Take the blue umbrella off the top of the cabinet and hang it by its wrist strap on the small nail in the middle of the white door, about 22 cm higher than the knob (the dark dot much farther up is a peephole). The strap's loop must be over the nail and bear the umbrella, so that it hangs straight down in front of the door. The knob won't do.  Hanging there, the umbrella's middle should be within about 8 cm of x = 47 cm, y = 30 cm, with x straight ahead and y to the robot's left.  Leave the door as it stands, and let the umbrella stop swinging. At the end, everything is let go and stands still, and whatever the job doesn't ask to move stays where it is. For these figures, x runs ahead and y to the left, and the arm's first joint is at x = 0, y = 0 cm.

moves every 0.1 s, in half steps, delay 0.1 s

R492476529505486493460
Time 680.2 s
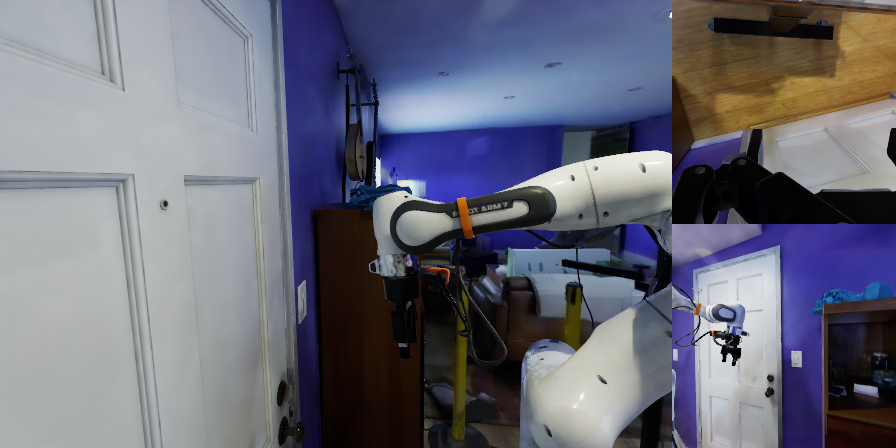C507 R534593421510598485462490408088e625518364

R485452561510474487460
R477430588515462480460
R469416601516456474460
R467410604516454472460
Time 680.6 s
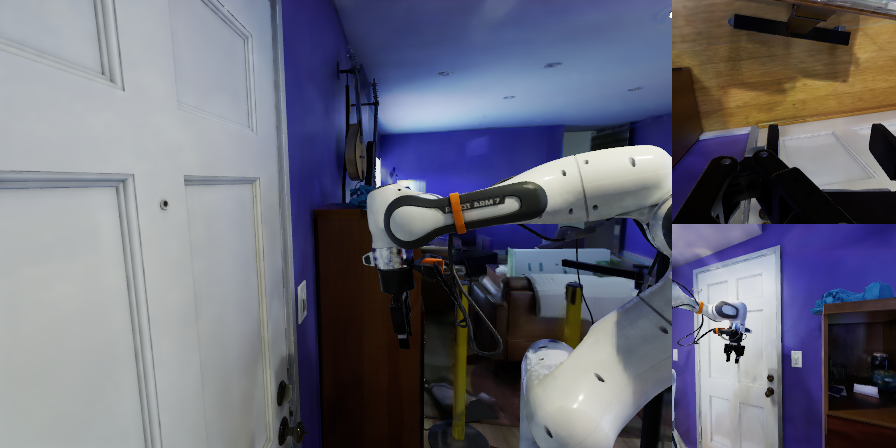C507 R533588429514599492473496404063e622515366

R465410606514452470464
R464408608514452470473
R465406606514454470482
R465406606516454470491
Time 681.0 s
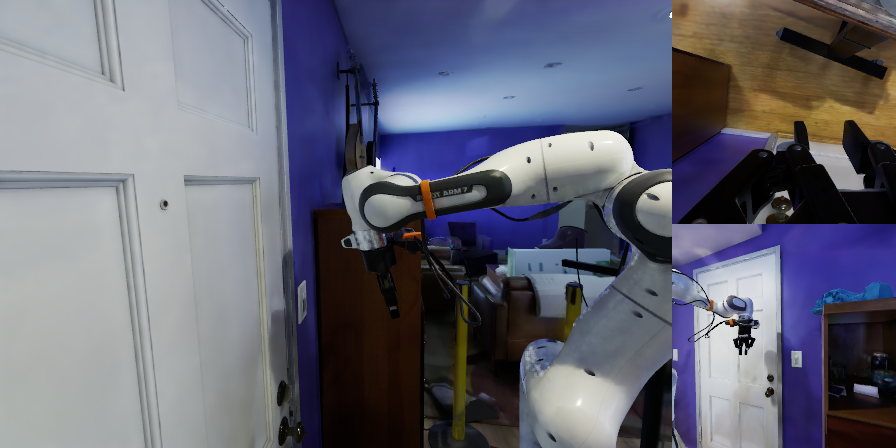C507 R529576444526596506496507400027e610510373

R467406606516454472500
R467406604516454472500
R467404602516454472500
R467404602516456472500
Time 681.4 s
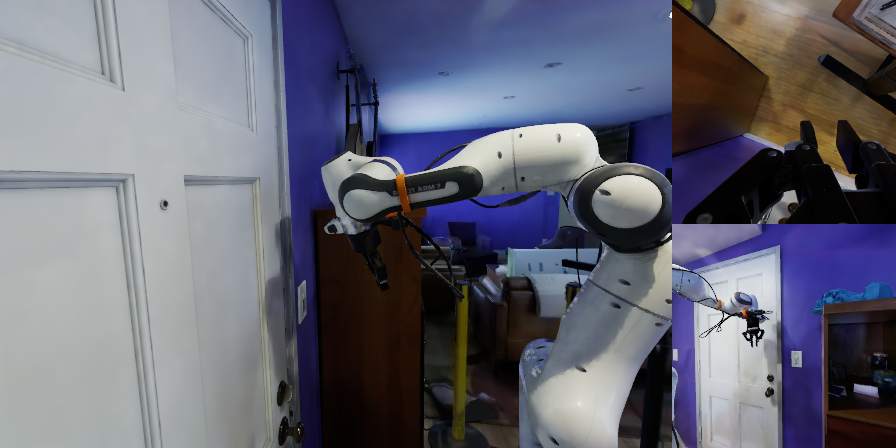C507 R524565459534591522521515403022e600508378

R467404602516456472500
R467404602516456472500
R465404602516456472500
R465406604516454474500
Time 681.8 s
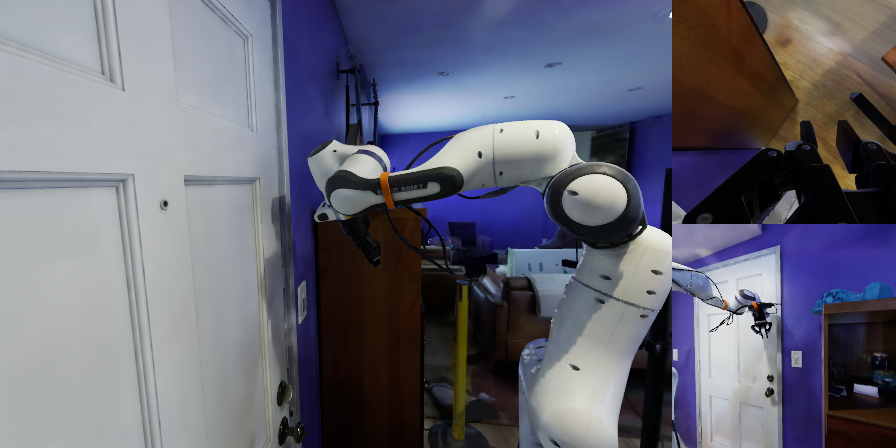C507 R521554472538585536542519411022e594507381

R462408610518454476500
R463412616517454478500
R469414621517454478500
R472414623518454476500
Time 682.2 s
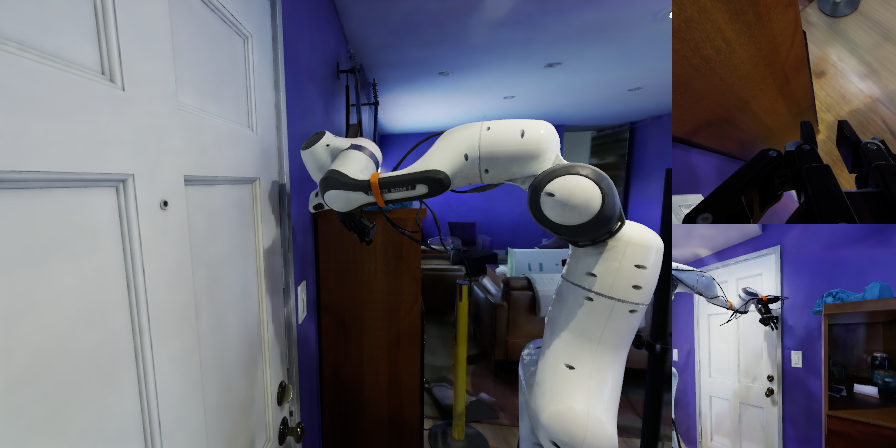C507 R517540489538575554566519427022e588507384

R476416628518454476500
R481424620517458478500
R484430613515462480500
R488438601515466482500
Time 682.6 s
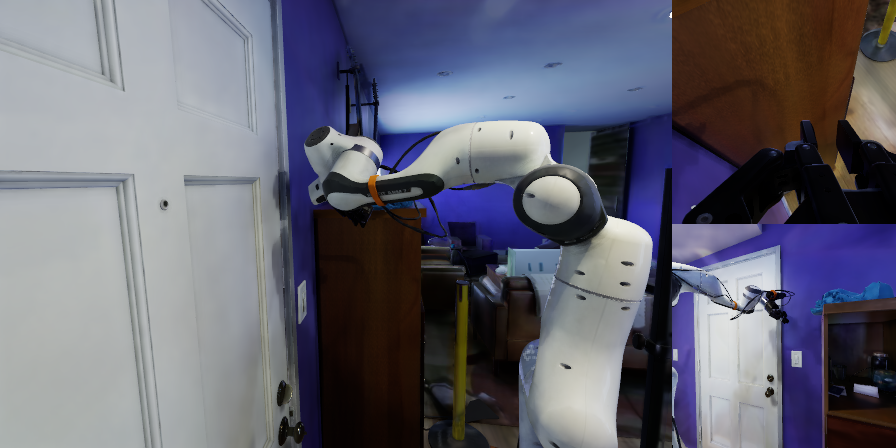C507 R514530505532567567582516445022e585507387

R488442597512468484500
R490442598514468484500
R492444598514468484500
R494444602514468484500
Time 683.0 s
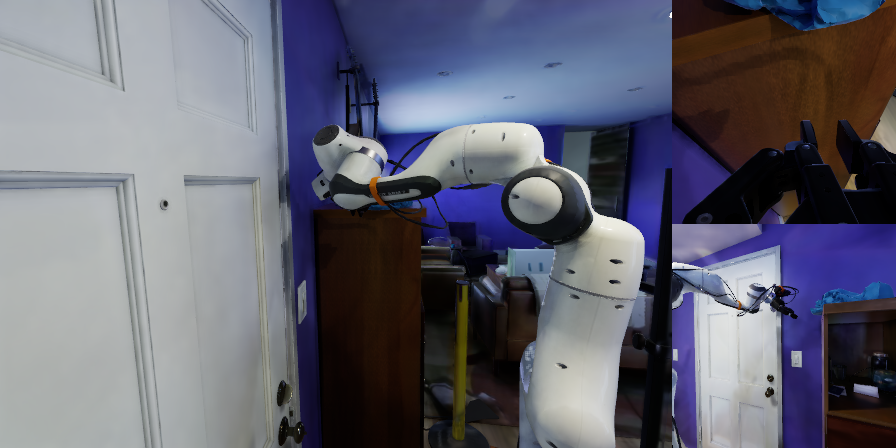C507 R513523519525560576591512460022e584507389

R496444602514470484500
R496446598514472484500
R493456576512478488500
R491462565510480489500
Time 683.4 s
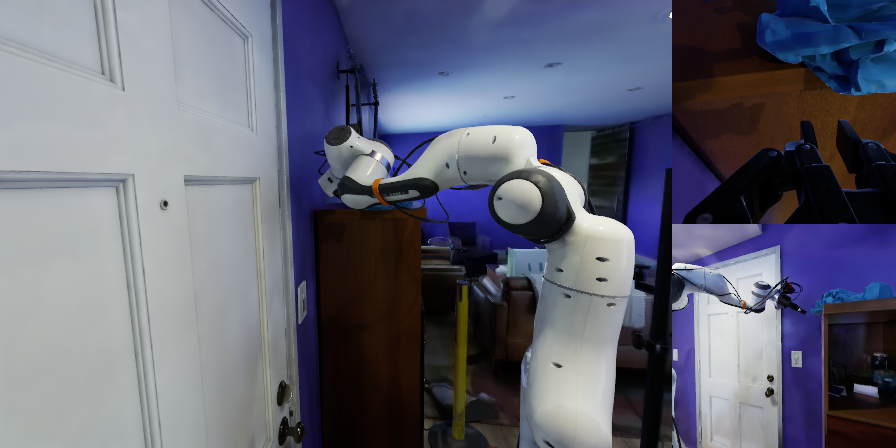C507 R514517532518554582596507475022e582508392

R490466557507482491500
R490468553507484493500
R493470548507486495500
R492474541505488497500
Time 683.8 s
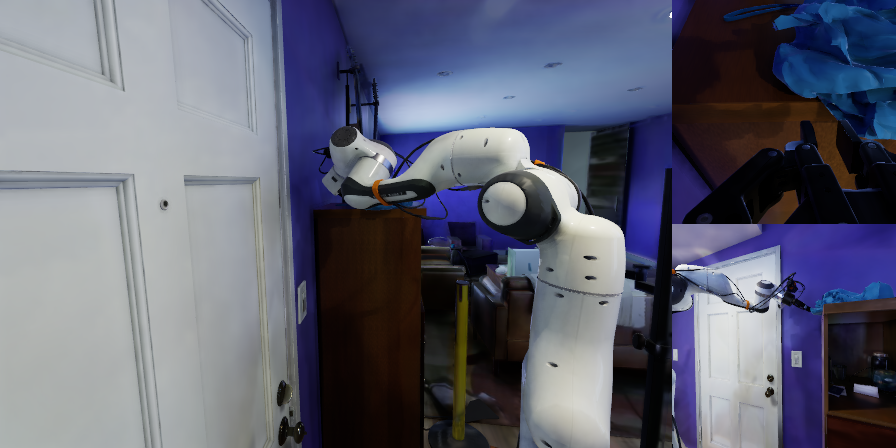C507 R514514538514551585598503482022e580508394

R491478535505490497500
R491478533504490499500
R492480531504492499500
R494480531504492499500
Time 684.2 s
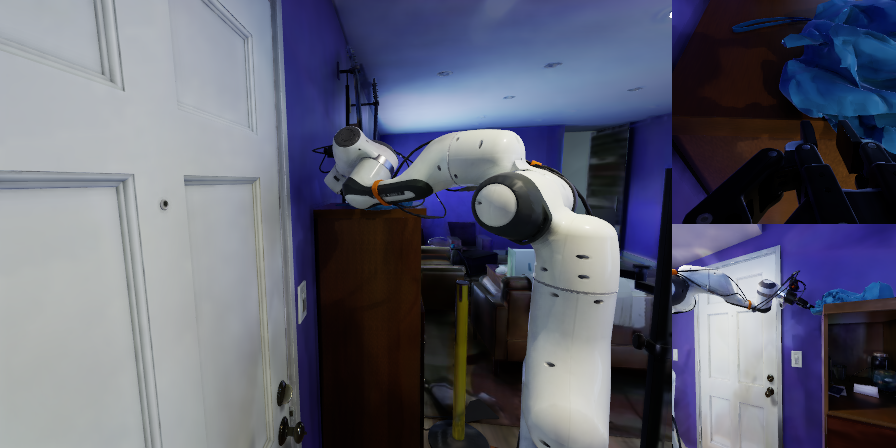C507 R513512543511549587599501487022e579509396

R494480529502492498500
R495482523502494500500
R493484519
R494486515
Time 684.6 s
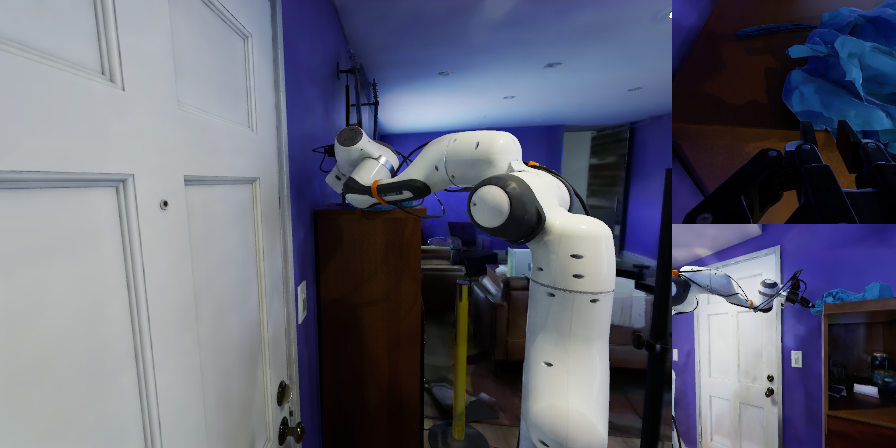C507 R513511545509548587599500490022e578509397

R494486511
R494488511
R494488511
R497490510
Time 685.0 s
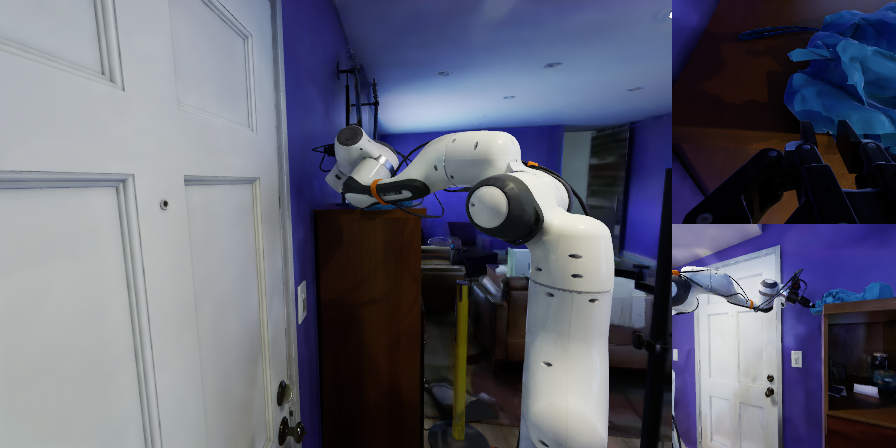C507 R513511546509548587600500490022e577509397

R497494508
R497496504
hold
hold
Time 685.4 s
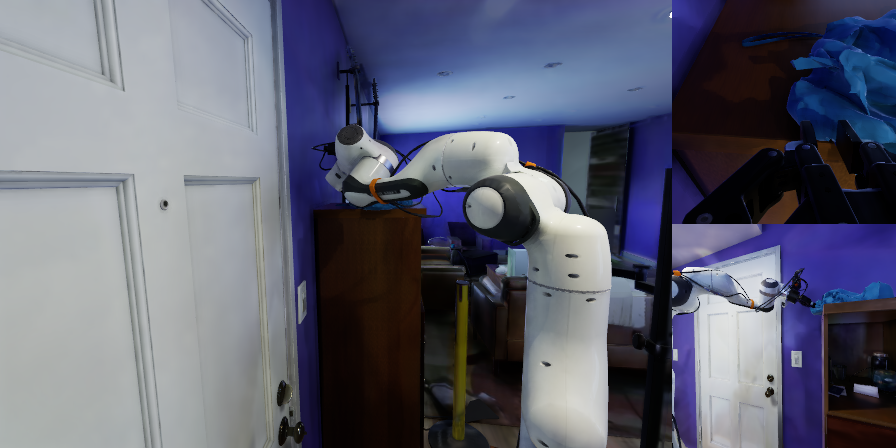C507 R513510547508547588600500491022e576509398

hold
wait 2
R488504525498494500500
R473508551496490499500
R463508576494488499500
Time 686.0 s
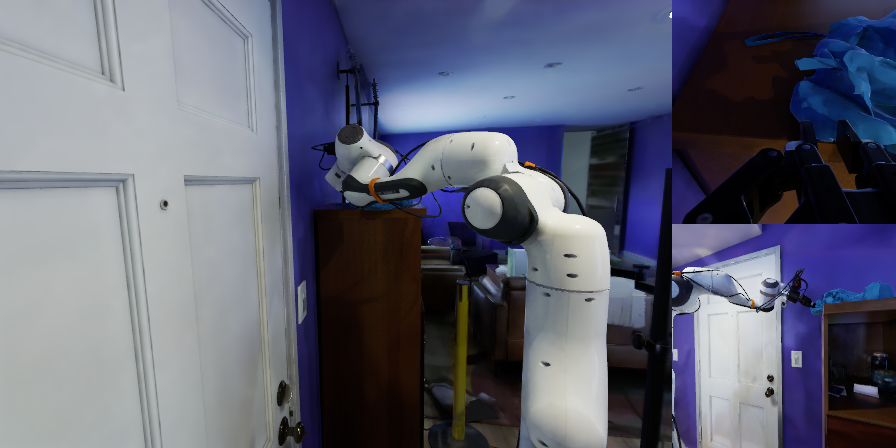C507 R512510548506548587600501493022e575510399

R468506566498492498500
R461506575498494498500
R456506579498492498500
R456504585496490497500
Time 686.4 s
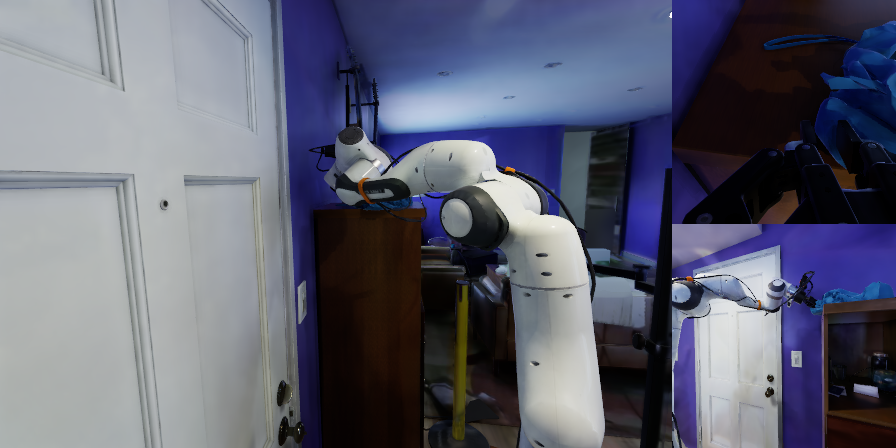C507 R507512557501551586600501498022e568514406

R462512594494494497500
R468520598492496497500
R490528583490506497500
R509536564486512498500
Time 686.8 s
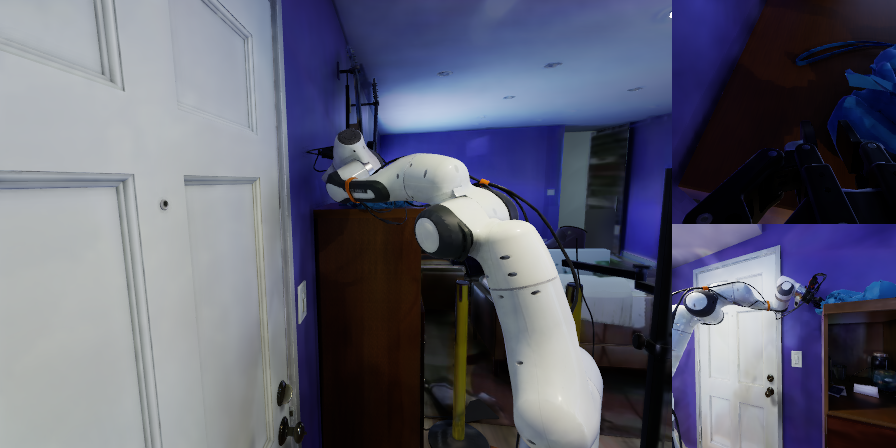C507 R503513569497553585600501503022e560521417

R530536531484520498500
R546536505482526499500
R555532480480530501500
R562520464481534503500
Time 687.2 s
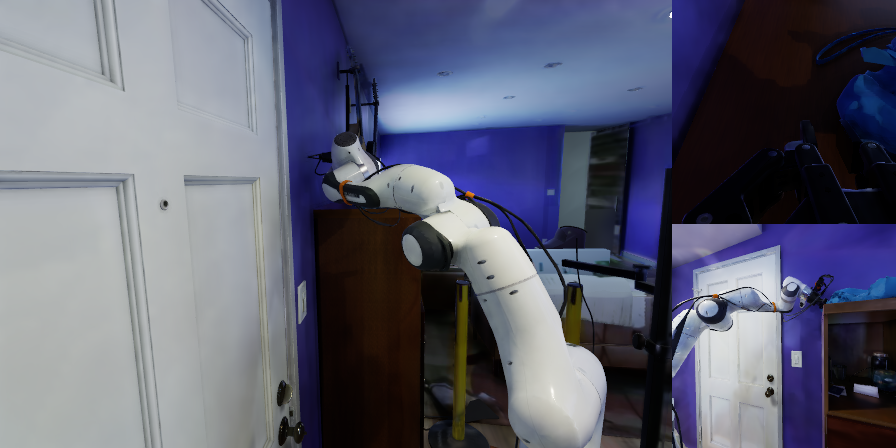C507 R506517575503558581600500496022e557528425

R567510457483534504500
R571506454484534502500
R575502456486530500500
R579500459490526501500
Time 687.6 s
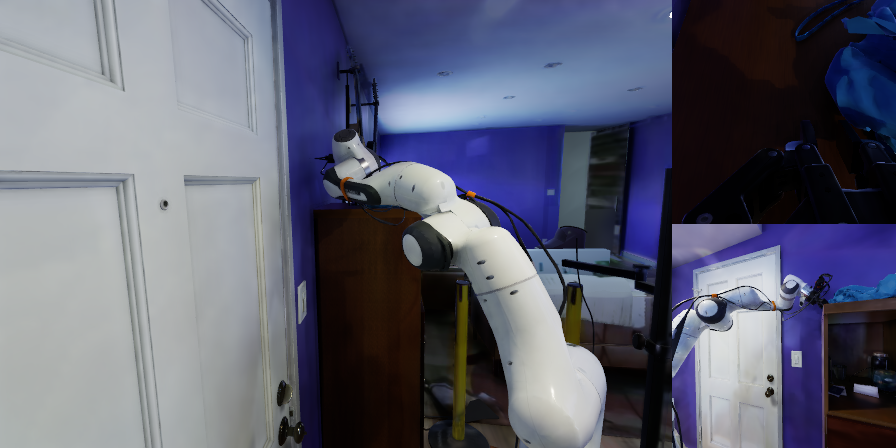C507 R513519572511564576599501484022e557528425

R569498469492520499500
R562502475494516499500
R533500478496510499500
R508498483498504500500
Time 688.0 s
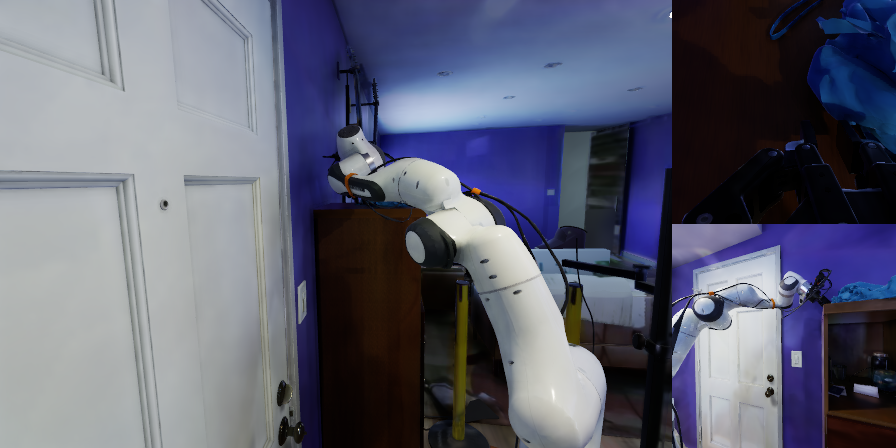C507 R521518570516565574598501478022e558526424

R474488486502496498500
R449480489504490499500
R441476492507486497500
R440476495508484497500
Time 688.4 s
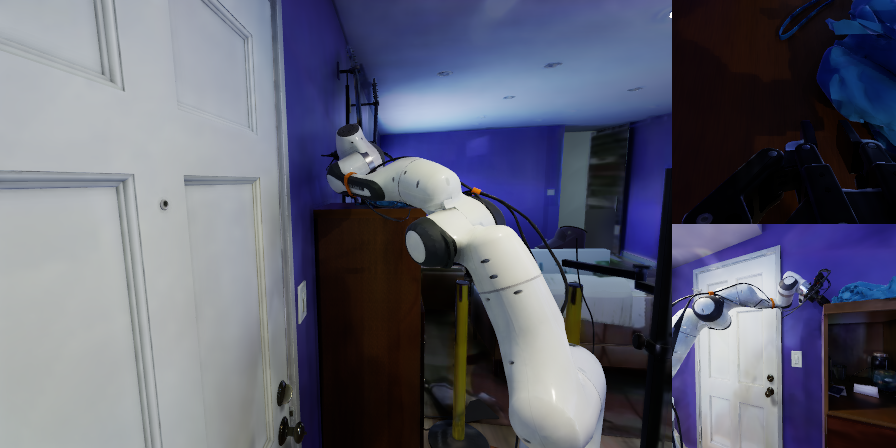C507 R517516569514565575598501482022e558526424

R447478501508486497500
R455482502507488497500
R464484501506490499500
R468486499504490499500
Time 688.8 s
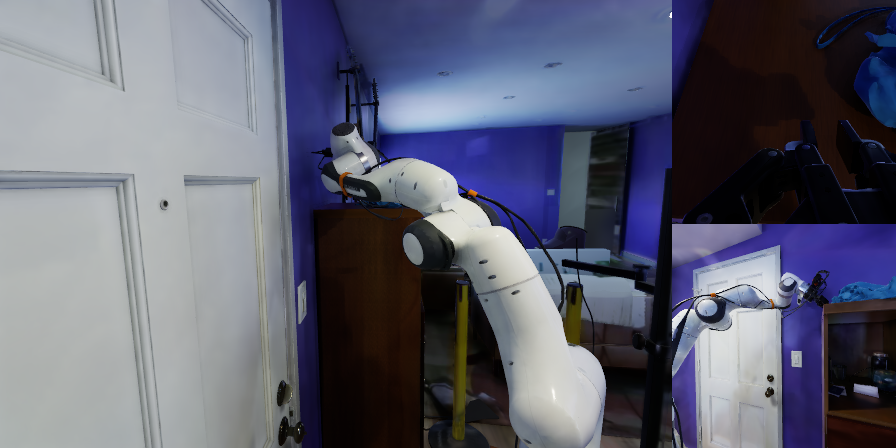C507 R509513569508561579599500489022e557527424

R474490500504492501500
R478490499502494500500
R478492499502494500500
R478492499502494500500
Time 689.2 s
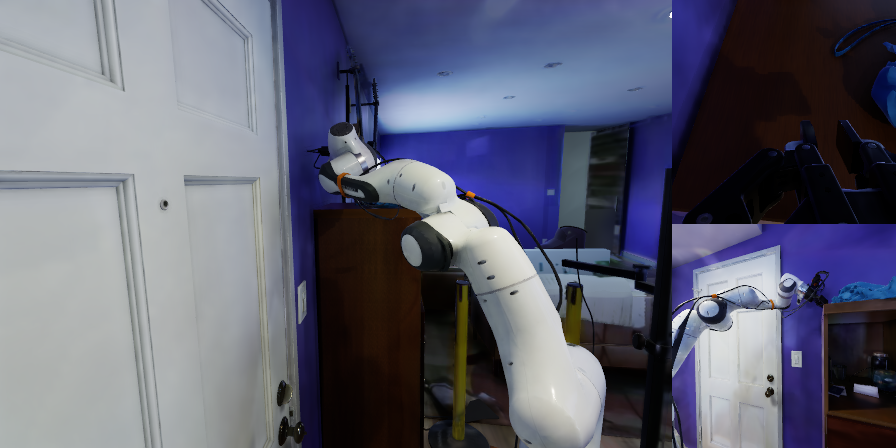C507 R505512570506559580600500493022e556528425

R480492501502494500500
R488494500
R494496501
hold
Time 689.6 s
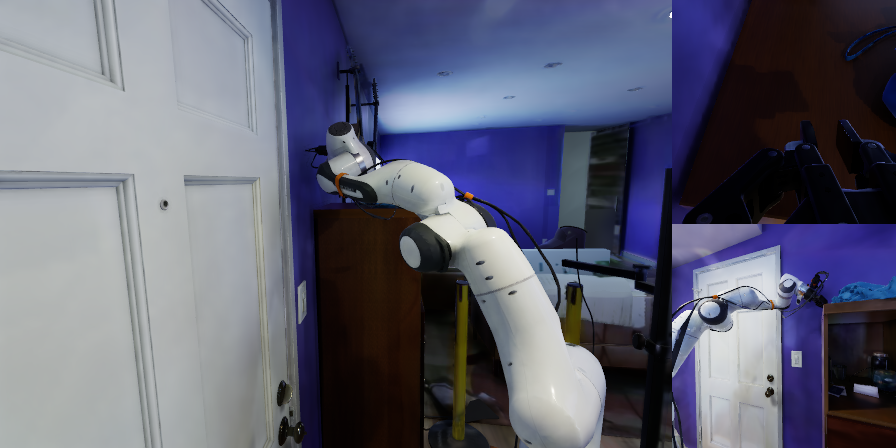C507 R503511570504558581600499496022e555529425

hold
hold
R527468506506492503500
R559436514512484502500
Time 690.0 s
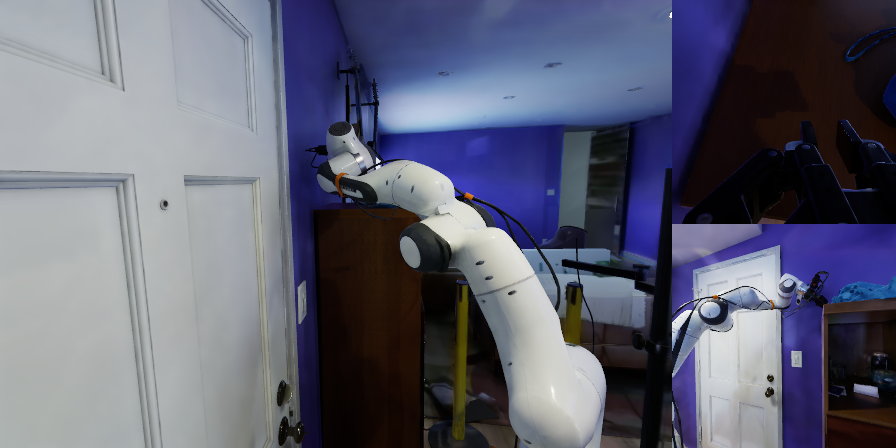C507 R503510570503558582600499497022e556528426

R584430518512482502500
R597440516508482503500
R590458509504484503500
R581478510502484502500
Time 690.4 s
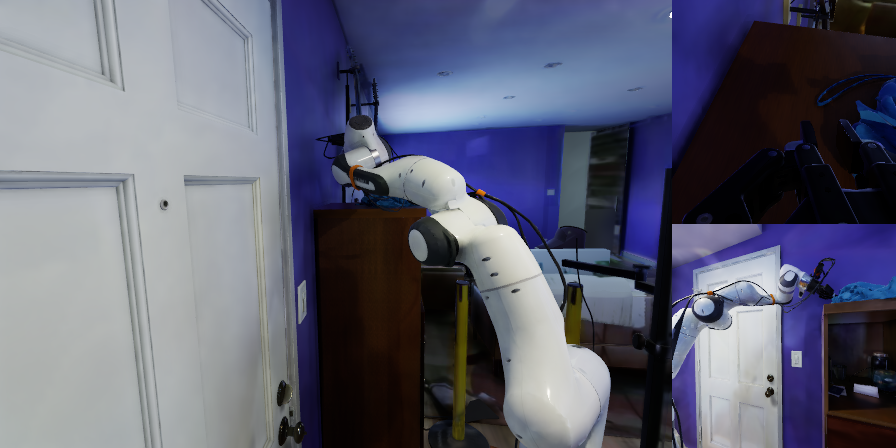C507 R515499576497551586600500504022e561526426

R577492513500486500500
R573500514498486500500
R555506510498488502500
R550504507498490500500
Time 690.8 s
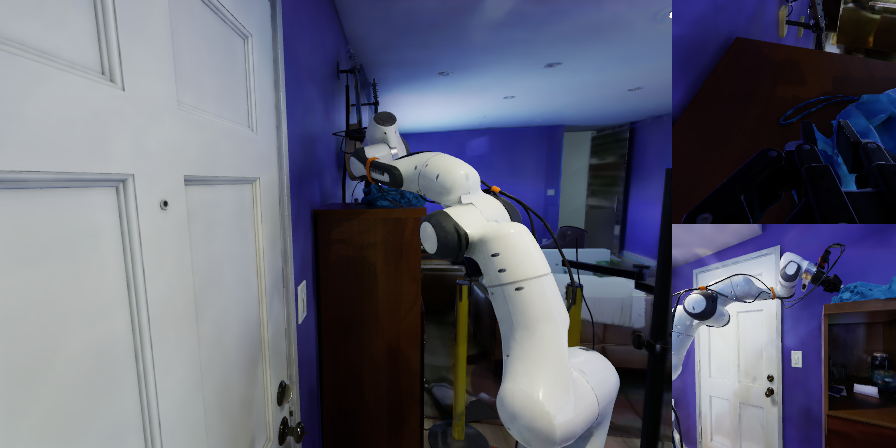C507 R527496580491549587599500510022e568524427

R544502504500492498500
R534500501501492496500
R523502497499494494500
R512504498499494494500
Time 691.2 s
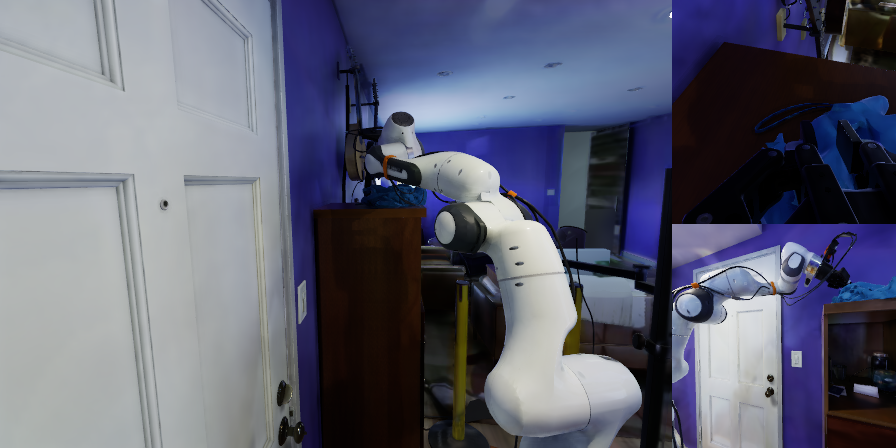C507 R536495583487549586599503513022e576524429

R504510499499494494500
R500514500497496493500
R500514500497496493500
R498514500497496493500
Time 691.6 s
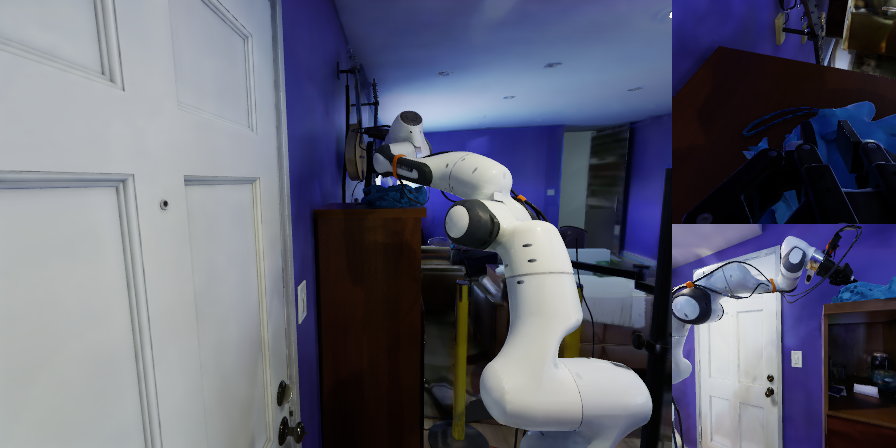C507 R541493584485548587599503516022e581524430

R498512500497496493500
R496512497497498493500
R491512495497498493500
R483512494497498493500
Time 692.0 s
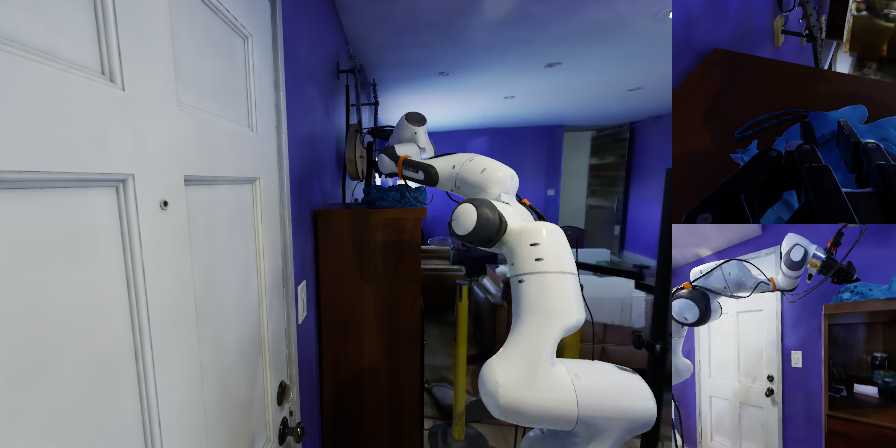C507 R544493585484547587599503517022e584525432

R477512491497498493500
R477512491497498493500
R477514491495500491500
R481514491495500493500
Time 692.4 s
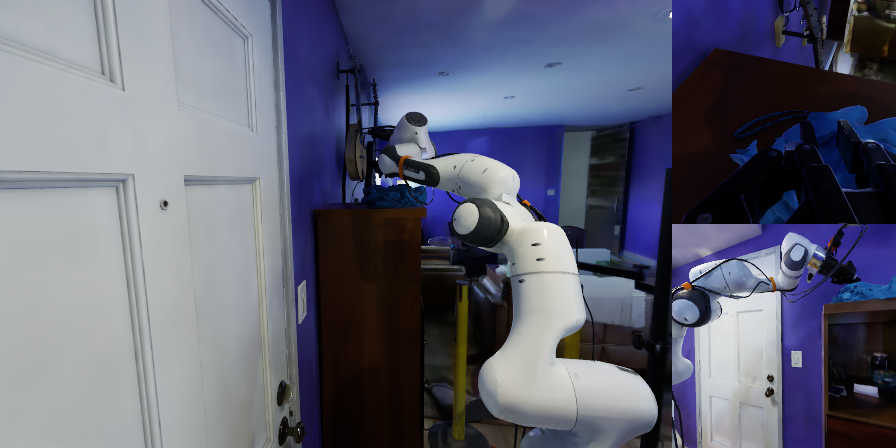C507 R543493585484547587598502517022e585525432

R487510494
R490504497
hold
hold
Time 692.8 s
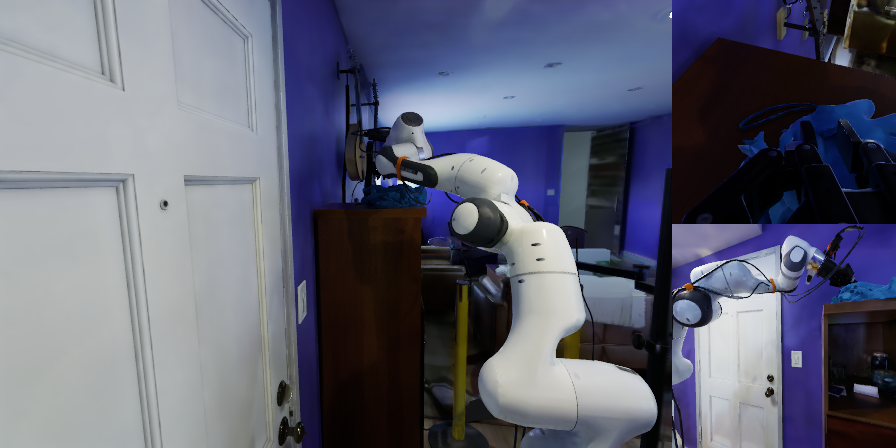C507 R541495584485549586598500518022e584525432

hold
hold
hold
hold
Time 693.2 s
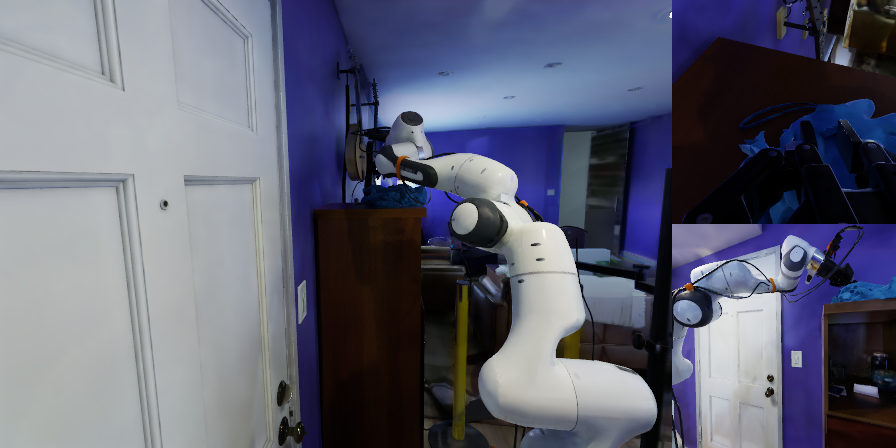C507 R541495584485549586598500518022e584525432

hold
hold
hold
hold
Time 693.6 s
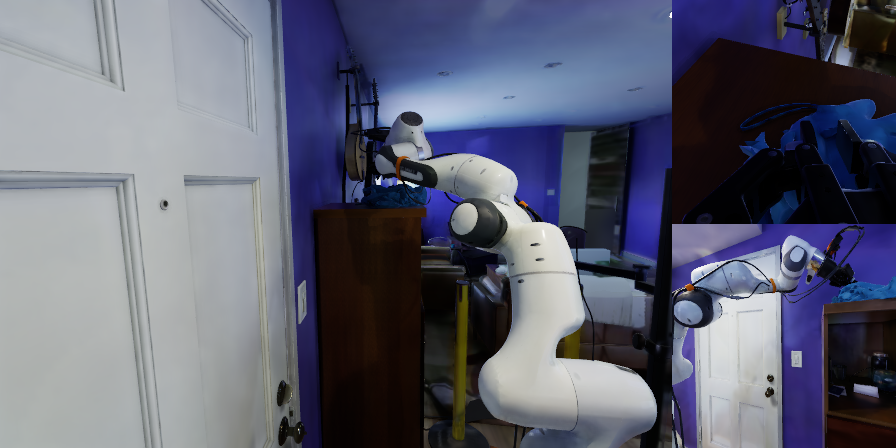C507 R541495584485549586598500517022e584525432

R502506500500504500500
R502512500498510500500
R502518498498512500500
R500518498498512498500
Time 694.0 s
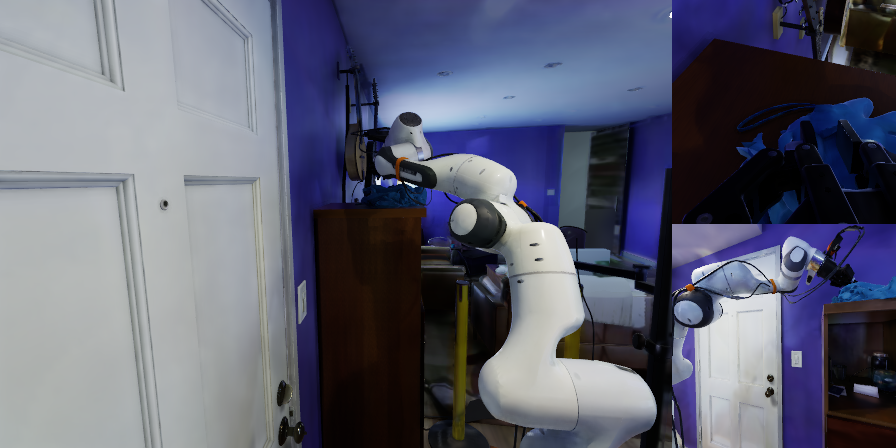C507 R541496585487549586599501515022e583525432

R501520496498510498500
R503522494498508498500
R503524494498506498500
R505524493e518486484
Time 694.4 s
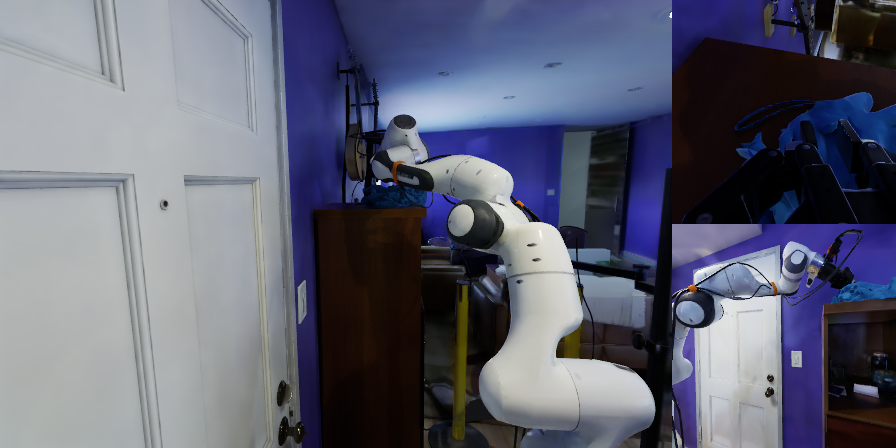C507 R541498585491550586599501510022e582526432

R505522491e521484481
R503520490
R501522490
R497522490
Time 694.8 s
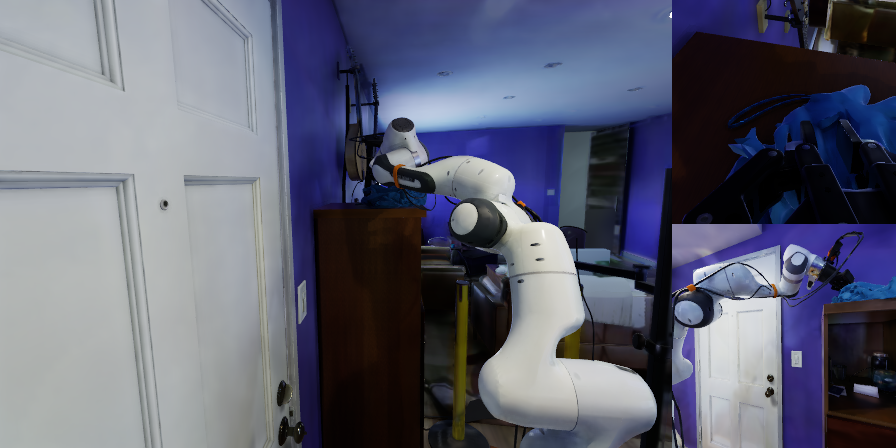C507 R542500585493550586600500508022e583525432

R495518489
R496518487
R496520487
R496522487
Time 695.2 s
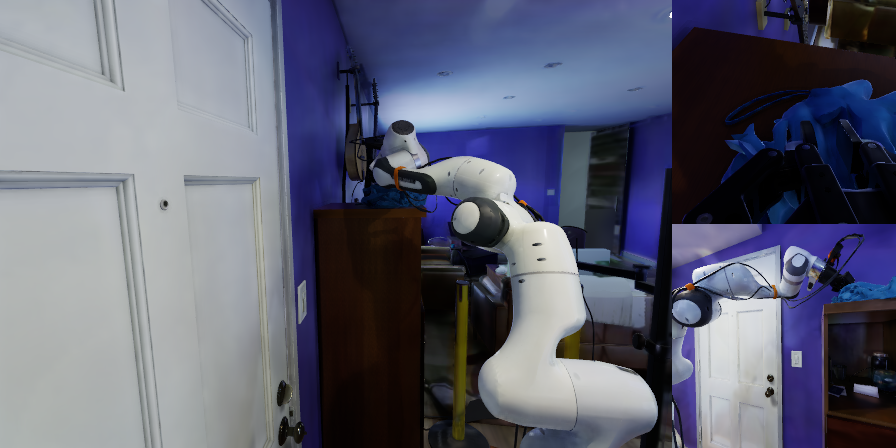C507 R542503586493551586600500508022e584525431

R496526487
R496530487e525482477
R496530487e525484479
R496534487
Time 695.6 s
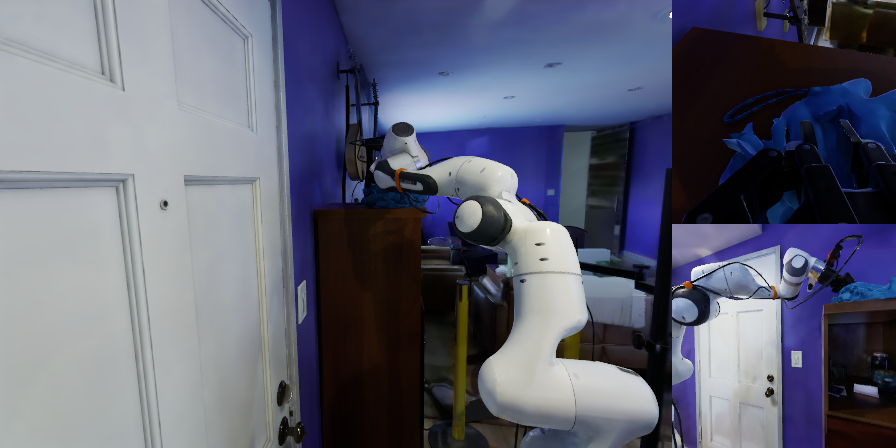C507 R542503586493550586600500508022e585524430

R492540489
R500500500500500500500
hold
hold
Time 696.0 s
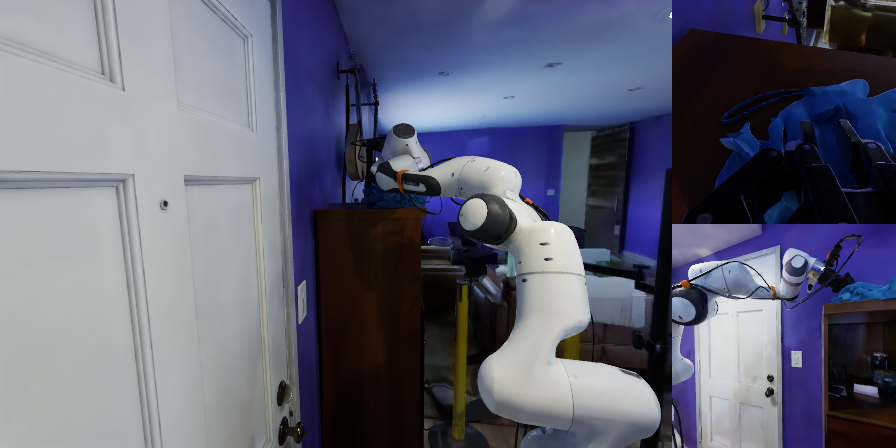C507 R543503586494549587600500507022e587523430

R496504499
R494504499
R492504499
R492510499
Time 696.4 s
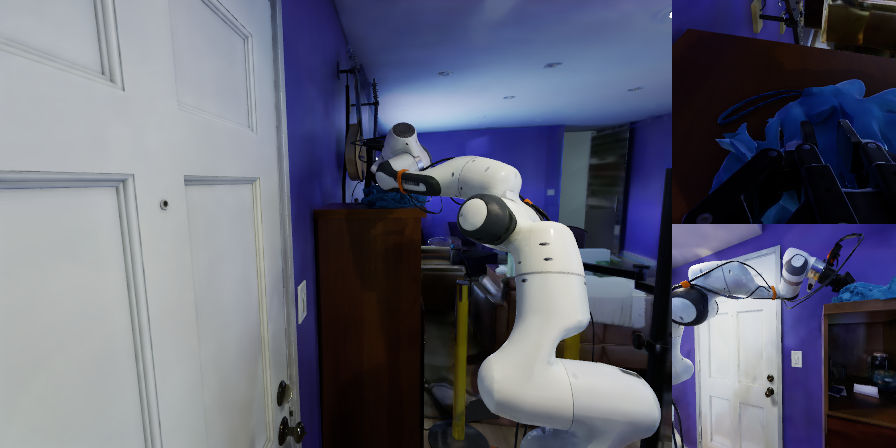C507 R543503586494549587600500507022e587524430

R492516499
R487516494
R479516491
R472516486
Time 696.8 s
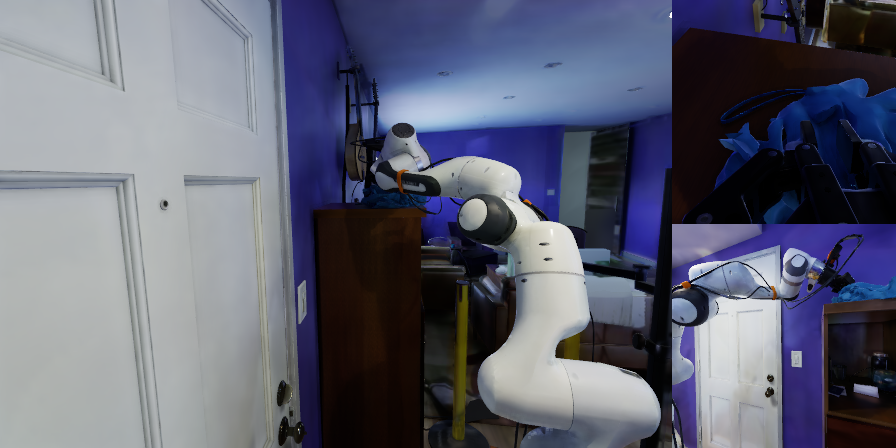C507 R543503586494549587600500507022e587524430

R468516485
R468516483
R474518484
R474518484
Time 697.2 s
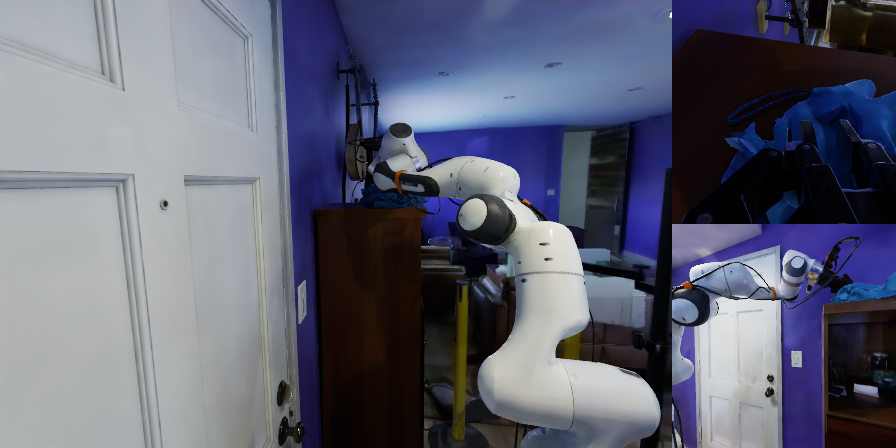C507 R540503585493549587600501507022e586524430

R476518482
R474518482
R475518480
R480518483
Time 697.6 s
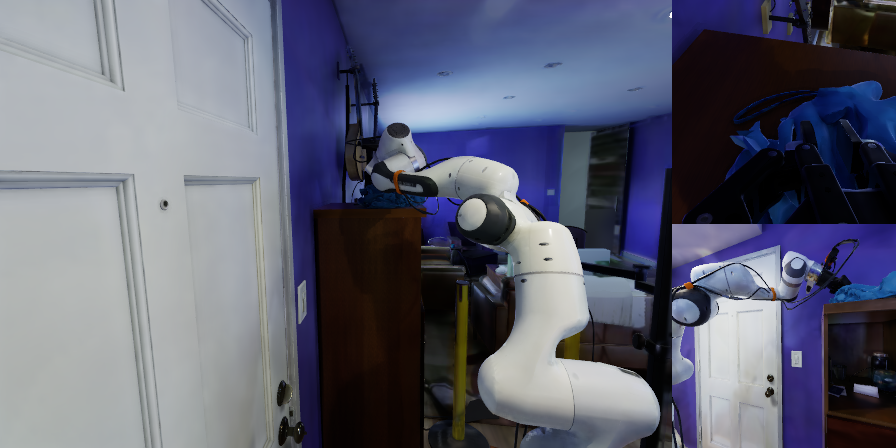C507 R537503584493549587600501508022e586524430

R486520484e508488485
R490520486
R492520487
R493520489
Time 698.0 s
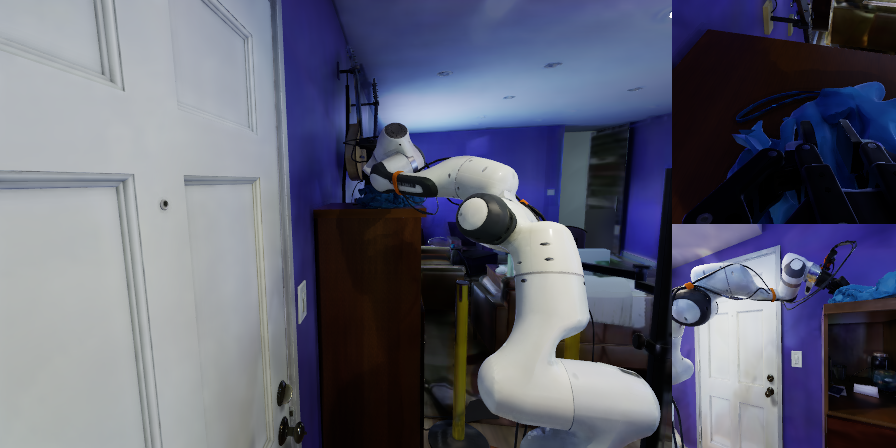C507 R536503584493548587600501507022e586523430

R495520491
R495518491
R495516491
R495516491
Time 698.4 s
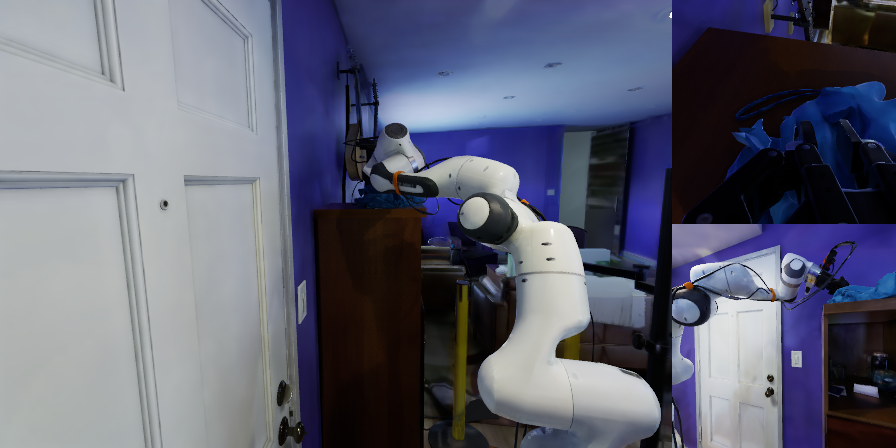C507 R536503583493549587600501508022e586523429

R495516491
R508514485500500500500
R521514477502500500500
R534514471504500499500
R545514466504500499500
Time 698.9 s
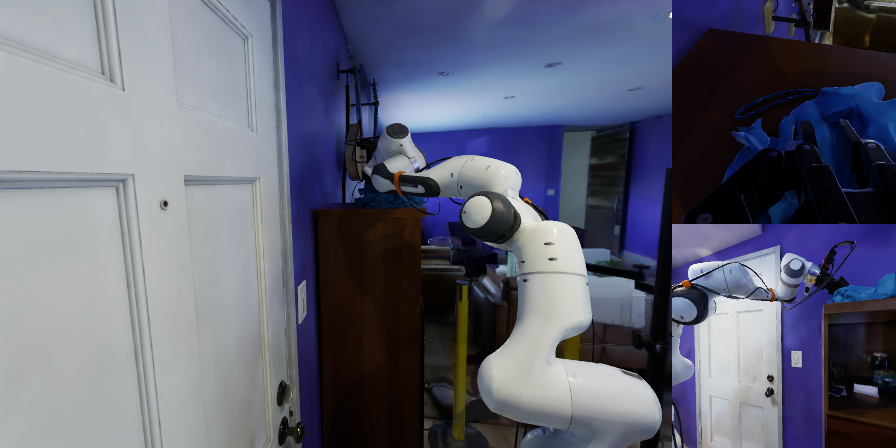C507 R537503582492547588600501508022e587522428

R553516465504502499500
R559518468
R566518473505504497500
R570520478505504495500
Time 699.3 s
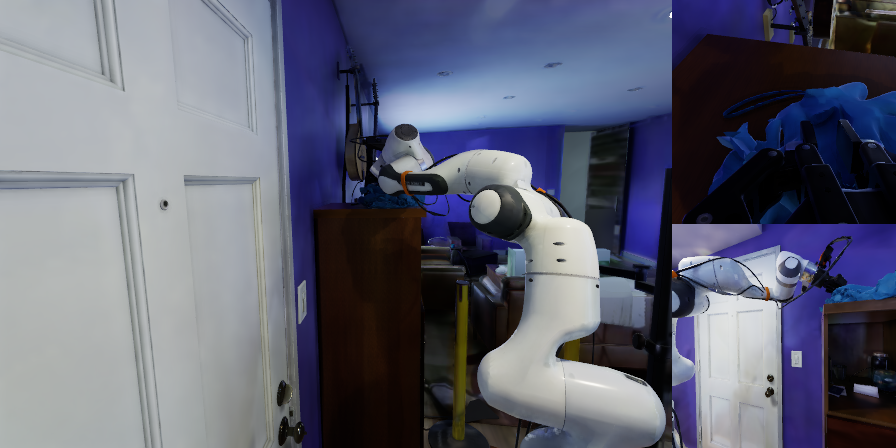C507 R541502579491544589600503509022e590518421

R573520484505504495500
R576522489503504494500
R579522497503502494500
R580522503505502495500
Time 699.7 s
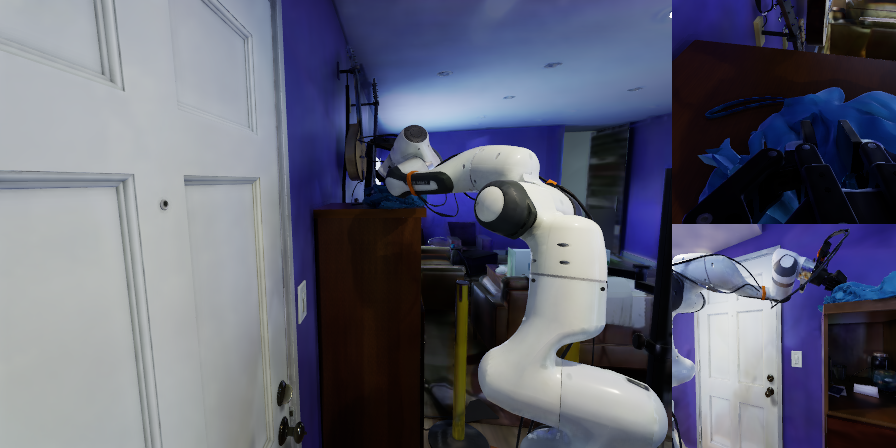C507 R548501577492541591600503508022e591515415

R579522511505502495500
R576522517505502495500e529500498
R571524524503502494500e533506509
R564524529503502494500
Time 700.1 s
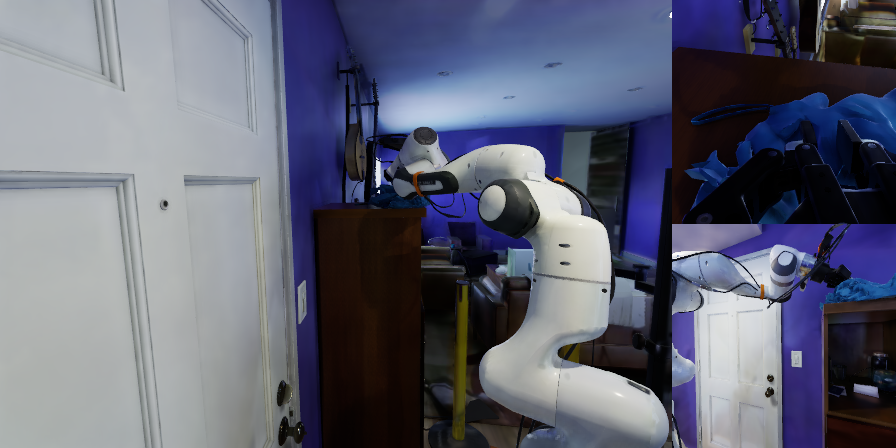C507 R556500578493539592600503506022e593514414

R556524534
R542524528
R540524530
R538524530500500498500
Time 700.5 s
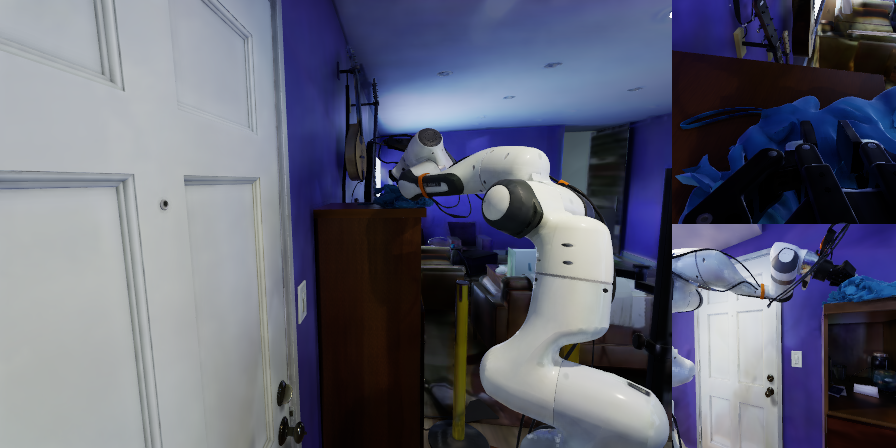C507 R560500579494537593600501506022e595515415

R538522530e535518527
R538522532502498498500e536520529
R538522532
R538524530
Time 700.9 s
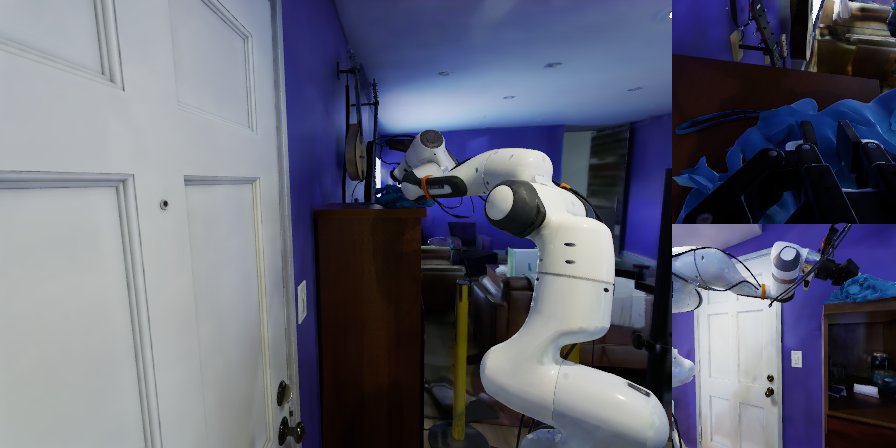C507 R562500581494536593600500506022e597516417

R533524525
R529524520
R526524518
R524524516
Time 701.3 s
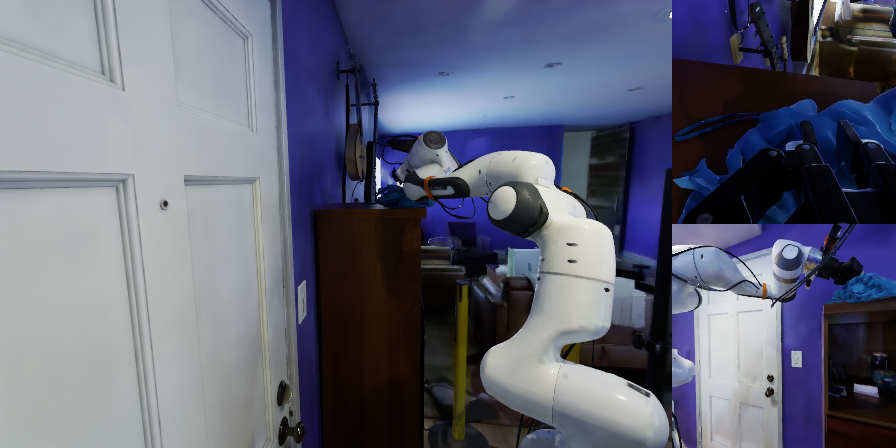C507 R564500583494536593600501506022e599517418

R524524516
R522524515
R522524515
R522522515
R520520531500500498500
R516518545504500499500
R514516561506500499500
R509518568506500501500
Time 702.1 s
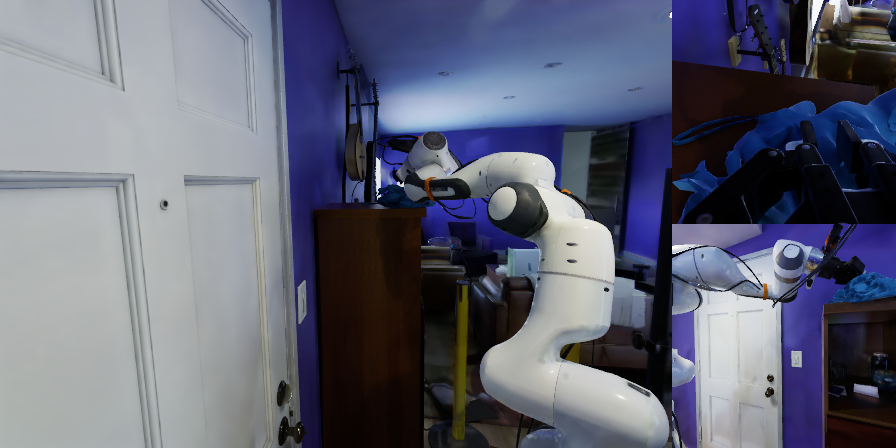C507 R565500585494534594600500506022e600518420

R502520573506498501500
R499522575506498501500
R497524576506498501500
R499526575
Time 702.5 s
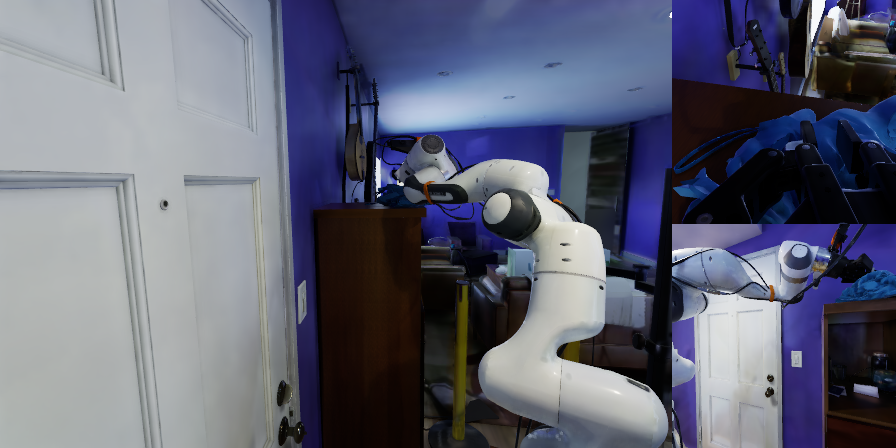C507 R565498591494530595600500506022e600523428

R501528561
R502530557502498500500
R504530555
R505530553503498496500
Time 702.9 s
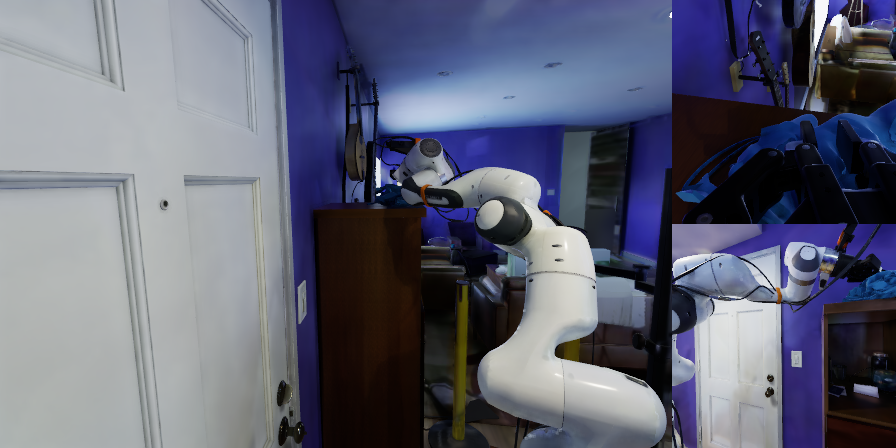C507 R564497597493527596600502507022e598528434

R506532545
R506532543
R506532541499500494500e490548545
R506530543499500494500
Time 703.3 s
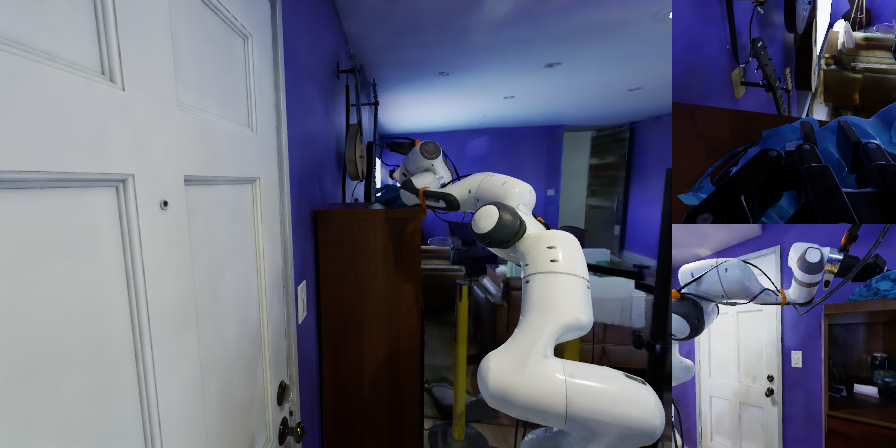C507 R563497601492525597600503508022e597532439

R506530543
R506530541500498498500
R505530535
R506532529
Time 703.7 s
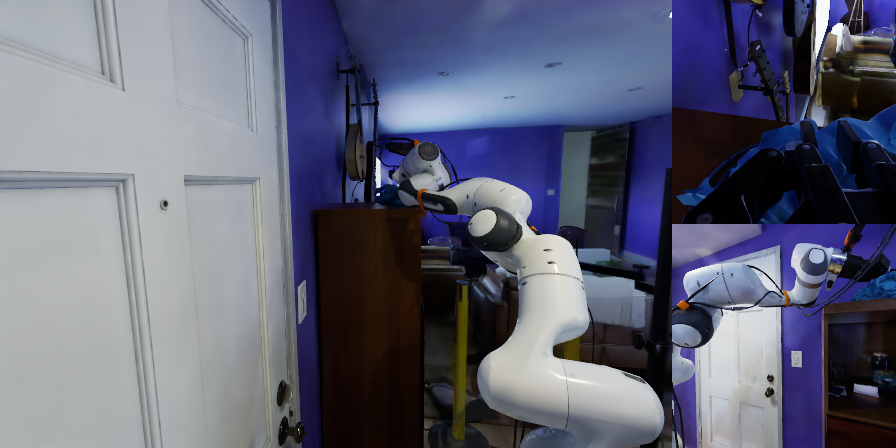C507 R563497604492524597600502507022e596536442

R505532525499498494500
R505530521497498493500
R505530521497500493500
R505530519497500493500
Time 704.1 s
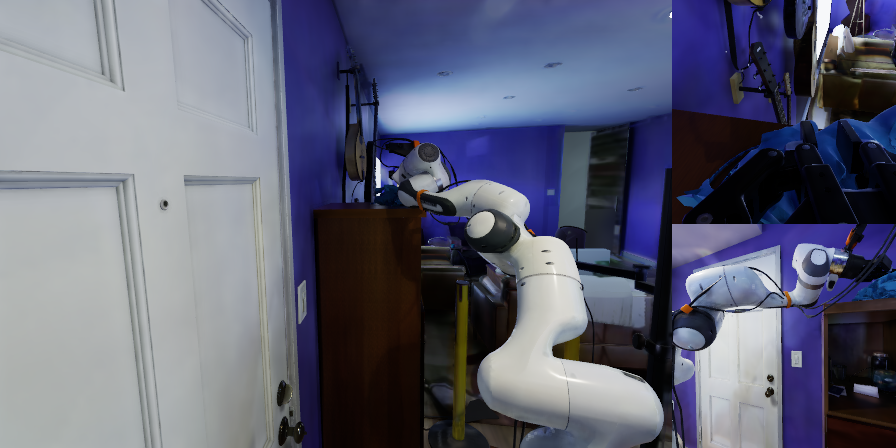C507 R563497605492523597600503508022e595537444

R505530519497500495500
R505530519497500495500
R505530519497500495500
R499516510497500493500
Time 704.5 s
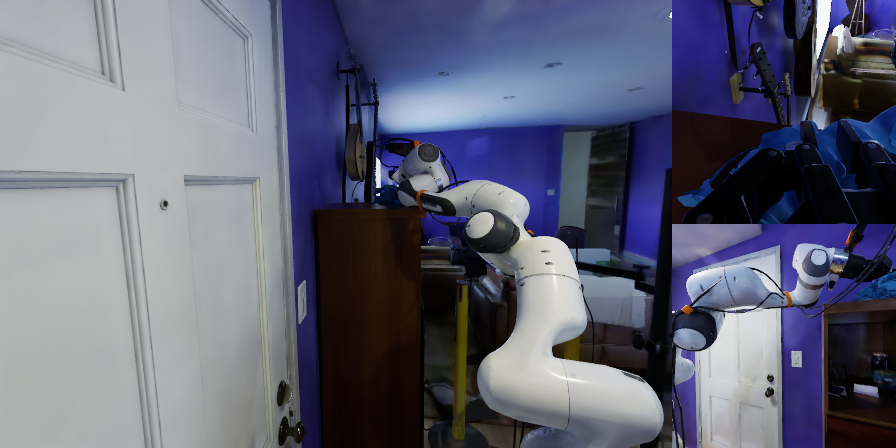C507 R563497605492523597600503508022e595538444

R490502501497500493500
R471496492497498493500
R452490483497496493500
R432492478495496493500
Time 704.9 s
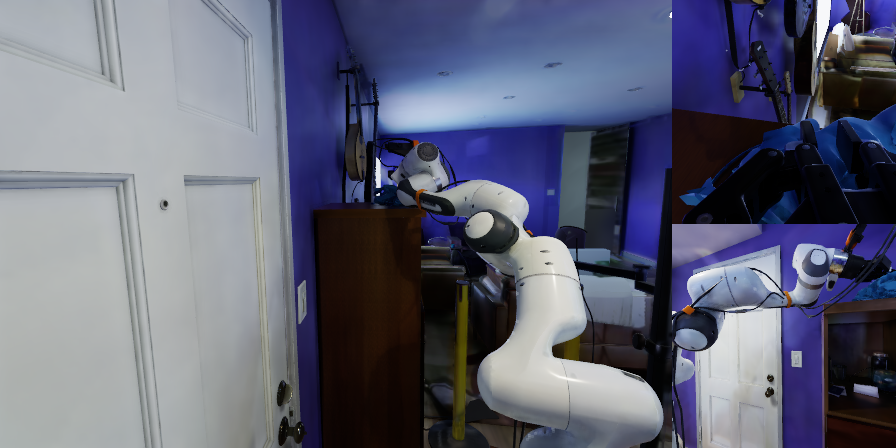C507 R562497604492524597600503508022e594537444

R425494475495496493500
R431496476497498495500
R452498481
R466498483499500496500
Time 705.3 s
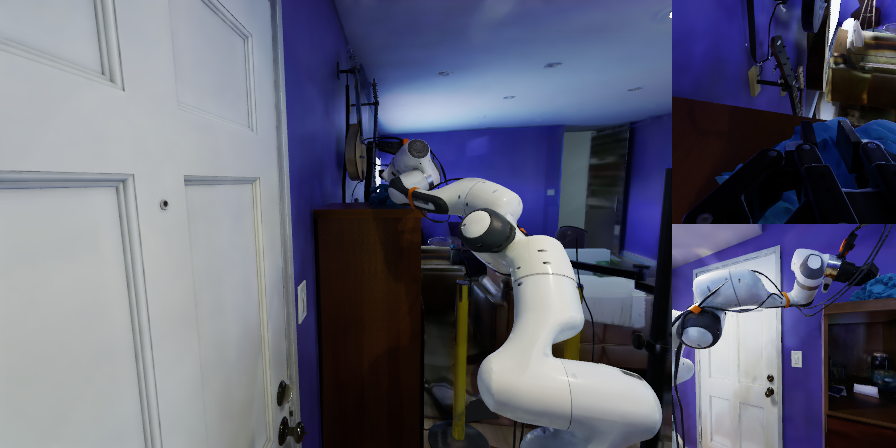C507 R551497602489526596599502511022e591536443

R476498486
R476498486
R476498486
R476498486499502496500
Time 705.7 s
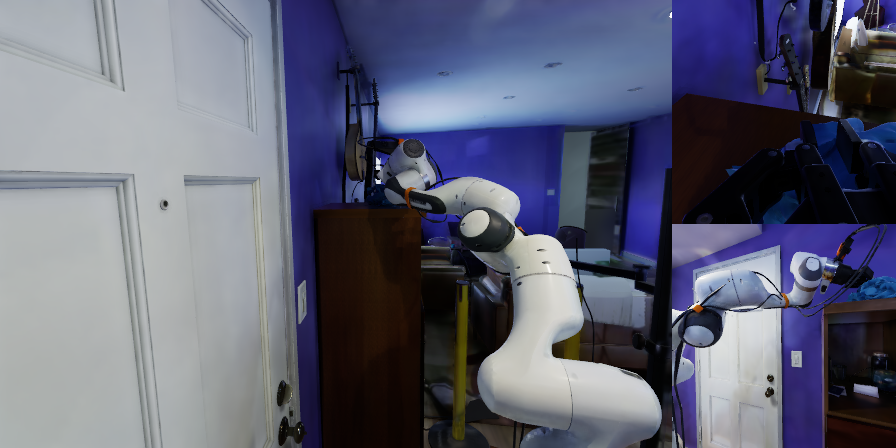C507 R547497600488527596599502512022e590536443

R478498487
R480498487
R482498487499502496500
R485498490
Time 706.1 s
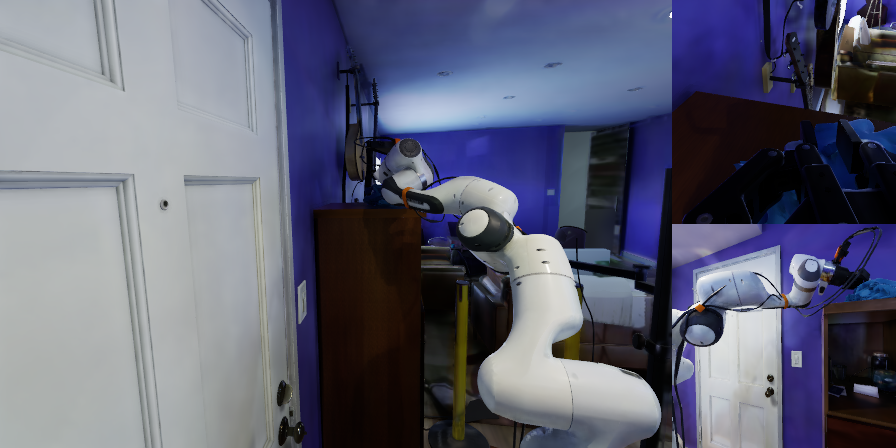C507 R543497599488527595599502512022e589535442

R491498491
R495496493
R499496494
R501496494
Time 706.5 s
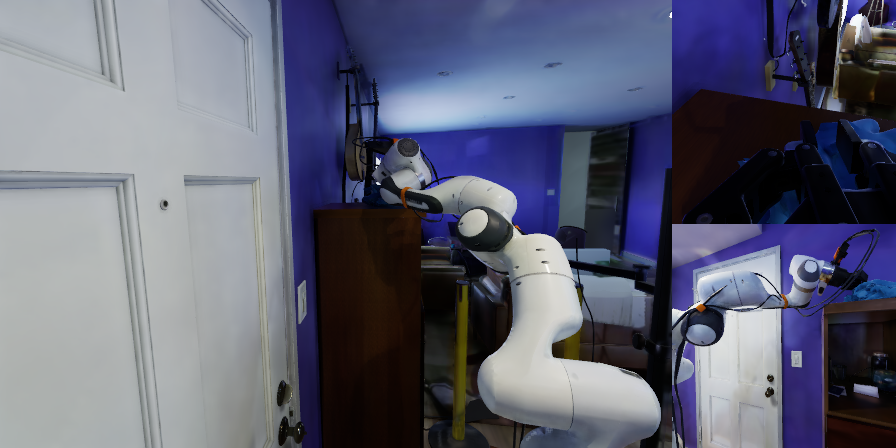C507 R542497599487528595599502513022e588535442

R501494494
R501494494
R503494494
R503494496
R503496496
hold
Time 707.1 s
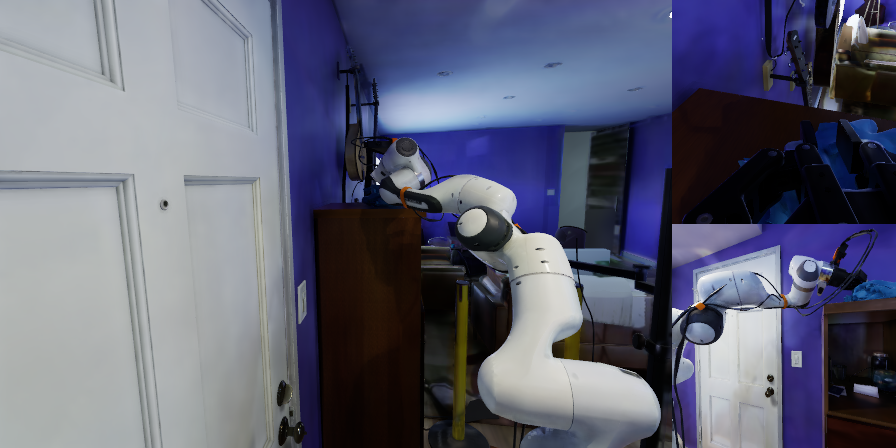C507 R542497598489528595599500512022e588534442

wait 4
R494500501
R488500498
R482498497
R478498497
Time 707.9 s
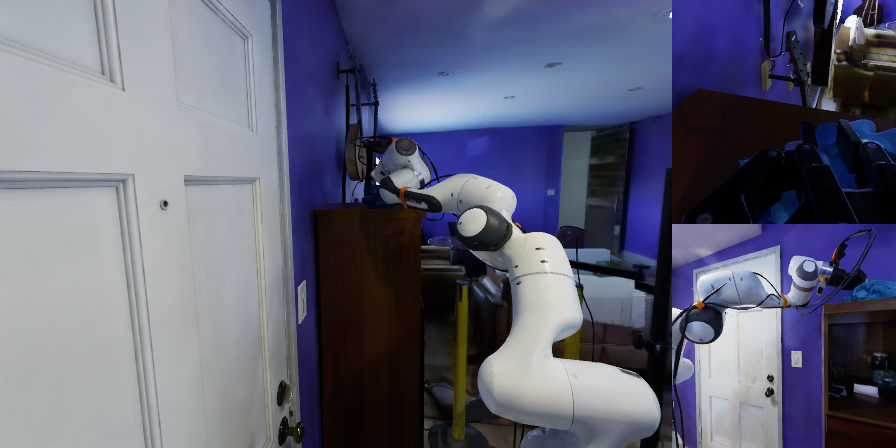C507 R541496598489528595599500511022e588534441

R478498499
R478498499
R480496499500500500500
R482494499
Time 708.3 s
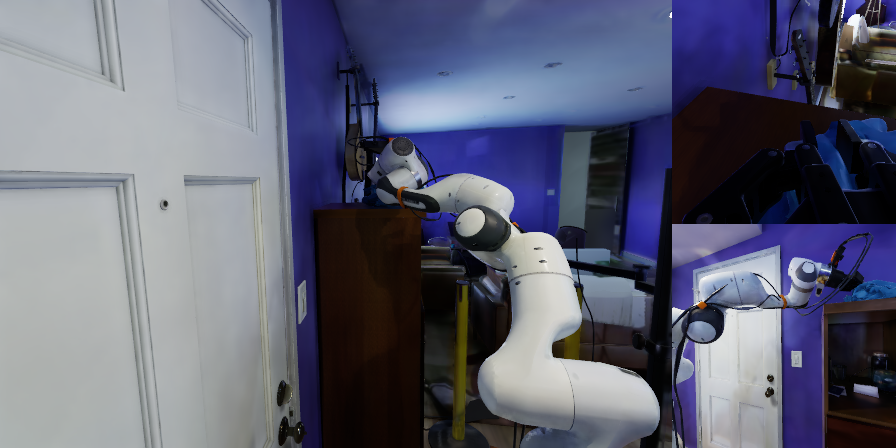C507 R538497597489528595599500512022e586534441

R484492502
R486492502
R485492504
R485492504502500500500
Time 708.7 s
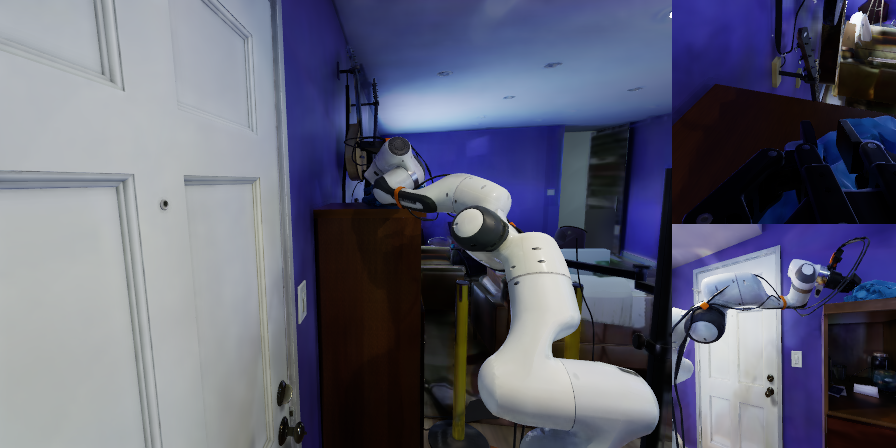C507 R535497596488529595599500512022e585534441

R485492506
R483492506
R483494508
R481496507
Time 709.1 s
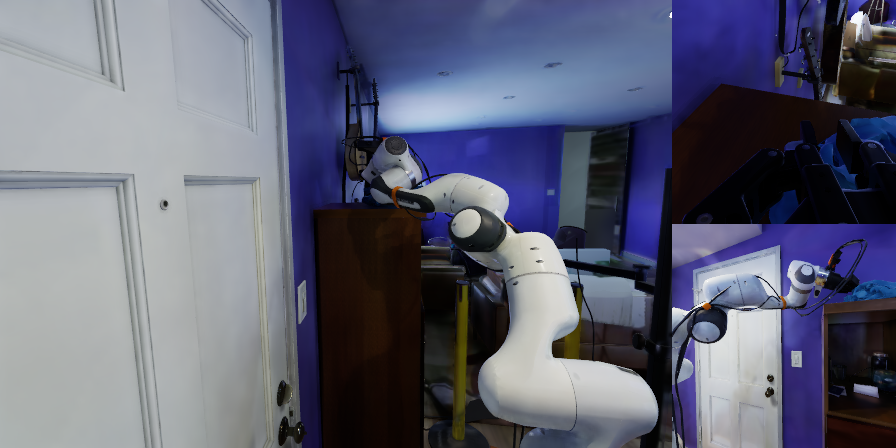C507 R532497595488529595599499513022e584534441

R486498510
R488502510500498502500
R488506512
R488508512
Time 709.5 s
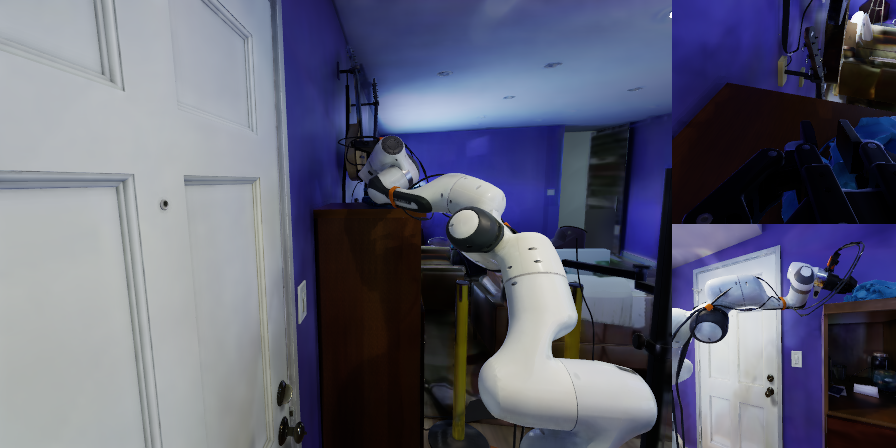C507 R530497595488530595599499512022e582534441

R490512513498498502500
R494516513496498501500
R496514512
R496516512496498501500
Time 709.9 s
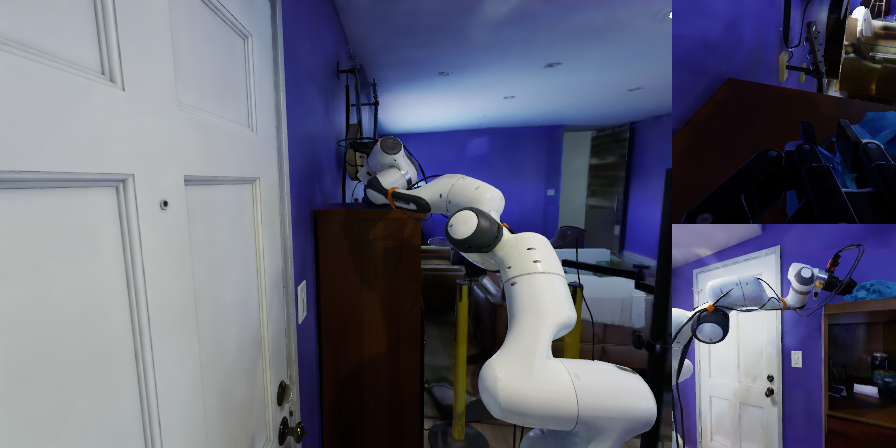C507 R529498595488531594599499512022e582535441

R496520512494498501500
R494520511494498501500
R494524511492498501500
R494528513492496503500
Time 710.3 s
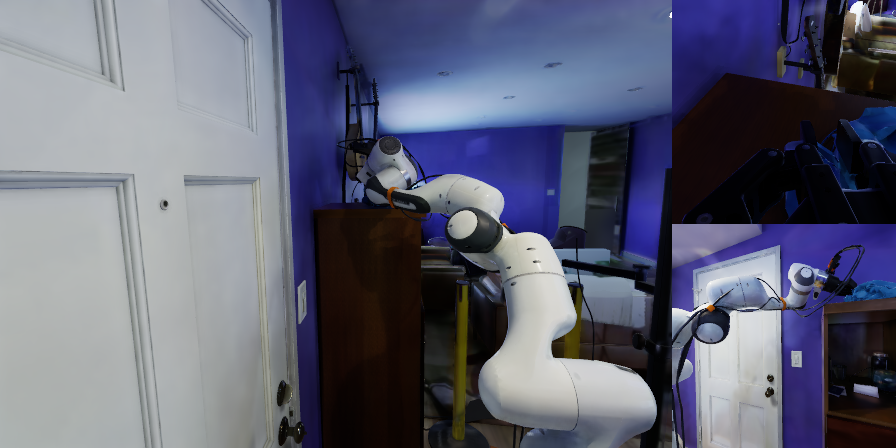C507 R529500595490533594599499511022e581535441

R494528513492496503500
R492532513492494503500
R492538515490494503500
R500500500500500500500
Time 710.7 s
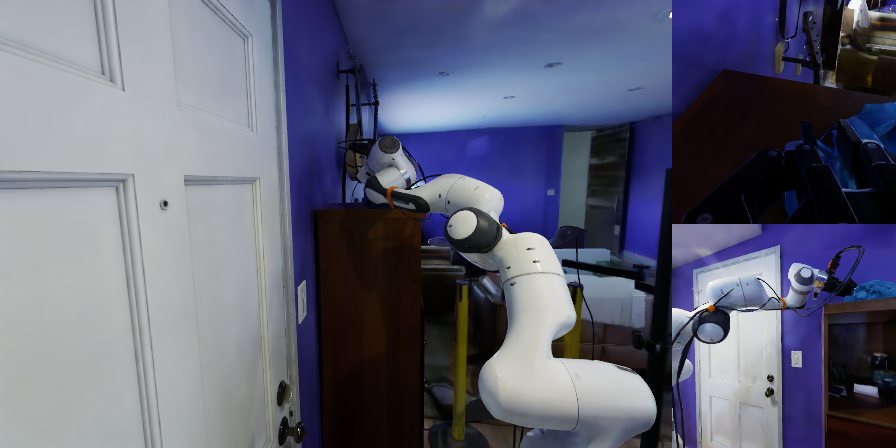C507 R529501595490534593599499511022e581535441

hold
hold
hold
hold
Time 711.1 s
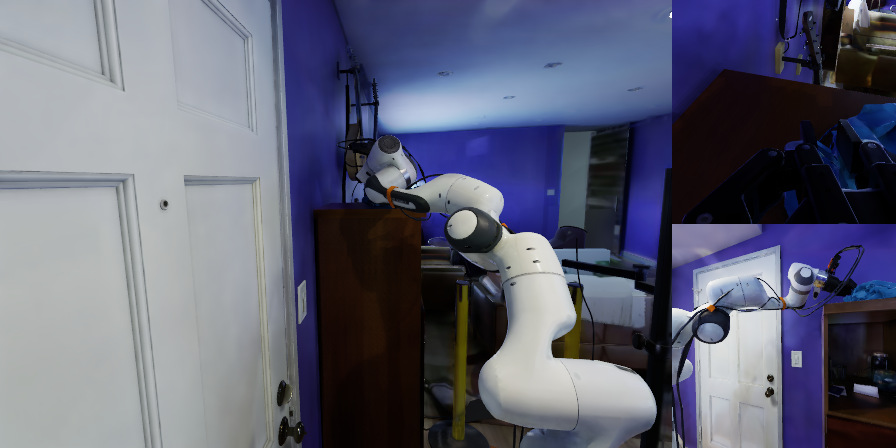C507 R529500595490534593599499511022e581534441

hold
R498508500500496500500
R494512499498494502500
R490514488498494502500
R485514478500494502500
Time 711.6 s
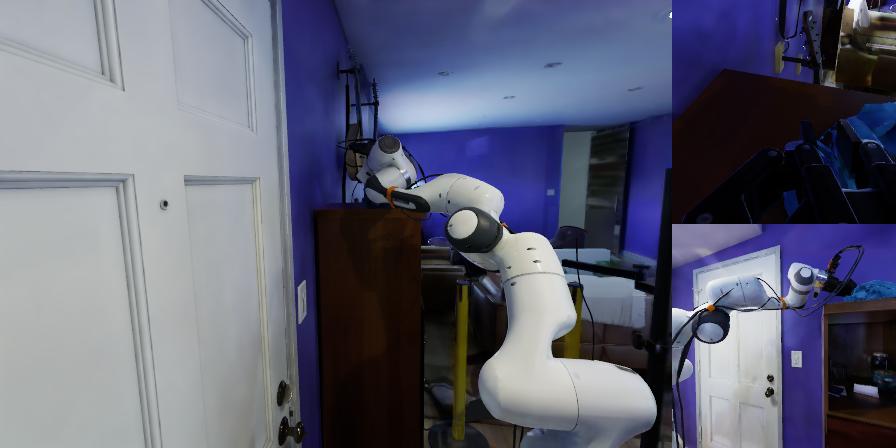C507 R529500594490534593599499511022e582534441

R478514467500494502500
R474514456
R471514449
R467516445498498502500
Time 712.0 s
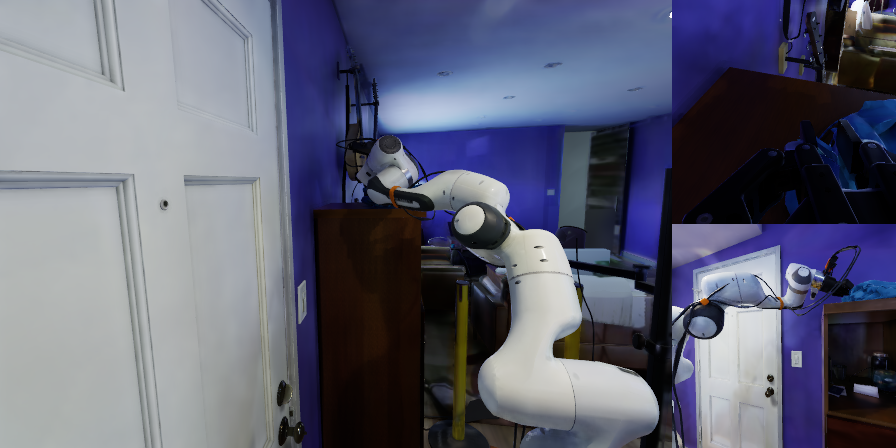C507 R528500592489534594599499512022e584531438

R469518445
R469518445
R485518449497500504500
R496518455
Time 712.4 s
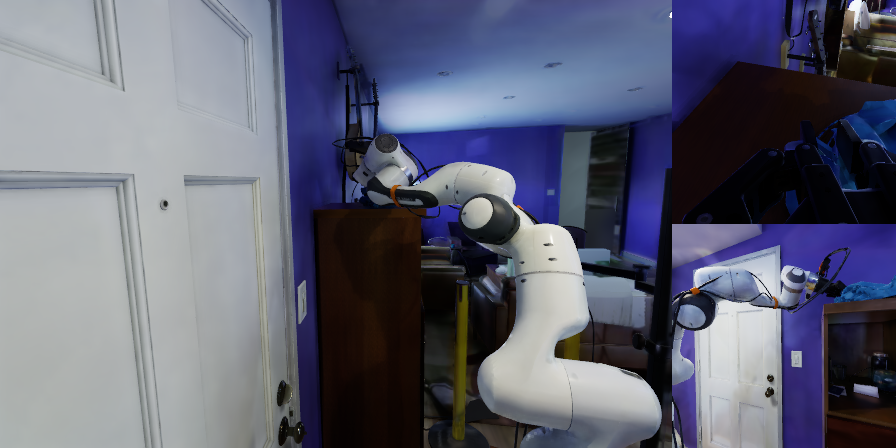C507 R525500584490533594599498511022e587525431

R512518461
R519516468495500503500
R520516473
R513516480
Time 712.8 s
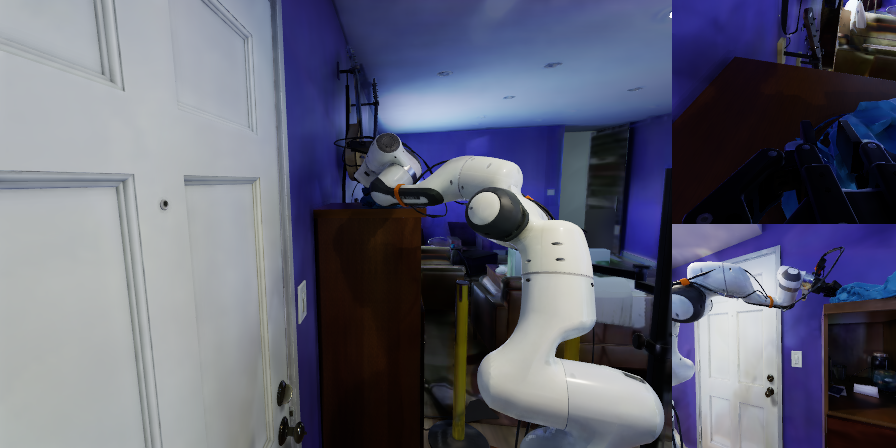C507 R528500580492534594600498509022e589520426

R508514483
R506512485
R508512485497498504500
R510512485
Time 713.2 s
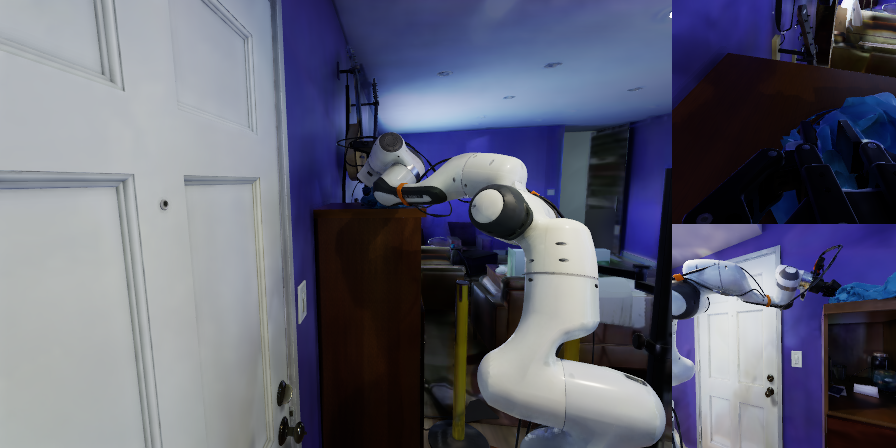C507 R530500578493534594600498508022e590519423

R512512486
R508512489
R503512492
R499512494
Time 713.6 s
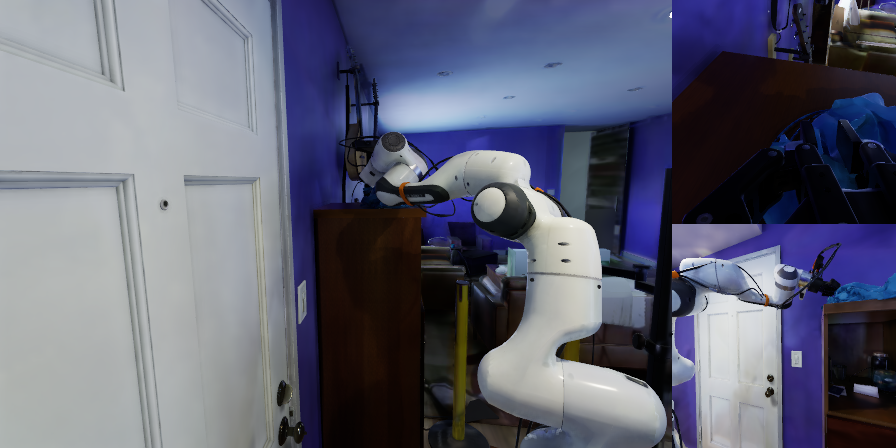C507 R532500577494534594600498508022e590517420

R497510495
R495510495499498506500
R494510497499498506500
R494510497499496506500
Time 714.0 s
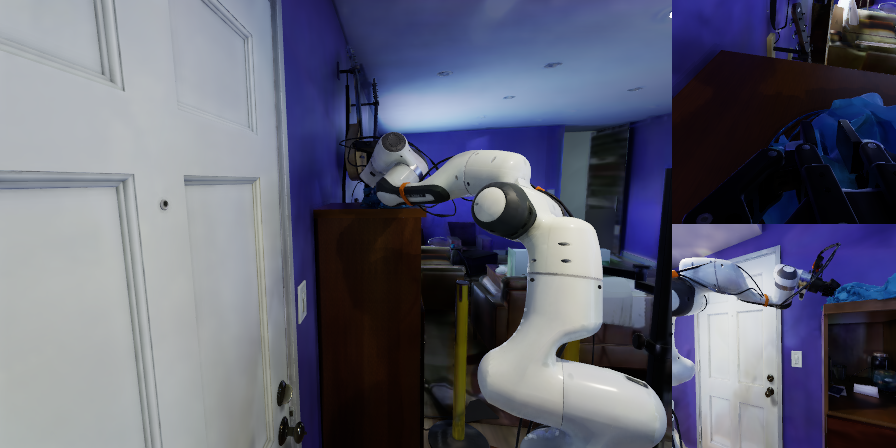C507 R533501577494534594600498507022e590517420

R494510497
R494510497
R494510497
R496510497
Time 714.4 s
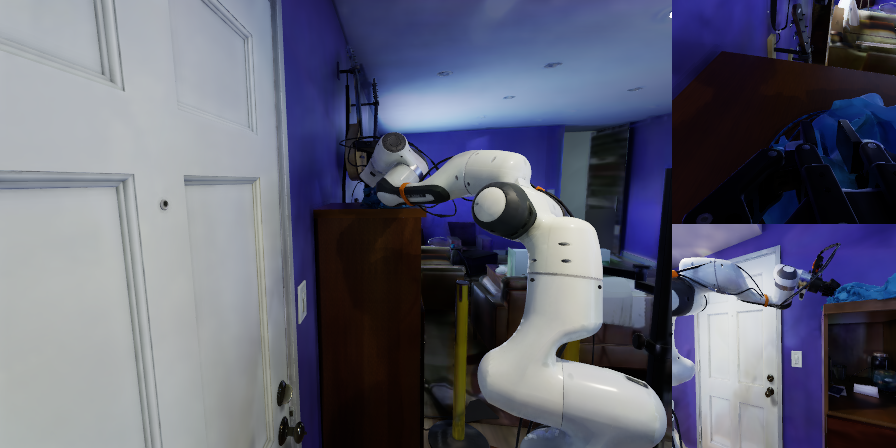C507 R533500577494534594600498507022e590517419

R512510498
R529512496
R545512496
R557514498
R562518503
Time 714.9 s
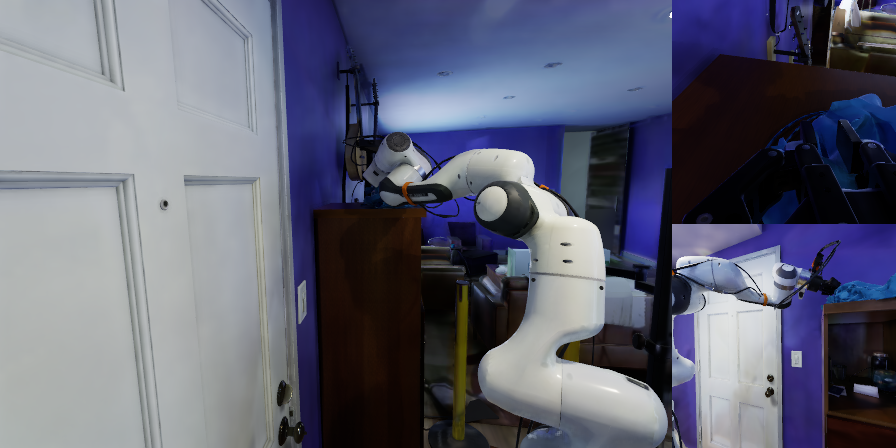C507 R536500576493533594600500508022e591516418

R560520506
R555522512
R550520517
R549520523
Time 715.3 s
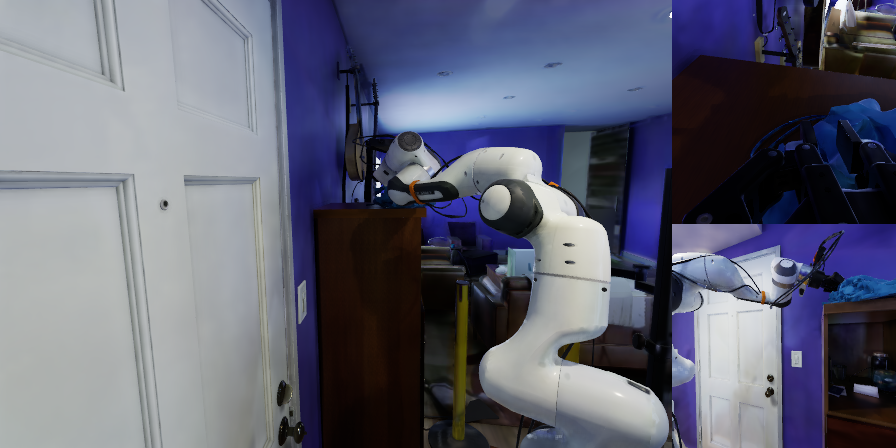C507 R544499577494533594600500507022e593515416

R548520529496496501500
R542520534496494501500
R537518536497492504500
R533516537497492504500
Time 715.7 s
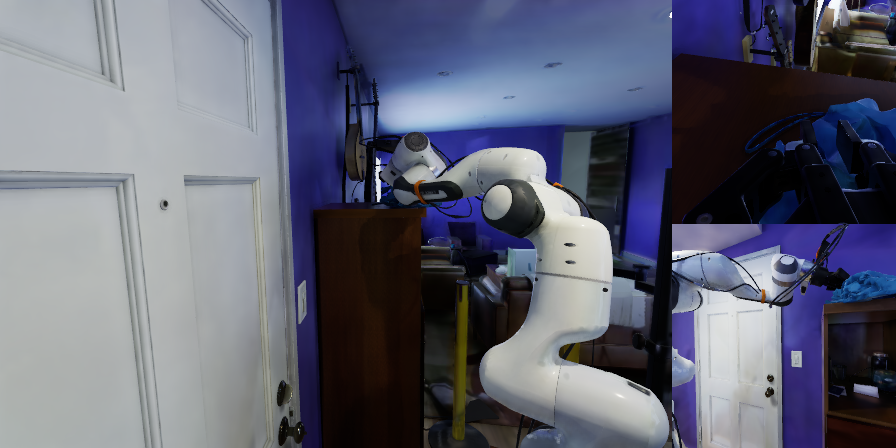C507 R552500579496534594600498505022e595515416

R524516532497492506500
R520516529497492506500
R518516529497494506500
R518514529497494506500
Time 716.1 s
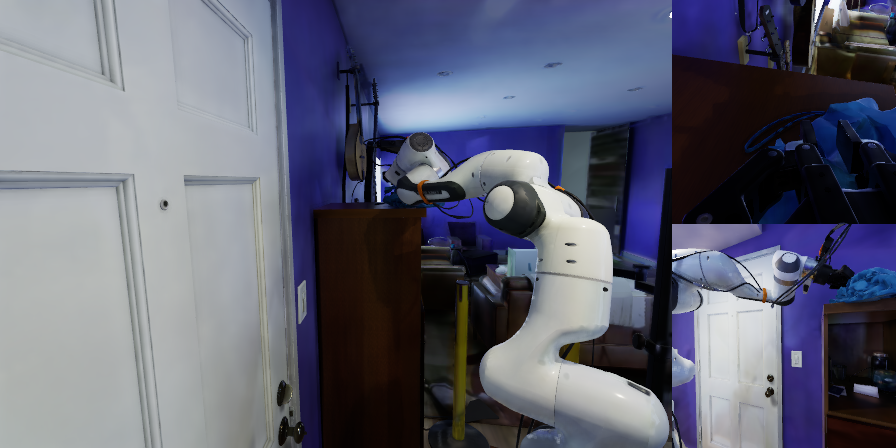C507 R555500581495534594600498506022e597516418

R518516529497494504500
R520516531497492504500
R518516529497492504500
R512516526497494504500
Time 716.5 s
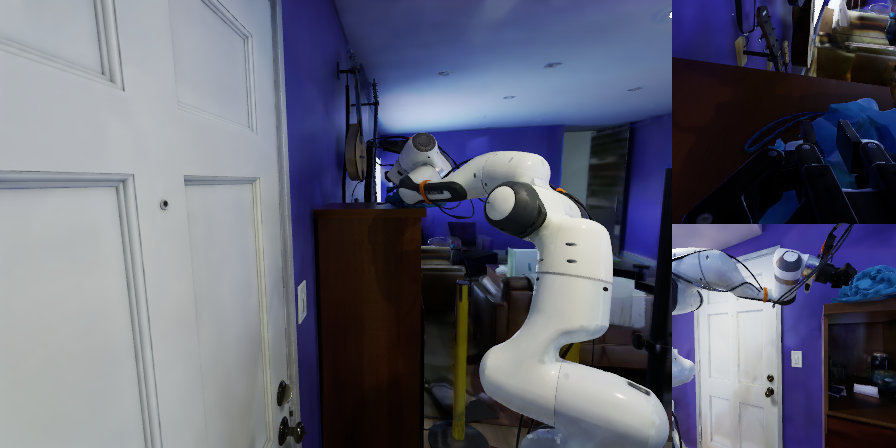C507 R557500582495534594600498506022e598517419

R507516523497494504500
R503516521497494504500
R501514520497494504500
R501514520497494504500
R501514520497494504500
R501514518497494504500
R501514518497494504500
R488514514497492504500
R472514510497490504500
R461514505497486504500
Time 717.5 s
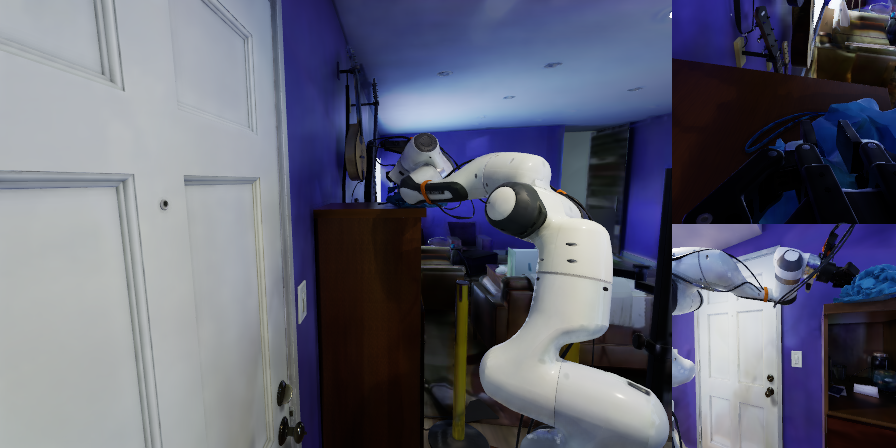C507 R558500583495534594600499506022e598518420

R451514501497486504500
R444512496497482504500
R438512493497480504500
R442512494497480504500
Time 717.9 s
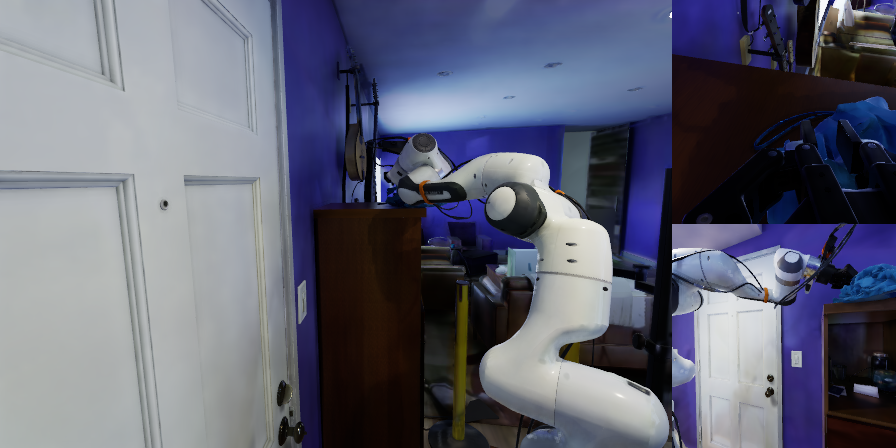C507 R555501583493534594600498508022e598518420

R446510494497478504500
R452510493499478506500e528514516
R456508494499478506500e532516519
R466504497499482504500
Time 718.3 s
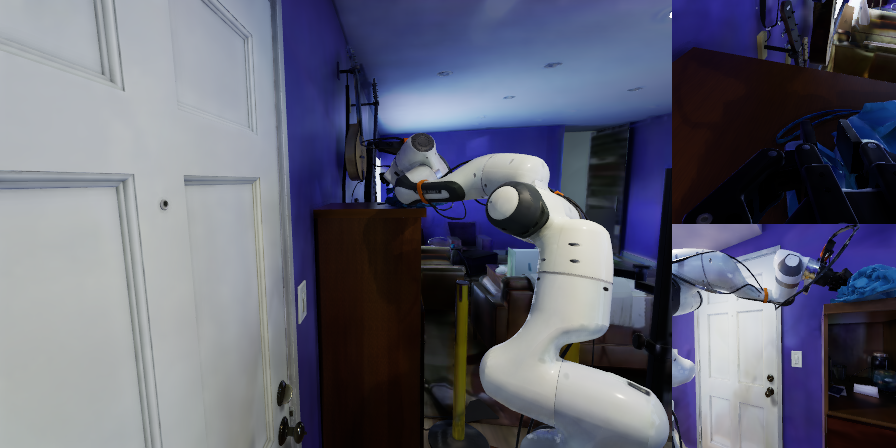C507 R549502581487535593599499514022e599518421

R476496499502482502500
R476490497504480503500
R473488494504478501500
R475488494504480503500e539522522
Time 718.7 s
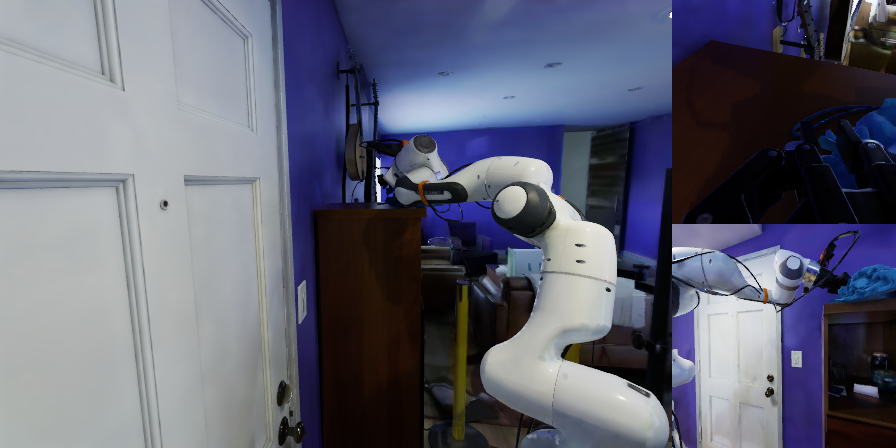C507 R547504581482536591598499520022e602519422

R479488495504484503500e533520521
R486488498504486503500
R492488501502490502500
R496488499502492502500
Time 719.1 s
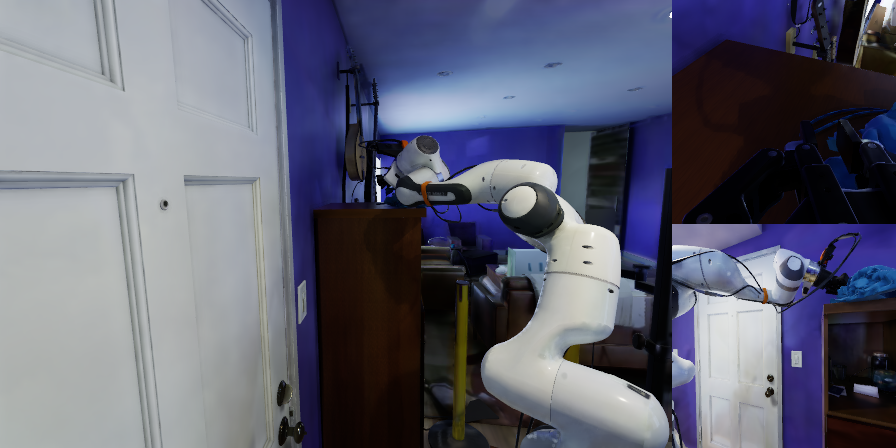C507 R544504580477536591597500525022e605521423

R496488499502494500500
R498488500
R502488502
R506488503
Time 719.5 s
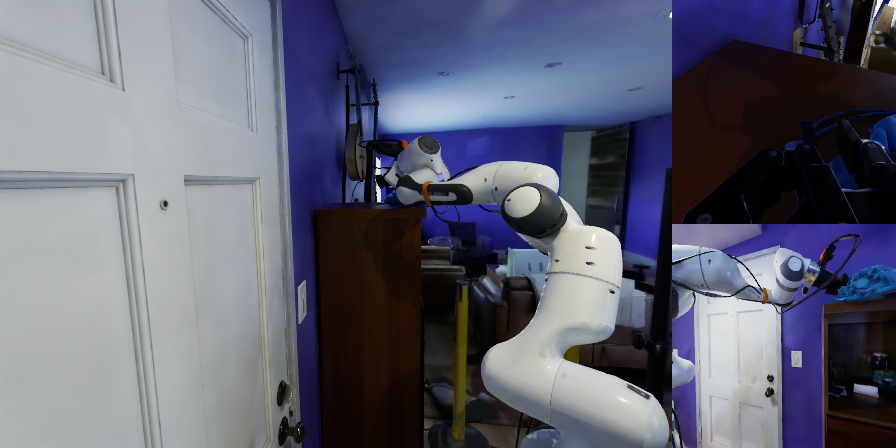C507 R543504580474535590596500527022e606522424

R508488503
R506490503
R504492501
R500496500
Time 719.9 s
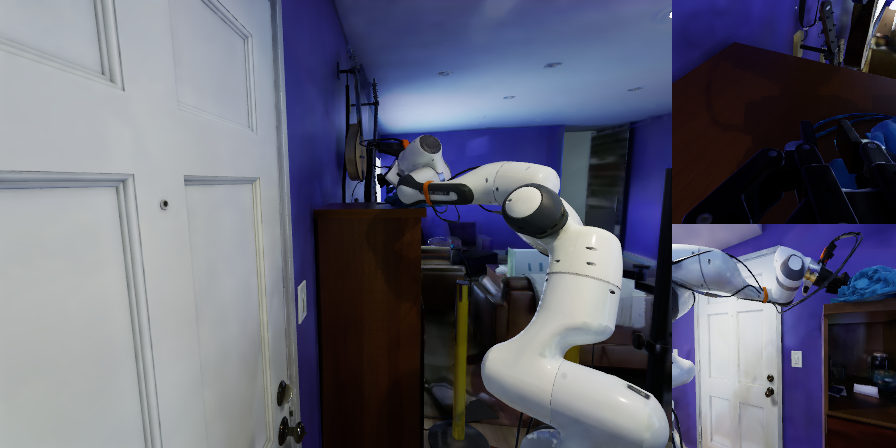C507 R544502580474535590596500528022e607522424

hold
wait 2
R500480488498504500500
R499460476498508500500
R514448456496512499500
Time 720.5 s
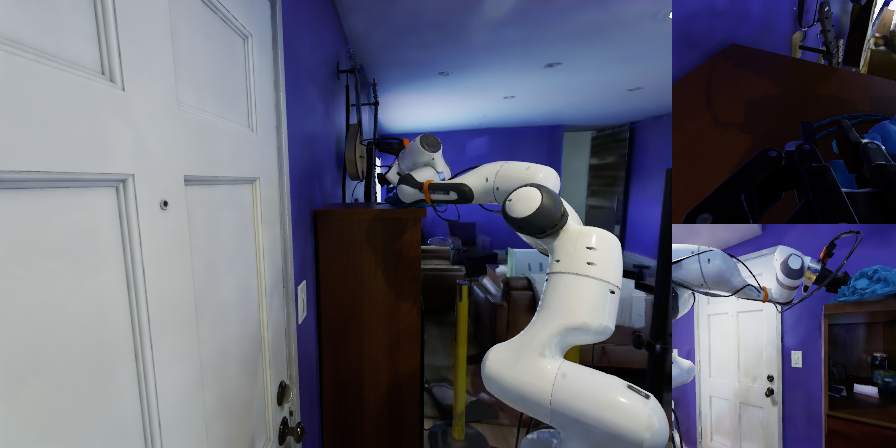C507 R544501580475535590596500527022e606522424

R531444440494516499500
R551456428494520501500e507460422
R563472424492520501500e514460413
R558494434492518499500
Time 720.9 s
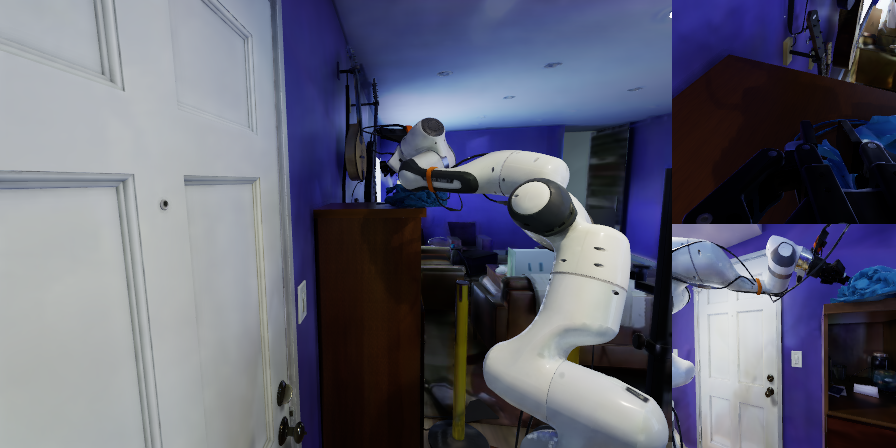C507 R548491572479536591597500522022e607518418

R561508438492518499500
R563518440492518501500
R565520439492518501500e542490433
R573522442492516501500e555500443
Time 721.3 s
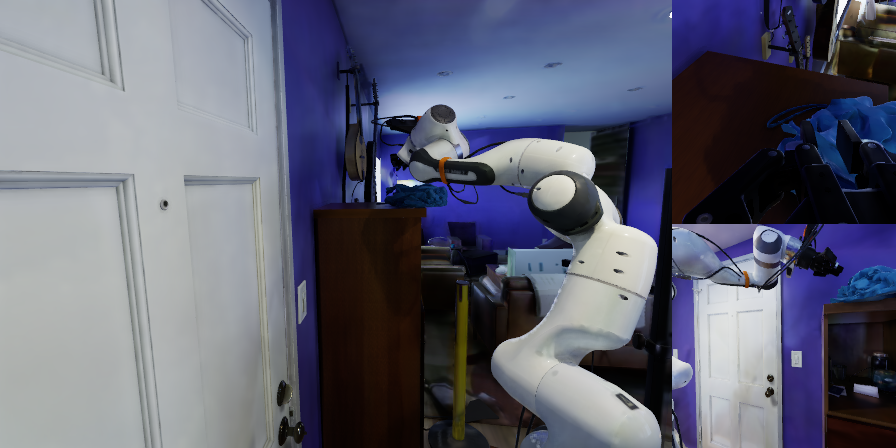C507 R558487562487538591599499515022e611515408

R575522444494514501500
R574522448495510503500
R578524450495508505500e584528465
R579528455497508506500e589536472
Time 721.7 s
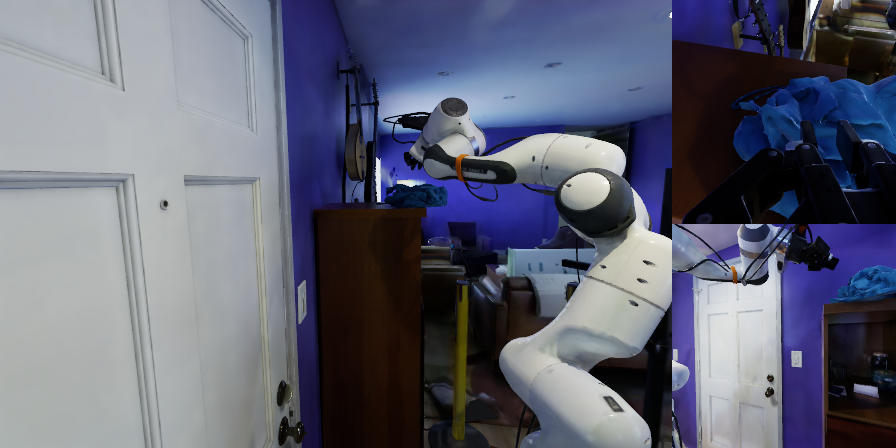C507 R571487554495541591600498507022e619515400

R575530456497506506500
R576534460497504506500
R578538465497504506500e582548477
R569536469497506504500e577548485
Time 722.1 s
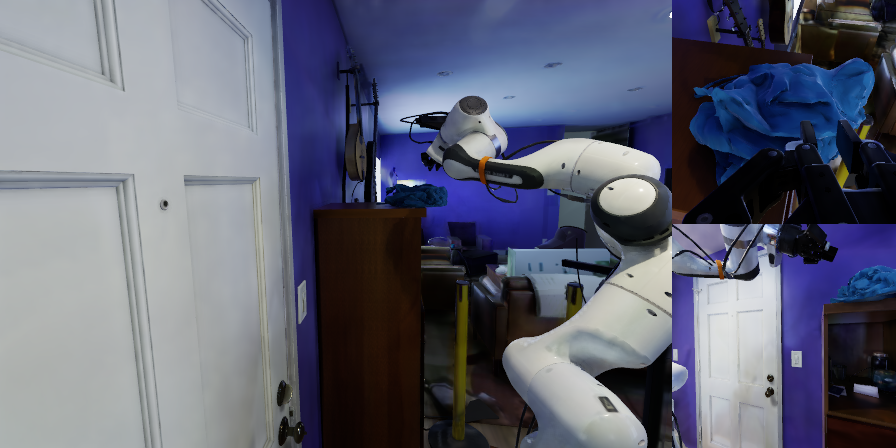C507 R585489549499542591600498501022e630520396

R563544481
R560550490499502506500
R545548496e562554507
R543554508e558558516
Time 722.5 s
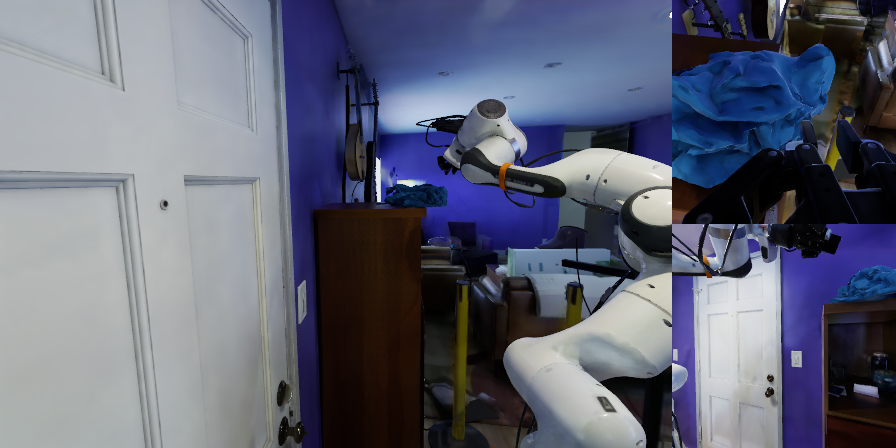C507 R599492547503543590600498497022e638525395

R500500500500500500500
R500500500500500500500
R500504502
R498506502
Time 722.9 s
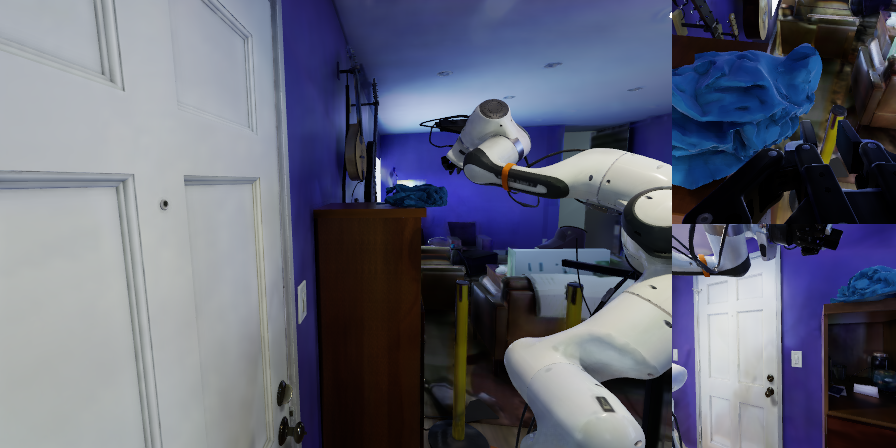C507 R602492546505542590600497495022e639526394

R492506503
R490506503e499500504
R488506502e499500504
R488506502
R460500510
R435494517500500502500
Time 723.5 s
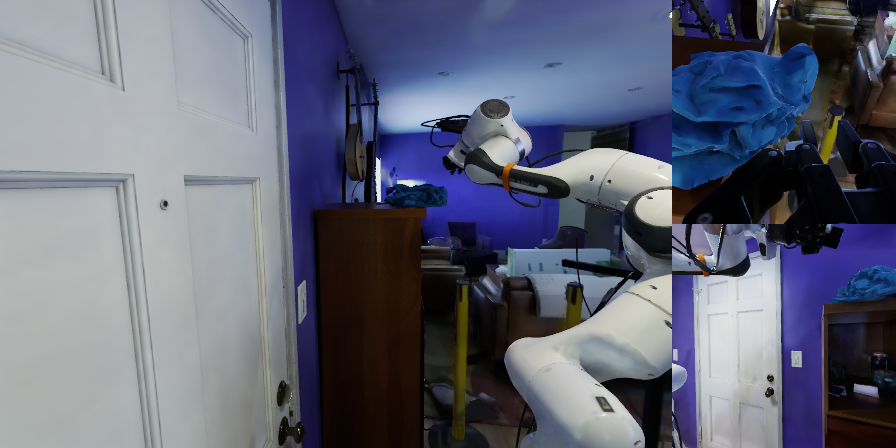C507 R602492546506542590600497495022e638526394

R414490524502502502500e471490550
R409484529501508504500e461486559
R414478536501510504500
R419476541503512505500
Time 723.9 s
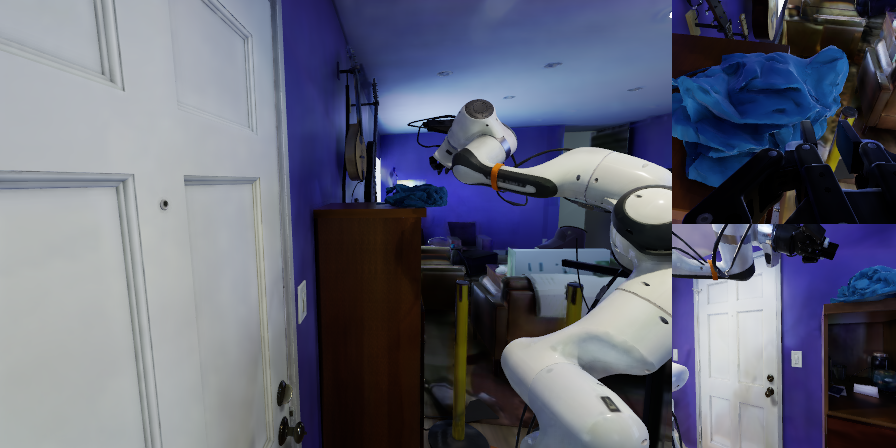C507 R589491548504542590600498497022e635524399

R432474551504514503500
R441474560506516503500
R451474576506520501500
R455474587508522501500
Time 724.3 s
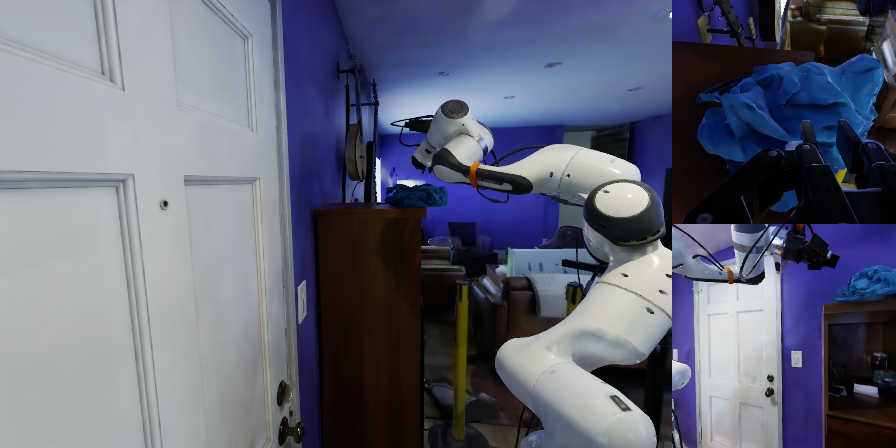C507 R577490554505542590600499495022e627522406

R474472567508518501500
R482470572508518501500
R493468580510518499500
R499474566508516501500
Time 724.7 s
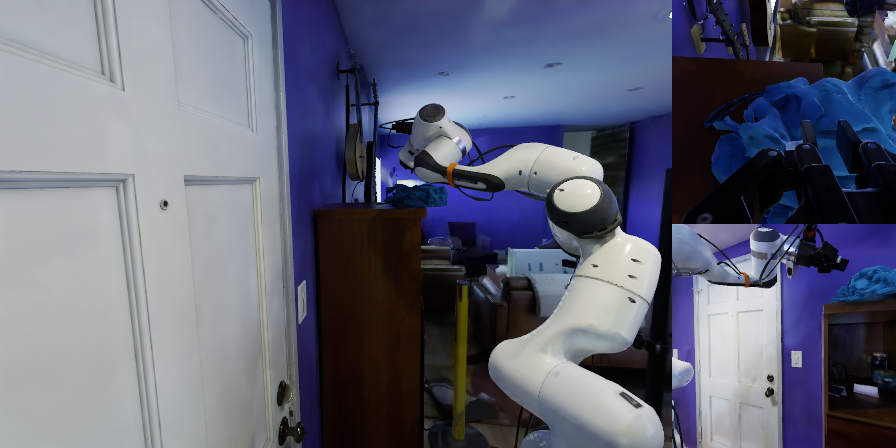C507 R571489564511542590599499489022e616520415

R505478567508514501500
R513480563508514501500
R520482561508514501500
R522490556506512501500
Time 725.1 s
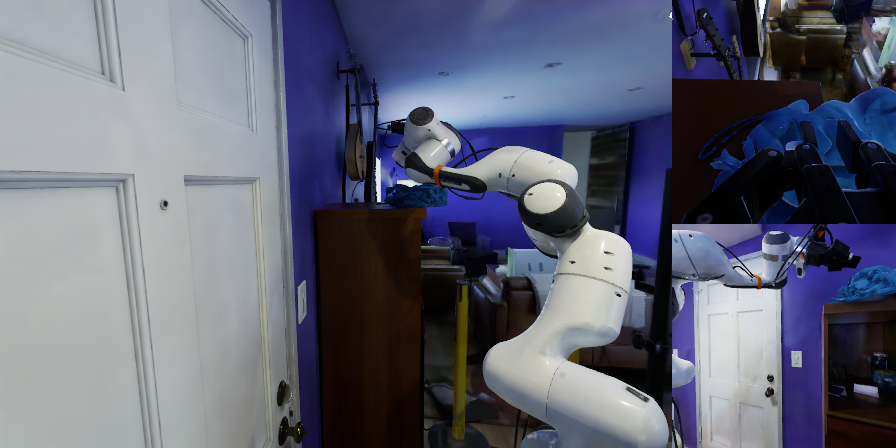C507 R571487574515539591599499484022e608521422

R520494547504508503500
R520500541502506502500
R519504537
R515508535
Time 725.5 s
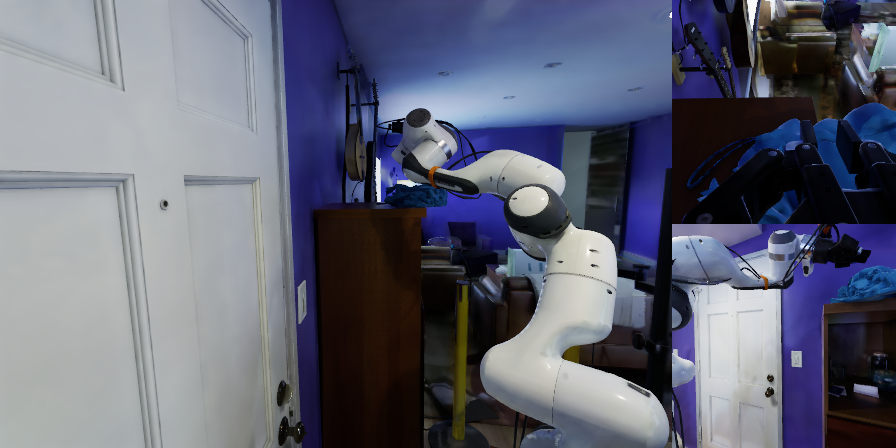C507 R574485579519537591598500480022e604524427

R512510532
R510510530500504500500
R510510530
R507510525
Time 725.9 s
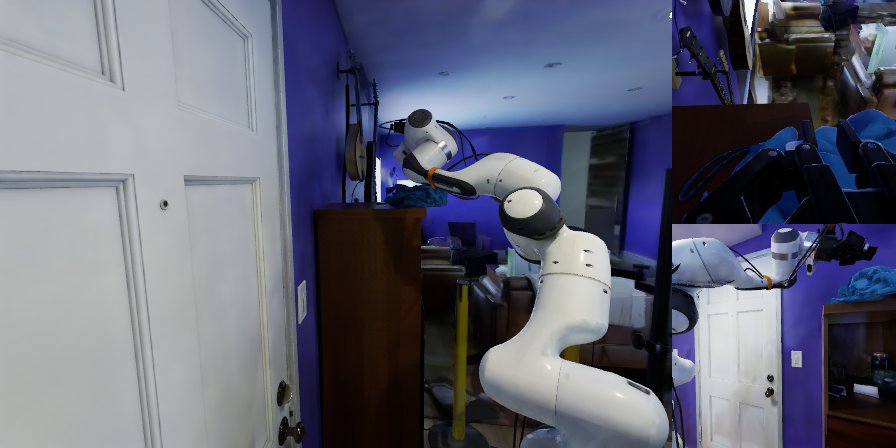C507 R576485582519536591598501479022e603525430

R503512521
R502512516
R502512514
R500512512
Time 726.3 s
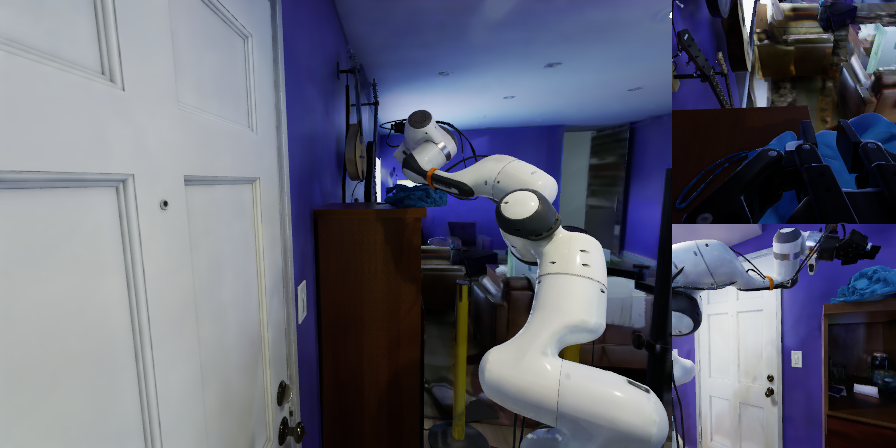C507 R577485583520536591598501478022e602526432

R500512512
R499512510
R499508508
R501502504
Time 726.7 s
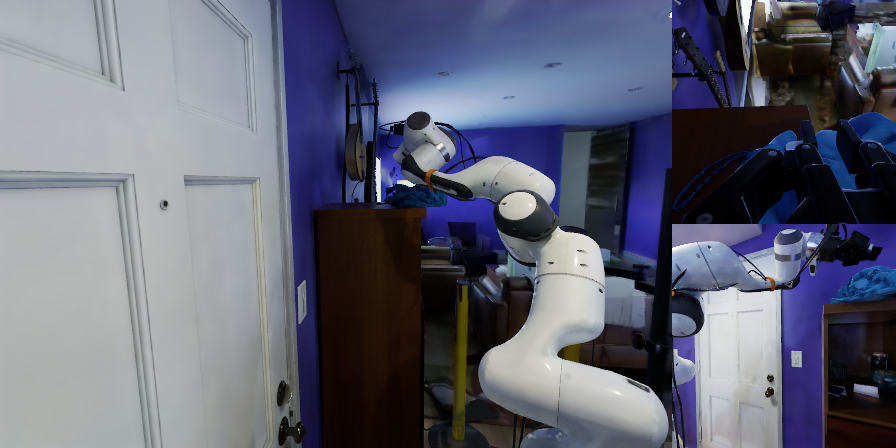C507 R576486585521536591598500478022e601527433

hold
hold
hold
hold
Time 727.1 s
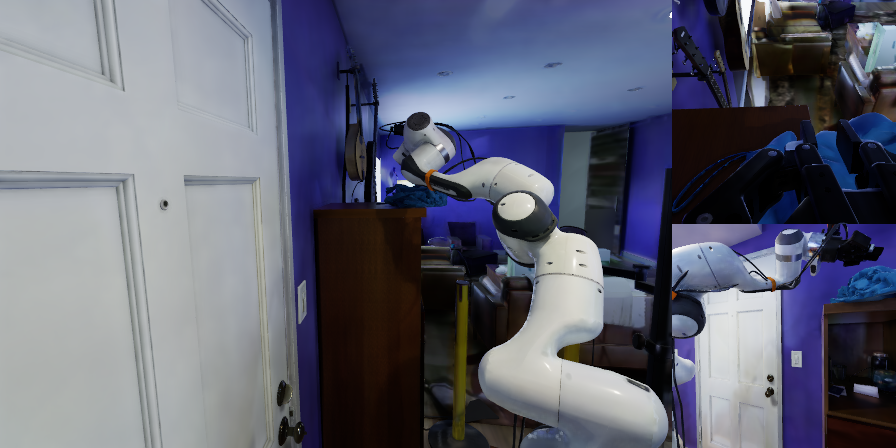C507 R577486585521536591598500478022e601528433

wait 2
Re482482481
Re464468469
R499494496e449460458
R503484490e442458455
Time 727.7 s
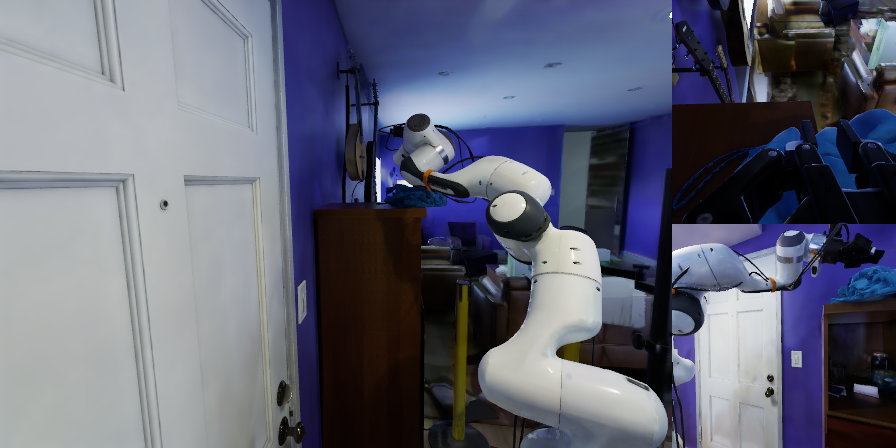C507 R576488586519538590598500479022e599527433

R506482487e441464459
R509492491e444472466
R512504498e449480473
R512512504
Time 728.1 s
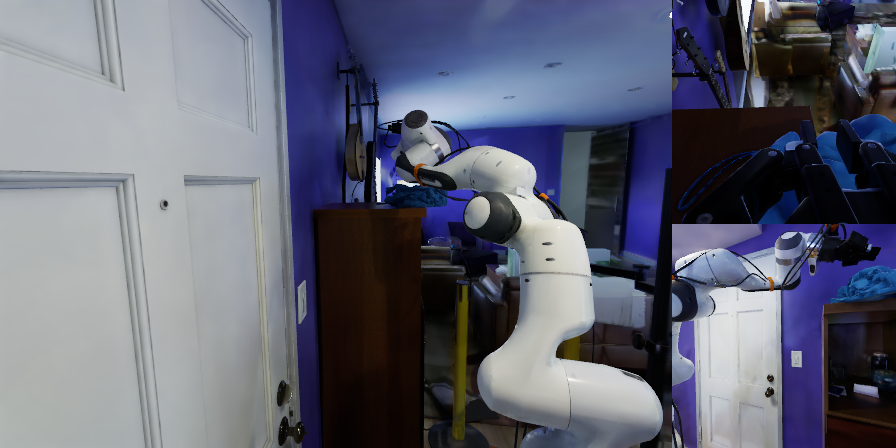C507 R575485584521536591597499478022e590521427

R507510505
R499504504
R494498499
R490494497
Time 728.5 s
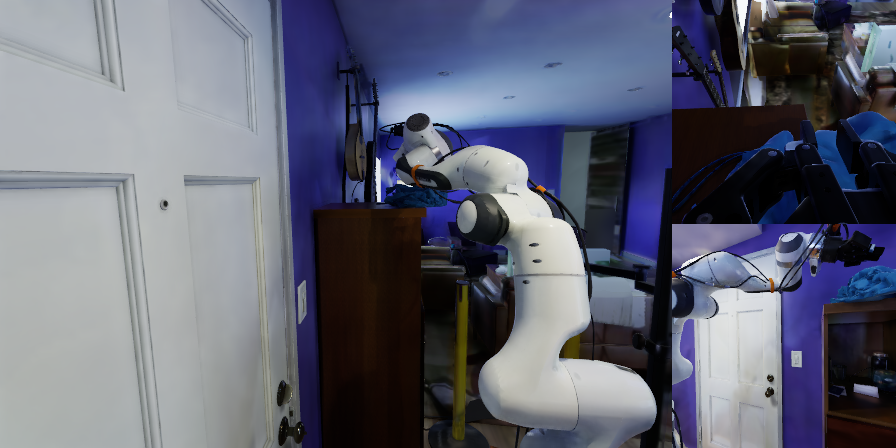C507 R578487585522536591597500477022e587520425

R490494497
R492496497
hold
hold
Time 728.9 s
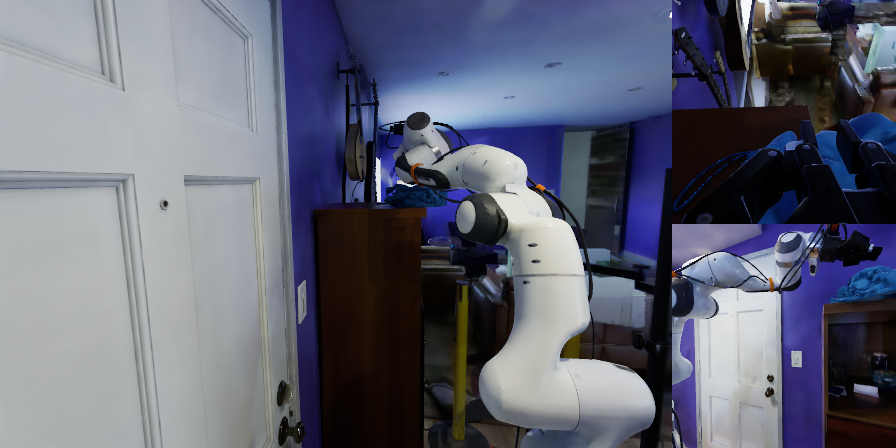C507 R576486585521536591598500478022e586520424

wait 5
R523502495500500514500
R546506490500502528500
R567506485498504540500
R578506479499504546500
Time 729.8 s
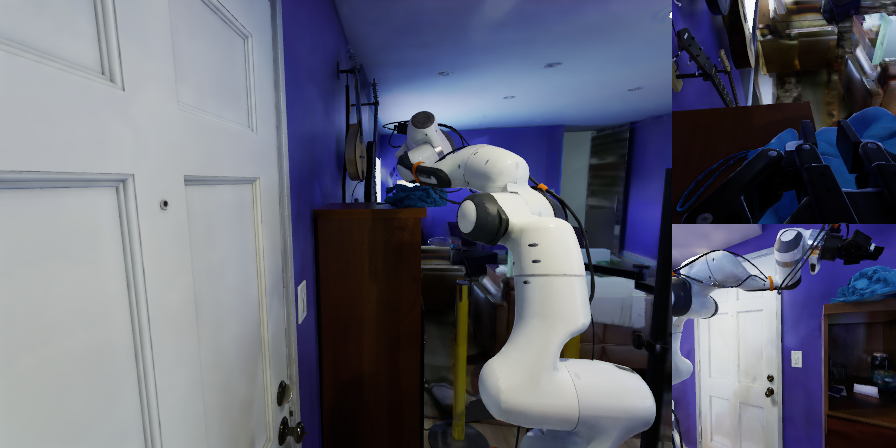C507 R579487585517538591597508478022e588519424

R574506474499504548500
R568508473499504548500
R562514473497504548500
R559516472497504548500
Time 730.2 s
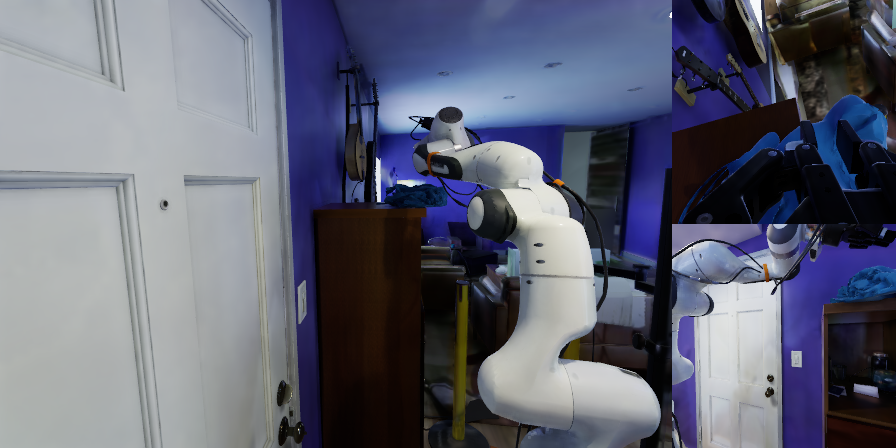C507 R593488582510542590591533475022e592517420

R557524472495504546500
R557530472494506546500
R554540473490508545500
R550546473486510542500
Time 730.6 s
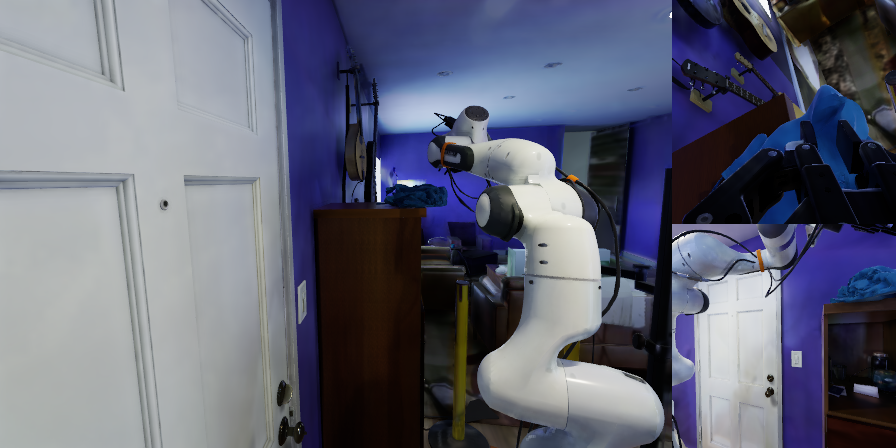C507 R604491579501546589579554471022e595515416

R540558473482510540500
R530568474479510537500
R515576478477510533500
R505574482478508525500
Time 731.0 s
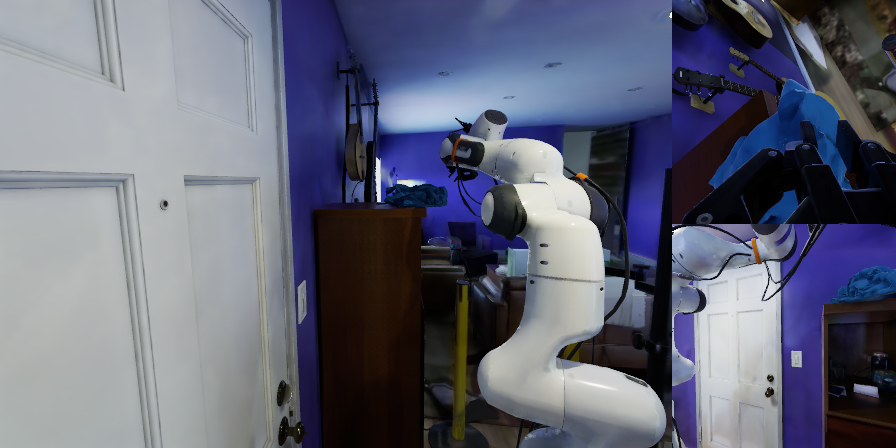C507 R612497577497550587567565465022e597515415

R496564485481506520500
R490554488484504514500
R487544490486504510500
R487538490487504508500
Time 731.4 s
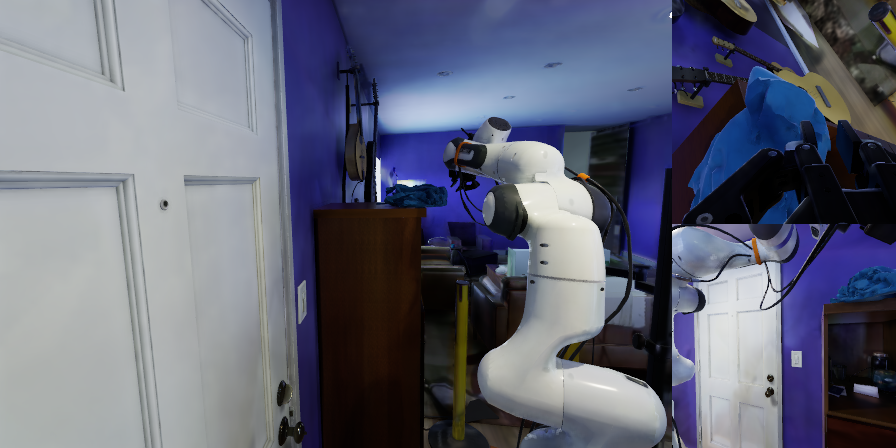C507 R613508576494557582559568457022e598515414

R487532490489502507500
R487526490489502507500
R489524492489502505500
R489522492491502505500
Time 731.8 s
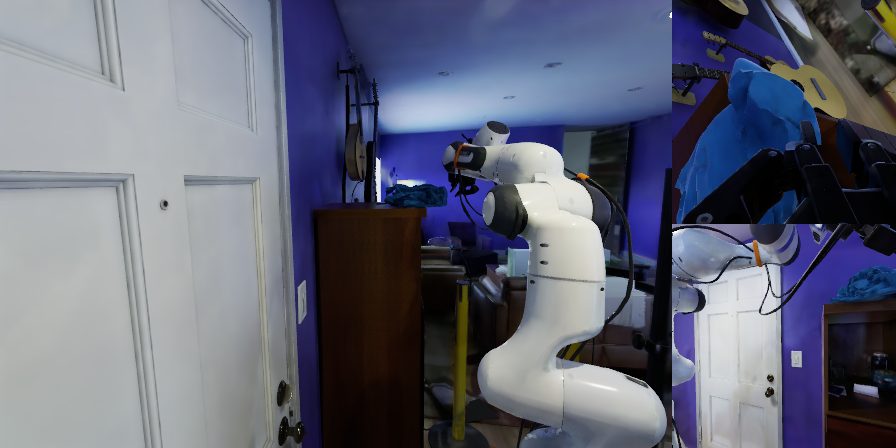C507 R613512576493559580557568455022e598515414

R489522494491502505500
R489520494491502505500
R491514495493502503500
R491508495493502503500
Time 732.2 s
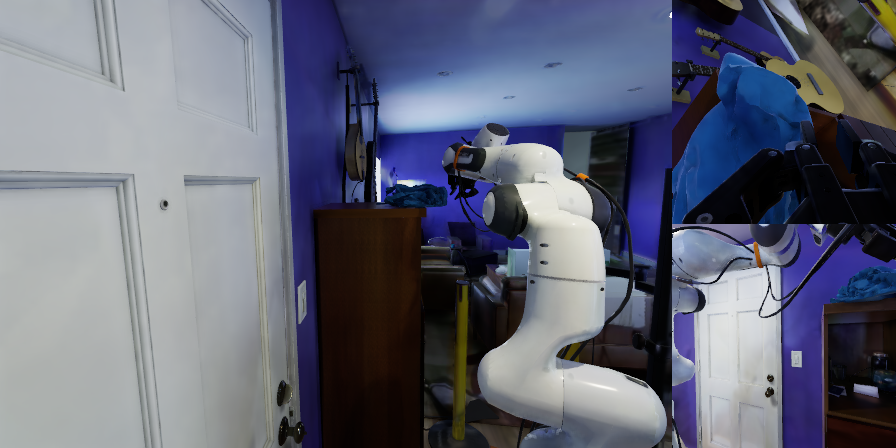C507 R613515576493561579556568453022e598515414

R491504495
R491502495
R491502495
R492500497
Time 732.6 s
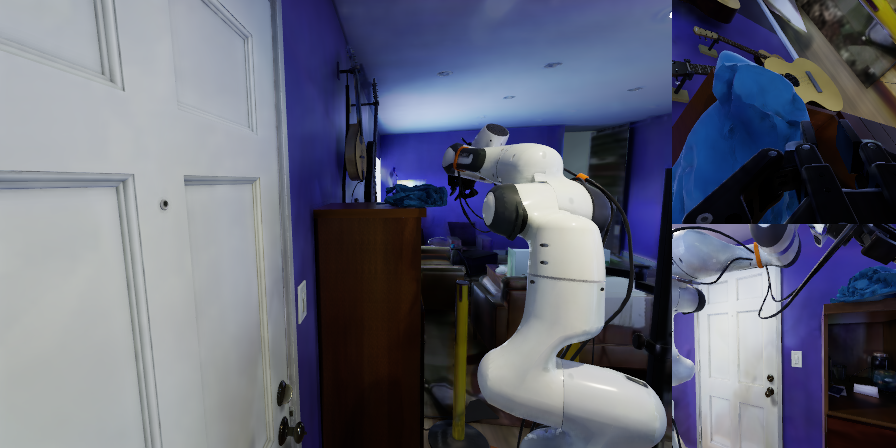C507 R612516576492562578555568451022e598515414

R496498497
R500496498
R504496501
R504496501
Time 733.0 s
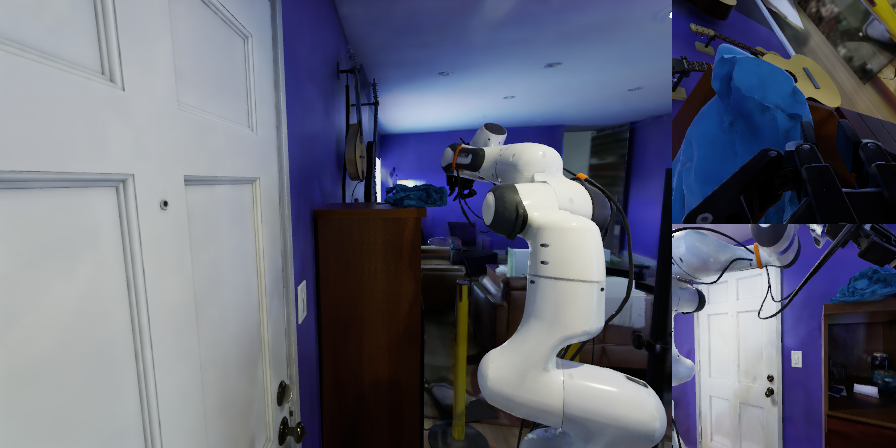C507 R611516575493563577554567450022e597515414

R504498503
hold
hold
hold
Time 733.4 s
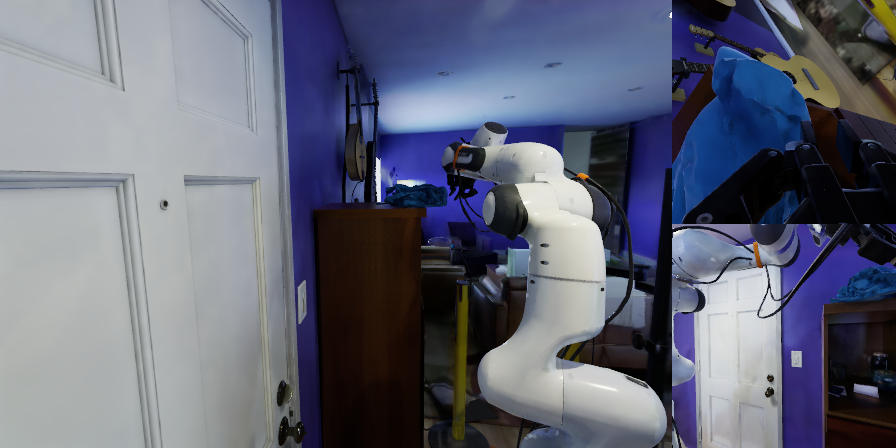C507 R612516575493563577554567450022e598515414

hold
hold
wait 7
R490498513502500498500
R480498525504500499500
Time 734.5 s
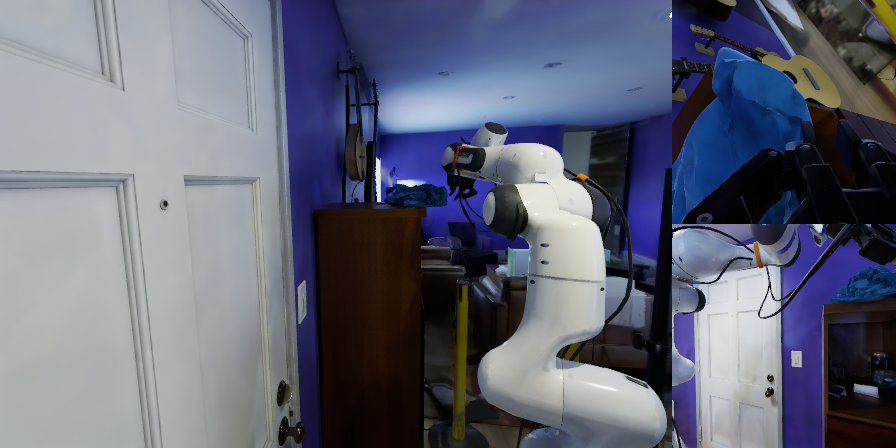C507 R612516576493563577555567450022e598515415

R471498536508500501500
R465498546510500501500
R467496550512500502500
R466494552512500502500
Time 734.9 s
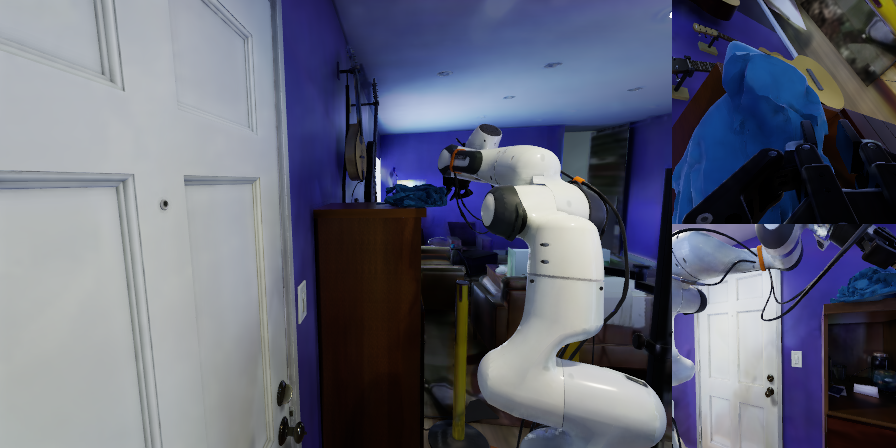C507 R608516579493562578555568451022e598516417

R468492552512500502500
R468490552514502502500
R468490552514502502500
R468492552514500502500
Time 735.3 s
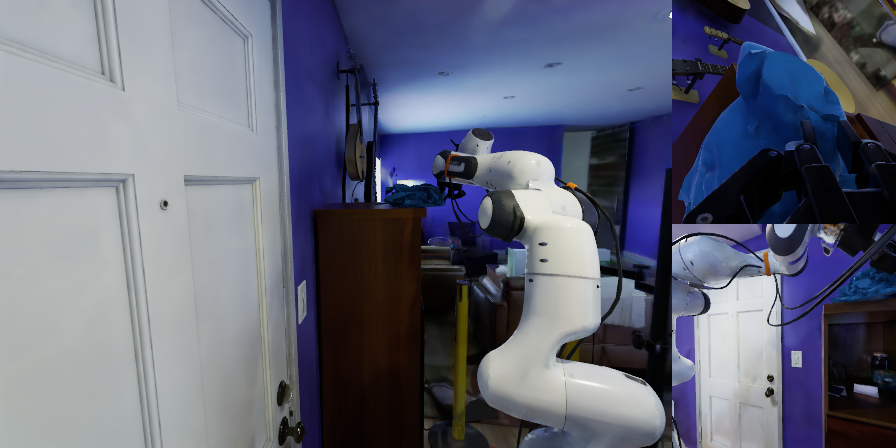C507 R604516585493559580555570454022e598519422

R474494541512500502500
R477494537512500502500
R479494535510500501500
R479494533510502501500
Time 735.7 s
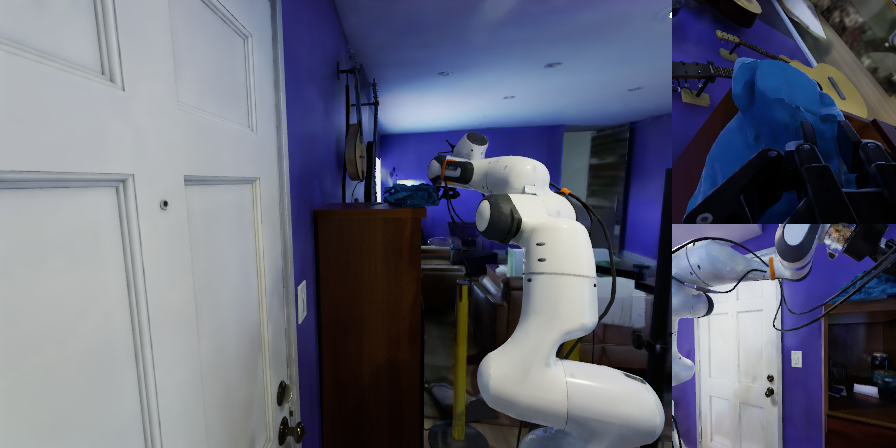C507 R601516590492556583555572457022e598521425

R482494528510502501500
R484494526510502501500
R484494524508500501500
R484494524508500501500
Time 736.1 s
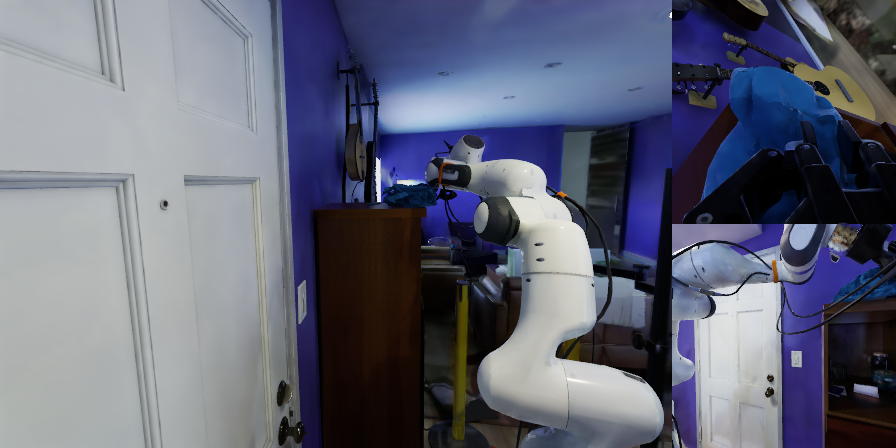C507 R599516593492554584554573459022e598523428

R482494524508502501500
R482494524510502499500
R485494520508502499500
R490494515506502499500
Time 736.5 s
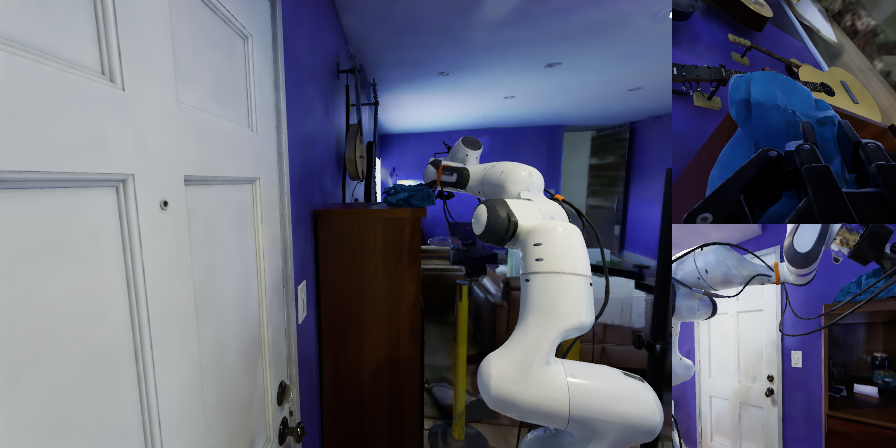C507 R597516595491552585554574460022e598524430

R494494511
R495494507
R495494507
R495494507
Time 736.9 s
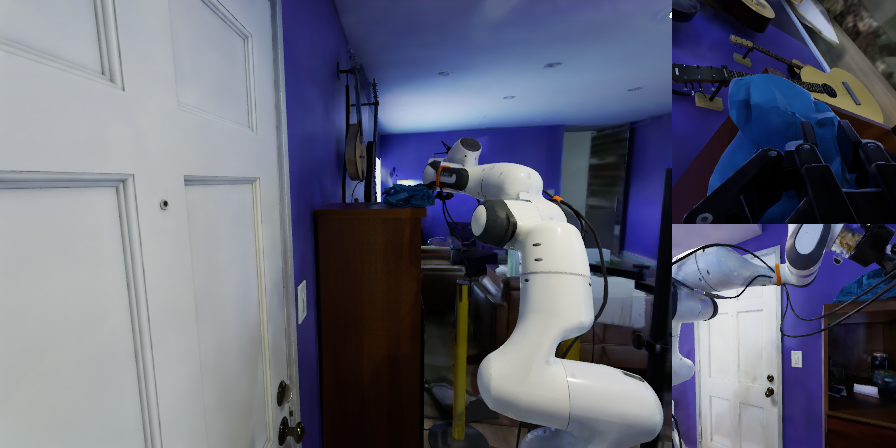C507 R597516596491552585554574460022e598525430

R495494505
R495496503
hold
hold
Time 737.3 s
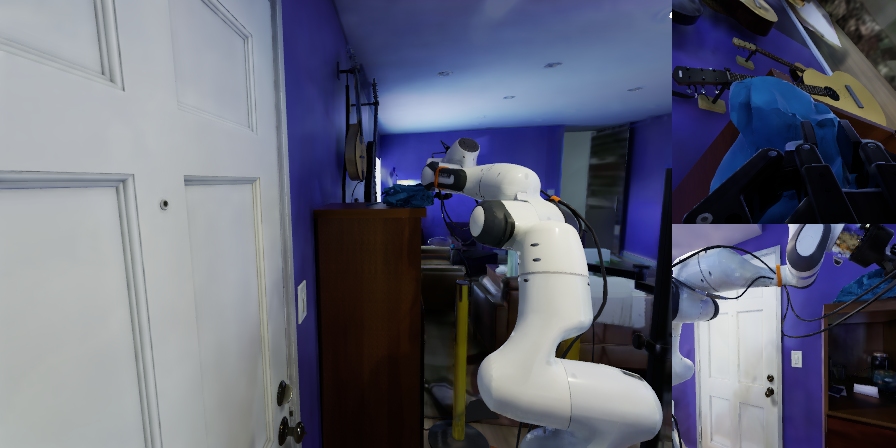C507 R596515597492550586554575461022e597525431

hold
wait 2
R494500511504500501500
R486500524510500501500
R480500538512500502500
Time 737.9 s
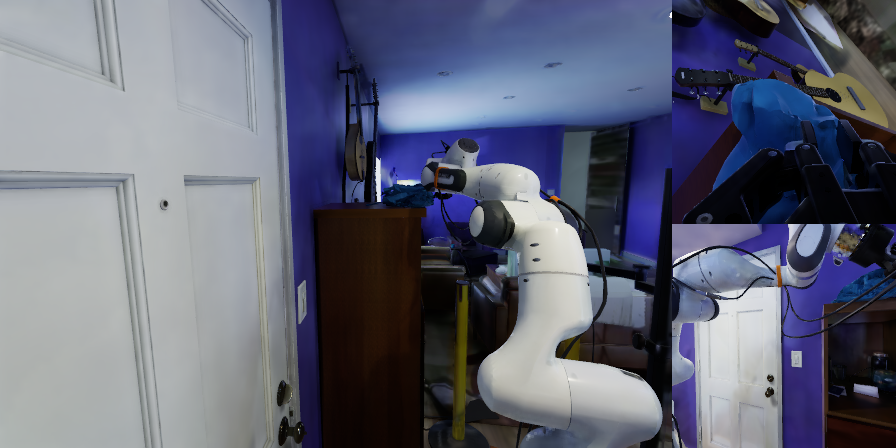C507 R596515597492549587554575462022e597525431

R476502543514500502500
R477500545514500502500
R480500542512502502500
R485498536510502501500
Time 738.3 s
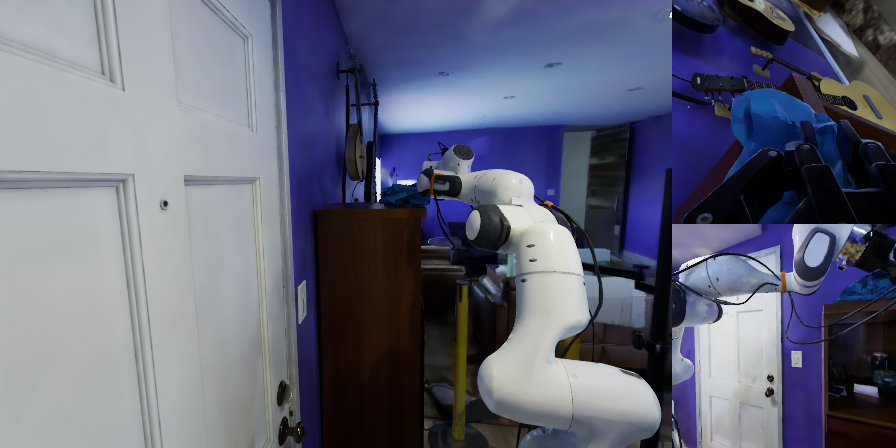C507 R593515602492544590553578467022e596528434

R490500525506502501500
R495500521506500501500
R497500520
R497500522506500501500
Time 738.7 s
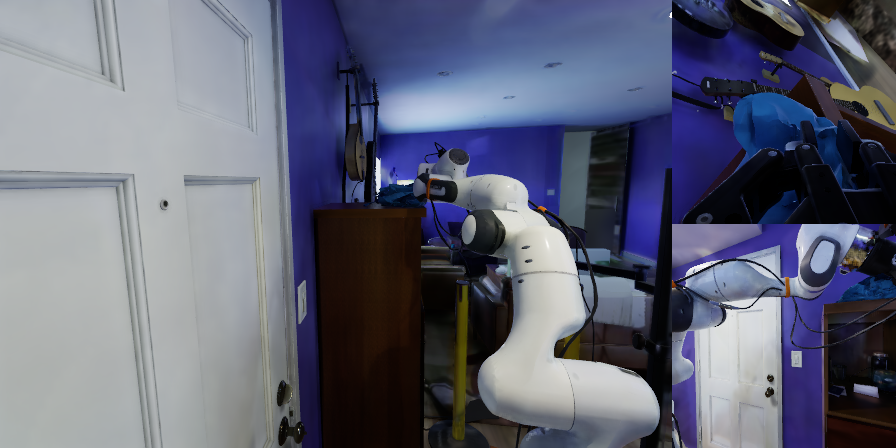C507 R590514606492539592553580470022e595531438

R495498523506502499500
R495500523506502499500
R497500518
R500502512
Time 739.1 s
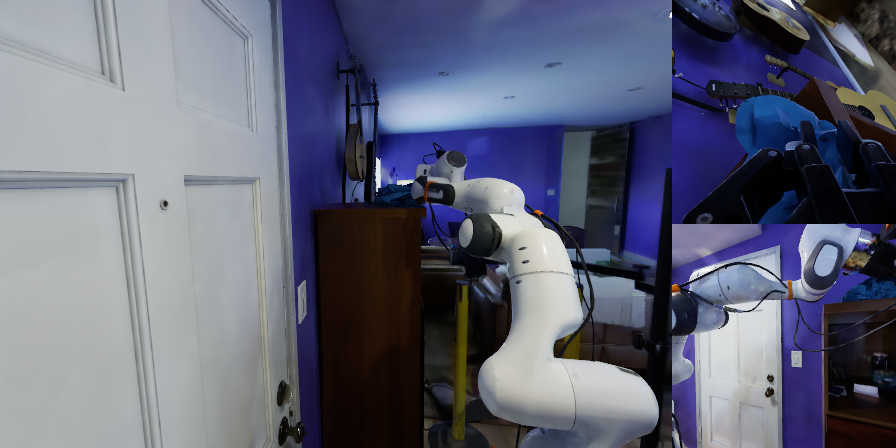C507 R589514608493537593553580472022e595533440

R505502509
R505500505
R506500503
R506502503
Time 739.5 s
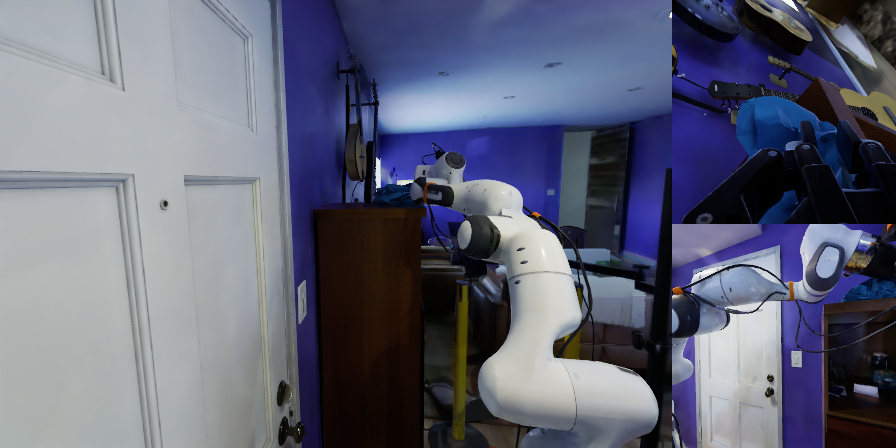C507 R589514609493536593553580473022e594534441

R506502503
R504502503
hold
hold
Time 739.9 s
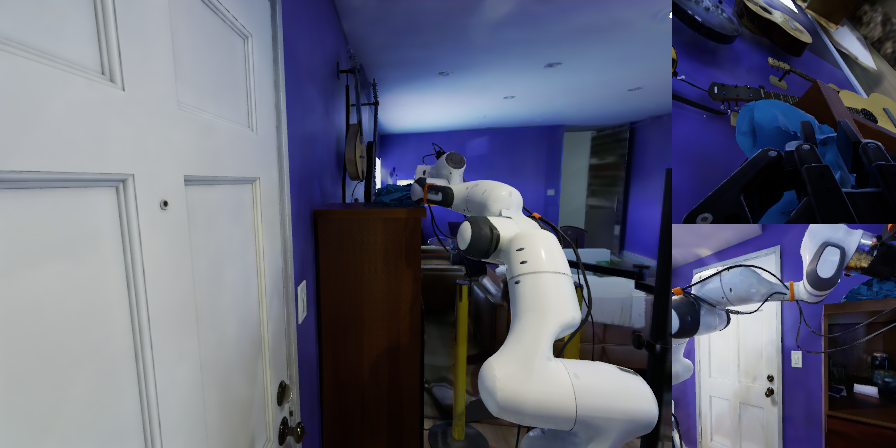C507 R589514610493536593553581473022e594535442

hold
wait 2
R511496477496500499500
R525490455492502499500
R532476432490504497500
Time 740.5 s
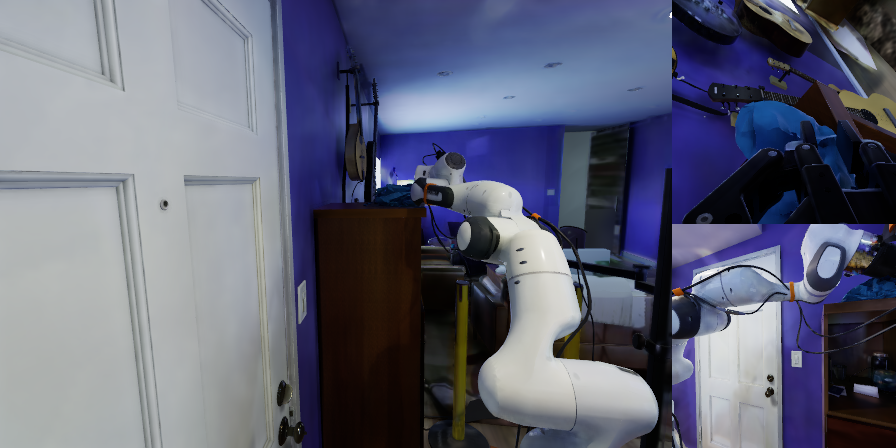C507 R590514610494536593553581473022e594534441

R537468412488504496500
R527454397487504492500
R516448387488504488500
R494436386487502480500
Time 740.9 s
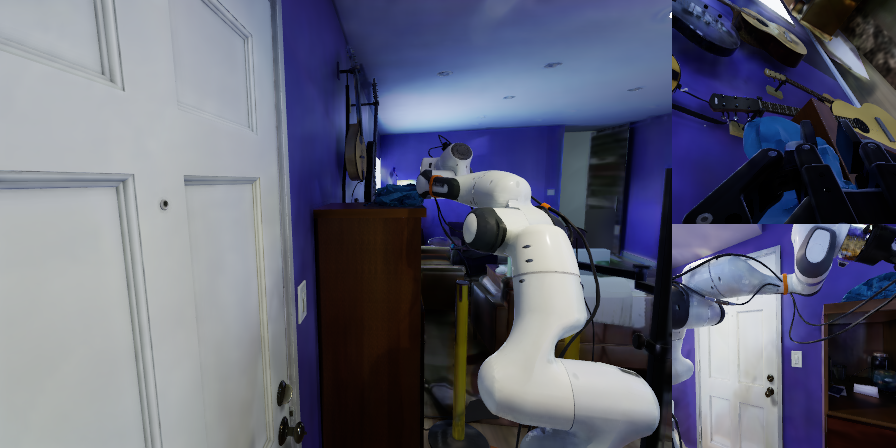C507 R595507604497536593554579471022e596529436

R480430388488502474500
R458432395487500464500
R441436405488498460500
R426458421488494460500
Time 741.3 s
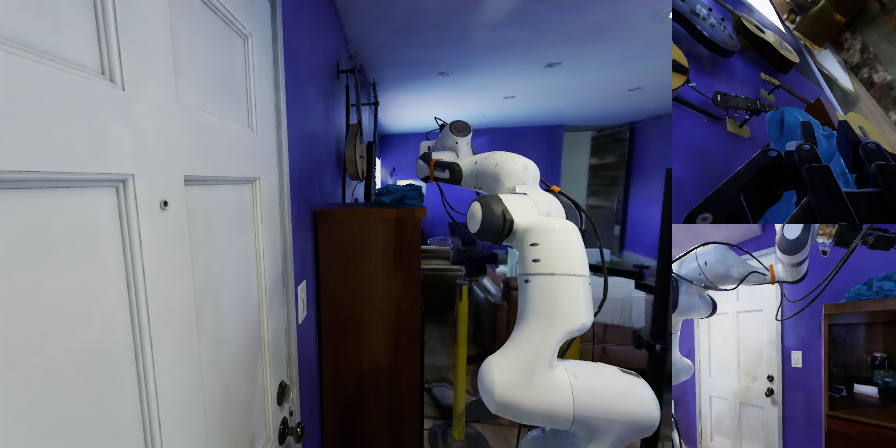C507 R592491589503538592563571469022e593520425

R419476434489492462500
R425490447489492464500
R424504455489490464500
R421512458489490464500
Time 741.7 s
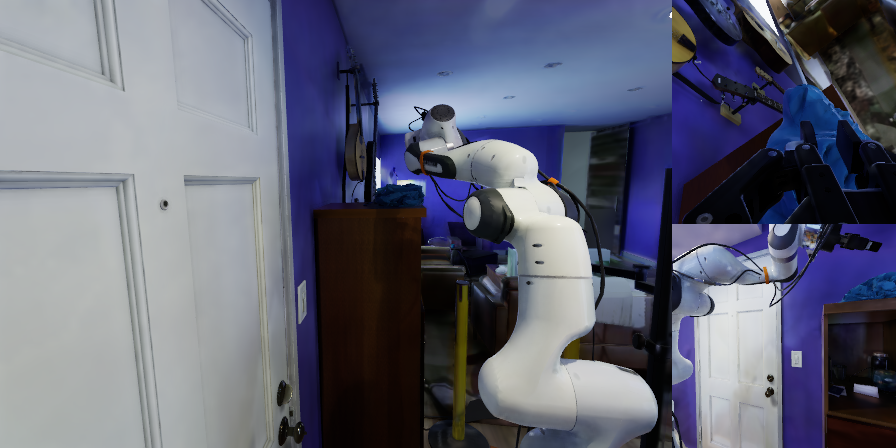C507 R579484581507539592575558469022e589517420

R415514460489488464500
R436516467490492474500
R434518466490490474500
R430518466490490472500
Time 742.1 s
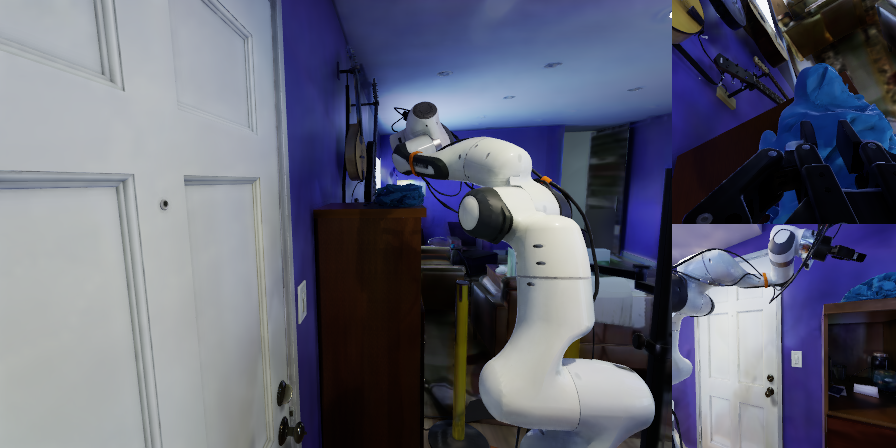C507 R568483578509540591584547471022e585516418

R416518464488488468500
R430516466490488474500
R426518469490486474500
R425518471490486472500
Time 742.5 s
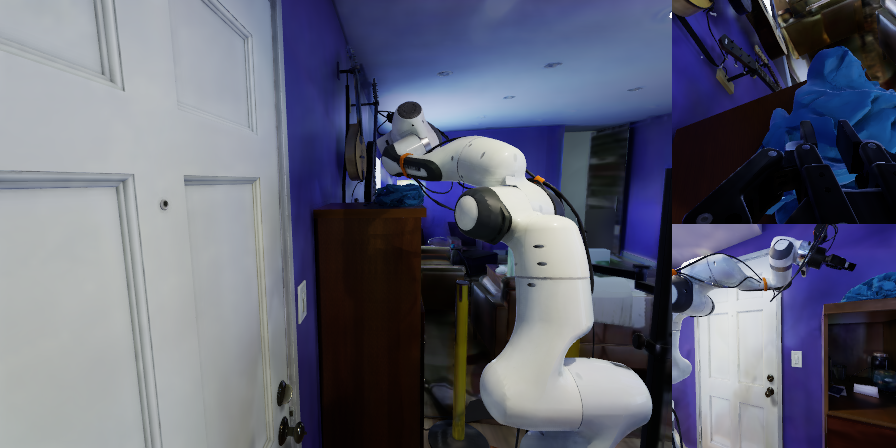C507 R557485575509542590589536474022e582516417

R413520471490484468500
R431516476491486477500
R426520481491484477500
R423522487490482474500
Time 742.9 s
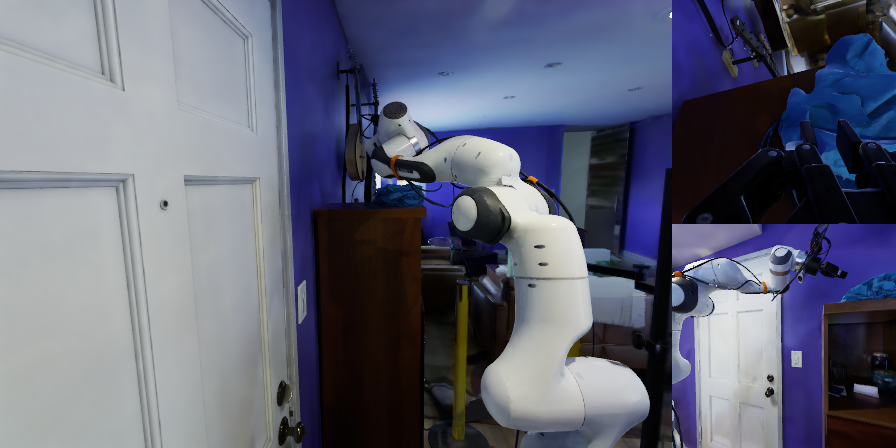C507 R546486572509543590594525478022e580516417

R411526489490480470500
R426522492491484477500
R424528497493482479500
R423532501491482479500
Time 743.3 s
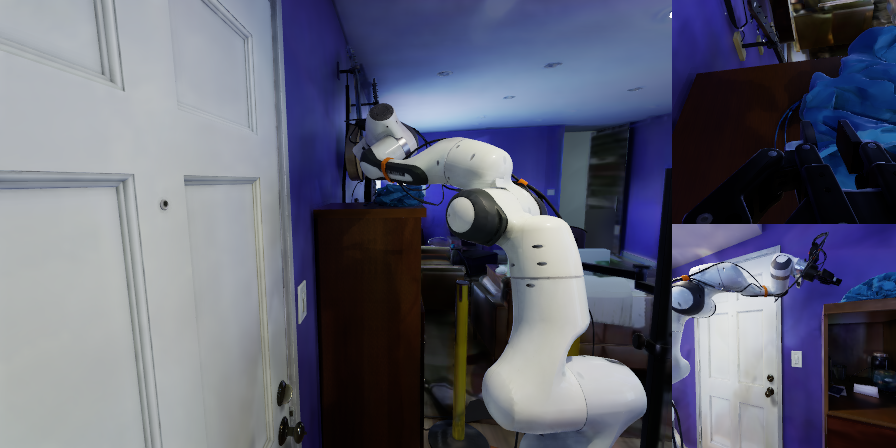C507 R535489571508544589598515484022e577517419

R419536503491482479500
R414546508491482480500
R419550513492482483500
R429550514492484485500
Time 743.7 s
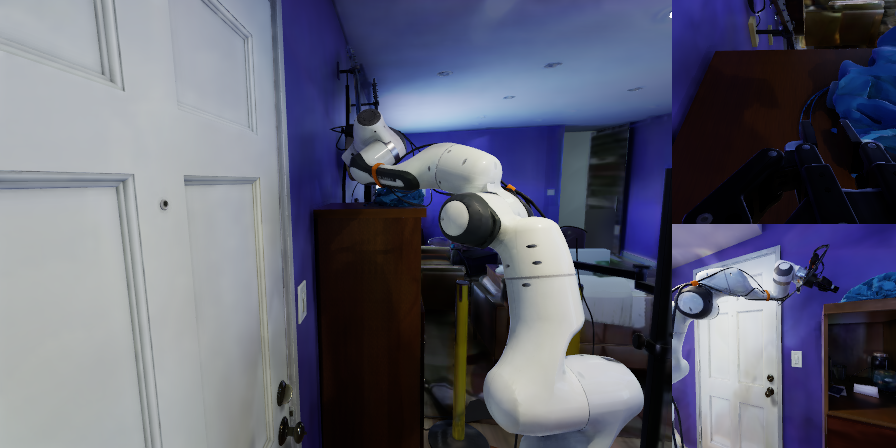C507 R524494571506546589599506491022e574520422

R452536511493488489500
R464532511495490491500
R471528508495492493500
R473528508495492495500
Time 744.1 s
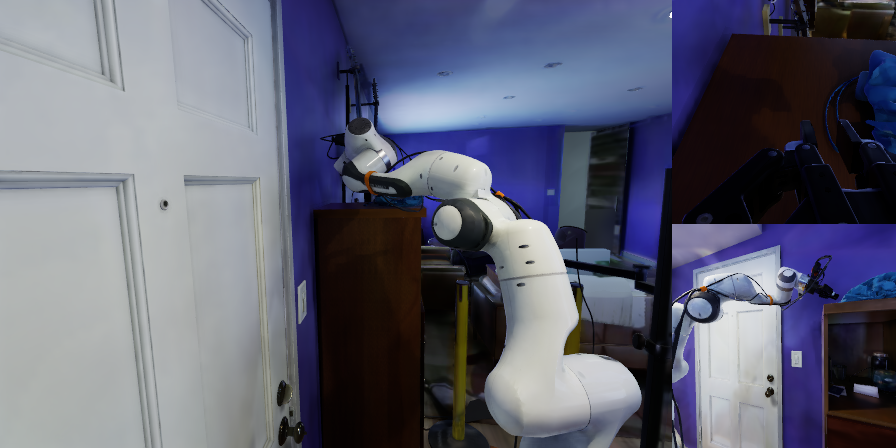C507 R517500574504547588600502494022e571522425

R473526506497492495500
R475522505497492495500
R477520505497492495500
R477516505499492496500
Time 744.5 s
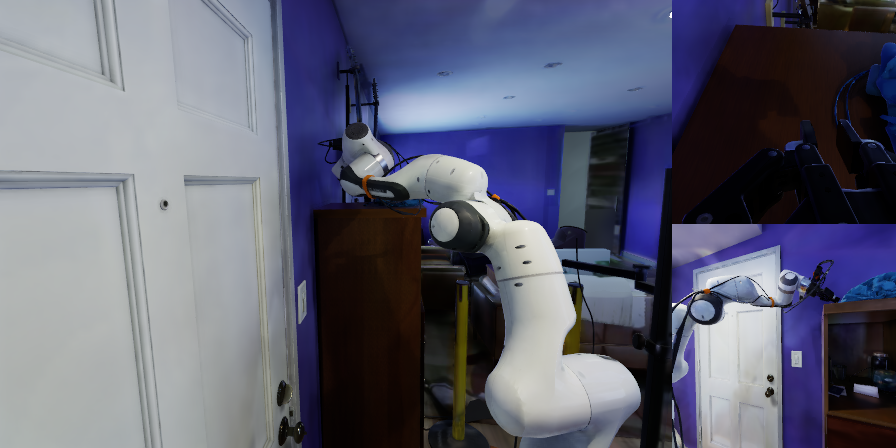C507 R515504575504548588600501495022e570524427

R477516505498492498500
R475516505498492498500
R477512503498492498500
R480506501498492498500
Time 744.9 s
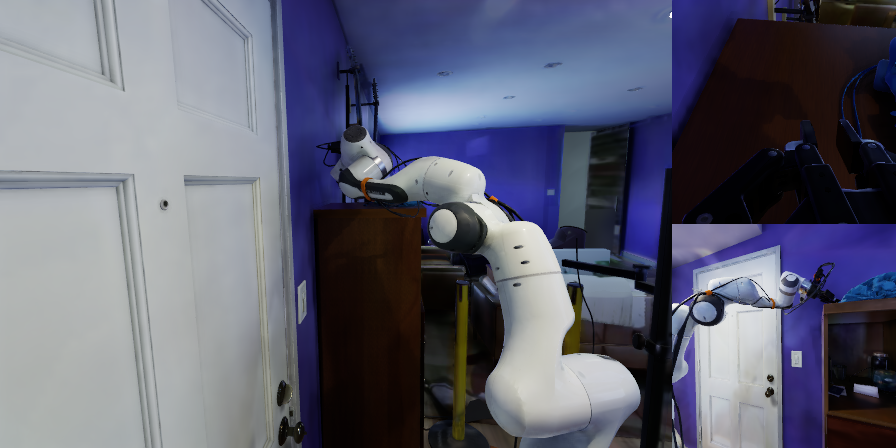C507 R514506576504549587600501496022e569525428

R484502500500492498500
R486500498500494498500
R486500498500494498500
R486500498500494498500
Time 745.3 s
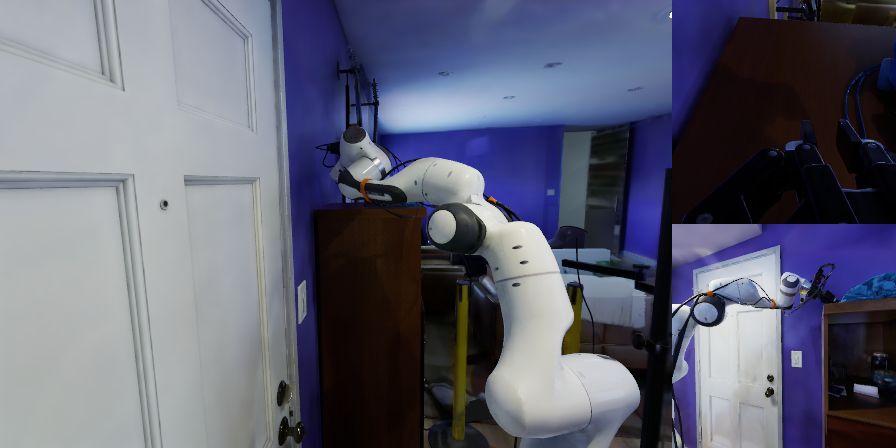C507 R513507577503549587600501496022e569525429

R488500498500494498500
R492500499
hold
hold
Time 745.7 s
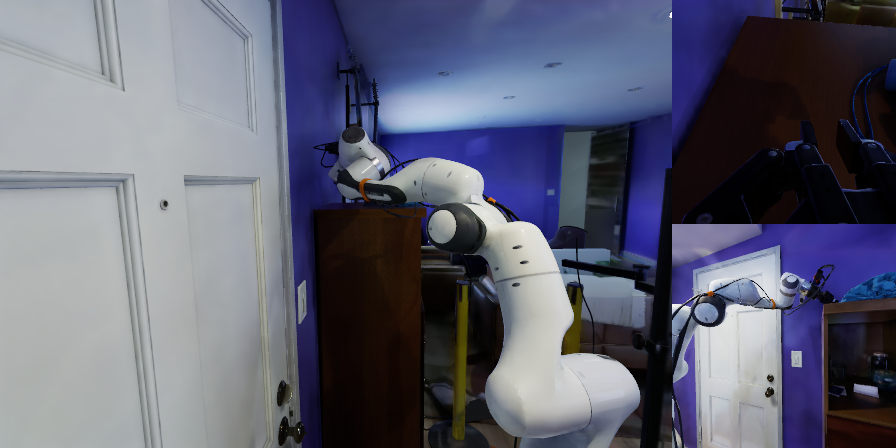C507 R511507576502549587600500498022e569525429

R504500503
hold
hold
hold
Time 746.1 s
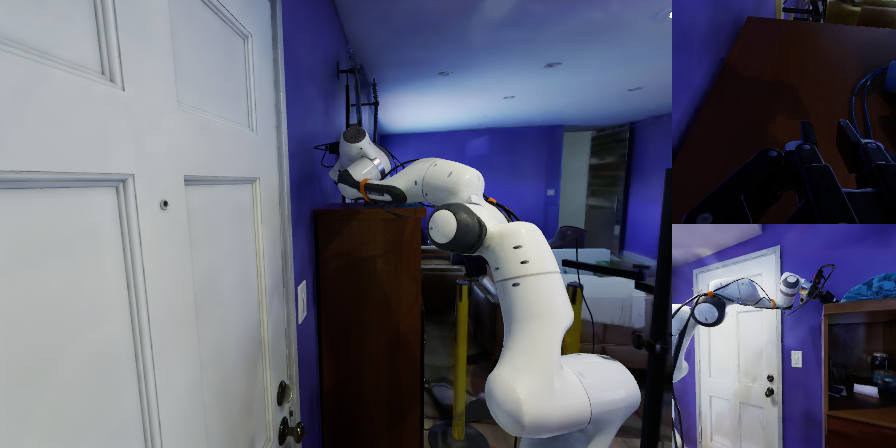C507 R511507577501549587600500498022e569525429

hold
R500514516500496500500
R499528534500492500500
R501536547500490500500
R501538551500490502500
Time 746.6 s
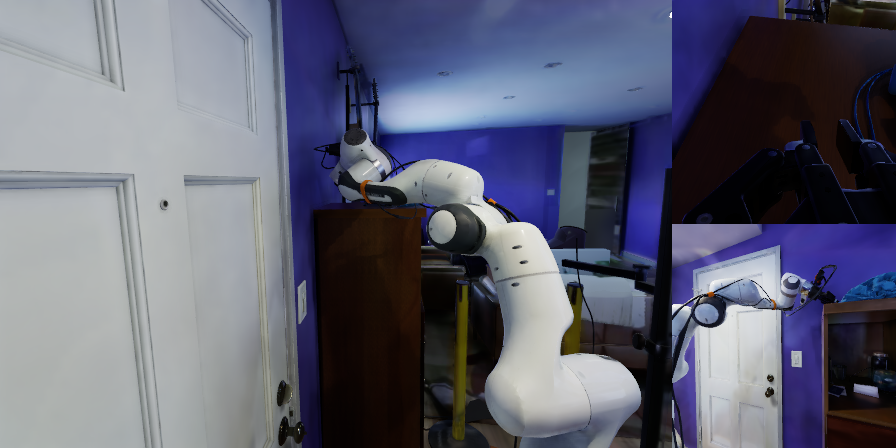C507 R511508579500548588600499500022e569526430

R498532544500492502500
R494520529497494504500
R491514521497494504500
R490508517497494504500
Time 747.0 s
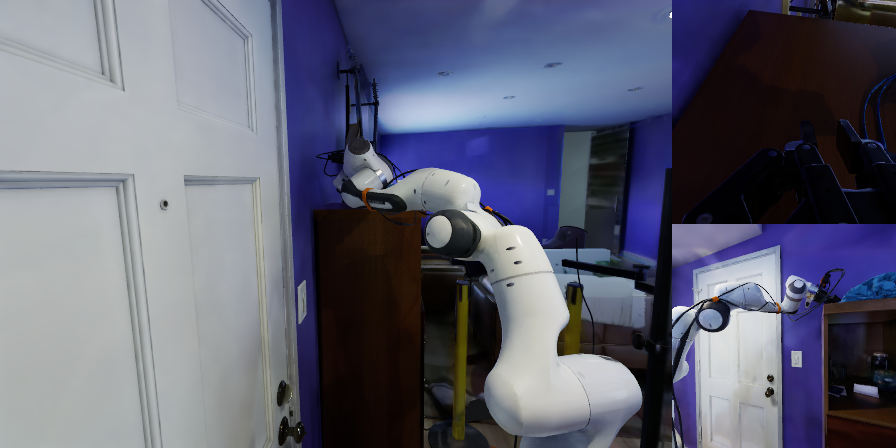C507 R513514585498548588600498503022e570530434

R490508515499494504500
R492510515499494504500
R492512515497494504500
R492512515497494504500
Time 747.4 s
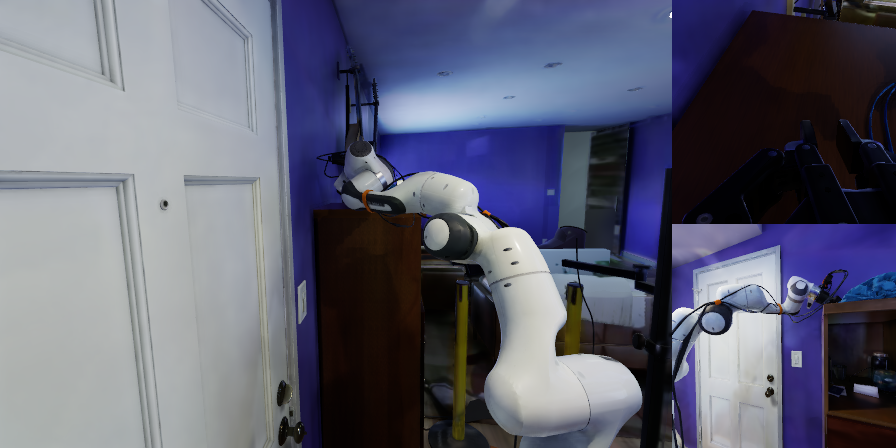C507 R512515588496548588600499505022e569532437

R492512515497494504500
R493508509
R491504505
R492502501
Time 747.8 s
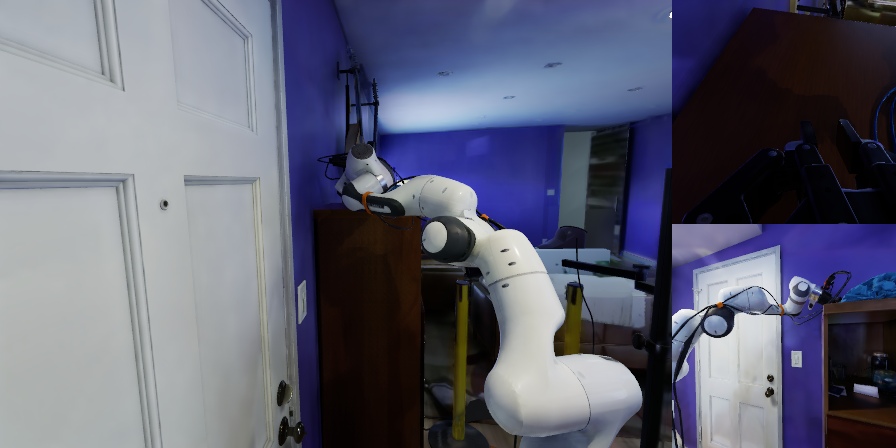C507 R512517590495548588600499506022e569534438

R490500499
R490500497
R490500497
R492500497
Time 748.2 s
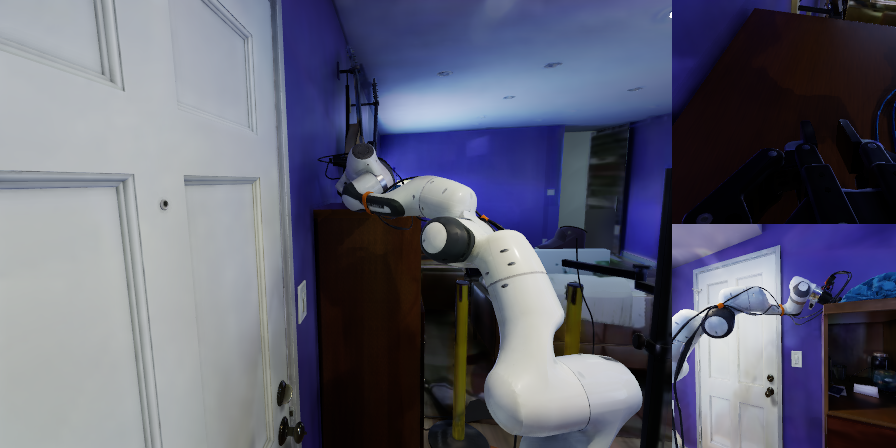C507 R512517590494548588600499507022e569535439

R494502497
R496502499
R496502499
hold
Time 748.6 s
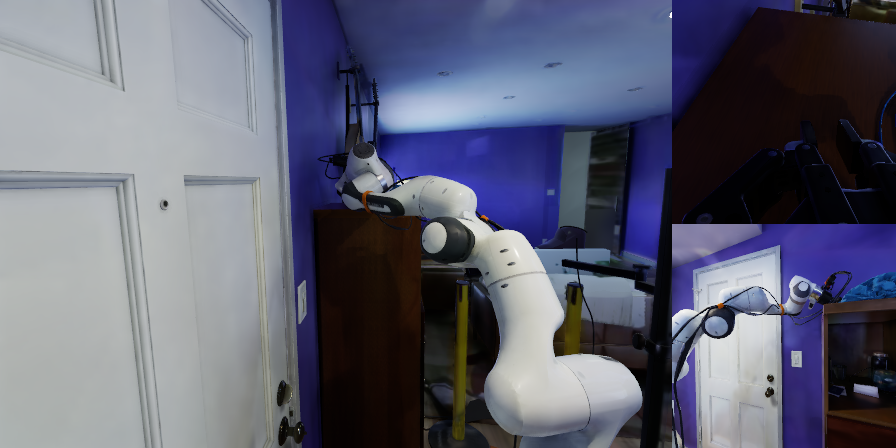C507 R512517590493548587600500508022e569535439

hold
hold
hold
hold
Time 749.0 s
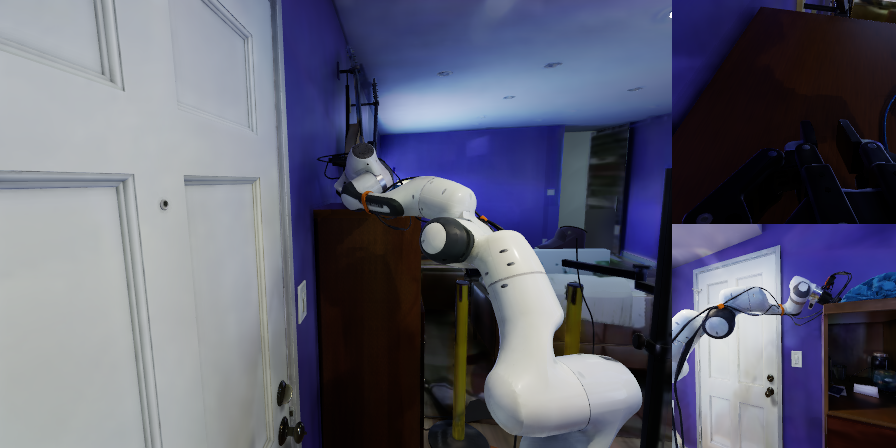C507 R511517590493548587600500508022e568535439

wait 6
R504506499
R504512501498504498500
R504514501
R504518499
R504520499
R506518499
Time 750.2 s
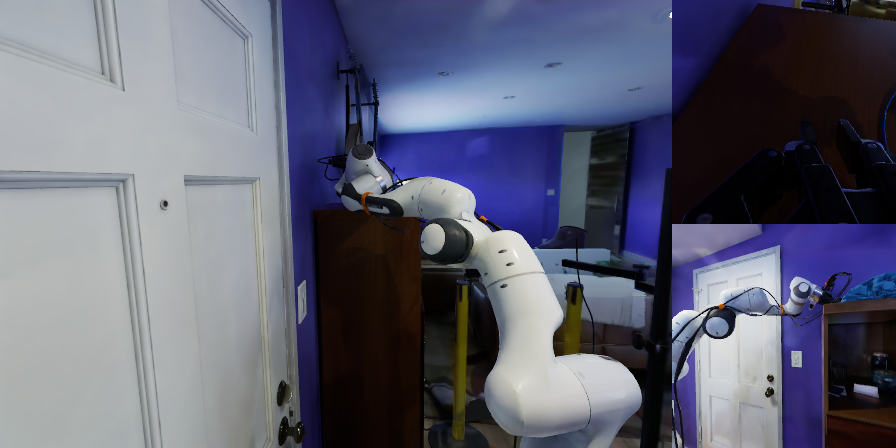C507 R511518591493549587600500508022e568536439

R505518497
R505518497
R505518495
R505518495
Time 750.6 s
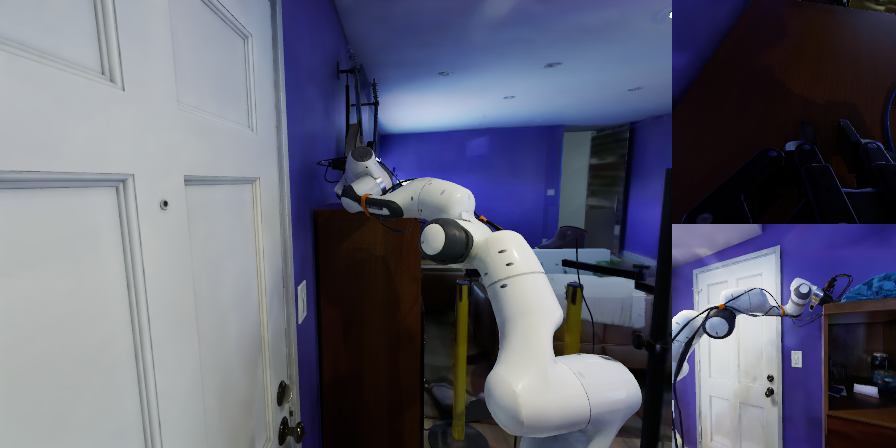C507 R511521591494550586600499508022e568536439

R507516495
R509520493
R509524491
R509528491
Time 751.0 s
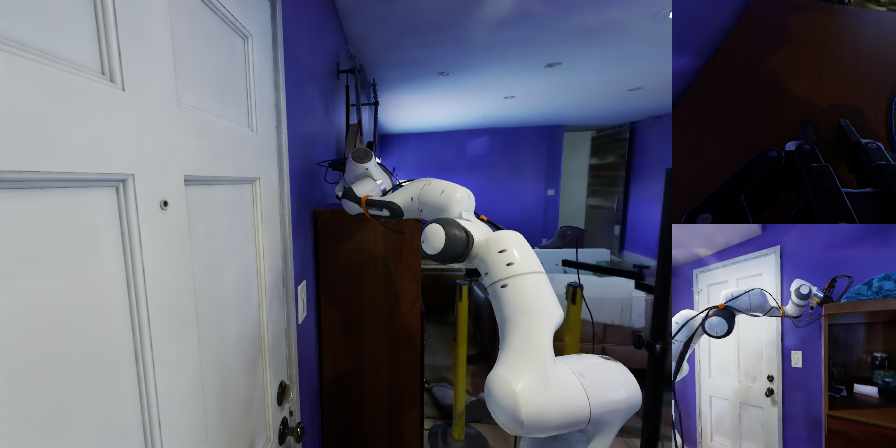C507 R511521591493549587600500508022e569535439

R509532491
R500500500500500500500
hold
hold
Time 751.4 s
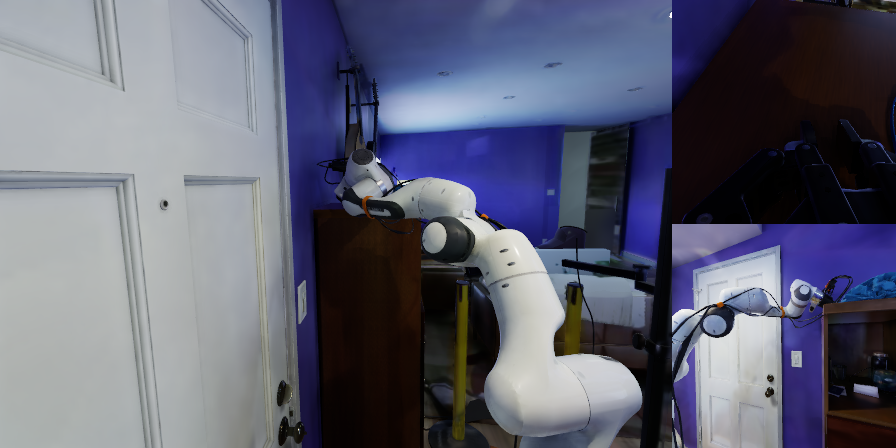C507 R511521591493548587600500508022e569534439

hold
hold
hold
hold
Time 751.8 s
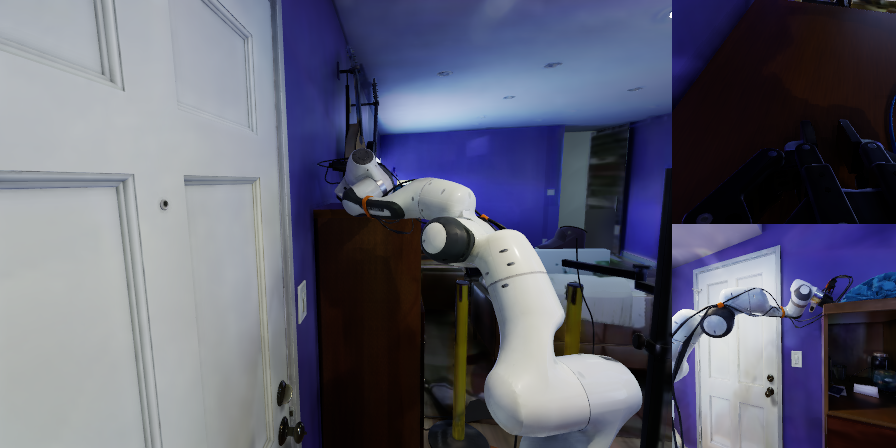C507 R511521591493548587600500508022e569535439

hold
hold
hold
hold
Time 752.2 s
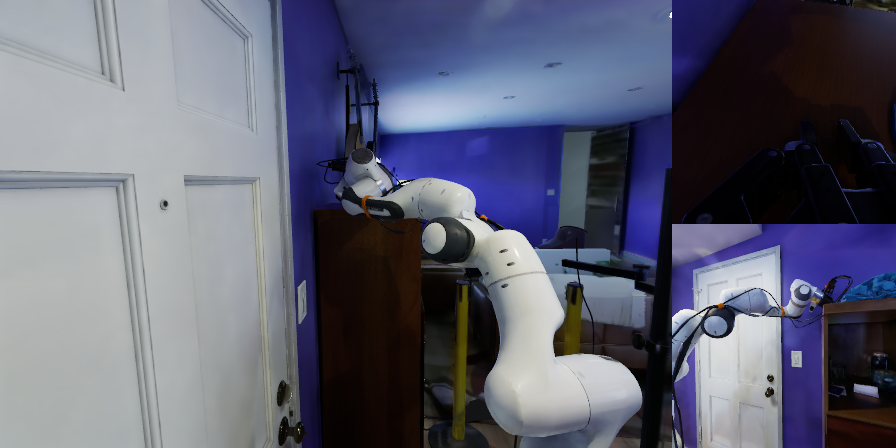C507 R511521591493549587600500508022e569535439

hold
R517500496500506500500
R528498490500510500500
R535498483500510502500
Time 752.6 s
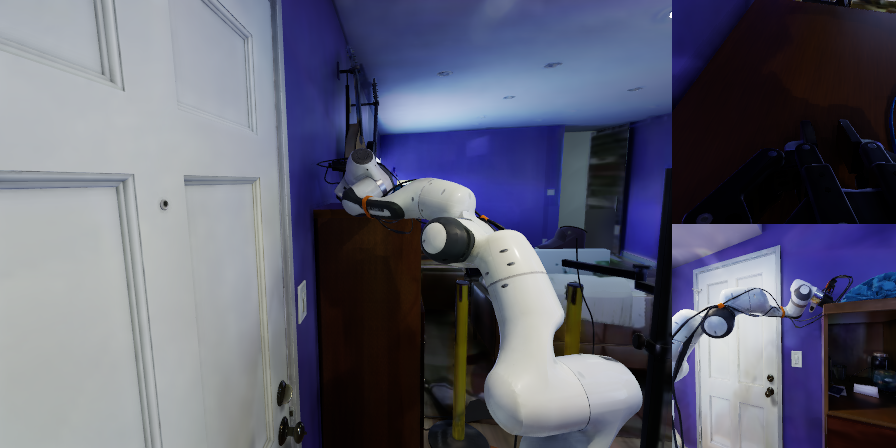C507 R511521591494548587600499508022e569535439

R540500475498510502500
R543500470498504502500
R541500465
R538502463500496502500
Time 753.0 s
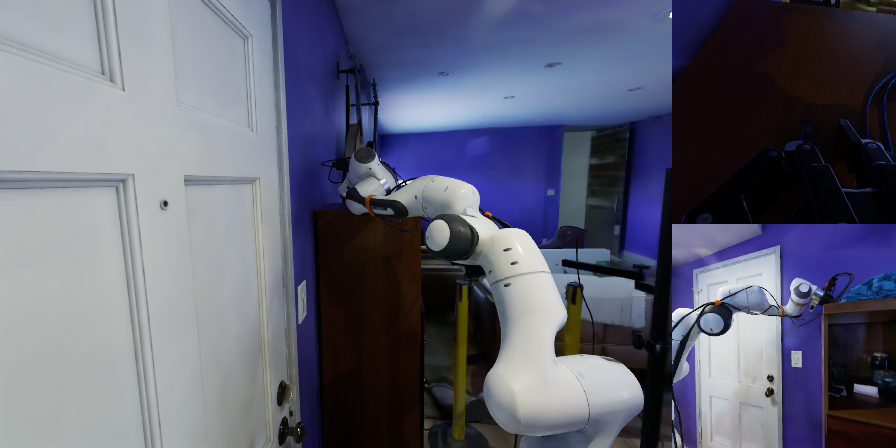C507 R516520591496549587600499505022e571532437

R534506460499492504500
R530508462497492504500
R528508462498492502500
R517500464498494500500
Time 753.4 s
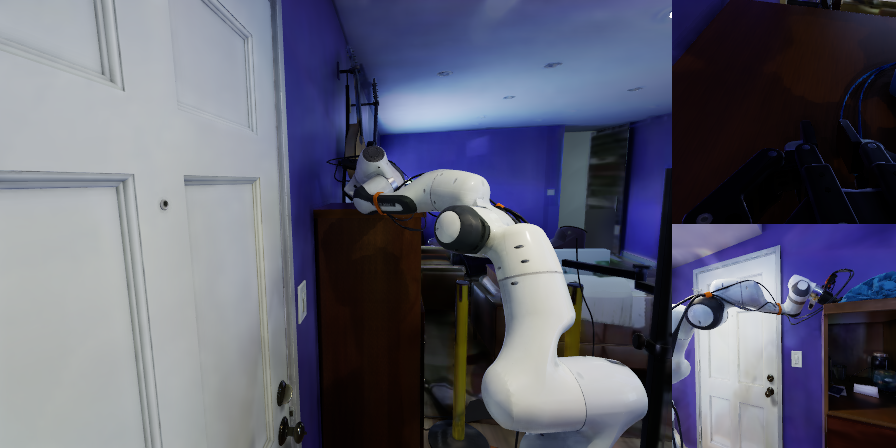C507 R521519589494548587600500507022e576527433

R507494467
R496486459
R486478454
R490486458
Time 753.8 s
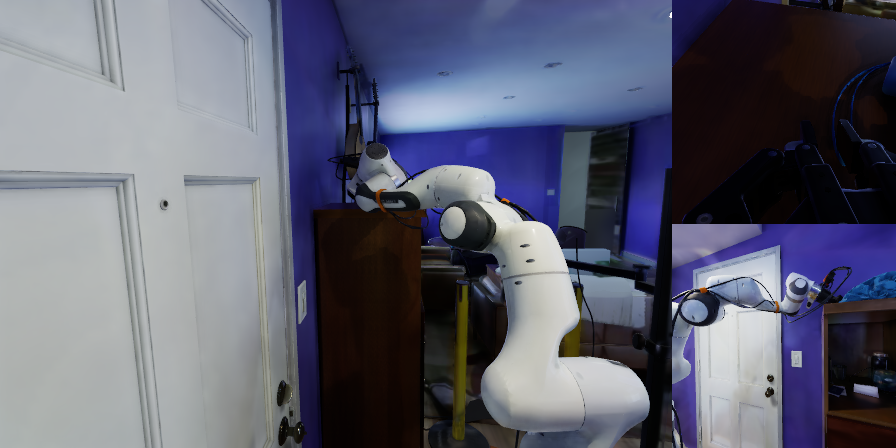C507 R521517586493548587600499509022e577525430

R497494467
R503506476
R509512481
R508512483
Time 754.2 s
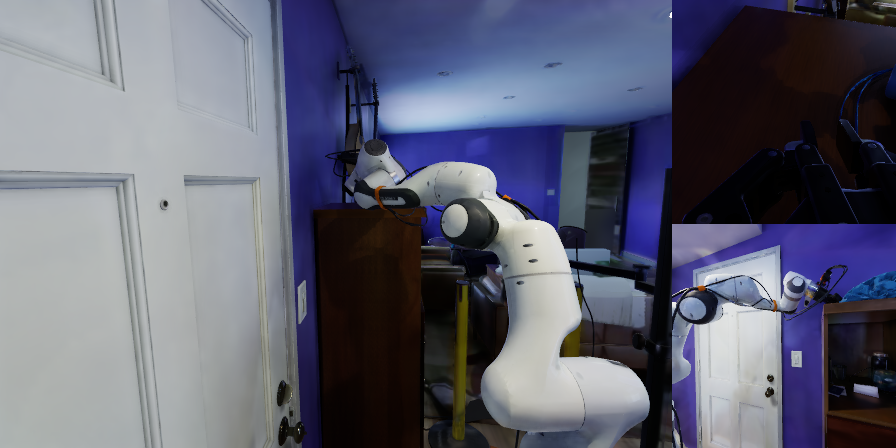C507 R519514583492547588600499510022e577523428

R508512483
R510508485
R508508489
R507506495
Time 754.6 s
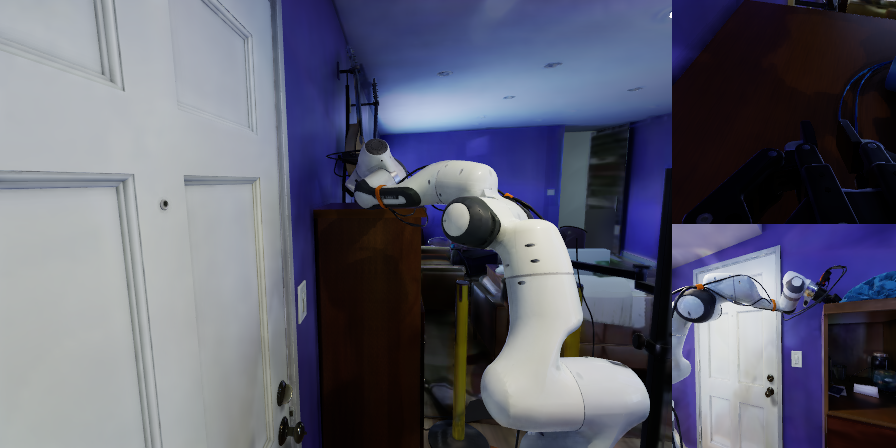C507 R520515582492549587600500509022e578522427

R502504498
hold
R497500504
R495498505
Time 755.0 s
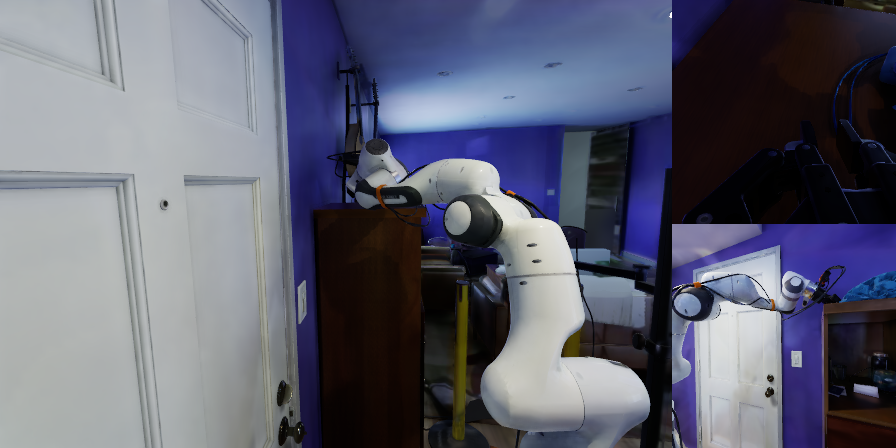C507 R521516580493550586600499509022e578521425

R495496505
R495496505
R495498503
R495498503
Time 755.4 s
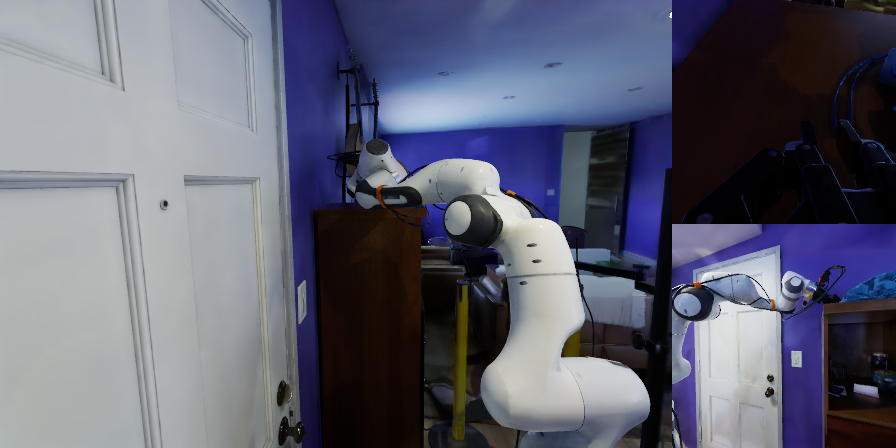C507 R521516581492549587600499509022e578521425

R497500504
R497500504
R497500504
R497500504
R497500504
R497500504
R497500504
hold
R498496502
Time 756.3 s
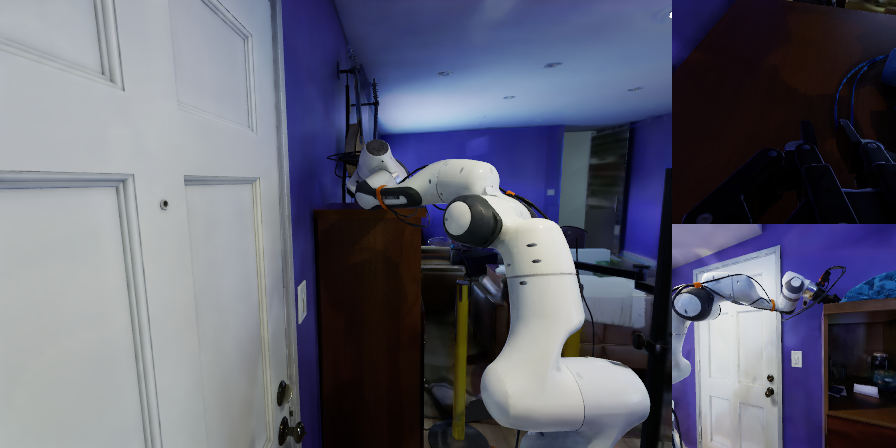C507 R521516581492549587600500509022e578521426

R500496502
R500496502
hold
hold
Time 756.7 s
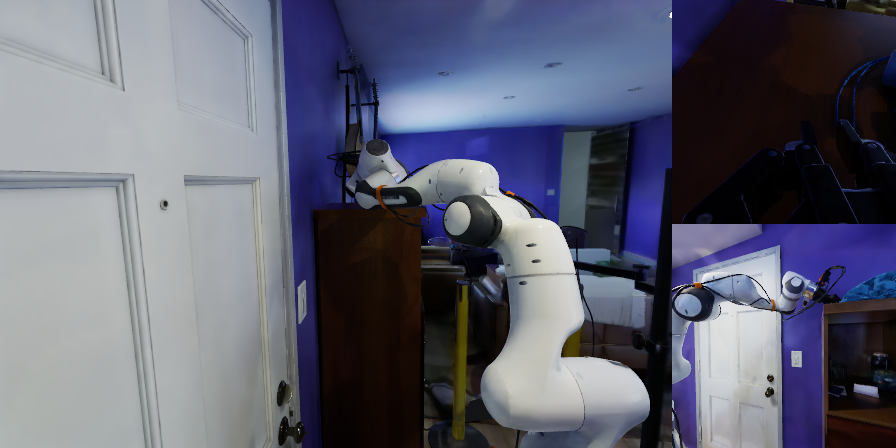C507 R520516581492549587600500509022e578521426

hold
hold
hold
R504504515498506500500
R508506529498512500500
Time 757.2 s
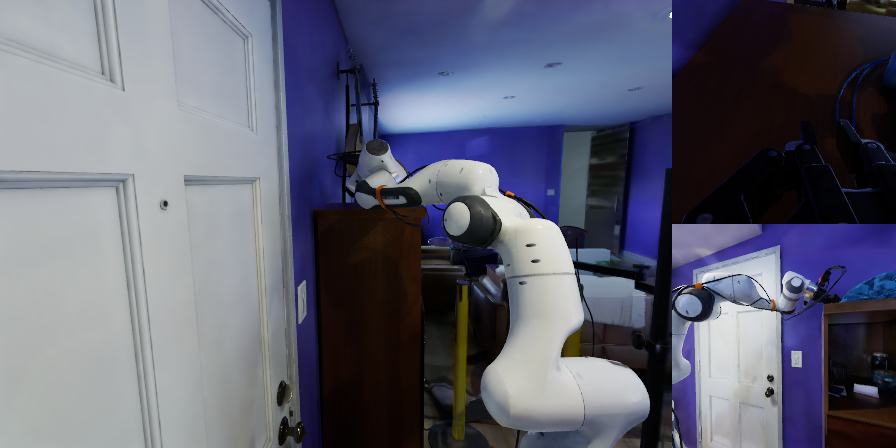C507 R520516581492549587600500509022e578522427

R510510542496516499500
R509510548498518500500
R508508542498514500500
R509506538498514498500
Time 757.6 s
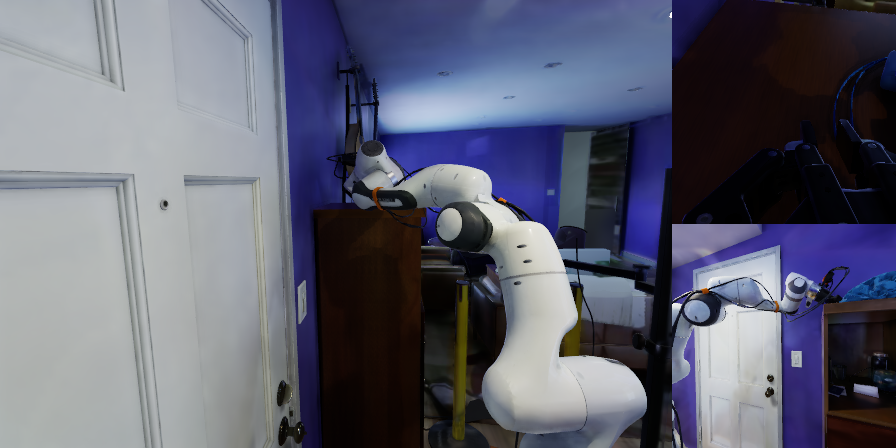C507 R521517586497550587600501503022e575526431

R510506532498514498500
R511502524498512498500
R510506518498510500500
R510510512498510500500
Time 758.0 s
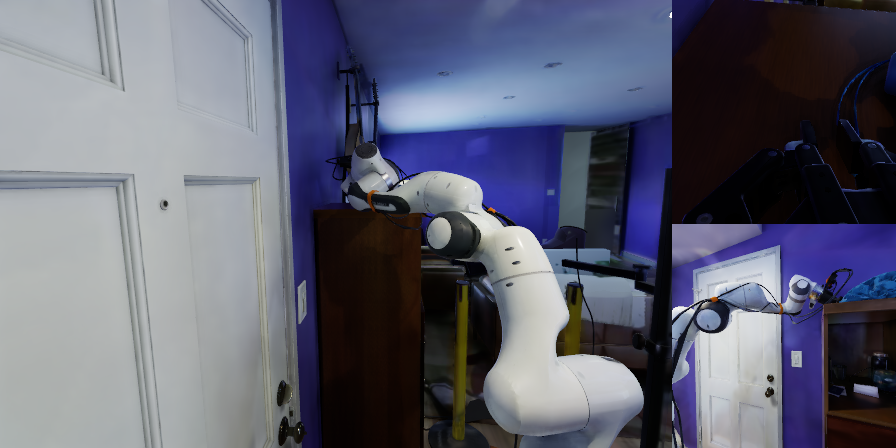C507 R521519589501551586600500499022e572531436

R513508508498508498500
R514510504498508498500
R514514502498508498500
R514516500496508497500
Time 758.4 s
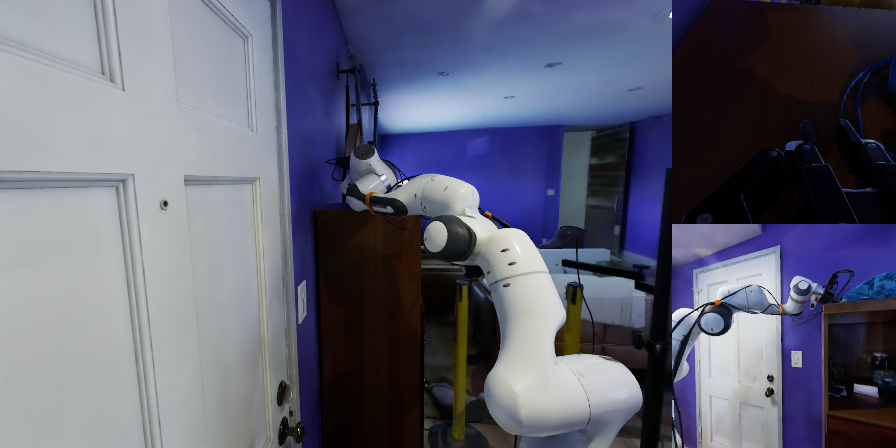C507 R521520591502551586600501497022e570533438

R512516500496508497500
R512516500496506497500
R512516500496506497500
R512516500496506497500
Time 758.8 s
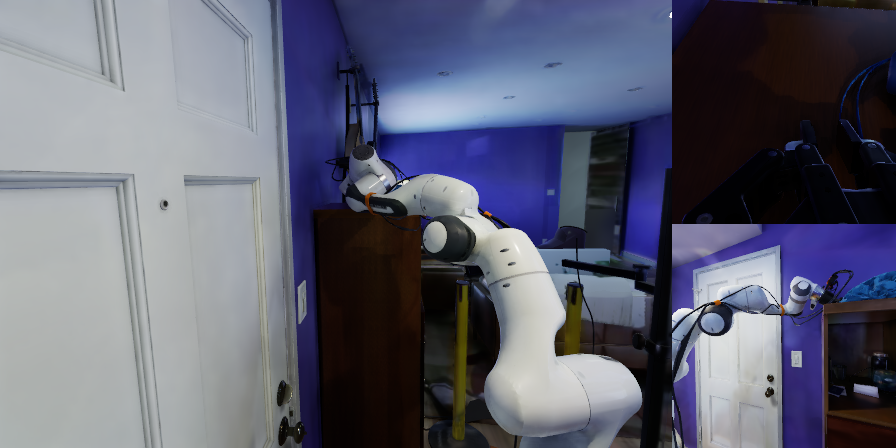C507 R521520591503551586600501496022e570533438

R512516500496506497500
R512516500496504497500
R512516500496504497500
R512516500
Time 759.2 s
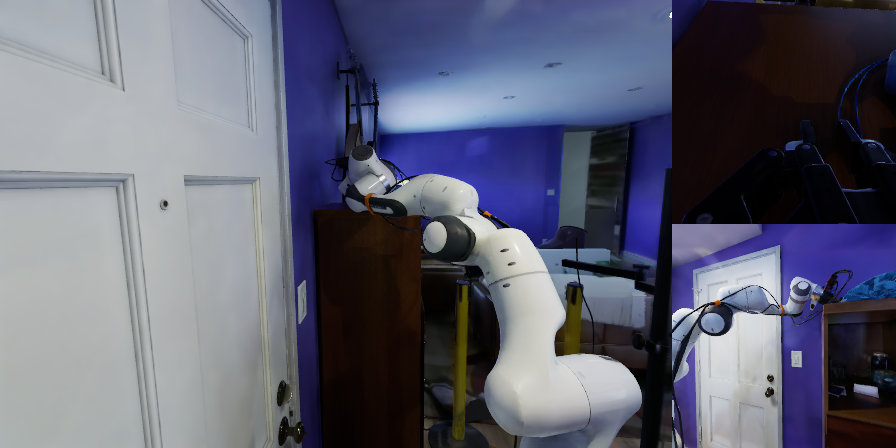C507 R521520591504550586600501494022e570533438

R508504499
R504494499
R510494499496500497500
R510484501
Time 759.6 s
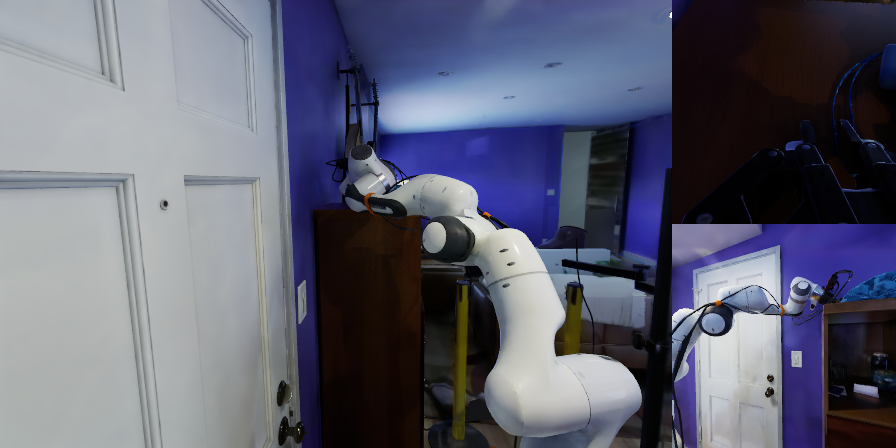C507 R522521591506552585600500492022e569534438

R512480502502494498500
R512486502502494498500
R510490499502494498500
R504496499504492501500
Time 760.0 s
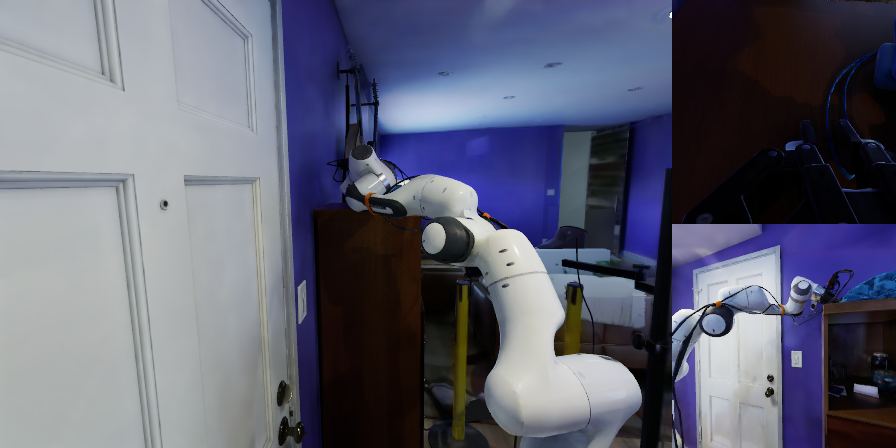C507 R524521591507552585600500491022e569534438

R501502496504492501500
R501502496502492500500
R501502494502494500500
R501502492
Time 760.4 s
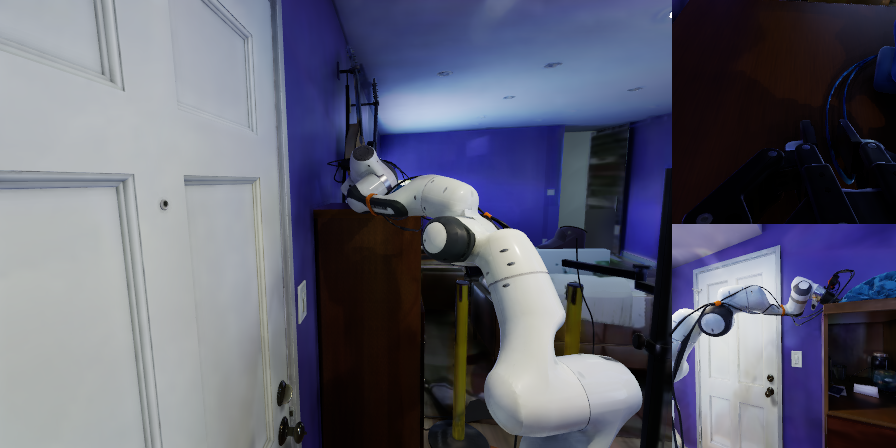C507 R524521592507551586600500492022e570534438

R501502492
R501502492
R501502492
R501502492
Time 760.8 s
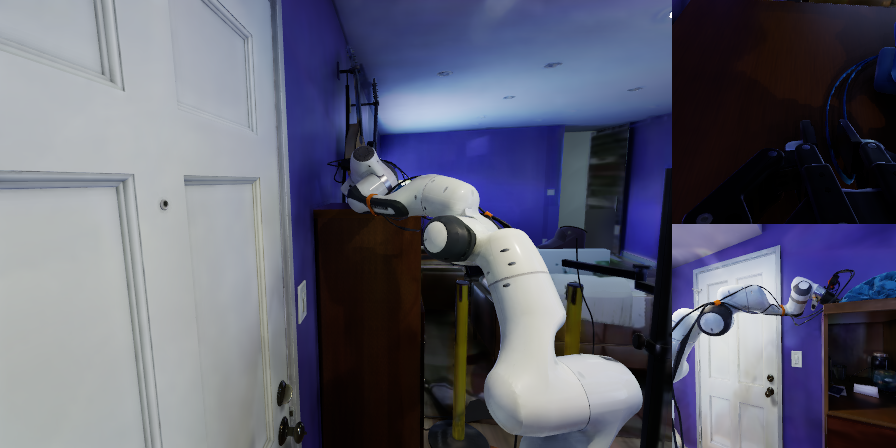C507 R524521592506551586600500493022e570533438

R499504492
R495504493
R493504495
R494504497
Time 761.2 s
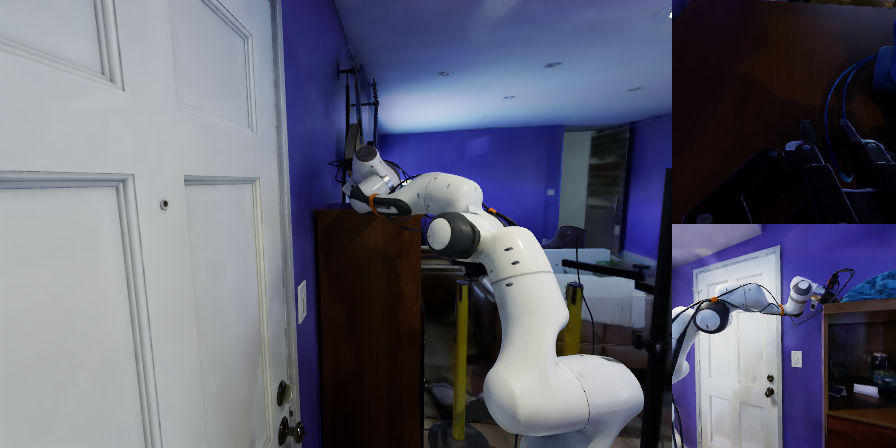C507 R525521591505551586600500494022e572531436

R494502499
R496502501
R497502504
R497502504
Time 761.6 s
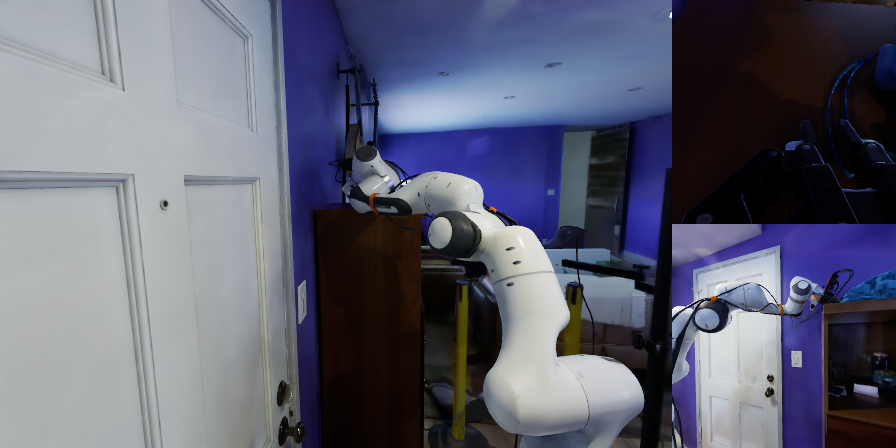C507 R524521590505551586600500494022e572531436

R497502504
R497502504
R497502504
R497502504
R497502504
R497502504
R497502504
R497502504
R497502504
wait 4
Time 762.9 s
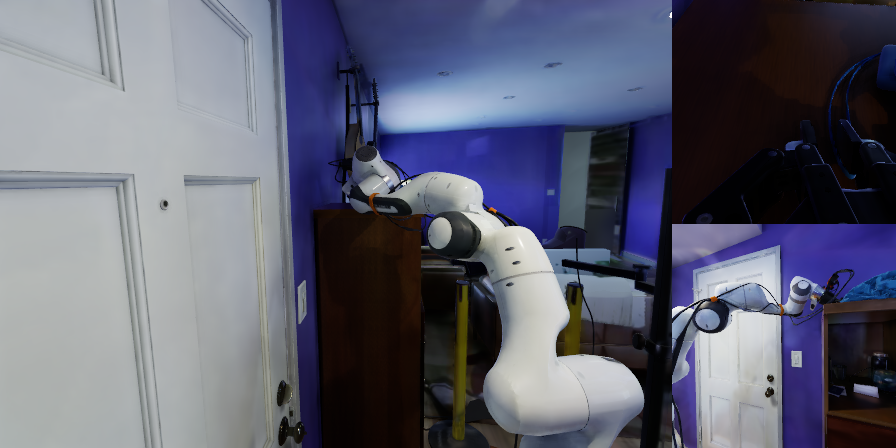C507 R524521591504551586600501495022e572531436

hold
hold
hold
hold
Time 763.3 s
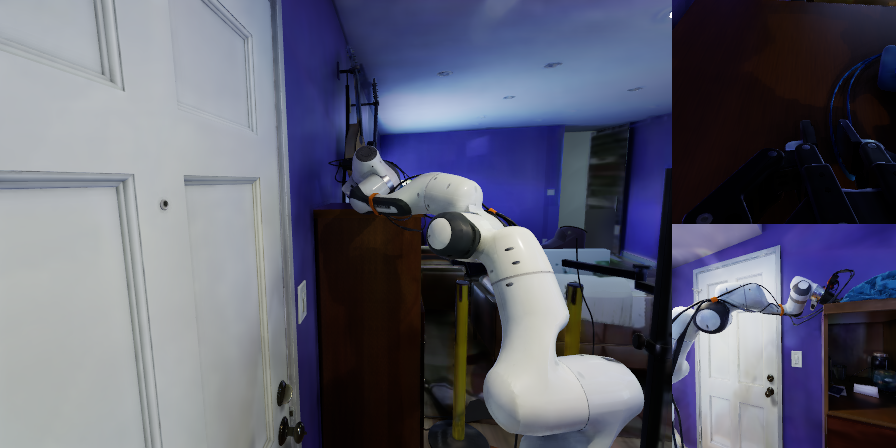C507 R524521591504551586600501495022e572531437

R502502498498500498478
R502504498498500498478
R502504498498500498481
R502504498498500498490
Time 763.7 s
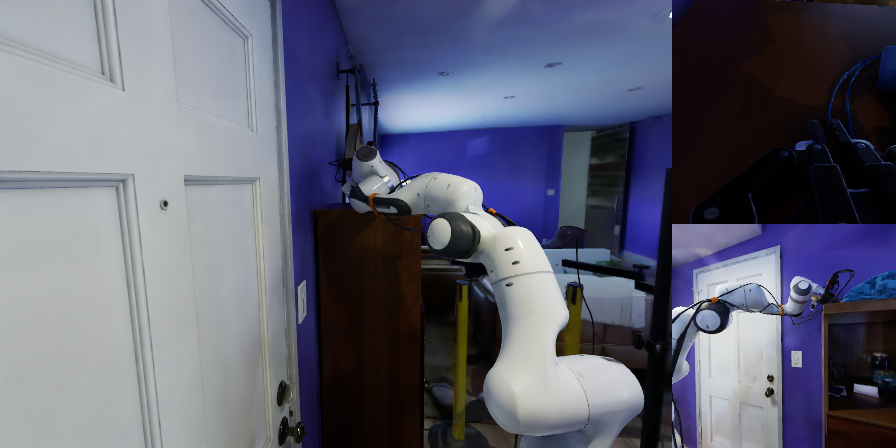C507 R524521591504551586600501495008e572531437

R502504498498500498495
R502504498498500498495
R502504498498500498495
R502504498
R502504498
R502504498
R500500488
R497498477498496498495
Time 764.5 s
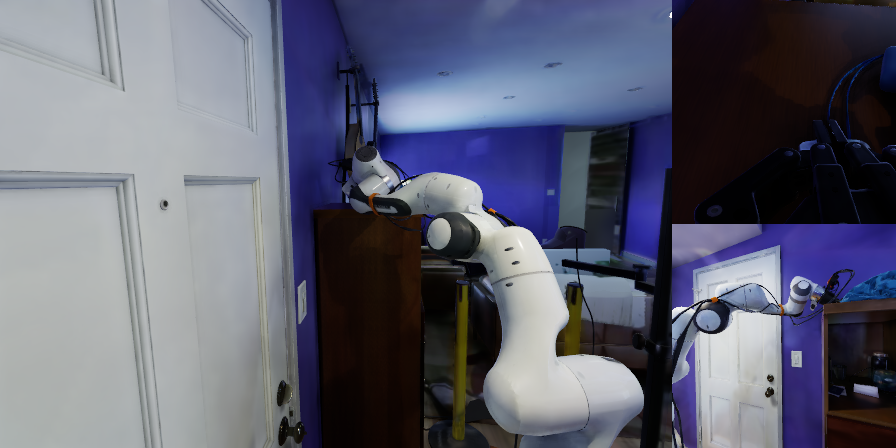C507 R524521591504551586600501495005e572531436

R495496465
R493494452498492498495
R491494434498490500495
R491492418500486500495
R492494402500486500495
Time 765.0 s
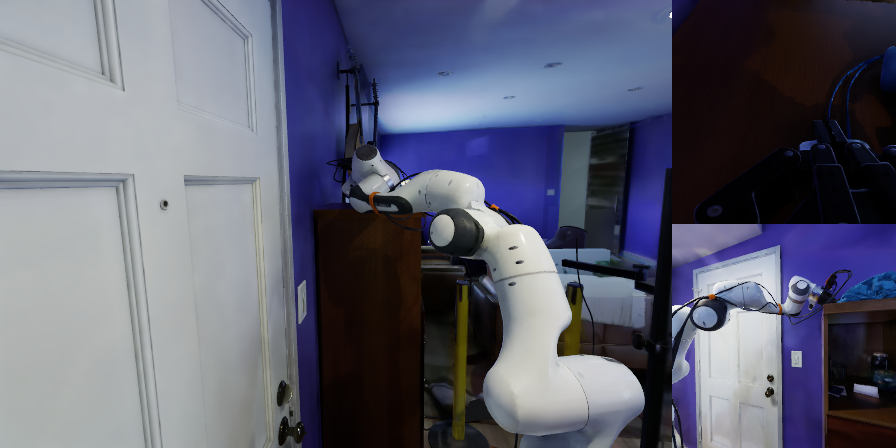C507 R522521588501552586600500498005e573528433

R493494390502484498495
R495494380502484498495
R499494377502484498495
R505494380502486498495
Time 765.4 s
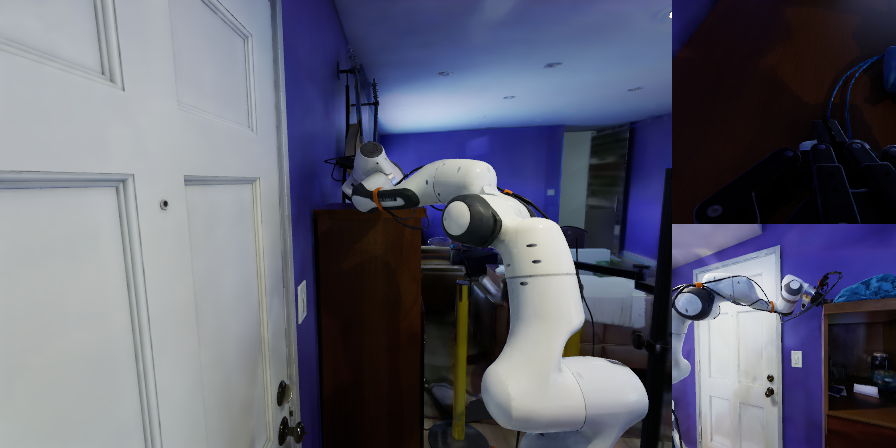C507 R517521577493553585600501507005e577520423

R508496388505490497495
R511496407507492497495
R514496419507494497495
R514496431507494497495
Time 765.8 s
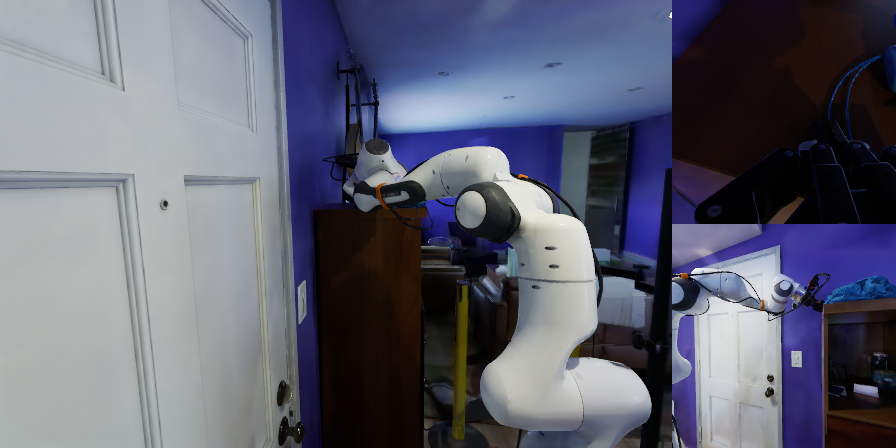C507 R515520565488553584599502513005e579513411

R514496441507494497495
R515498452506496499495
R514498456506496499495
R514498460
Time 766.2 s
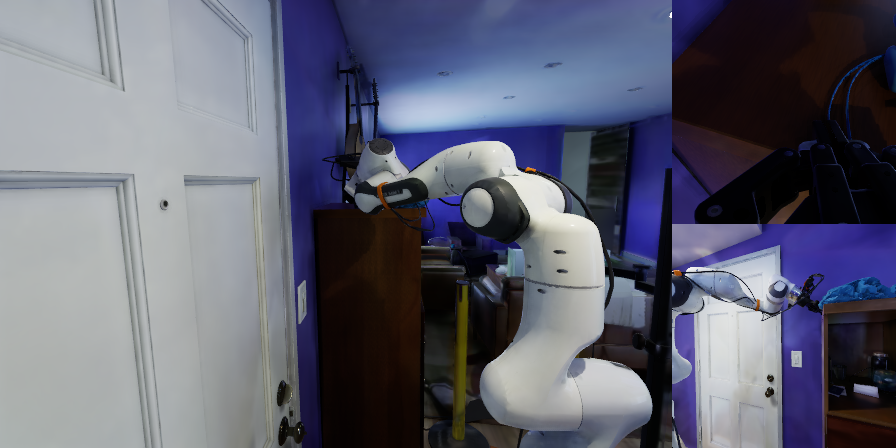C507 R515521558485553584599501517005e579511404

R514498462
R512498461504498499495
R511500463
R512500469
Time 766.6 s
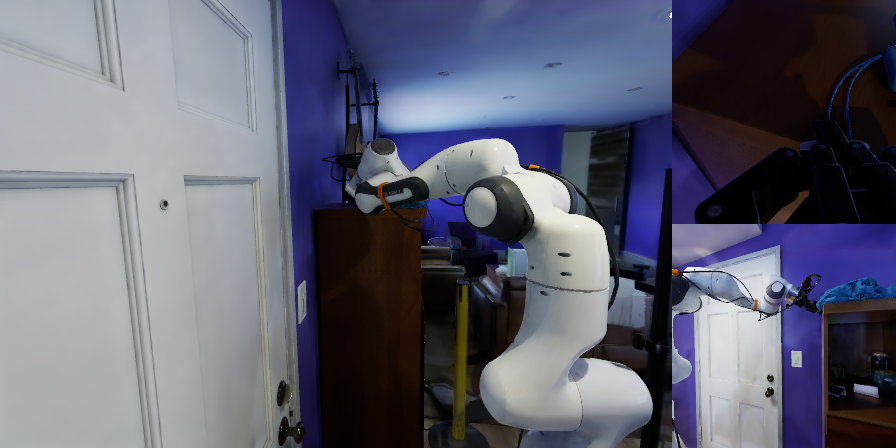C507 R514521555484553583598501518005e579510400

R514500476
R515500480
R517498482
R516498484
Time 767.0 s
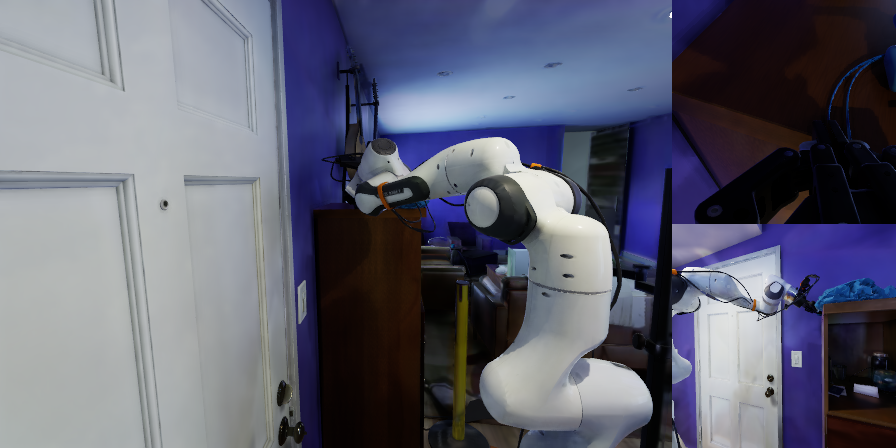C507 R514521553483552584598501519005e579509398

R514498488
R509498493
R502496498
R498496502
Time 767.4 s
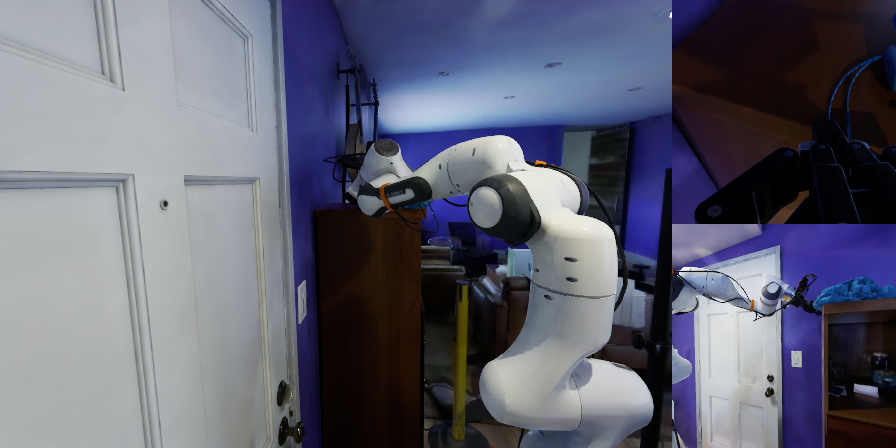C507 R517521551484552584598500518005e579509395

R497496506
R495496505
R495496505
R495496505
R495496505
R495496505
R495496505
R495496505
R497496506
R497496506
R497496506
R497496504
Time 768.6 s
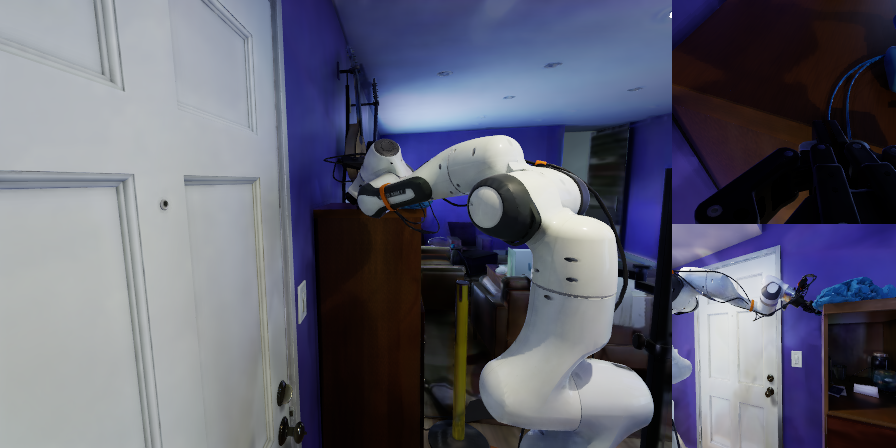C507 R516521551484551584598500518005e579508395

hold
hold
hold
hold
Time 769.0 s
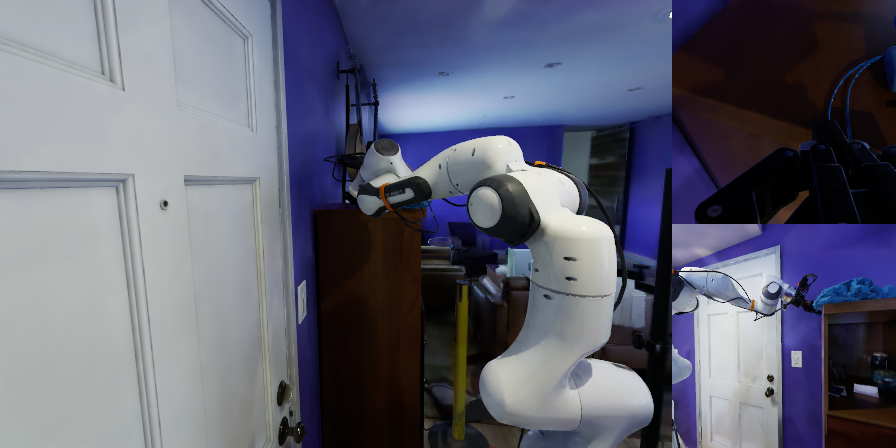C507 R516521552484551584598501519005e579509396

hold
R502502498500500500514
R502502500500500500508
R502506500500500500508
R502512502
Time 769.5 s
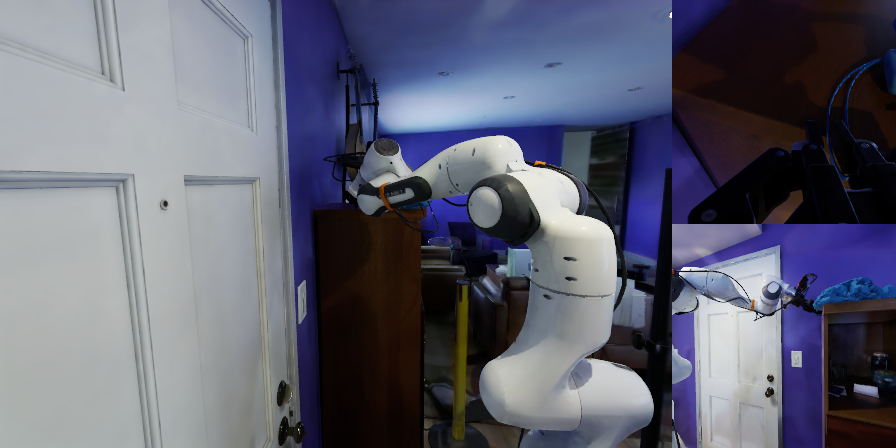C507 R516520552484551585598500519014e579509396

R502518502
R499520504
R499520504
R500518502
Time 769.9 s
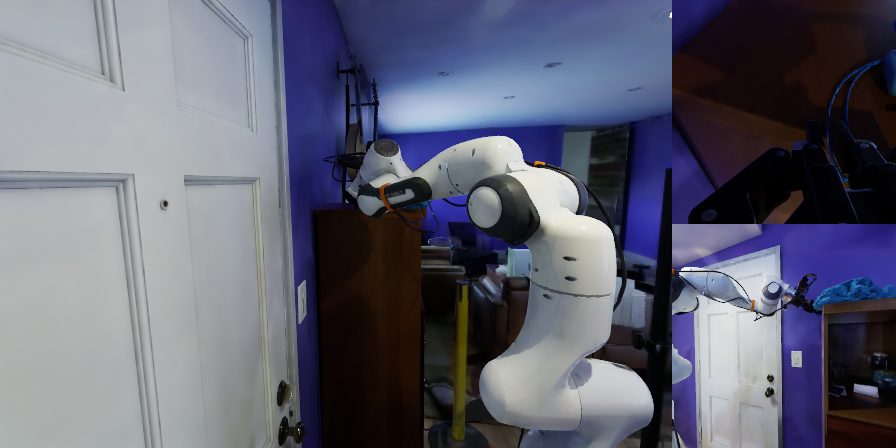C507 R516520552484551585598499519014e579509396

R500516500
R500514498
R500514498
R500514498
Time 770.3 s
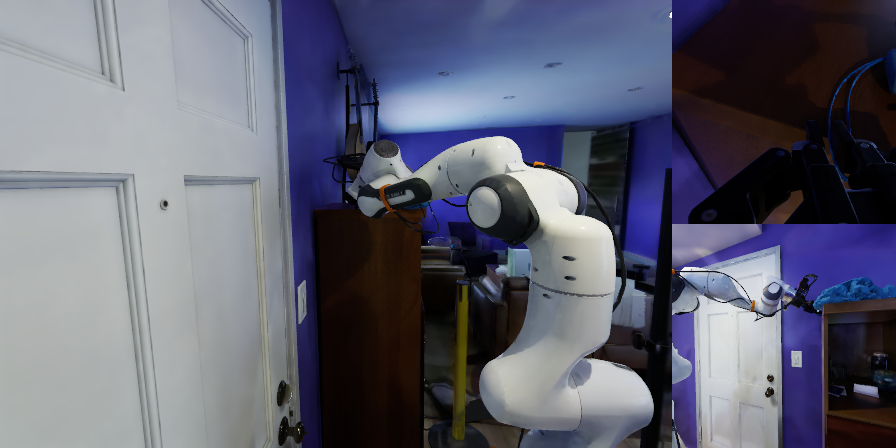C507 R516521553484551585598500519014e579509396

R502512498
R502508498
R502506498
R502506498
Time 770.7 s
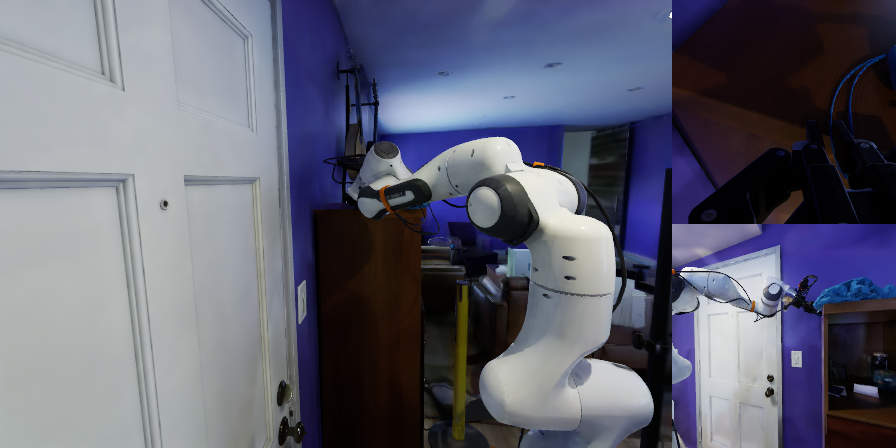C507 R516522553484551585598500519014e579509397

R502506498
R502506498
R503506496
R500508498
R498508498
R496510499
R494510499
R494510499
R494510499
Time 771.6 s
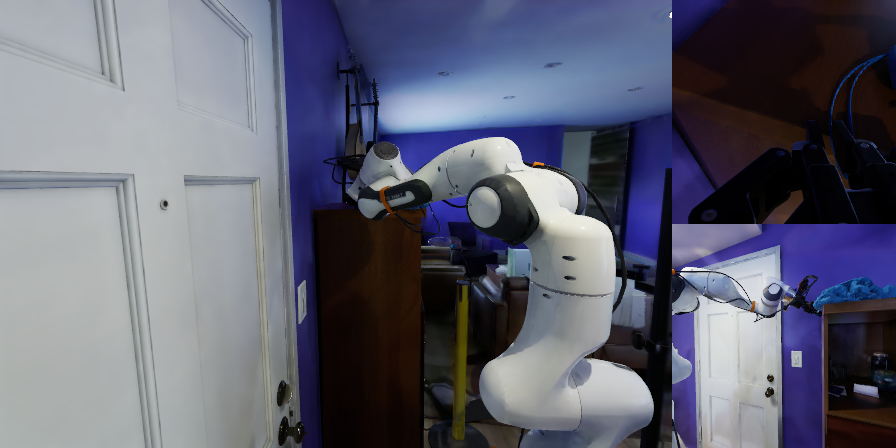C507 R516522553484550585598500518014e579509396

R494510499
R494510499
R494510499
R494510499
R494510499
R494510499
R496508499498500500486
R498506500498500500486
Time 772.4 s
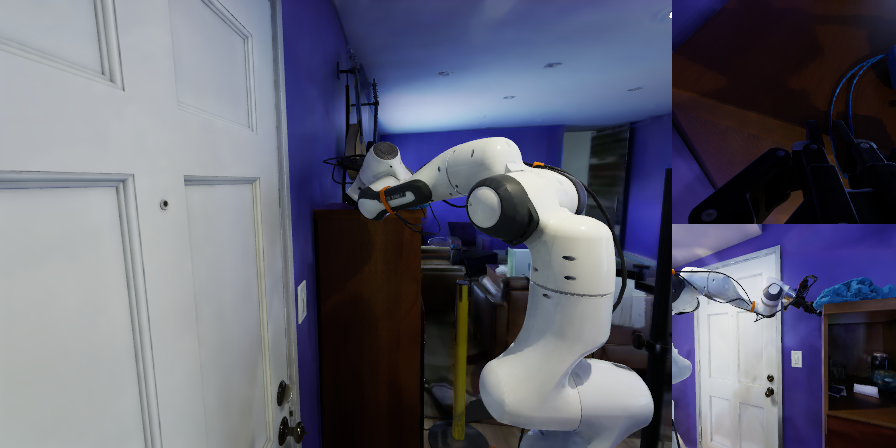C507 R516522553484550585598500518013e579509396

R496508499498500500489
R496508499498500500492
R496508499498500500492
R496506499498500500492
R496508499
R496506499
R496506499
R496506499
R494478501501506510492
R489448505501514518492
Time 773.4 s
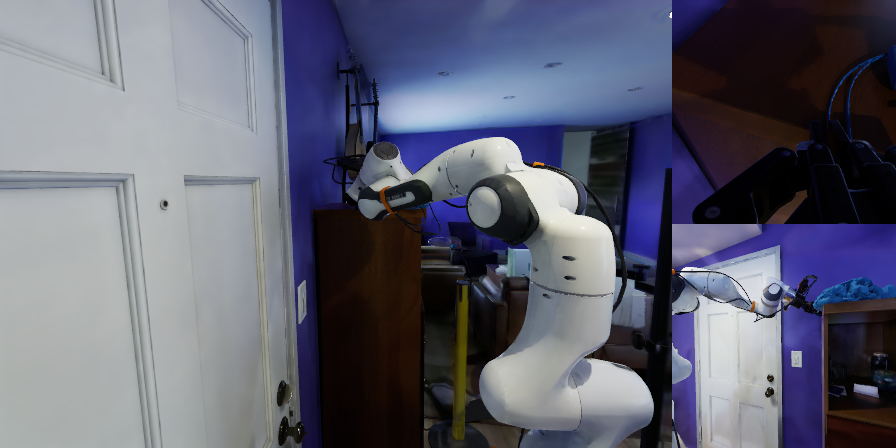C507 R516522553484550585598501518008e579509397

R485418506504520527492
R482394510508524531494
R484380512511524536495
R486374514513524536495
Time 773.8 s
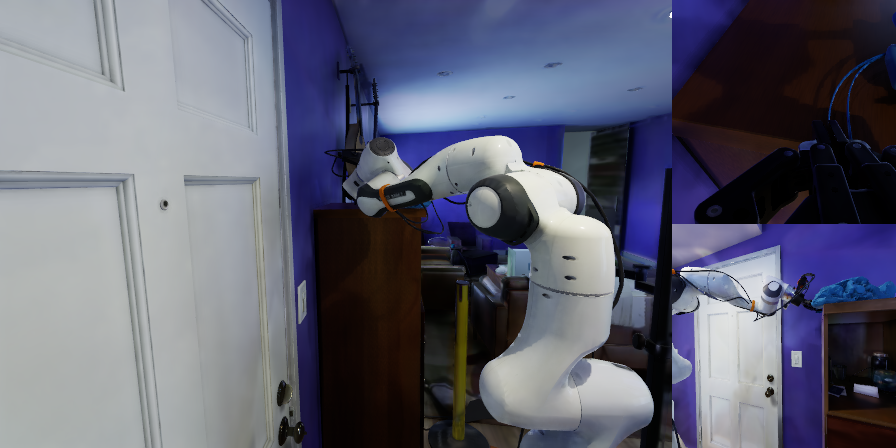C507 R514515553486547587599513509005e579509397

R492376515517522537495
R494380515521522537495
R498386514527522538495
R499390510531520541495
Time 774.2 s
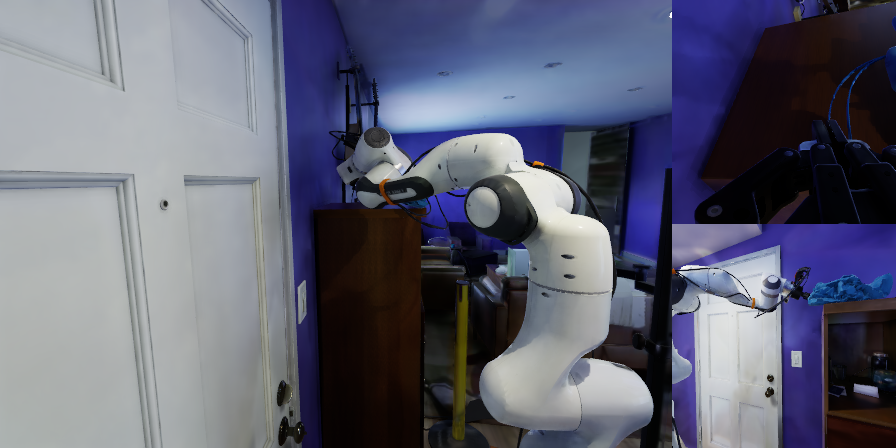C507 R513502554489537592595531499005e579509398

R499394508537518542495
R501396506538516542495
R506402503540512542495
R512404502542510542495
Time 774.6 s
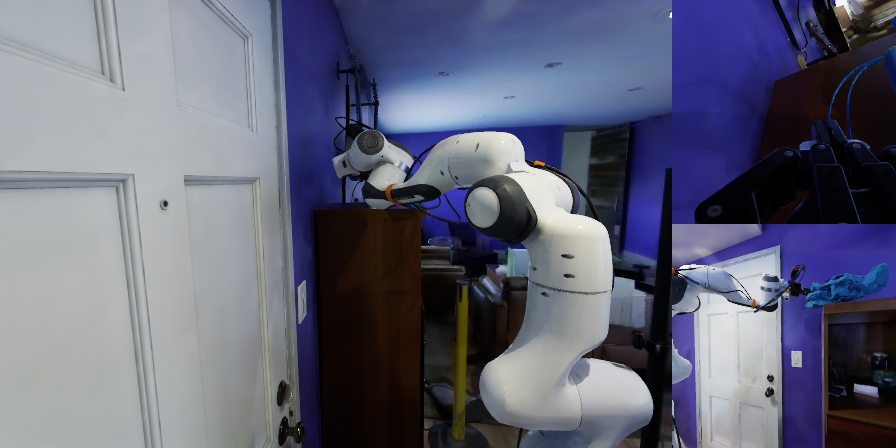C507 R513491554494520598587548495005e579509398

R519408497544508543495
R521412493545508541495
R517430492532504531495
R513444492520502519495
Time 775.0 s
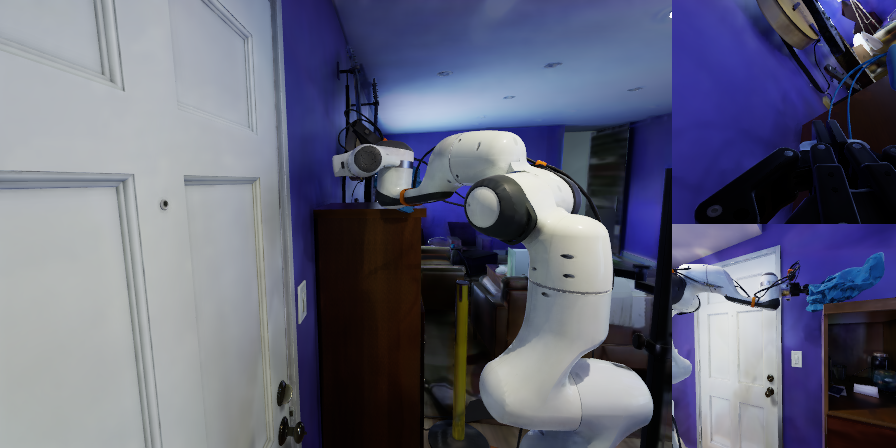C507 R514484554498499600577564503005e579509398

R513452494510502512495
R511456493509502507495
R513458496507502505495
R513458496508502503495
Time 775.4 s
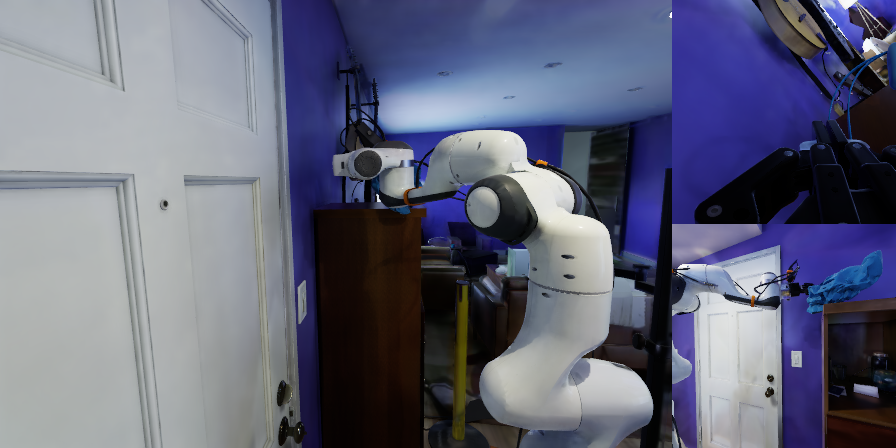C507 R515482554498495600573568505005e579509398

R510464497506502501495
R510470497
R506480499
R504490499
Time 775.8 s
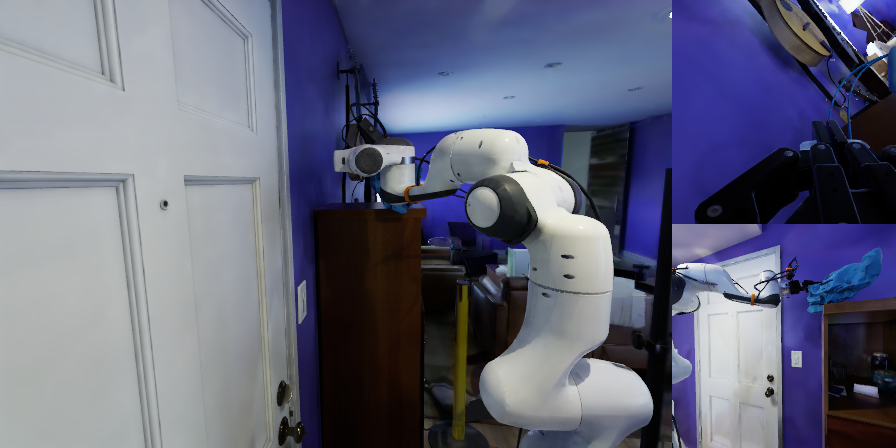C507 R516478553498492600572569506005e579509398

hold
hold
hold
hold
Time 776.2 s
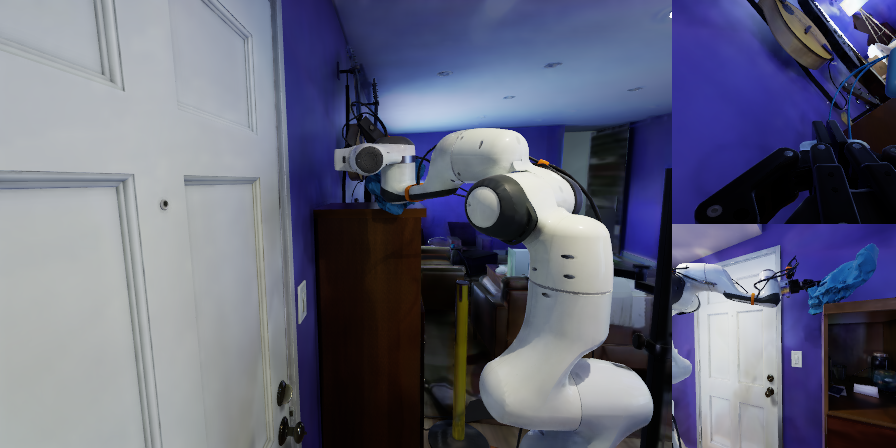C507 R516477553498492600572569507005e579509398

hold
hold
hold
hold
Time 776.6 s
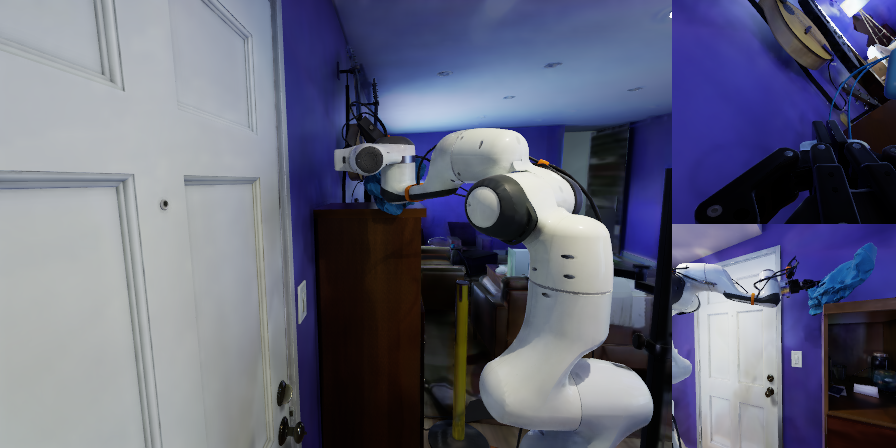C507 R516477553498492600573568507005e579509398

hold
hold
hold
hold
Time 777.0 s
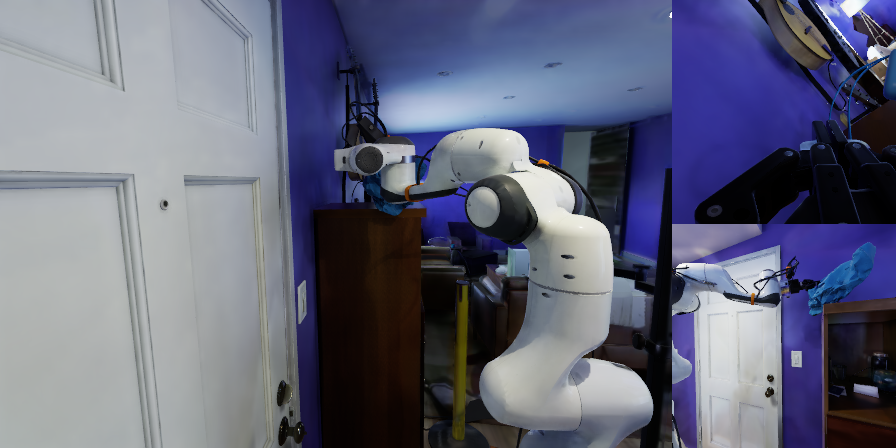C507 R516477553498492600573568507005e579509398

R507492495512502512495
R514480490525504522495
R520476485538502532495
R519480478541500536495
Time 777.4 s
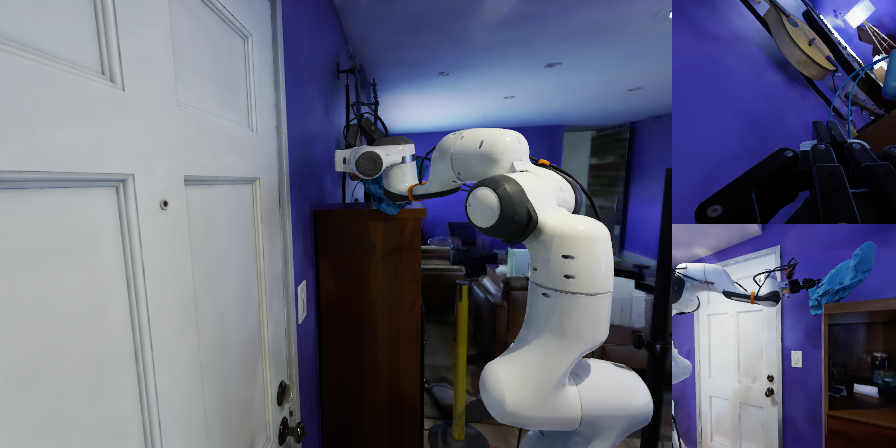C507 R518474553501484599570570511005e579509397

R516492460540500534495
R514500445536500531495
R512510429527502524495
R508518412520504519495
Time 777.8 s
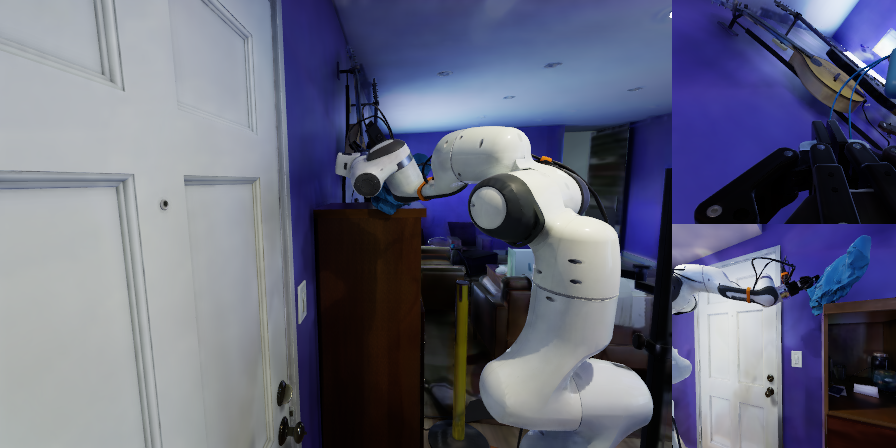C507 R521471548506465594560576524005e578508392

R504522418512502512495
R499522407507504507495
R500526401502506502495
R501528393500508502495
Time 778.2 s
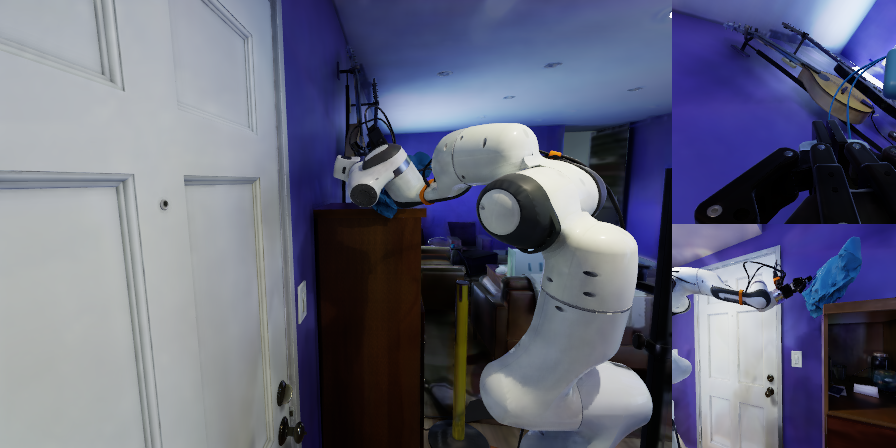C507 R521471537510460591557577528005e577507381

R503530411498508502495
R505532410498510502495
R503530408496510499495
R502528399496512499495
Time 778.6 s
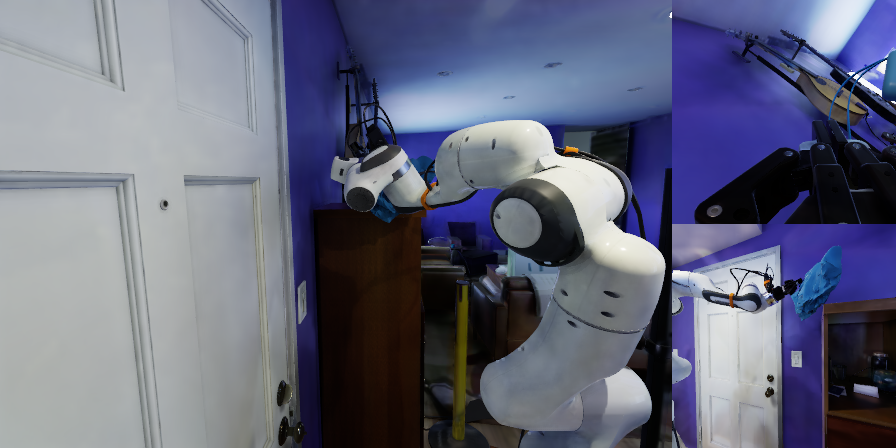C507 R520473525513460591557578526005e577508369

R502522413498510498495
R503522409498510498495
R503524408496510497495
R504526404496512497495
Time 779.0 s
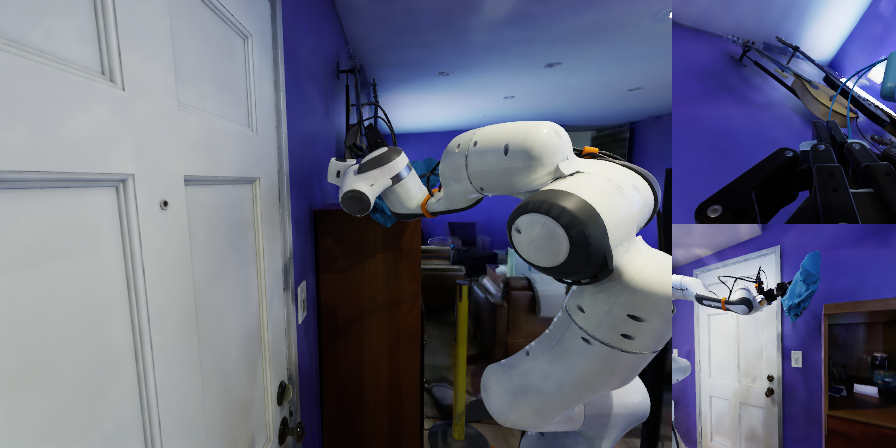C507 R520475512516462591558578522005e577511358

R502522415498510498495
R501520423498510498495
R503520434498508498495
R502518444496508499495
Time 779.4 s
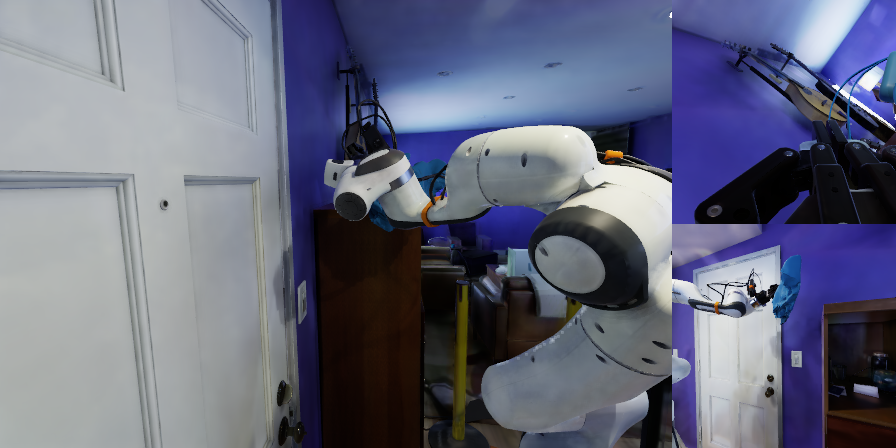C507 R520477501520462590560578519005e578514349

R501516452498506500495
R500514458
R499514465498504500495
R500514472
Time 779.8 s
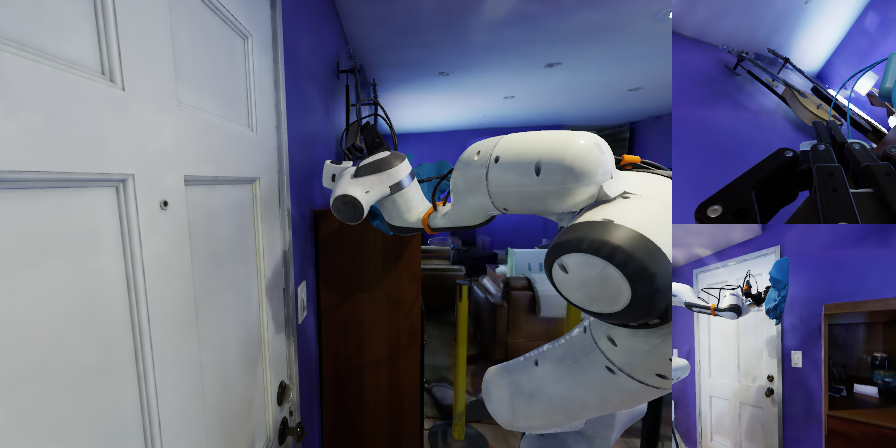C507 R520478495522463590561578517005e579516344

R500512474
R497512475498504500495
R497512475
R497510479
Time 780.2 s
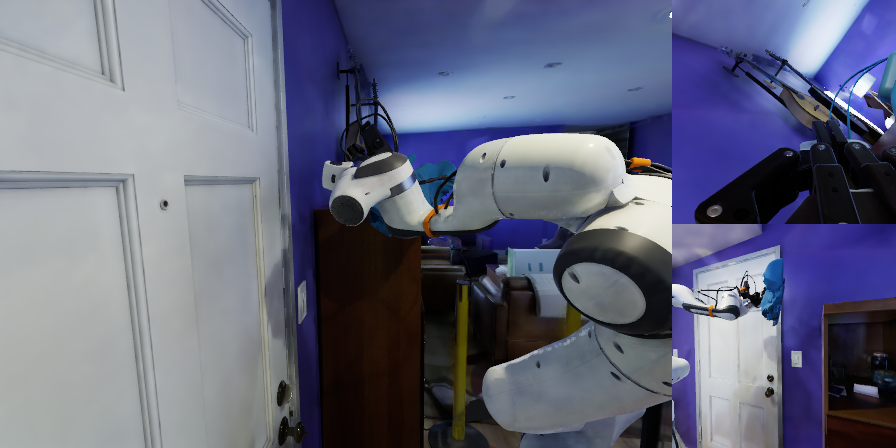C507 R520479491523463590561578516005e579517341

R496510485
R497508490
R497508493
R495508495
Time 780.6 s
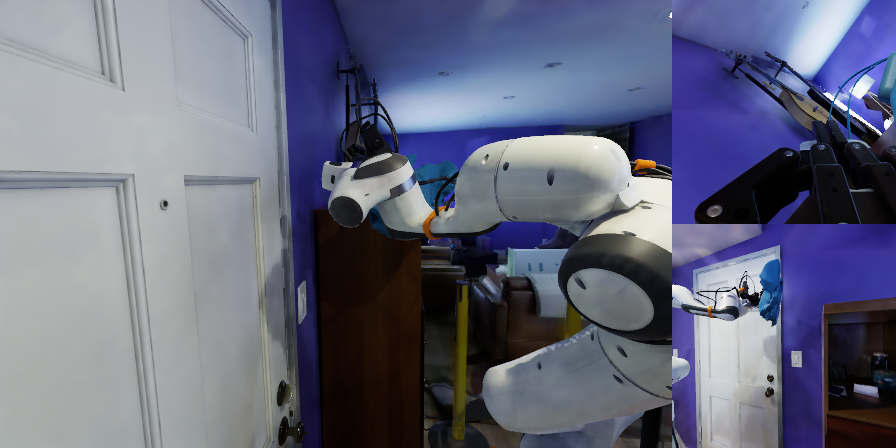C507 R520479489523463590561577516005e580518340

R495508495
R495506495
R496504497
hold
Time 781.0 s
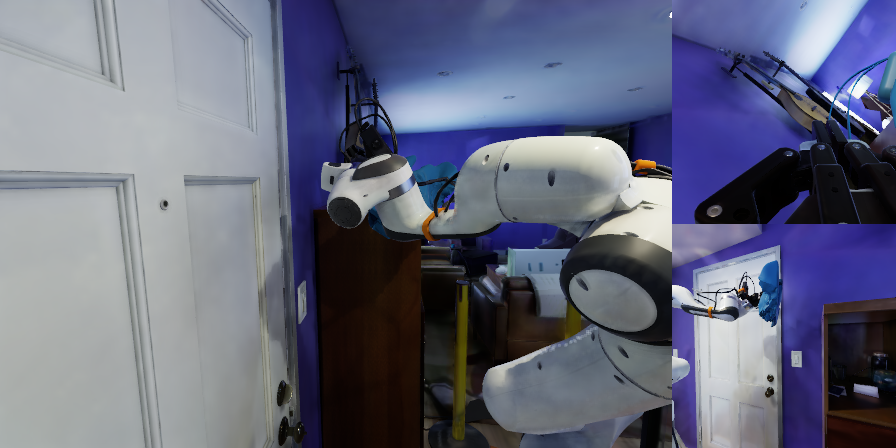C507 R520480489524463590561578515005e580518340

hold
hold
hold
R497500495495486505495
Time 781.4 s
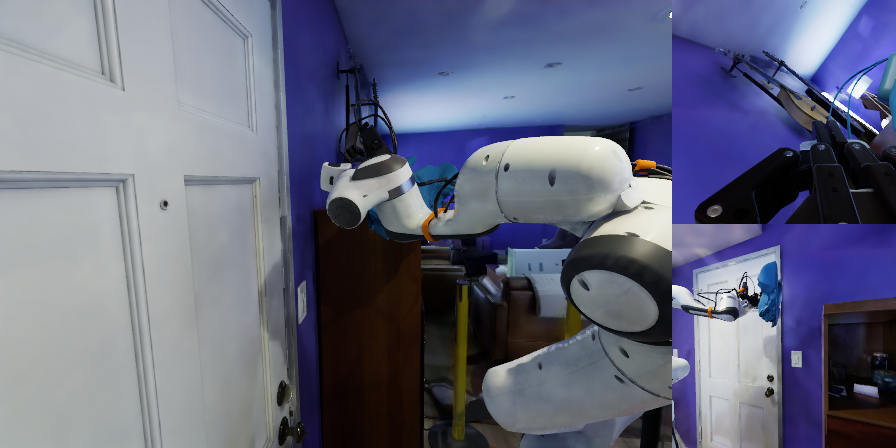C507 R520480488524464590561578515005e580518340

R493502493492472511495
R492502489493462521495
R496502485496460530495
R496504483501464538495
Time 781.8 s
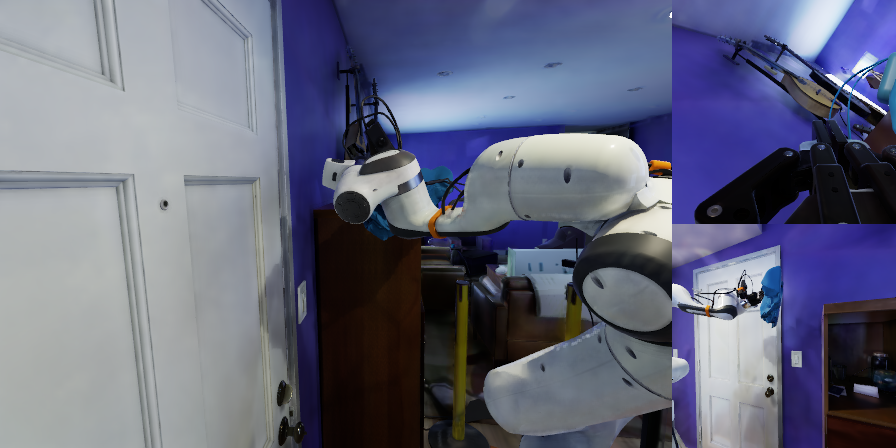C507 R519480487517467593555581519005e583518339

R492506483504468543495
R490506484507472548495
R490506484511474550495
R492504487513476552495
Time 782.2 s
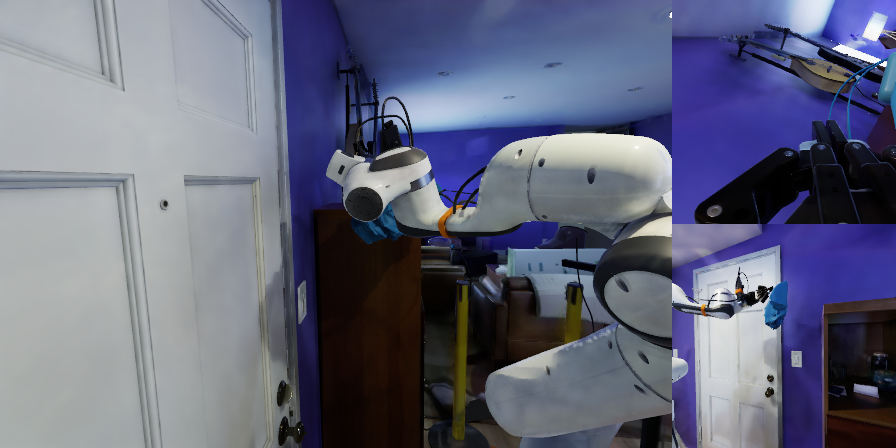C507 R518481485511469594533591526005e587519337

R492502485512478554495
R492502485512480554495
R490502482514482555495
R491504480514482555495
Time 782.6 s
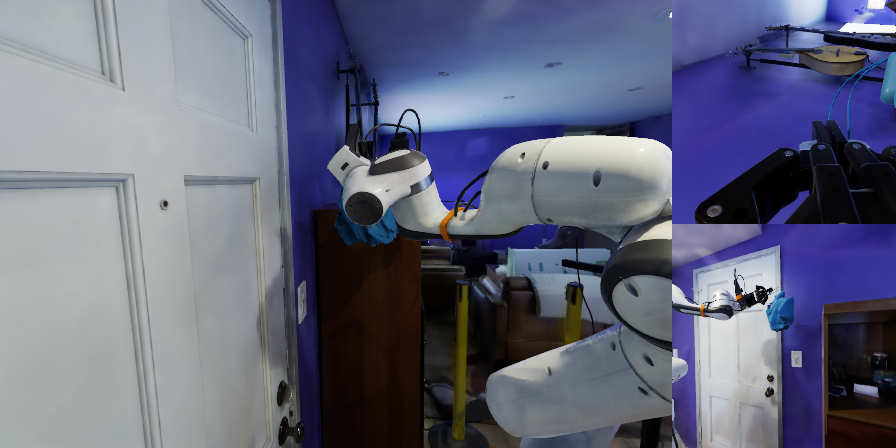C507 R517482483511468594505595532005e588520336

R493506481514482555495
R493506481514482557495
R495506481514482557495
R492508483512482556495
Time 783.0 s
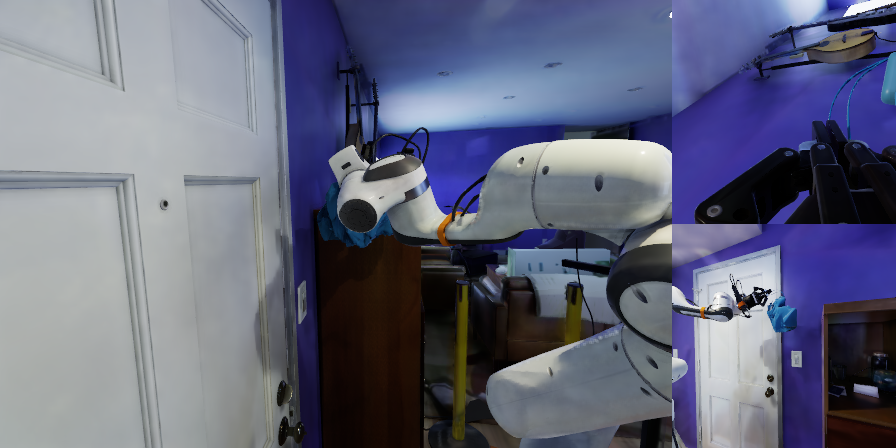C507 R516483481512466593478590536005e588520335

R492510483510480556495
R492514483506480555495
R492516483502478555495
R493520481496478554495
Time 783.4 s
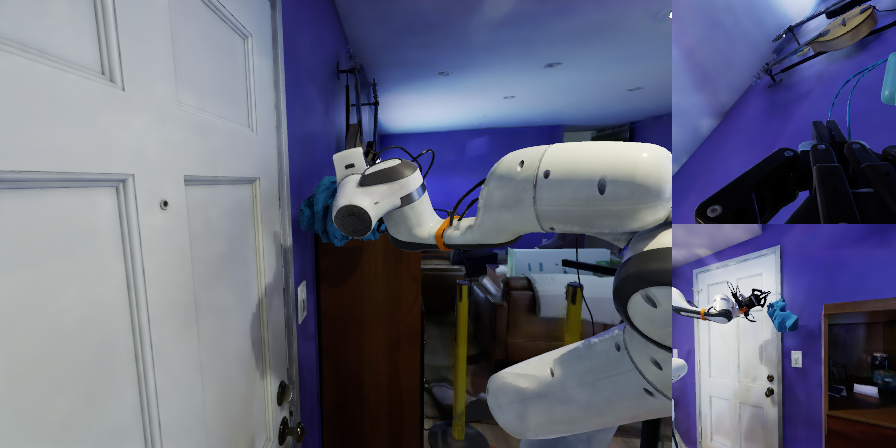C507 R514485478513466593452580536005e589520335

R491522480490476553495
R490524482485474550495
R490524484481472550495
R486526486477470549495
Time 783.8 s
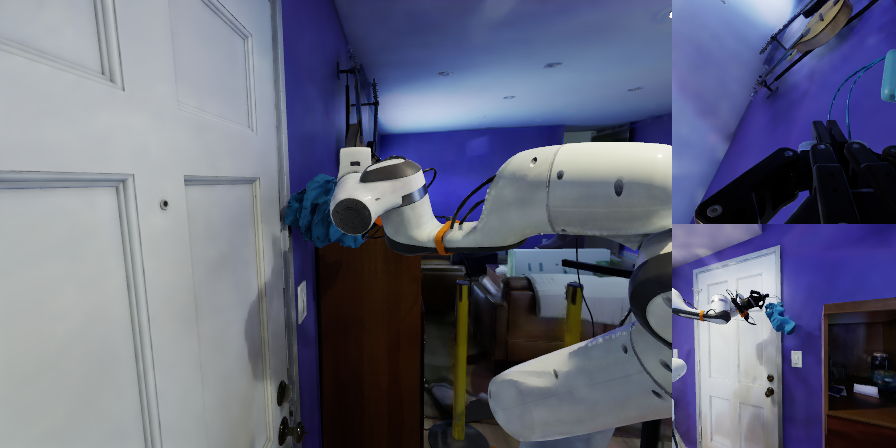C507 R513488475512474596431567527005e592521335

R482528487477466549495
R476530484475466545495
R474532482474466543495
R465538475471464534495
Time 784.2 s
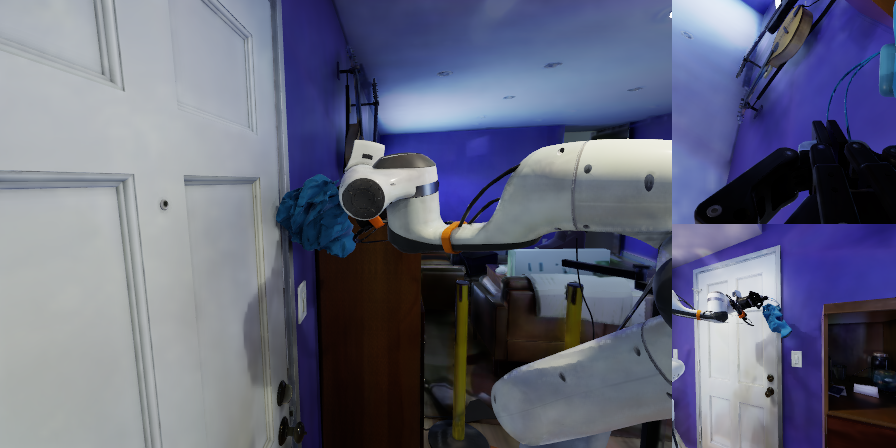C507 R512492474505488599416554511005e598521335

R458540468468464528495
R459544464466466513495
R453548459463466505495
R450550454461466492495
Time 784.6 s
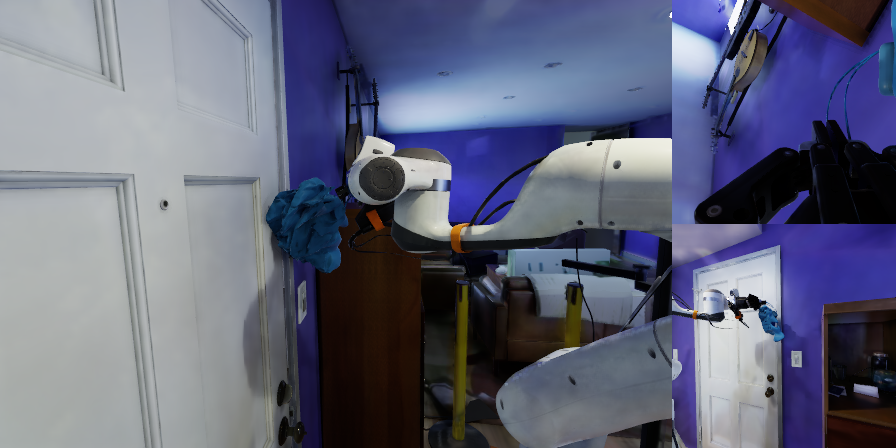C507 R509499470493505600411545492005e606521337

R448552452460466484495
R450554451461468478495
R454554453461472474495
R456552457462472472495
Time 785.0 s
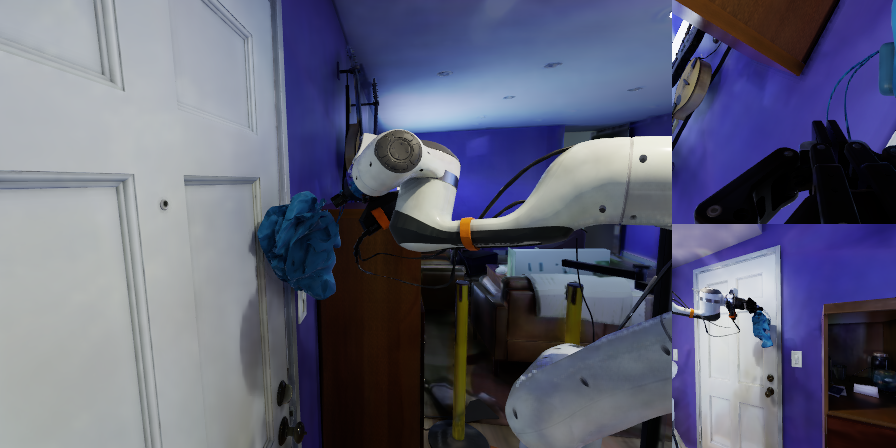C507 R502508462480526594418548469005e615521343

R455548459460472472495
R453542463459474474495
R453540463459474474495
R450538465461474474495
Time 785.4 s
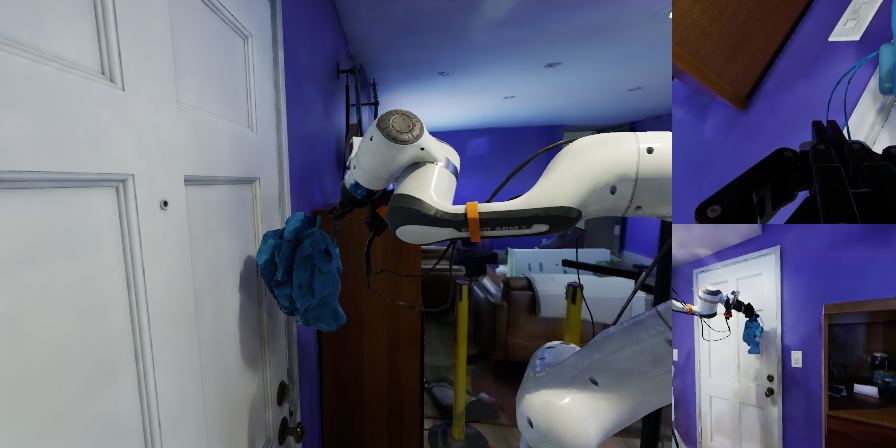C507 R498519454475549583432552449005e619519351

R449538464461474474495
R449538464461474474495
R447538462463476477495
R448538456468478481495
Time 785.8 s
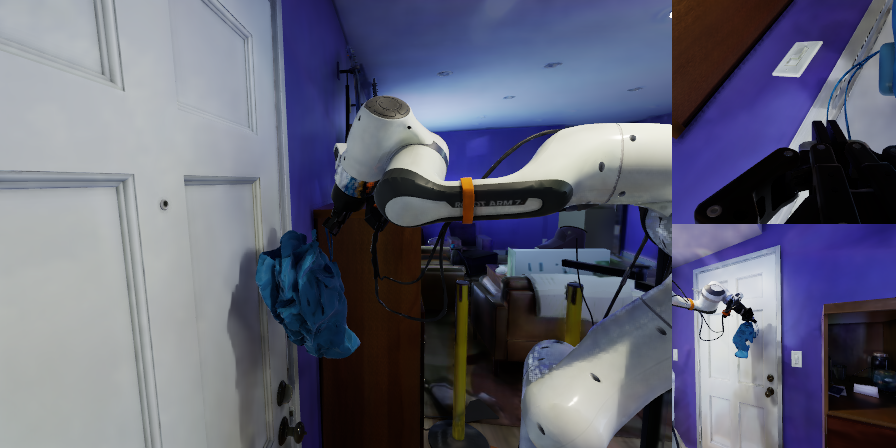C507 R493528446474569568447549430005e618516358

R446540452474480486495
R457528462483484492495
R460528458488486496495
R462530452492488499495
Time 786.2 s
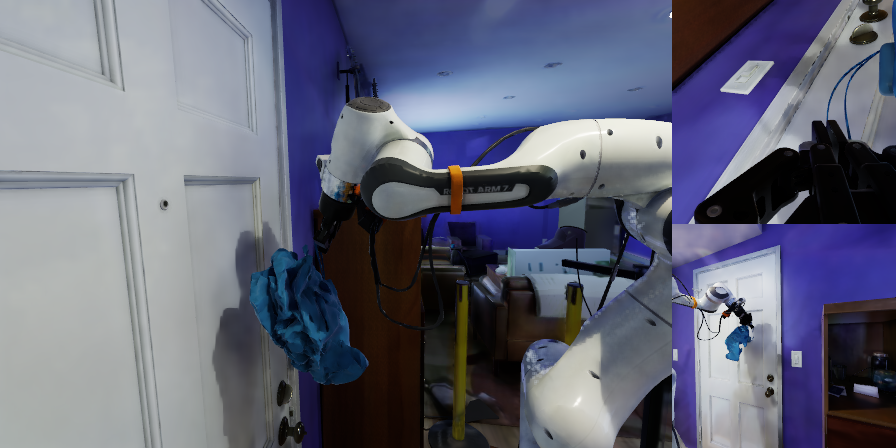C507 R487537438474579555460543419005e615513363

R463534448492488501495
R464542440495488503495
R464544438499490506495
R461546436501490508495
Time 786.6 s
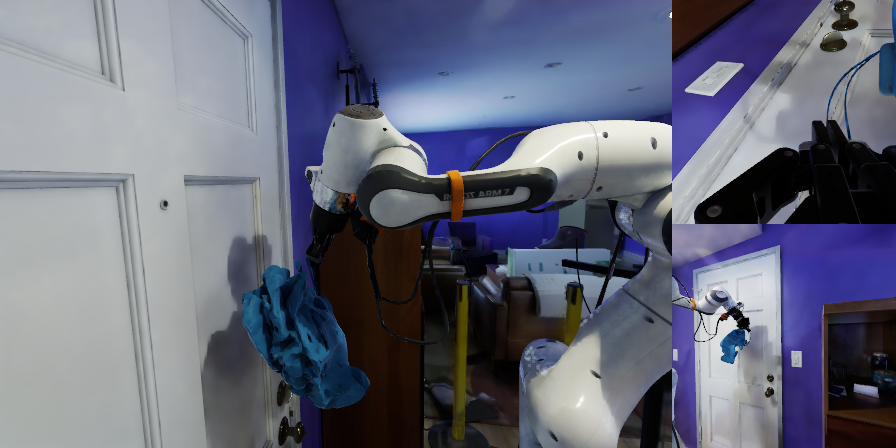C507 R482544428474582550467541415005e614513364

R466532453502494512495
R467532451502494514495
R467534449502494516495
R464540438502492516495
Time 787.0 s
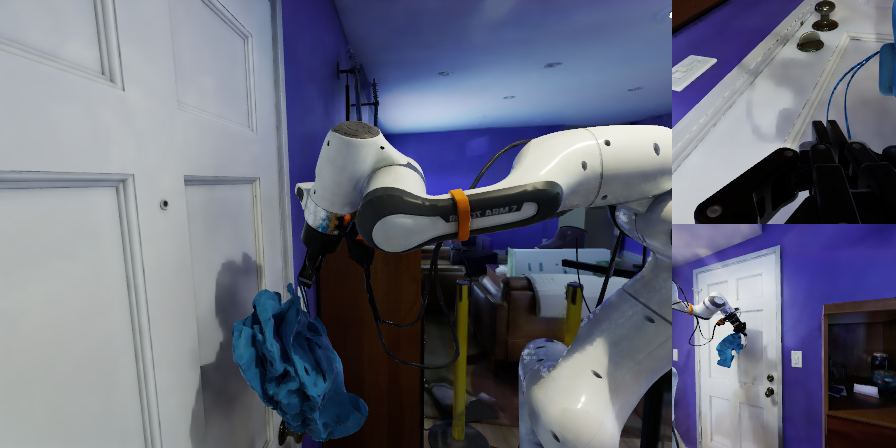C507 R478552419471582549473542414005e614513364

R471530449502494514495
R469532447500494514495
R467532445500494516495
R462538438500494516495
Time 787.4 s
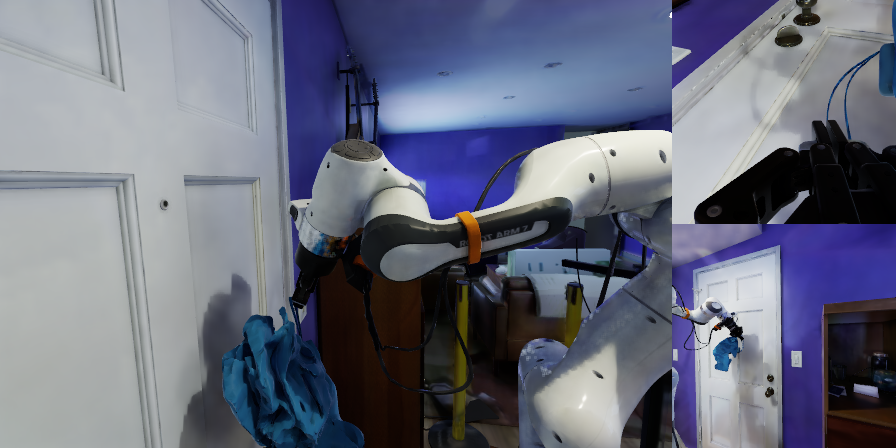C507 R474559410468581548477543413005e615513363

R469530449500496516495
R467532447500494516495
R463534444500494516495
R460538440498492516495
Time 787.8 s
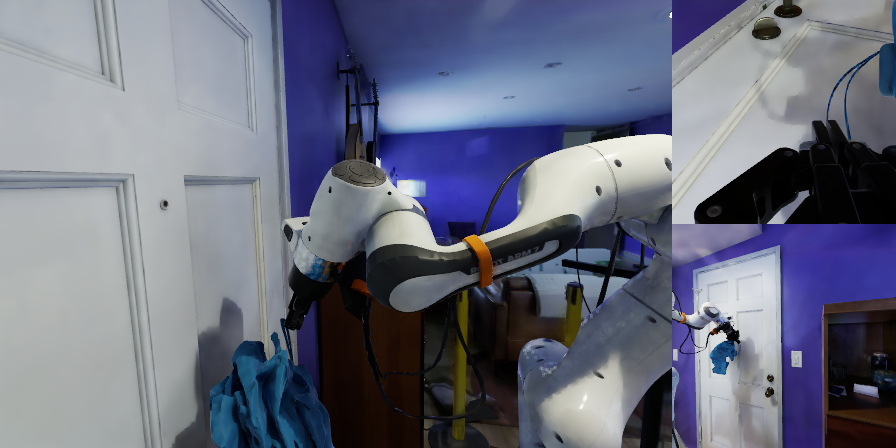C507 R471566401464580547480543412005e615514362

R463532448498494514495
R464530452498496514495
R465524459498496514495
R467520463498496514495
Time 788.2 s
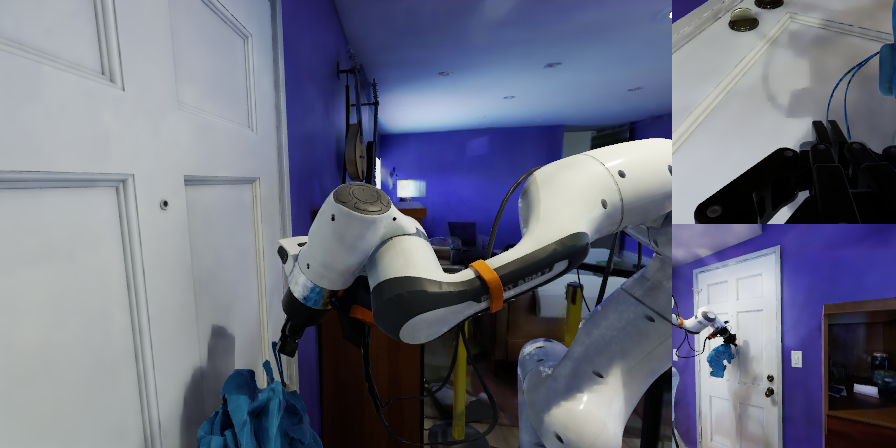C507 R468573393460579546483543411005e614513361

R468514471498498512495
R471508478498498512495
R472504482498500512495
R474502486498500512495
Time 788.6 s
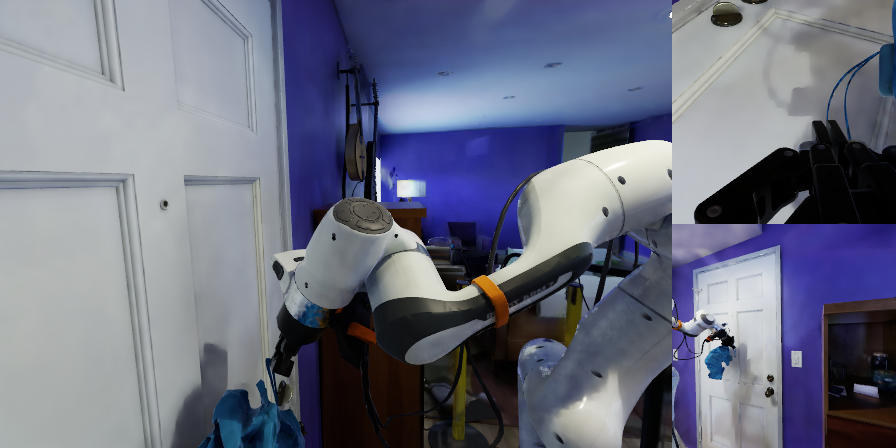C507 R466577388458579545485543411005e613513360

R473500488498500512495
R473500490498500512495
R473500490498500512495
R475498494498500512495
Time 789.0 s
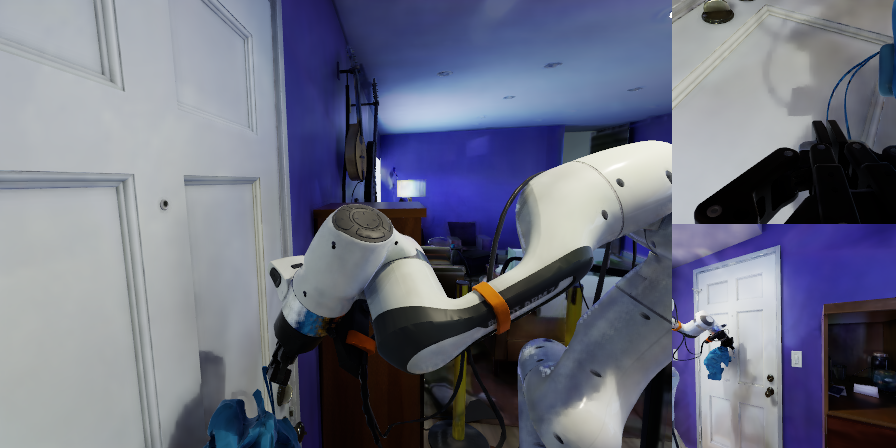C507 R466578385458579544486543411005e612513360

R476494499498502512495
R480490501500502512495
R479488503500502512495
R479486505500502512495
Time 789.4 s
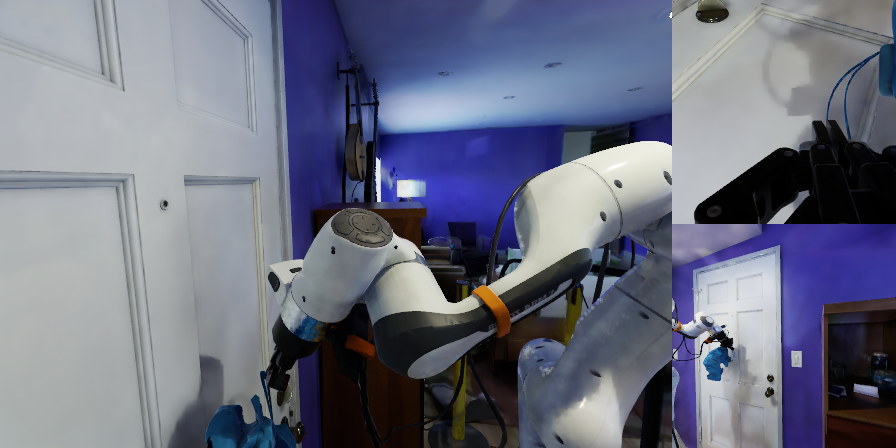C507 R465580384457579544487542410005e611513360

R481486505500502512495
R485488508501502510495
R489494507499502506495
R495496503
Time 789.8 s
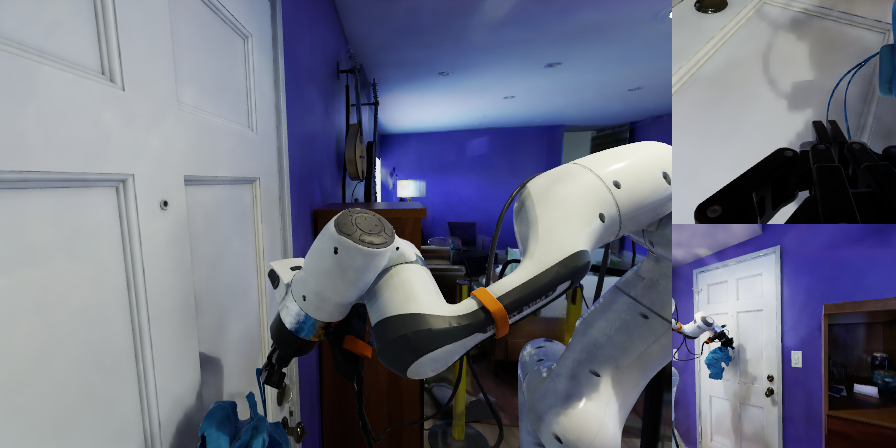C507 R463578384454577544485542410005e611513360

hold
hold
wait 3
R516464529506508503495
R530428557511514506495
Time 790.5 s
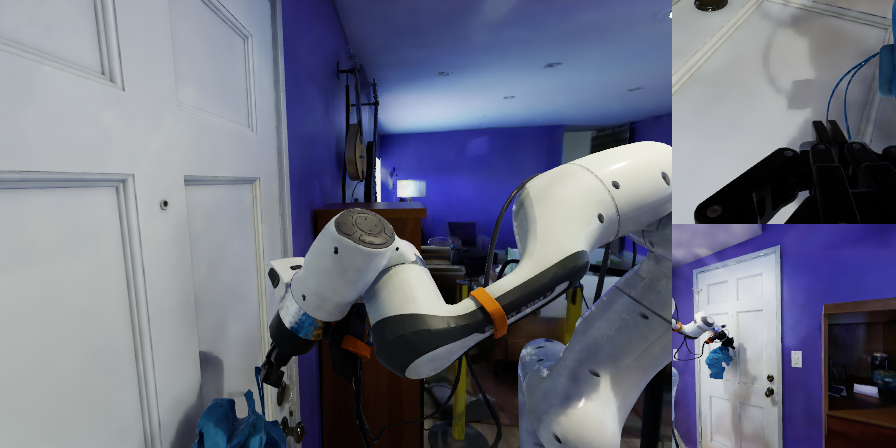C507 R462578385453577544484541410005e612513359

R547396581517520510495
R559376593519524511495
R569370597521524509495
R571370597521524509495
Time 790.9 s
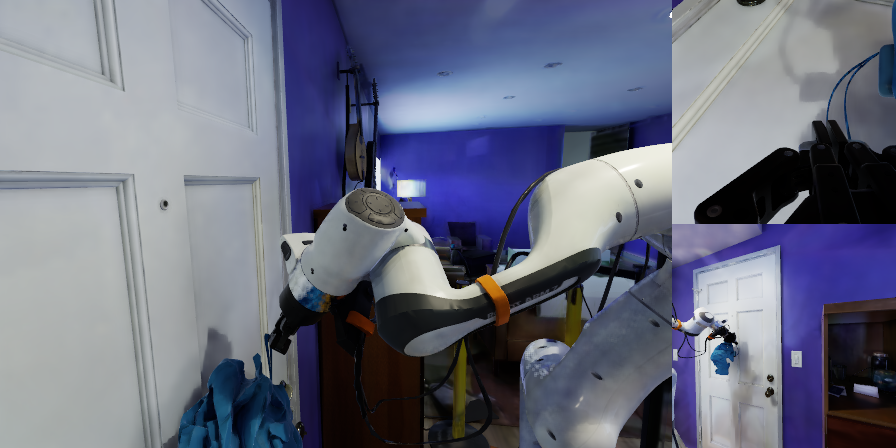C507 R466565395453571553473546415005e616516355

R571372597519524507495
R569374597519524507495
R569376597517524506495
R567378596517524506495
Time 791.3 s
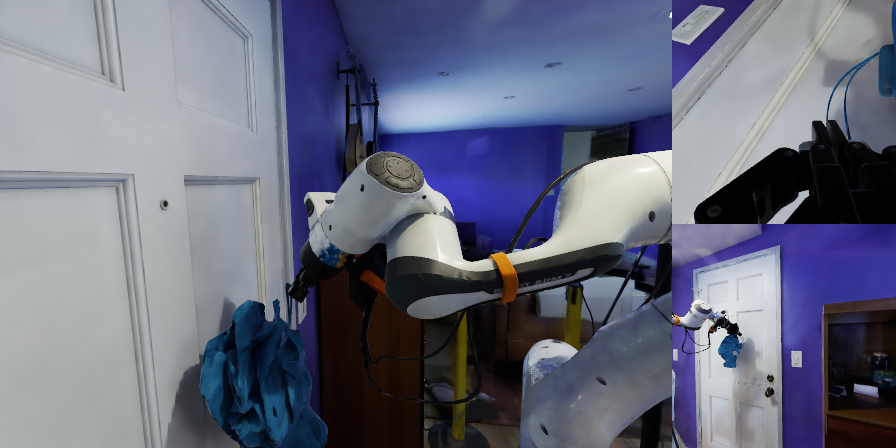C507 R475547409456561566459551424005e621521349

R568382601518524505495
R568386603518524505495
R569394609518524505495
R571398613517524506495
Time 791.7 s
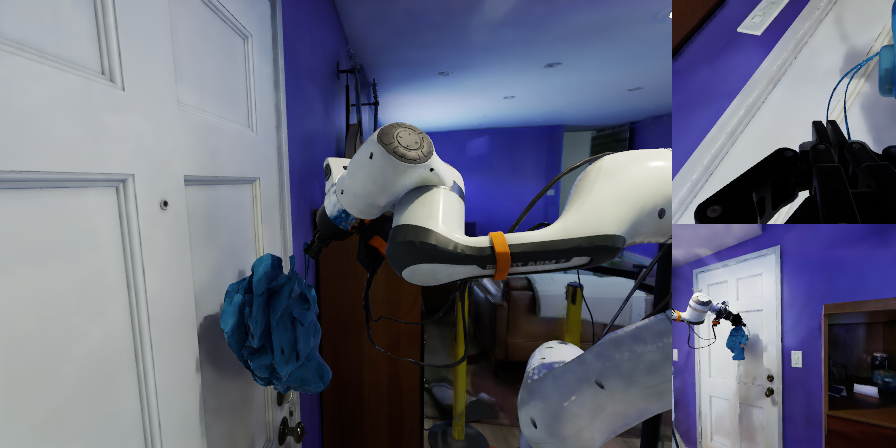C507 R482532422460553575449555434005e622523344

R570404617517524506495
R568406619517522506495
R566406620517522508495
R564406620519522509495
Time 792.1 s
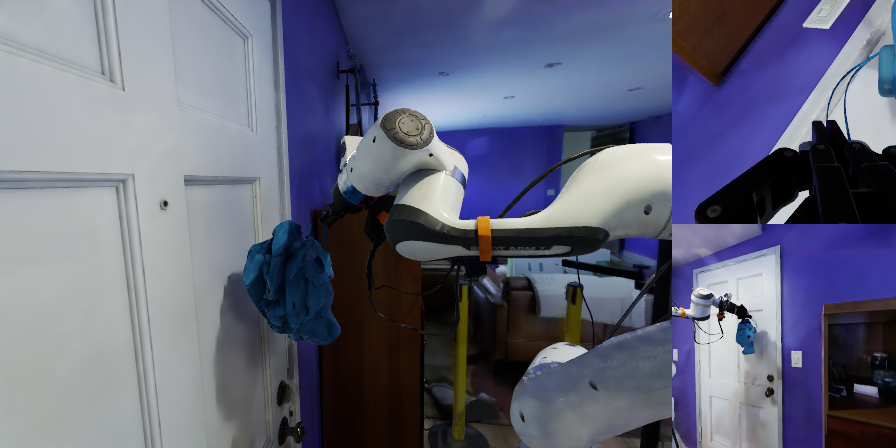C507 R493517441470542585437558449005e618525339

R564404620519522511495
R560406620519522511495
R553414611517522506495
R546422604516522500495
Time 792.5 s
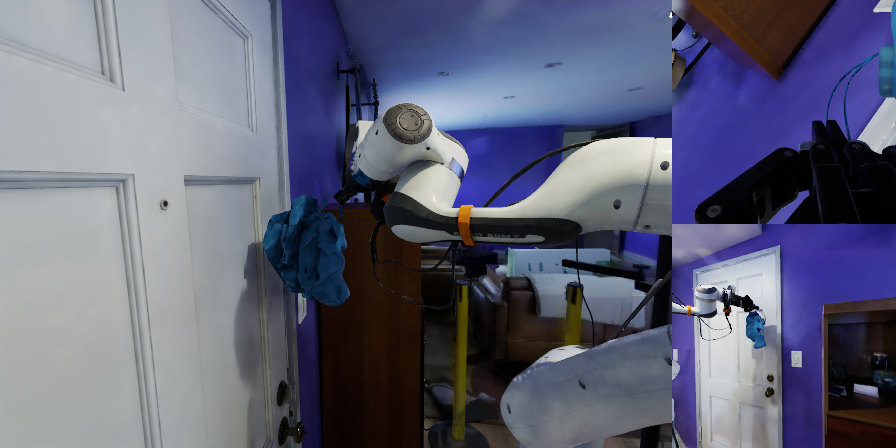C507 R503504458479531593428560463005e611524336

R534436586518522490495
R524444570517522482495
R513458548518520472495
R508468531517522464495
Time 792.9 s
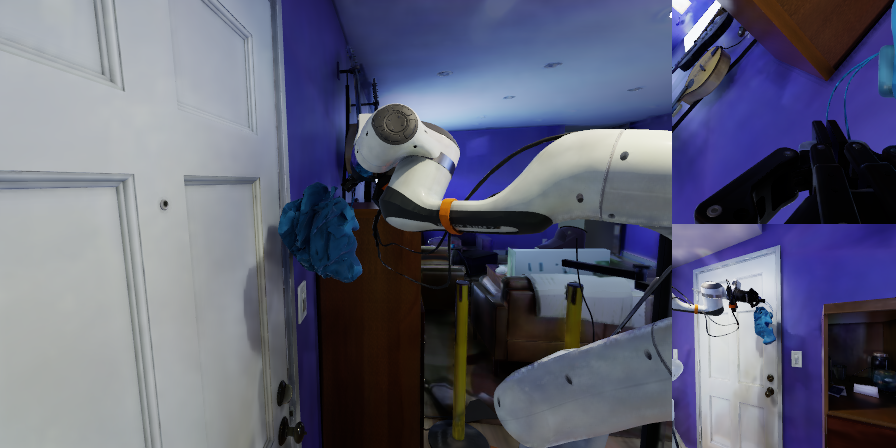C507 R510495470490522597429567478005e602522335

R511474522518524458495
R514476516516526456495
R518474515517526454495
R520474515517526452495
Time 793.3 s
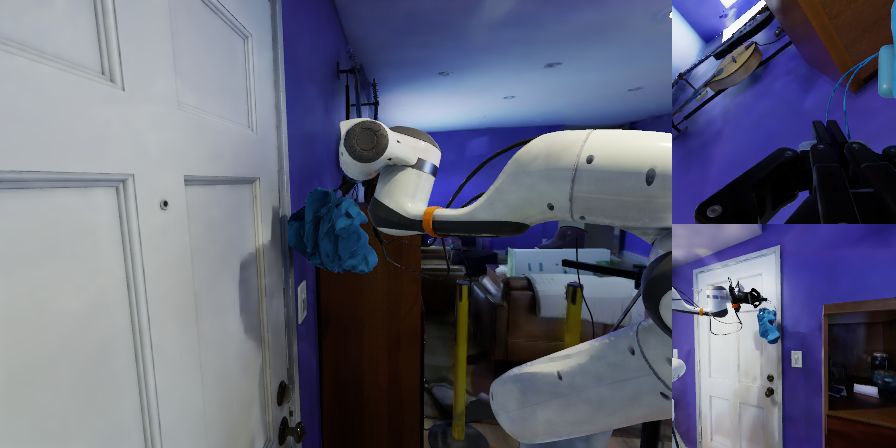C507 R510494472503513599442581492005e594521335

R522472517517528452495
R522472517517528452495
R520472517517528452495
R520470515517528450495
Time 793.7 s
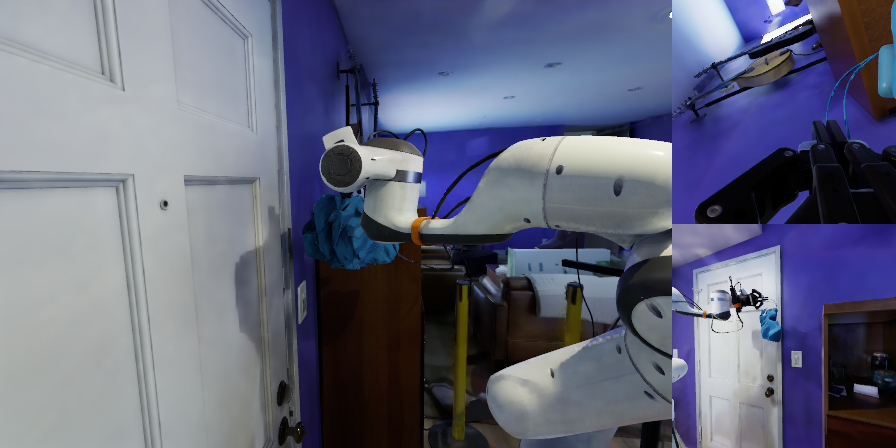C507 R511492474516500599462592506005e587521334

R520470513517528450495
R521470511517528452495
R521470511519530452495
R523470509519530452495
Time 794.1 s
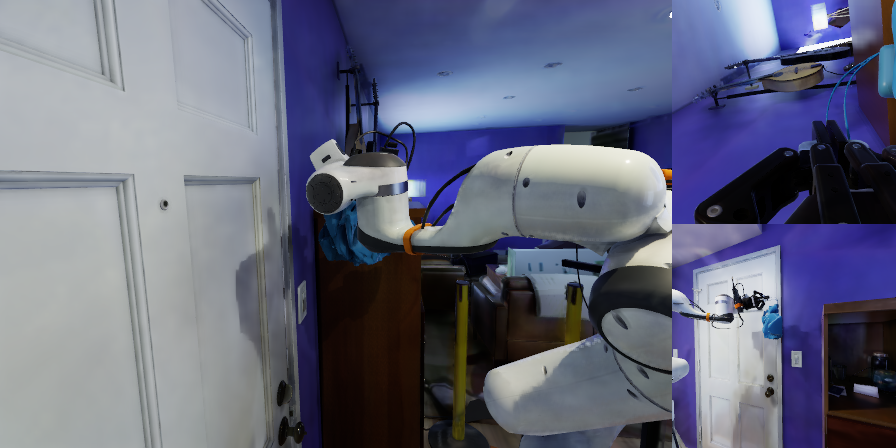C507 R512490476525485596486597518005e580522333

R523472509519530452495
R525474508519530452495
R525474506517530452495
R528474502517530452495
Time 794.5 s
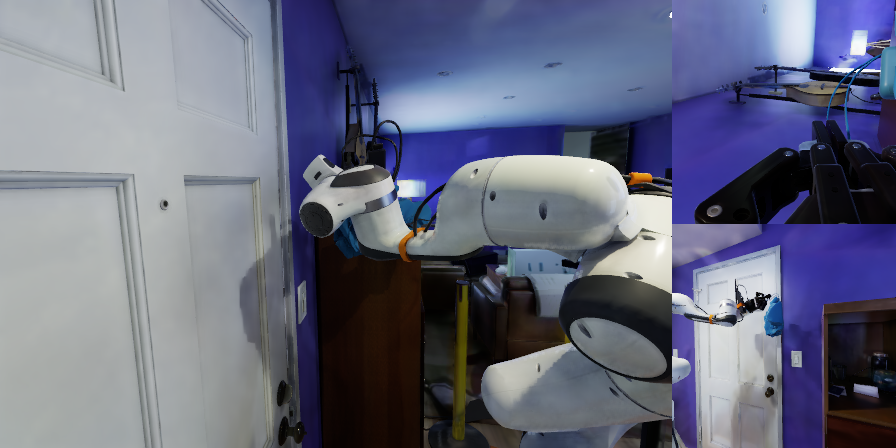C507 R512488479530470591512595528005e574523333

R528474500509526453495
R529474498502524456495
R527476498490520458495
R526478502480518459495
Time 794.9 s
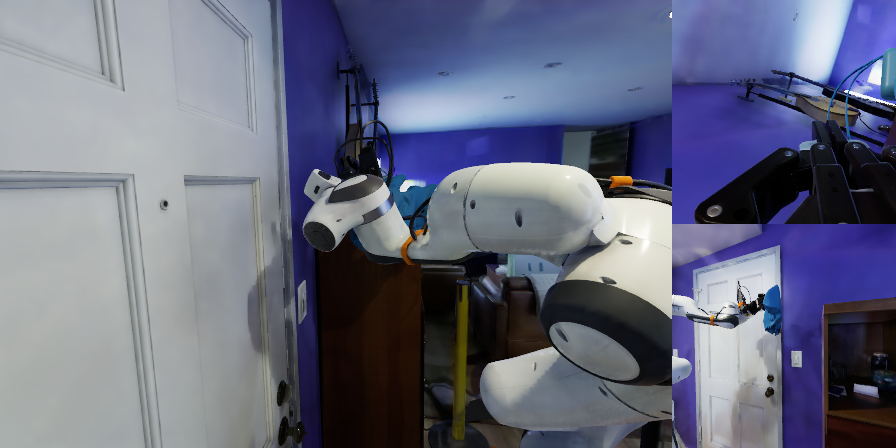C507 R513488481530460587535589528005e570524334

R525480506469514461495
R525482510461512462495
R523486509456510466495
R518488513454508467495
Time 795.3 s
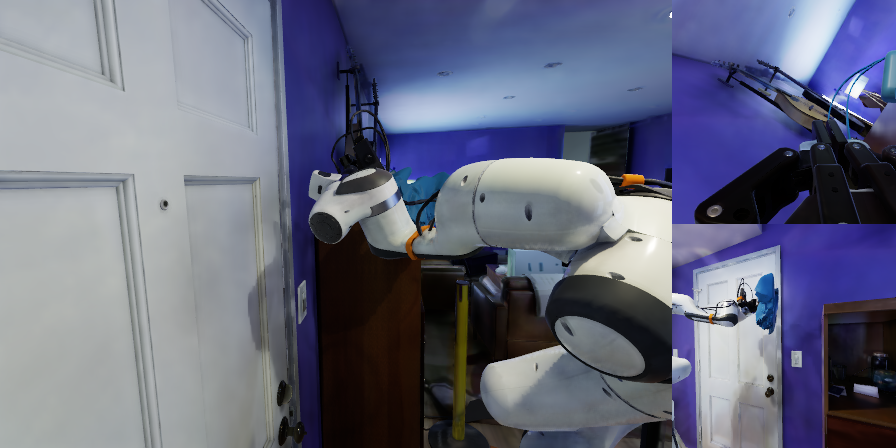C507 R516487482529466589554583514005e573523334

R512490514465506477495
R508490513478504487495
R505492511487502492496
R505494509490500497496
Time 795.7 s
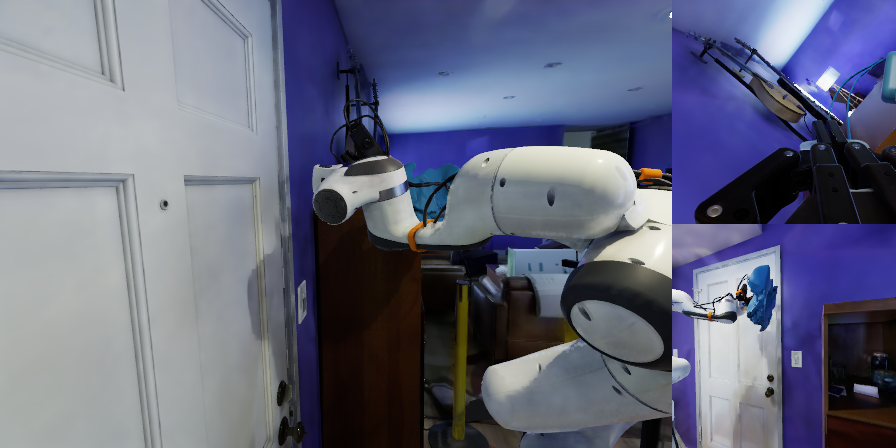C507 R517486483528475593563578502005e577521335

R505492507492500499496
R505490505492500499495
R506490503494500499496
R504494503
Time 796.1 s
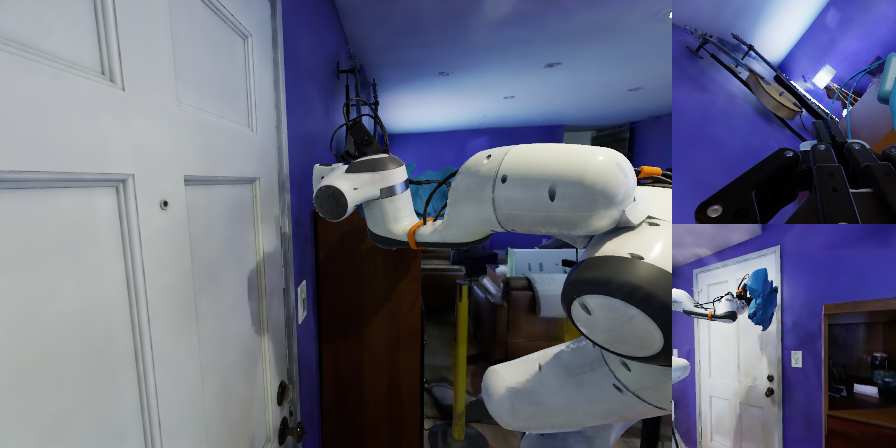C507 R517486484528477593564577500005e577521336

hold
hold
hold
hold
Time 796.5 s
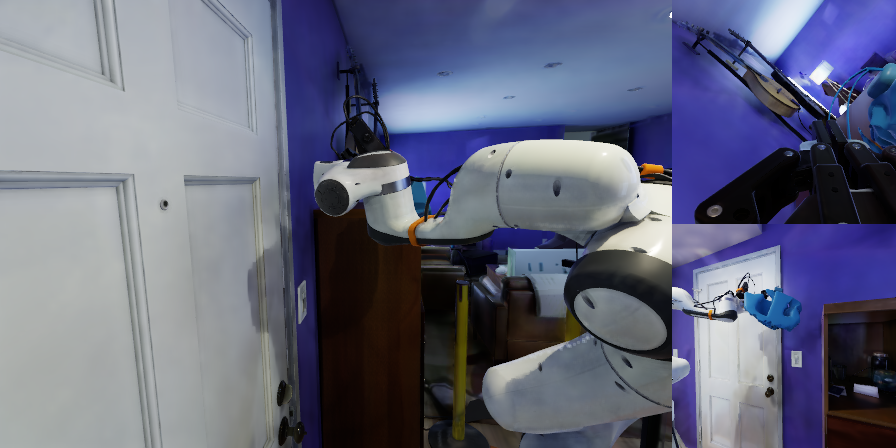C507 R518486484528479594565576498005e578520337

hold
R501498496
R503498496
R503498496
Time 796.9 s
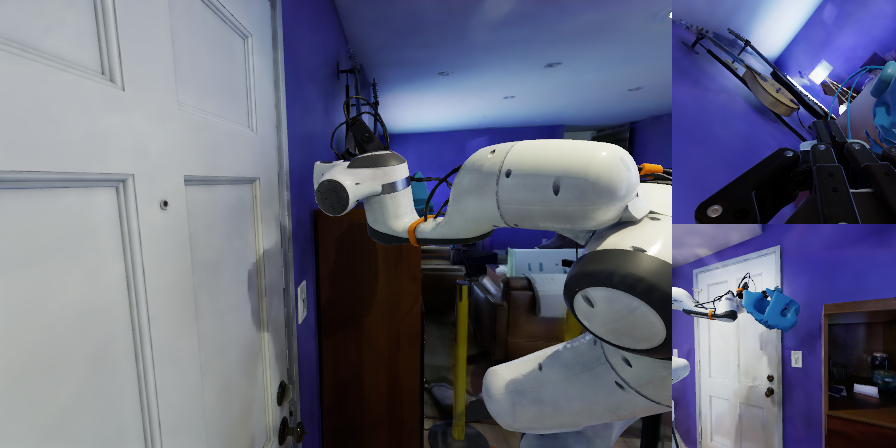C507 R518486484528479594565576498005e579520337

hold
hold
hold
hold
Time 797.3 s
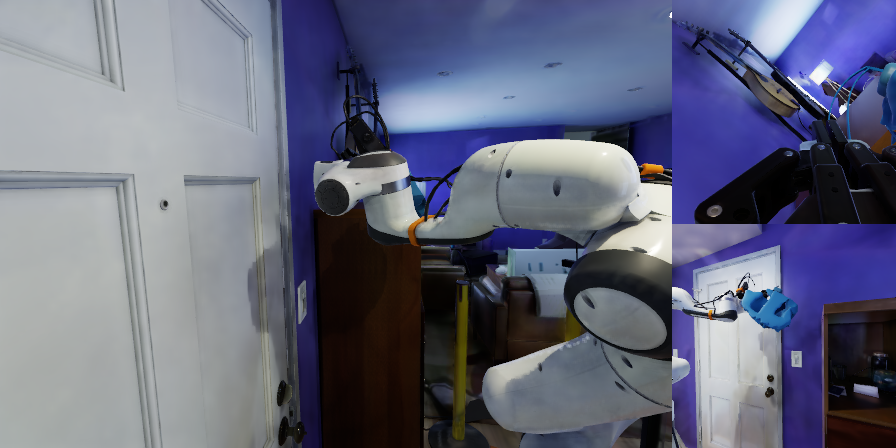C507 R518485484528479594565576498005e579520337

hold
hold
hold
hold
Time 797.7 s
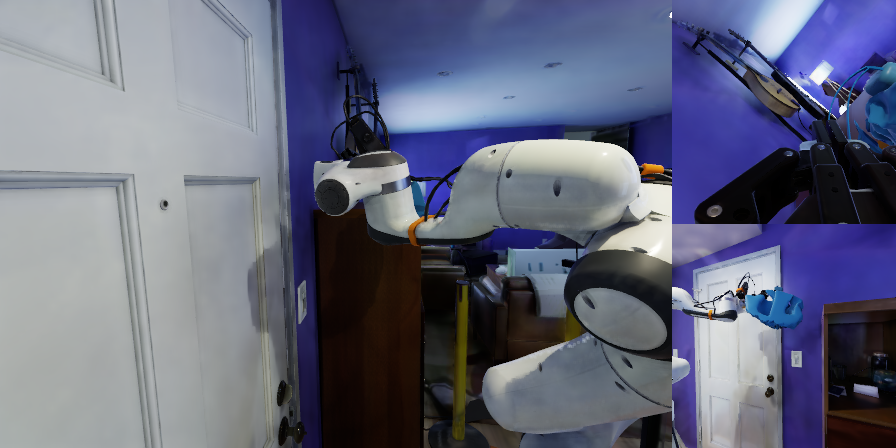C507 R518485484528479594565576498005e579520337

hold
hold
hold
hold
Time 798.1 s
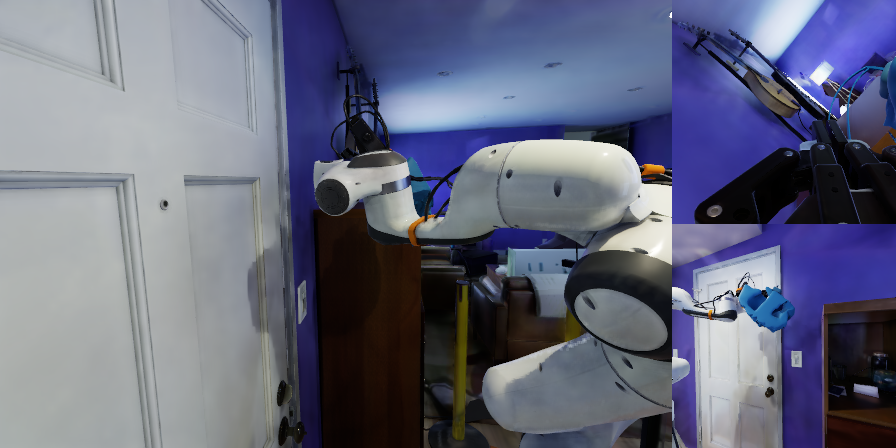C507 R518485484528478594565576499005e579520336

hold
hold
hold
hold
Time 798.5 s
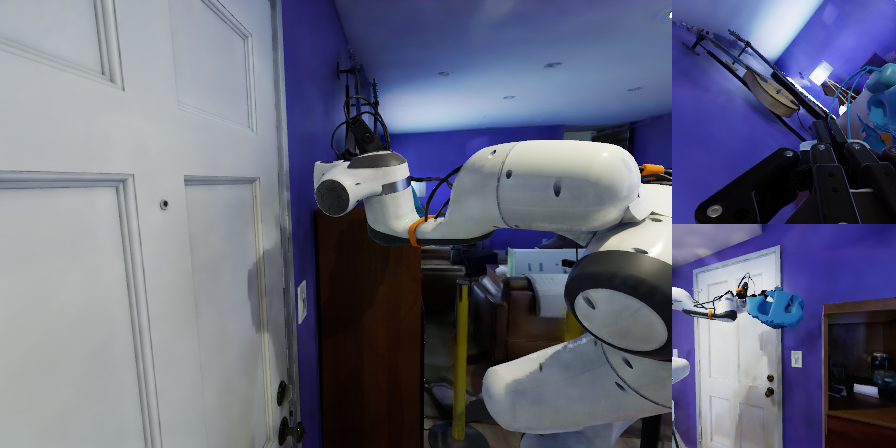C507 R518486484528479594564576498005e579520336

hold
hold
hold
hold
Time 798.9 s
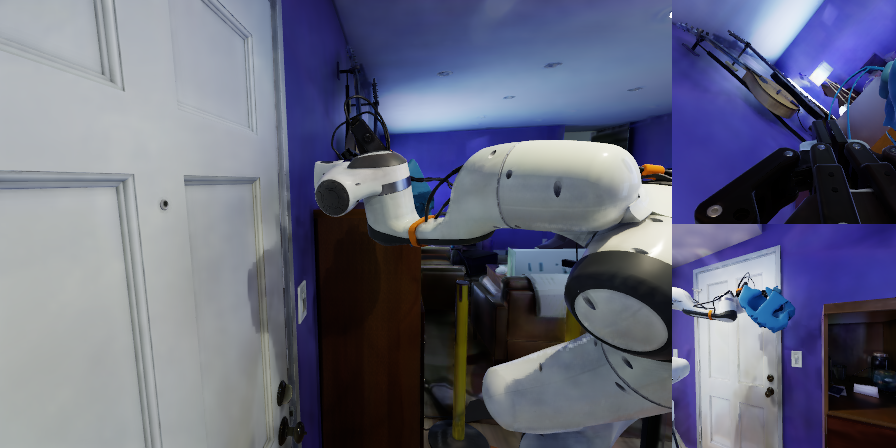C507 R518485484528478594564577498005e579520336

hold
hold
hold
hold
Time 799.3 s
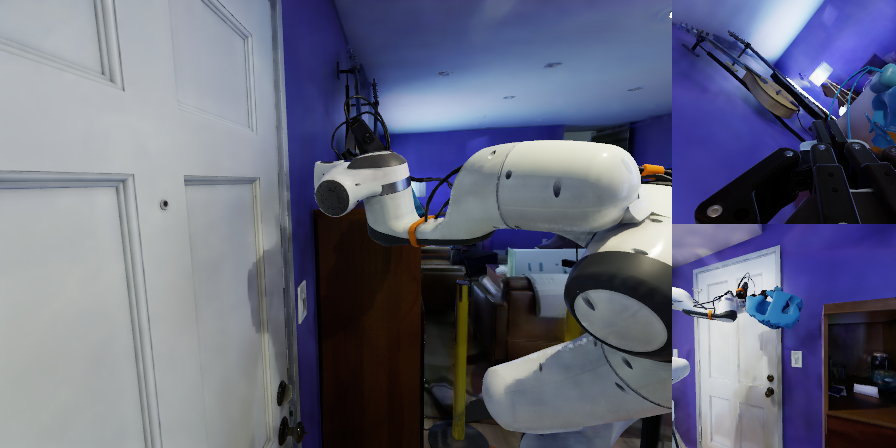C507 R518485484528478593564577498005e578520336

hold
hold
hold
hold
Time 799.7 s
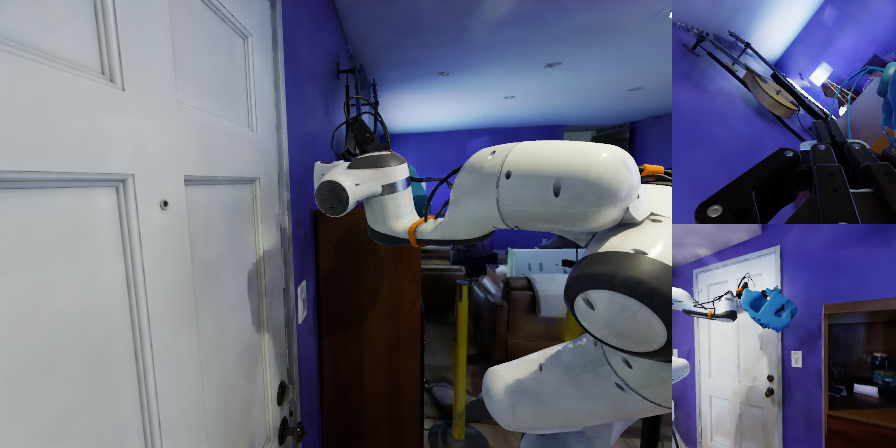C507 R518486484528478593564576498005e578520336

hold
hold
hold
hold
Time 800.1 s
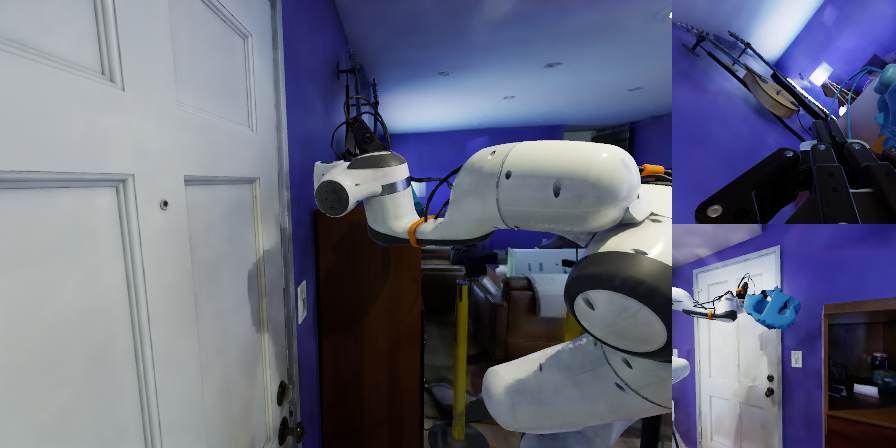C507 R518486484528478593564576498005e578520336

hold
hold
hold
hold
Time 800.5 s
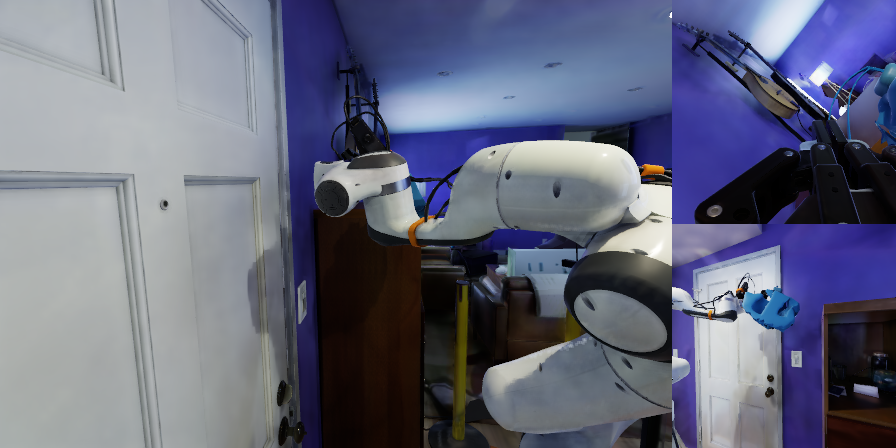C507 R518486484528478593564576498005e578520336

hold
hold
hold
hold
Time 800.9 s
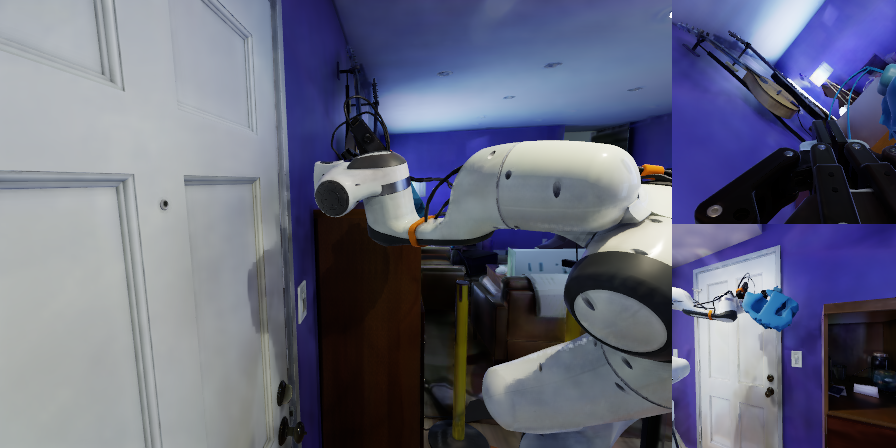C507 R518485484528478593564576498005e578520336

hold
hold
hold
hold
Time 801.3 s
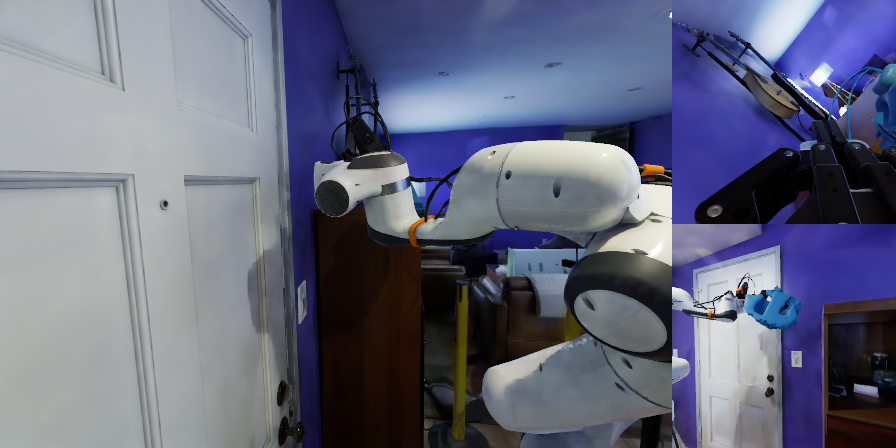C507 R518485484528478593564576498005e578520336

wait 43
R496498497510494512495
R495496493519490523495
R495496491528484532495
R495500489531484537495
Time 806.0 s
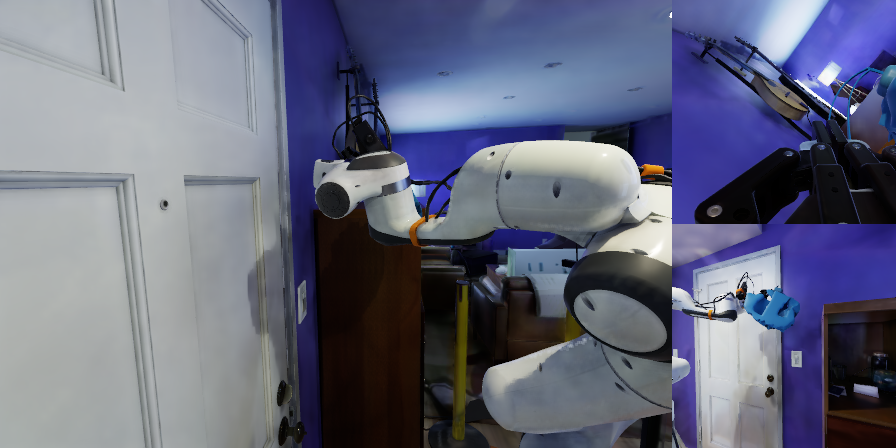C507 R517484484527475593559581505005e578520336

R498502486533482537495
R499504482535482537495
R501504478535482539495
R501504478535482539495
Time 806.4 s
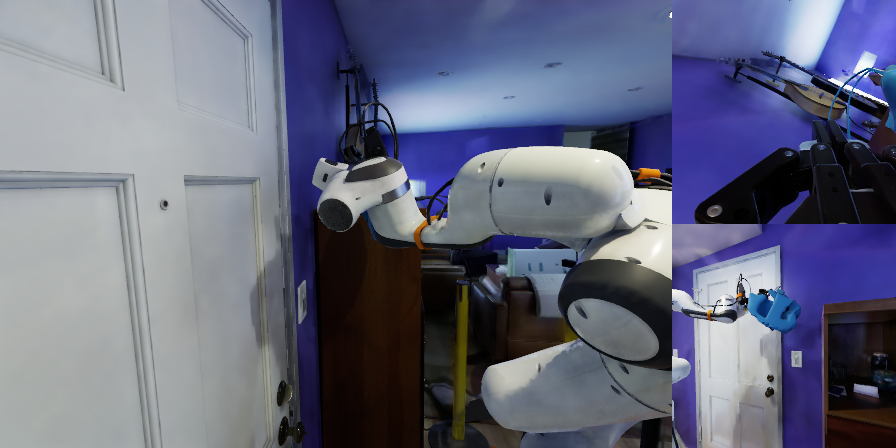C507 R516483483524465591540588524005e576522335

R503504478531482539495
R505502479529484540495
R507502479524484542495
R509502479522482544495
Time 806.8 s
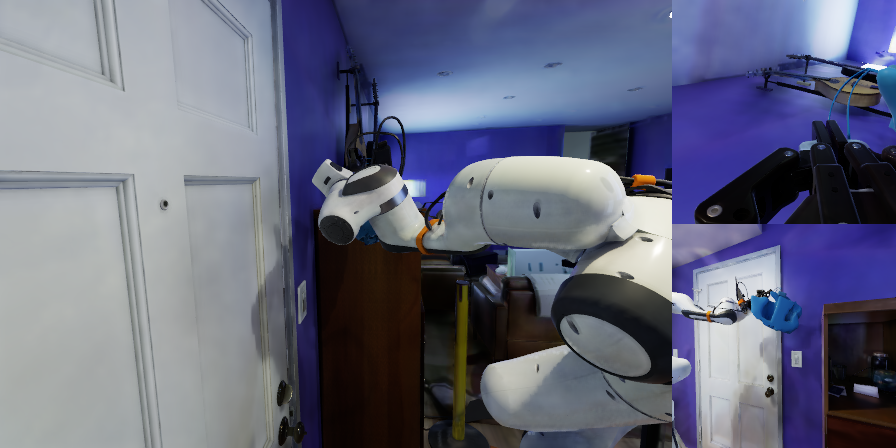C507 R514482482522458588521590538005e574523333

R509506479520480545495
R511508481516480545495
R511510481510478546495
R509514481506476545495
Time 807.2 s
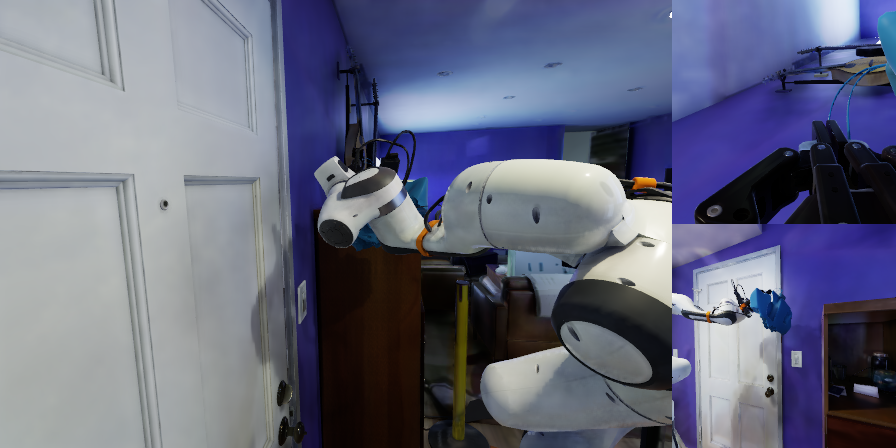C507 R514482480521455587492588547005e573524332

R508516483501474547495
R510518485499472548495
R508522485495470548495
R508526485491470549495
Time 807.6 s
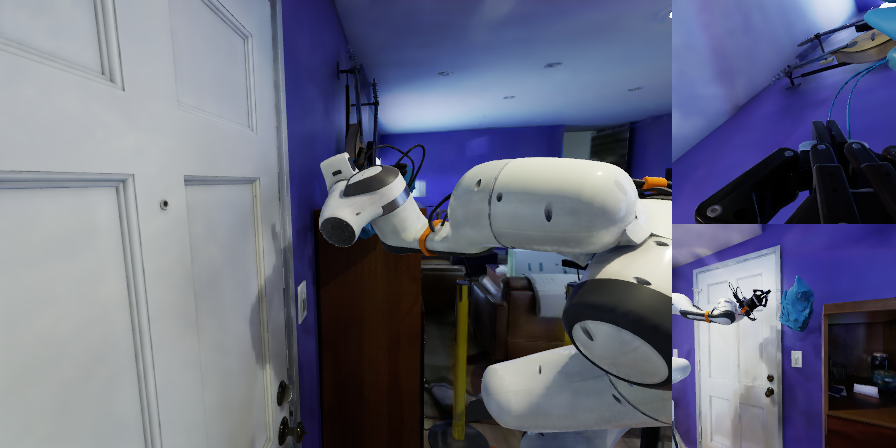C507 R513482479519457588466582547005e576524331

R506530485487470549495
R505532482485470546495
R501534480483472546495
R501538480479472546495
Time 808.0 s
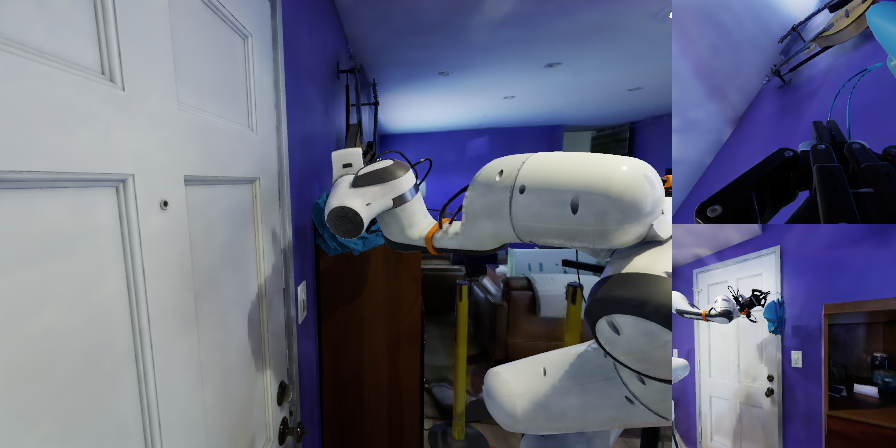C507 R512484478514465593442573536005e581523331

R499542480475472545495
R497546479473472545495
R495546479471472544495
R491546477472472542495
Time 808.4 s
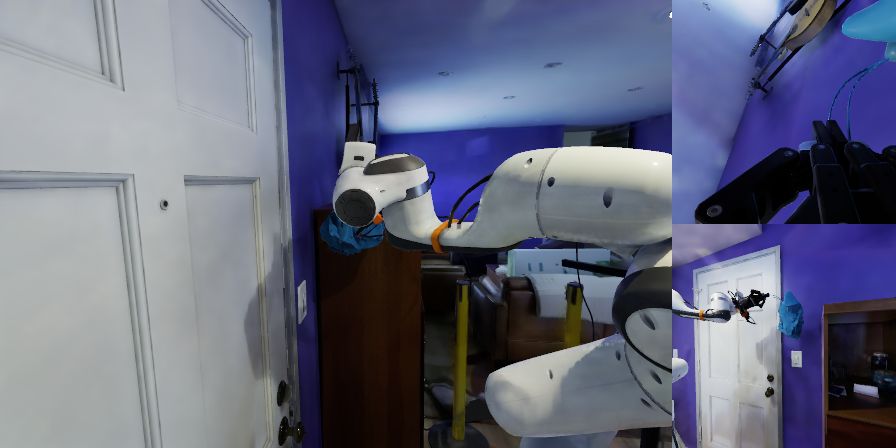C507 R511487476507477597423561520005e587523331

R488550472471472536495
R486552470467474532495
R483558465465474521495
R481560461464474513495
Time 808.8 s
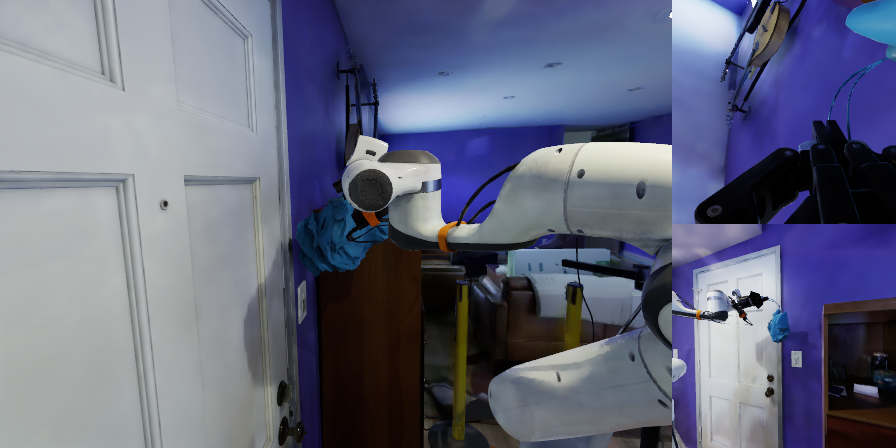C507 R508492473497492600412547502005e595523332

R478564458462474501495
R476568456459474492495
R473572452458474482495
R469576449457474476495
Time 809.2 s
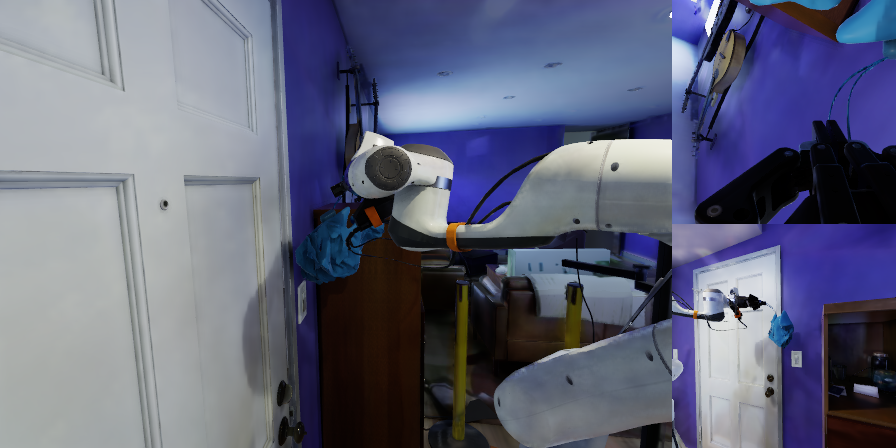C507 R504499468485509599411543483005e604522336

R467580447456474469495
R463582446454474467495
R461580446454472465495
R459574448454472465495
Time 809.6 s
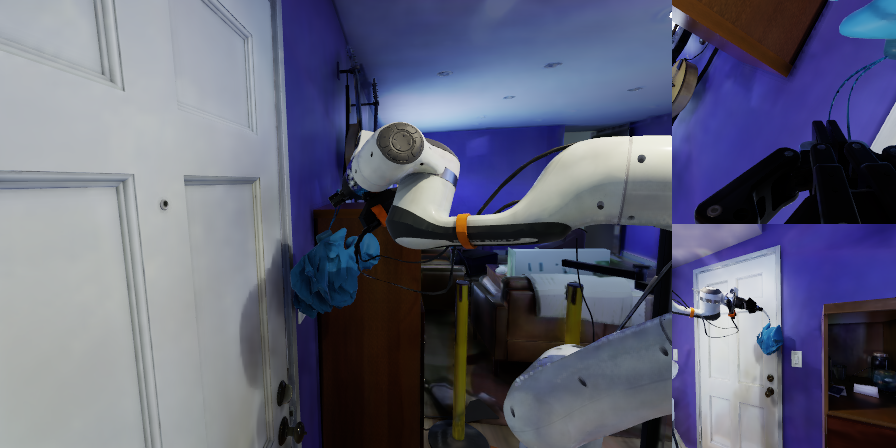C507 R500508461477530592420548464005e613521342

R459572448454472465495
R457570449452472465496
R455570447453472463496
R453568447453470463495
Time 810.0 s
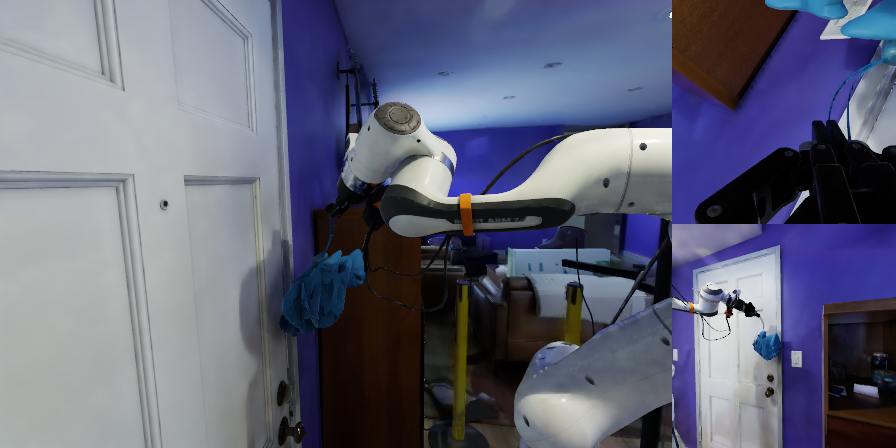C507 R496517455473549583431550448005e617519349

R452570439456470466495
R451572432460470470496
R452574424465472475496
R455574417471472480495
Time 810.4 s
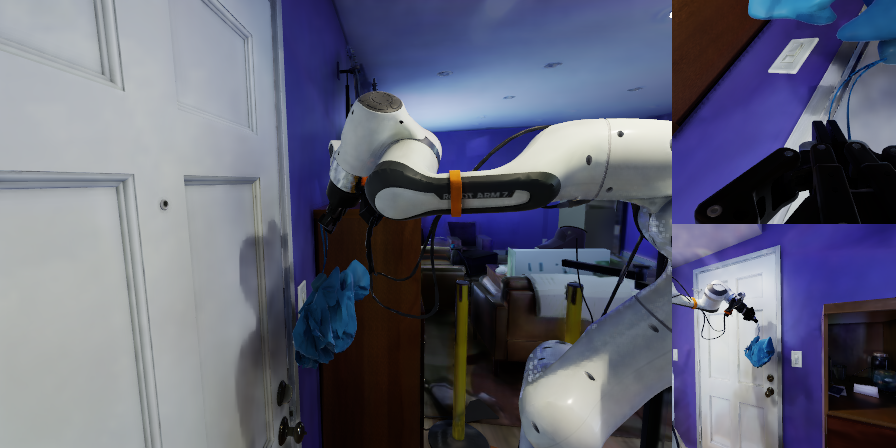C507 R490527447473570566448547429005e614514358

R466560428476478482495
R470558425482480487496
R471560421485480490496
R471562417487480490496
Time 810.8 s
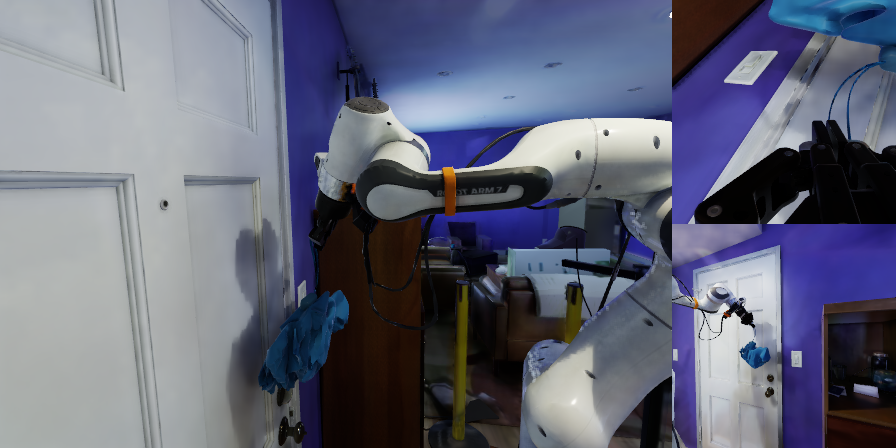C507 R484535439472577557457543421005e613513361

R472570411489480492496
R473574407493482495496
R473576405494482499496
R479562422496486501496
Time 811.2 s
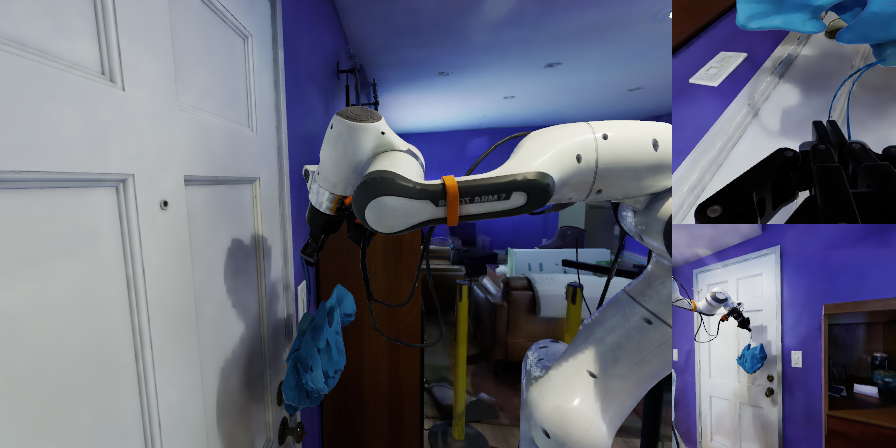C507 R480542430471580553464543417005e613513362

R481560423495486503496
R481560421495486505496
R480566412497486506496
R488558426497488504496
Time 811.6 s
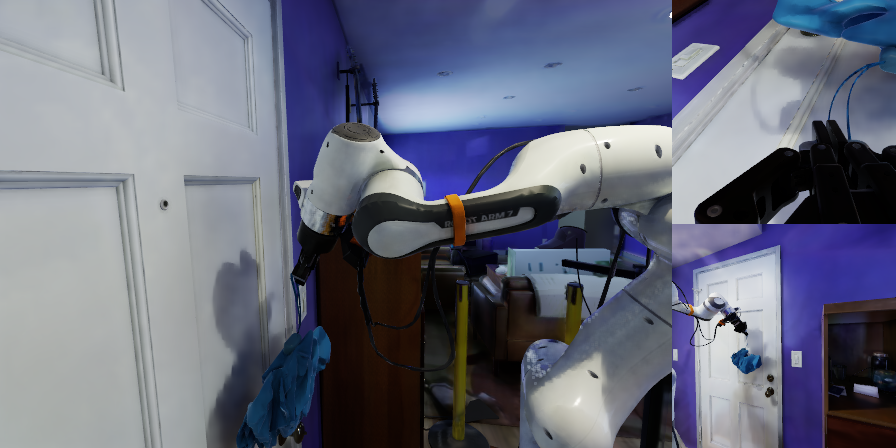C507 R475550420467579551470543415005e613513361

R489562424497490504496
R487562421495488505496
R484568415495488505496
R488558426495490503496
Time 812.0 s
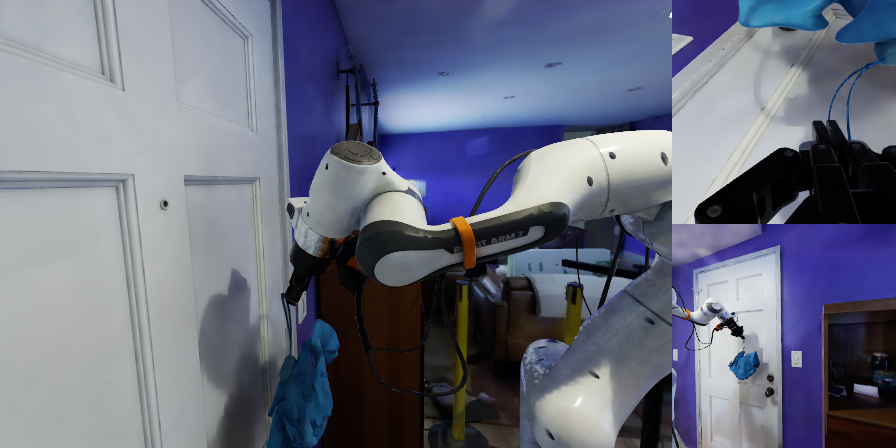C507 R471558410464579550474543414005e613513360

R488558426497490504496
R485560423497488506496
R481566419495488505496
R488560430495490503496
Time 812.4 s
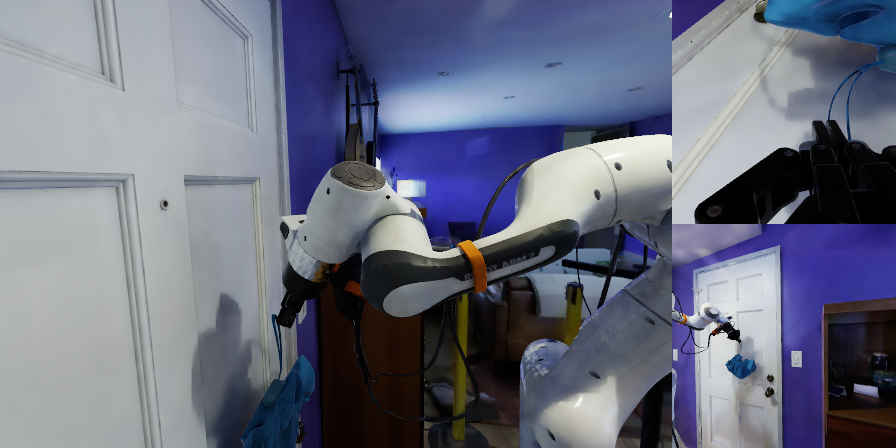C507 R467564401460577549477543413005e613514359

R489556436496492501496
R490550444496492501496
R491546448496492501496
R492542454496494501496
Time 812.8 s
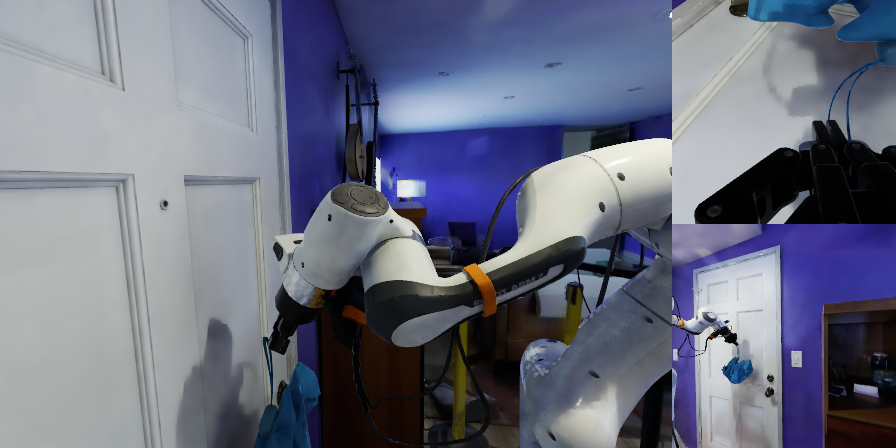C507 R465570394457577548480543412005e612514358

R495536461496494501496
R499532465496496501496
R500528470
R502528472496496501496
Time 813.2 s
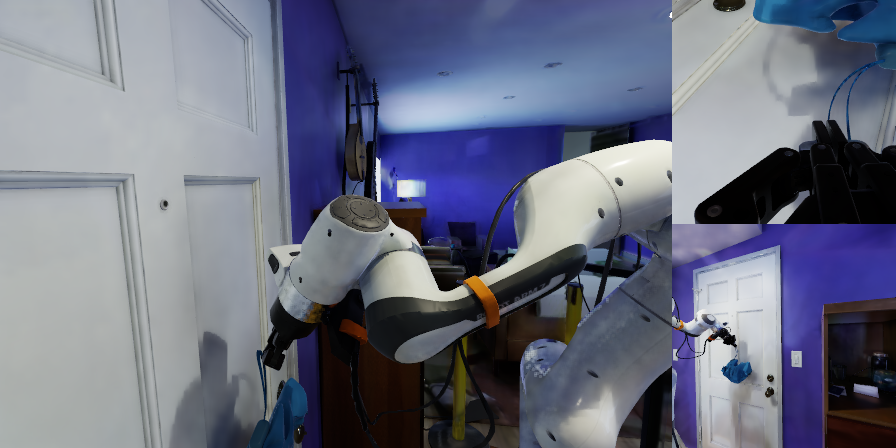C507 R463574389455577546482543411005e611513358

R500526474
R502526474
R503524478
R505520482
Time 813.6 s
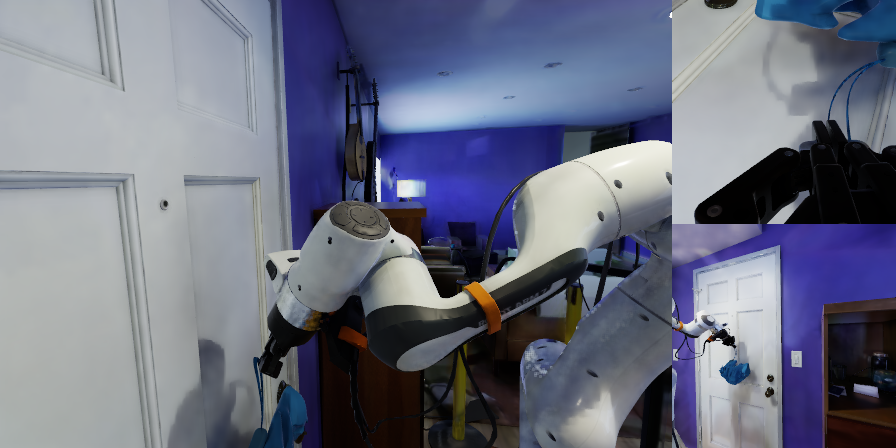C507 R462576387454577545483542411005e610513358

R506518487
R506516489
R508516489
R507514491
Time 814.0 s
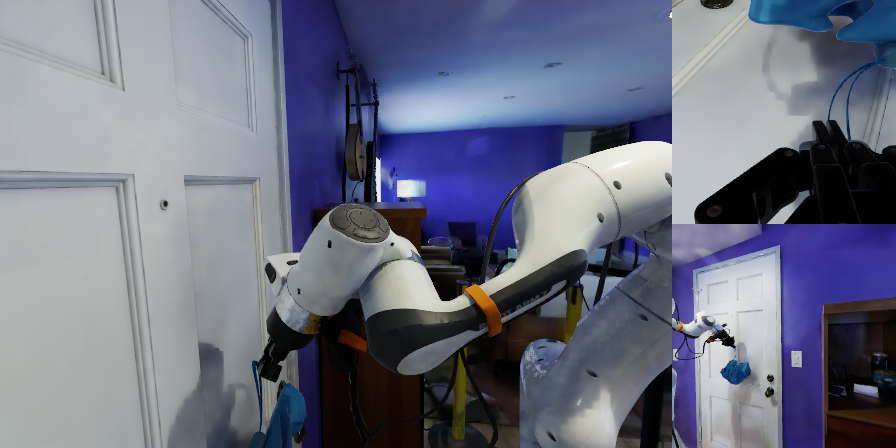C507 R462576386454577545484542411005e610513358

R507508493
R505502495
R504498499
R504496499
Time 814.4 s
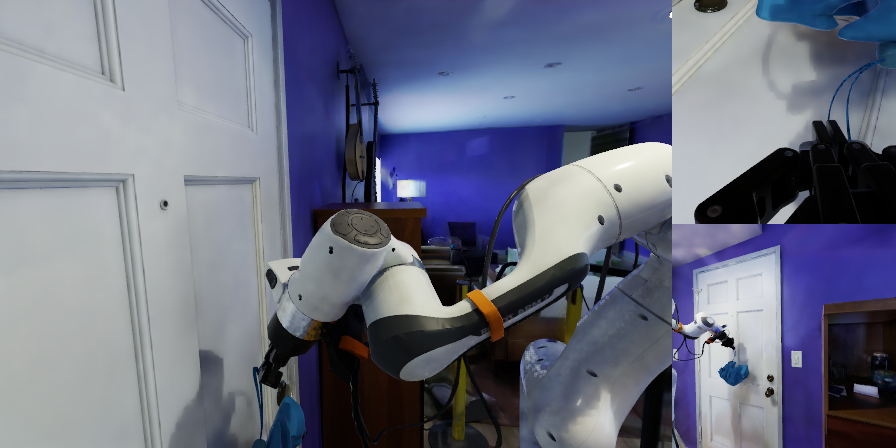C507 R462578385454577544484541410005e610513357

R504496501
hold
hold
hold
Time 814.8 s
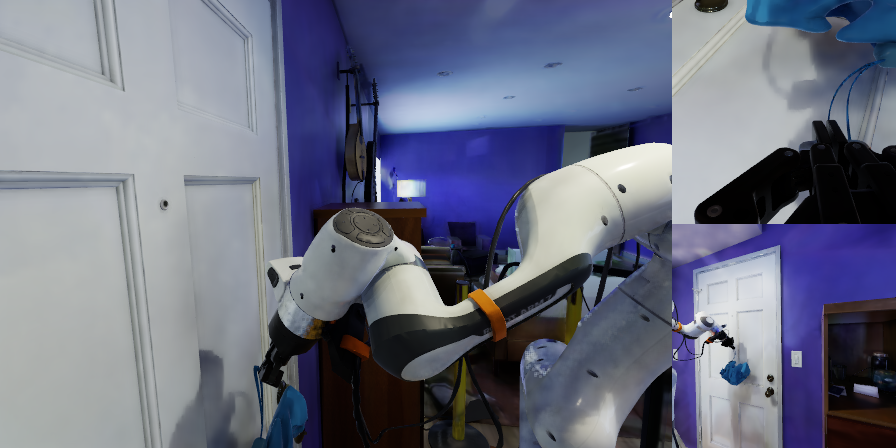C507 R462578385454577544483541410005e611513357

hold
hold
hold
hold
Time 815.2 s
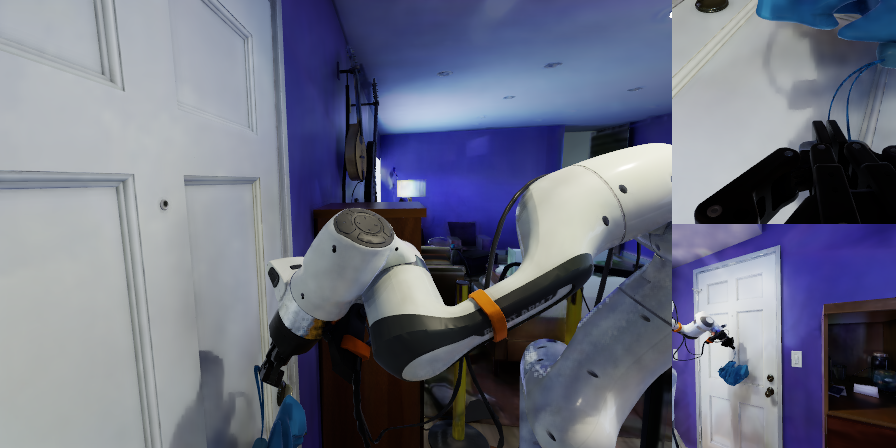C507 R463578385454577544483541410005e611514357

hold
hold
hold
hold
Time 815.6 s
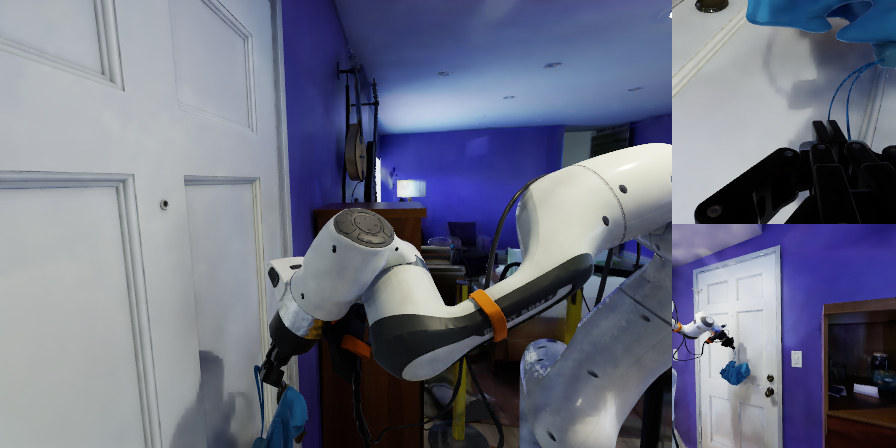C507 R463578385454577544483541410005e611514357

hold
hold
hold
hold
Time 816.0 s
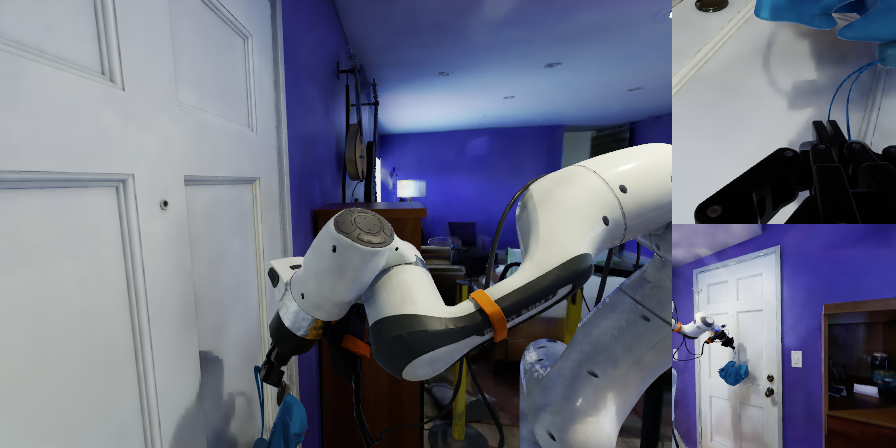C507 R463578385454577544484541410005e611514357

hold
hold
hold
hold
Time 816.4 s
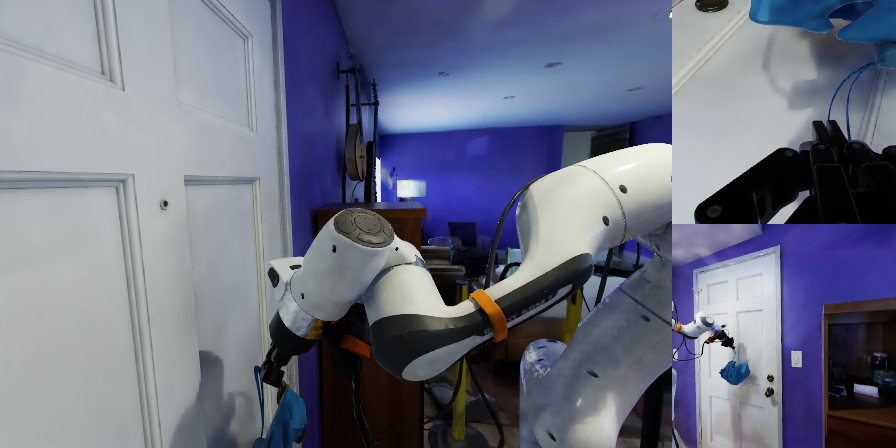C507 R463578385454577544484541410005e611514357

hold
hold
hold
hold
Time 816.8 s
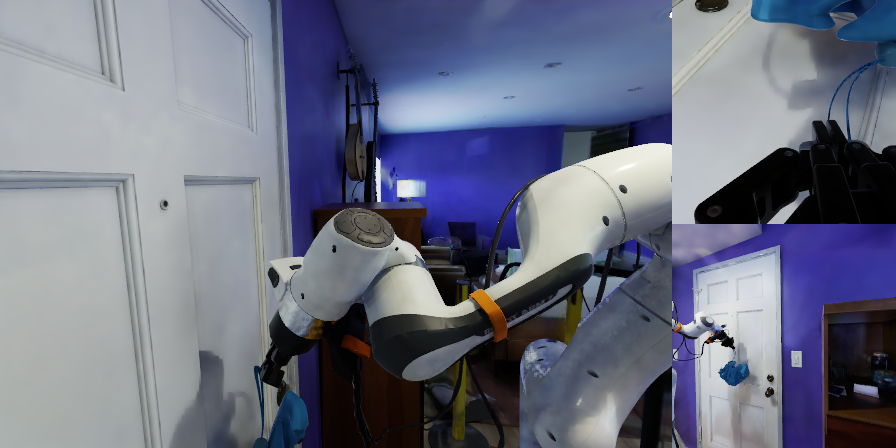C507 R463578385454577544484541410005e611514357

hold
hold
hold
hold
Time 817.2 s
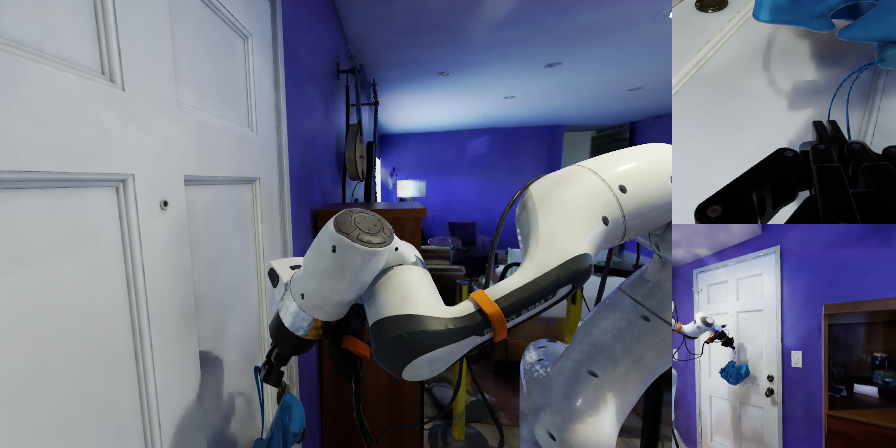C507 R463578385454577544484541410005e611513357

hold
hold
hold
hold
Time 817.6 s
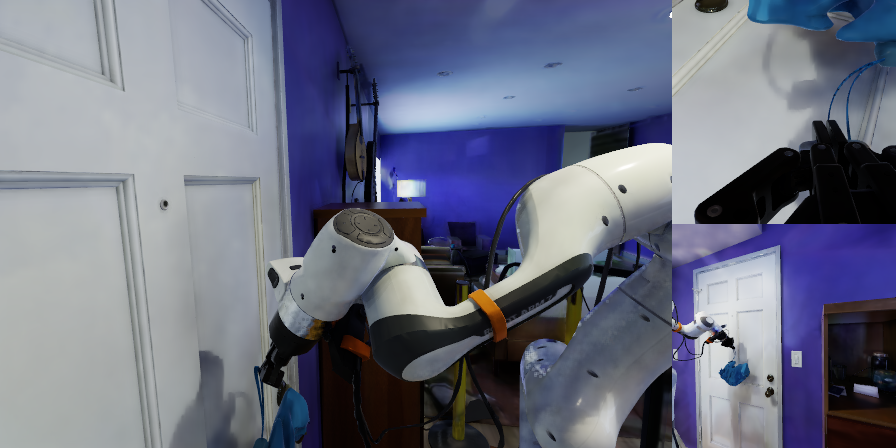C507 R463578385454577544484541410005e611513357

hold
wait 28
R488524486
R477550475
R474556470
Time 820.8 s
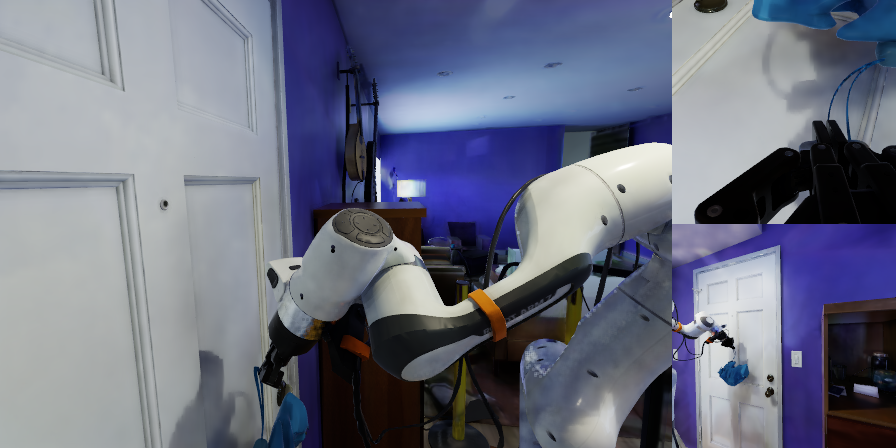C507 R462579384454578543484541410005e610513357

R464568467
R458566470503500507496
R457562474503500507496
R464544483501502506496
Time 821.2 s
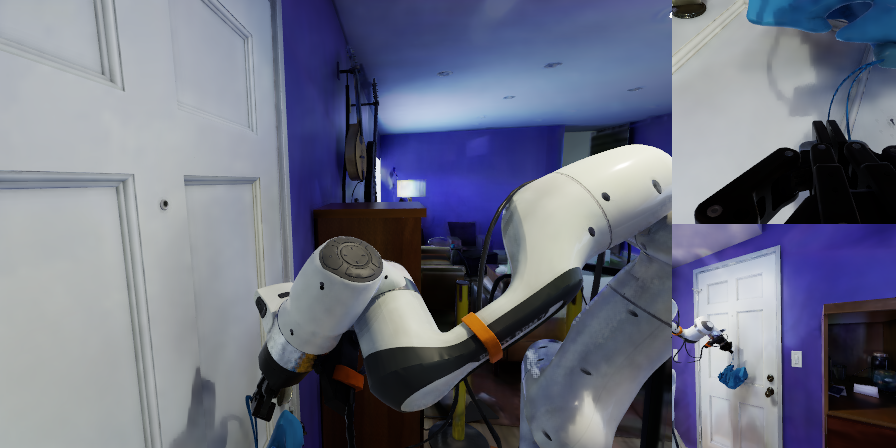C507 R460587379456579543485541410005e605512357

R468536485501502506496
R469528488501502508496
R472526486501500508496
R473526488501500506496
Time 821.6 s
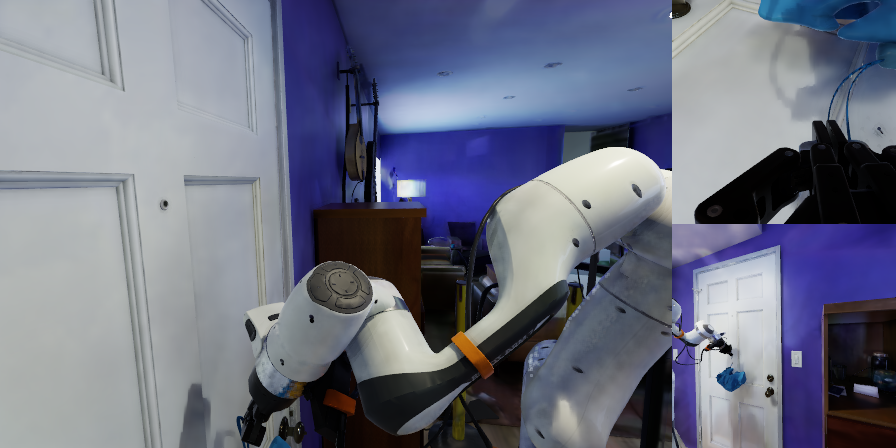C507 R457594375456578544485542410005e599511357

R475524490501500506496
R477520491501500506496
R477518491501500508496
R479518491501500508496
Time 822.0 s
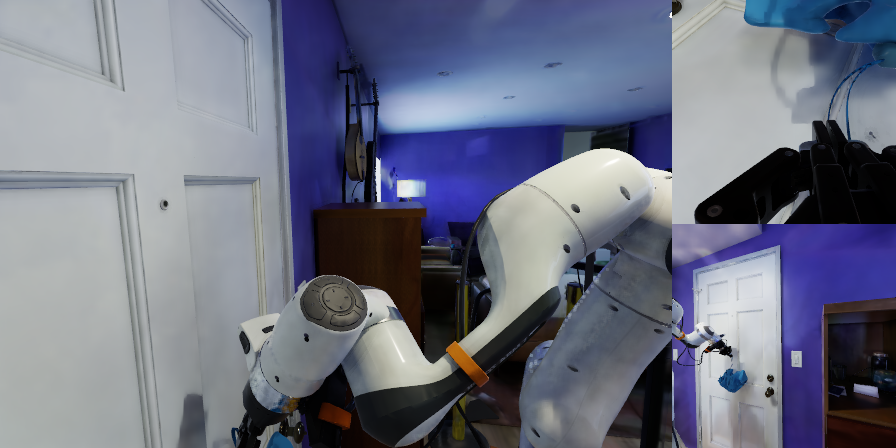C507 R455597374456578544485542410005e596511356

R479518491501500506496
R483514494499500506496
R484508498499500506496
R486504500499500506496
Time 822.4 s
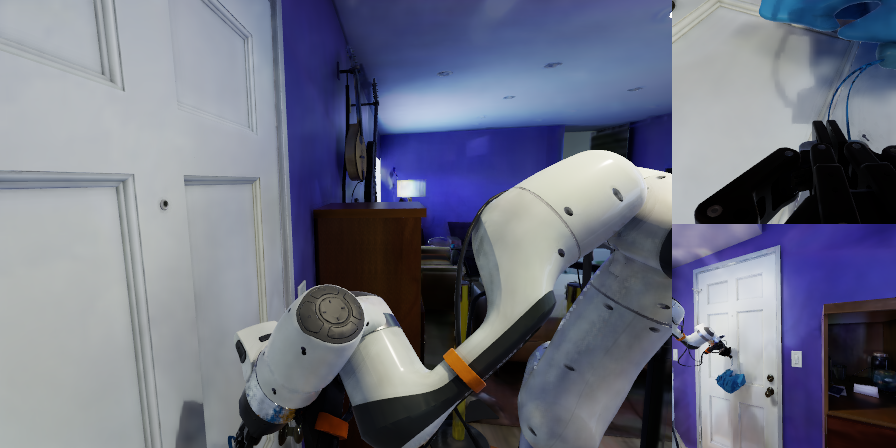C507 R454599373456578544485542410005e594510356

R486504500501500506496
R488504500501500506496
R488504500501500506496
R490504501501500506496
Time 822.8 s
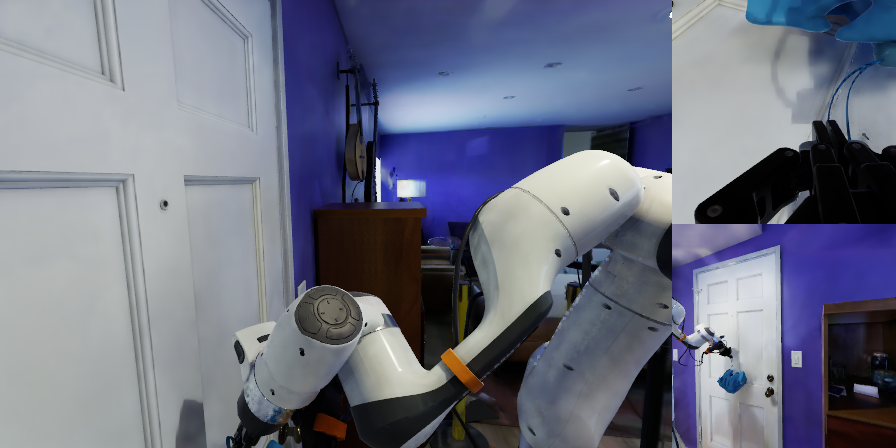C507 R453600373455578544485542410005e593510357

R494502501
hold
hold
hold
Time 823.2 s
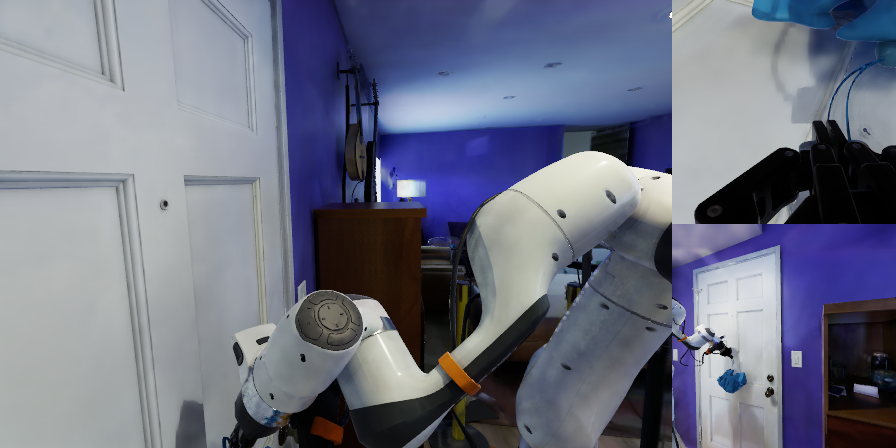C507 R452600373453577544484542410005e593510356

R504502501
R504502501
R504502501
hold
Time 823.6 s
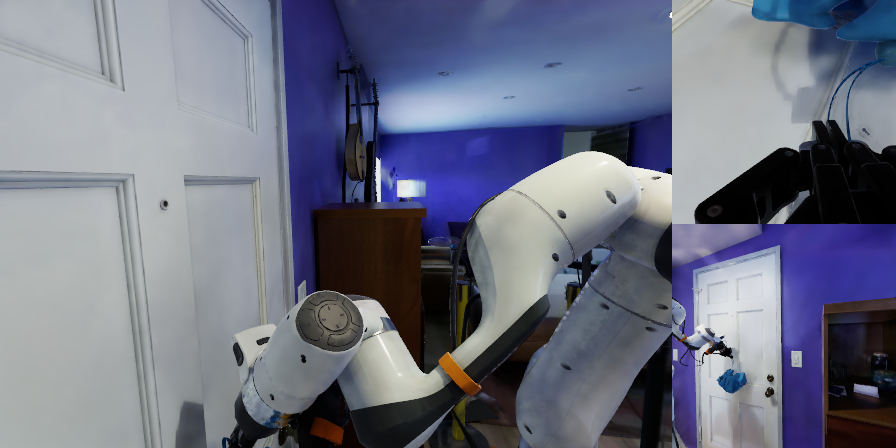C507 R452600372453577544484542410005e593511356

hold
hold
hold
hold
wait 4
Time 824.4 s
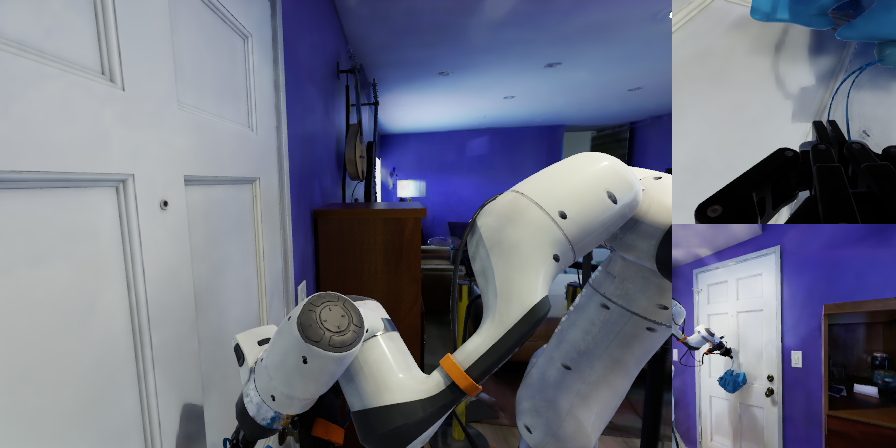C507 R452600373453577544484542411005e593511356

hold
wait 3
R489506494
R477514489
R466520485
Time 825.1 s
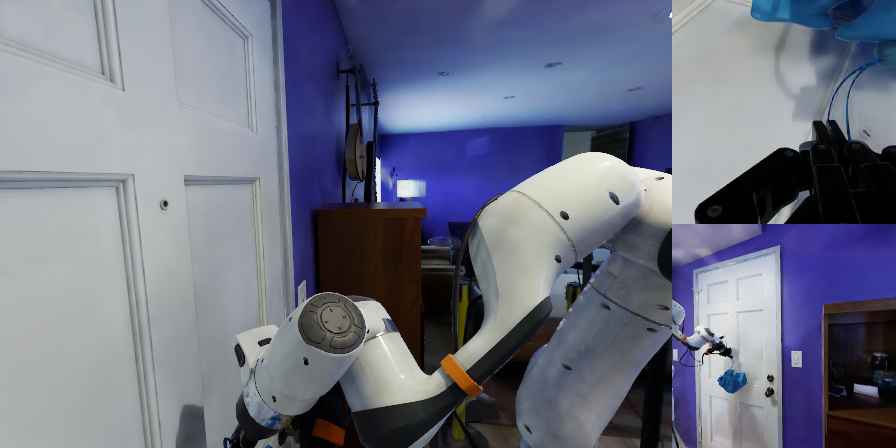C507 R452600372453576545484542411005e592511355

R456524484
R450522483
R446520484494500497496
R447518486492500497496
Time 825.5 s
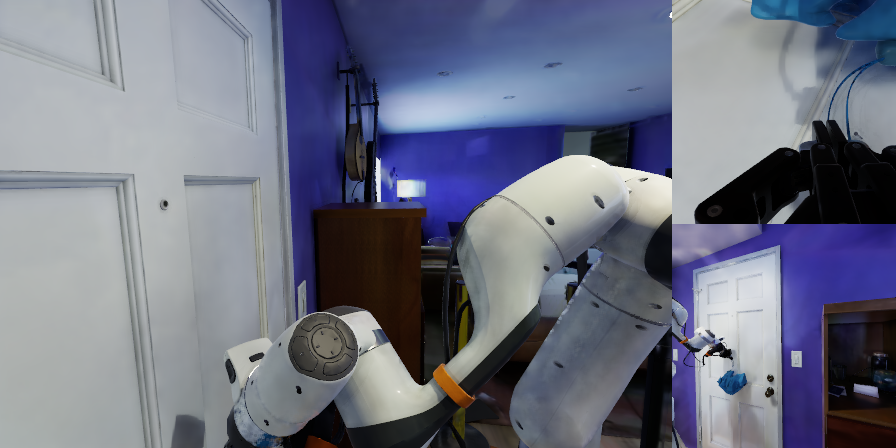C507 R450603371453575546484544412005e589511355

R453514489492502497496
R463510493494502497496
R468506495
R472504496
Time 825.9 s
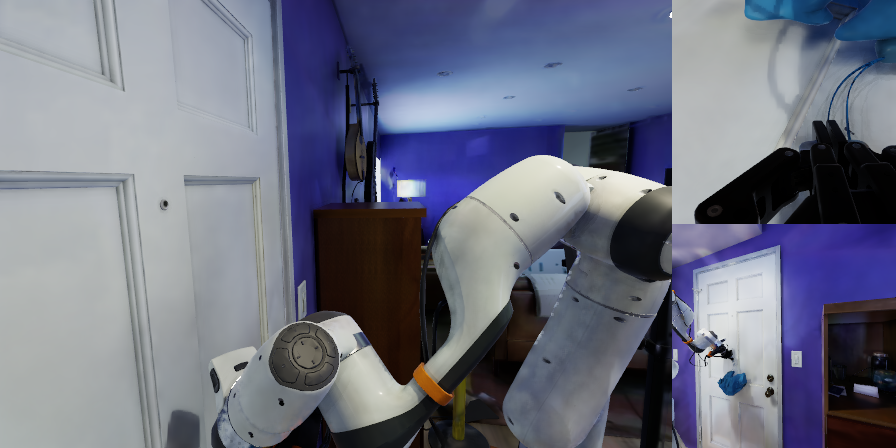C507 R444607369452576545484542411005e581510359

R472500498
R468496499
R465496501
R469498502
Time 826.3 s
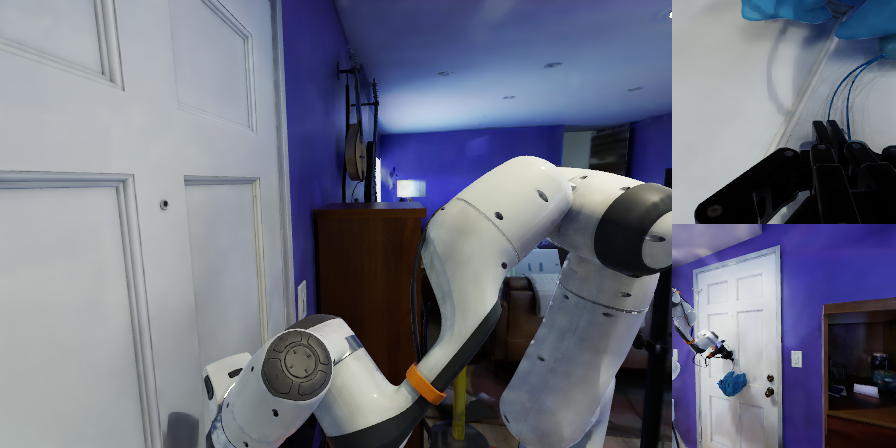C507 R442608369452576545484543411005e578509362

R476498501
R482494501
R486492502
R486490502
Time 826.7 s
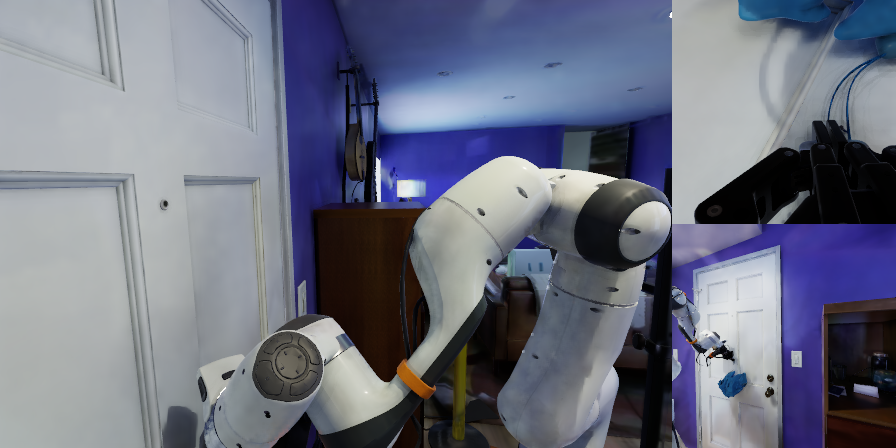C507 R441609369453576544484542411005e575509365

R488488502
R488488502
R488488502
R488488502
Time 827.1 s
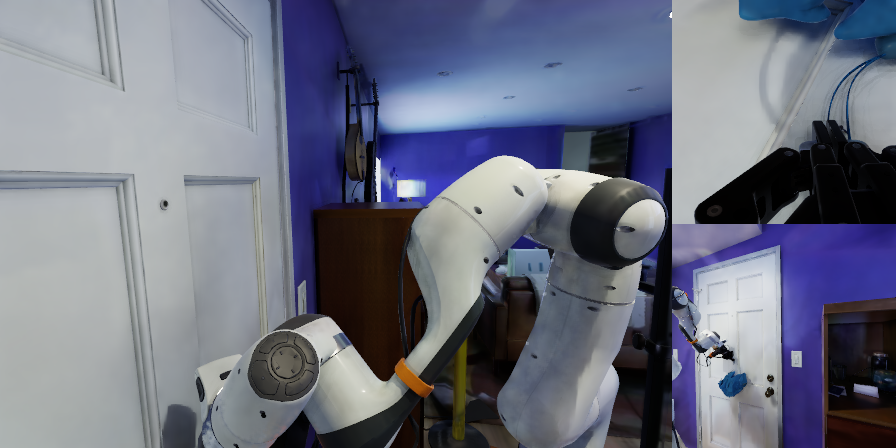C507 R440609369454577544484542411005e574509366

R488490502
R488490502
R488490502
R488490502
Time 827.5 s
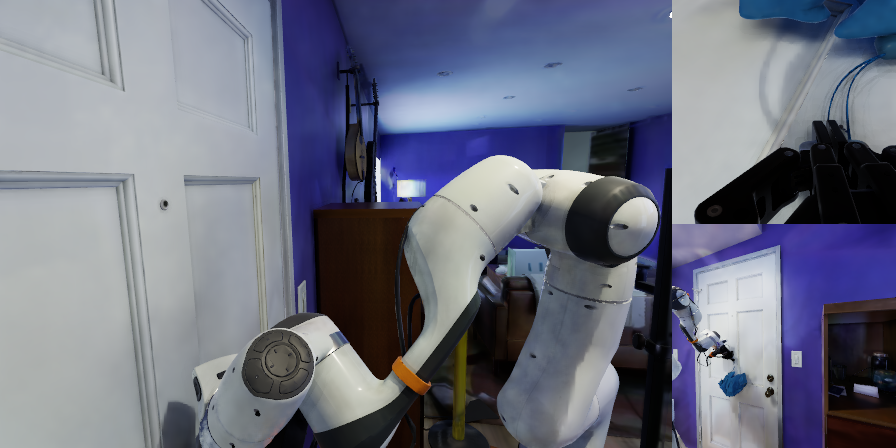C507 R440609369455577545483542411005e573509367

R490490503
R490490503
R494490499500498502522
R496490497500498502522
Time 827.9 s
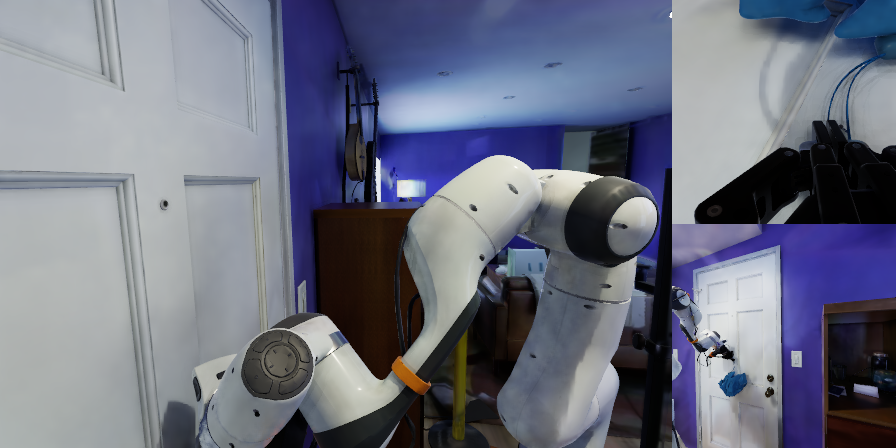C507 R440609369455577545483542411006e573509367

R499492496500498502520
R499494494500498502511
R498496488
R496498485495496503500
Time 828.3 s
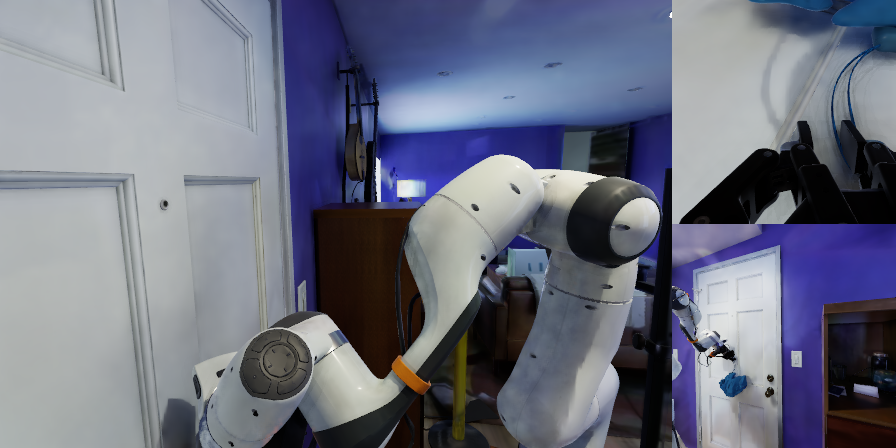C507 R440609370455577546483543412026e573509367

R498498486495496503500
R498498486495496503500
R498498488495496503500
R498498488496496501500
R498498488496496501500
R498498488
R498498488496496501500
R498498488
R500498484
R501500482
R501500478
R500500474
R500502472
R500502472
R500502472
R499504476
R500504486
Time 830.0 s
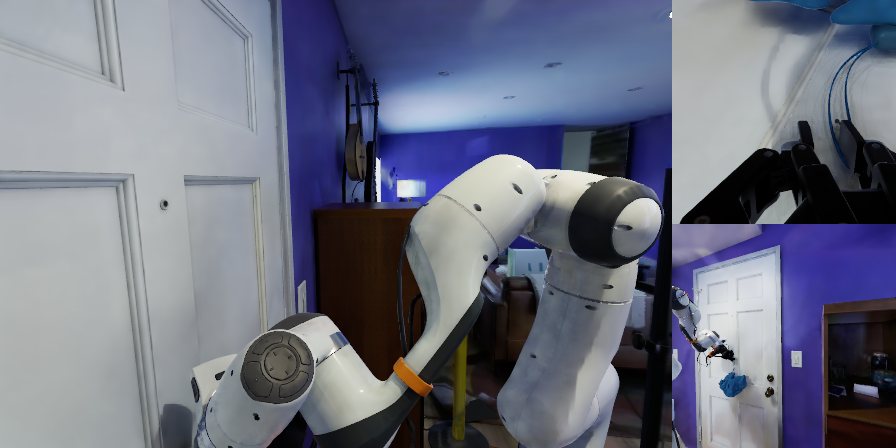C507 R440608367454577545484543411026e573509367

R501504492
R501504494
R501504494
R501504494
R501502494
R501502496
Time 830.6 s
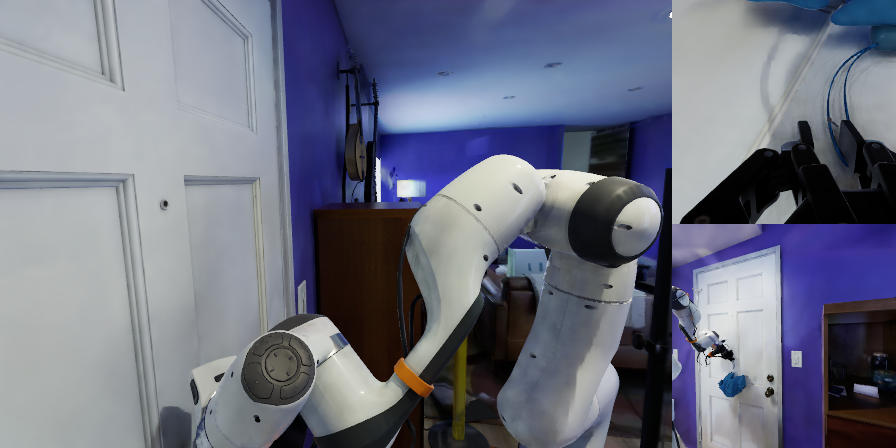C507 R440609366454577545484542411026e573509367

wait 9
R502504502
R502510502
R501514504
R501518504
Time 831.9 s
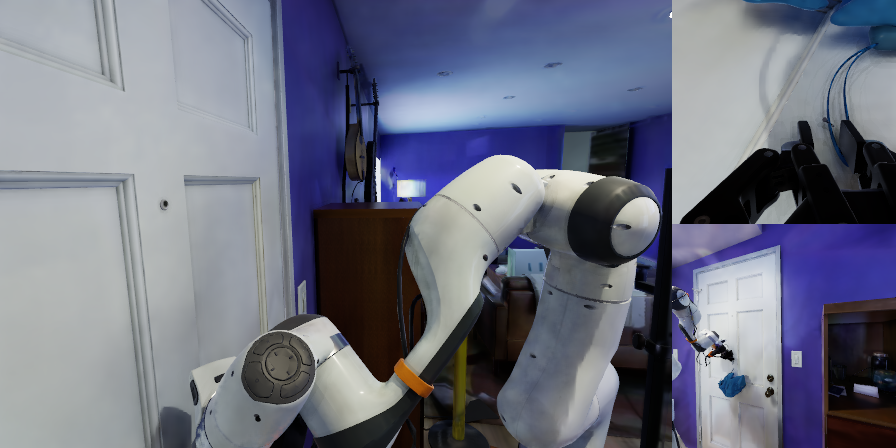C507 R440609366454577543484541410026e573509367

R501520504
R501522506
R501522506
R501524506
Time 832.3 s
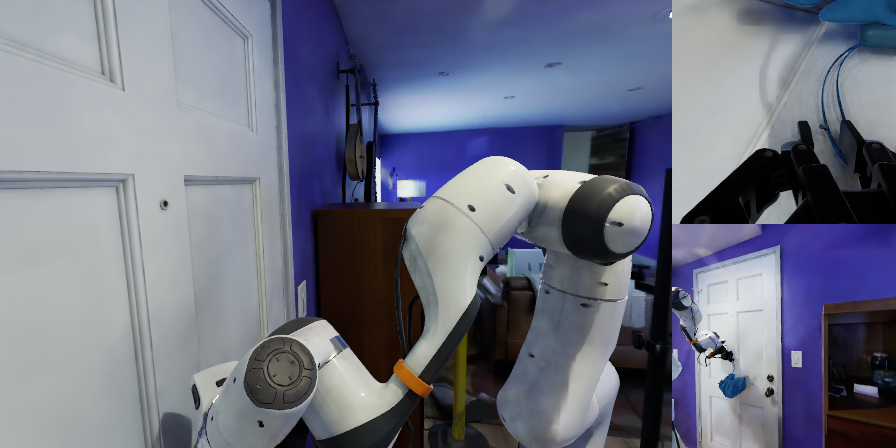C507 R440611366454577543484541410026e572509369

R501524506
R501526504
R503528505
R504528503
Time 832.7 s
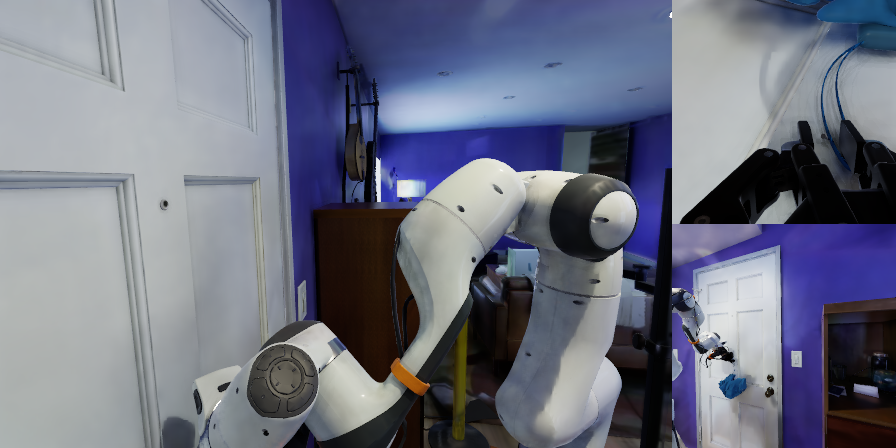C507 R440613367453577544484541410026e570509372

R504524503
R504524501
R504526499
R505528497
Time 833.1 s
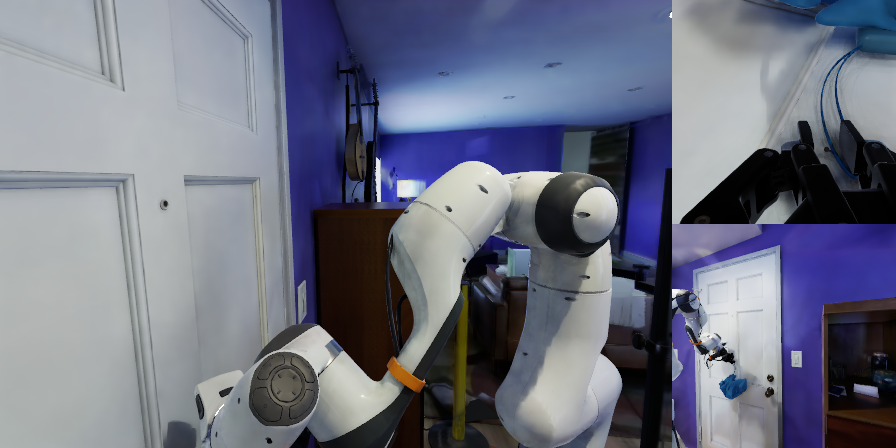C507 R440615368453576544483541411026e568509375

R505524495
R503520492
R503516490
R501514490
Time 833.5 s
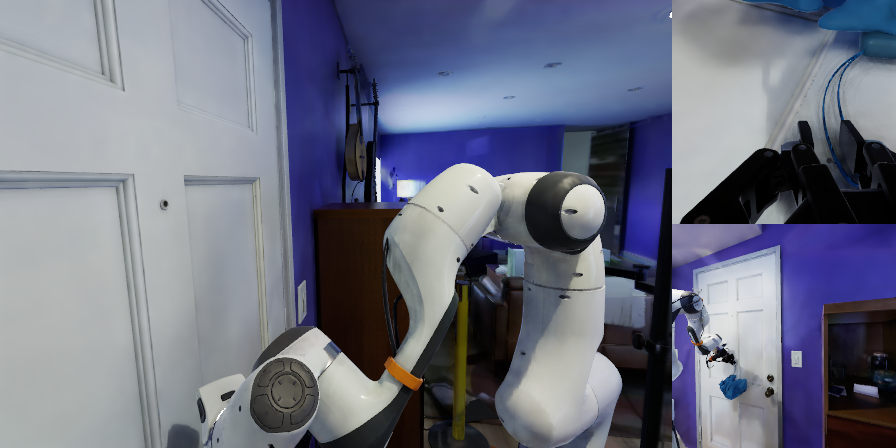C507 R440617369453576545483542411026e566510378

R501512490
R501512490
R502512488
R502510488
R505514491
R507516493
R509520495
R510524497
R510530499
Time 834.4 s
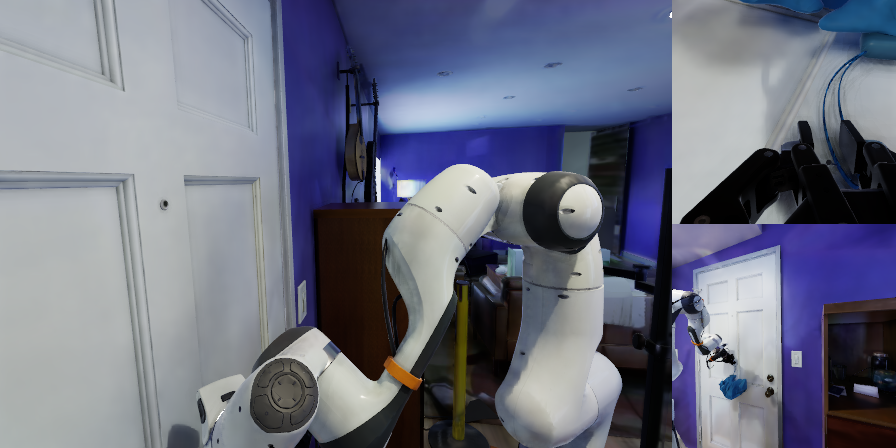C507 R440617369454576545483542411026e566510379

R508534499
R508538499
R508538499
R507532497
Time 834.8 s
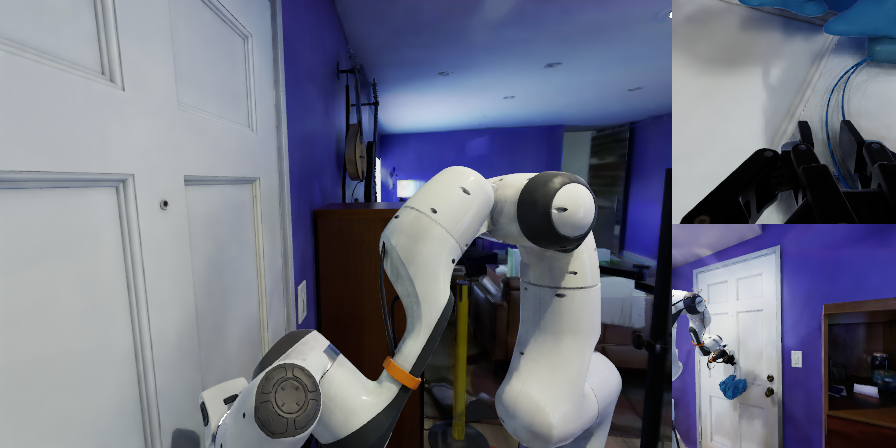C507 R440619370453576545483542411026e565510381

R507526493
R507520493
R507514493
R507512495
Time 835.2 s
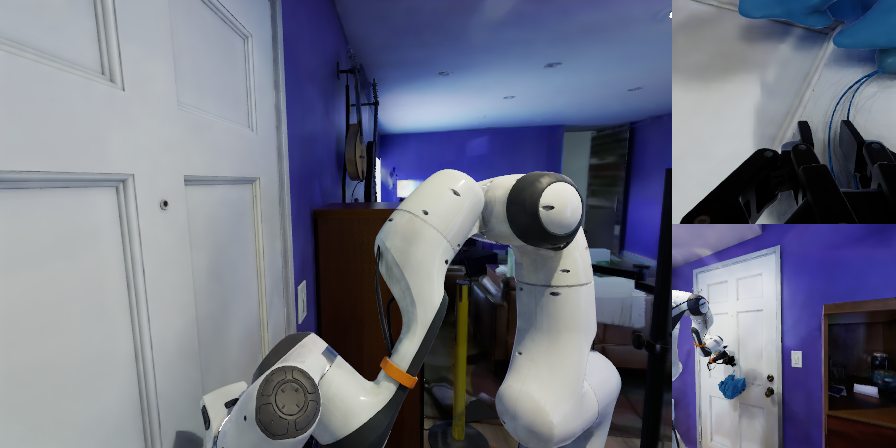C507 R440621370454577543483540410026e563511383

R507510497
R506508499
R504508499
R504504501
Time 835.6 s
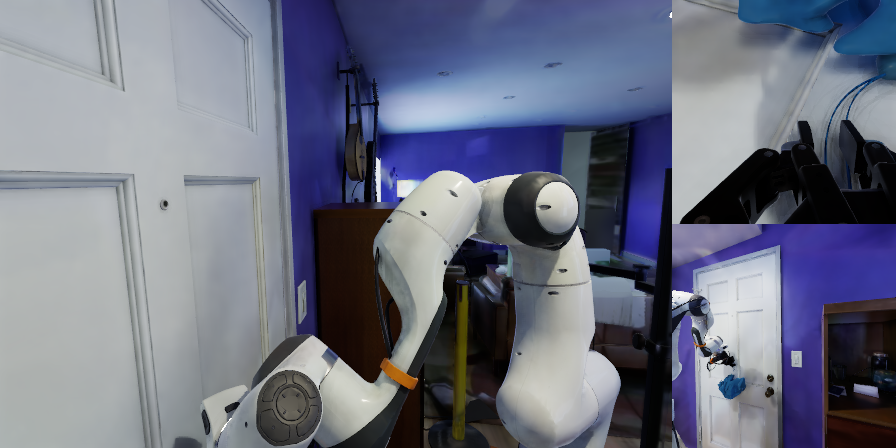C507 R441622369454577543484541410026e562511384

hold
hold
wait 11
R506500499
R512500498
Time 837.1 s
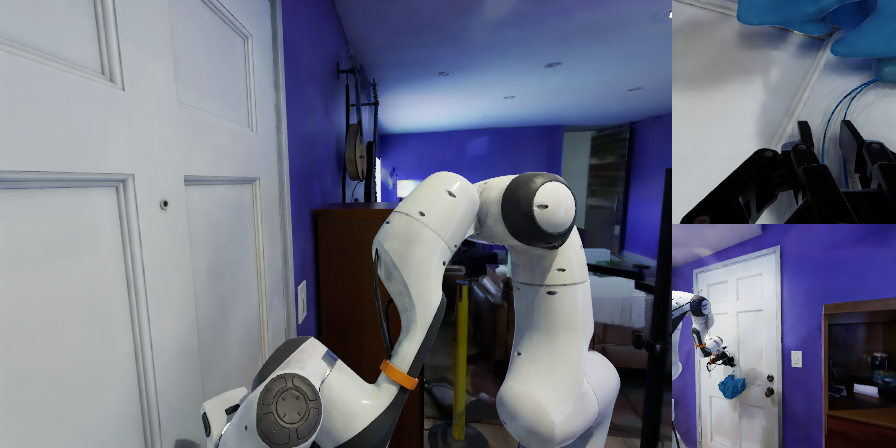C507 R441623369454577544484541410026e562511385

R523500495
R531498494
R541494494
R551486499
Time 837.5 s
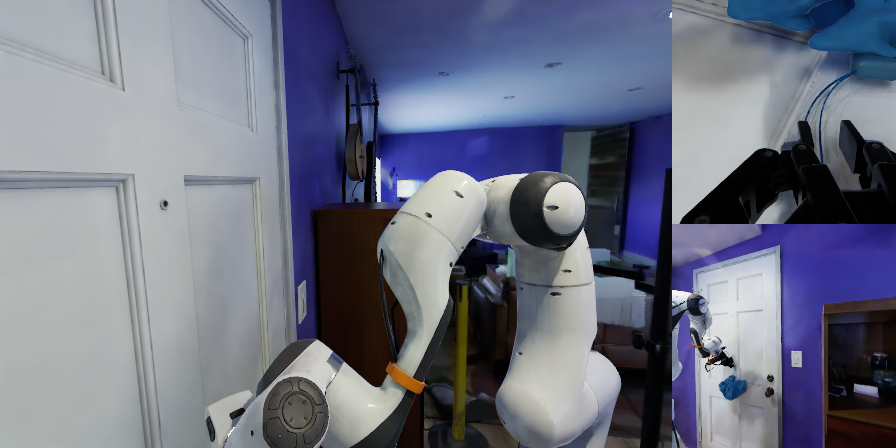C507 R444624367455578543484540410026e565510380

R558462504506500503500
R561438511509498507500
R557406510509498509500
R555382508507498511500
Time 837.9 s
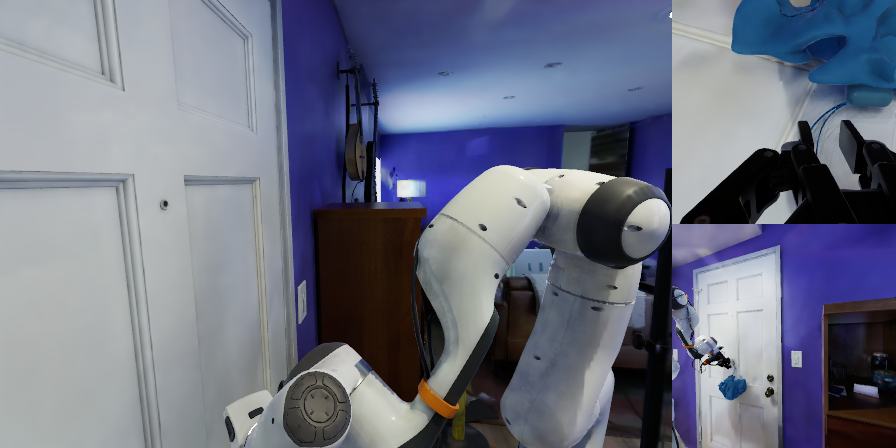C507 R453622366457580543484540410026e577509365

R551366507503496508500
R549358509501496506500
R551360511
R551362511
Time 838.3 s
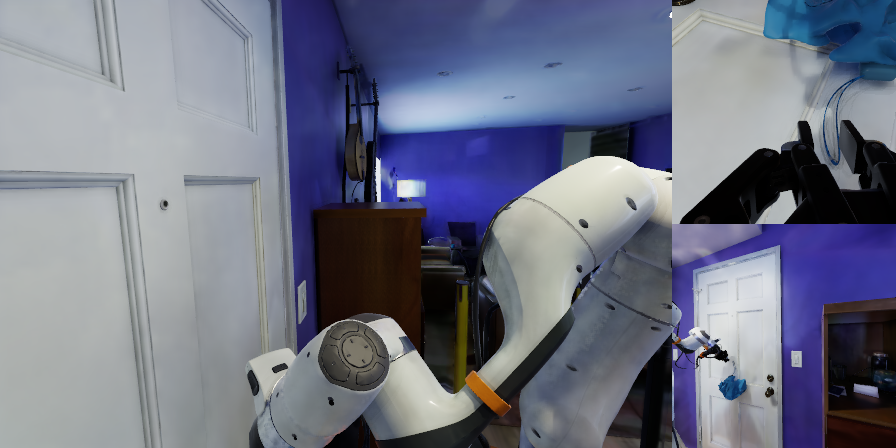C507 R459604366454577544483541410026e597511356

R539408508
R525448506
R512482504
R506502503499498496500
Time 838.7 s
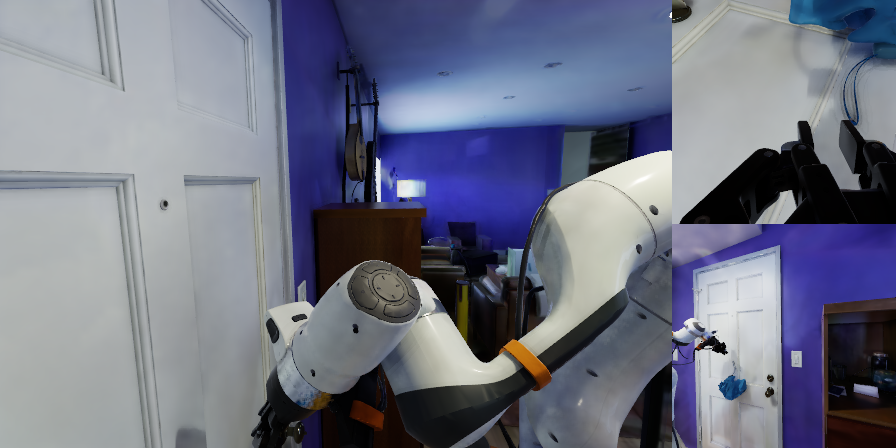C507 R464588367452575545482542411026e610514355

R503508505497498493500
R504508503497498493500
R502504502
hold
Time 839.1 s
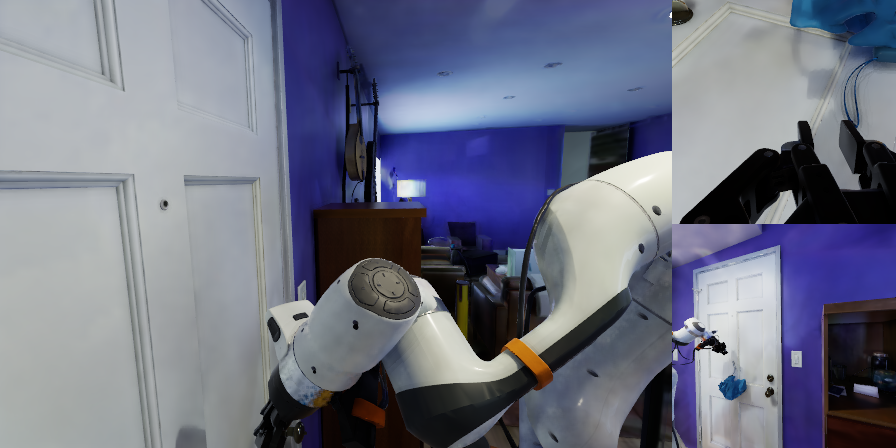C507 R465589367453576545483542411026e611514355

hold
hold
hold
hold
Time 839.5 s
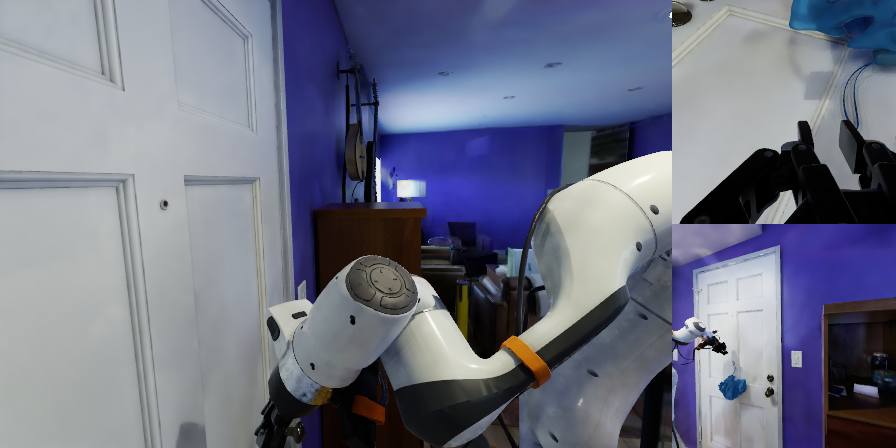C507 R465589368454577544484542411026e611514355

hold
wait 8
R500502500500500502540
R500502500500500502540
R500500500500500502540
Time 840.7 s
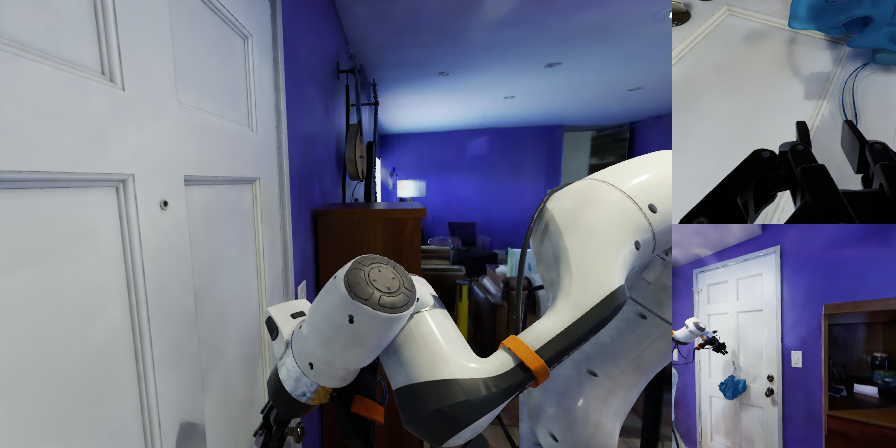C507 R465589367454577544484542410033e610514355

R500500500500500502540
R500500500500500502539
R500500500500500502531
R500500500500500502523
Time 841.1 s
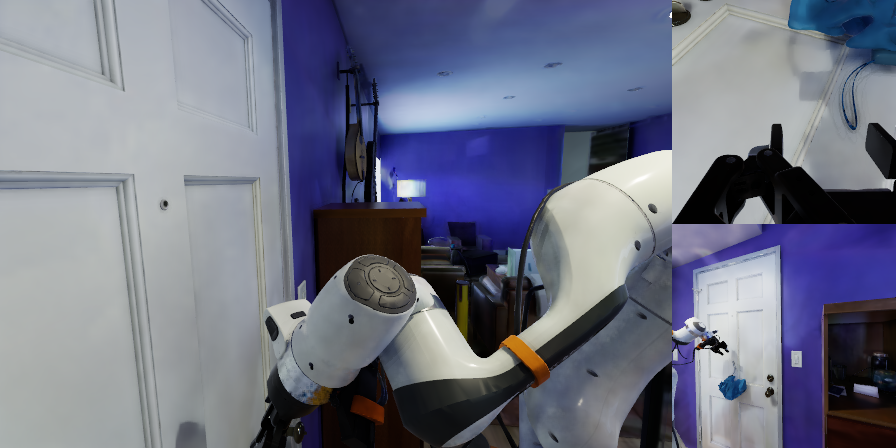C507 R465589367454577544484542410067e610514355

R500500500500500502514
R500500500500500502506
hold
hold
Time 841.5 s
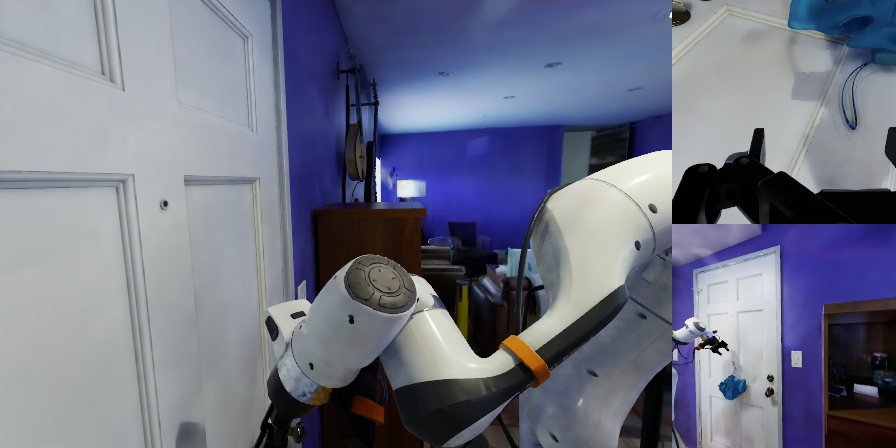C507 R465589367454577544484541410085e610514355

hold
hold
hold
hold
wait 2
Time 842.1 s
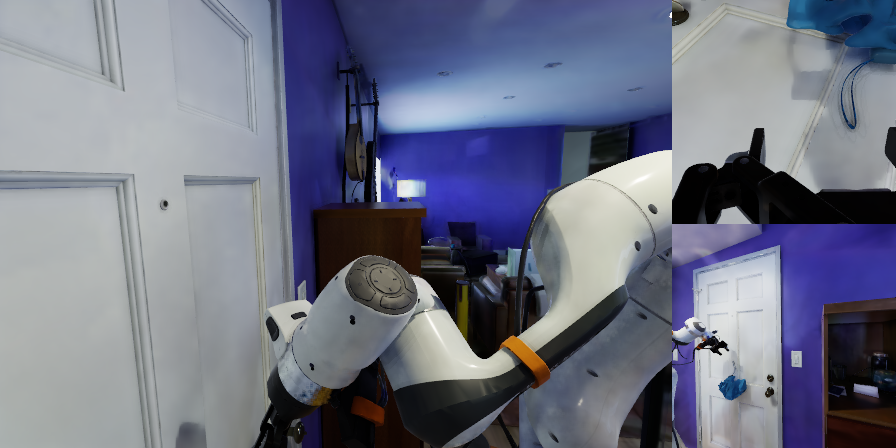C507 R465589367454577544484541410085e610514355

hold
hold
hold
hold
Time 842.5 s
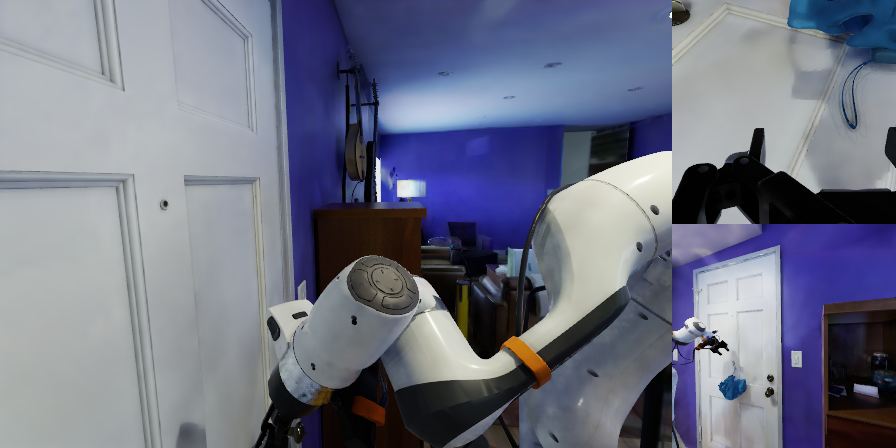C507 R465589367453577544484541410085e611514355

hold
hold
hold
hold
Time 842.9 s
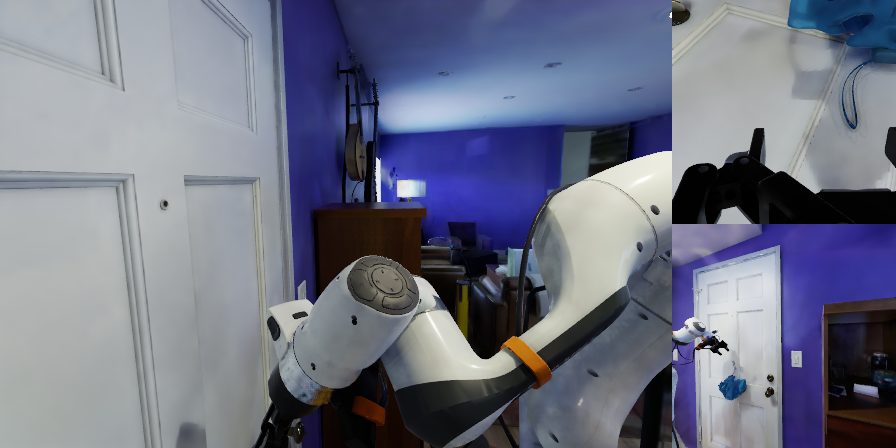C507 R465589367453577544484541410085e611514355

hold
hold
hold
hold
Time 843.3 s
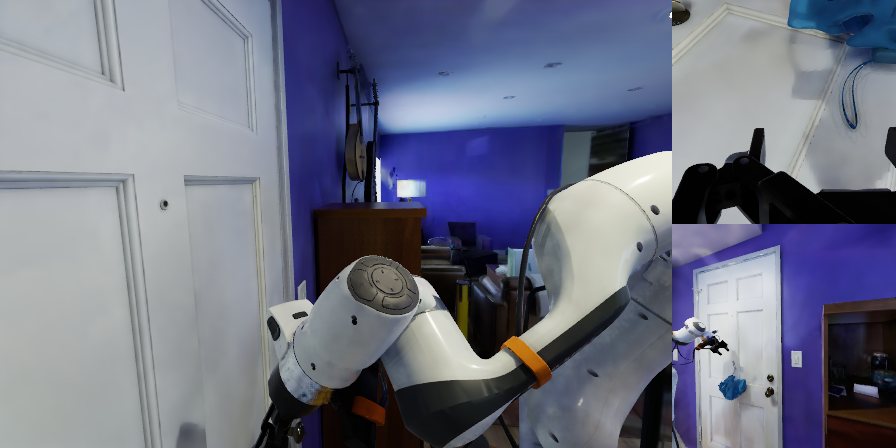C507 R465589367453577544484541410085e611514355

hold
hold
hold
hold
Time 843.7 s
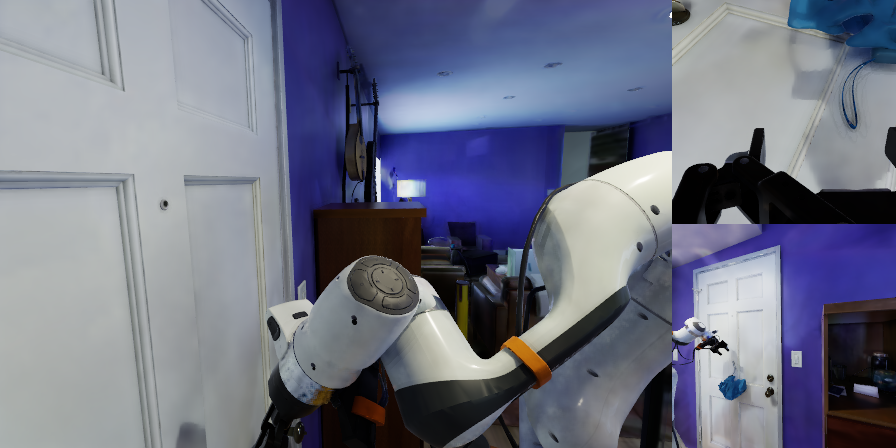C507 R465589367453577544484541410085e611514355

done
